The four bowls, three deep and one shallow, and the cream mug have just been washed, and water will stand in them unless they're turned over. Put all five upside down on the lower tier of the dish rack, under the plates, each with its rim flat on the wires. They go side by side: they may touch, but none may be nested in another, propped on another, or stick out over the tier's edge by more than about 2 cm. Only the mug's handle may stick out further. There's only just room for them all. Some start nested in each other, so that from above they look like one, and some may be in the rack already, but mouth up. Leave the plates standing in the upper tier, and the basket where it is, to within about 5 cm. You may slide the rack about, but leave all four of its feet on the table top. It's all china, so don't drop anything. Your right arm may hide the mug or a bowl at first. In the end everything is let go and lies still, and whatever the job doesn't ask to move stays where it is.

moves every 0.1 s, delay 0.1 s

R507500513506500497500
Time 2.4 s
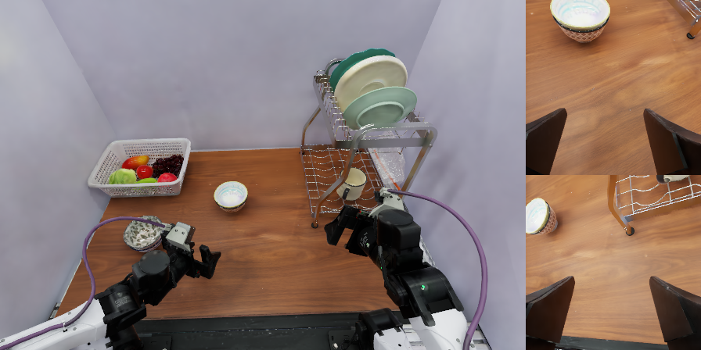C547 R546648338482547587591541497086 L454668338542530586591487461086

R514500527511500494500
R515499529512500494500
R518498533514499491500
R520496534516498488500
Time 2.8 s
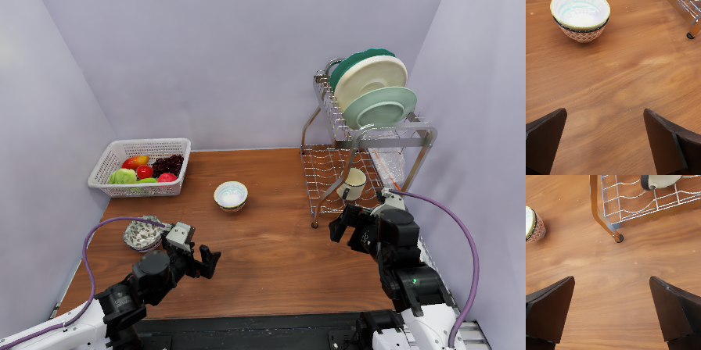C547 R551652343487545588593538494086 L454668338542530586591487461086

R518495530515499489500
R523497532515500487500
R524494534516501486500
R522493531516501487500
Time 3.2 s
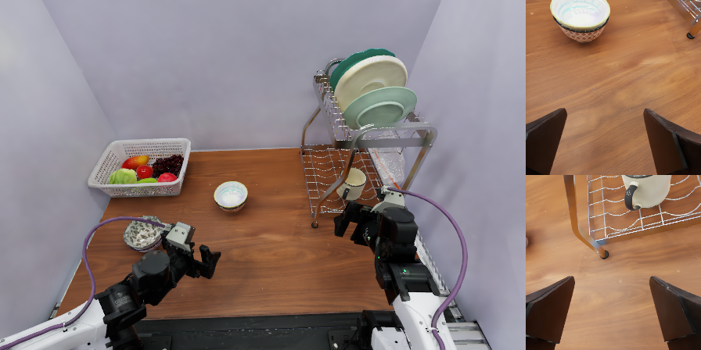C547 R558657351492540591595530495086 L454668338542530586591487461086

R525494533516502486500
R525492536518502484500
R520488530517502486500
R519487533518503485500
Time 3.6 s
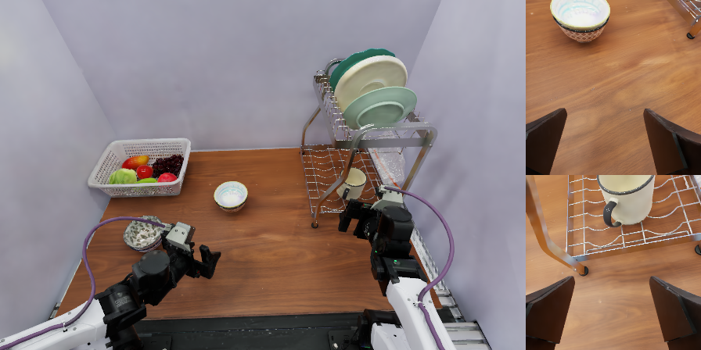C547 R565663359499536593598520494086 L454668338542530586591487461086

R518485535519504485500
R518482531518505487500
R514488524514505489500
R509489517511503491500
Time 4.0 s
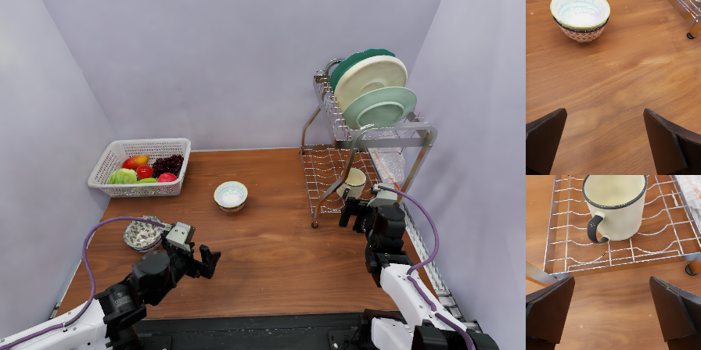C547 R569668367503530595599511493086 L454668338542530586591487461086

R506489515509502492500
R503496513506501493500
R502498510504501494500
R502497508504501494500
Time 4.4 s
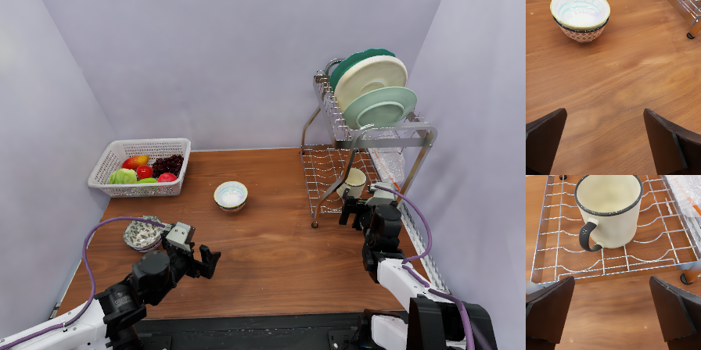C547 R570670371506528596599506492086 L454668338542530586591487461086

R502496507504501495500
R502496507504501495500
R501498507503501496500
R501498506503500496500
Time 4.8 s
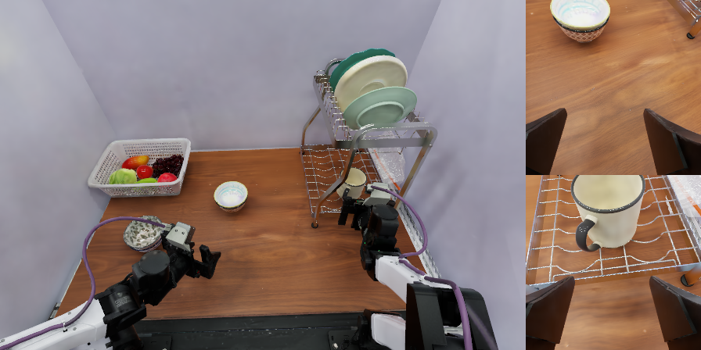C547 R571672372507528596600504492086 L454668338542530586591487461086

R501495505504500496500
R501492504505500497500
R501490503505501497500
R501490503504501497500
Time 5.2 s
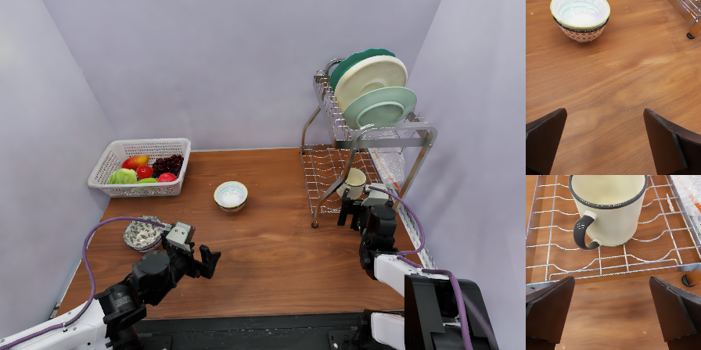C547 R571673373507529595600503492086 L454668338542530586591487461086

R501491503504501497500
R500491503504500497500
R500492503504500498500
R501494502
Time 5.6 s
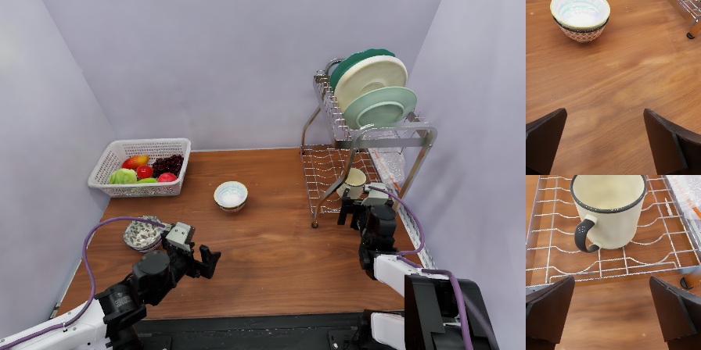C547 R571672373507527596600501492086 L454668338542530586591487461086

R501497501
hold
hold
hold
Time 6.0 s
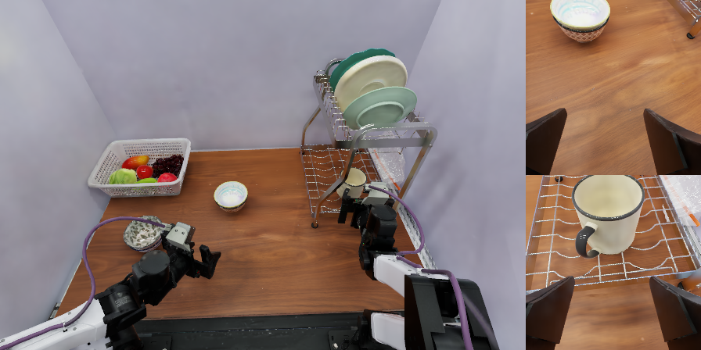C547 R571671374508524597600501492086 L454668338542530586591487461086

hold
R497505511498498500500
R496508521498497501500
R496507522498497501500
R497496527502497500500
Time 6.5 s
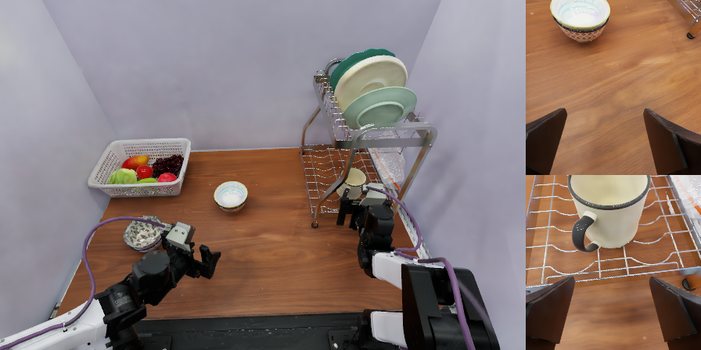C547 R571677375507530595600501492086 L454668338542530586591487461086

R497484529506497500500
R497482528506497500500
R497486525504497500500
R498487522504498500500
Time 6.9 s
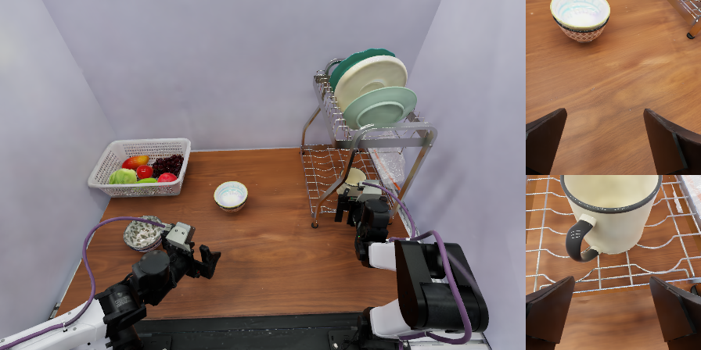C547 R571679380507532595600501493086 L454668338542530586591487461086

R498489521503498500500
R498490518503498500500
R498488514504498500500
R498486512504498500500
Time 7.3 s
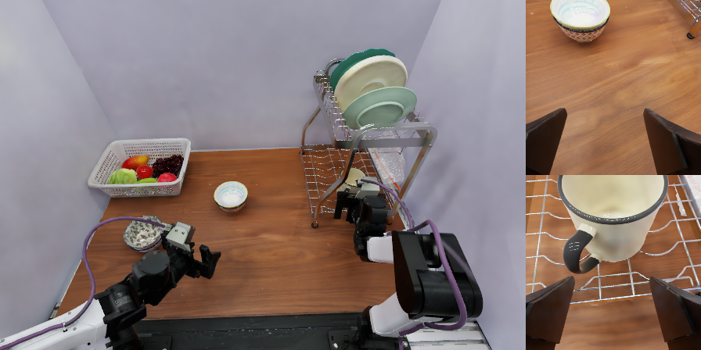C547 R571680382506533594600500493086 L454668338542530586591487461086

R500485511504500500487
R503486510504502500487
R504486510504503500477
R505486510504504500485
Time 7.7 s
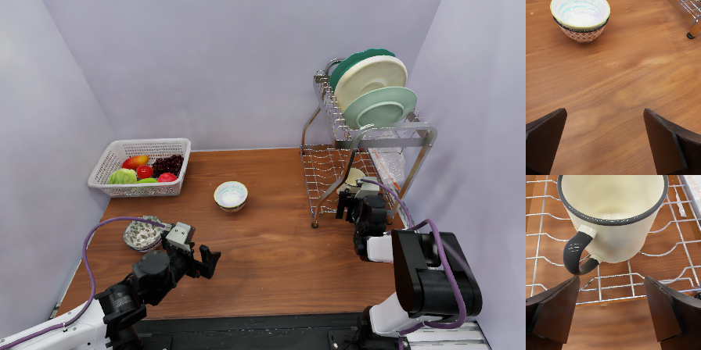C547 R571680383507532594600500493072 L454668338542530586591487461086

R505486509504505500476
R505485510504505500485
R504485510504504501477
R502485510505504501486
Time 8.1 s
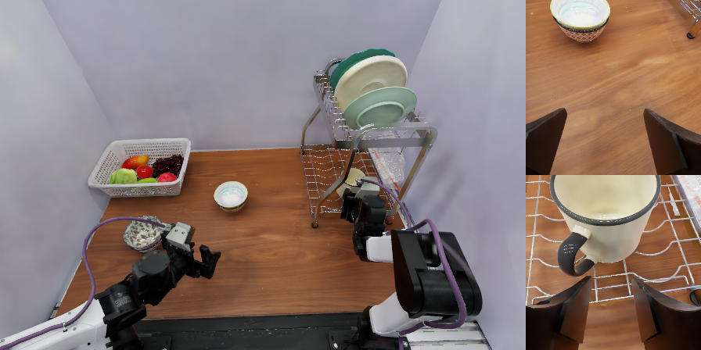C547 R572680383510532594599499490046 L454668338542530586591487461086

R501485510505503502490
R500485510505502502500
R501486510504501502468
R501487509504501502468
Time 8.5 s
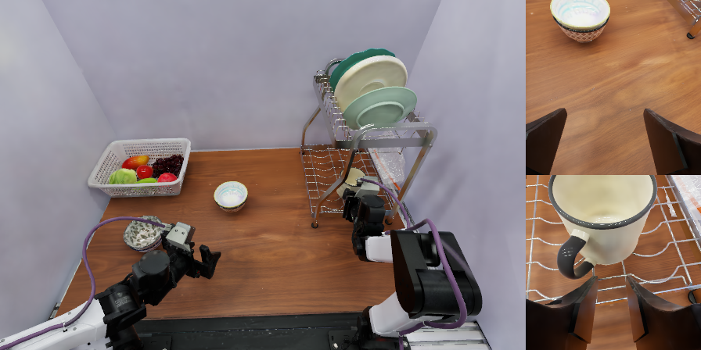C547 R572679383512531594599499487027 L454668338542530586591487461086

R501492506502501501480
R501498502
hold
hold
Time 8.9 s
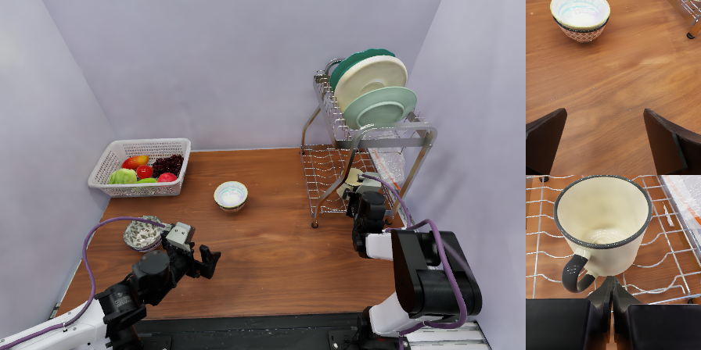C547 R573676385513528595599500486000 L454668338542530586591487461086

hold
R500502499
R500502499
R500502499
R500502499
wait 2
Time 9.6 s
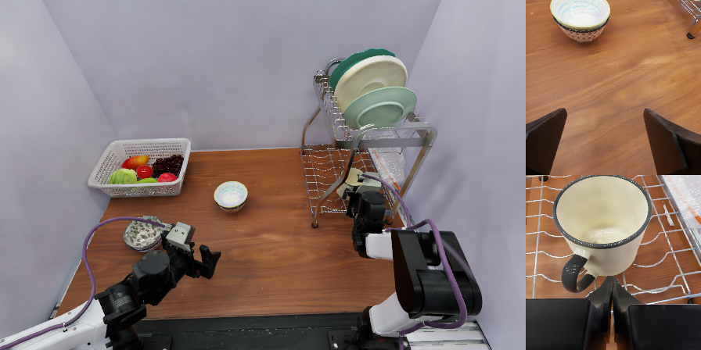C547 R573676385513529595599500486000 L454668338542530586591487461086

hold
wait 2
R498500491
R497502481
R496501477500500500514
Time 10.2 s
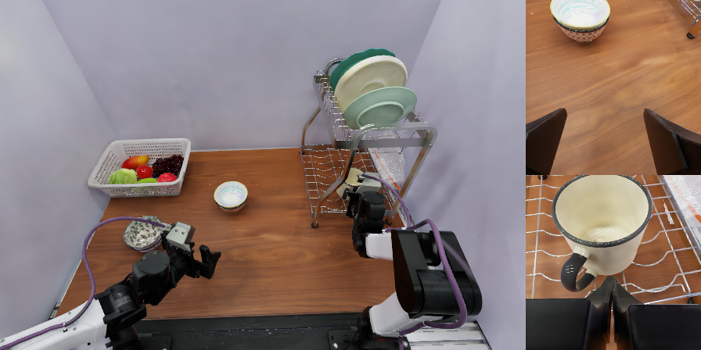C547 R573676385513529595599500486000 L454668338542530586591487461086

R495501474500499500512
R490501482501495501523
R487503487501491501512
R488508490499490501540
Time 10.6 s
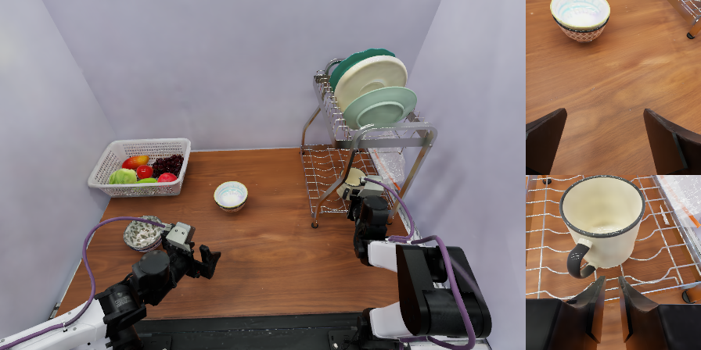C547 R572673381513526596599500486019 L454668338542530586591487461086

R491508492499491500532
R495505493500493499540
R497505492500495499532
R498505493500496499526
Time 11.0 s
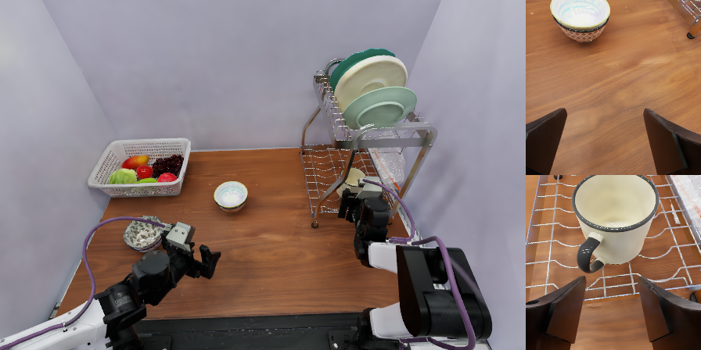C547 R570674380507527596600502492068 L454668338542530586591487461086

R498504495500497499510
R499504502
R500502509
R501502509
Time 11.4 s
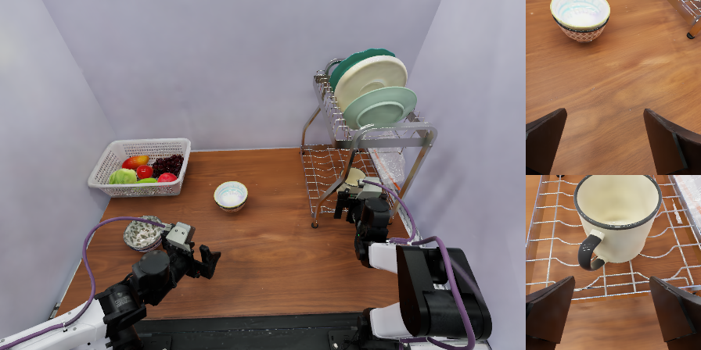C547 R569675380505528596600501494085 L454668338542530586591487461086

R501499514
R502493517503499499500
R502491519504499499500
R501492515504499499500
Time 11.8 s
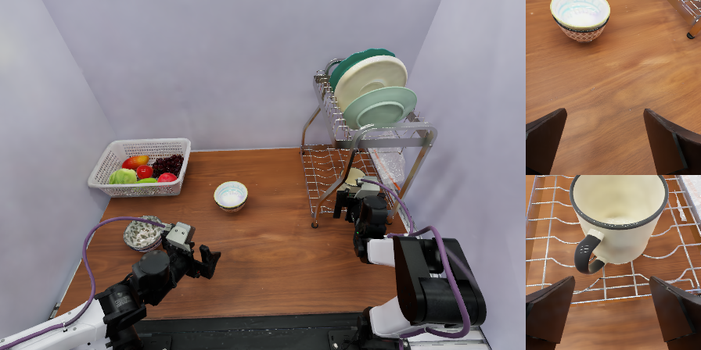C547 R570677383505530595600501494085 L454668338542530586591487461086

R501494513503499499500
R501494513503499499500
R502493515503499499500
R502493515503499499500
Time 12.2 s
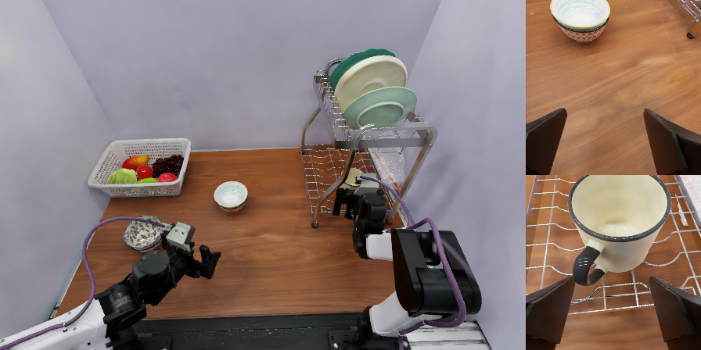C547 R570677385505530595600501494085 L454668338542530586591487461086

R501493513
R501493510
R501494507
R501494506
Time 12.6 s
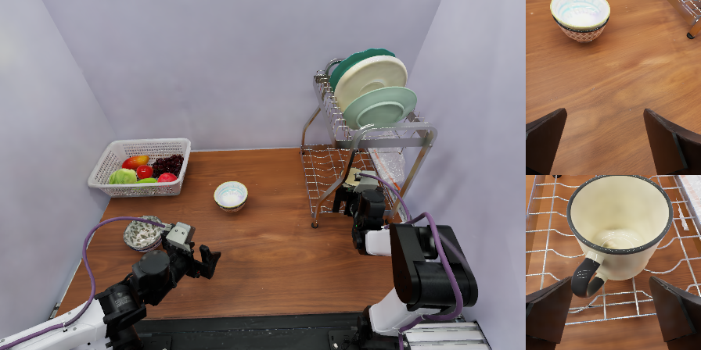C547 R570677388505529595600501494085 L454668338542530586591487461086

R501494506
R501494506
R500495505
R500496503
R500498501
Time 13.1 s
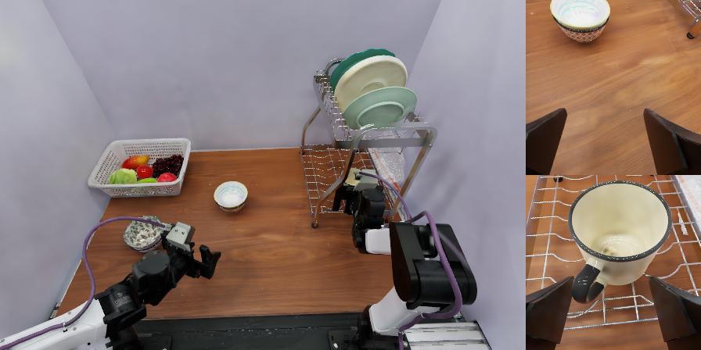C547 R570676389505528596600501495085 L454668338542530586591487461086

hold
hold
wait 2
R502501499499503500491
R505501498499506500491
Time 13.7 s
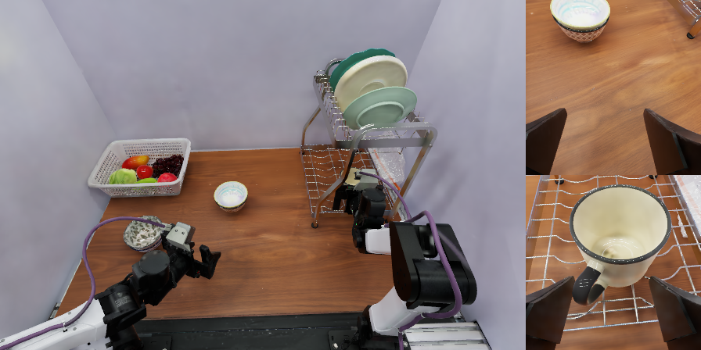C547 R570675389504527596600501495085 L454668338542530586591487461086

R504501497499507500483
R505502495499509500489
R502502494499509500482
R501502494499509500489
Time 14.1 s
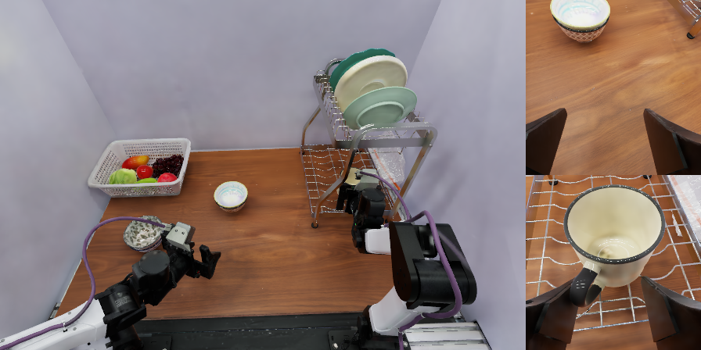C547 R571675389508527596600499492066 L454668338542530586591487461086

R502502493499509501482
R504502492500510501489
R502503491500508502482
R499503491500507502489
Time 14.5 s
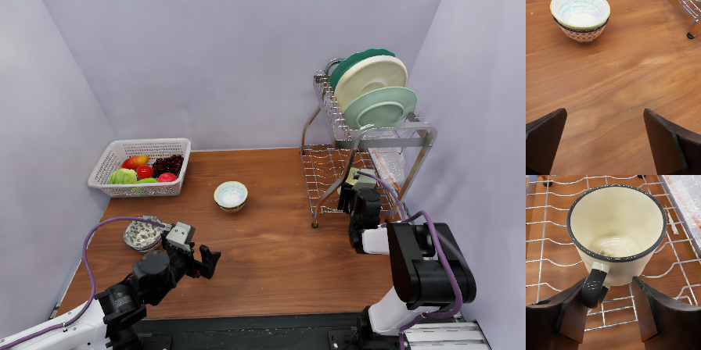C547 R571675389513527596599498487045 L454668338542530586591487461086

R499503491500506503482
R499503492499504502489
R499503492499504502493
R499503492499503502500
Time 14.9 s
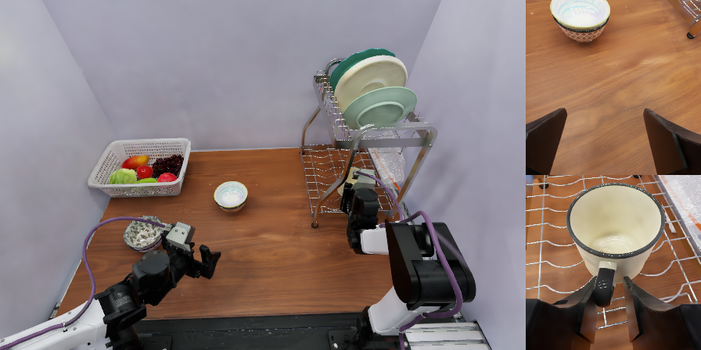C547 R571675389516526595599499484027 L454668338542530586591487461086

R499503492499503502500
R499503492499503502500
R499504492499502502490
R499505493499501501490
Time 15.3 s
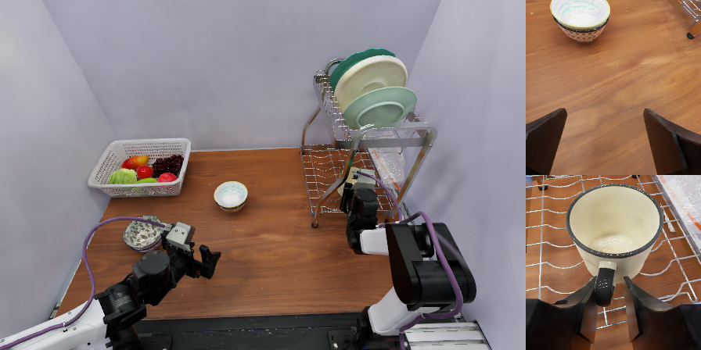C547 R571675388517526595598500482025 L454668338542530586591487461086

R500506494498501501492
R501505496
R500503498
R500502499
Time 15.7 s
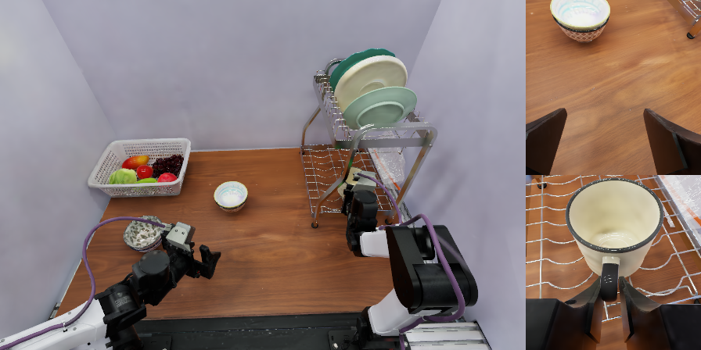C547 R570675387518527595598501481017 L454668338542530586591487461086

R500502499499500500484
R500502500499500500484
R500501500500500500487
R500501500500500500487
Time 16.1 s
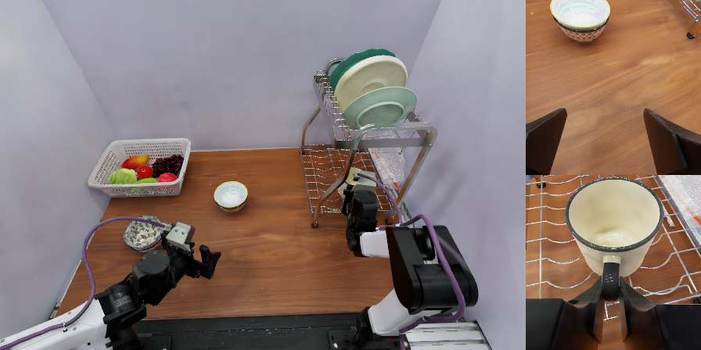C547 R570675387518527595598501481014 L454668338542530586591487461086

R500501500500500500487
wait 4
R499490501502496499490
R498478502504493499490
R498473496504491499490
R498468491505489499490
R498467480505486499490
R496467472506484499490
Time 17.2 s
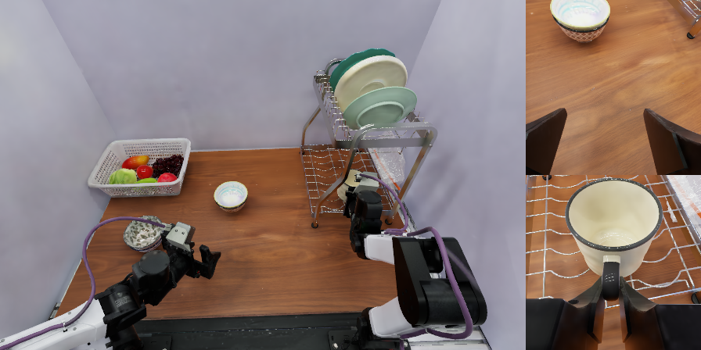C547 R570675384514530594599501485014 L454668338542530586591487461086

R495469478507486499490
R492473476506485499490
R490477474505484499490
R490480471504484499490
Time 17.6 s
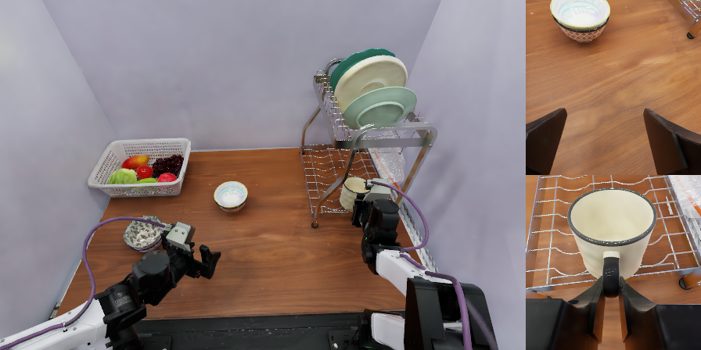C547 R571671372504532595600503494014 L454668338542530586591487461086

R490480466503484498490
R487482465502482499490
R486484471502483499490
R483483469501481499490
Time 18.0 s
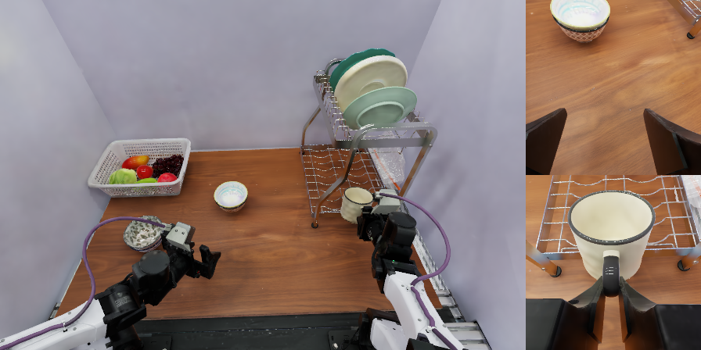C547 R571669360495533594600505503014 L454668338542530586591487461086

R479484466500479499490
R481484475501482499490
R481478475503481498490
R479475476504480497490
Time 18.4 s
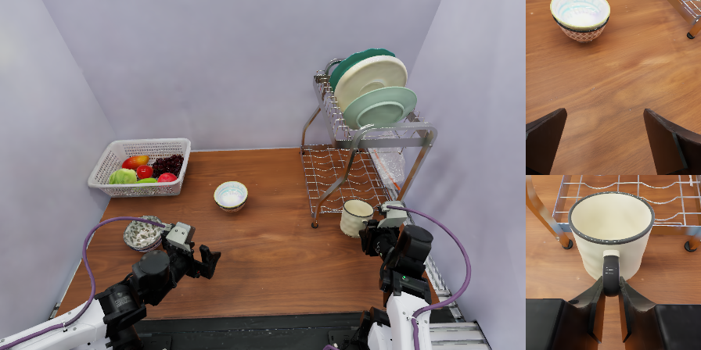C547 R569670349486538592599508512014 L454668338542530586591487461086

R478468475506478494490
R480457479509479490490
R468454488511475489490
R458458494511473490490
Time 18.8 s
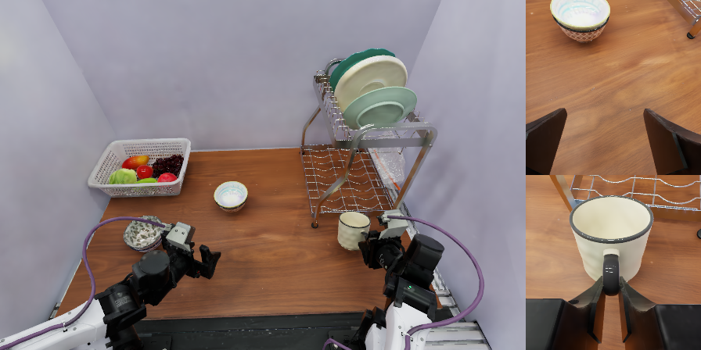C547 R566669340477541588597506522014 L454668338542530586591487461086

R450464502511473491490
R449468508511476493490
R455467517514484494490 L506498512500500506500
R463465526518492497490 L512496524501500511500
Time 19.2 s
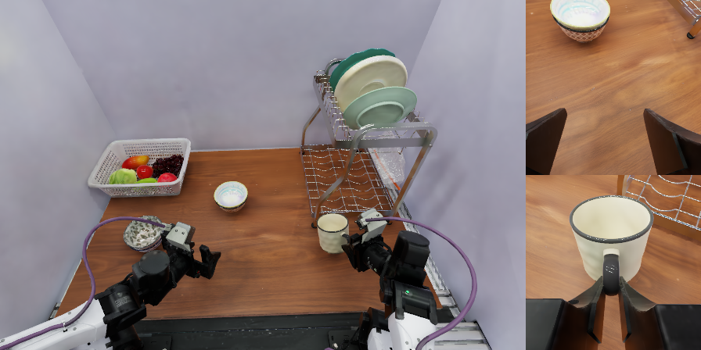C547 R551667338457542580588501547014 L454669338541531586591487461086

R466464533521497502490 L517493533501501515500
R467469537521500506490 L519483538504501514500
R474471534519502507490 L516476532506502509500
R472470534519502509490 L516473533507502509500
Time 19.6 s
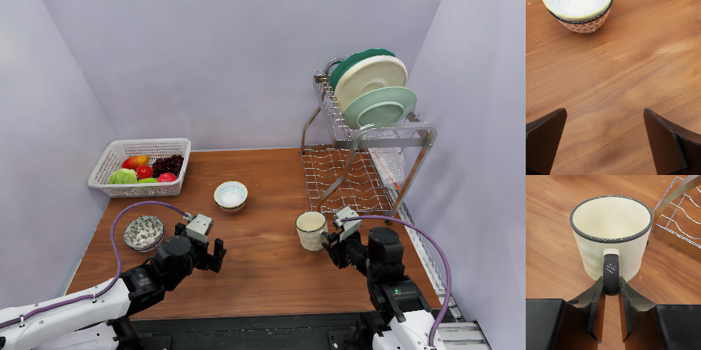C547 R538668341449540576582497557014 L457674345535543583592502460086

R468466534521501511490 L515479534506501512500
R472463531521500510490 L512484529504500511500
R468463530521499511490 L511486531504500513500
R466464531521499512490 L509486534504499515500
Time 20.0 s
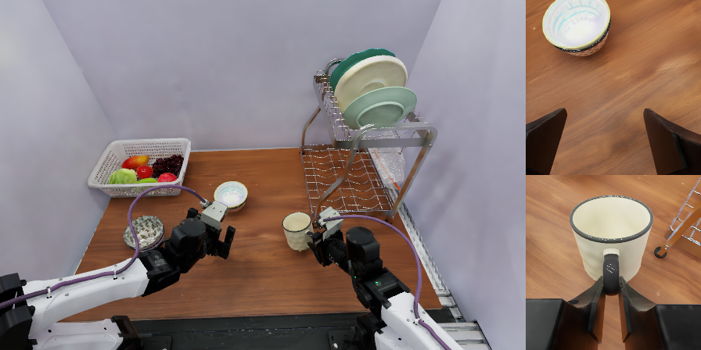C547 R529673345447539575581499558014 L462670354533545583590513458086

R462466532521499513490 L512487541504499518492
R461469531521498514490 L513490542504499520492
R464469531521499514490 L511494541504499521476
R465463533523500516490 L510497540504499521481
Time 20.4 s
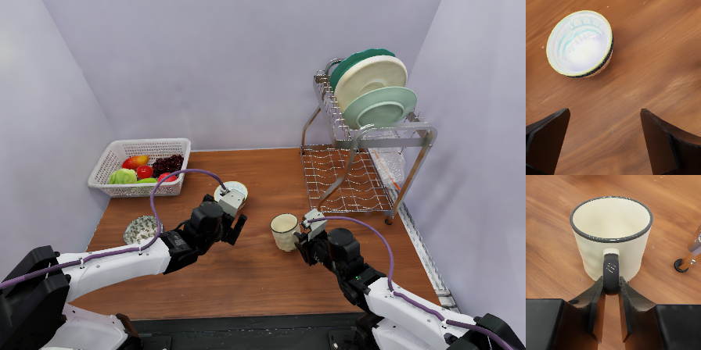C547 R520680349444538574579500561014 L467669364526549583586528457076

R466464532523500516490 L511500540504500520460
R468469529521500515490 L514502540504501519469
R473480523516500512490 L508499529503500513478
R478487518512500510490 L502494518503499508500
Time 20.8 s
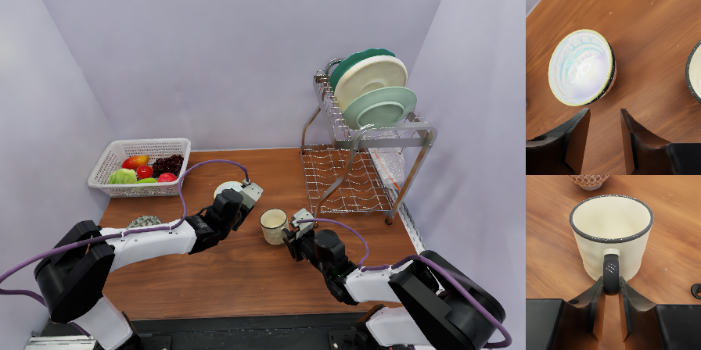C547 R512683354442529576579499561014 L472672375519552583578543455032

R481492514508500508490 L496490509503498504500
R484495511506499506490 L496487508503498502500
R487498509503499504490 L497487508503498501500
R490500507501499502490 L498487508503498500500
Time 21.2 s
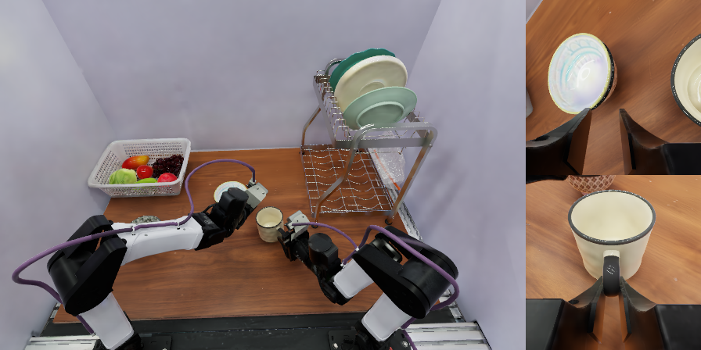C547 R508686357441524577579499561014 L473673377517553583575548455031

R491502506 L498489507503498500500
R492503505500498501490 L499493504
R492505505499498500490 L499496501
R492505504
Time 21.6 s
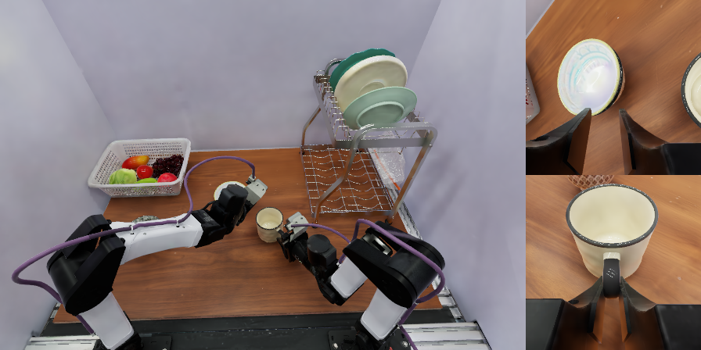C547 R508687357441525577580500561014 L472671378515551585576549457031

R492506504498498500490
R492507503
R492504504
R492504503
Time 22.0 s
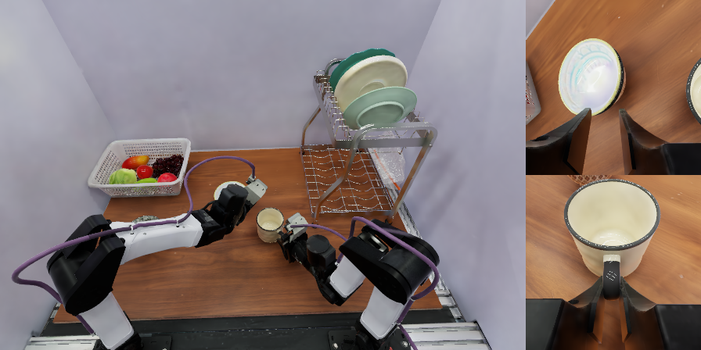C547 R508689357441525577580500561014 L472671379515551585576549457031

R493504503
R493504503498498499490
R493504503
R493504503498498499490
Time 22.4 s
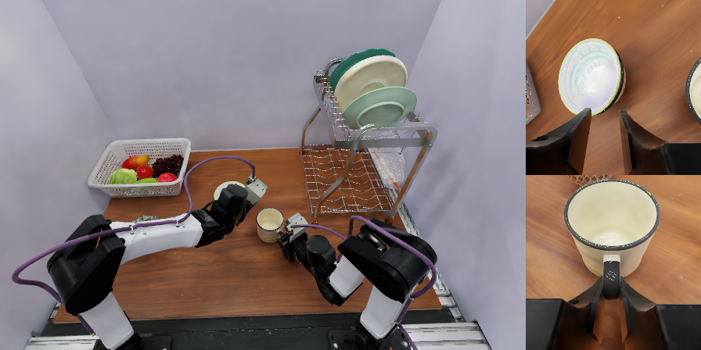C547 R508689357441525577580500561014 L472671379515551585576549457031

R493504502
R495504501
R498504499
R499504498
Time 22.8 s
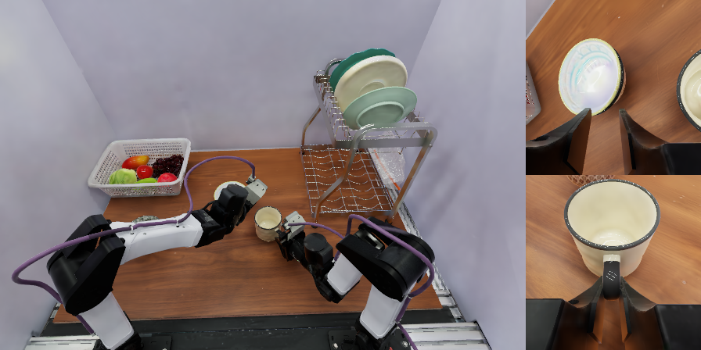C547 R506689358441525577579500561014 L472671379515551585576549457031

R499504498
R500504498
R499501499499499500490
R499499500500499501490 L501498500501500499500
R499499500500499501531 L501498500
R499499499500499501531
R499498500501499501528
R499491502503500502500
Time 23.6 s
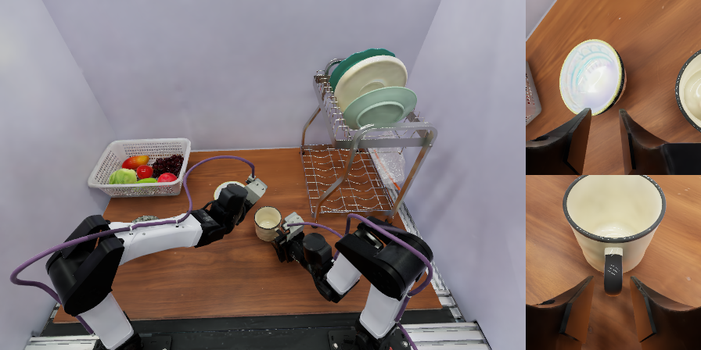C547 R506691357441529575579500562043 L472670379515550585576549457031

R498487504505501503500
R498486504505501504500
R498485505505501504500
R505491495500501500500
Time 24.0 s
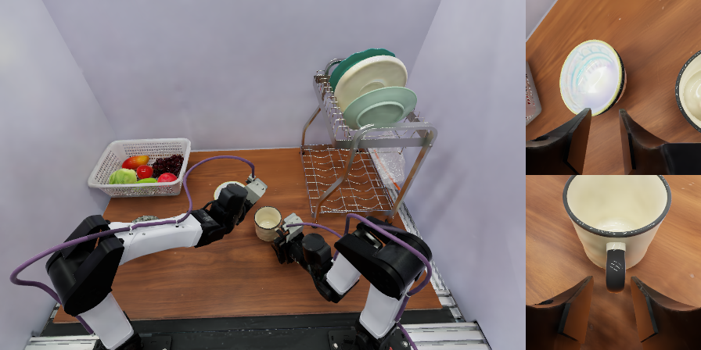C547 R506692357441530575578501562044 L472670379515550585576549458031

R513499485494500495500
R518496479491501494500 L509506511500500499500
R522499473488501493500 L518511521501500499500
R526504472485503494507 L523516528501500499495
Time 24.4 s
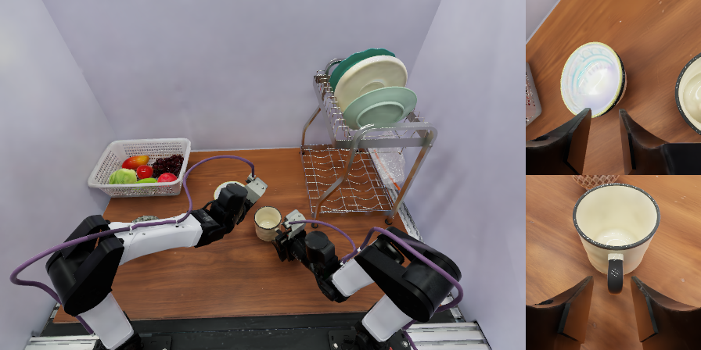C547 R507684355440527575578501562044 L473669380516549586577549458031

R527507472483504496507 L524523530500501500495
R528507474482506498511 L514526523499501501494
R528504476481507500507 L508521519
R526497479482507503512 L503518515499500501500
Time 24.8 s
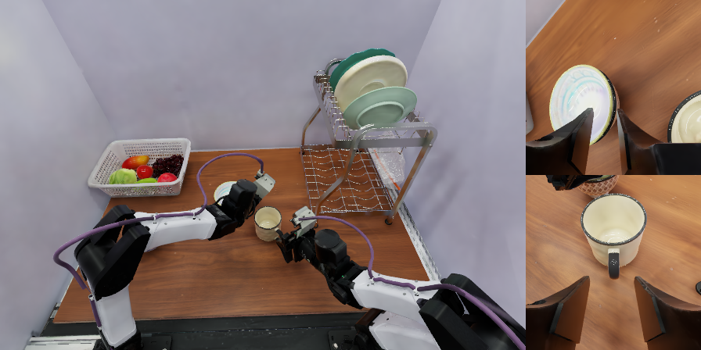C547 R512676350441530575580506560054 L479673387516548586577549459025

R523487482483508506508 L502517514
R519476488486508510513 L502516510
R516471492489508512509 L501515507497501502500
R513478494490507511506 L502513505497501502500
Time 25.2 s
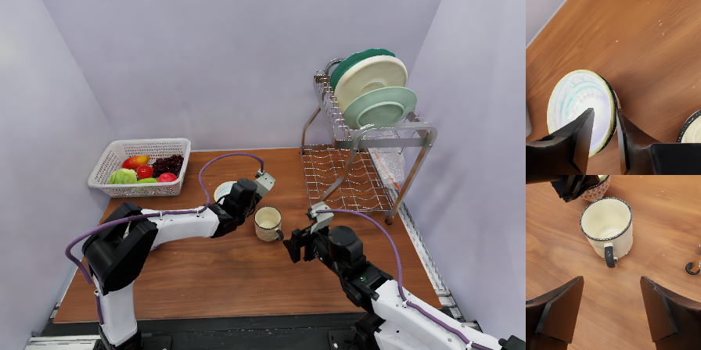C547 R518667346444530577583519553068 L479675390515547587577549460024

R512480496490508513505 L502512504497501501500
R511477498491509515500 L501514503497501502500
R512471501492510519507 L500516502496501502500
R511466503493511521500 L500514502497501502500
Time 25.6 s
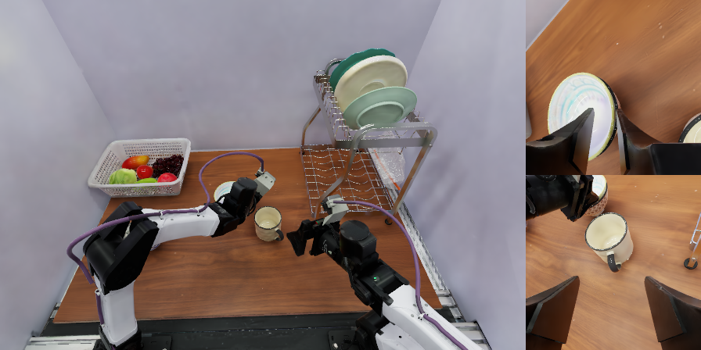C547 R521659346447527580583533544076 L479675391516547587577549460024

R509467503493510521506 L500509501
R507472502494509519500 L500503500
R506478502494508516500
R506482501495507513500
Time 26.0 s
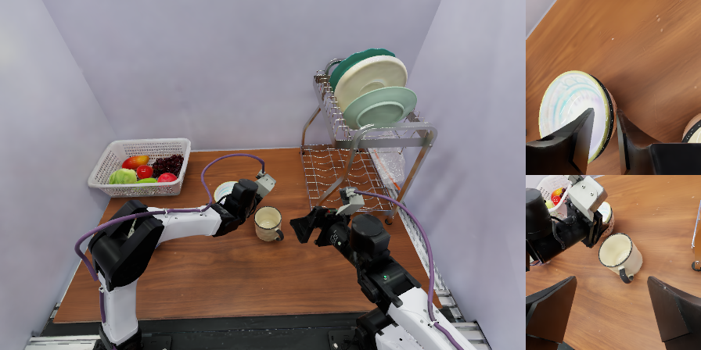C547 R523648347450520584579551535082 L479678391516549586577549458024

R506484502496506511500
R506486502497505509500
R506487502498504507500
R505488502499504506500
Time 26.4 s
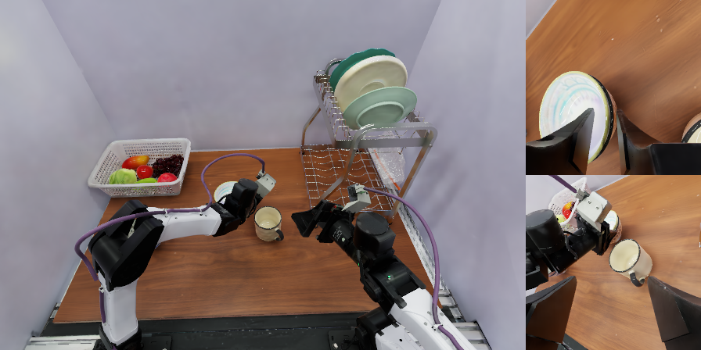C547 R523644347451517586574561529082 L479678391516549586576549458024

R505487502499504506500
R505487502499504506500
R505488502500503505500
R505491502500503503500
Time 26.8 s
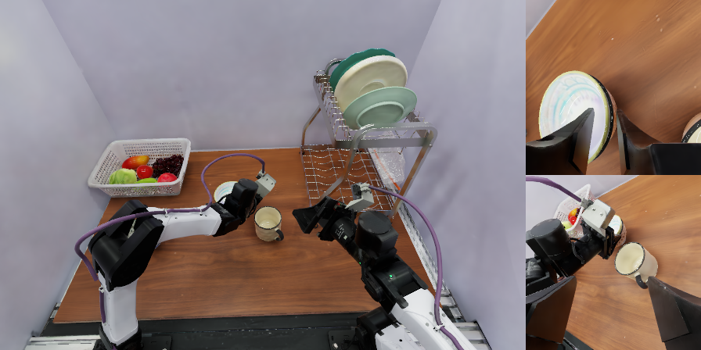C547 R523641348452515586571565527082 L479678391516549586576549458024

R504495501
R503496501
R503496501
R504496501
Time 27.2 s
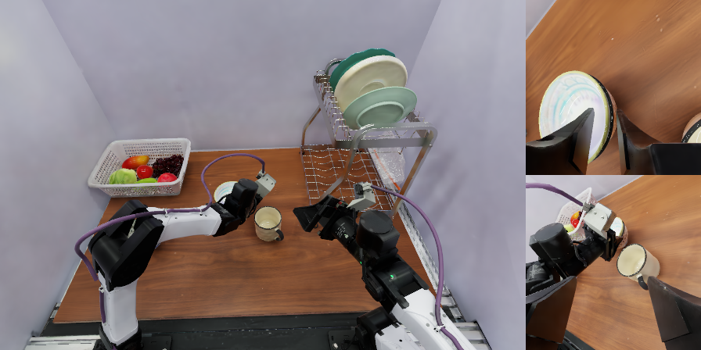C547 R523640348453515587570567526082 L479678391516549586576549458024

R504496501
R503497501
R503500501
R502502501
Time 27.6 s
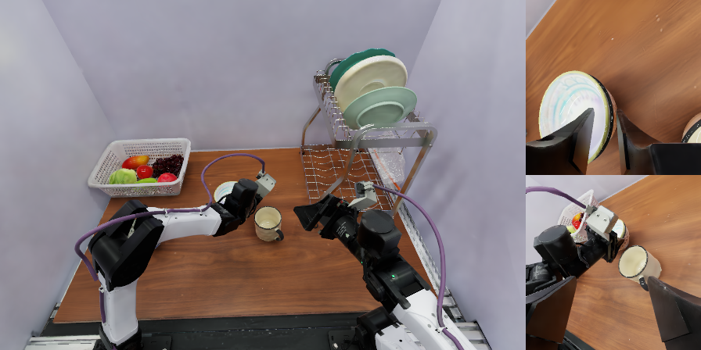C547 R524639348453514587569567527082 L479678391516549586576549458024

R502502501
R501502501
hold
hold
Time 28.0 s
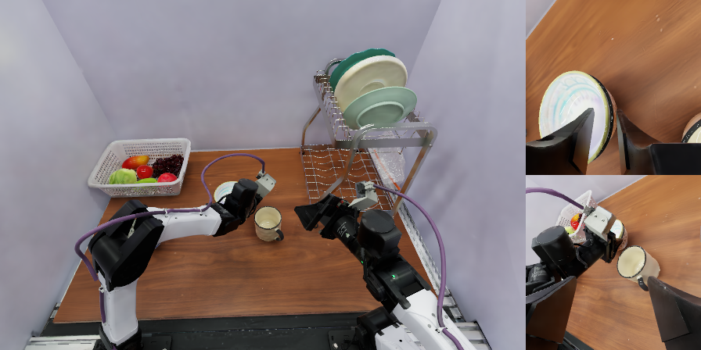C547 R524639348454514588570567526082 L479678391516549586576549458024

hold
L500500500500500500476
L500500500500500500476
L500500500500500500486
hold
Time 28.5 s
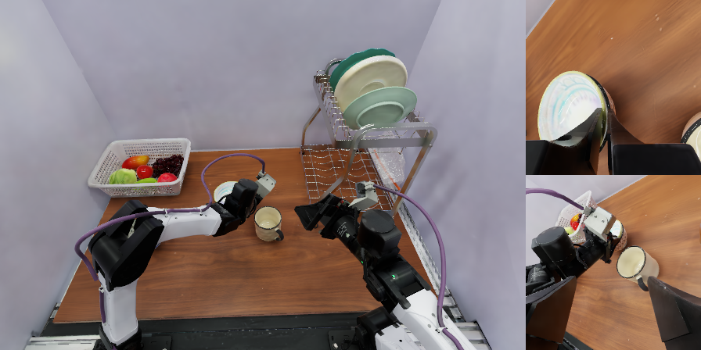C547 R524639348454514588570567526082 L479679391516549585576549458005

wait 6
L499496499500500501496
L498493498499500501496
L499485499
L500477500500499500496
L500477501
L501477502503499498496
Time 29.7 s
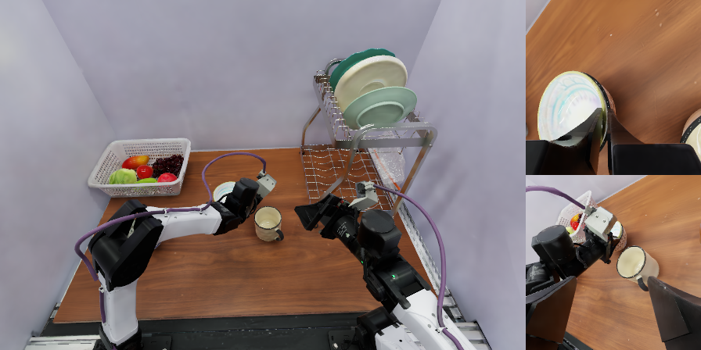C547 R524639348454514588570567526082 L479679390515552584575550456005

L501478502504500497496
L502477502504500497496
L502477502504499496496
L502477502504499496496
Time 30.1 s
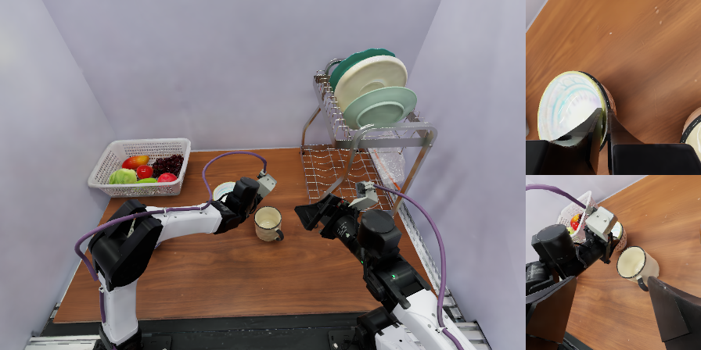C547 R524639348454514588570567526082 L478679390514553584575550456005

L502478503504499496496
L502482503504500497496
L502488503503500498496
L502496502
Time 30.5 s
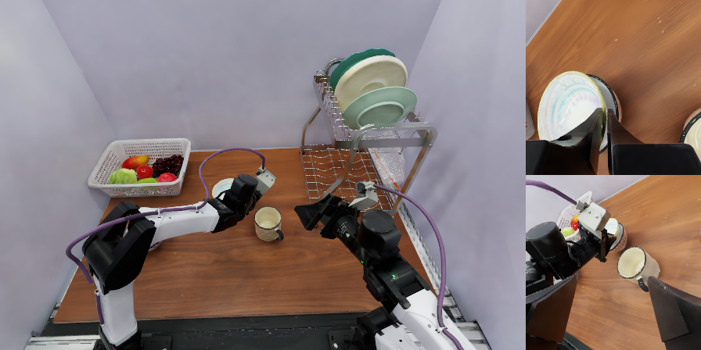C547 R524639348454514588570567526082 L479674390516550585576549457005

L501500502
L501501502
L501501501
L502501501
L502501501
L501501501
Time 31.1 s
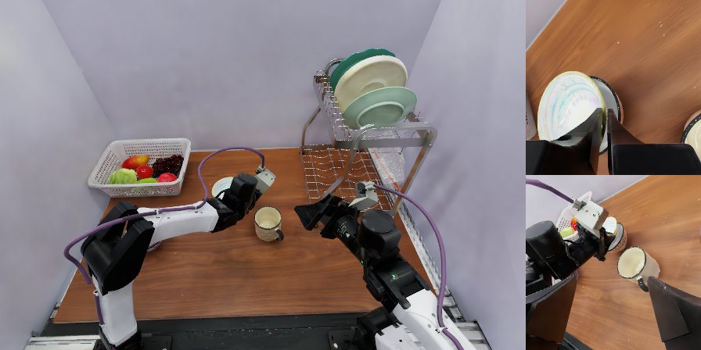C547 R524639348454514588570567526082 L479673391516549586576549458005

L501502501
L500503500
L501503500
L500503500
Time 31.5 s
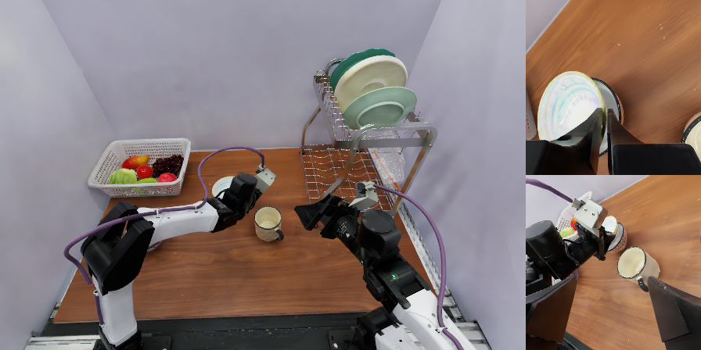C547 R524639348454514588570567526082 L479672391516549586577549458005

L500503500
L500504500
L500504499
L500504499
L500504499
R498496503501501500500 L498494498497500502496
R496492506502502501500 L496484496496500504496
R493490507503503502500 L498472495496500500496
R489488507503502502500 L499464494497500496496
R488488507503501503500 L499462490497499489496
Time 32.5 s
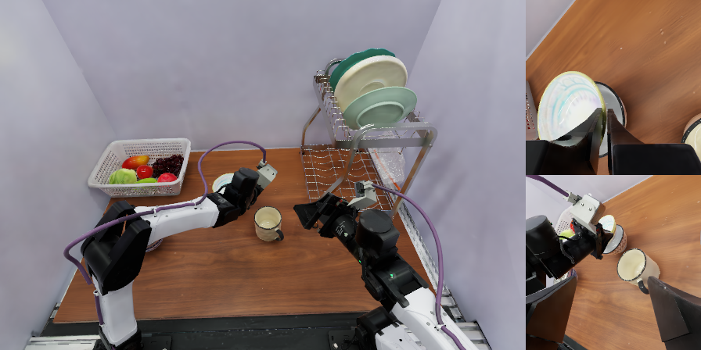C547 R523639349455513588570566526082 L480668392515550585576549458005

R489486507503502503500 L501458486498499482496
R489483507503502504500 L500458484497498475496
R488481506504501504500 L499461483496497471496
R488479507504501504500 L497466483495496469496
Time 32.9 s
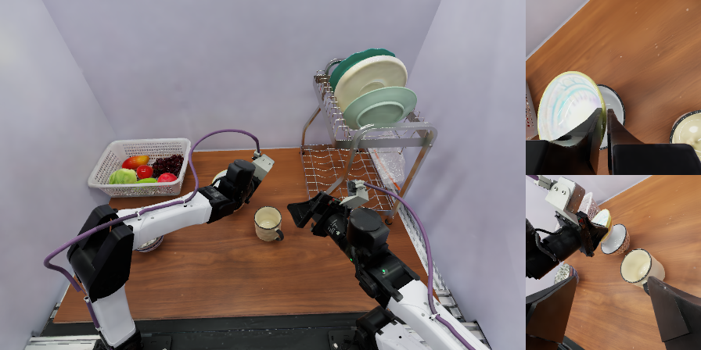C547 R519640350455514588570567525082 L481658390521547586583538459005

R488476507505501504500 L495474481494496469496
R487474507505501504500 L494482479493496470496
R487472507505501505500 L494485479493497470496
R487469507506501506500 L495482480494497469496
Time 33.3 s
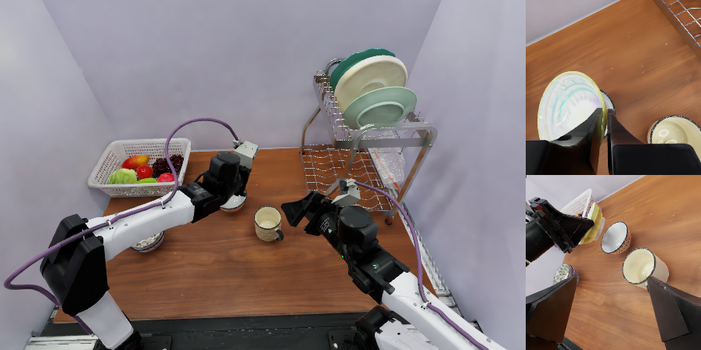C547 R516641352455515588570567524082 L479648386528542586592513464005

R487470507506501506500 L495478481495497467496
R486472506505501505500 L496476482495496466496
R486473506505501505500 L497477482496497466496
R486472507505501505500 L498480482496497466496
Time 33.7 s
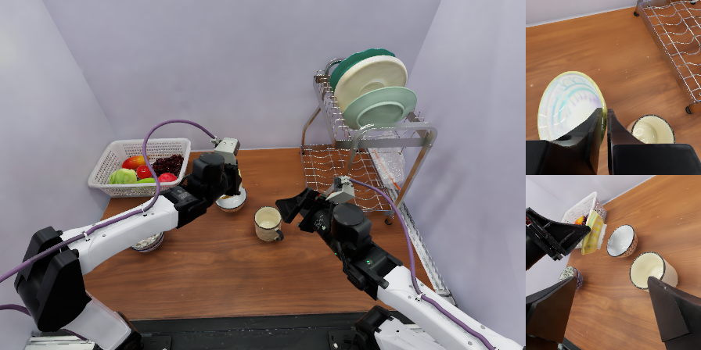C547 R512639353454513588569568525082 L477643382533537587594487469005

R487472507505501505500 L498483481496497466496
R487473507505501505500 L498484481496497466496
R487473506505501506500 L497484481496497466496
R487475505505501506500 L497483481497497465496
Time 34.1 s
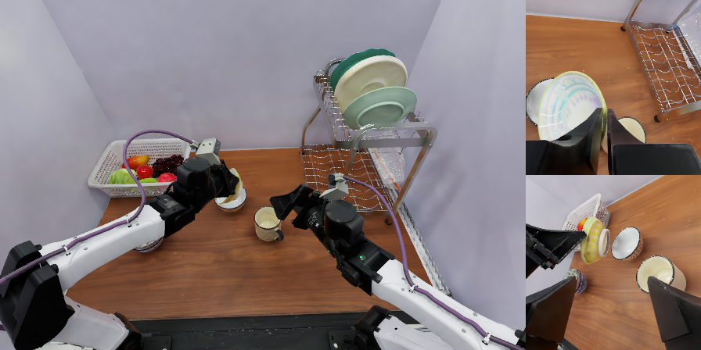C547 R509638355454512588568568526082 L475640379536531588590465475005

R488476505505501506500 L496483481497497465496
R488477505505501506500 L497484481497497465496
R488476505505501506500 L497484481498497465496
R488476505505500506500 L496485481498497464496
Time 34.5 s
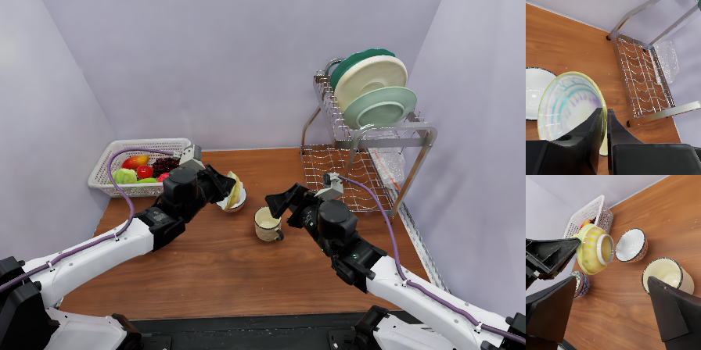C547 R505637356454510588567569526082 L473637374539522590577438482005

R487476504505500505500 L494487481498496464496
R487476504505500505500 L495487481498497464496
R486477504505500505500 L494487481498496464496
R487478504505500506500 L495487481499496464496
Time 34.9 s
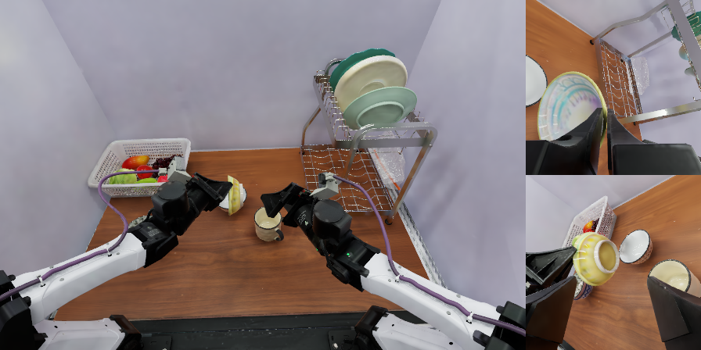C547 R502637357454509588566570528082 L471636369538514591557419488005

R488479504504501506500 L494488480499496464496
R489480503504501506500 L496489478499497463496
R489482502504500506500 L496490478499497463496
R490483502504500506500 L496490478499496462496
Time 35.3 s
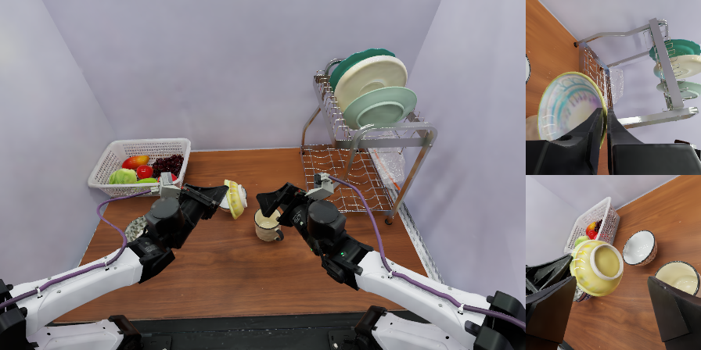C547 R500637357454507588565571528082 L470635365535505594534406493005

R489485502504500506500 L495490478499496462496
R489489501504500505500 L494491478499496462496
R489492501503500504500 L493492478500496463496
R492493501502500503500 L493492483500497471496
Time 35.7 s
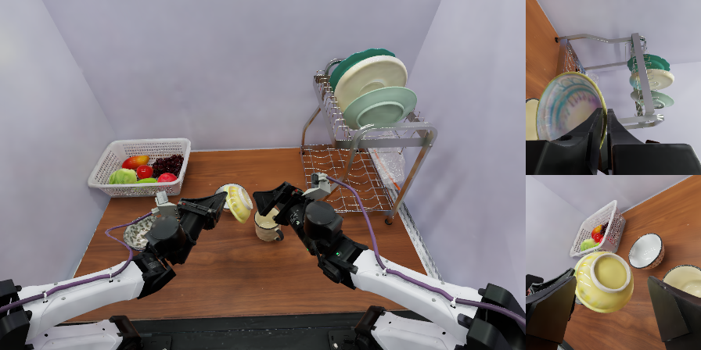C547 R497635358453503588562572530082 L469635360530498596506400496005

R494496500 L496495486500499477496
R495498499 L498499489499500483496
R494499499 L501506488498502486496
R494502498 L504512488497504489496
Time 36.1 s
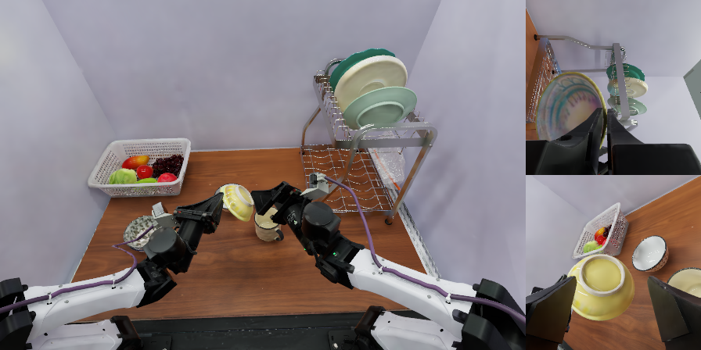C547 R496635358454501589561573531082 L468632357524491597488401494005

R495504498 L505515489496504491496
R495505498499499500500 L505516489496504491496
R495504499 L506515488496505492496
R496503499 L505513490497505493496
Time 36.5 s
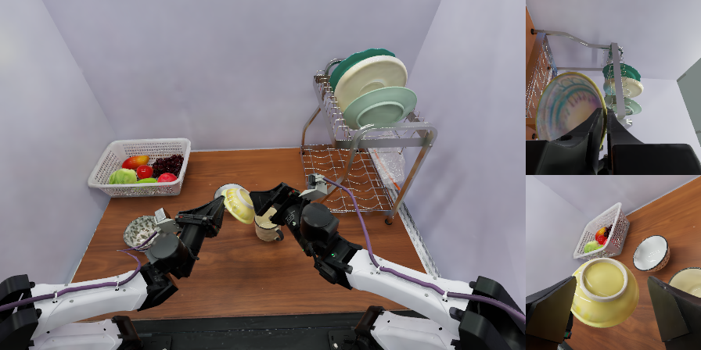C547 R495635358454501589561573532082 L469634355524491597481402496005

R496503498 L503511492497504495496
R496501498 L502509493498504495496
R496502498 L502509493498504496496
R496502498 L503509493498504497496
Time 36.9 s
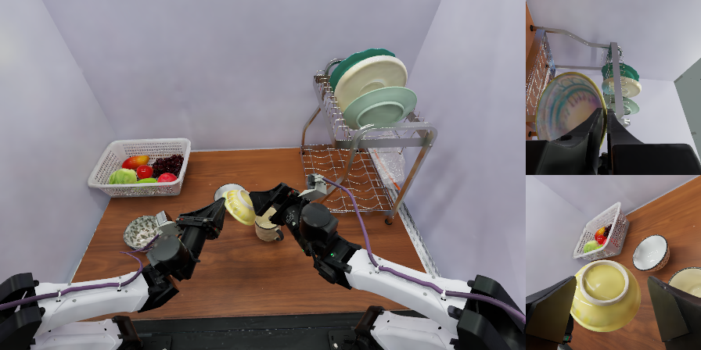C547 R495636358453501589561573531082 L469635355523491597479402496005

R497502498 L503510493498504497496
L503509494498504498496
L503505496499503499496
L503501498
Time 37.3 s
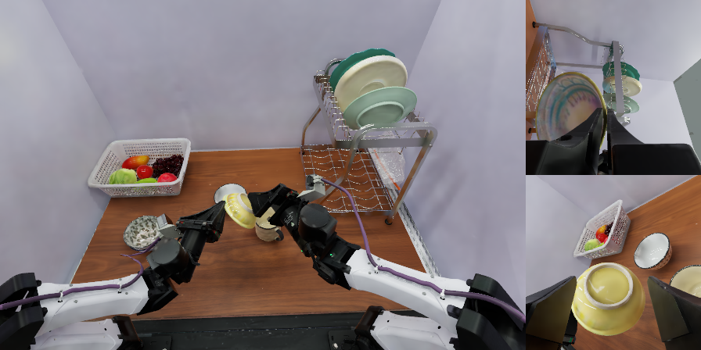C547 R494636357453501588561573532082 L469637353525492597477403498005

L503499498
L502499499
hold
hold
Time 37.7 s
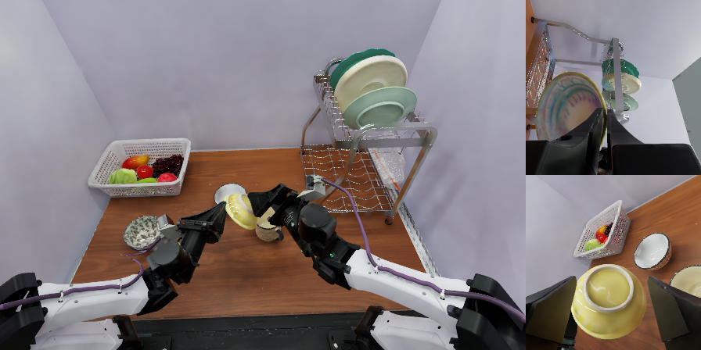C547 R494636358453501588561573531082 L470637353526492596476403499005

hold
hold
R496498504501502502500
R491497508502504504500
R486500509502504504500
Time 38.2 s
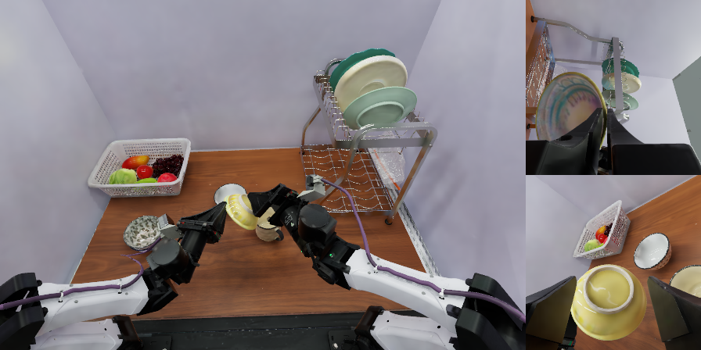C547 R493636358453501588561573531082 L470637353527492596476403499005

R484500509502503504500
R486495507503502505500
R488492506504502505500
R492487505504502505500
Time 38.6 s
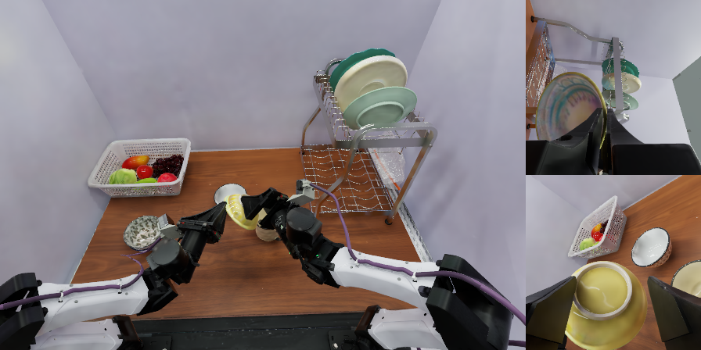C547 R489642359455503589561573529082 L470637353527492596476403499005

R492489502503501504500
R491492500502500503500
R492492500502499502500
R491495499
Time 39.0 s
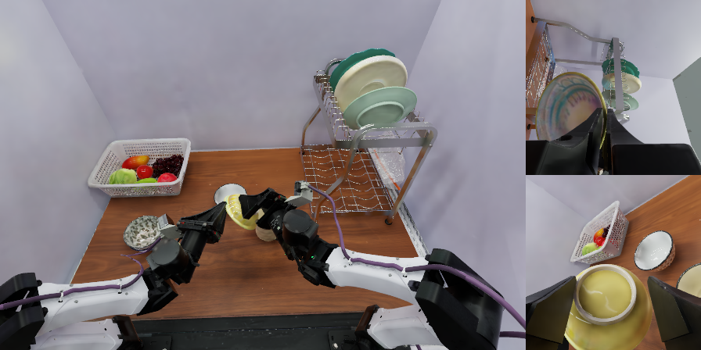C547 R487642360457500590560574529082 L470637353527492596476403499005

R493495500
R492497499501498501500
R492499499
R493500499
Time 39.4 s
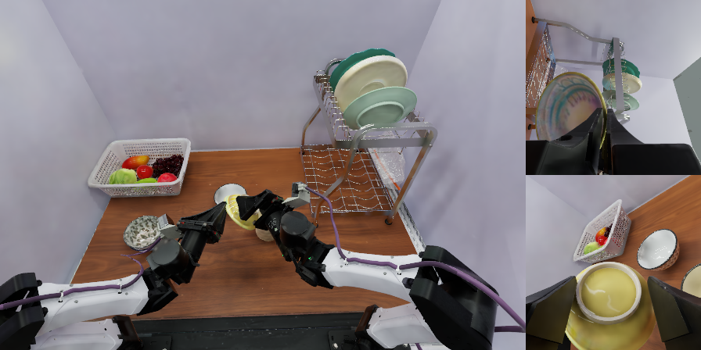C547 R486642360456499590559575529082 L470637353526492596476403499005

R494500499
R494499499
R494499498
R494499498
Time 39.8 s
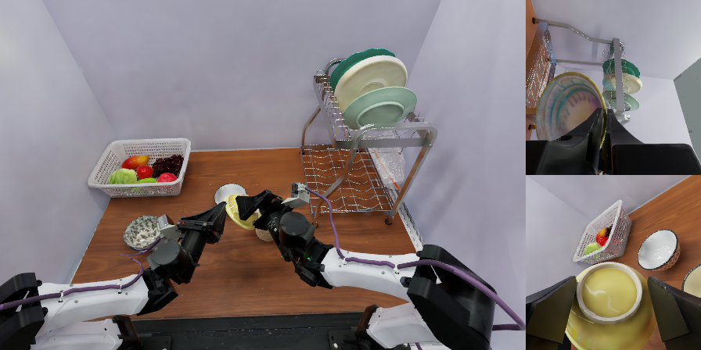C547 R485642360457499590559575529082 L470637353526492596476403499005

R494499499
R495499499500498499470
R496499500500498499470
R497499500500499498478 L500497500
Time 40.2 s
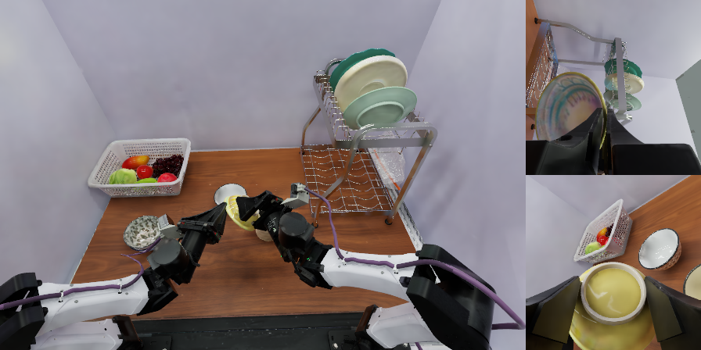C547 R485642359457499590559575529071 L470638353526493596477403499005

R496499499500498498485 L500497500
R496499499500498498485 L500497500
R496499499500498498485 L500497500
R496499499 L500497499
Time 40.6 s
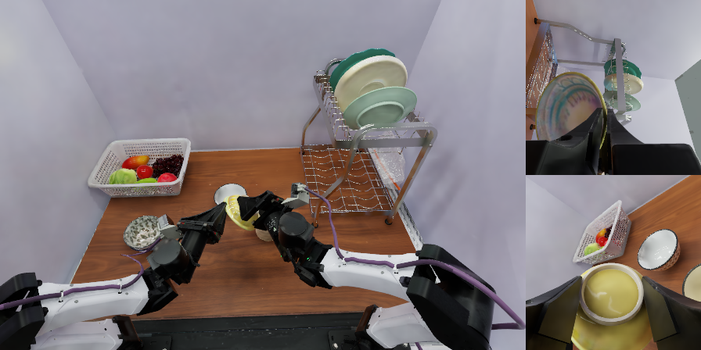C547 R485642360457499590559575529068 L470637353526493596477403499005

R497500499 L501498499
R497500499 L501499499
R498501498 L502499499
R498502498 L502500499
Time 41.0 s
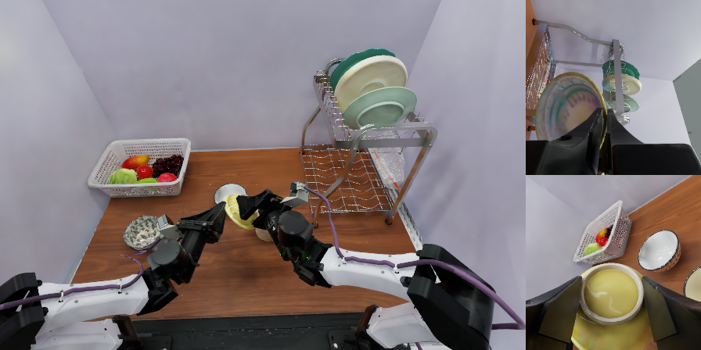C547 R485641360457499590560575529068 L470637353525492596476403499005

R498502498 L502500499
R498502498 L502500499
R498502498 L502500499
R498502498 L502500499
R499502499 L502500499
R499502499 L502500499
R500496500501500502490 L499504501499499501496
R501491501502501504490 L496509502497497503496
R501491501502501504490 L496508502497497503523
R501491501502501504490 L497508502497497503523
R501491501502501504490 L497508502497497503520
R508483505504505507490 L496509503497497503500
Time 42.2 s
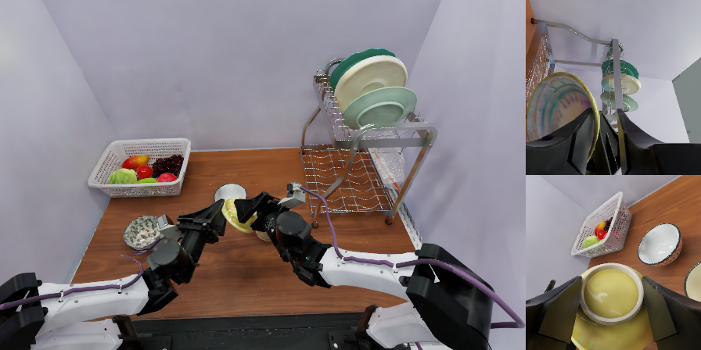C547 R483644358453502588561573530068 L470637353526492596476403498026

R509482506504506508490 L496509503497497503500
R509483506504506508490 L496509503497497503500
R508483505504505507490 L496509503497497503500
R507488505503504506490 L489511497497500503500
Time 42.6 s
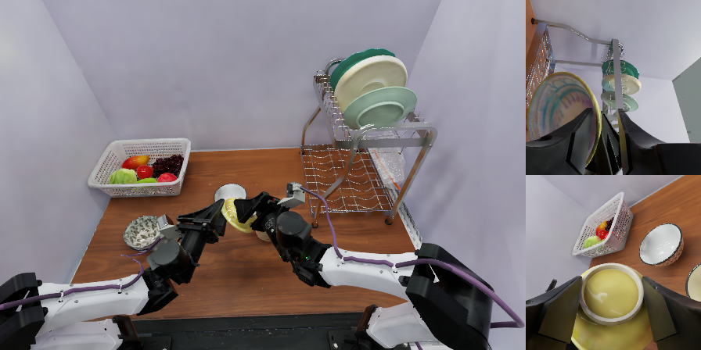C547 R483643359454500589560574531068 L470637353526492596476403498027

R506494503501503503490 L483512491498504503500
R516502501498503494490 L475520487495505509500
R525509499496503485490 L471534487491506516500
R539508495497504482490 L475540488487507523500
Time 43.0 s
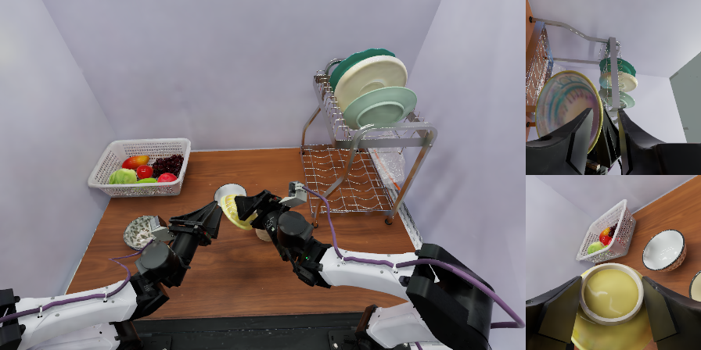C547 R484641359455498590559574531068 L464635350528491596476403498027

R548506492498504482490 L479545488485508529500
R540511490498502484490 L488547490485507528500
R539521489497501483490 L490542491486507527500
R538528488496500481490 L490530493488507525500
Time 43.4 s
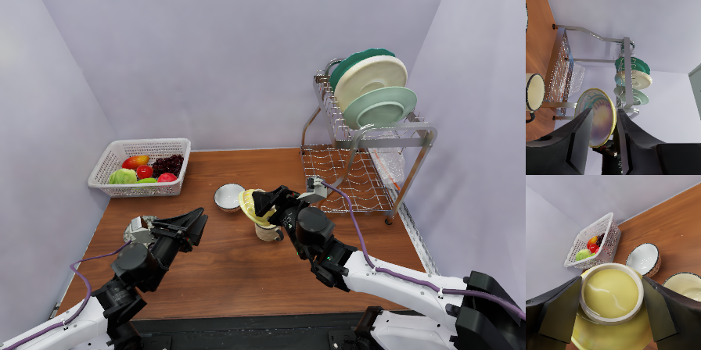C547 R497635358462499592567568529068 L456638346532501595491401505027

R537530488495500481490 L488519494490506522500
R541525488496500482490 L486513495493506521500
R541522487497500483490 L486512494494507522500
R536525488496499484490 L487515496494506521500
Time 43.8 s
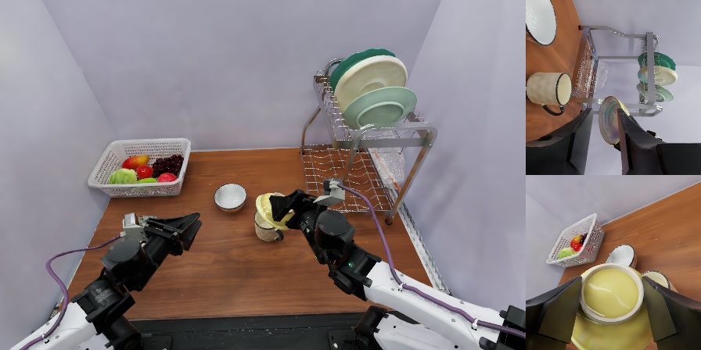C547 R510636356465502594575560527068 L452640345535513593508401511027

R537528488496499484490 L486519498493506522500
R536529488495498483490 L486520499493506522500
R531530489495497485490 L487518500494505520500
R532527488496497485490 L485517500494505521500
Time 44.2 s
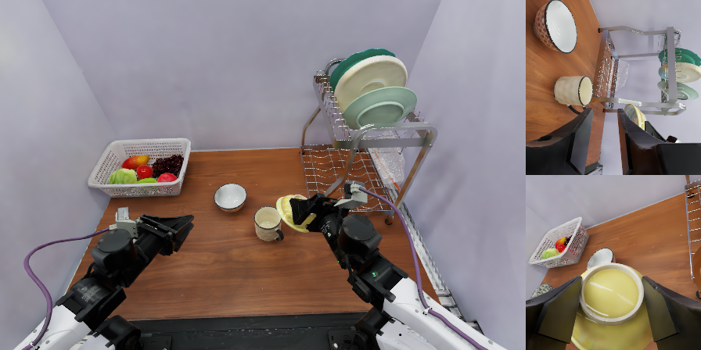C547 R524637354469503595582552525068 L447643345534523591526404514027

R532526488497496485490 L485518501493505523500
R525526489496495486490 L485517502494504520500
R527524491498496486490 L484518502494504521500
R527524493498497486490 L483519502494505522500
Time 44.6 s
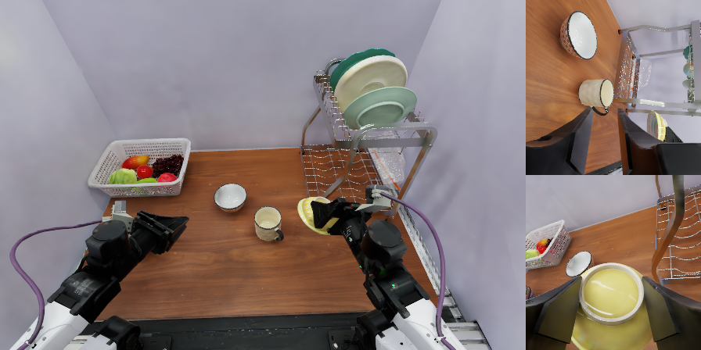C547 R537637353474501596587543523068 L442646345532533589542411518027

R522524494498496488490 L484516502494504520500
R527527498498499487490 L482515503494504522500
R526526501499499486490 L480517503494505523500
R517523501499497488490 L482514502495504519500
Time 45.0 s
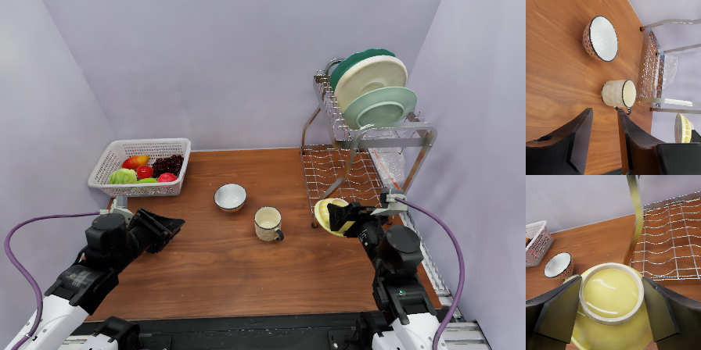C547 R547639352478501598592535520068 L438649346528541587556419520027

R520521505501499487490 L480515503495504521500
R521518507503499486490 L479516502494504523500
R529521510504501483490 L475516504493504527500
R536522511505503482490 L471517506493504529500
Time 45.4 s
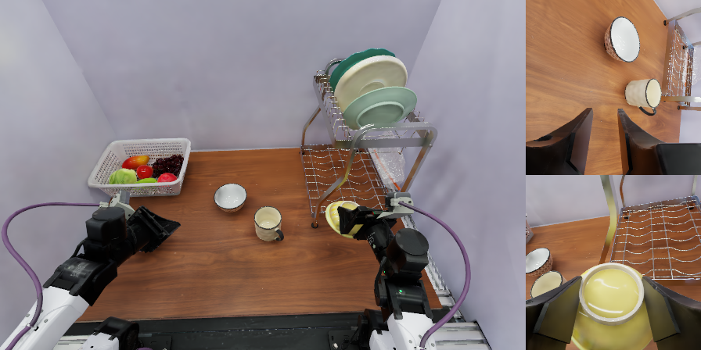C547 R557644354483502598596523517068 L433653346522551583572434521027

R536520511505504482490 L469518506493503530500
R535515511507504481490 L468518506494503530500
R523507508507502485490 L474513504495502524500
R519504514507502486490 L474514504495501524500
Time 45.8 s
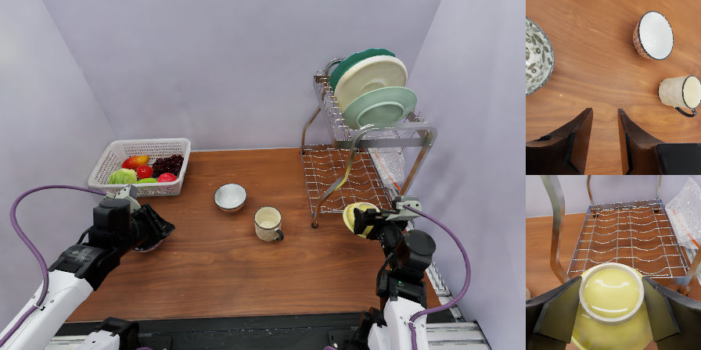C547 R571652358493502600599509507068 L427658348512561578587456521027

R518503520507503487490 L474513505496501526500
R516507531505504490490 L473515506495501527505
R513513537502505494490 L474517505494501528505
R509508531502505496490 L479513504495502523500
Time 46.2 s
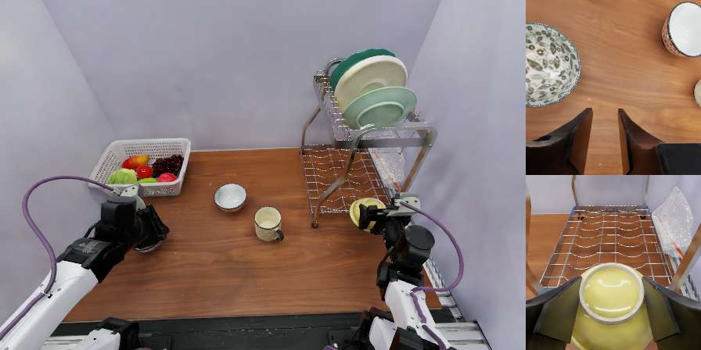C547 R577657365495503600600502505068 L421662349501566575595476520030

R508495534506505496490 L481512504496502523500
R509484540508506495490 L481512505497502523500
R508485539508505496490 L483511505497501521500
R506492539505504497490 L485515504496503520507
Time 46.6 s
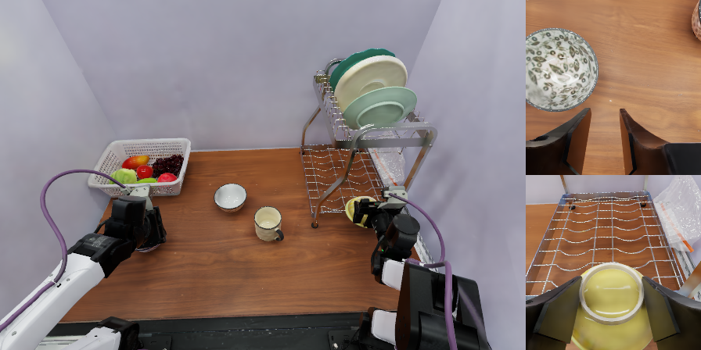C547 R577664373498507600600502502068 L417665349492568573598493518031

R507497539504505497490 L486519502494504520507
R506497536503504497490 L488520501494504518505
R506499539502504498490 L490518499495503514500
R507500540502504498490 L490514498496500509500
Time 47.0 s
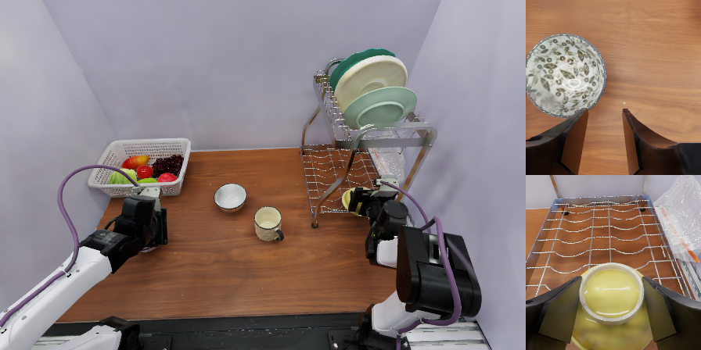C547 R578666385500507600600502500068 L416668351485569571599509512038

R507499537502504498490 L491510498498499506500
R507501538501504498490 L492509498498499505500
R508501539501505498490 L493509498498498504500
R508499535501505498490 L493510498498498504500
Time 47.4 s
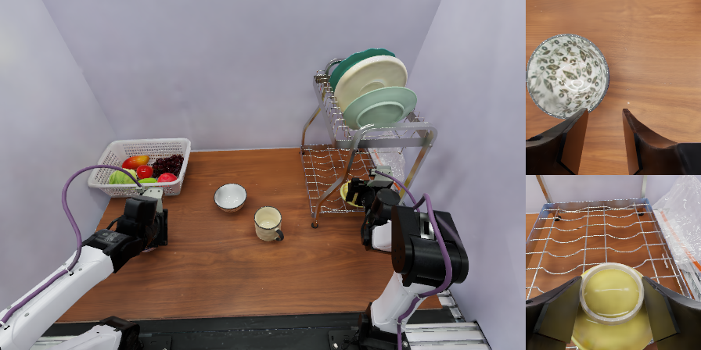C547 R579669396503508600600502497068 L415669351483569570598514510038

R509501538500505499490 L494509498498498504500
R510503538498505499490 L496507498498499503500
R509504534498504499490 L498503499
R509507536497504499490
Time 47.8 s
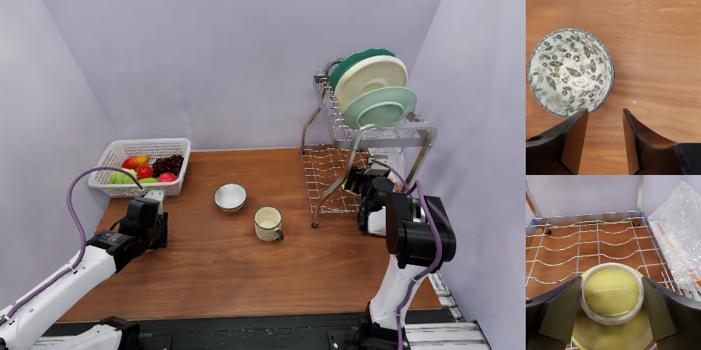C547 R582668410508505600600501492068 L413671350479570568598518511038

R508510537496504500490
R507509533496504500490
R507508535496504499490
R508507536496504499490
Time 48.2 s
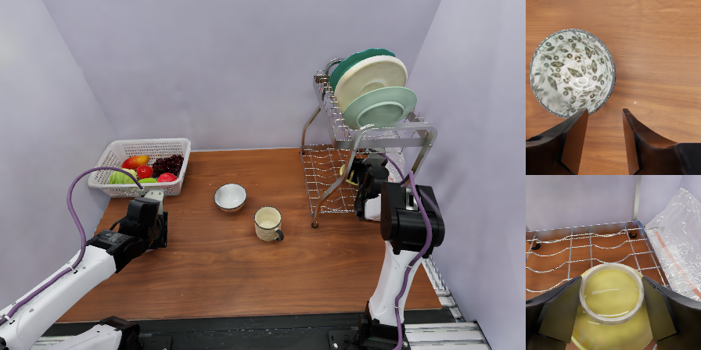C547 R584669421511505599599501489068 L413671350479570569598518512038

R507507532496503499490
R508507534496503500490
R509509535495503500490
R507508531495503500490
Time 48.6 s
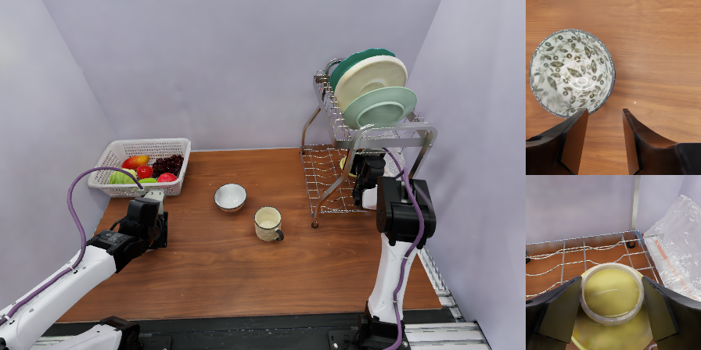C547 R587669431514505599599501486068 L413671350479570569598518511038

R506507533496502499490
R504507529496502499490
R503505529497501499490
R502505526498501499490
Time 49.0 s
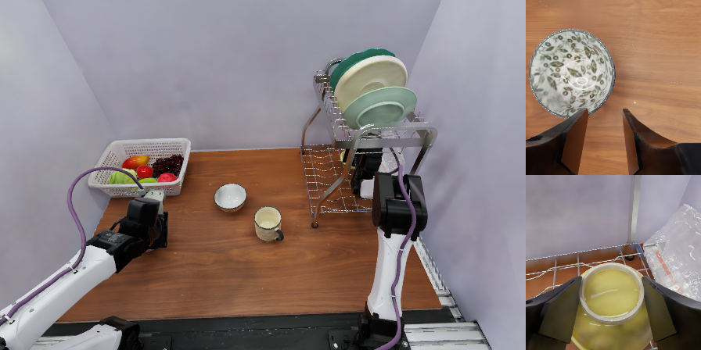C547 R589669442516505598599501483068 L413671350479570569598518511038

R502505521
R501505519
R500505514
R500505512498500499490
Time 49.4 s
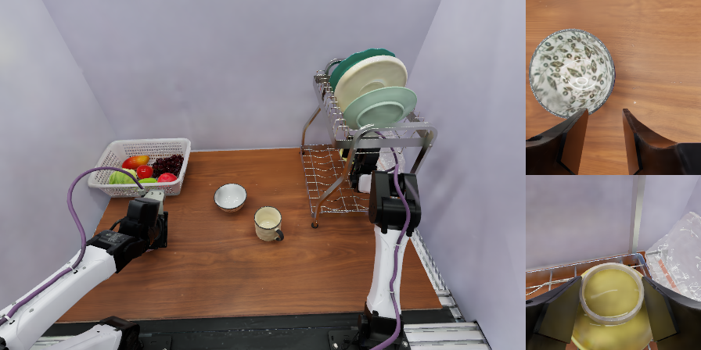C547 R590670448517505598599501483068 L413671350479570569598518511038

R499506510
R499506511
R498506508
R498507507
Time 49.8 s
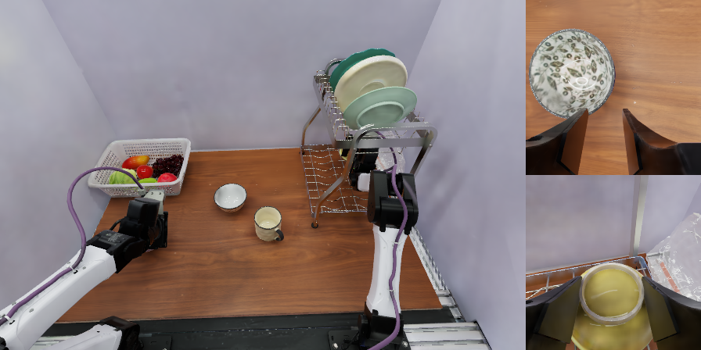C547 R591671451517505598599501483068 L413671350479570569598518511038

R498507505
R498507505
R498505504
R498502504
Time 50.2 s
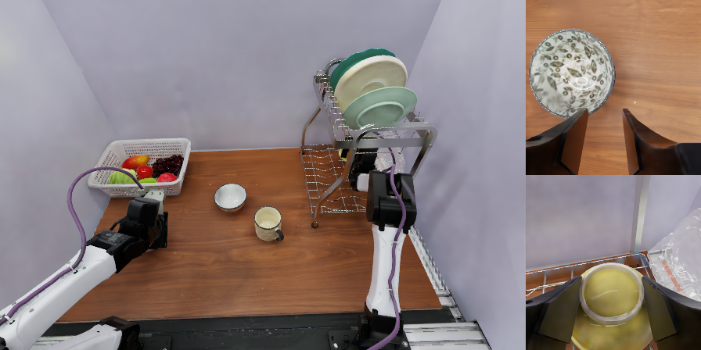C547 R591674451517506598599501483068 L413671350479570569598518511038

R498498504
R498498504
R498498504
R498497504
R498498503
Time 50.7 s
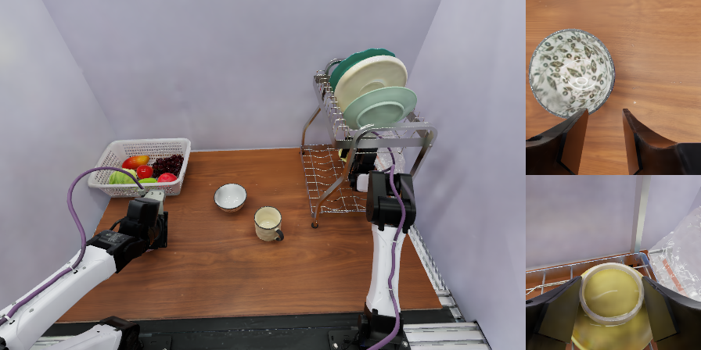C547 R591674452517506598599501483068 L413671350479570569598518511038

hold
R499502500
R500503499
R501502499
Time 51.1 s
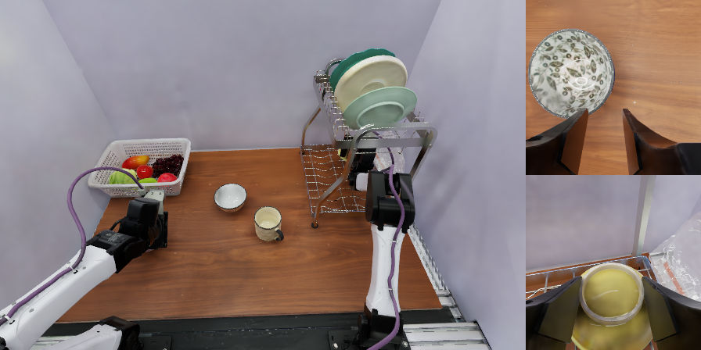C547 R590673453517506598599500483068 L413671350479570569598518511038

hold
hold
hold
R500502500 L501502514502500500496
R500503500 L502504526504500501500
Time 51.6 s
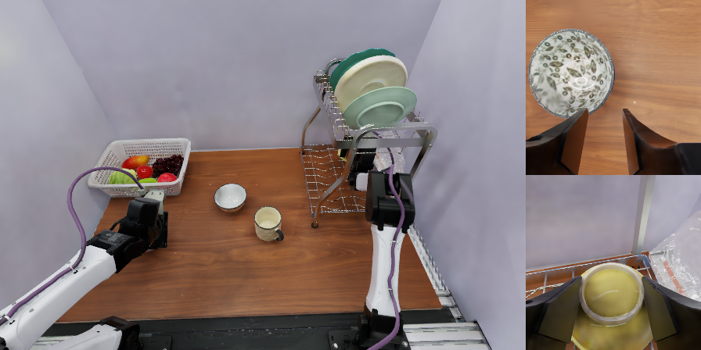C547 R590673453517506598599500483068 L413671350479570569598518511038

R500504500 L503505534506500501500
R500503500 L503500532508500501500
R500504500 L500497529508500500500
R500504500 L498497525507499500500
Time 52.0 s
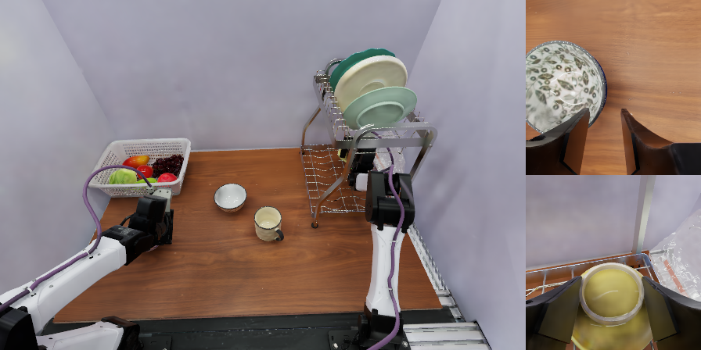C547 R590674452517507598599500483068 L415676356479570569598520509035

R500505500 L496502522505499501500
R500505500 L496501518504499501500
R500505500 L495501514504499500500
R500505499 L494501511503498500500
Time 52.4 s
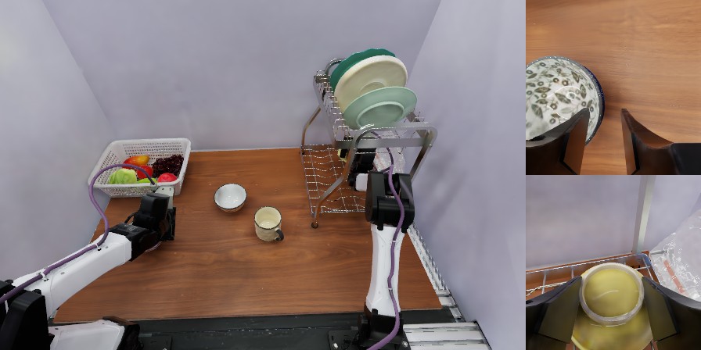C547 R590674453517506598599500483068 L415678360479568570597521509035

R500505499 L494503509
R500505499 L494506507500499501500
R500505499 L493507506
R500505499 L493504506
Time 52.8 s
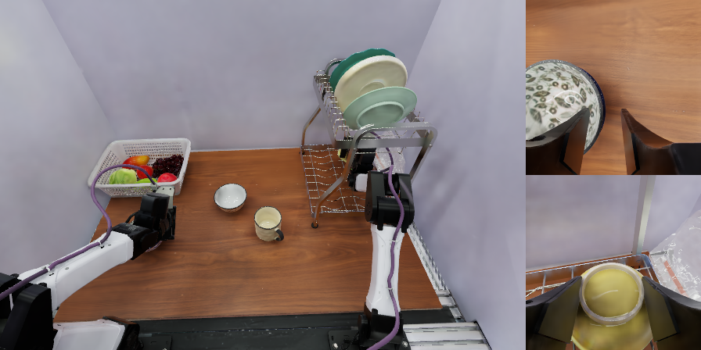C547 R590674453517505598599500483068 L414679361478568570597521510035

R500505499 L495502505
R500504499 L496499506
R500504499 L497498506
R500504499 L497498505
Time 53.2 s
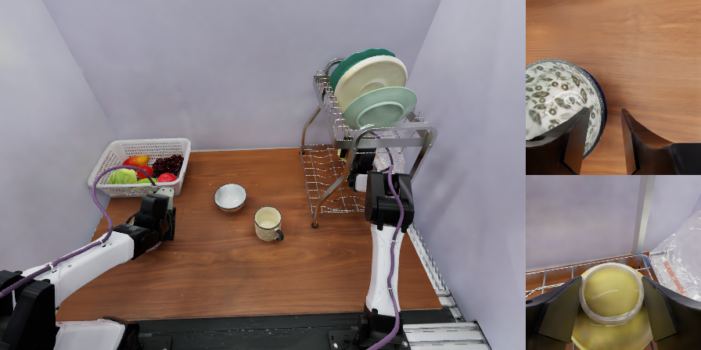C547 R590674453517505598599500483068 L413681361478569569597522509035

R500504499 L497498505
R500504499 L497499504
R500504499 L498499503500499500466
R500504499 L499499502500499500466
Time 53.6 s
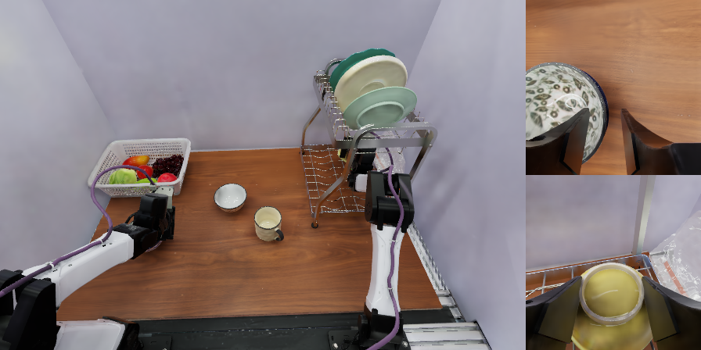C547 R590674453517505598599500483068 L412680362477568570597522510029

R500504499 L500499501500500500478
R500504499 L501499501500500500494
R500504499 L500499501500500500494
R500504499 L501499501500500499494
R500504499
R500504499
R500504499
R500504499
R500504499
R500504499
R500504499
R500504499
R500503499
R500503499
R500504499
R500504499
R500503499
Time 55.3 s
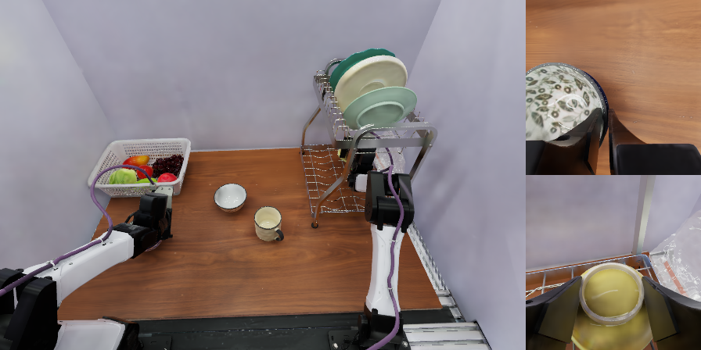C547 R590674453517505598599500483068 L412680362477568570597522511007

R500503499
R500503499
R500503499
R500503499
R500503500
R500503500
R500503500
R500503499
R500503500
R500503500
R500503500
R500503500
R500499500501500501490 L498495499500499501494
R500495501503500501490 L496491499500498502494
R500495501503500501519 L497487498
R500495501503500501519 L498485497499500502494
R500496500501500500517 L499479499500500501494
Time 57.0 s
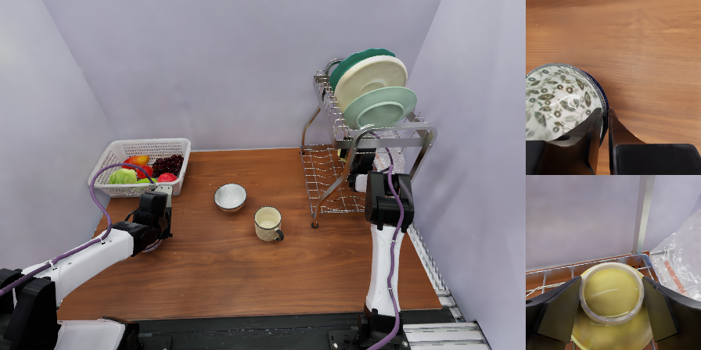C547 R590675453517506598599500483076 L412680362477569568597521511007

R500493499500500500500 L500473502503501501494
R500486498 L499476503504501501495
R499482497 L498481503504500501495
R498478491503500499500 L497486502504500502495
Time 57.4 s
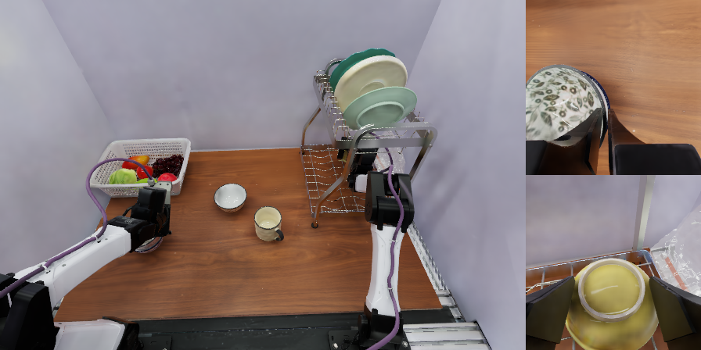C547 R590676452517507598599500483086 L413676362478571567597520510006

R497475486504500499500 L498488502503500502495
R497475487504500499500 L498488503504500502495
R497475488505500499500 L497487504504500502495
R498476490505500499500 L497487505505500502495
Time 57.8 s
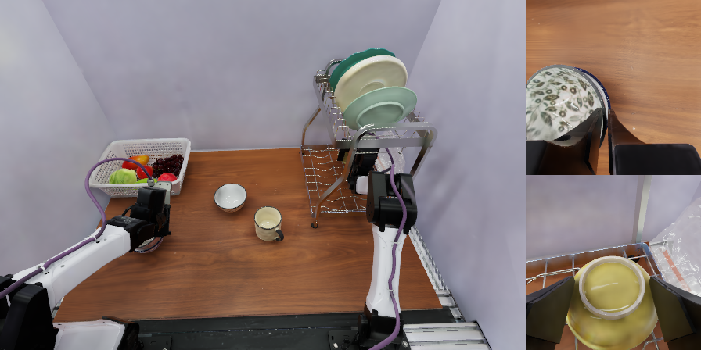C547 R589676448517509598599500483086 L413676361478571567597520510006

R497476490505500499500 L497489504504500502495
R497477491505500499500 L497494503502500502495
R498477491505500499500 L497497502
R498478491504500499500 L498499502
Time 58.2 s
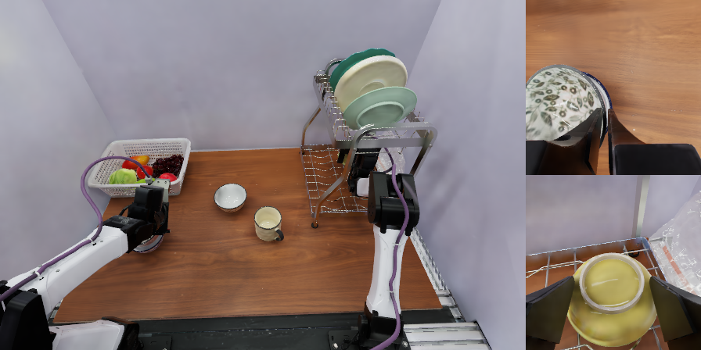C547 R589676446517510598599500483086 L413673362478569569597520511006

R498478491504500499500
R500478494504500499500
R500478496505501499500
R501478499505501499500
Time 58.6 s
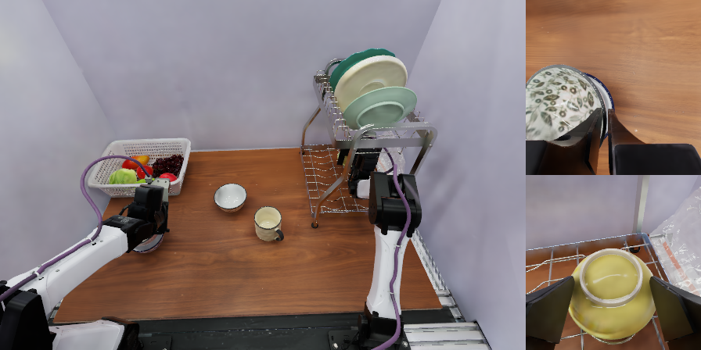C547 R588676443516510598599501484087 L412672362477568569597521511006

R501478499505501499500
R501478499505501499500
R501478499505501499500
R501478500505501499500
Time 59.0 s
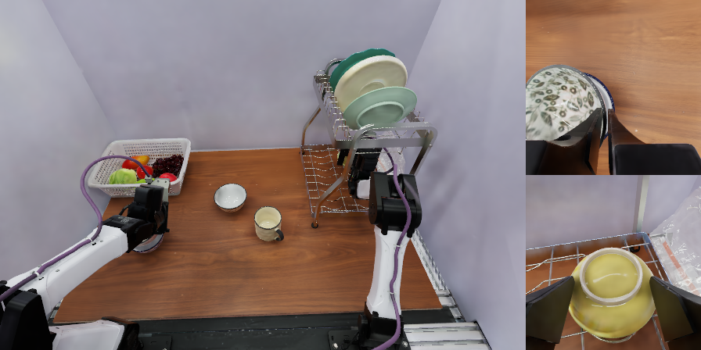C547 R588676442516510598599501484087 L412672362477568569597521511006

R502478501505501498500
R502478502506501498500
R502479503506501498500
R501481503506500499500
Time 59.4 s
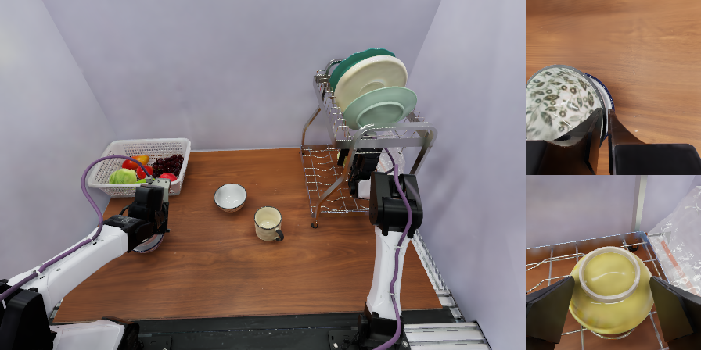C547 R588675442517511598599500483087 L412673362477569569597522511006

R500485503505500499500
R500488503504499499500
R499491503503499499500
R500492502
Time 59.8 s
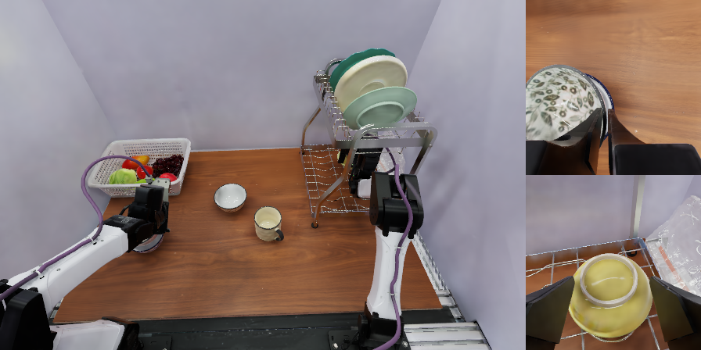C547 R588672442517508598598500483087 L412673362477568569597521511006

R499494502
R499495502
R499496502
R499497502
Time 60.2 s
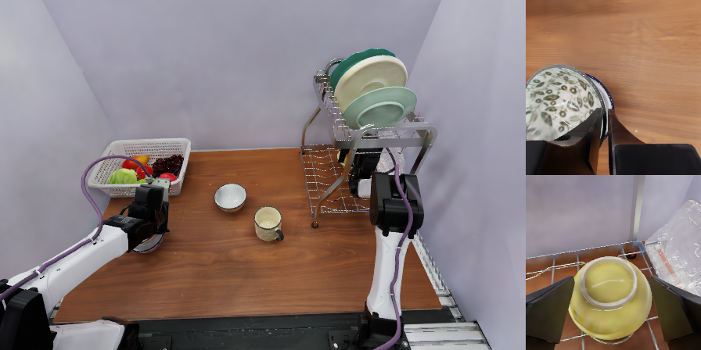C547 R588671442517507598598500483087 L412673362477568569597521511006

R499498502
R500497501
R500498501
R500498501
R500498501
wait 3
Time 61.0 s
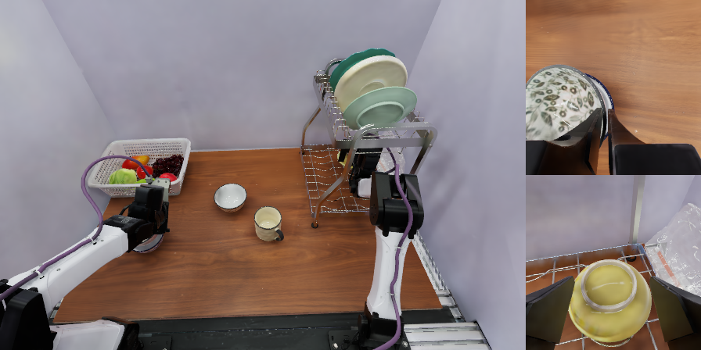C547 R588670443517506598598500483087 L412673362477568569597521511006

hold
R494497486502497500500 L499493497499500501495
R488494473503495500500 L498485494497500501495
R486493467504494500500 L498482492496500502495
R485497461503494500500 L499477491496500500495
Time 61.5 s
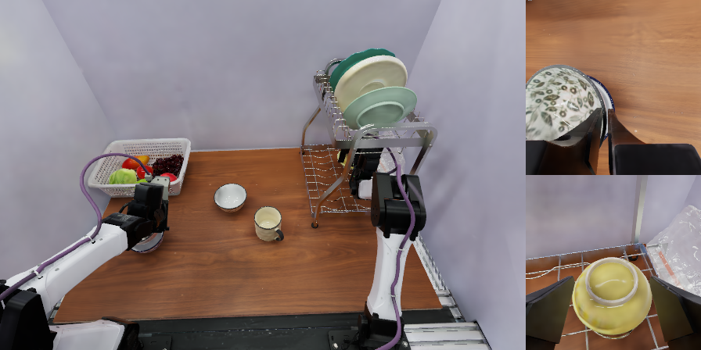C547 R587668439515505599599500485087 L412670363477568569597521511006

R486503459502494500500 L500477490496500499495
R487511461499494500500 L500479489496500498495
R487513459498494500500 L507477490498500493495
R487511458498494500500 L513478489499501488495
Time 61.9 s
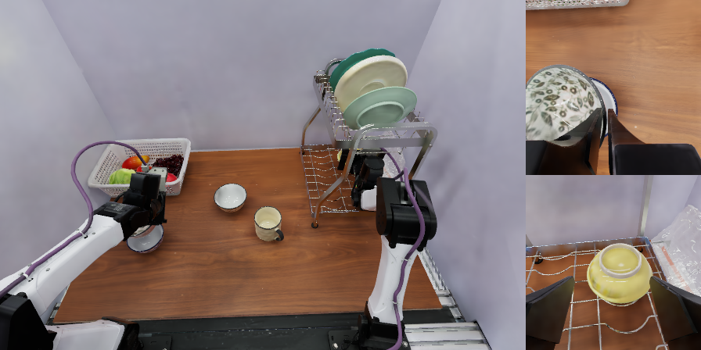C547 R582665428509502600600500491087 L413662364477569569597521511006

R489512459498495500500 L514481489499501487495
R489512458498495501500 L518481489499500483495
R489513457498495501500 L521481489499500480495
R490517459497495501500 L521483489499500480495
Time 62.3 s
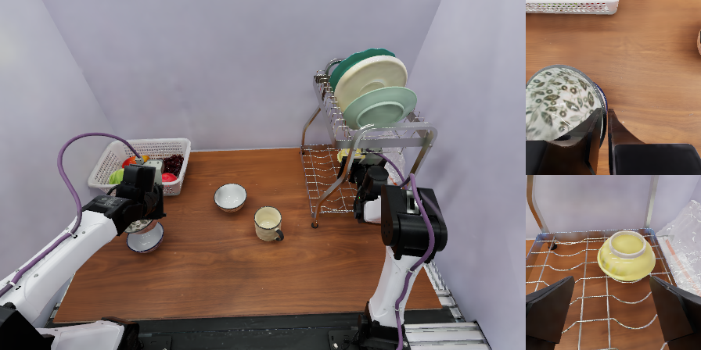C547 R578665416503502600600500497087 L417655364485570570599510511006

R490515457496495501500 L521481490500499478495
R491513456496495501500 L521479491501499477495
R491514459496496501500 L518480492501498479495
R492513457495495501500 L519480492501498478495
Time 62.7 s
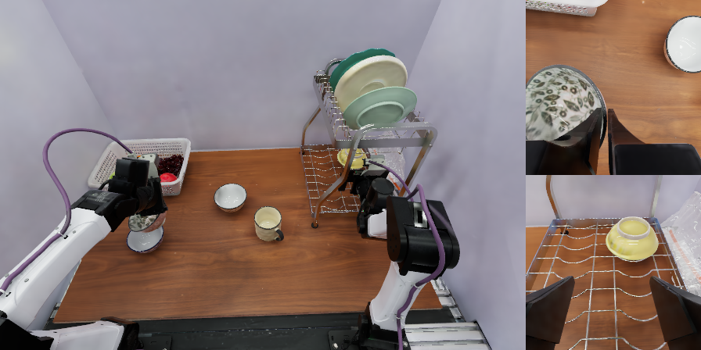C547 R576665406499502600600500501087 L422651363496570571599494512006

R492514456494495502500 L520480491501498477495
R494518458493495502500 L519482491500499479495
R493519456491495503500 L520482492501499478495
R491525454489495505500 L522481493502499477495
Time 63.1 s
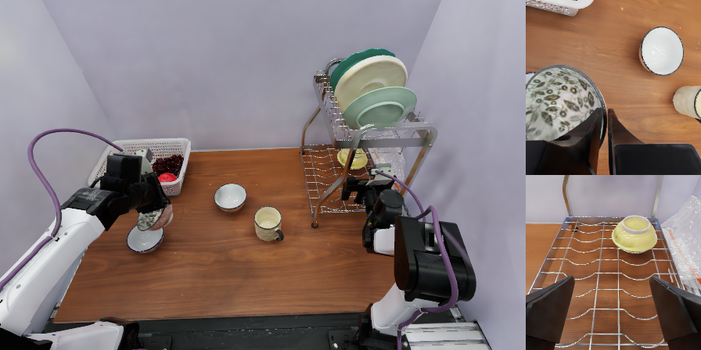C547 R574660392494499600600499506087 L427645363507568573595474515006

R491530456486495506500 L521483494503499478495
R489530454485495509500 L522482495504500476495
R488530454483494512500 L523481496504499475495
R488535458482495513500 L521485496504500477495
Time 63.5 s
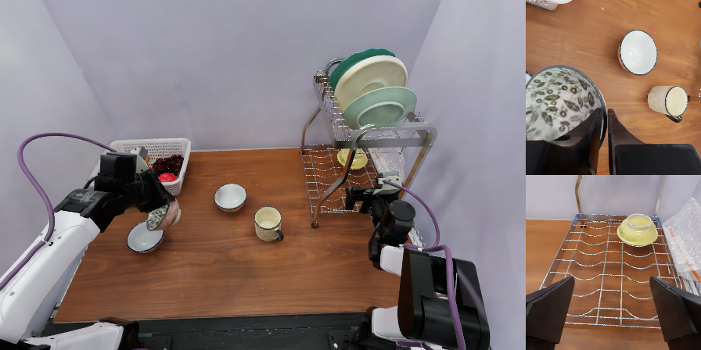C547 R573656380490500600600499510087 L431641363517565574589458517006

R486535457481496516500 L523488495503500476495
R484536456479496518500 L525491494502500474495
R487541464479497518500 L521494494501500478495
R483534466481497518500 L522493494502500476495
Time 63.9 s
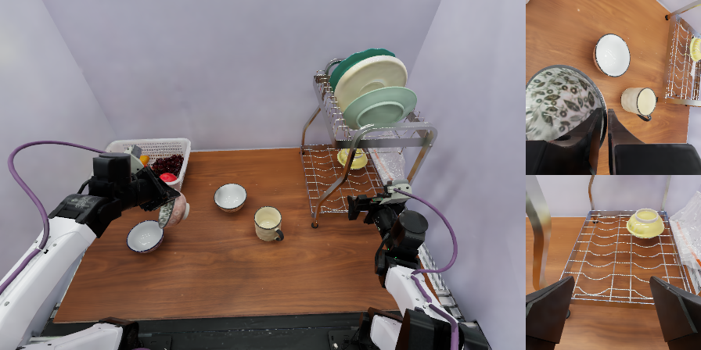C547 R570651368486501599599505514087 L436637363526558577579441517006

R478534469480497520500 L523490495503500475495
R481537475481498519500 L520492494503501478495
R477526478484499518500 L522490494504501476495
R472523483485499519500 L524488494505501474495
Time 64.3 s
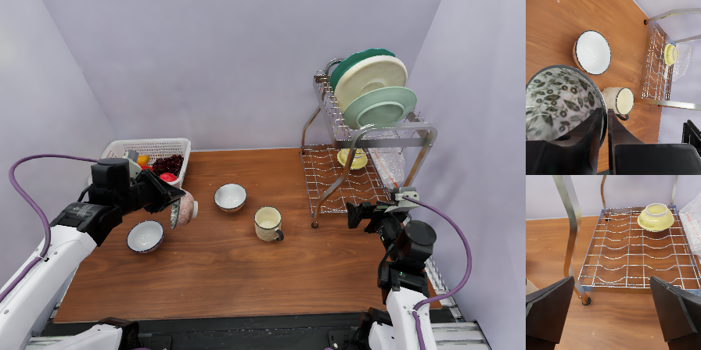C547 R566646359484501599598513516087 L440635362533551579567428519006

R477528489484500517500 L521491494504502478495
R477519494486503517500 L521489494504501477495
R477511499488506517500 L524487494505502476495
R479511502489505515500 L523489493505502478495
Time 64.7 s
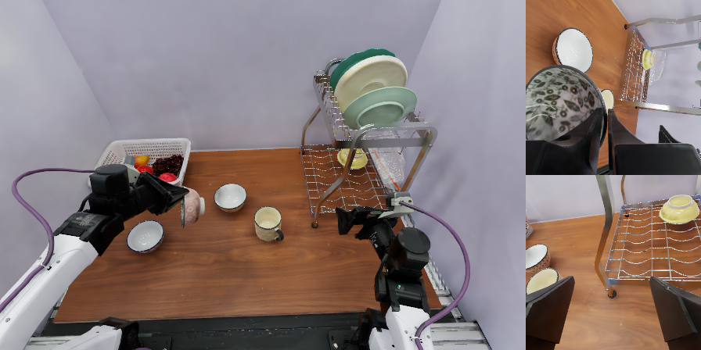C547 R555646355477502597594525521087 L443634363538542582553417519006

R478508503489505514500 L523489492504503477495
R479507505489505514500 L522487493505502477495
R473507506489503514500 L522487492505502477495
R469504508490501514500 L522488491505502477495
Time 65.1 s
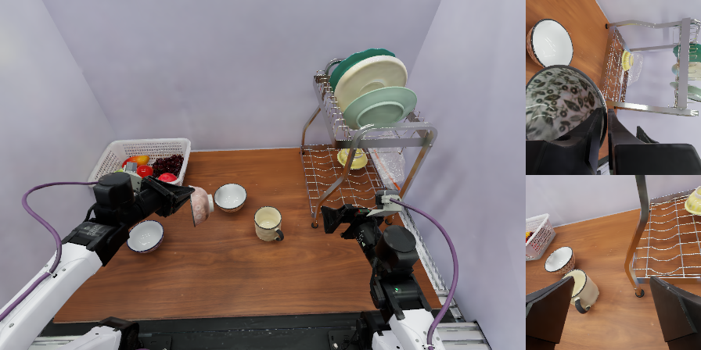C547 R543642353472502596590536525087 L448633362543533584537409517006

R471503511490502513500 L520487492506501477495
R469498513491501513500 L518487493506500476495
R478498513493502511500 L513488494506500481495
R477494514494502511500 L513486494506500480495
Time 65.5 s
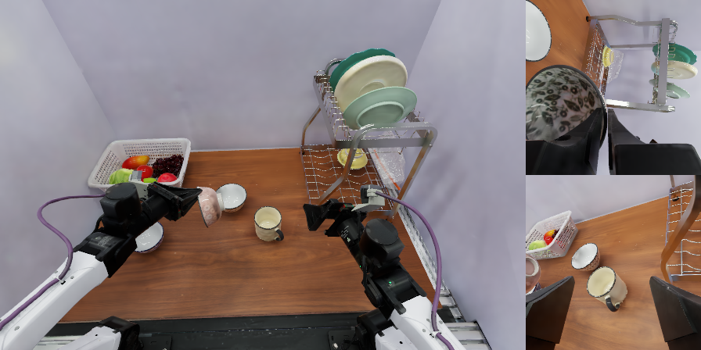C547 R531640353466504594583547528087 L453633361547524585521403515006

R474492515494501512500 L514485493506500479495
R465489515494499513500 L516487491506500477495
R461489517494498514500 L518489490505500475495
R461490517494498514500 L517489490506500474495
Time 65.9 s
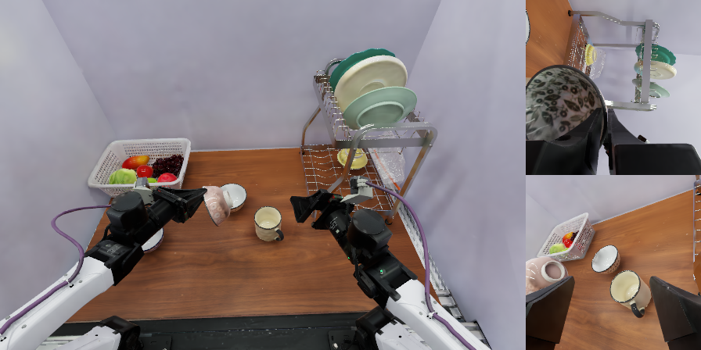C547 R523635354462503592578555530087 L457632360548515586508401513006

R464492516494499513500 L515488492506499474495
R462493514494498514500 L515490493505499473495
R462494512495497515500 L515489492505499473495
R466499512494498514500 L512488492505499474495
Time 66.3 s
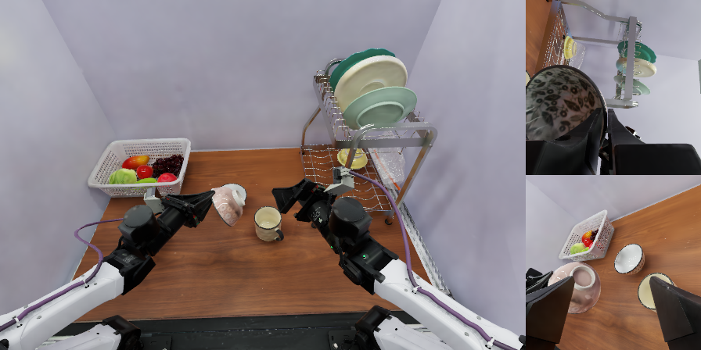C547 R509630357455502589568566532087 L463633359549503587487402511006

R473509510494499511500 L510492492504499478495
R480513509494500509500 L507496492502500482495
R485516507494500507500 L506499492501500486495
R487520507494500505500 L506502492500501488495
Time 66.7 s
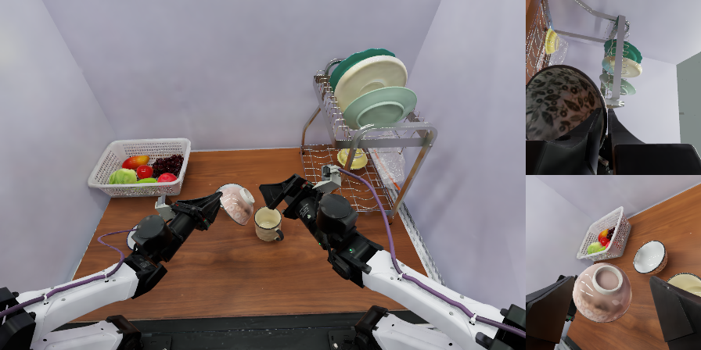C547 R501628358451500587559573533087 L468634359548496588472405510006

R488523506493501503500 L505503492500501490495
R488526506493500502500 L504504492500502492495
R489528505492500501500 L503505491499502493495
R491529506492501500500 L504504491499502493495
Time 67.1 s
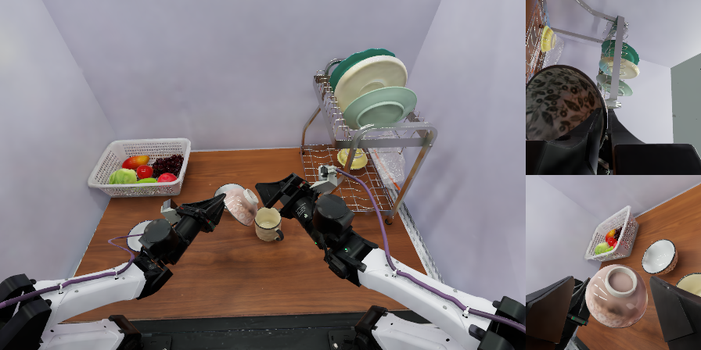C547 R499628358450498587555577534087 L470636359547494588467406512006

R491530505492501500500 L505505490499503493495
R491530505493501499500 L504505491499503494495
R493530505493501499500 L501504491500503495495
R496529505493501498500 L500501491500502495495
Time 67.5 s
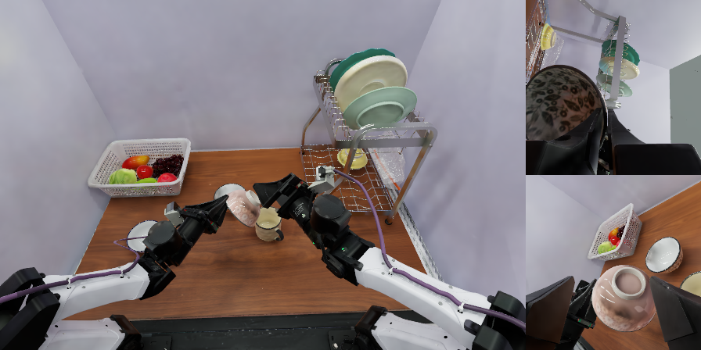C547 R497628358449498586553578533087 L472637358547495588465407513006

R497529505493502497500 L500499491501503495495
R497530505493502497500 L500500491501503496495
R497530505493502497500 L500501491501503496495
R497528504494501497500 L500501492500503497495
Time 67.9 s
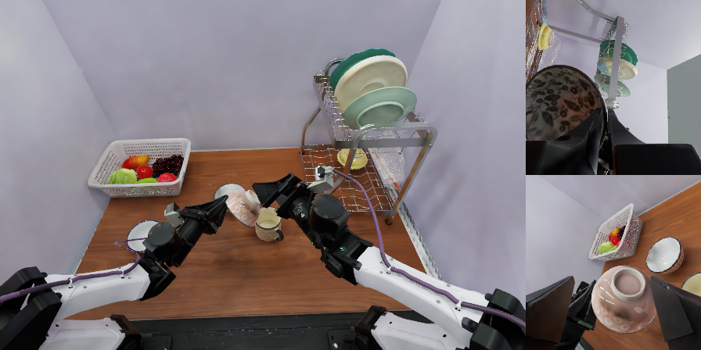C547 R497629358450498586553579532087 L471637358546494589463408513006

R499521502495501498500 L501499494500502497495
R500509500 L502497496
L502497497
L501499499
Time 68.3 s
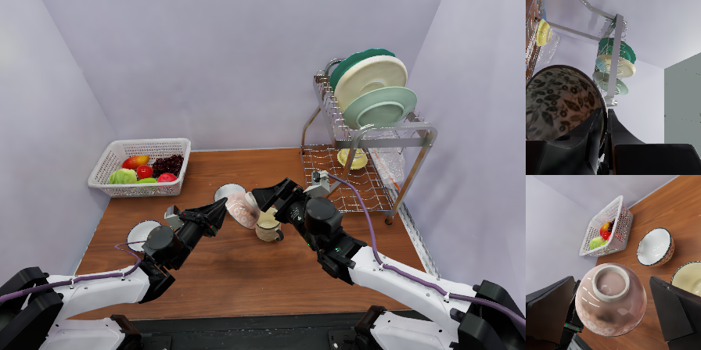C547 R496636359450504587555579527087 L471637357547492588461409513006

hold
hold
hold
hold
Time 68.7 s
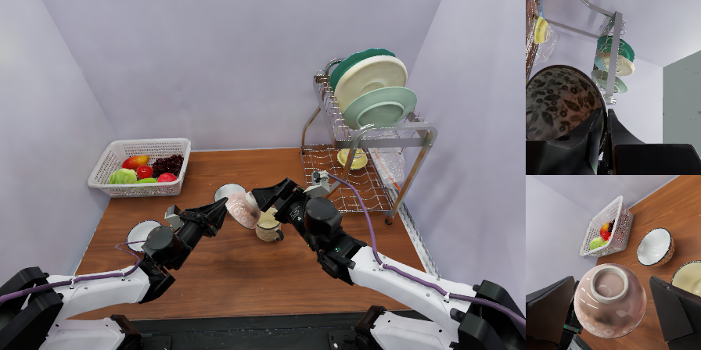C547 R496636359451504587555579527087 L472637356548492588460409513006

R494497506503503502495
R488495512505505504495
R488496512505505504500
R489500510504504503500
R492496507504504503500
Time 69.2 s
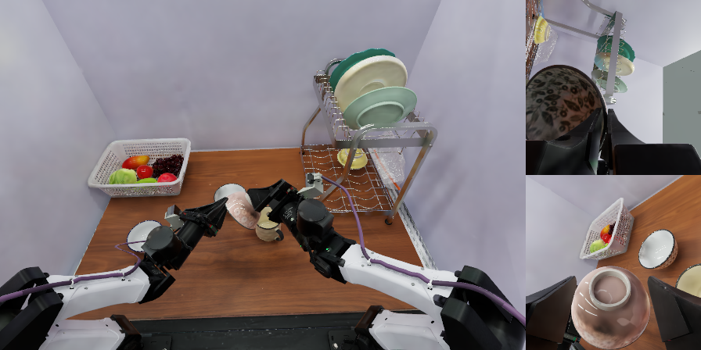C547 R493637361453502588554579527082 L472637356548492588460409513006

R491498505503503502500
R493500504
R495502503
R496500502501501500500
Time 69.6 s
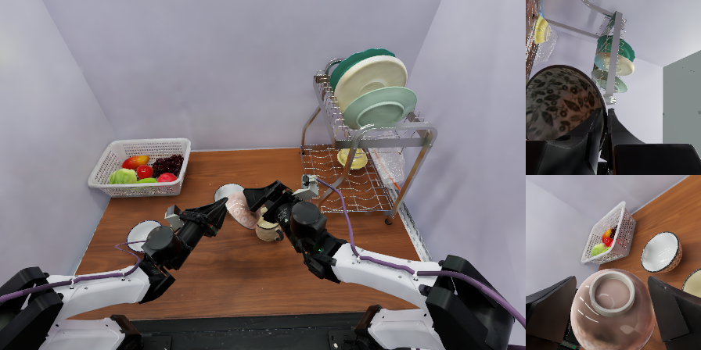C547 R490638362454500589553580528082 L472637356548492588460409513006

R494502500500500499500
R493506499
R493507499499499498500
R494507500
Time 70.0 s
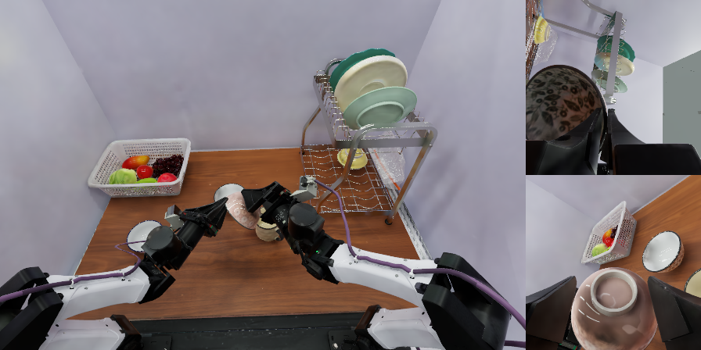C547 R489638361454499589553580528082 L472637356548492588460409513006

R497505501
R498503501
R499502501
R499502501
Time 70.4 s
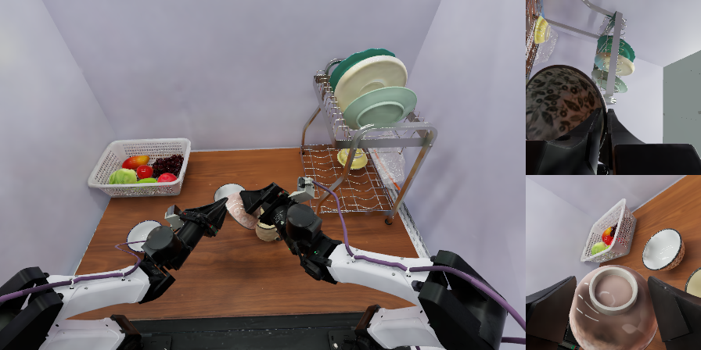C547 R488639361454500589553580528082 L472637356548492588460409513006

R499503501
R499503501
R499502501500499499460
R499500500500499499460
R499499500500499499463
R498499499500499499484
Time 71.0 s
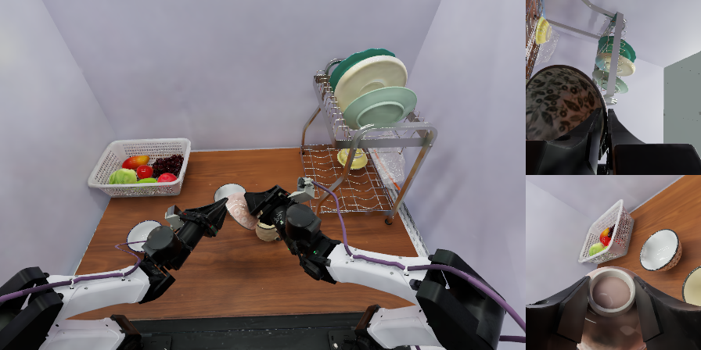C547 R488640362455501589554580527050 L472637356548492588461409513006

R499499499500499499485
R499499499500499499485
hold
R498499499
R499499499
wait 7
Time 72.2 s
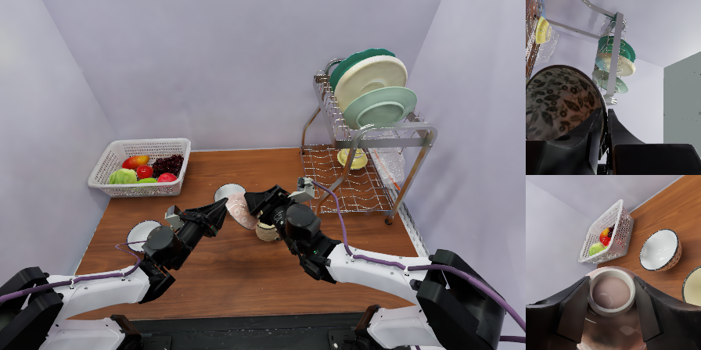C547 R488640362455501589555580527050 L472637356548492588460409514006

hold
hold
hold
R498493500502499503490 L500503500499500502495
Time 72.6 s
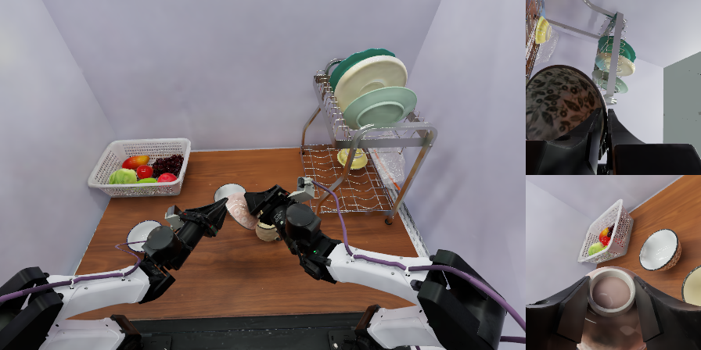C547 R488640362455501589555579526050 L472637356548492588460409514006

R498487500504499505490 L501507500498500503495
R498487500504499505490 L501507500498500503525
R498488500504499505490 L501507500498500503525
R498487500504499505490 L500506501498500503522
R501485503503502508490 L500506501498500503500
R503484504503504509490 L500506501498500503500
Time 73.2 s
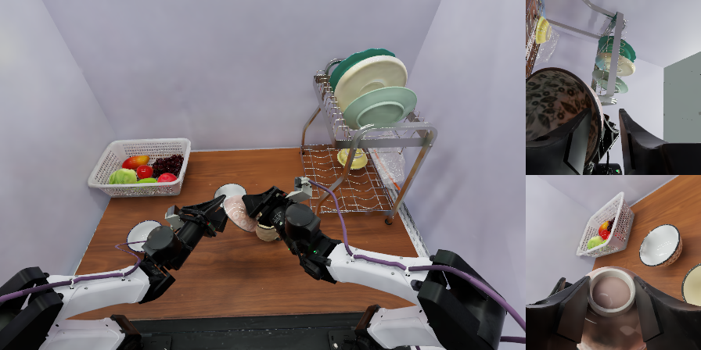C547 R487641361451503587556577529050 L472637356548492588461409514030

R504483505503504509490 L501506500
R504482505504504509490 L501505500
R504485504503504508490 L492506494500502501500
R504488504502504507490 L482505488501504500500
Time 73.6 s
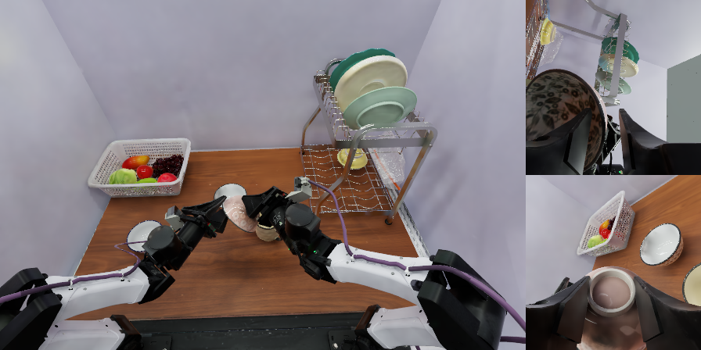C547 R486641360451502587555578529050 L472639356548495588462409515030

R514497502500504497490 L474517485497505506500
R525503500498504488490 L470528485492505512500
R524503499498504488490 L482528489491505512500
R534499495501504487490 L485532488488505516500
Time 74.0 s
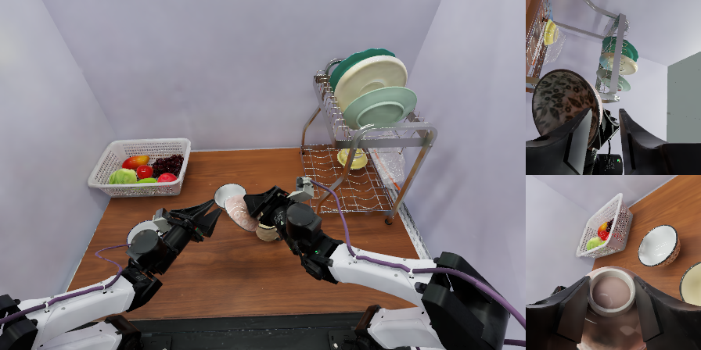C547 R489641360453504588558577527050 L463638353550495587465407515030

R538499492502502487490 L484537489486505521500
R536503492502502487490 L483534491486503520500
R541508489501502486490 L482521493490501520500
R540515487500501484490 L487512495492502520500
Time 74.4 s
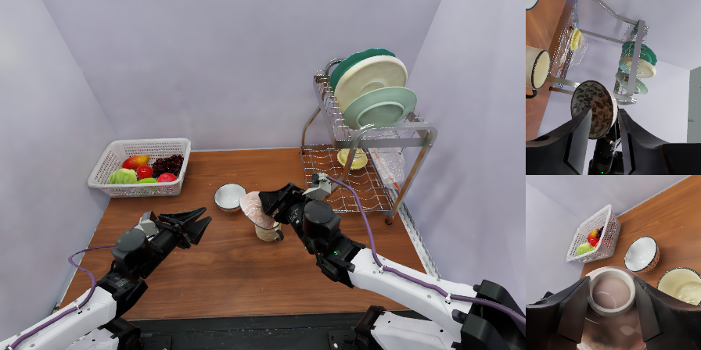C547 R500636360458504591564572527050 L457644350551509586480405523030

R537520486499500484490 L488508498494501518500
R541519487500500484490 L491507501496499520500
R541517486500499484490 L498510502495499522500
R535518488499499485490 L500511503495499520500
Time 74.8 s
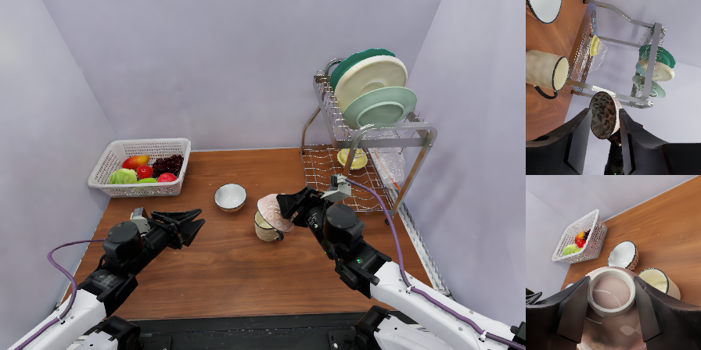C547 R513636357461505592572564527050 L454644349549521585496404526030

R535518487500498485490 L506511505496498522500
R535520487500497484490 L510515506495498523500
R528523488499496486490 L510516506495498521500
R532520489501497486490 L510515508495497522500
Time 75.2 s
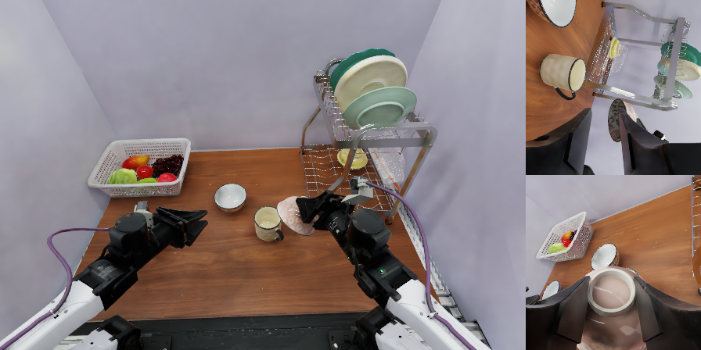C547 R524636354463505593578557528050 L456644348546530583512405528030

R530517488502495486490 L509514508496496524500
R523516490501494487490 L508508507498497520500
R527516493501497487490 L509508507498497521500
R526518495501498486490 L507511507497497522500
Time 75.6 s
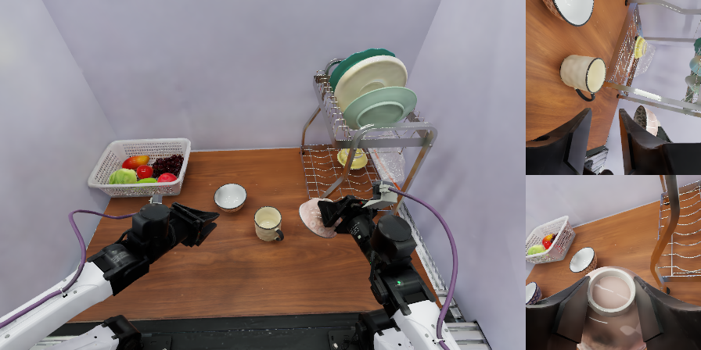C547 R539636352469504595585546526050 L462649349540545580533412533030

R525519496501498487490 L508510507497497521500
R530522501502501485490 L512511506496498523500
R528522504504500483490 L511513506496498526500
R528522506506500482490 L515514505495499529500
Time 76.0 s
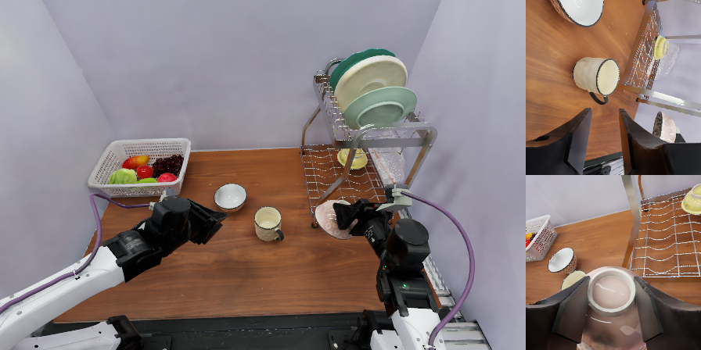C547 R550640352474505596590536522050 L468650350532555577550421535030

R530519508508501480490 L515516505495499531500
R529516509509501479490 L512517504495499532500
R530517511509501479490 L510518504495499533500
R532516512510503479490 L509518503495499534500
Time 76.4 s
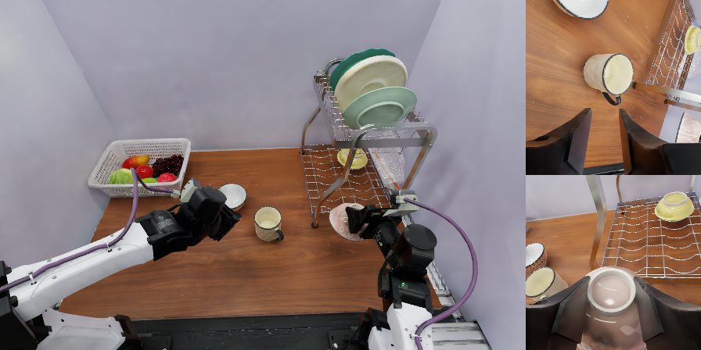C547 R559645354479505598595523519050 L476653351522564573567435536030

R533514513510504478490 L507519503495498534500
R527509521511503480490 L505521502495499534500
R522504528511502482490 L503523502495499535500
R513504536509500487490 L499523501496499534506
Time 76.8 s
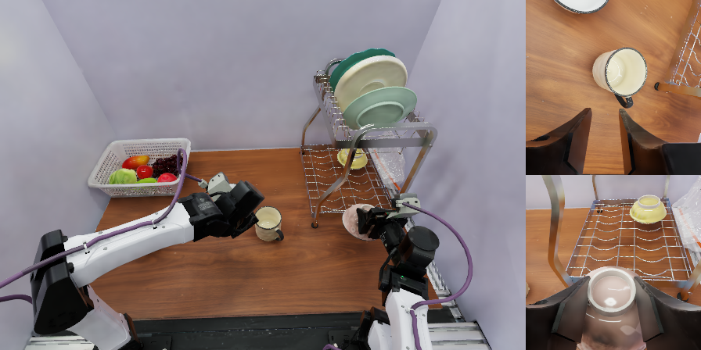C547 R571653360486505599599507514050 L485657352504573568584460537030

R506504539507499490490 L498522501496499533506
R501496533508498492490 L493518499497499529500
R502488537509498493490 L500516502499499524500
R504483542510499493490 L508515505500500521500
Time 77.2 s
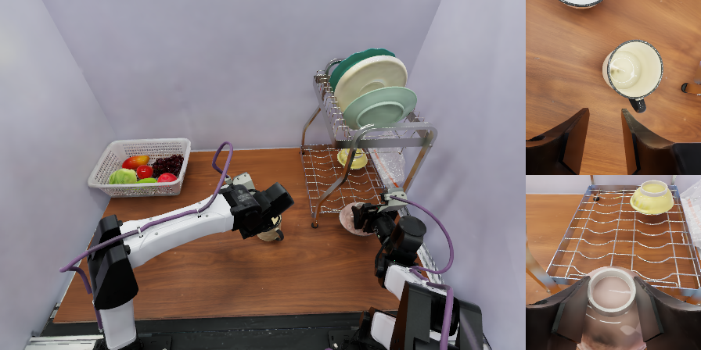C547 R572664370482510598598506517050 L490663352488576563591484537036

R504484540509499494490 L511513506501500517500
R501491541507498495490 L504511504501499514500
R501495541506498496490 L492508501501498512500
R500495538506498496490 L487502501502498509500
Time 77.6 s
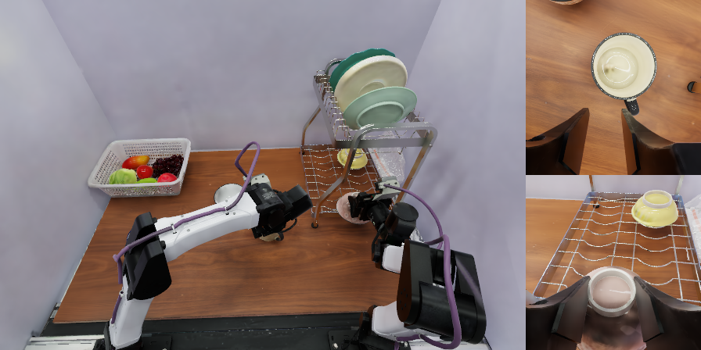C547 R571665381480509598598504520050 L496666354482576562593494535036

R498496539505496496490 L489500502504498507500
R495495540505495496490 L491501503504498506500
R496493535505495496490 L491501503504498506500
R489495536504492497490 L492501502503498505500
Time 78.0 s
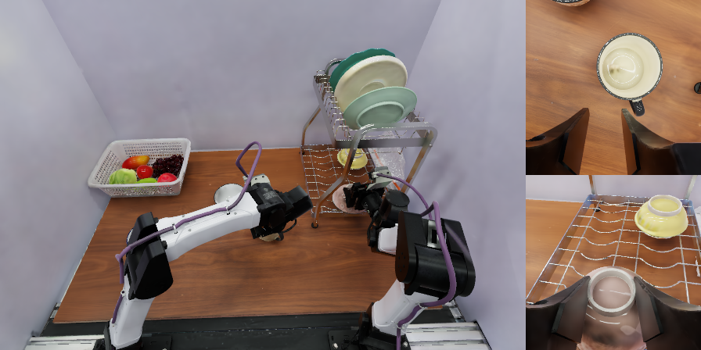C547 R570668393476509597597504524050 L494666354479576562593496536036

R484497535503489498490 L494502501502498504500
R485496529503490498490 L497503500501499503500
R481498531502488498490 L500504500
R479501531500487498490 L501502500
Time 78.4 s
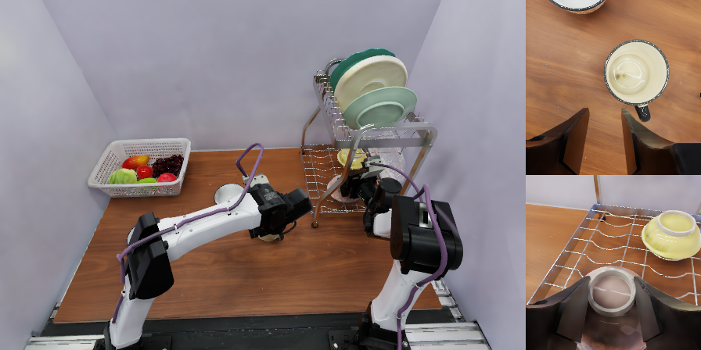C547 R567667404469507595595503530050 L492666354475573563593499537036

R482501527500489498490
R481503530499488498490 L501498500
R481505531499488499490 L501498500
R486505527499490499490 L501498500
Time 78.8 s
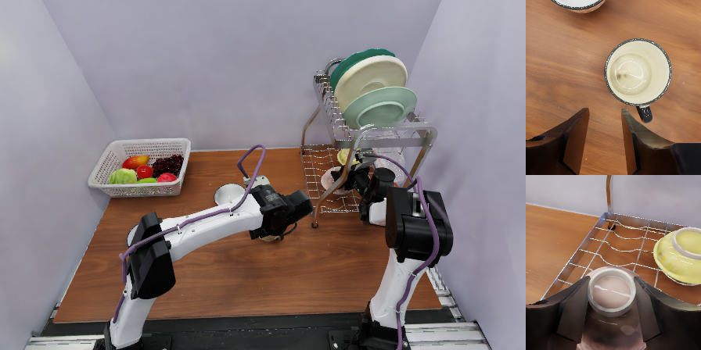C547 R563667413461506592592503539050 L492667354475573563593500537036

R485505530499491499490 L501498500
R485506530498491499490 L501498500
R483503540498491499490 L501498500
R483503543498491498490 L501498500
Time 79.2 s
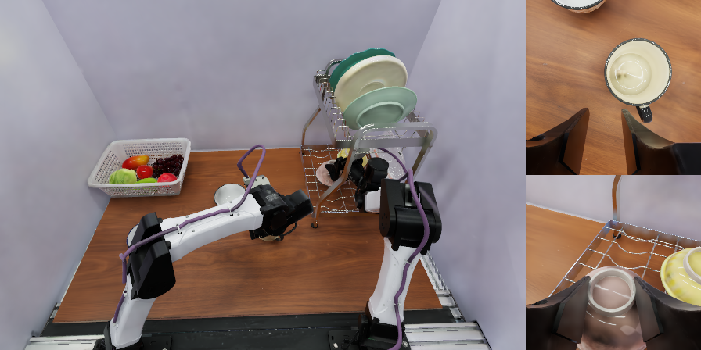C547 R559668424454506589589503546050 L492667354475573563593500537036

R483505542498492498490 L501498500
R484506540498492499490 L501498500
R489507527498494499490
R491507524498495499490
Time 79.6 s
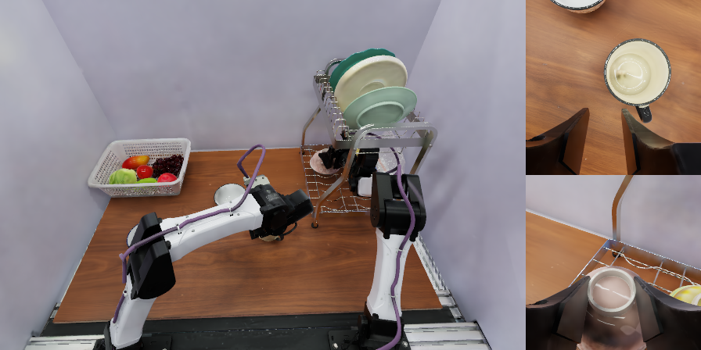C547 R555667438448506586586503551050 L492667354475573563593500537036

R492506521498495499490
R493502522500496498490
R493502520500496498490
R493504516500497498490
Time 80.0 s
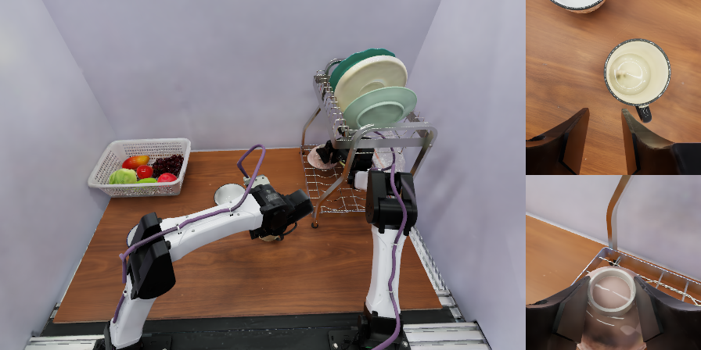C547 R554668445447506584584503553050 L492667354475573563593500537036

R494504515500497498490
R495505512
R495505510
R496503510501498499490
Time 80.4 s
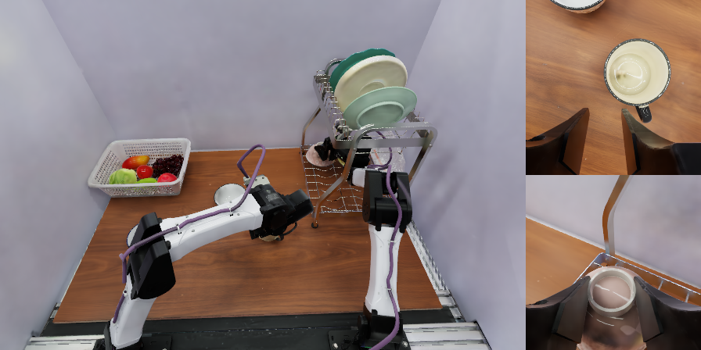C547 R553669450446506584584503554050 L492667354475573563593500537036

R496502508
R496504506
R496506504
R496506503
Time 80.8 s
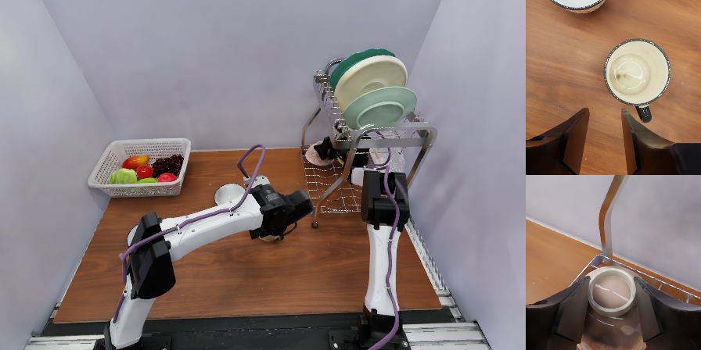C547 R553670452446506584584503554050 L492667354475573563593500537036

R495505502
R495505501
R495505501
R495505501
R495505501
R496505500
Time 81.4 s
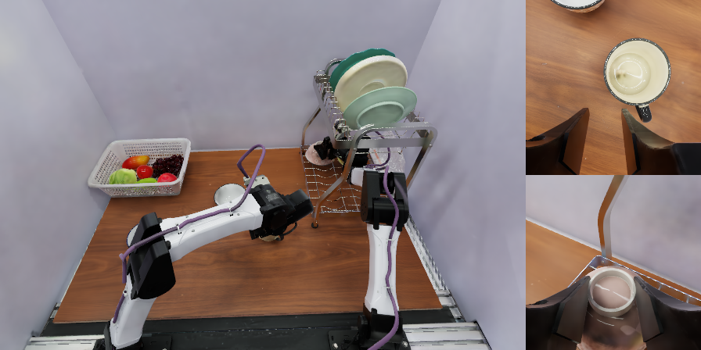C547 R553670452445505584584502555050 L493667354475573563593500537036

R497505500
R498504499
R498504499
R499504499
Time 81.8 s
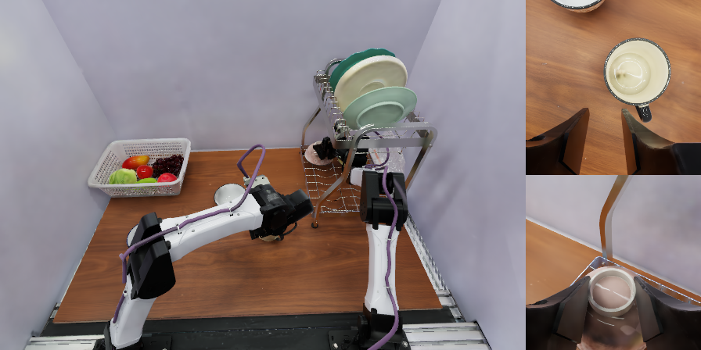C547 R552671453445505583583501555050 L493667354475573563593500537036

R499504499
R499504499
R499504499
R499504499
R499504499
R499504499
R499504499
R499504499
R499503499
R499503499
R499503499
R499503499
R500503499
R500503499
R500503499
R500502500 L501501501
R501501500500500500490
R501501500500500500528
R500501500500500500528
R501500500500501500524 L500502500
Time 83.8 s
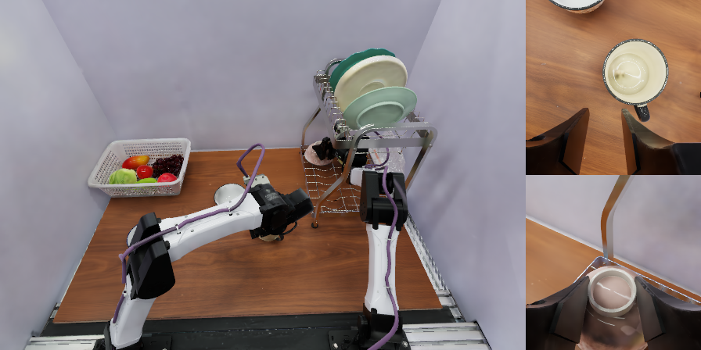C547 R552671452444505583583501556063 L493666354475573563593499537036

R503498502
R505498502 L500502500
R505498502 L500502500
R504498501 L500502500
R503496500500501500500 L500509514501500498500
R503495500499501500500 L499515527502500495500
R502495500 L499516526502500496500
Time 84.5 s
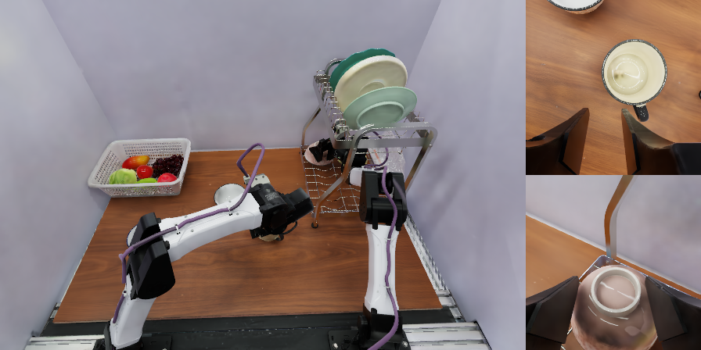C547 R551671452443506582582502557076 L493666355477573564593498536036

R503490500 L492520527
R503485500 L490519525501500500500
R503483499500501500500 L492522519
R504482498 L493523515
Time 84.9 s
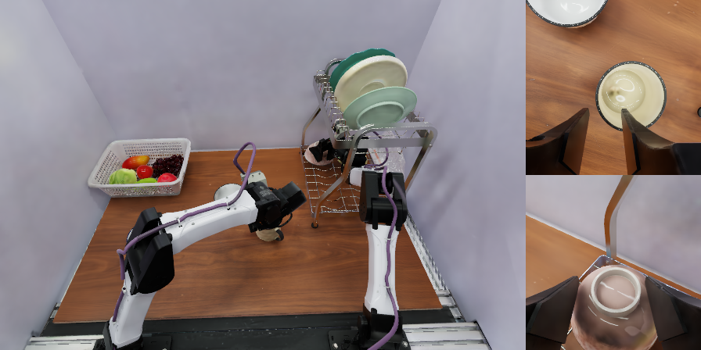C547 R551671452443506582582502557076 L491671363477573565593496538036

R507480492502500500500 L493524510499501502500
R510478487 L491527506498501503500
R517476475504502499500 L492522504497501503500
R522474465505503499500 L493518503498501503500
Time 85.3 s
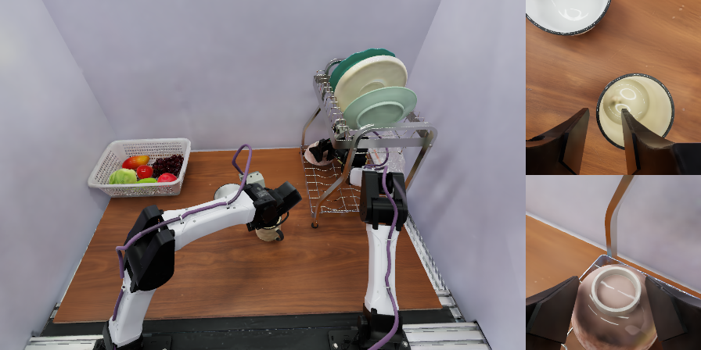C547 R551671451443506582582502557076 L490675366477572565593496537036

R527474458505507499500 L495514502
R529473457506510499500 L496513501
R524472464507511499500 L495514500498500502500
R521470465508512499500 L495513500
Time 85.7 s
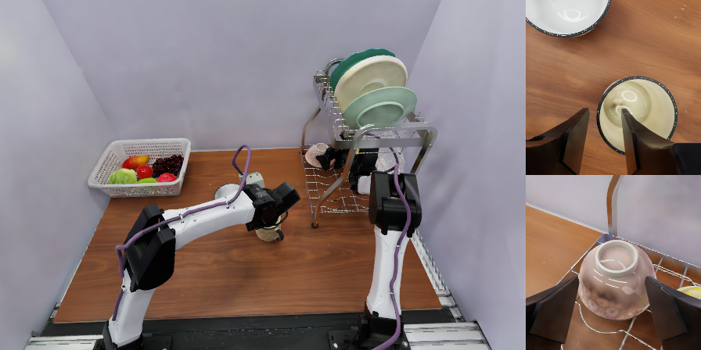C547 R557673438448509585585503552076 L489676366477572565593496537036

R521466465509514499500 L495512500
R521464465510514499500 L496509500
R522462463510514499500 L499506500
R524462465511514499500 L500504500
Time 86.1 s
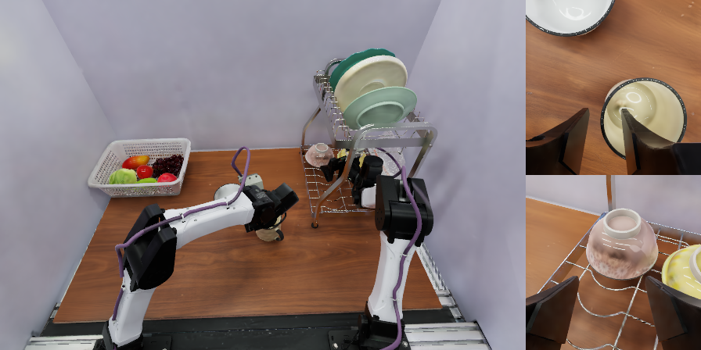C547 R560674426456511589590503544076 L488678366476573564593498537036

R524466464509514499500 L500503500
R520468476509511499500 L500503500
R516470480508509499500 L500503500
R513473482508507500500 L500502499
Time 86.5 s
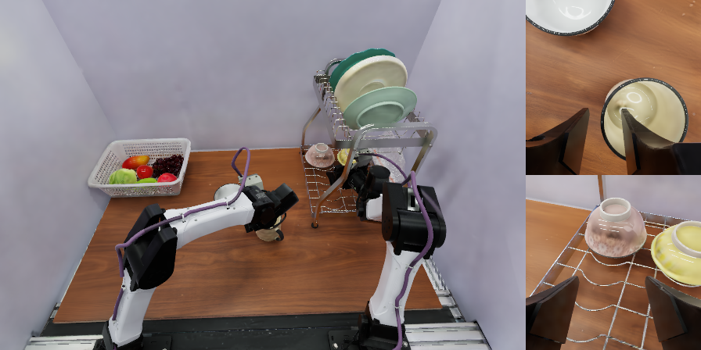C547 R564672416465510593593502535076 L488679366476573564593498537036

R512478479506507500500
R512477481506506500500
R511475486507506500500
R511475488507505500500
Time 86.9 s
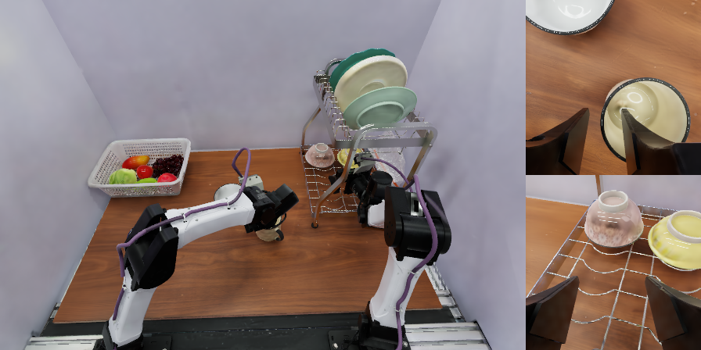C547 R565672411468511594595503532076 L488679366476573564593498537036

R510477489507505500500
R510478488506505500500
R510478488506505500500
R509477490506504500500
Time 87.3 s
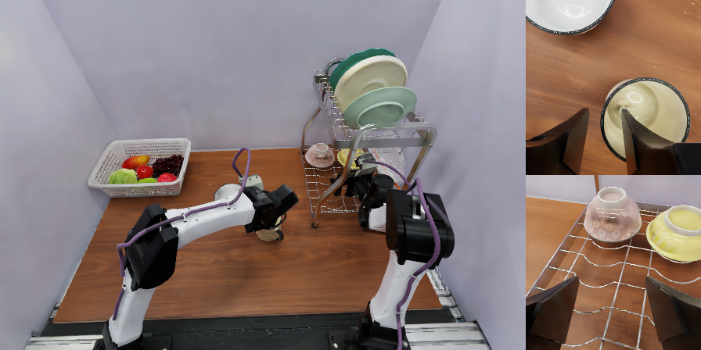C547 R566672408470511595595503530076 L488679366476573564593498537036

R509476493507504499500 L500499500500500500465
R509477496507504499500 L500499500500500500465
R508478496507503499500 L500499500500500500477
R508478497507503499500 L500499500500500500494
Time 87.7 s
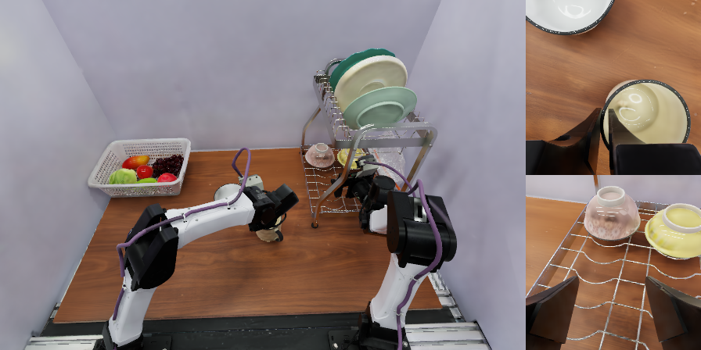C547 R566672406471511595596503529076 L488679366476573564593498537007

R507478497507503499500 L500499500500500500494
R507480498506503500500 L500499500500500500494
R504486499504502500500
R502495500
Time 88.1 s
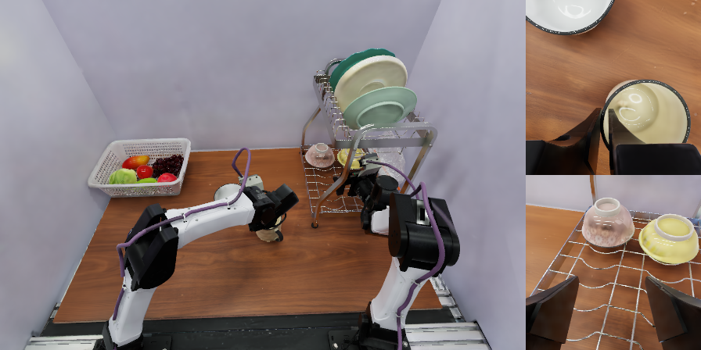C547 R568667406473506596596501527076 L488679366476573564593498537007

R501502499
R500505499
R500504499
R500503500
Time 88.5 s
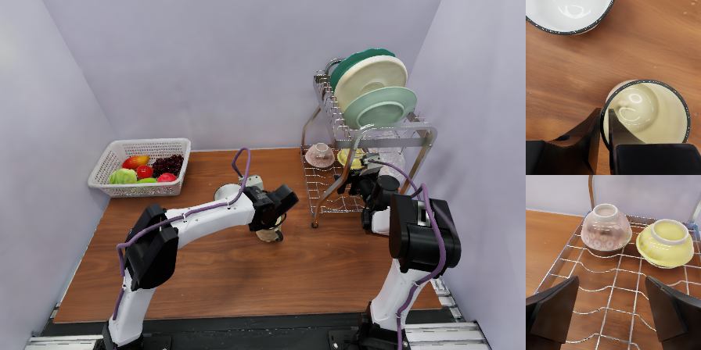C547 R568666406473505596596500527076 L488679366476573564593498537007

R500503500
R500503500
R500503500
R500503500
R500503500
R499503500
R499502500
R499502500
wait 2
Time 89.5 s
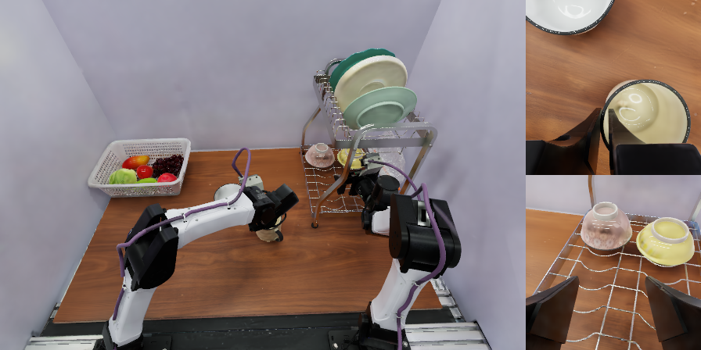C547 R568666406473506596596501527076 L488679366476573564593498537007

hold
hold
R503498486500503500500 L503489503502500498494
R507496472500506500500 L506479505503500496494
R508494463501508500500 L508473507505500495494
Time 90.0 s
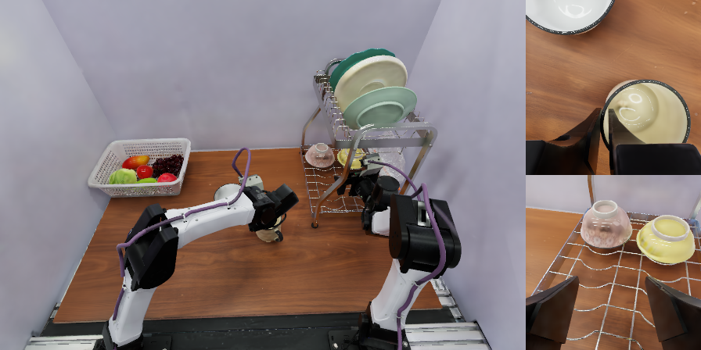C547 R568667405474506596596501526076 L488679366476573564593499537007

R509487460502509499500 L511468510507500490494
R509486460502509499500 L513465511509500485494
R507490461501508500500 L513465510509500483494
R503496460498506502500 L511460509511500477494
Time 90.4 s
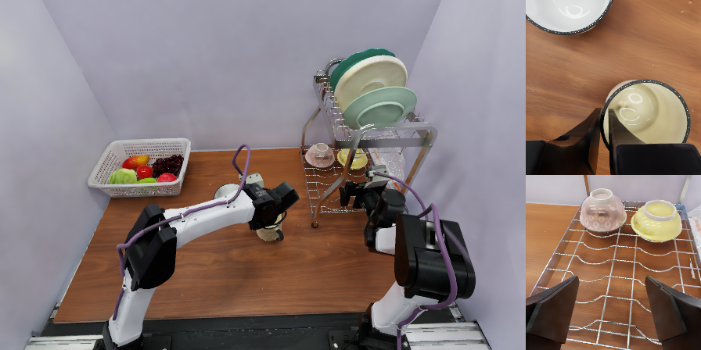C547 R570665391482508598598501518076 L489677366478574563593498536007

R499502459494505505500 L507457509513500473494
R497507464492504506500 L506457509514500473494
R491507464489502512500 L508455511515501470494
R486509463485501517500 L513455513517501467494
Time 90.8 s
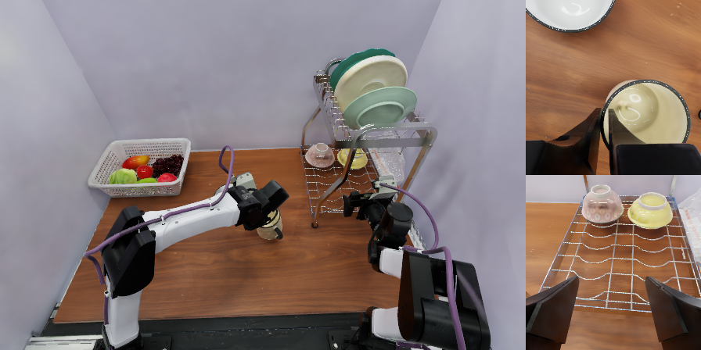C547 R570662378486509599599504514076 L487674365488575565592484535007

R487513470485501516500 L514460512515501471494
R482509469484500518500 L515457512516501469494
R478510469483499521500 L517453514517501465494
R481512475484499518500 L516456512516501469494
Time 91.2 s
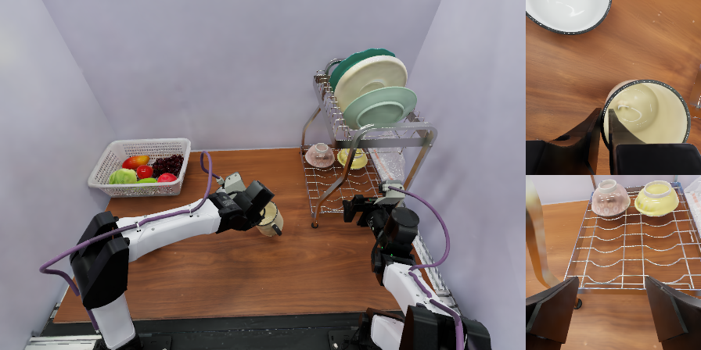C547 R566659369486514598598518511076 L486671364501572570588467533007

R477500477487499519500 L514451512517501467494
R472496479488498520500 L517445514519501463494
R465487480488499523500 L515444511520502459494
R464477483491500523500 L512440510520502457494
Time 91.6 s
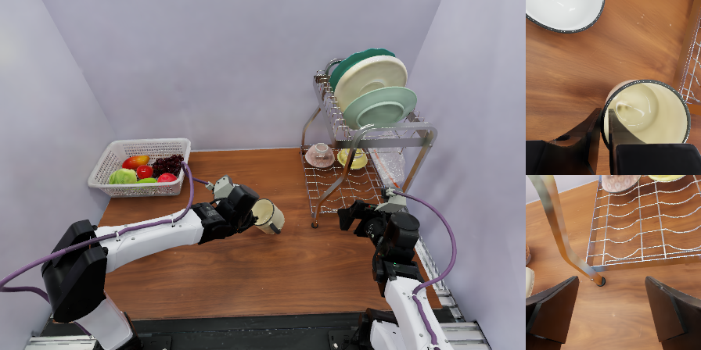C547 R560660361482523596593536509076 L485669363514566573582450529007

R462476486490501524500 L512436510521502455494
R462481486488501525500 L512433509522502453494
R461482486488501525500 L511432507523502453494
R462480487489502526500 L509431506523503454494
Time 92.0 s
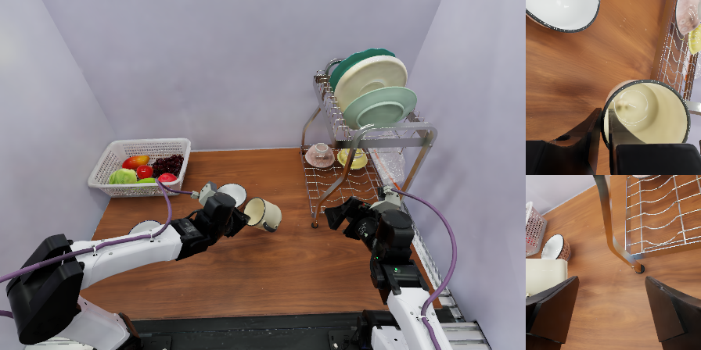C547 R546653355474526593583555508076 L482667362529556578567430525007

R475483493492503519500 L512432507521502461494
R475482495493503519500 L511429506521503461494
R472481497494503520500 L509426504522503460494
R473481498496501516500 L507431503521503464494
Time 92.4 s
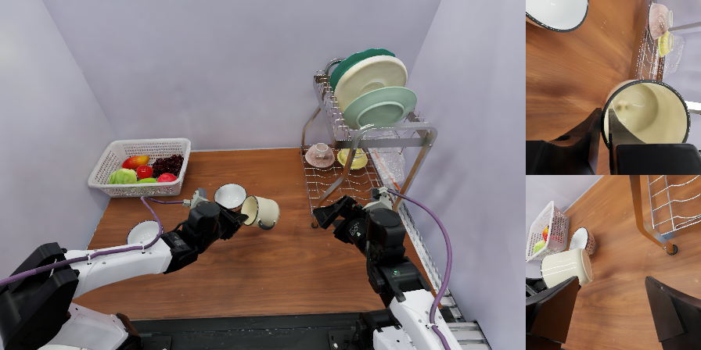C547 R536650351469529590571571502076 L481665362539543581551416520007

R469479497495501518492 L503431501521502463494
R469479497494502520492 L502428500523503461494
R473481498496501517494 L503429499521503464494
R470481498495500518495 L500435497520503465494
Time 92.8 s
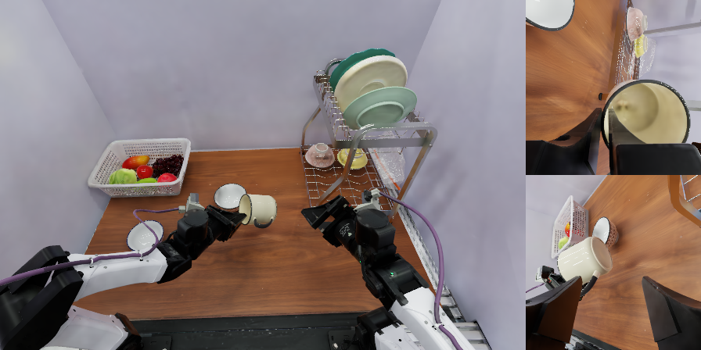C547 R526647348461528588558582499069 L480663361546530584535408514007

R469478499495501520500 L500439496519503466494
R469477499497500518500 L500444495518503469494
R464474498496498521500 L498465496512502473494
R466472500497500522500 L498476496508502476494
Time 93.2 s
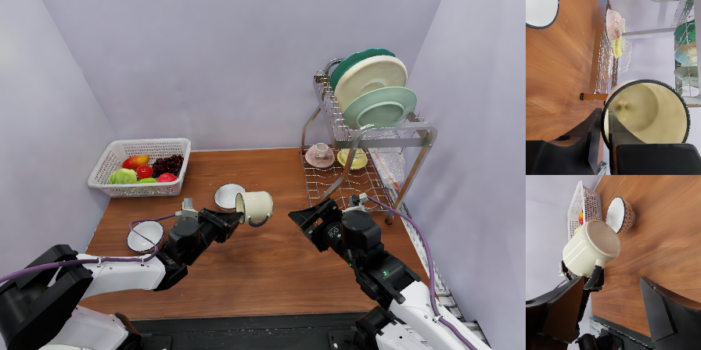C547 R516646345455530584545589492065 L479660360549518585520403509007

R469471500498499520500 L497478497507501478494
R469471502498499521500 L499470497509501480494
R474471504499500521500 L501457499512502481494
R475471505499500521500 L503449500514502481494
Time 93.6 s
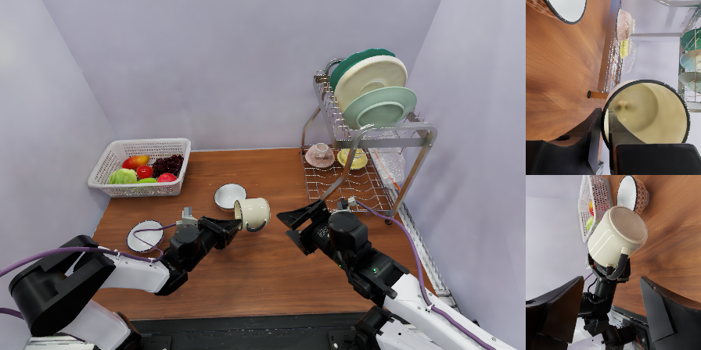C547 R508645343449531580532594485065 L477668359549521585516402515007

R479473504501500517500 L503450500514502482494
R483479504500500514500 L503453499513502484494
R485485503499500512500 L502455499513502485494
R486489503498500511500 L502458499512502486494
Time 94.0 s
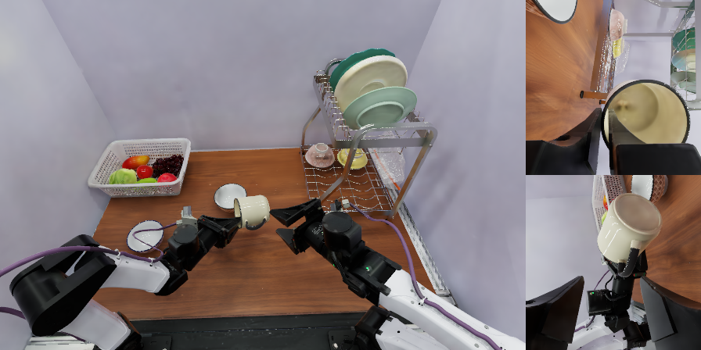C547 R502642343445526579519596481065 L478666360550517585512402513007

R486492503498499509500 L501461499512501488494
R487495502498499509500 L501464500511500489494
R487496501497499508500 L501468500510500491494
R487497500498498507500 L500473500508500493494
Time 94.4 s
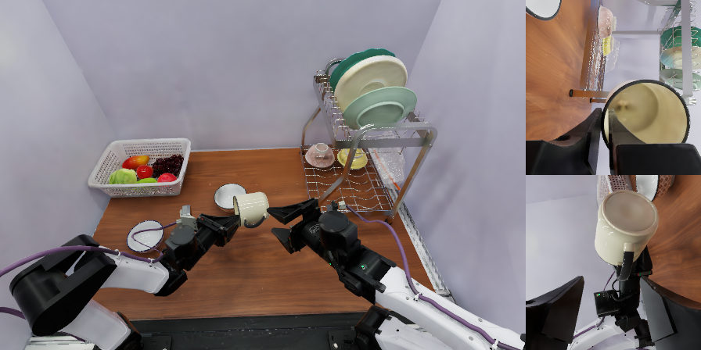C547 R500641343443525579511597477065 L478662359552511585506401510007

R490498500499498505500 L500479500507500495494
R492498501500499503500 L500485500505500497494
R494498500 L500493500503500498494
R494499500
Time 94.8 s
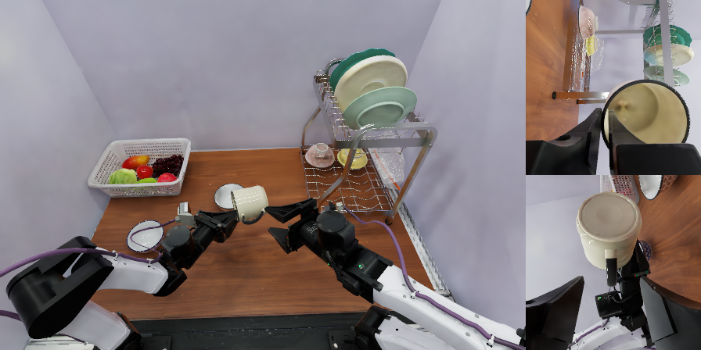C547 R498641343443525578508597475065 L478655360552503585500400503007

R495499500 L500503500
R495500500 L500505500
R495500500 L500506500
R497500500 L500505500
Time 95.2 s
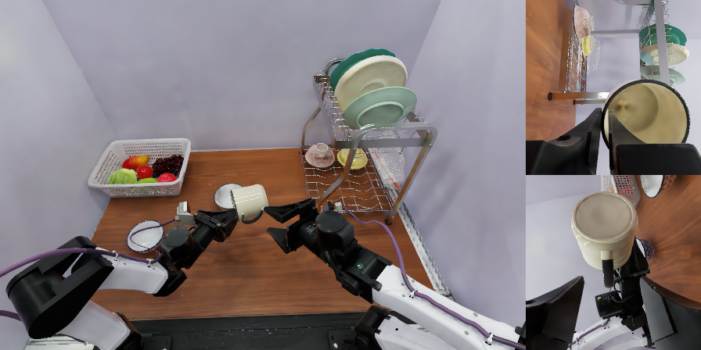C547 R497640343442524578507597475065 L478654360552501585499400502007

L501505500
L501505501
L501505501
L501505501
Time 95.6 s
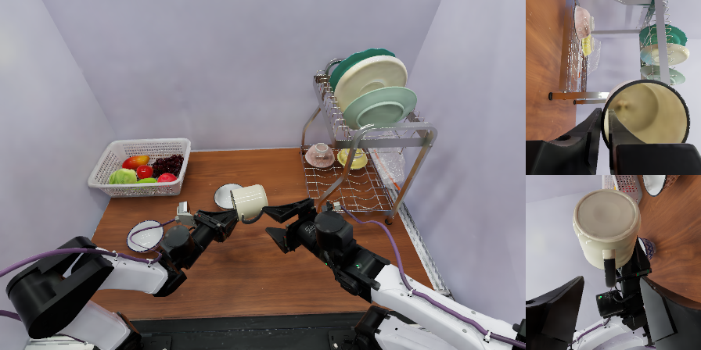C547 R497640343441523577506597476065 L478654359552501585499400502007

L501504500
L501504500
L501504500
L500504501
L500503501
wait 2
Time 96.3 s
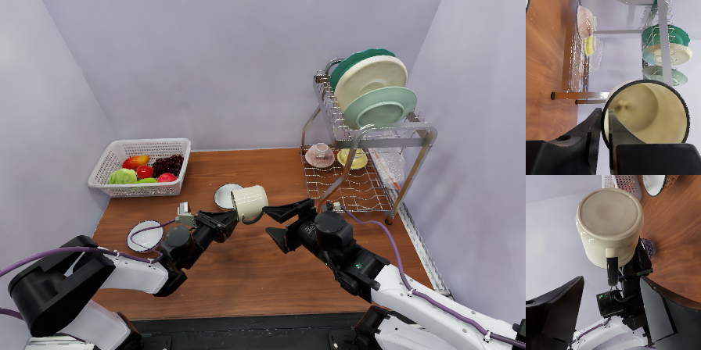C547 R497640343441523578507597476065 L478655360552502585500400503007

hold
hold
hold
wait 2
R488492501505501505484 L500498500
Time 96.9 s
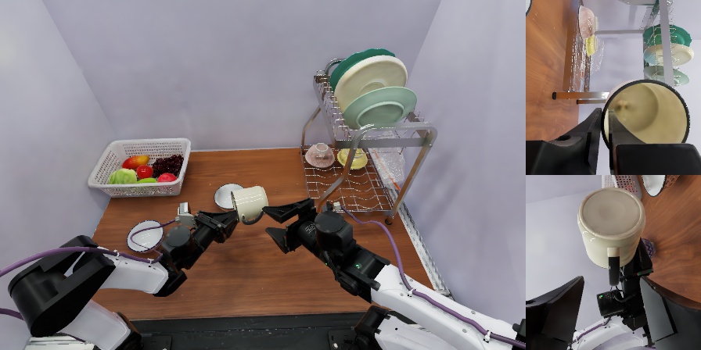C547 R497640343441523578507597476065 L478656360552503585500400503007

R477483503510502509484
R472487504509501508483 L500498500
R477490506507501507494 L500498501
R486491508505502506500 L500498501
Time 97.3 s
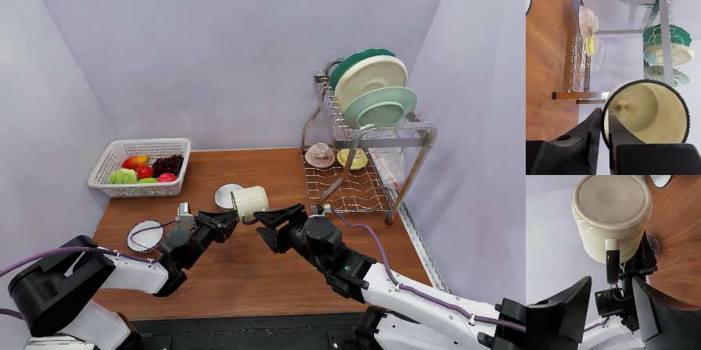C547 R490641343440519577505598480046 L478656360552503585500400503007

R491492506504502505500
R493496505502501503500
R495498505501501501500
R495501506
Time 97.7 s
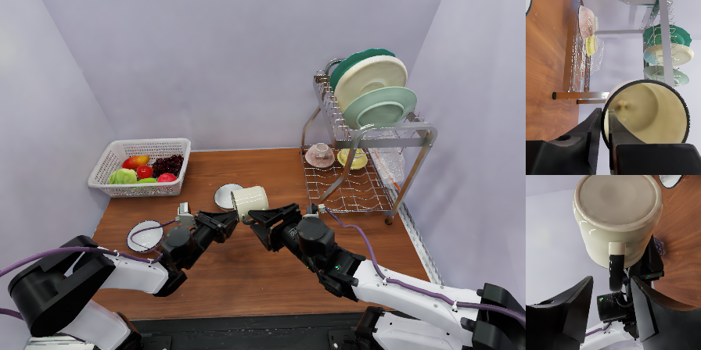C547 R487641344440516579503598482044 L478656360552503585500400503007

R495502506499501500500
R494501506
R496498505500501500500
R496494504
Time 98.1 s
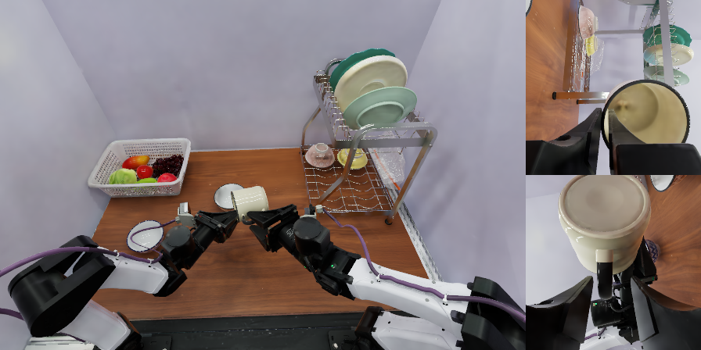C547 R486644345441519579505598480044 L478656360552503585500400503007

R497490503
R497489503
R497490503
R496489502
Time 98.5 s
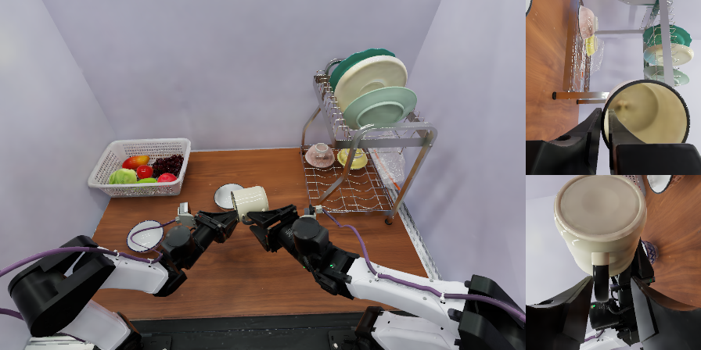C547 R486645346442519579505598480044 L478656360552503585500400503007

R496489502
R497489502502500503460
R498490502501500502460
R499494501501500502470
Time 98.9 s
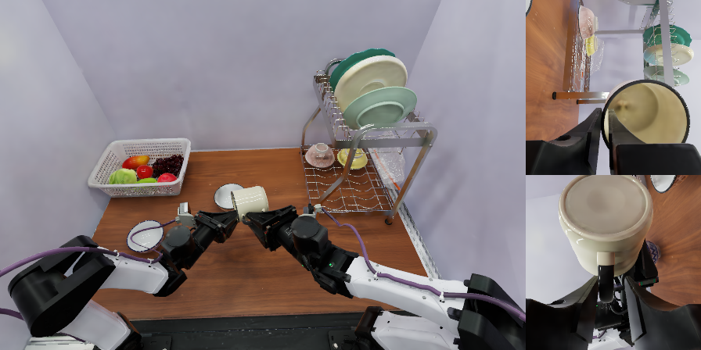C547 R486643346442518579504598481022 L478656360552503585500400503007

R499498500500500500488 L500498500
R499499500500499500488
R500499500500500500488
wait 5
R499491501503499503490 L499504500498499501494
R497483501505499506490 L499509501497499503494
R497483501505499506490 L499509501497499503528
R497484501505499505490 L498508501497499503528
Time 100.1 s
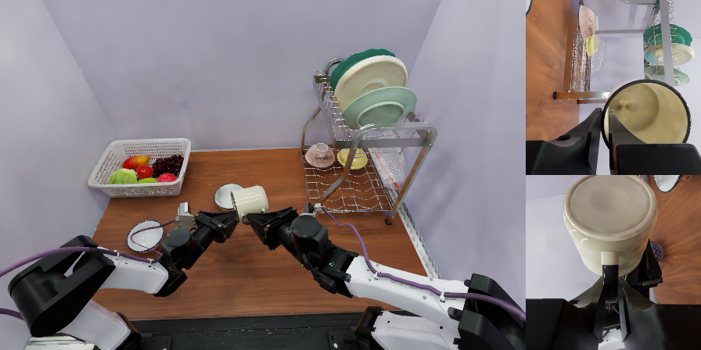C547 R485643346442518579503598481013 L478656360552503585500400503008

R498484500505499505490 L498510500497499503525
R498482500505499506490 L497518498495500505500
R498482499505499506490 L498520498495500506500
R499482499505499506490 L498520498495500506500
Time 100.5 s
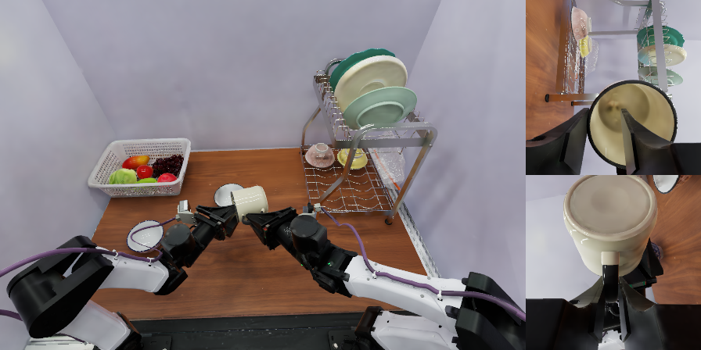C547 R485643347442518579504598481013 L478653360552500586498400501034

R499482499505499506490 L498520497495500506500
R499483499505499505490 L489517492495502505500
R499485500504499505490 L479514486496504504500
R501496499501500501490 L469520483494504509500
R503508499498500497490 L466528482490505515500
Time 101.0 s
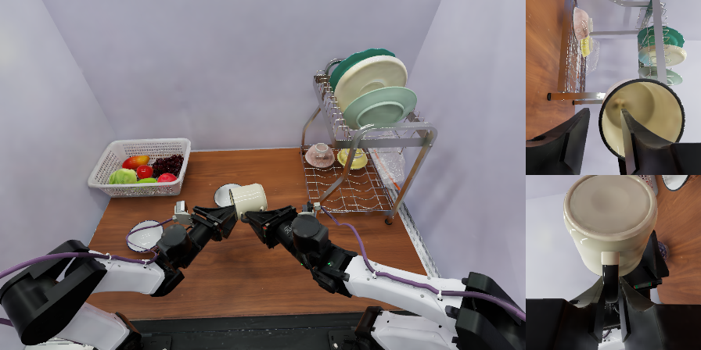C547 R485640347441514579501599483013 L475653359552500586498400501034

R516513497498500487490 L469536481487506523500
R529515495499499479490 L471543479485507530500
R542517490499499474490 L475546479485507532500
R548517487499499472490 L478547480485507532500
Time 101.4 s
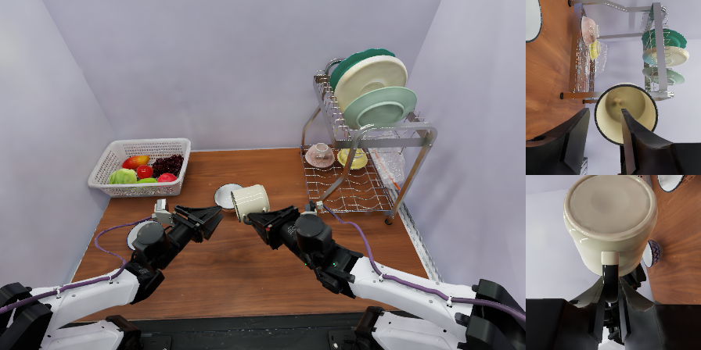C547 R488641345441517579508598484013 L464650356551508585510401503034

R542521485498498474490 L483541484486506528500
R540524482497496474490 L483533488489506526500
R541525480497496474490 L481527489491505525500
R539523481497496476490 L481523491492505523500
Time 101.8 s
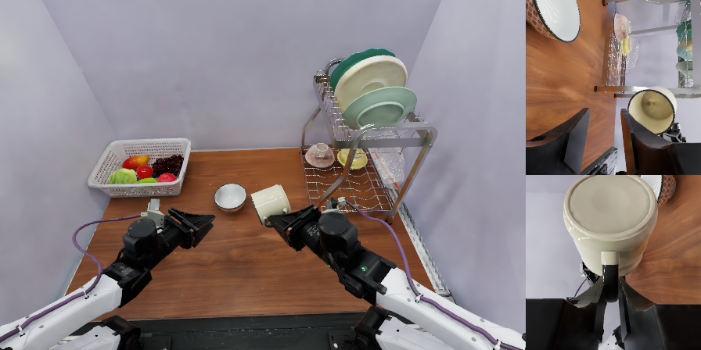C547 R500641343445523580523597488013 L458655353550524583530405509034

R541516480499496476490 L480522491493505524500
R542511481501495477490 L478521492493505525500
R536511483500495480490 L480522493493505522500
R537510482501494480490 L478521493494505523500
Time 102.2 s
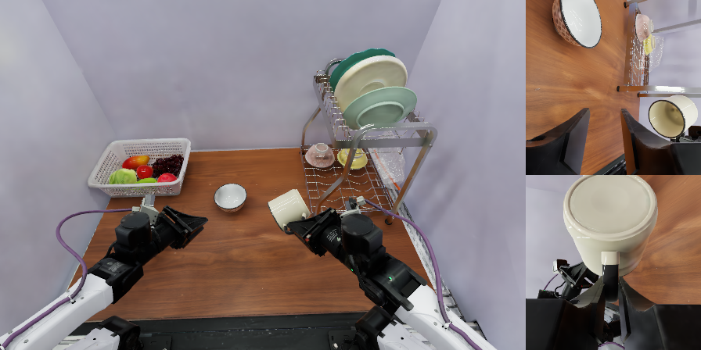C547 R515642339449530581541591493013 L451657352545536582549414511034

R537511481501491479490 L476521492494505525500
R527512483499491482490 L482518492494505521500
R527512484500492483490 L479515493494505523500
R523512483500490483490 L474516494494504525500
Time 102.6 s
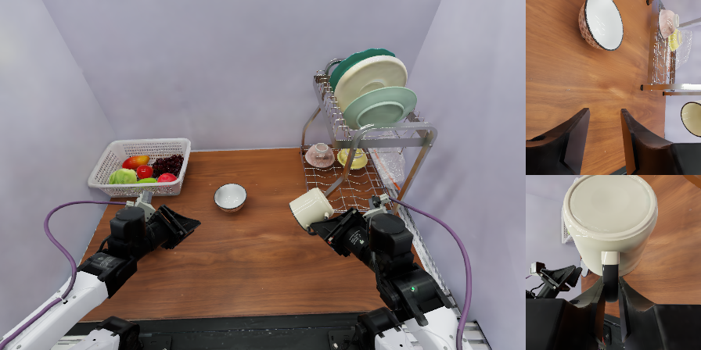C547 R528642338456532584555583497013 L445659351539546580565425511034

R528512483500490483490 L468517495494503529500
R533511486501493483490 L465519495494503531500
R532509487503493482490 L465521494493503532500
R530509489503493481490 L465522494492503532500
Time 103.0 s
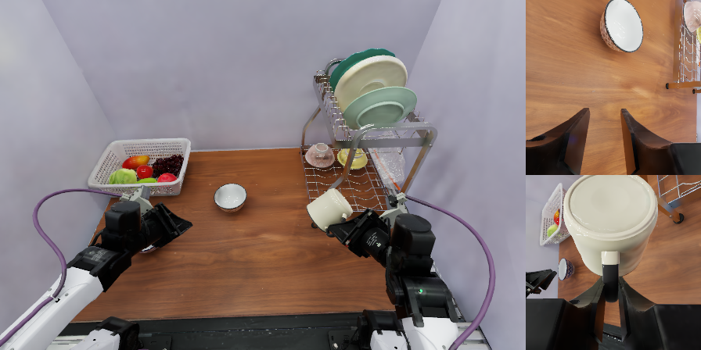C547 R541643337463535586568574499013 L438659350530554579580441510034

R518508490501493486490 L472520494492502525500
R519511492501493484490 L471518495493502525500
R521516495501492482490 L469517495493502526500
R516516495499493486490 L474514496494502522500
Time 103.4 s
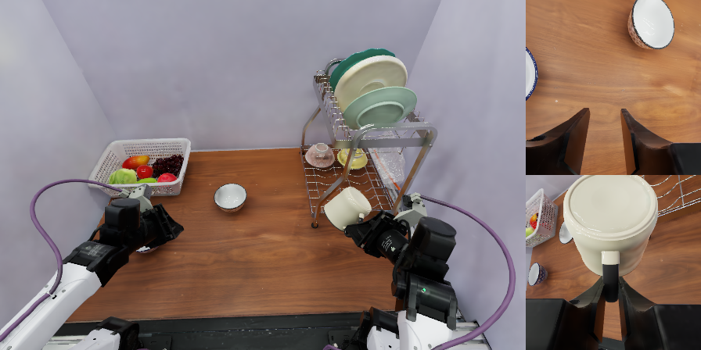C547 R552644337471534589581559504013 L431661349518561577591460510034

R518520500500495484490 L473514498494501524500
R514523504501493482490 L471515499495501526500
R519527508503494479490 L468518498494501529500
R525533512503496477490 L467521497493502531500
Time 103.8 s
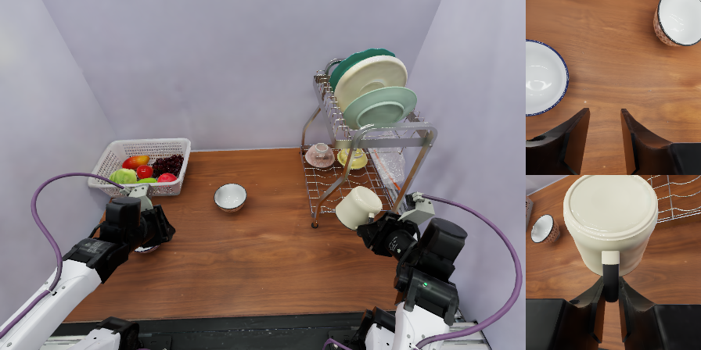C547 R560646339478534591591541507013 L424663350506565576597479510034

R528537514503498477490 L468522497493502532500
R530536515503499476490 L470525497493502533500
R532532518504501476490 L475530494492504531500
R532529521504502476490 L477536491490506530500
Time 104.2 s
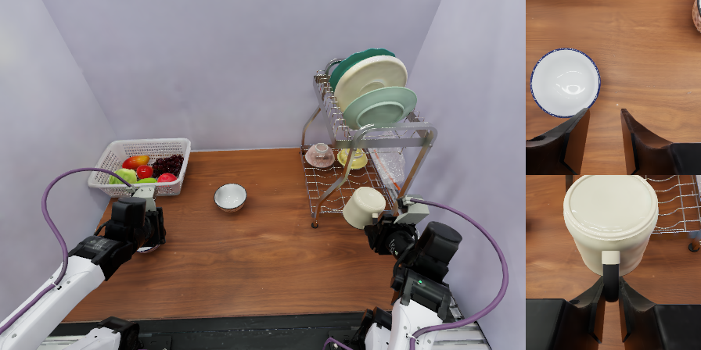C547 R568653343483532593598518511013 L416665350490565575600505509034

R527524531504503481490 L482531491491504522500
R522521538504503486490 L488523493492503515500
R513516531502502491490 L492515495495501509500
R509515533501502495490 L495514496495501507500
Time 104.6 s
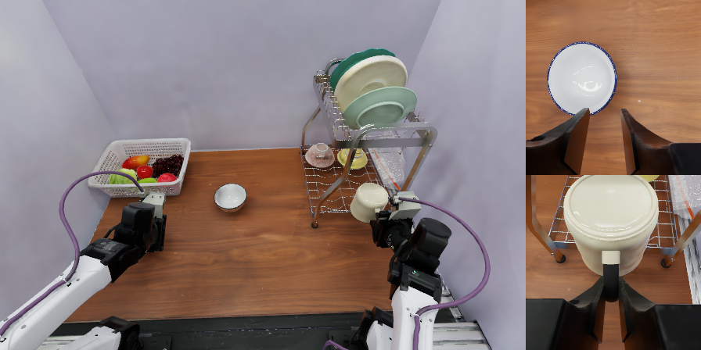C547 R575659353489531595599500511013 L412670349481566573597523504034

R506515534500502498490 L496515495495501506500
R502513532 L497515494494501505500
R501516534 L497514494495500504500
R502511536500502502490 L497509495496500503500
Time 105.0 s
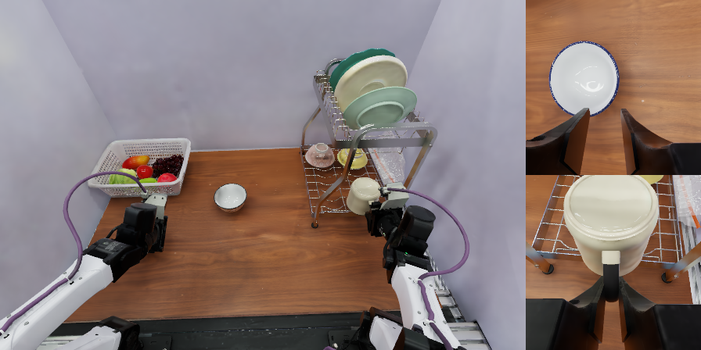C547 R576665363489533594599497512013 L411672349480567572596526503034

R502504535502502502490 L498505497
R503504539501502502490 L499503498
R503501541501503502490 L499502498
R502498537502502501490 L500501498
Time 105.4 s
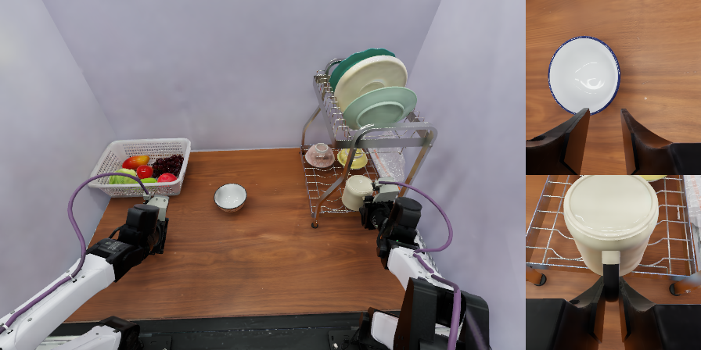C547 R575670373489536593599499513013 L411673348478568570596528503034

R501500539501502502490 L500501498
R500502539
R500502532500502502490
R498503534499502502490
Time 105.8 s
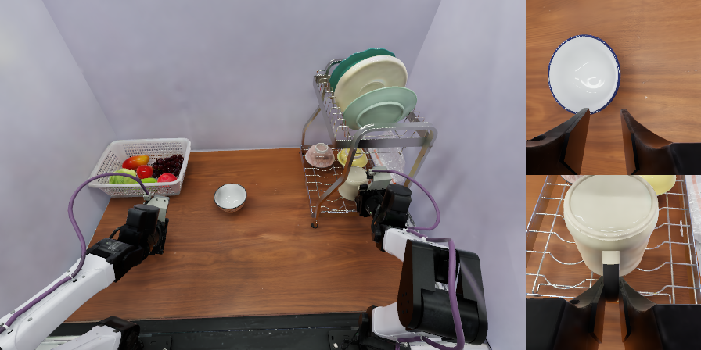C547 R575672384488535593599499513013 L411674348478568570596528502034

R497502535499502502490
R495502543499502502490
R495503542499502502490
R496503530499502502490
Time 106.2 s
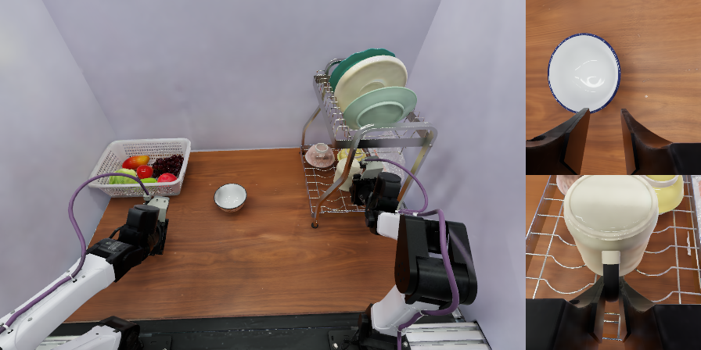C547 R573673394487536593599499514013 L411674348478568570596529502034

R498504524499502502490
R499505520499502503490
R498505520499502503490
R498506518
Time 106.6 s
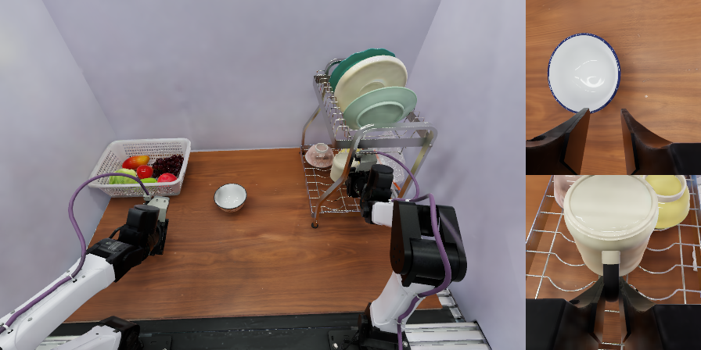C547 R572674404487536593599499514013 L411674348478568570596529502034

R498506515
R499505513500501502490
R500504509
R500505505
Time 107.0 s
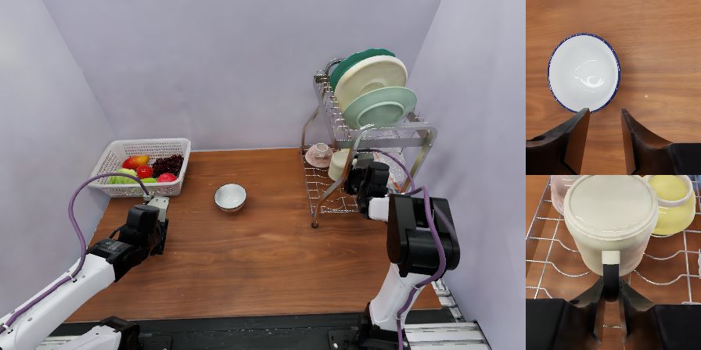C547 R571676408487536592599500514013 L411674348478568570596529502034

R499506504499502502490
R499508503
R499510502498502502490
R499509501498502502490
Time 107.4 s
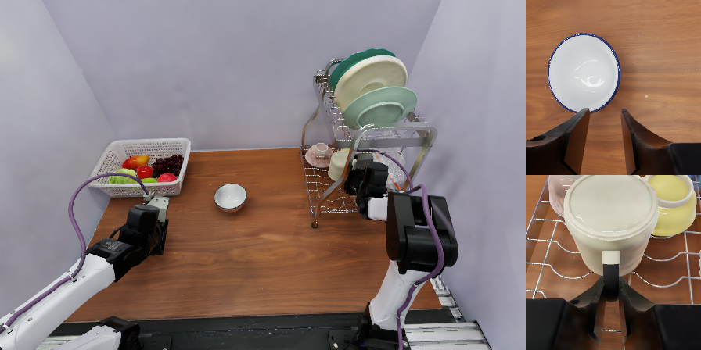C547 R571677408487535593599500514013 L411674348478568570596529502034

R500507501498501502490
R499507500497501502490
R499507500497501502490
R499507500497501502490
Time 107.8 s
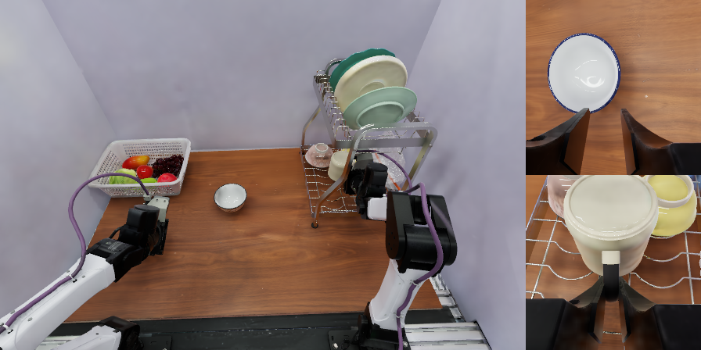C547 R571677409487535593599500514013 L411674348478568570596529502034

R499507500497501502490
R499506500497501502490
R499506499497501501490
R499506498
R498506498
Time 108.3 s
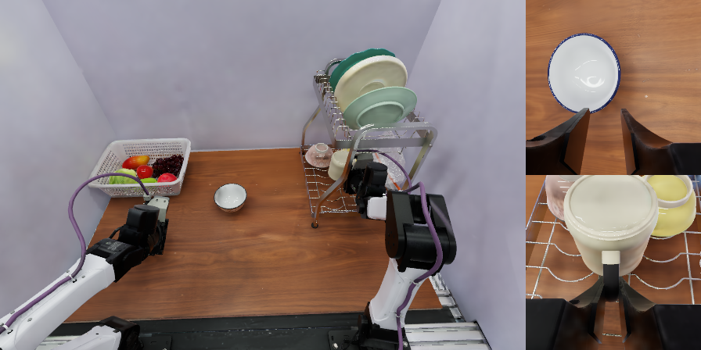C547 R571677409488535593599501512013 L411674348478568570596529502034

R498506498
R498506497
R499506497
R499506497
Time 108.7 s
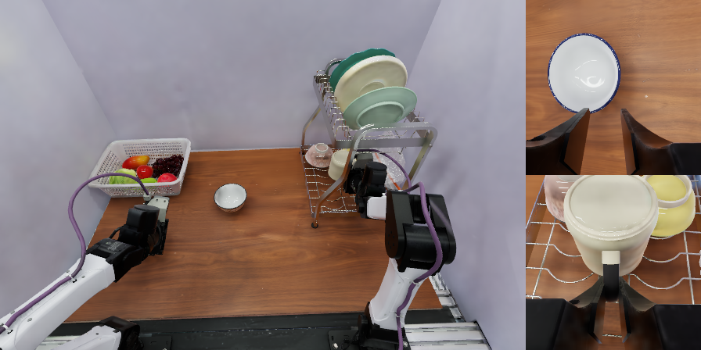C547 R571677409489535593599501512013 L411674348478568570596529502034

R499506497
R500506497
R500506497
R500506497
R500506497
R500505497
R499506497
R499505497
R499505497
R500505497
R500505497
R500504498 L500499501501500499500
R500502499500500500490 L501499502
R500502499500500500530 L501499502
R500502499500500500530 L501500502
R500502499500500500527 L501499502
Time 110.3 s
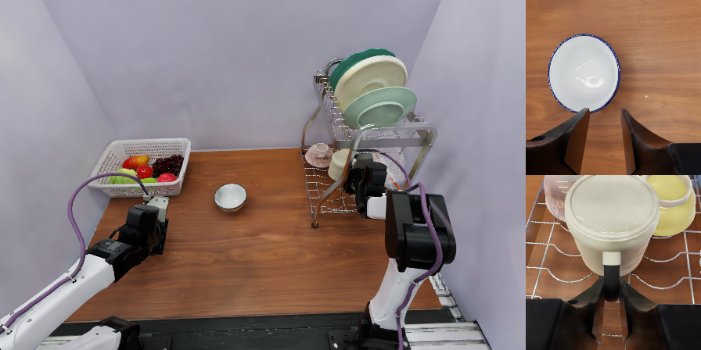C547 R571677409489536593599501512027 L411674348478568570596528502034

L501500502
R501498501 L501500502
R501499501 L501500502
R501498501
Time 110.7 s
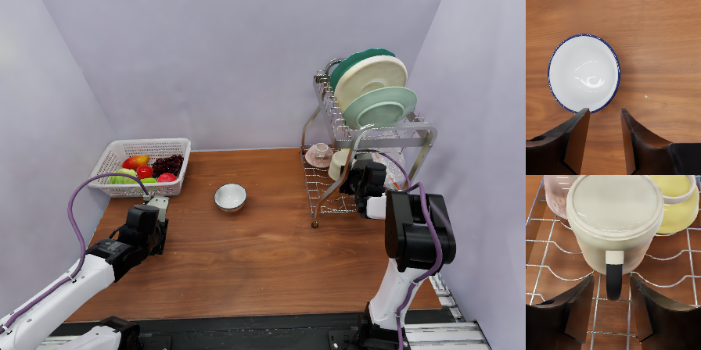C547 R571678409489537592599501512042 L411673348478568570596528502034

R501497491500500500500 L504504515503500499500
R500497481499499501500 L507508529505500498500
R500497478 L508510532505500498500
R502487468 L506514531503500499500
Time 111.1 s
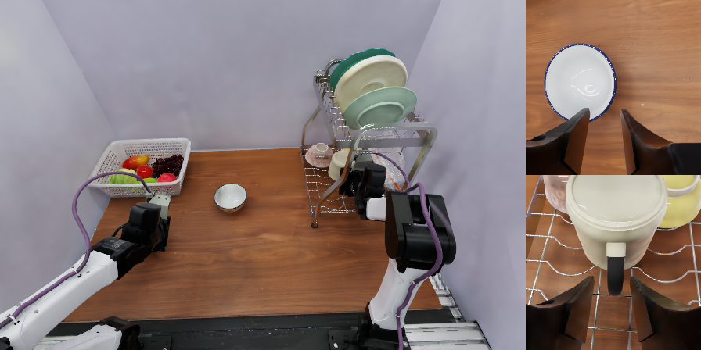C547 R570680407488539591599502512042 L413675352479567571596527502034

R503478462 L503513529503500500500
R504480468 L500509522
R505482466500500500500 L497508517
R503488465 L496504513503501500500
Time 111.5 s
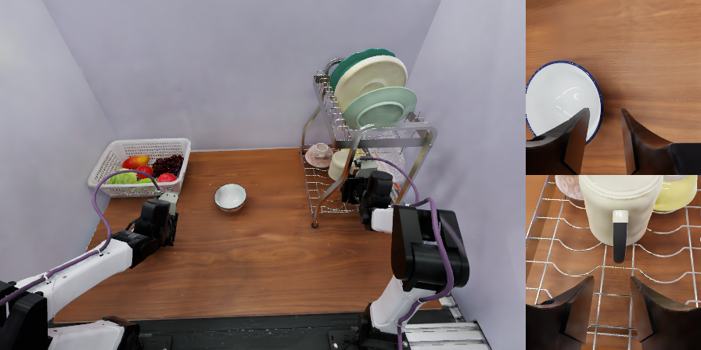C547 R571676398487537592599502513042 L414681359480567571596526502034

R503495458497500501500 L495505511
R503496466 L495507507
R503494473 L495511502
R504495477499500499500 L493512499497501503500
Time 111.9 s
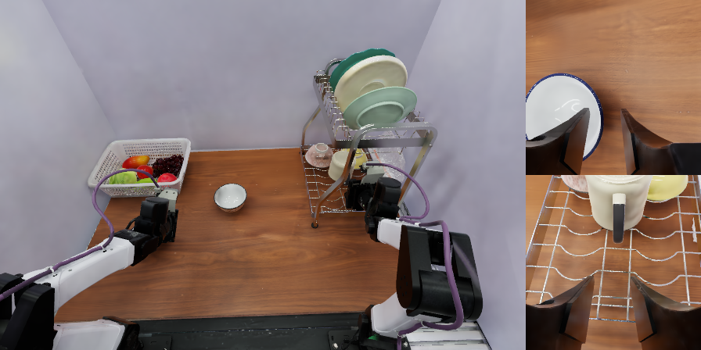C547 R571673389488537592599503512042 L414681362481565574597525503034

R504497475 L492513497496500503500
R504495477 L492512497496500503500
R503496481500500499500 L493511497497500503500
R503498483 L493510497497500503500
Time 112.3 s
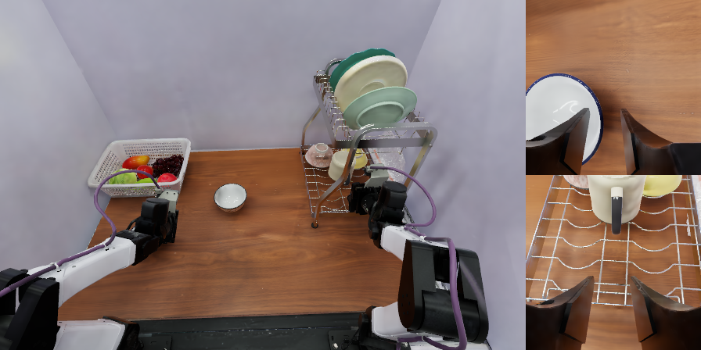C547 R572670384489536593599502511042 L413683362480566573597525503034

R503500483 L493511497497500503500
R503499484 L492511496497500503500
R503498484499500499500 L492511496497500503500
R502499486 L492509496497500503500
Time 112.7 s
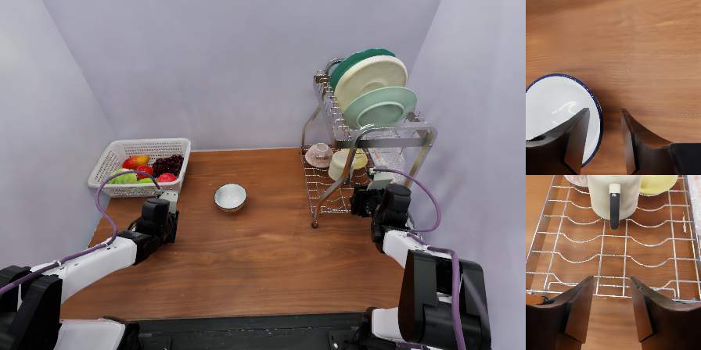C547 R573670381489536593599502511042 L413684363480566573597526503034

R501502488 L493508497497500503500
R501503491 L494507497497500503500
R501504492 L494507497497500502500
R501504493 L494506497497500502500
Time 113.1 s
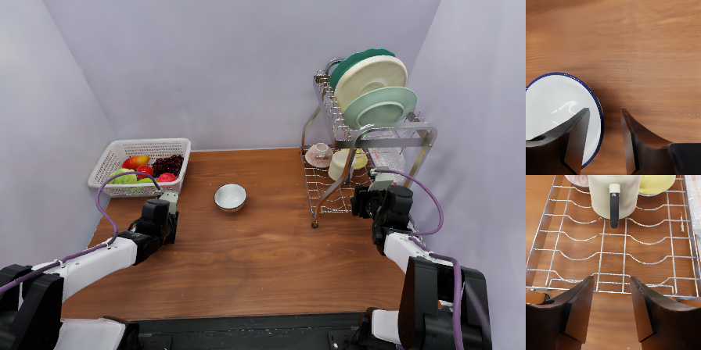C547 R573668379489535593599502511042 L413685362480566572596526503034

R501503493 L494506497498500502500
R501502494 L496505497498500502500
R501501496 L498504497498501502466
L499503498499501501466
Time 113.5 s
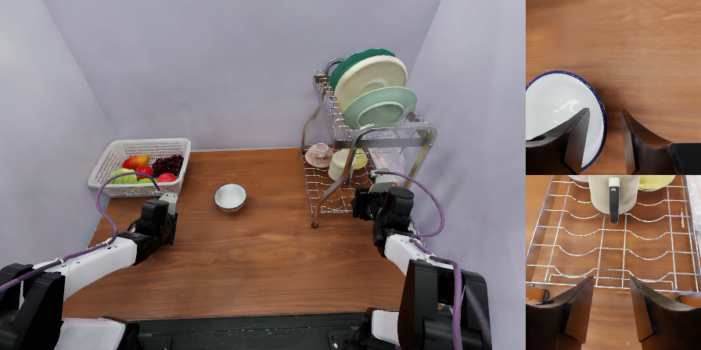C547 R573669378489537592599502511042 L412686362479567571596527503029

L499501499499500501478
L500502498499500500495
L500502498499500499495
L501502498499500499495
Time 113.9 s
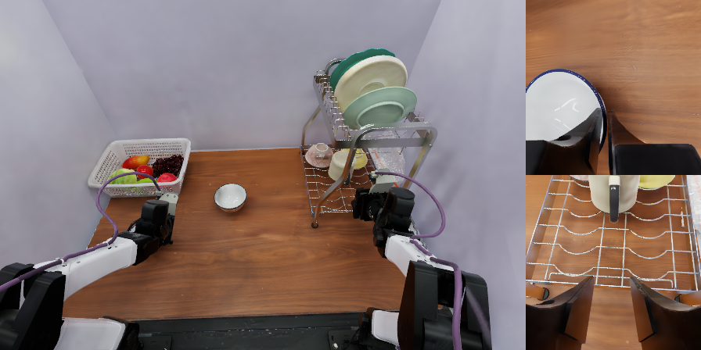C547 R573669377489537592599502511042 L411686362478567571596529502006

L501502498
L500502498
L500502498
L500502498
L500502498
L500502498
L500502498
L500502498
L500502498
L500502498
L500502498
L500502498
L500502498
L500502498
R493497490499499504500 L500489498
R485494480498497508500 L499476498
R481488473498497510500 L505465499500500495495
R480482470499498512500 L511453504502500490495
R479484472498498513500 L519444511505499483495
R478490471496498514500 L524434517509499478495
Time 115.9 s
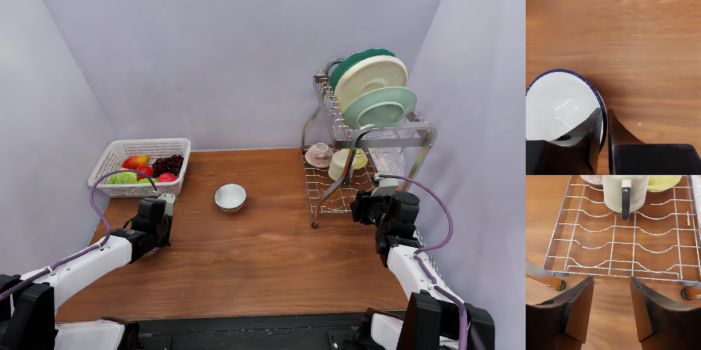C547 R570663371485534593599507514042 L413683357483574565598522501006

R478493473495498514500 L525429519512498475495
R479492473496499514500 L525429518513497474495
R477492477496500514500 L524430517513497474495
R475493480496501514500 L523429517513496474495
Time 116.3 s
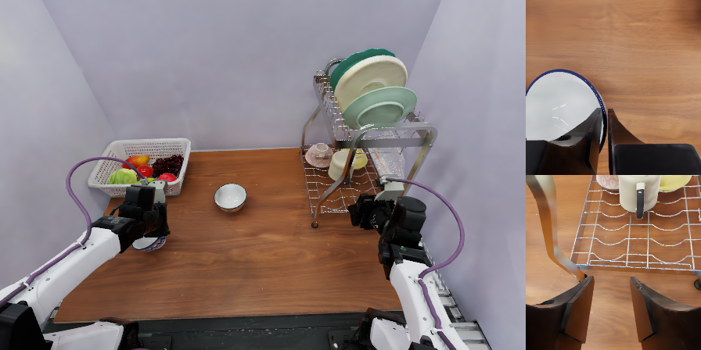C547 R565657363481530593598516515042 L419671358498575566600498506006

R471494483496500514500 L523429518515496474495
R470494485496500514500 L523428518516496474495
R471493487496501513500 L525432518517497473495
R473492490497503513500 L527434518517497473495
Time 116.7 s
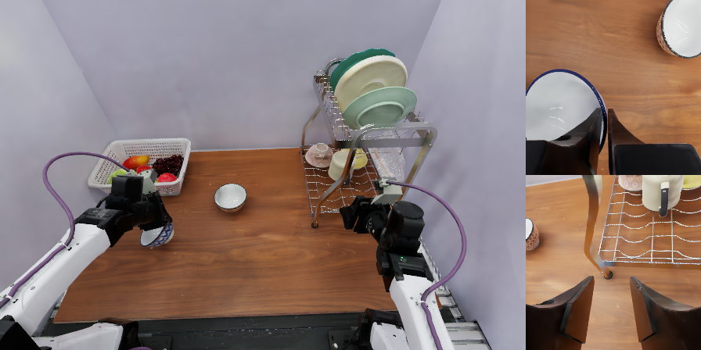C547 R555653358474527593595526519042 L425661359512572568595473513006

R472490492497503513500 L529437518517497473495
R473487494499504513500 L530437518518497472495
R474483497499504513500 L530435519520497472495
R474479500501505513500 L530434519522497471495
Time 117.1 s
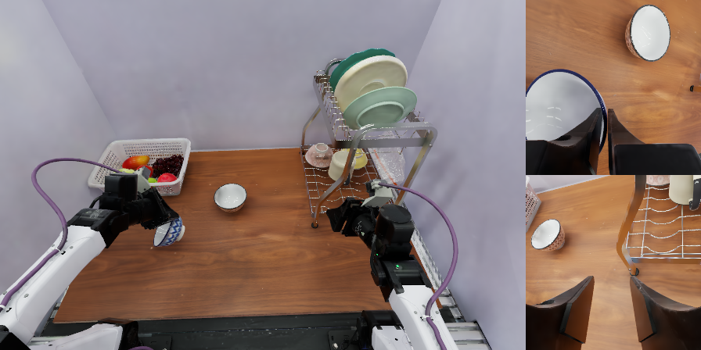C547 R544650355468525591591536521042 L432656358525568569584450519006

R475477502501504513508 L530437517522497471495
R474472503502504514508 L530443514520497471495
R474466507504504514512 L529445513519497472495
R472460511506504515507 L529444513520496471495
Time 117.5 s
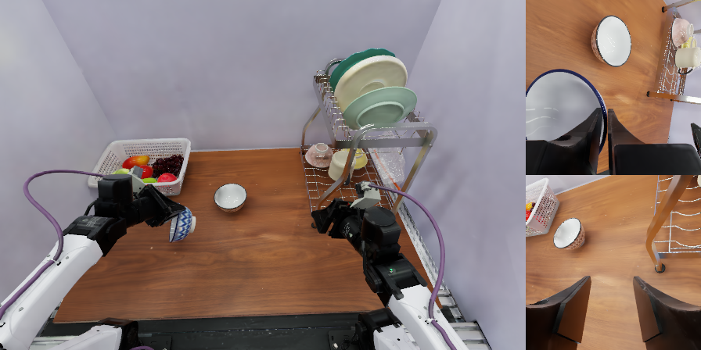C547 R536649353465525590587545522049 L437650360534557575569431521006

R471458514506503515512 L531441511521497471495
R472459515506504516507 L531439509522497470495
R472457514506503516512 L530437509522497469495
R471456513507503516507 L529436508523496468495
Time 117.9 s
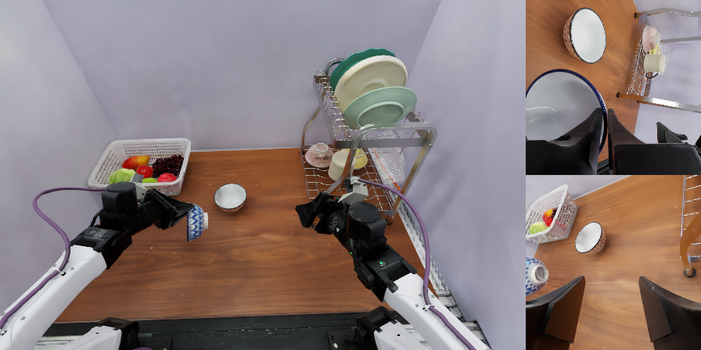C547 R524645355460522589581554523063 L445647359542545579546415524006

R470454513507503516512 L528436507523495467495
R469454513507502517507 L526435506523494466495
R470458512507502517510 L525433506523493465495
R473462511507502517506 L523431505523493464495
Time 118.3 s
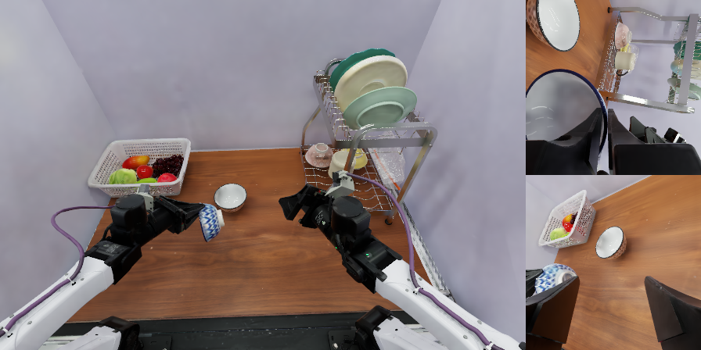C547 R514640357456517588574562525076 L454646358549532581522405524006

R473464510506502517509 L523431503523493463495
R473464510506502518506 L522433502522493463495
R474468509506502518500 L521436501521492462495
R476472507507501518500 L520436501520491461495
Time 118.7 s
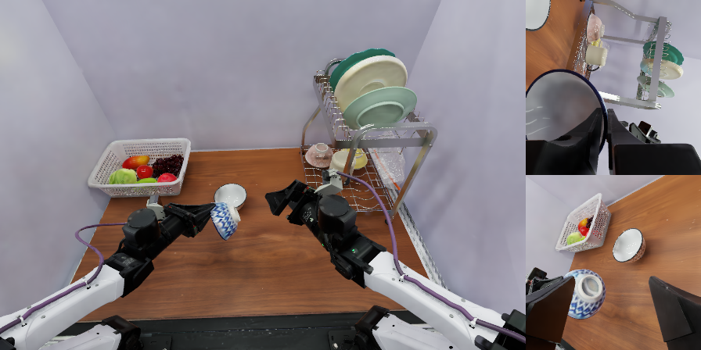C547 R505638358453512588567570526085 L462645357552517584496402522006

R482478505506501515500 L516441502518491466495
R487484503504501512500 L510445502516492472495
R491492501502501509500 L504447503515493478495
R493499501500501506500 L502450503514494481495
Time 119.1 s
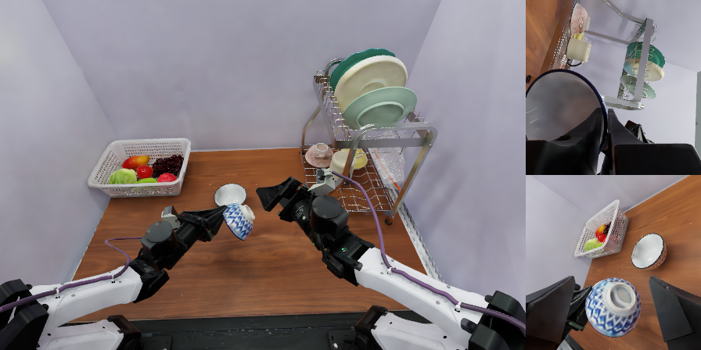C547 R499634359451503587558576529085 L469646357550508586477405522006

R494502501499501504500 L504454502513495484495
R494503501499501503500 L504458500513496486495
R494502500499501503500 L504460500512497488495
R495502500499501503500 L504460500512497488495
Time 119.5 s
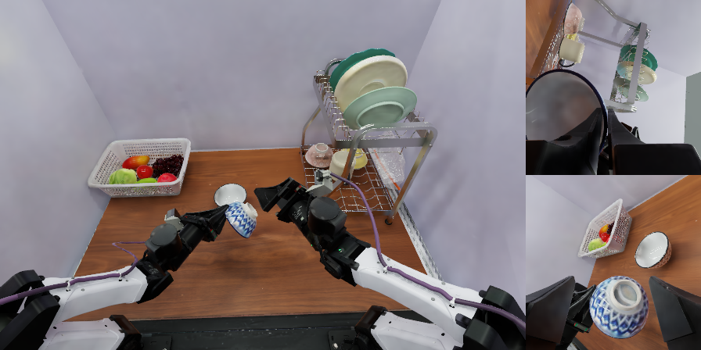C547 R498635359451503587556577529085 L471646357548506587471407522006

R495503500499501503500 L505460500512497488495
R496503500499501503500 L505461500512498488495
R496502500 L504459500513498489495
R497500501 L501456501514497489495
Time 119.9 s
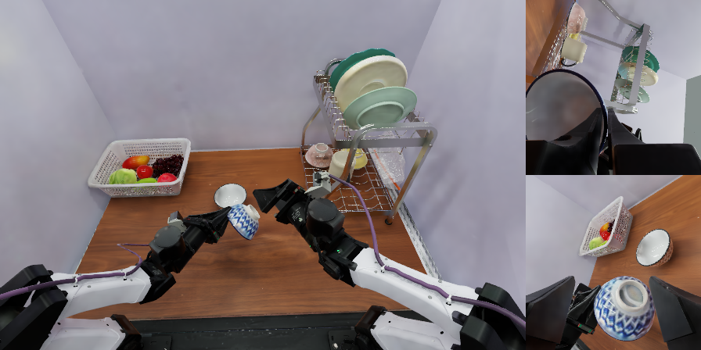C547 R497636359450503587555578529085 L472649357548508587470408524006

R497498501 L501454501514497489495
R498498501 L501453500514498489495
R498498500 L501455500514498490495
R500498501 L501455500514498490495
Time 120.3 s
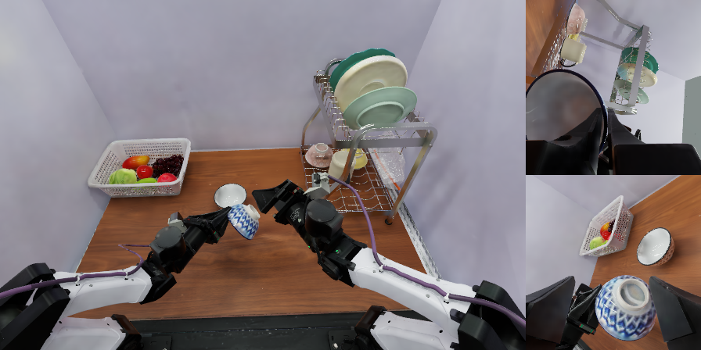C547 R496636359450503587555579528085 L472648357547507588469408524006

L501456500514498490495
L501460501512499491495
L500465501511499493495
L500471502509499494495
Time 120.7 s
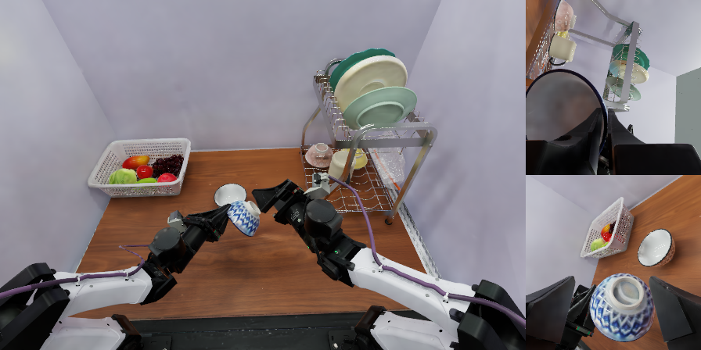C547 R496636359451503587554579528085 L472645357547501589465408520006

L500477501507500496495
L500486500504500497495
L501495499
hold
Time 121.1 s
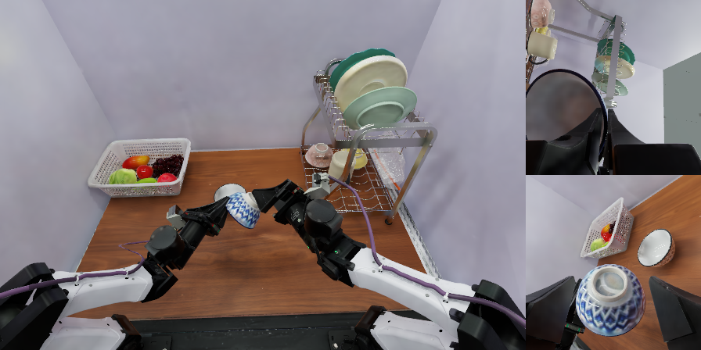C547 R496636359451503587554579528085 L472637357545492589460409512006

L500502499
L500503499
L500502500
L500503500
L500503500
L500503500
L500503500
L500503500
L500503500
L500503500
L500502500
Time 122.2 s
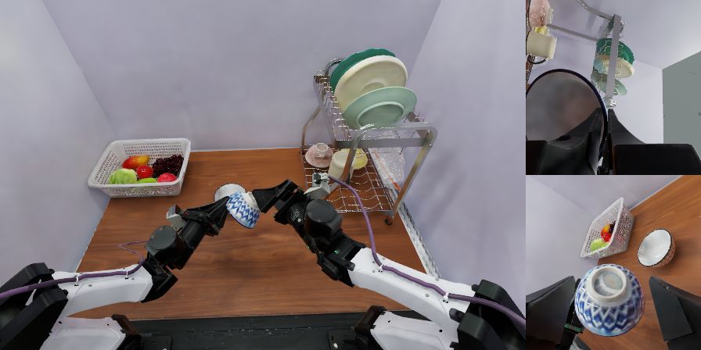C547 R496636359451503587554579528085 L472637357545492589460409512006

hold
hold
hold
hold
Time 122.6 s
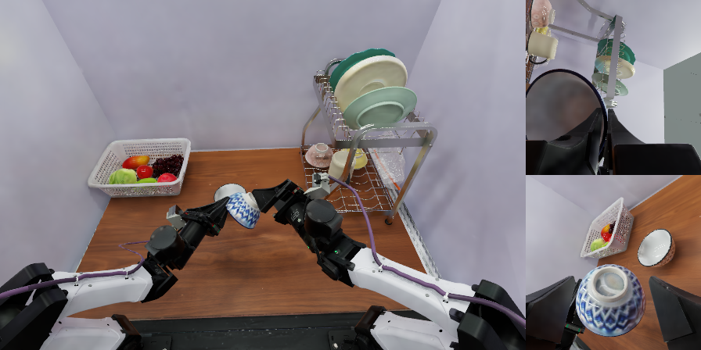C547 R496636359451503587554579528085 L472637357545492589461409512006

R492498506502502501495
R486497511504504502495
R487496512504504502500
R486492509505504502500
R489484507507504503500
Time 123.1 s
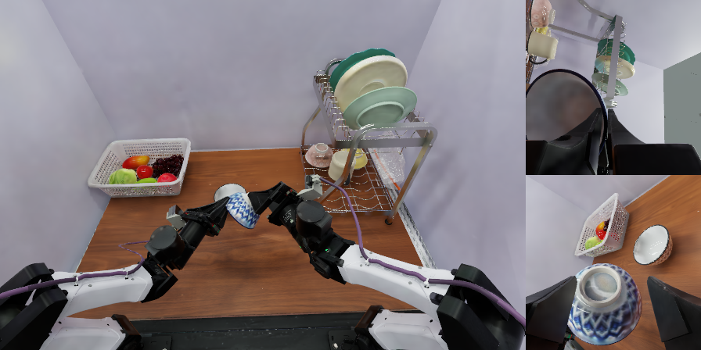C547 R493641361452506588556579525081 L472637357545492589461409512006

R488484506507503503500
R490490503505502502500
R493492501504502501500
R493492500503501501500
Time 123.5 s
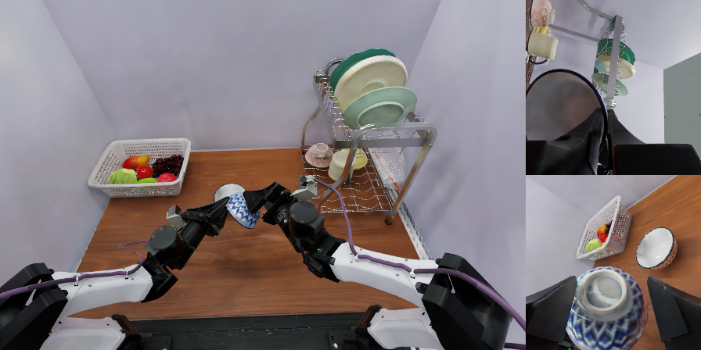C547 R490641362453503588556579527081 L472637357545492589461409512006

R493493499503501501500
R493496499
R494495499502501500500
R496493500
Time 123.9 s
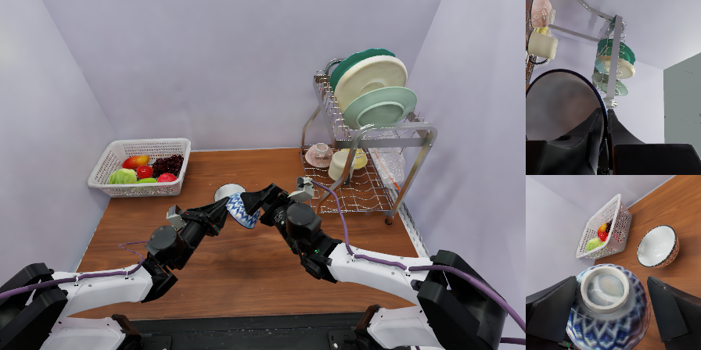C547 R488642362453503588556579527081 L472637357545492589461409512006

R497494500
R497494500
R497494500
R497494500
R498494500
R499496500502500500460
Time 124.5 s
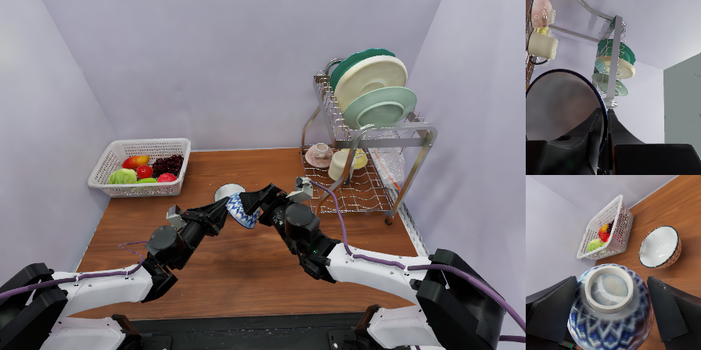C547 R487641361453502588556578528081 L472637357545492589461409512006

R500498501501500500460
R500499501501500500463
R498501499500498500485
R498501499500498500485
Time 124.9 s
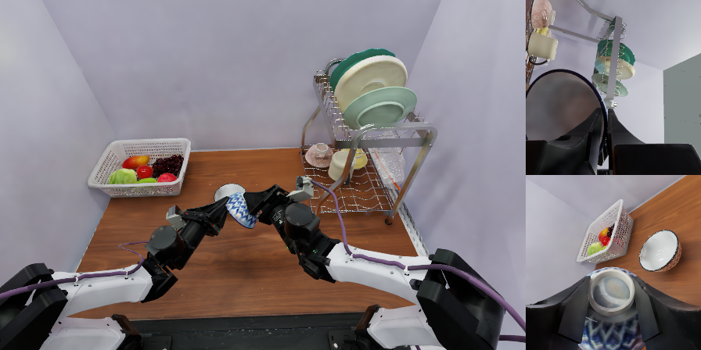C547 R487640362455501589556578527048 L472637357545492589460409512006

R498501499500499500485
R499501499
R499501499
R499501499
R499501499
R499501499
R499501499
R499501499
R499501499
R499501499
hold
R499501499
hold
hold
hold
hold
R499501499
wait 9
R501498500501500501490 L499505501499499502495
R502494502502502502490 L498509503497498503495
R502494502502502502490 L498509503497498503525
R502494502502502502490 L498509503497498503525
R503494502502502502490 L498509502497498503522
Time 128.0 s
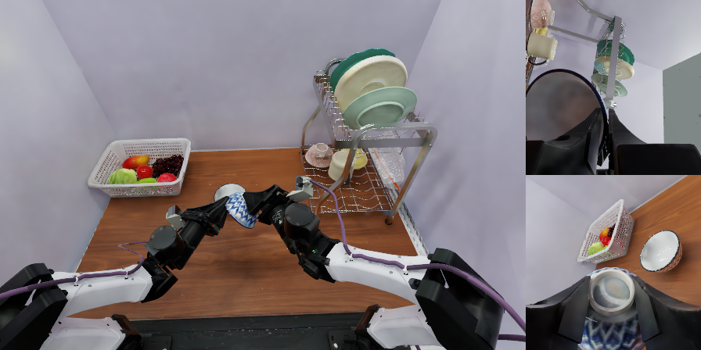C547 R487640362454501589556578528048 L472637357545492589460409512018

R507490503502505503490 L498512504496497504500
R510488505503506504490 L498513504496497504500
R511488505503507504490 L498513504496497504500
R511488505503507504490 L498512504497498504500
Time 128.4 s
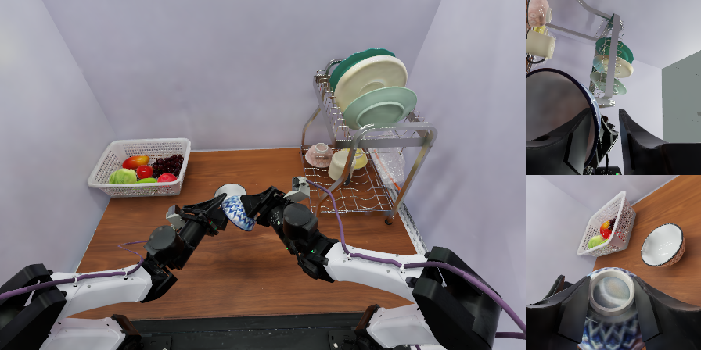C547 R485641361451502587556578530048 L472637357545492589460409512030

R510488505503506504490 L491509496499501502500
R509488504503505504490 L484507489501505501500
R515494500501502496490 L477516484498506506500
R521500496499499489490 L473524484495507511500
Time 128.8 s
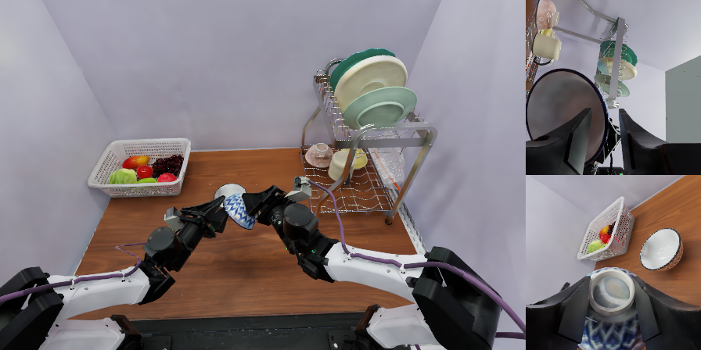C547 R487640362454501589556578529048 L469639356545494589462409513030

R533502491500498485490 L477526484492508517500
R540507488500497482490 L481531484490509523500
R531516489498496484490 L489533486489509521500
R529521487497495483490 L490529488490508522500
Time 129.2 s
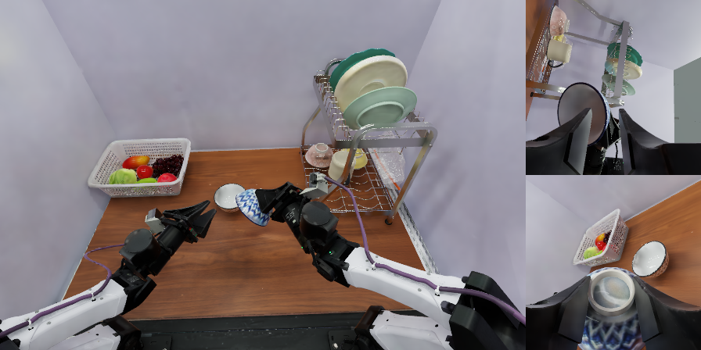C547 R496635361456499590560574531048 L460639353547499588470406515030

R529523486497494483490 L489521492492506521500
R528524486496494484490 L488509495496505519500
R532519486498495485490 L491500498499505519500
R532516485499494485490 L495502501500505520500
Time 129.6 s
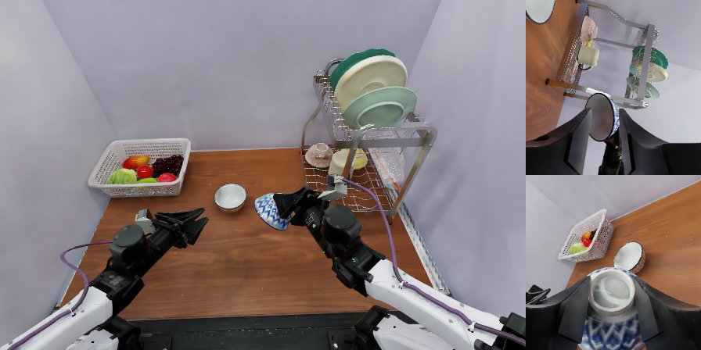C547 R510636358457501590569565532048 L455644350548515586490403522030

R525519486498493486490 L498505503499505518500
R528520486498493486490 L501509508498504520500
R527520486498491485490 L505512512498503522500
R520522488497491487490 L505510512498502519500
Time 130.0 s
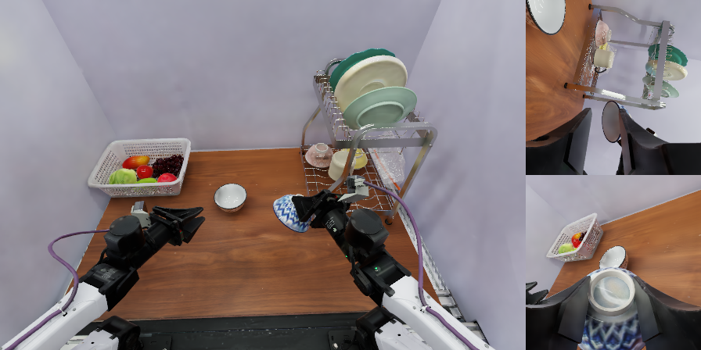C547 R522635355458500591575557535048 L454644351548523585507403523030

R524519488499491487490 L506511514498502521500
R524517487500490487490 L508514514498503522500
R518517487499489489490 L507506513500503519500
R522517490499493489490 L508506514500503519500
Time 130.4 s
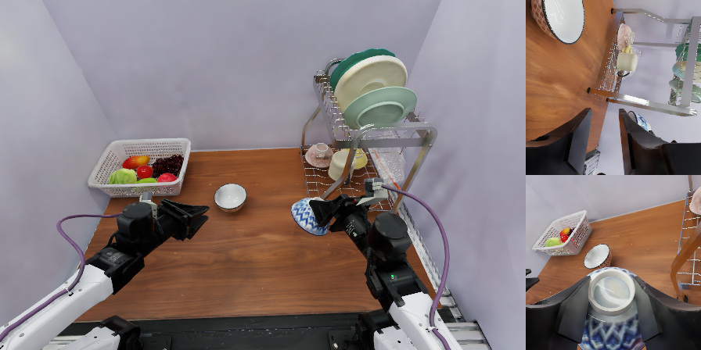C547 R534636354459500591580547536048 L456648355544536582526407526030

R520520492498493488490 L507509513499502520500
R522522494497495489490 L507508513499502519500
R527523498499497488490 L508509515499503522500
R525522500502496486490 L508511517499503524500
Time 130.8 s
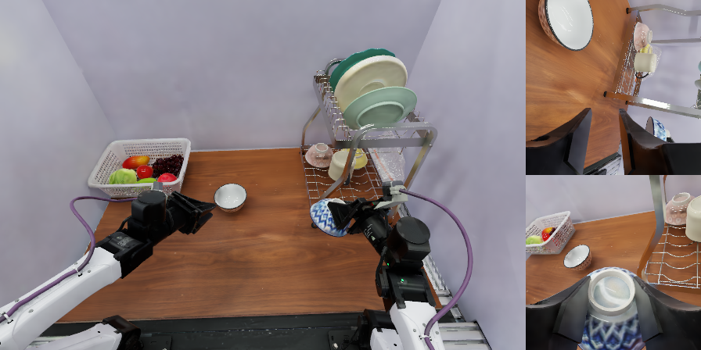C547 R546637353462500593586537535048 L459650359540545580543414527030

R522523503504495485490 L510512520498504527500
R522521506506495483490 L511513520498504529500
R521521508506495483490 L509514519498504530500
R521522508506495483490 L507515518498503530500
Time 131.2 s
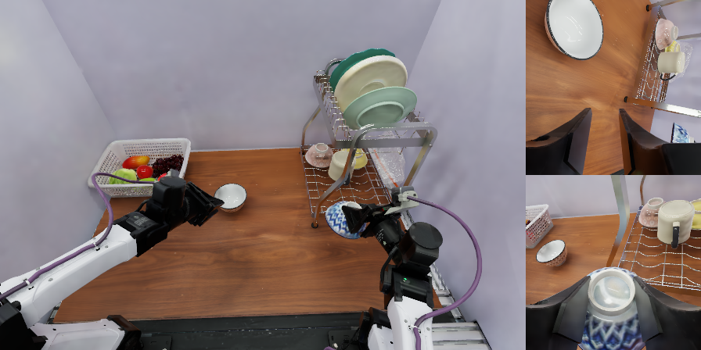C547 R556643354465501594591524534048 L463653364532555577563427526030

R522521507507496482490 L506516518497503530500
R523520508507497482490 L505516518497503531500
R518517512508495483490 L505516518497503531500
R514516516507493485490 L505515517497503531500
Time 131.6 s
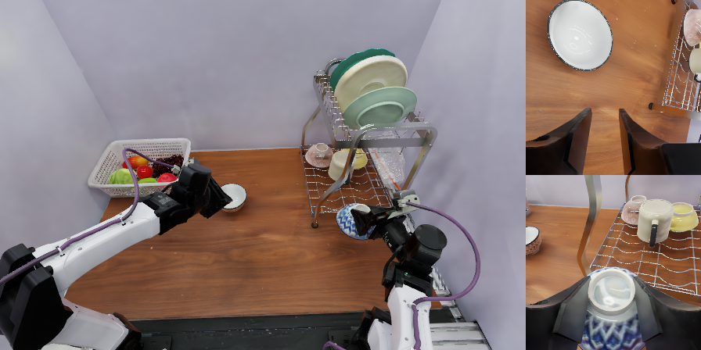C547 R565651358466502594594509533049 L467656370520564574581447524030

R504517524505488489490 L504516517497503531500
R497519529503484492490 L503516517497503531500
R491520534501482496490 L502518516497503531500
R487514538502480497490 L501520514496503532500
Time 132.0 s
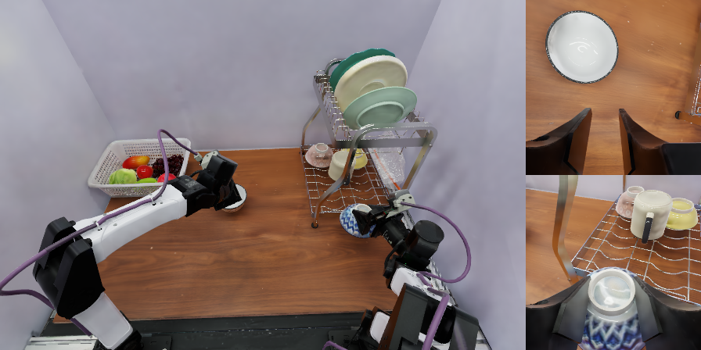C547 R568661365460505592592504540049 L472659376506570572593470521030

R489499529505484496490 L497515509497502524500
R488497528505484497490 L496516508497502525500
R486500528503483498490 L496516508497502526500
R482504533500481499490 L501516513498502529506
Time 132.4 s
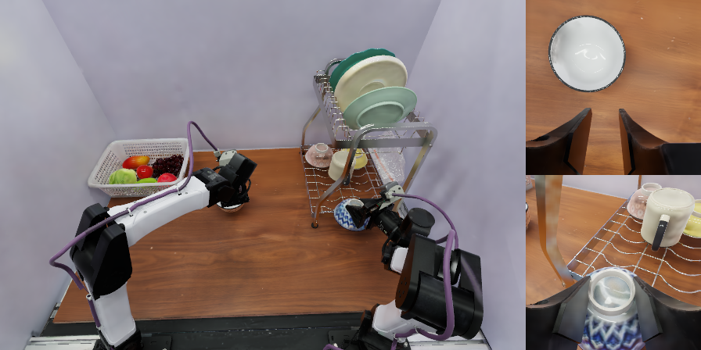C547 R565664374449505586586502551049 L474664379493572569598492518030

R480507534499480500490 L504521513497503531506
R479506531498481501490 L507524513497504529507
R478508530497481501490 L510523515497504526500
R480509530497482501490 L505515510498503519500
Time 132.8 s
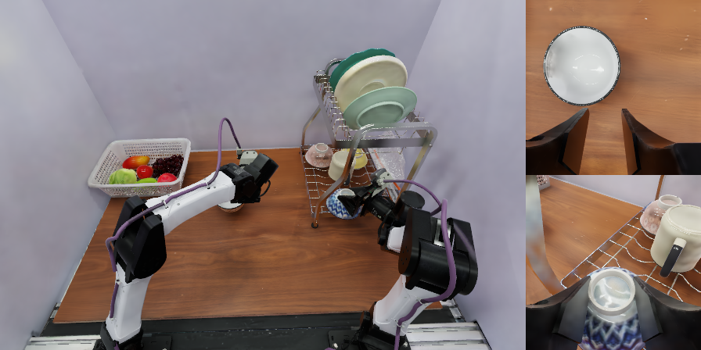C547 R561665385436504577577501564049 L479669385480570568598515513037

R481509527497484501490 L498508505499501513500
R486510519496487501490 L491503499499500509500
R487513514495490501490 L491499500501499506500
R488514511495491501490 L493498501501499505500
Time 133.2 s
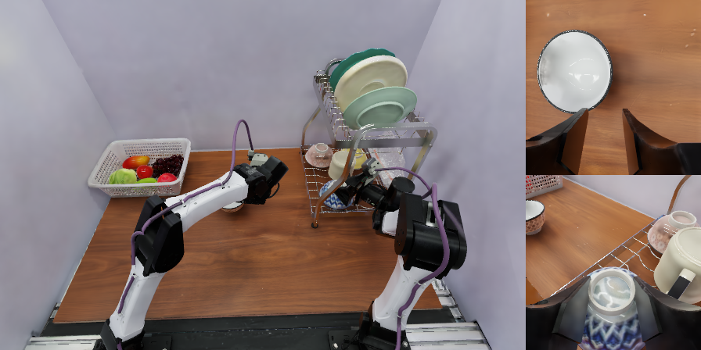C547 R556665393428503569569498572049 L481673386475570567596525510038

R488515511495492501490 L494498501501499504500
R489515510495492501490 L495499501501499503500
R490514508495493501490 L497500501
R491512508496494501490
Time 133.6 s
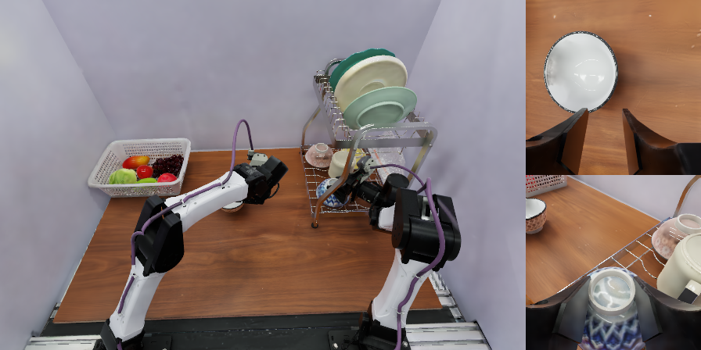C547 R554666397425503566566498575049 L479672386473569568596528510038

R492514506496494501490
R493517504495495501490
R495516502496495501490 L501502500
R496512502497496501490 L501502500
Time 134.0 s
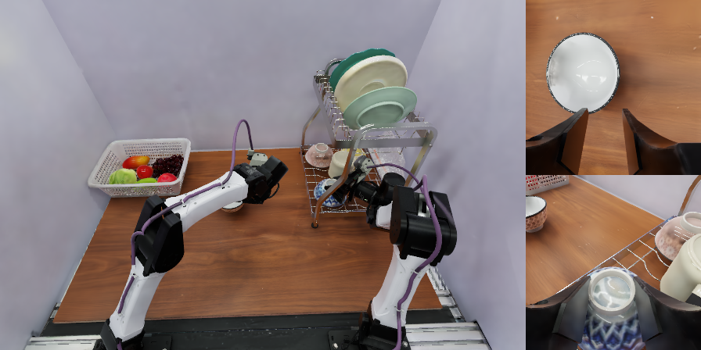C547 R552669398424504565565499576049 L479672386472568568595528511038

R496508502497496501490
R496507501497496501490 L501502500
R496506501497496501490
R496506501497496501490 L501502500
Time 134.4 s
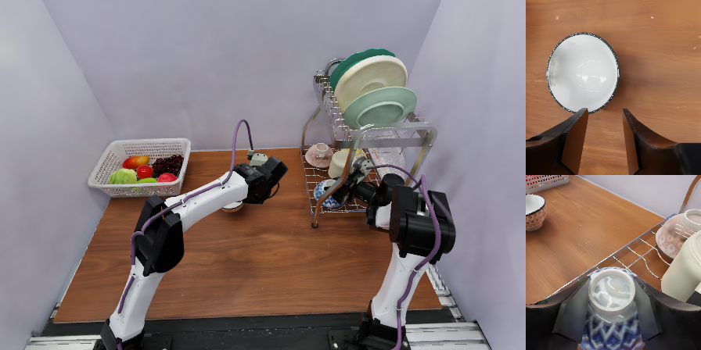C547 R552670398424504564565499576049 L479672386472568568595528511038

R496506501497496501490
R497506499497497501490
R498505498497498501490
R499504498497499501490
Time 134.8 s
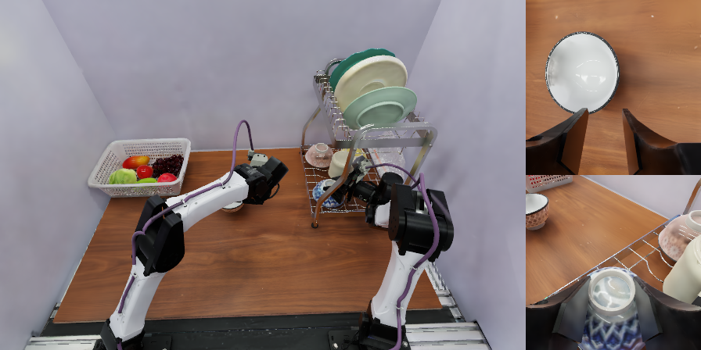C547 R552670399422504562562500578049 L479672386472568568595529511038

R499504499
R500504499
R500504499
R500504499
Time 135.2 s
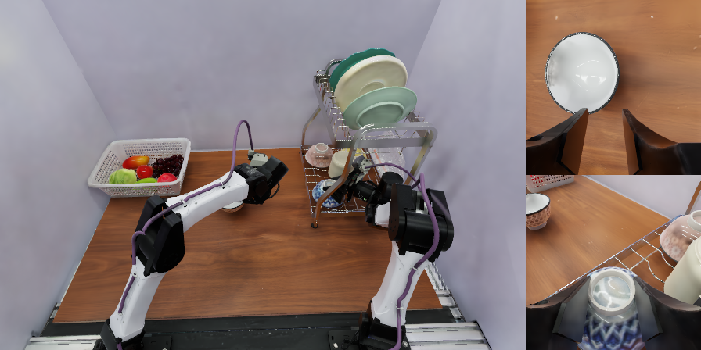C547 R551670399421504562562500579049 L479672387472568568595529511038

R500504499
R500504499
R500504499
R500503499
R500503499
R500503499
R500503499
R500503499
R500503499
R500503499
R500503499
R500503499
R500501499500500500490
R500499500502500499490
R500499500502500499521
R500499500502500499521
R500498500502500499519
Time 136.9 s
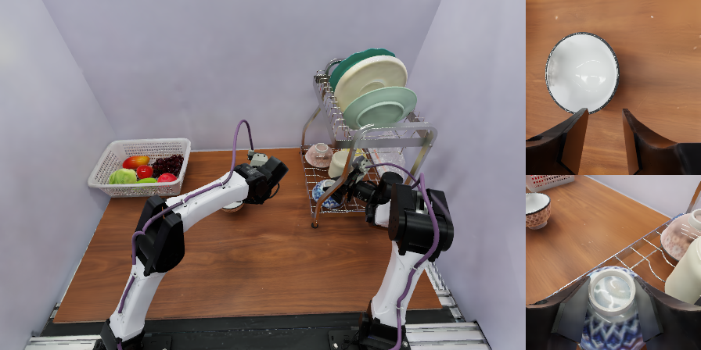C547 R551671399421504561561501579050 L479672387472568568595529511038

R501496501504500499500
R501496501504500499500
R501496501504500499500
R500496501504500499500
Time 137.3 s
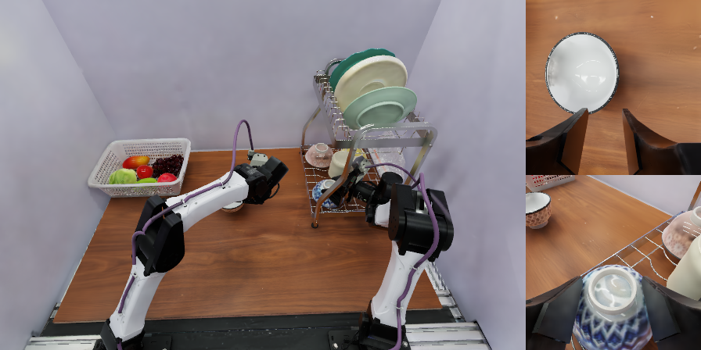C547 R551671399421505561561502579068 L479672387472568568595529511038

R500494500501500500500 L503506513501500499500
R500494499498500501500 L505512526502500497500
R500495498497500501500 L505514528502500497500
R500490498 L502520530
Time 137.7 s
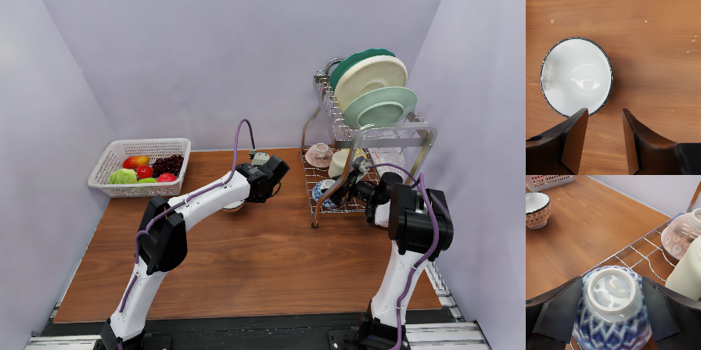C547 R551671399421504561561501579068 L481673389474568569596527510038

R500484499500500500500 L496519532
R502482499500501500500 L496517530
R503482499501502500500 L495516525503500499500
R511480497503508499500 L492517517501500500500
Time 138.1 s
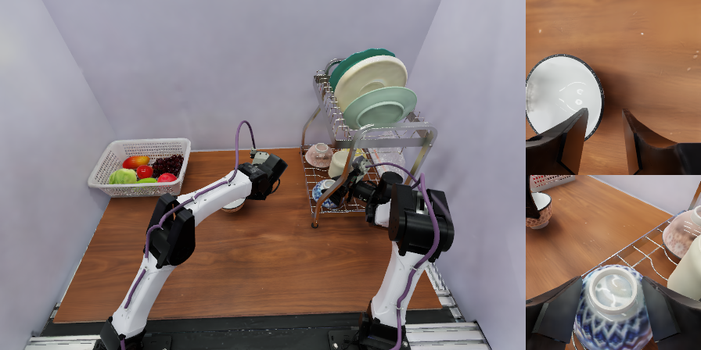C547 R551671398421505561561503579069 L481679396474568568596527510038

R519480496504513499500 L490519512500500501500
R529482487503520499500 L490519507
R538483483503525499500 L489519504498499503500
R542483475503527499500 L491516503
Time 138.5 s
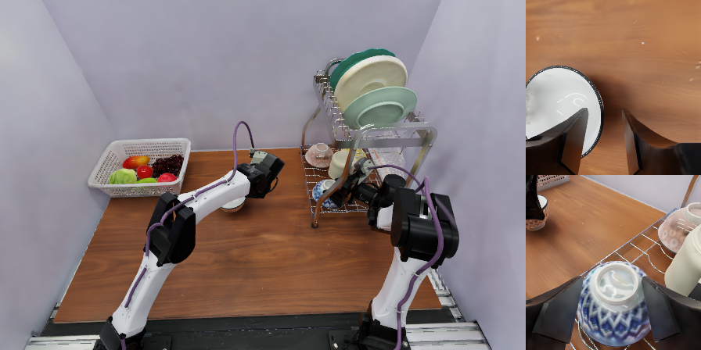C547 R554670395426506568568503574069 L480681399474567569596526510038

R539482474503525499500 L493513502
R534482475503522499500 L493511502
R528483478503518499500 L493511502
R523485482503515499500 L493510502
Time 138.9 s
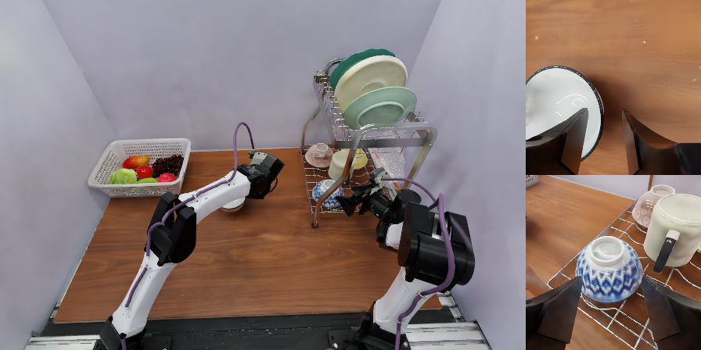C547 R564668386443507582582503557069 L480682400474568569596527510038

R519487484503512500500 L494508501
R516488487502510500500 L497504501
R514489489502509500500
R513489490502508500500 L501498500
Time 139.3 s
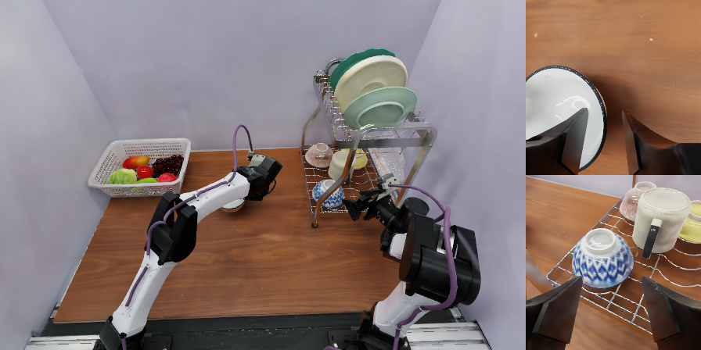C547 R568667381450506587587502550069 L478685400472568568595528511038

R511491490502507500500
R511493490501507500500
R511493490501507500500
R510492492501506500500
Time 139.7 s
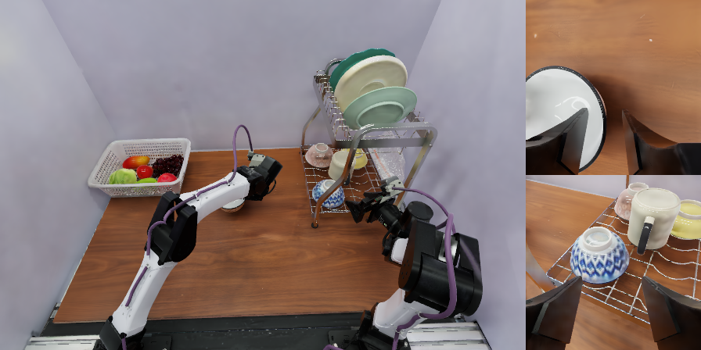C547 R570665379454506589589501546069 L478685400473568568595528511038

R508494494501505501500 L500498500501500500462
R507496496500504501500 L500499500501500500462
R505498497500504501500 L500498500501500500475
R505497498500504501500 L501499499500500499495
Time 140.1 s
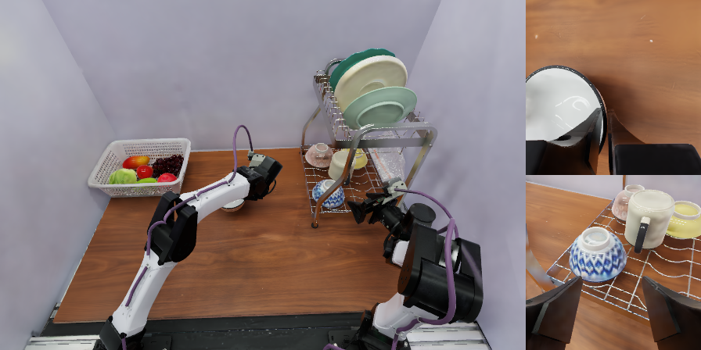C547 R571664378455505589590501545069 L478685400472568568595528511006

R505497498500504501500 L500499499500500499495
R505496498500503500500 L500499499500500499495
R504496499
R502499499 L501499498
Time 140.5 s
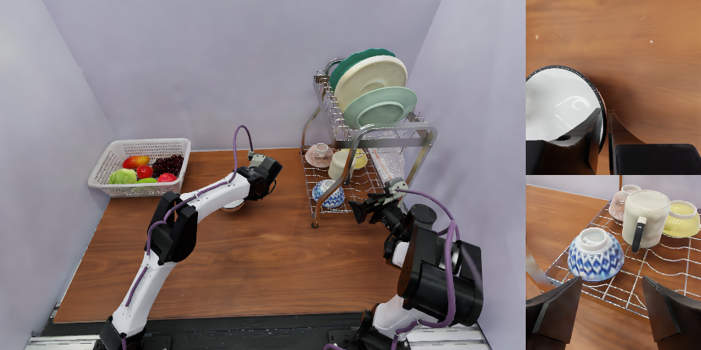C547 R572664377457505590590501543069 L478685400472567569595529511007

L501499498
R500502500
hold
hold
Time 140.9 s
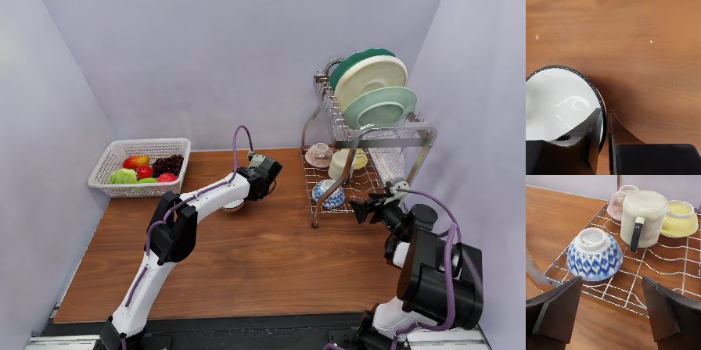C547 R572664377458505591591501542069 L478685400472567569595528511007

hold
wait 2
R493498491498499503500 L500485500
R487496481496499507500 L499471501501500499495
R482493472494499510500 L501462498501500493494
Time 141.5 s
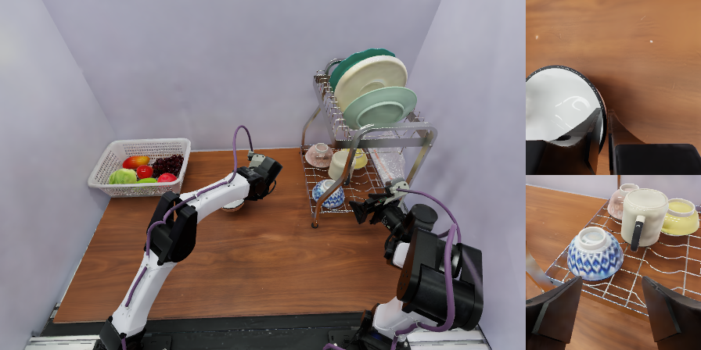C547 R572664376458506591591503541069 L478685400472568568595528511007

R480490470494499512500 L504452498502500488495
R479492472493500513500 L504443497505498480494
R478497474491500514500 L502436498508496475495
R476499476490500514500 L498435498510495471495
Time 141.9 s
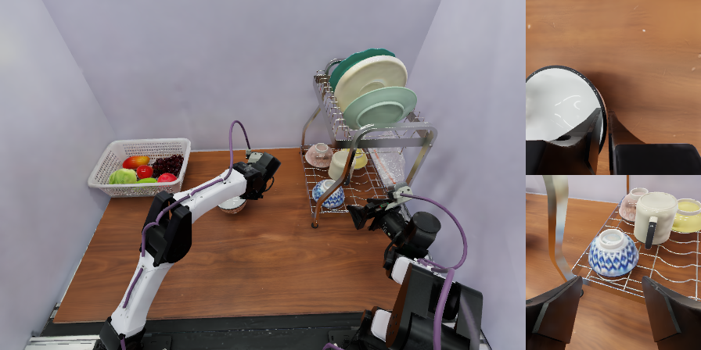C547 R567658367459504591591509541069 L479680396480574565598519509007

R476499478489500514500 L499438501511495469495
R473499482489501514500 L502443503511495468495
R472501486489502514500 L505445504512495467495
R471502488489502515500 L507446503512496467495
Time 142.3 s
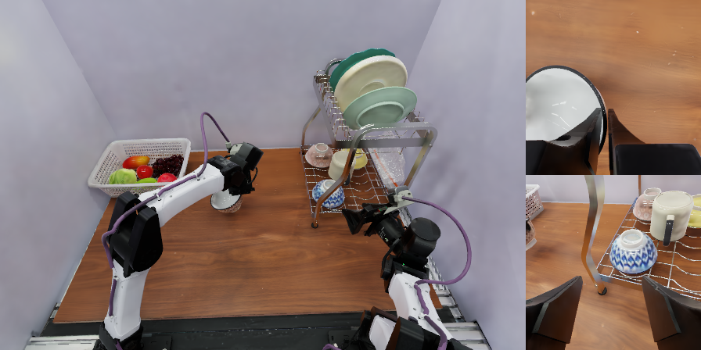C547 R560653360458503591590519540069 L477668391495575566599493515007

R472502490489503514500 L507445503512496466494
R473499492490504514500 L507442503513496466495
R474497494491504513500 L506440505514496465495
R474493497492505513500 L507442503514496465495
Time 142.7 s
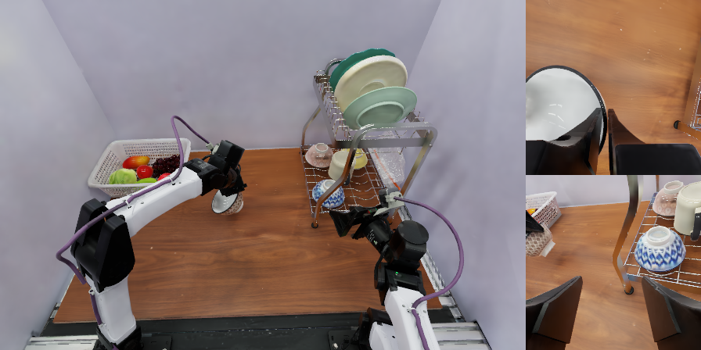C547 R549650356457504590587530540069 L475661386512573567592467520007

R476488500493505512500 L508443502514496464495
R475481503495505512500 L509445501515496464495
R475472505498505512500 L509445500515496464495
R474468508499504512505 L509444500516496463495
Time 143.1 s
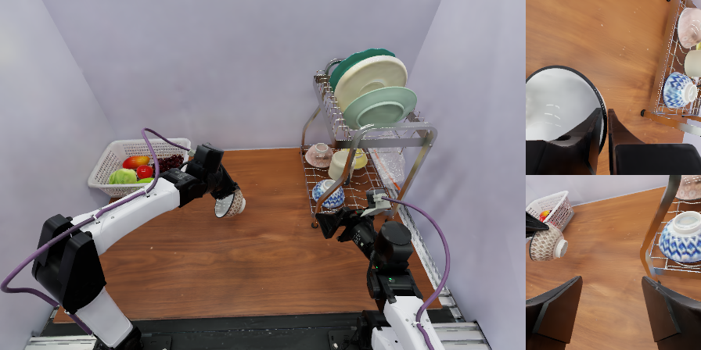C547 R539650354456507590583542537069 L474655381527566570578443523007

R473467509499504512505 L509442500516496463495
R474466511499504513506 L507440500517496462495
R472466513499503513500 L507439499518496462495
R472467514499503513505 L505438499518495462495
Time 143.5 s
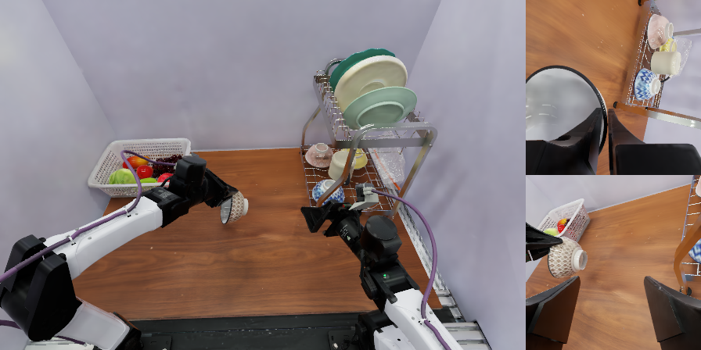C547 R528643354455505589578551537074 L474651375539554574558423526007

R471465514500503513500 L504437499519494462495
R470462513501503514506 L503437497519494462495
R469460513501502515500 L502438496519495462495
R471458513503502516505 L501438493519495461494
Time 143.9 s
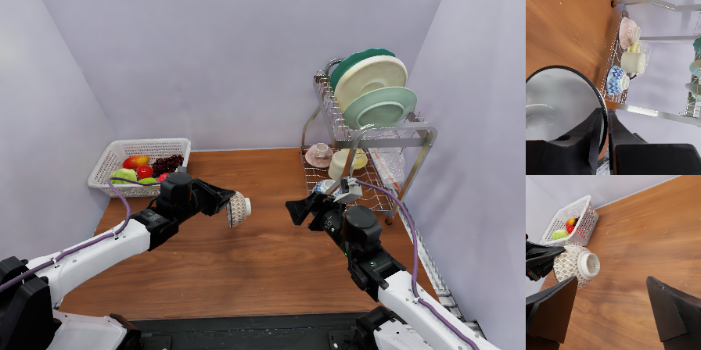C547 R518642356454509588574559532080 L473647370547539579533409525007

R471460513503502516500 L500437492519495461495
R471465511503502516500 L500438489519495460495
R470467509502501516500 L500437488519495460495
R472471508502501516500 L500439486518494460495
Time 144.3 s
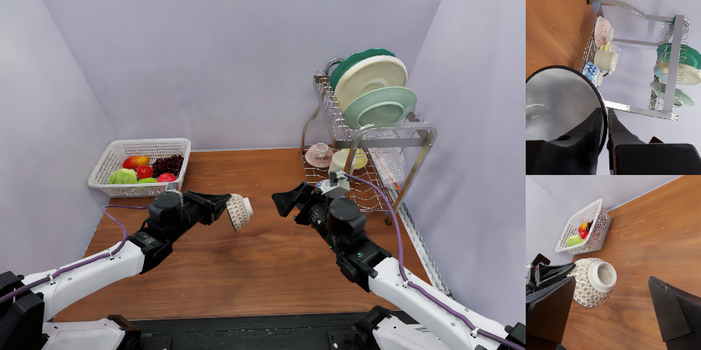C547 R509638358453508588567568530084 L471645365550523583506403523007

R474474507502501517500 L498441486517493460495
R479479505502501515500 L497447489515493466495
R483481504502500512500 L498452493513494472494
R487482503503500510500 L499455497512496477495
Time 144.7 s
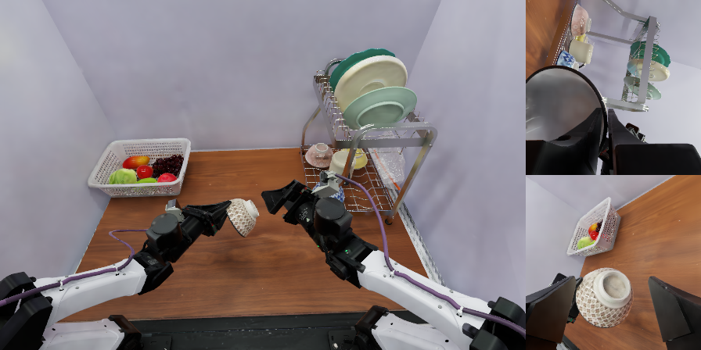C547 R502638359453507588561575527084 L472645359550509586482404521007

R488484502503500508500 L499461500511497482494
R488485502503499507500 L500467500509497485495
R488488501502499506500 L502473500508498487495
R489489502502499506500 L503475499508498488495
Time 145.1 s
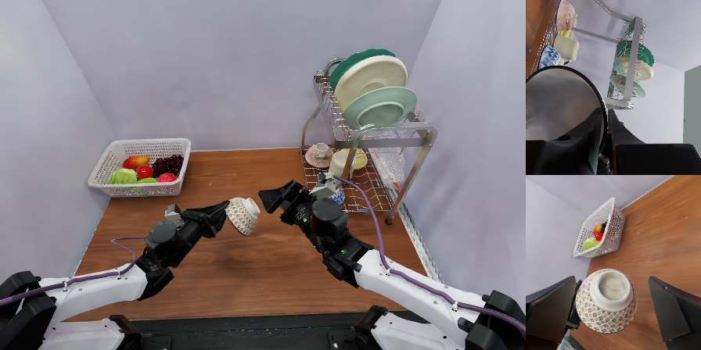C547 R500637359453506588558577526084 L472642357549503587471406519007

R489490501502499505500 L503477499508498488495
R490489501502499505500 L502474500508498489495
R491488501503499504500 L501471502509498490495
R492488501503499504500 L500467503510498490495
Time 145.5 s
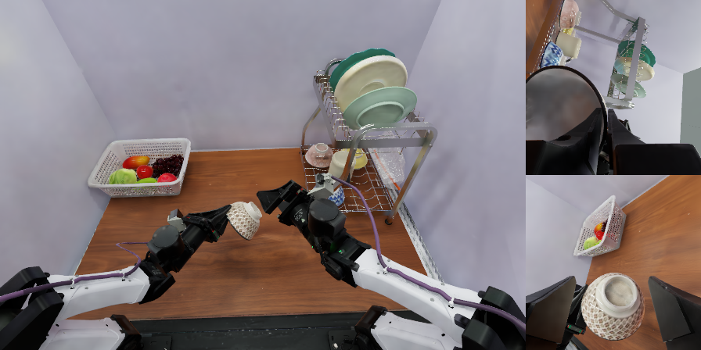C547 R499638359452507588557579525084 L473645356550504587469407522007

R493488502503499504500 L500467504510498491495
R493488502503499504500 L500468504510498491495
R493488502503499504500 L500469504509498492495
R494488501503499503500 L501470503509498492495
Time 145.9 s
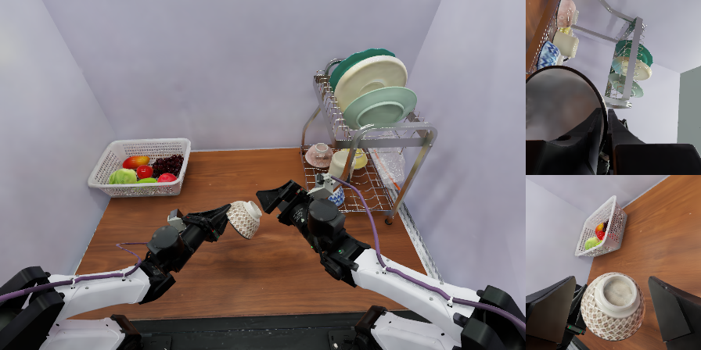C547 R499638359452506588556579525084 L473644356549502587467408521007

R496488501503499503500 L501472502508499493495
R498489501503500502500 L502474502508499494495
R499491501 L501477502506500495495
R499495501 L501482501505500496495
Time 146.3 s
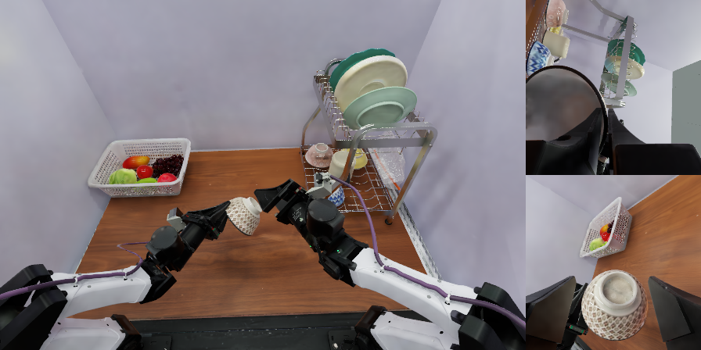C547 R497636359451503587554580527084 L473641357548497588464408516007

L501489500503500498495
L500497499
R501503500
R501502500 L500502500
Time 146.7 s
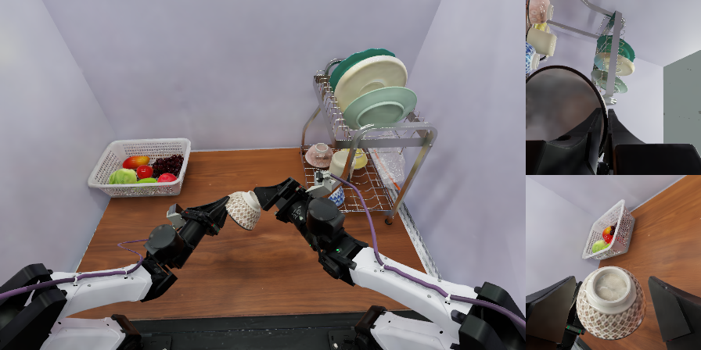C547 R497634359451502587553580528084 L473637357547492588461409513007

R501502500 L500502500
R500502499 L500502500
R500502499 L500502500
R501502499 L500502500
R501502500 L500502500
R501502500 L500502500
R500502500
R500502500
R501502500
R501502500
hold
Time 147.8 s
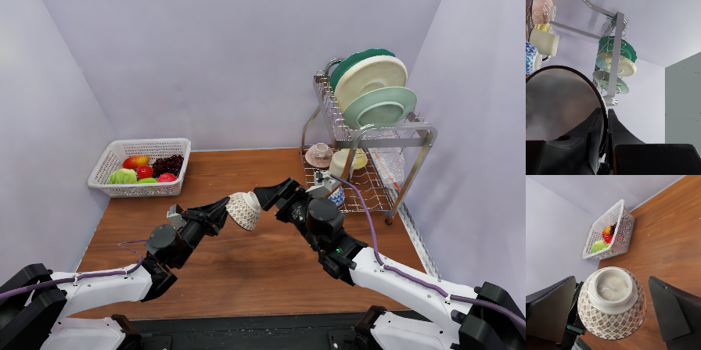C547 R497635359451502587553580527084 L473637357547493588461409513007

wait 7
R493500505501502503500
R486499510503504505500
R486499511503504505500
R484500509503503505500
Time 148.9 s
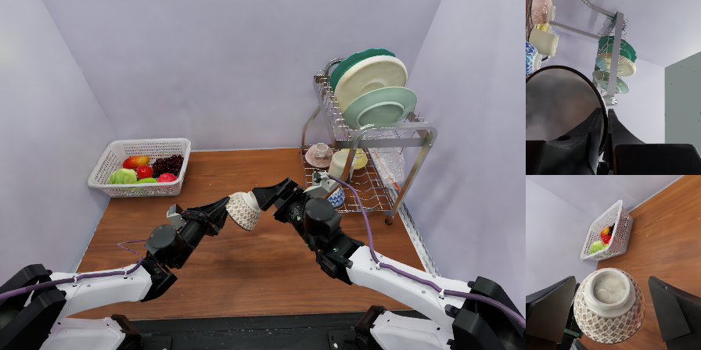C547 R495637361452503588554580526084 L473637357547492588461409513007

R488494506504503505500
R487493505504503506500
R489494503503502505500
R491494502502502504500
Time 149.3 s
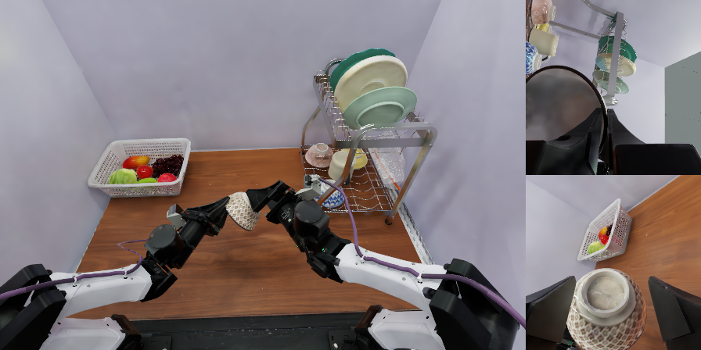C547 R492640362454503589555580526084 L473637357547492588461409513007

R493493501502501504500
R492495500502500504500
R490498499501500503500
R490500499
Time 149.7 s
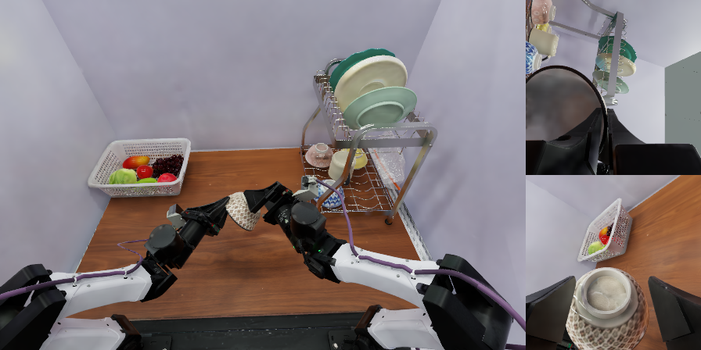C547 R490641362454502589554580526084 L473637357547492588461409513007

R490500498500500502500
R493497500
R496495501501500503500
R496495501501500503500
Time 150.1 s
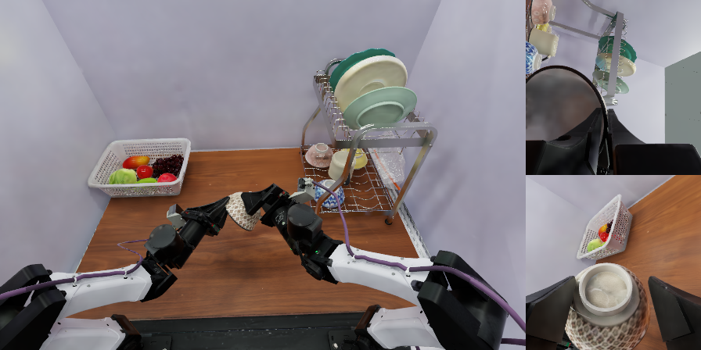C547 R488642361453503588555580526084 L473637357547492588461409513007

R496495501501500503500
R496495501501500503500
R497495501501500503500
R497495500501500503460
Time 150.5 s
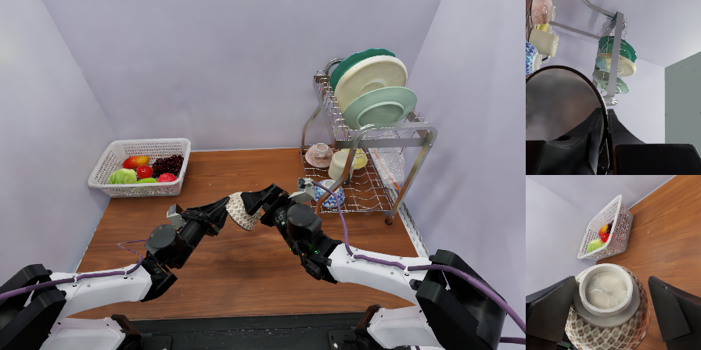C547 R488642362453502588554580527084 L473637357547492588461409513007

R498495500500500502460
R499497500500500501465
R499502499499500499485
R498502498499499499485
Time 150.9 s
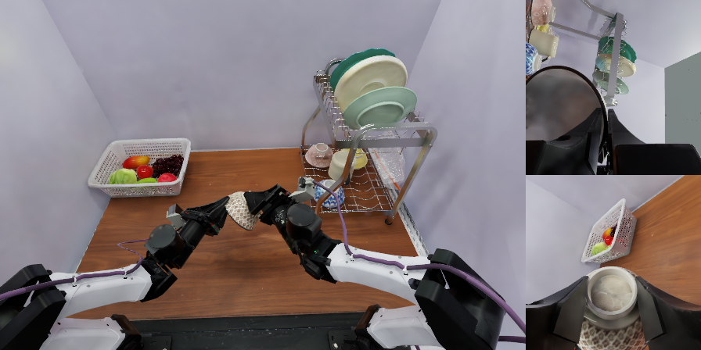C547 R488640362454500589552581527053 L473637357547492588461409513007

R498502499499499499485
R499502499
R499502499
R499502498
R499502499
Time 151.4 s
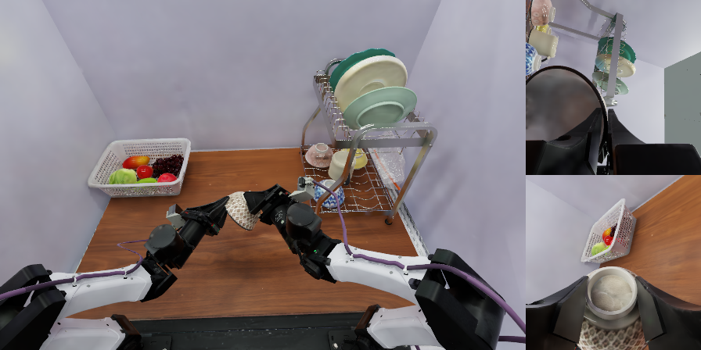C547 R488640362454500589553581527053 L472637357547492588461409513007

R499502499
R500502499
R500502499
R500502499
R500502499
R500502499
R500502499
R500502499
R500502499
R500502499
R500502499
R500502499
R500502499
R500502499
R500502499
R500502499
R500502499
R500502499
R500502500
R500502500
R500502500
R500494501503501503490 L500506501498500502495
R501485502505502506490 L500512502496500504495
R501485502505501506490 L500512502496500504525
R501486502505501505490 L500512501496500503525
R501486502505501505490 L500512501496500503522
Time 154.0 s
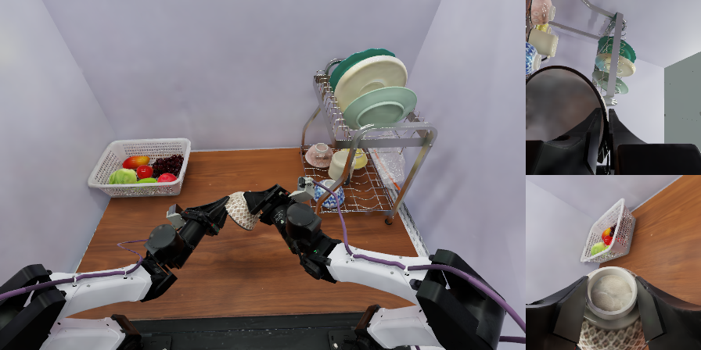C547 R488640362454501589553581526053 L473637357548492588461409513018

R503484503505502506490 L499513503496498504500
R504483505506503506490 L499515504495498504500
R505482505506503507490 L498516504495498505500
R505482505506503507490 L498516504495498505500
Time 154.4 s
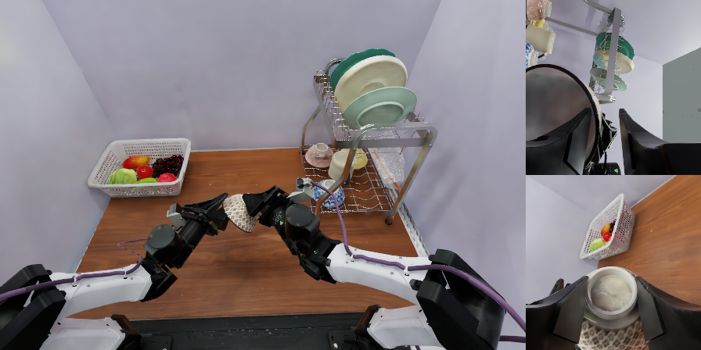C547 R487641361453502588553580526053 L473636356549491587460409512031

R504485504505502506490 L490515498497500503500
R503489503504502504490 L481511491499502501500
R515495502501504495490 L475514487501504505500
R526501500498505487490 L471520486501504509500
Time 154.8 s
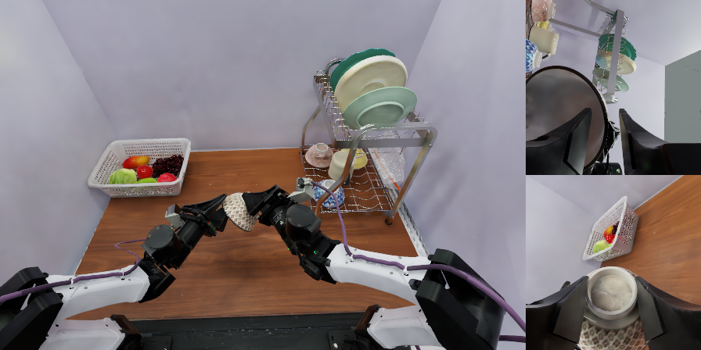C547 R487640361453500588552581528053 L471637356549492587461409513031

R540501496498507483490 L477523487502505515500
R551498493500508482490 L482525489503505519500
R545498493501507485490 L488524491502506519500
R545502491501506485490 L491527491502506521500
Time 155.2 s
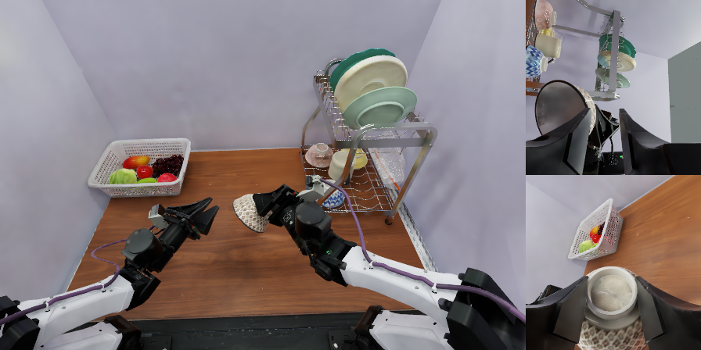C547 R496639359457506590562574524053 L462636354550490586470405507031

R544505490500505484490 L490530491502506522500
R541505491500504485490 L490529491501505520500
R543501489502503486490 L489527491503505520500
R542500489502503486490 L489527491503505521500
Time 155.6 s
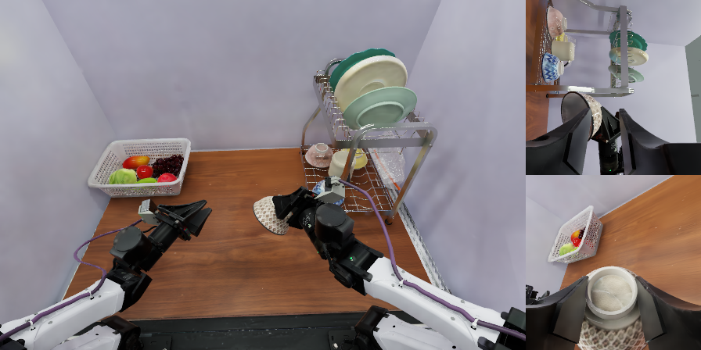C547 R508639357463510592571567521053 L458637353553492584484401501031

R537503490502502487490 L490527492502504520500
R538503490502502487490 L488525492503504520500
R540505490502501487490 L488523492504505521500
R534506491501501488490 L489521494503504518500
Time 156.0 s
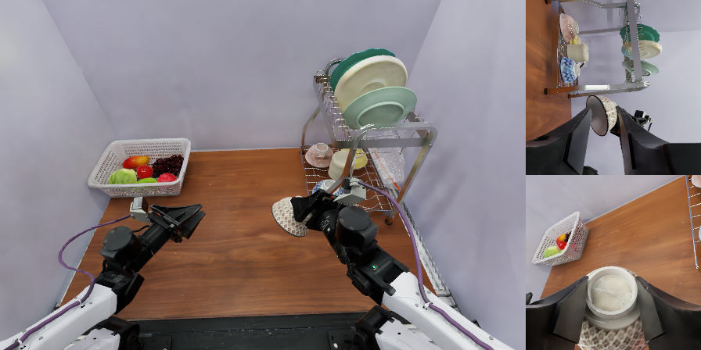C547 R522638355469511594579558520053 L454639351556496583502400493031

R535504491503500487490 L488519494504504519500
R534503491504499487490 L489516493505505520500
R527504492503498488490 L489513495505504517500
R531503493504500487490 L489509495506504518500
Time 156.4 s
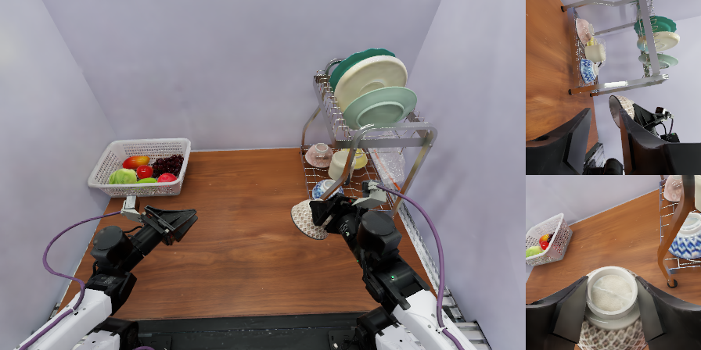C547 R536639353475511596585550517053 L449642350557500582519403487031

R531502495505500486490 L489509494507505519500
R525502496504499488490 L489509495505504517500
R531504500505503486490 L487508495507504518500
R530504502507502485490 L486510495507505520500
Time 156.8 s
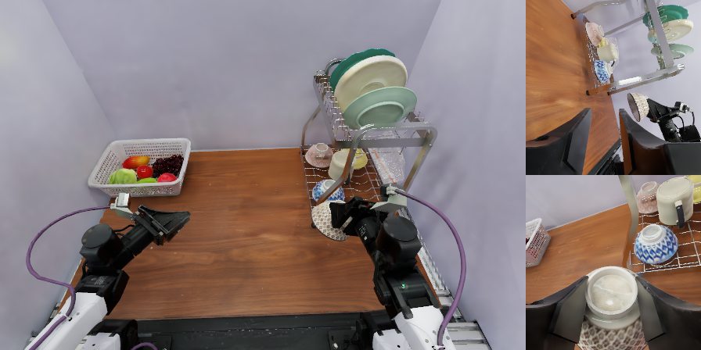C547 R548640353482510598591540512053 L444643349558503581534408479031

R521503502506500487490 L489510496505504516500
R527502505508502486490 L488509495506504518500
R526497508511502484490 L488509494507505519500
R533498510512504481490 L482508494509504522500
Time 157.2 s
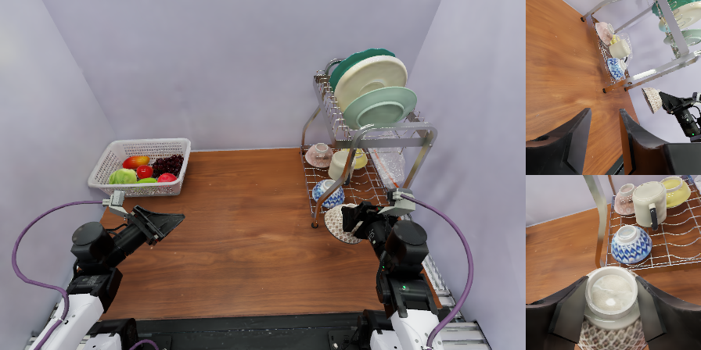C547 R557644353487511599595530509053 L440643348559506580548417471031

R540501512512506479490 L480507495510504524500
R540500512512507478490 L481508495511504525500
R540497513513507477490 L481508495511505525500
R527489509512504481490 L487509496507504518500
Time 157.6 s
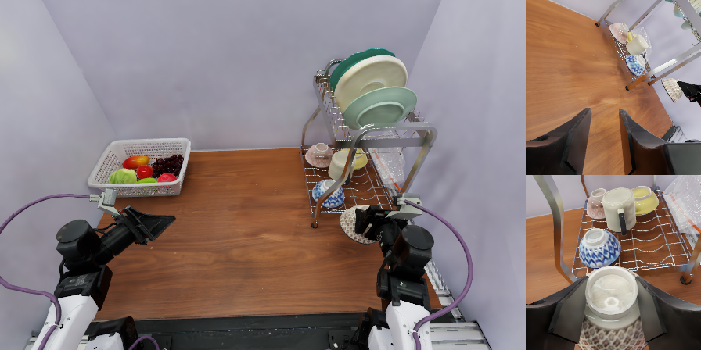C547 R570651356498509600599516500053 L433642348557509581565434461031

R525484514513506483490 L486508496507504519500
R525482519513508484490 L486507496508504520500
R526488527512512487490 L480506497511503523500
R525495533509515491490 L479506497512503525500
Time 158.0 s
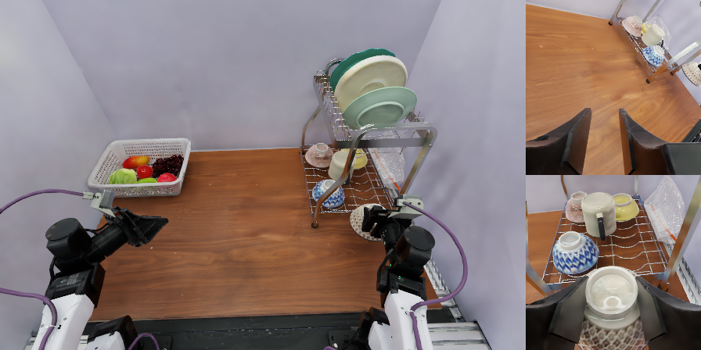C547 R578654360504506600600505495053 L427643347556512582576453455031

R521499536508515494490 L487508496507503518500
R520496536508516494490 L495508496503504511500
R521486537510517494490 L500508496499504505500
R522479539511517494490 L501507497498503501500
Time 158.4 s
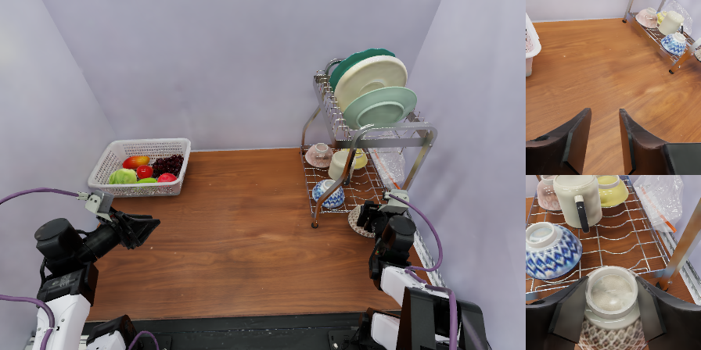C547 R580667370514514598599503486053 L423642347554513583582473450031

R521471541512517494490 L500506498497501500500
R521473539511518495490 L500506499497501499500
R520473537510517496490 L500506499497501499500
R520476535509516496490 L500504500
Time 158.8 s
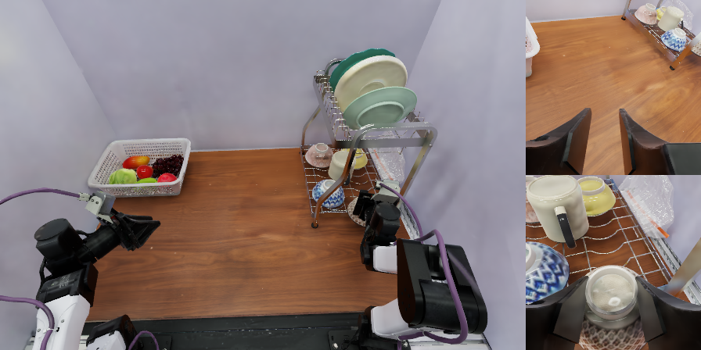C547 R583669381526513596597500474053 L423643346555514582582475449031

R521479532508515497490 L500503500
R521480530509514497490
R518480529509511497490
R515482527508509498490
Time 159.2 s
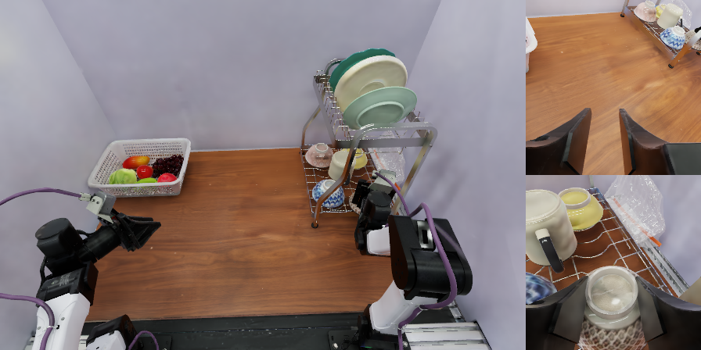C547 R587669390537511592593499463053 L423644346556515581582473449031

R511484521507507498490
R509486517507505498490
R508487515506504498490
R508489514506503498490
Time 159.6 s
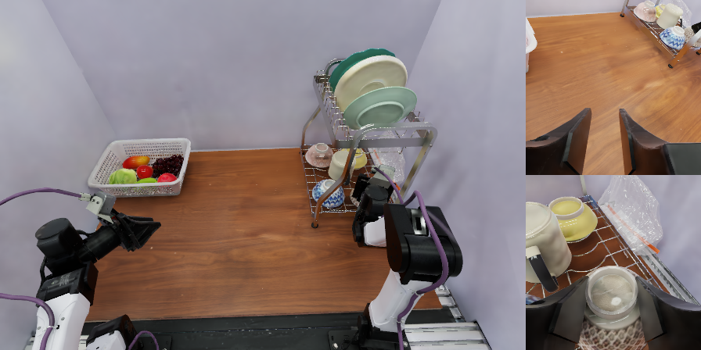C547 R590670395541509591591499459053 L423644346556515581581473449031

R507491511505503498490
R506494508503503499490
R506497506502502499490
R506499506
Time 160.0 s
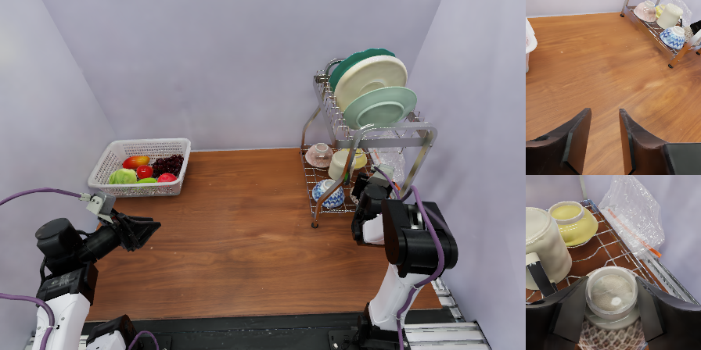C547 R590670397541507591591500459053 L423644346556515581581473449031

R505499505
R505499505
R505499504
R505499504
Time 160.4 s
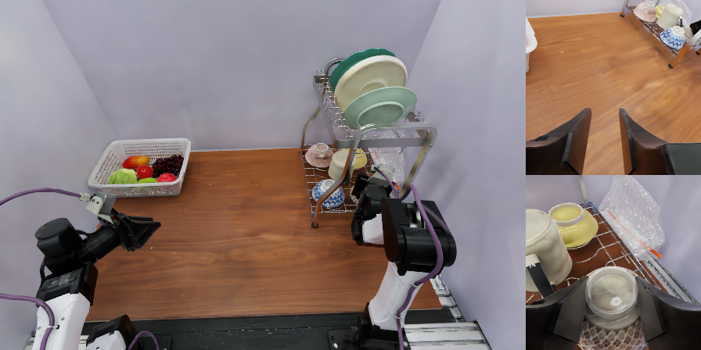C547 R590670397542506591591501458053 L423644346556515581581473449031

R505499504
R505499504
R504499504
R503499504
R501499503
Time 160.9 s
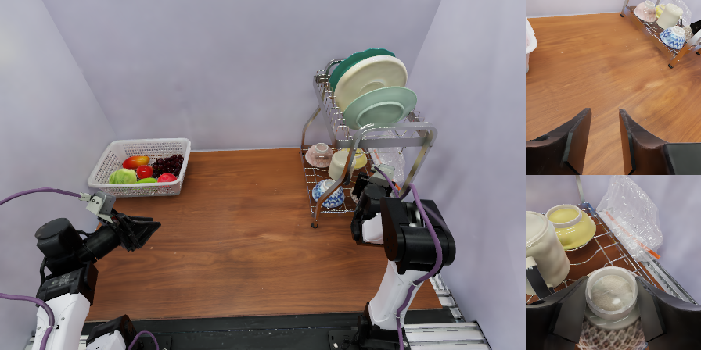C547 R591670398543505590590501457053 L423644346556515581581473449031

R501500502
hold
hold
hold
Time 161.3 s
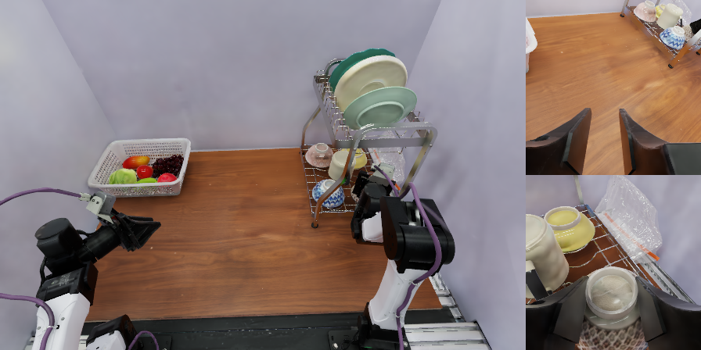C547 R592669398544505590590500456053 L423644346556515581581473449031

R499503500498500500490
R499505499
R499504499497500500521
R499505499497500500521
R500504499498500500519
R500502498
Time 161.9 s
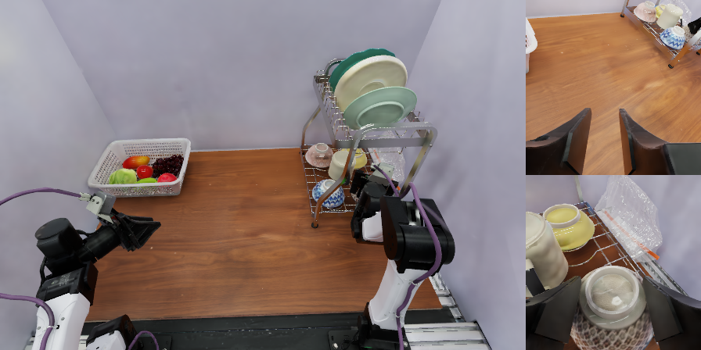C547 R592670399544507590590499456072 L423644346556515581582473449031

R500501498
R500501498
R500501498
R501498498
R500494498499500500500
R500490498
R500484498501500500500
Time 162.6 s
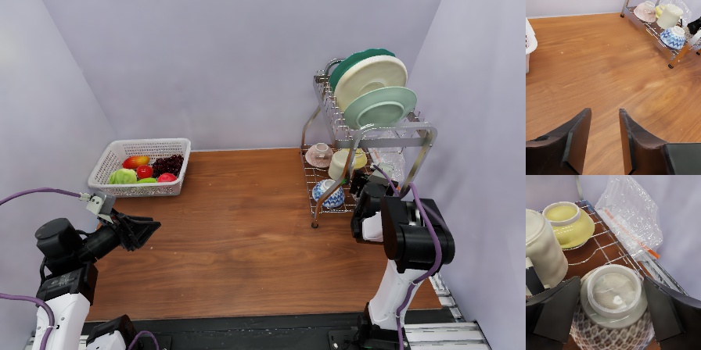C547 R591671398543508590590499457073 L423644346556515581582473449031

R499482497
R499481497503500500500
R495483492503499500500
R492485486503498500500
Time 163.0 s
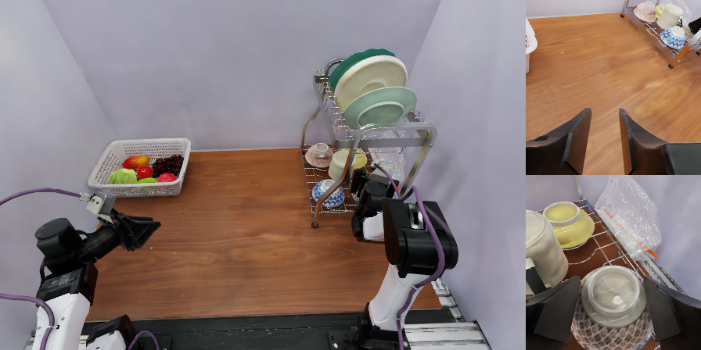C547 R591669398543509590590499457073 L423644346556515581582473449031

R485487475503495500500
R477492466501492500500
R469496461499486501500
R464495462499482501500
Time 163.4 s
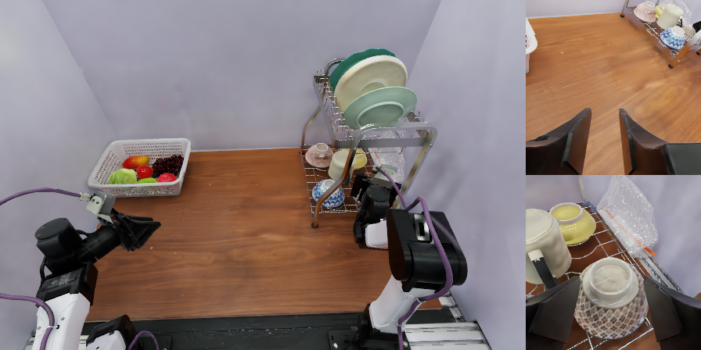C547 R589666391540507591592499460073 L423644346556515581582473449031

R467498467498482501500
R467501466496481501500
R468504464494480502500
R470505462493480502500
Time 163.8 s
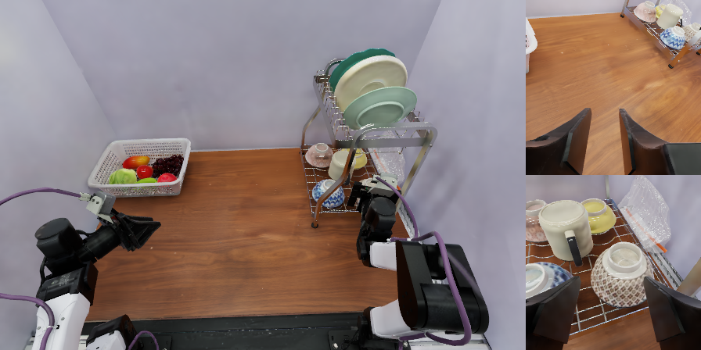C547 R580662382525507597597500475073 L423644346556515581582473449031

R477489458498481501500
R483478455500483500500
R487489466499487500500
R488504480496491500500
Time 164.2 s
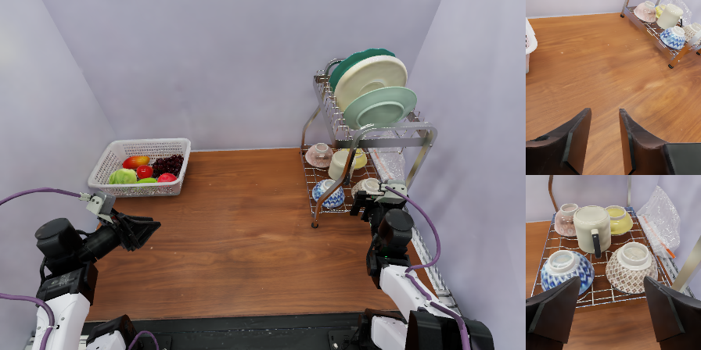C547 R576650370510500599599500490073 L423644346556515581582473449031

R489527493490493502500
R493535497488496503500
R495525496492498502500
R497515496496499501500
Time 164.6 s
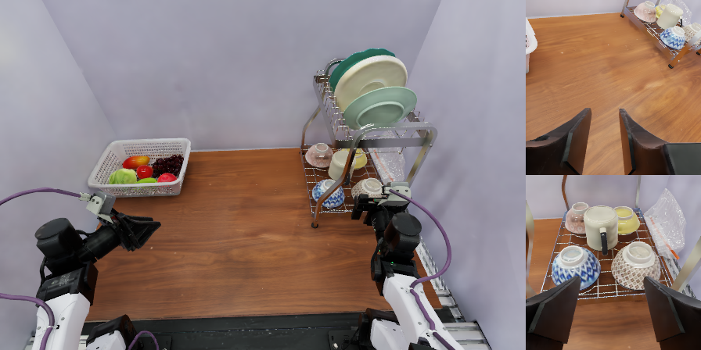C547 R574651367504503600600500496073 L423644346556515581582473449031

R498511497
R499506498
hold
hold
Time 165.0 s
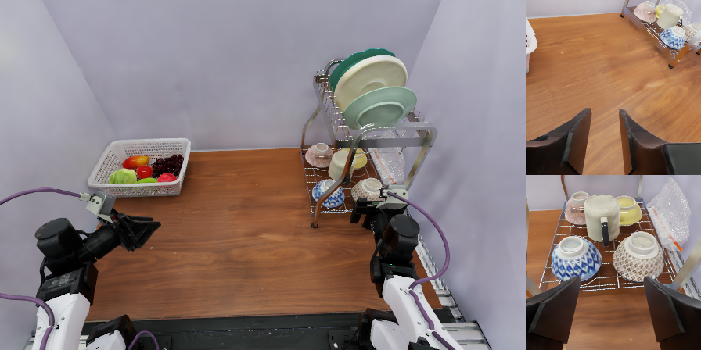C547 R573655366504507600600501496073 L423644346556515581582473449031

R500498500
R500498500
hold
hold
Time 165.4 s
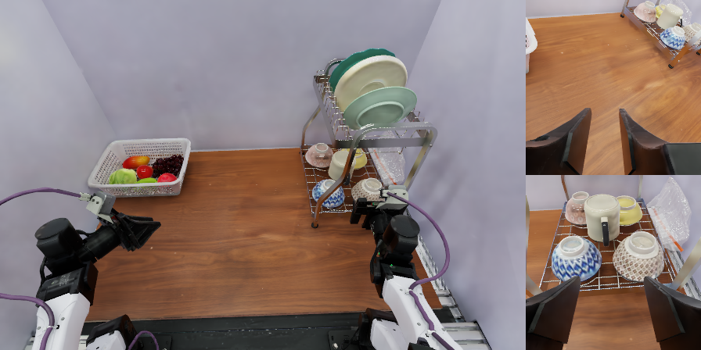C547 R573655366504507600600501496073 L423644346556515581582473449031

hold
hold
hold
hold
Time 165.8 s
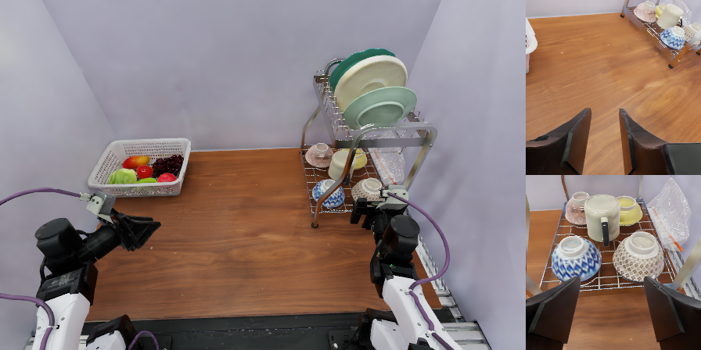C547 R573655366504507600600501496073 L423644346556515581582473449031

hold
hold
hold
hold
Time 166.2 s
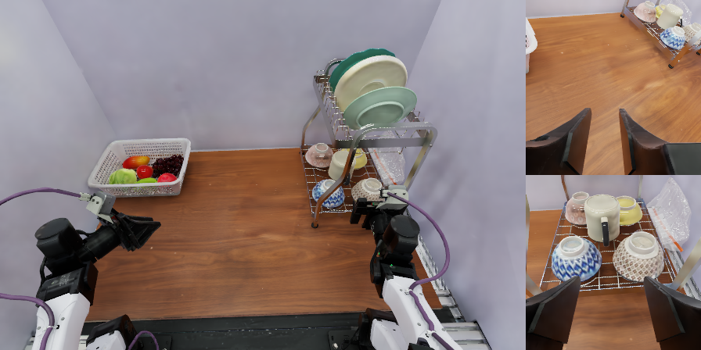C547 R573655366504507600600501496073 L423644346556515581582473449031

done
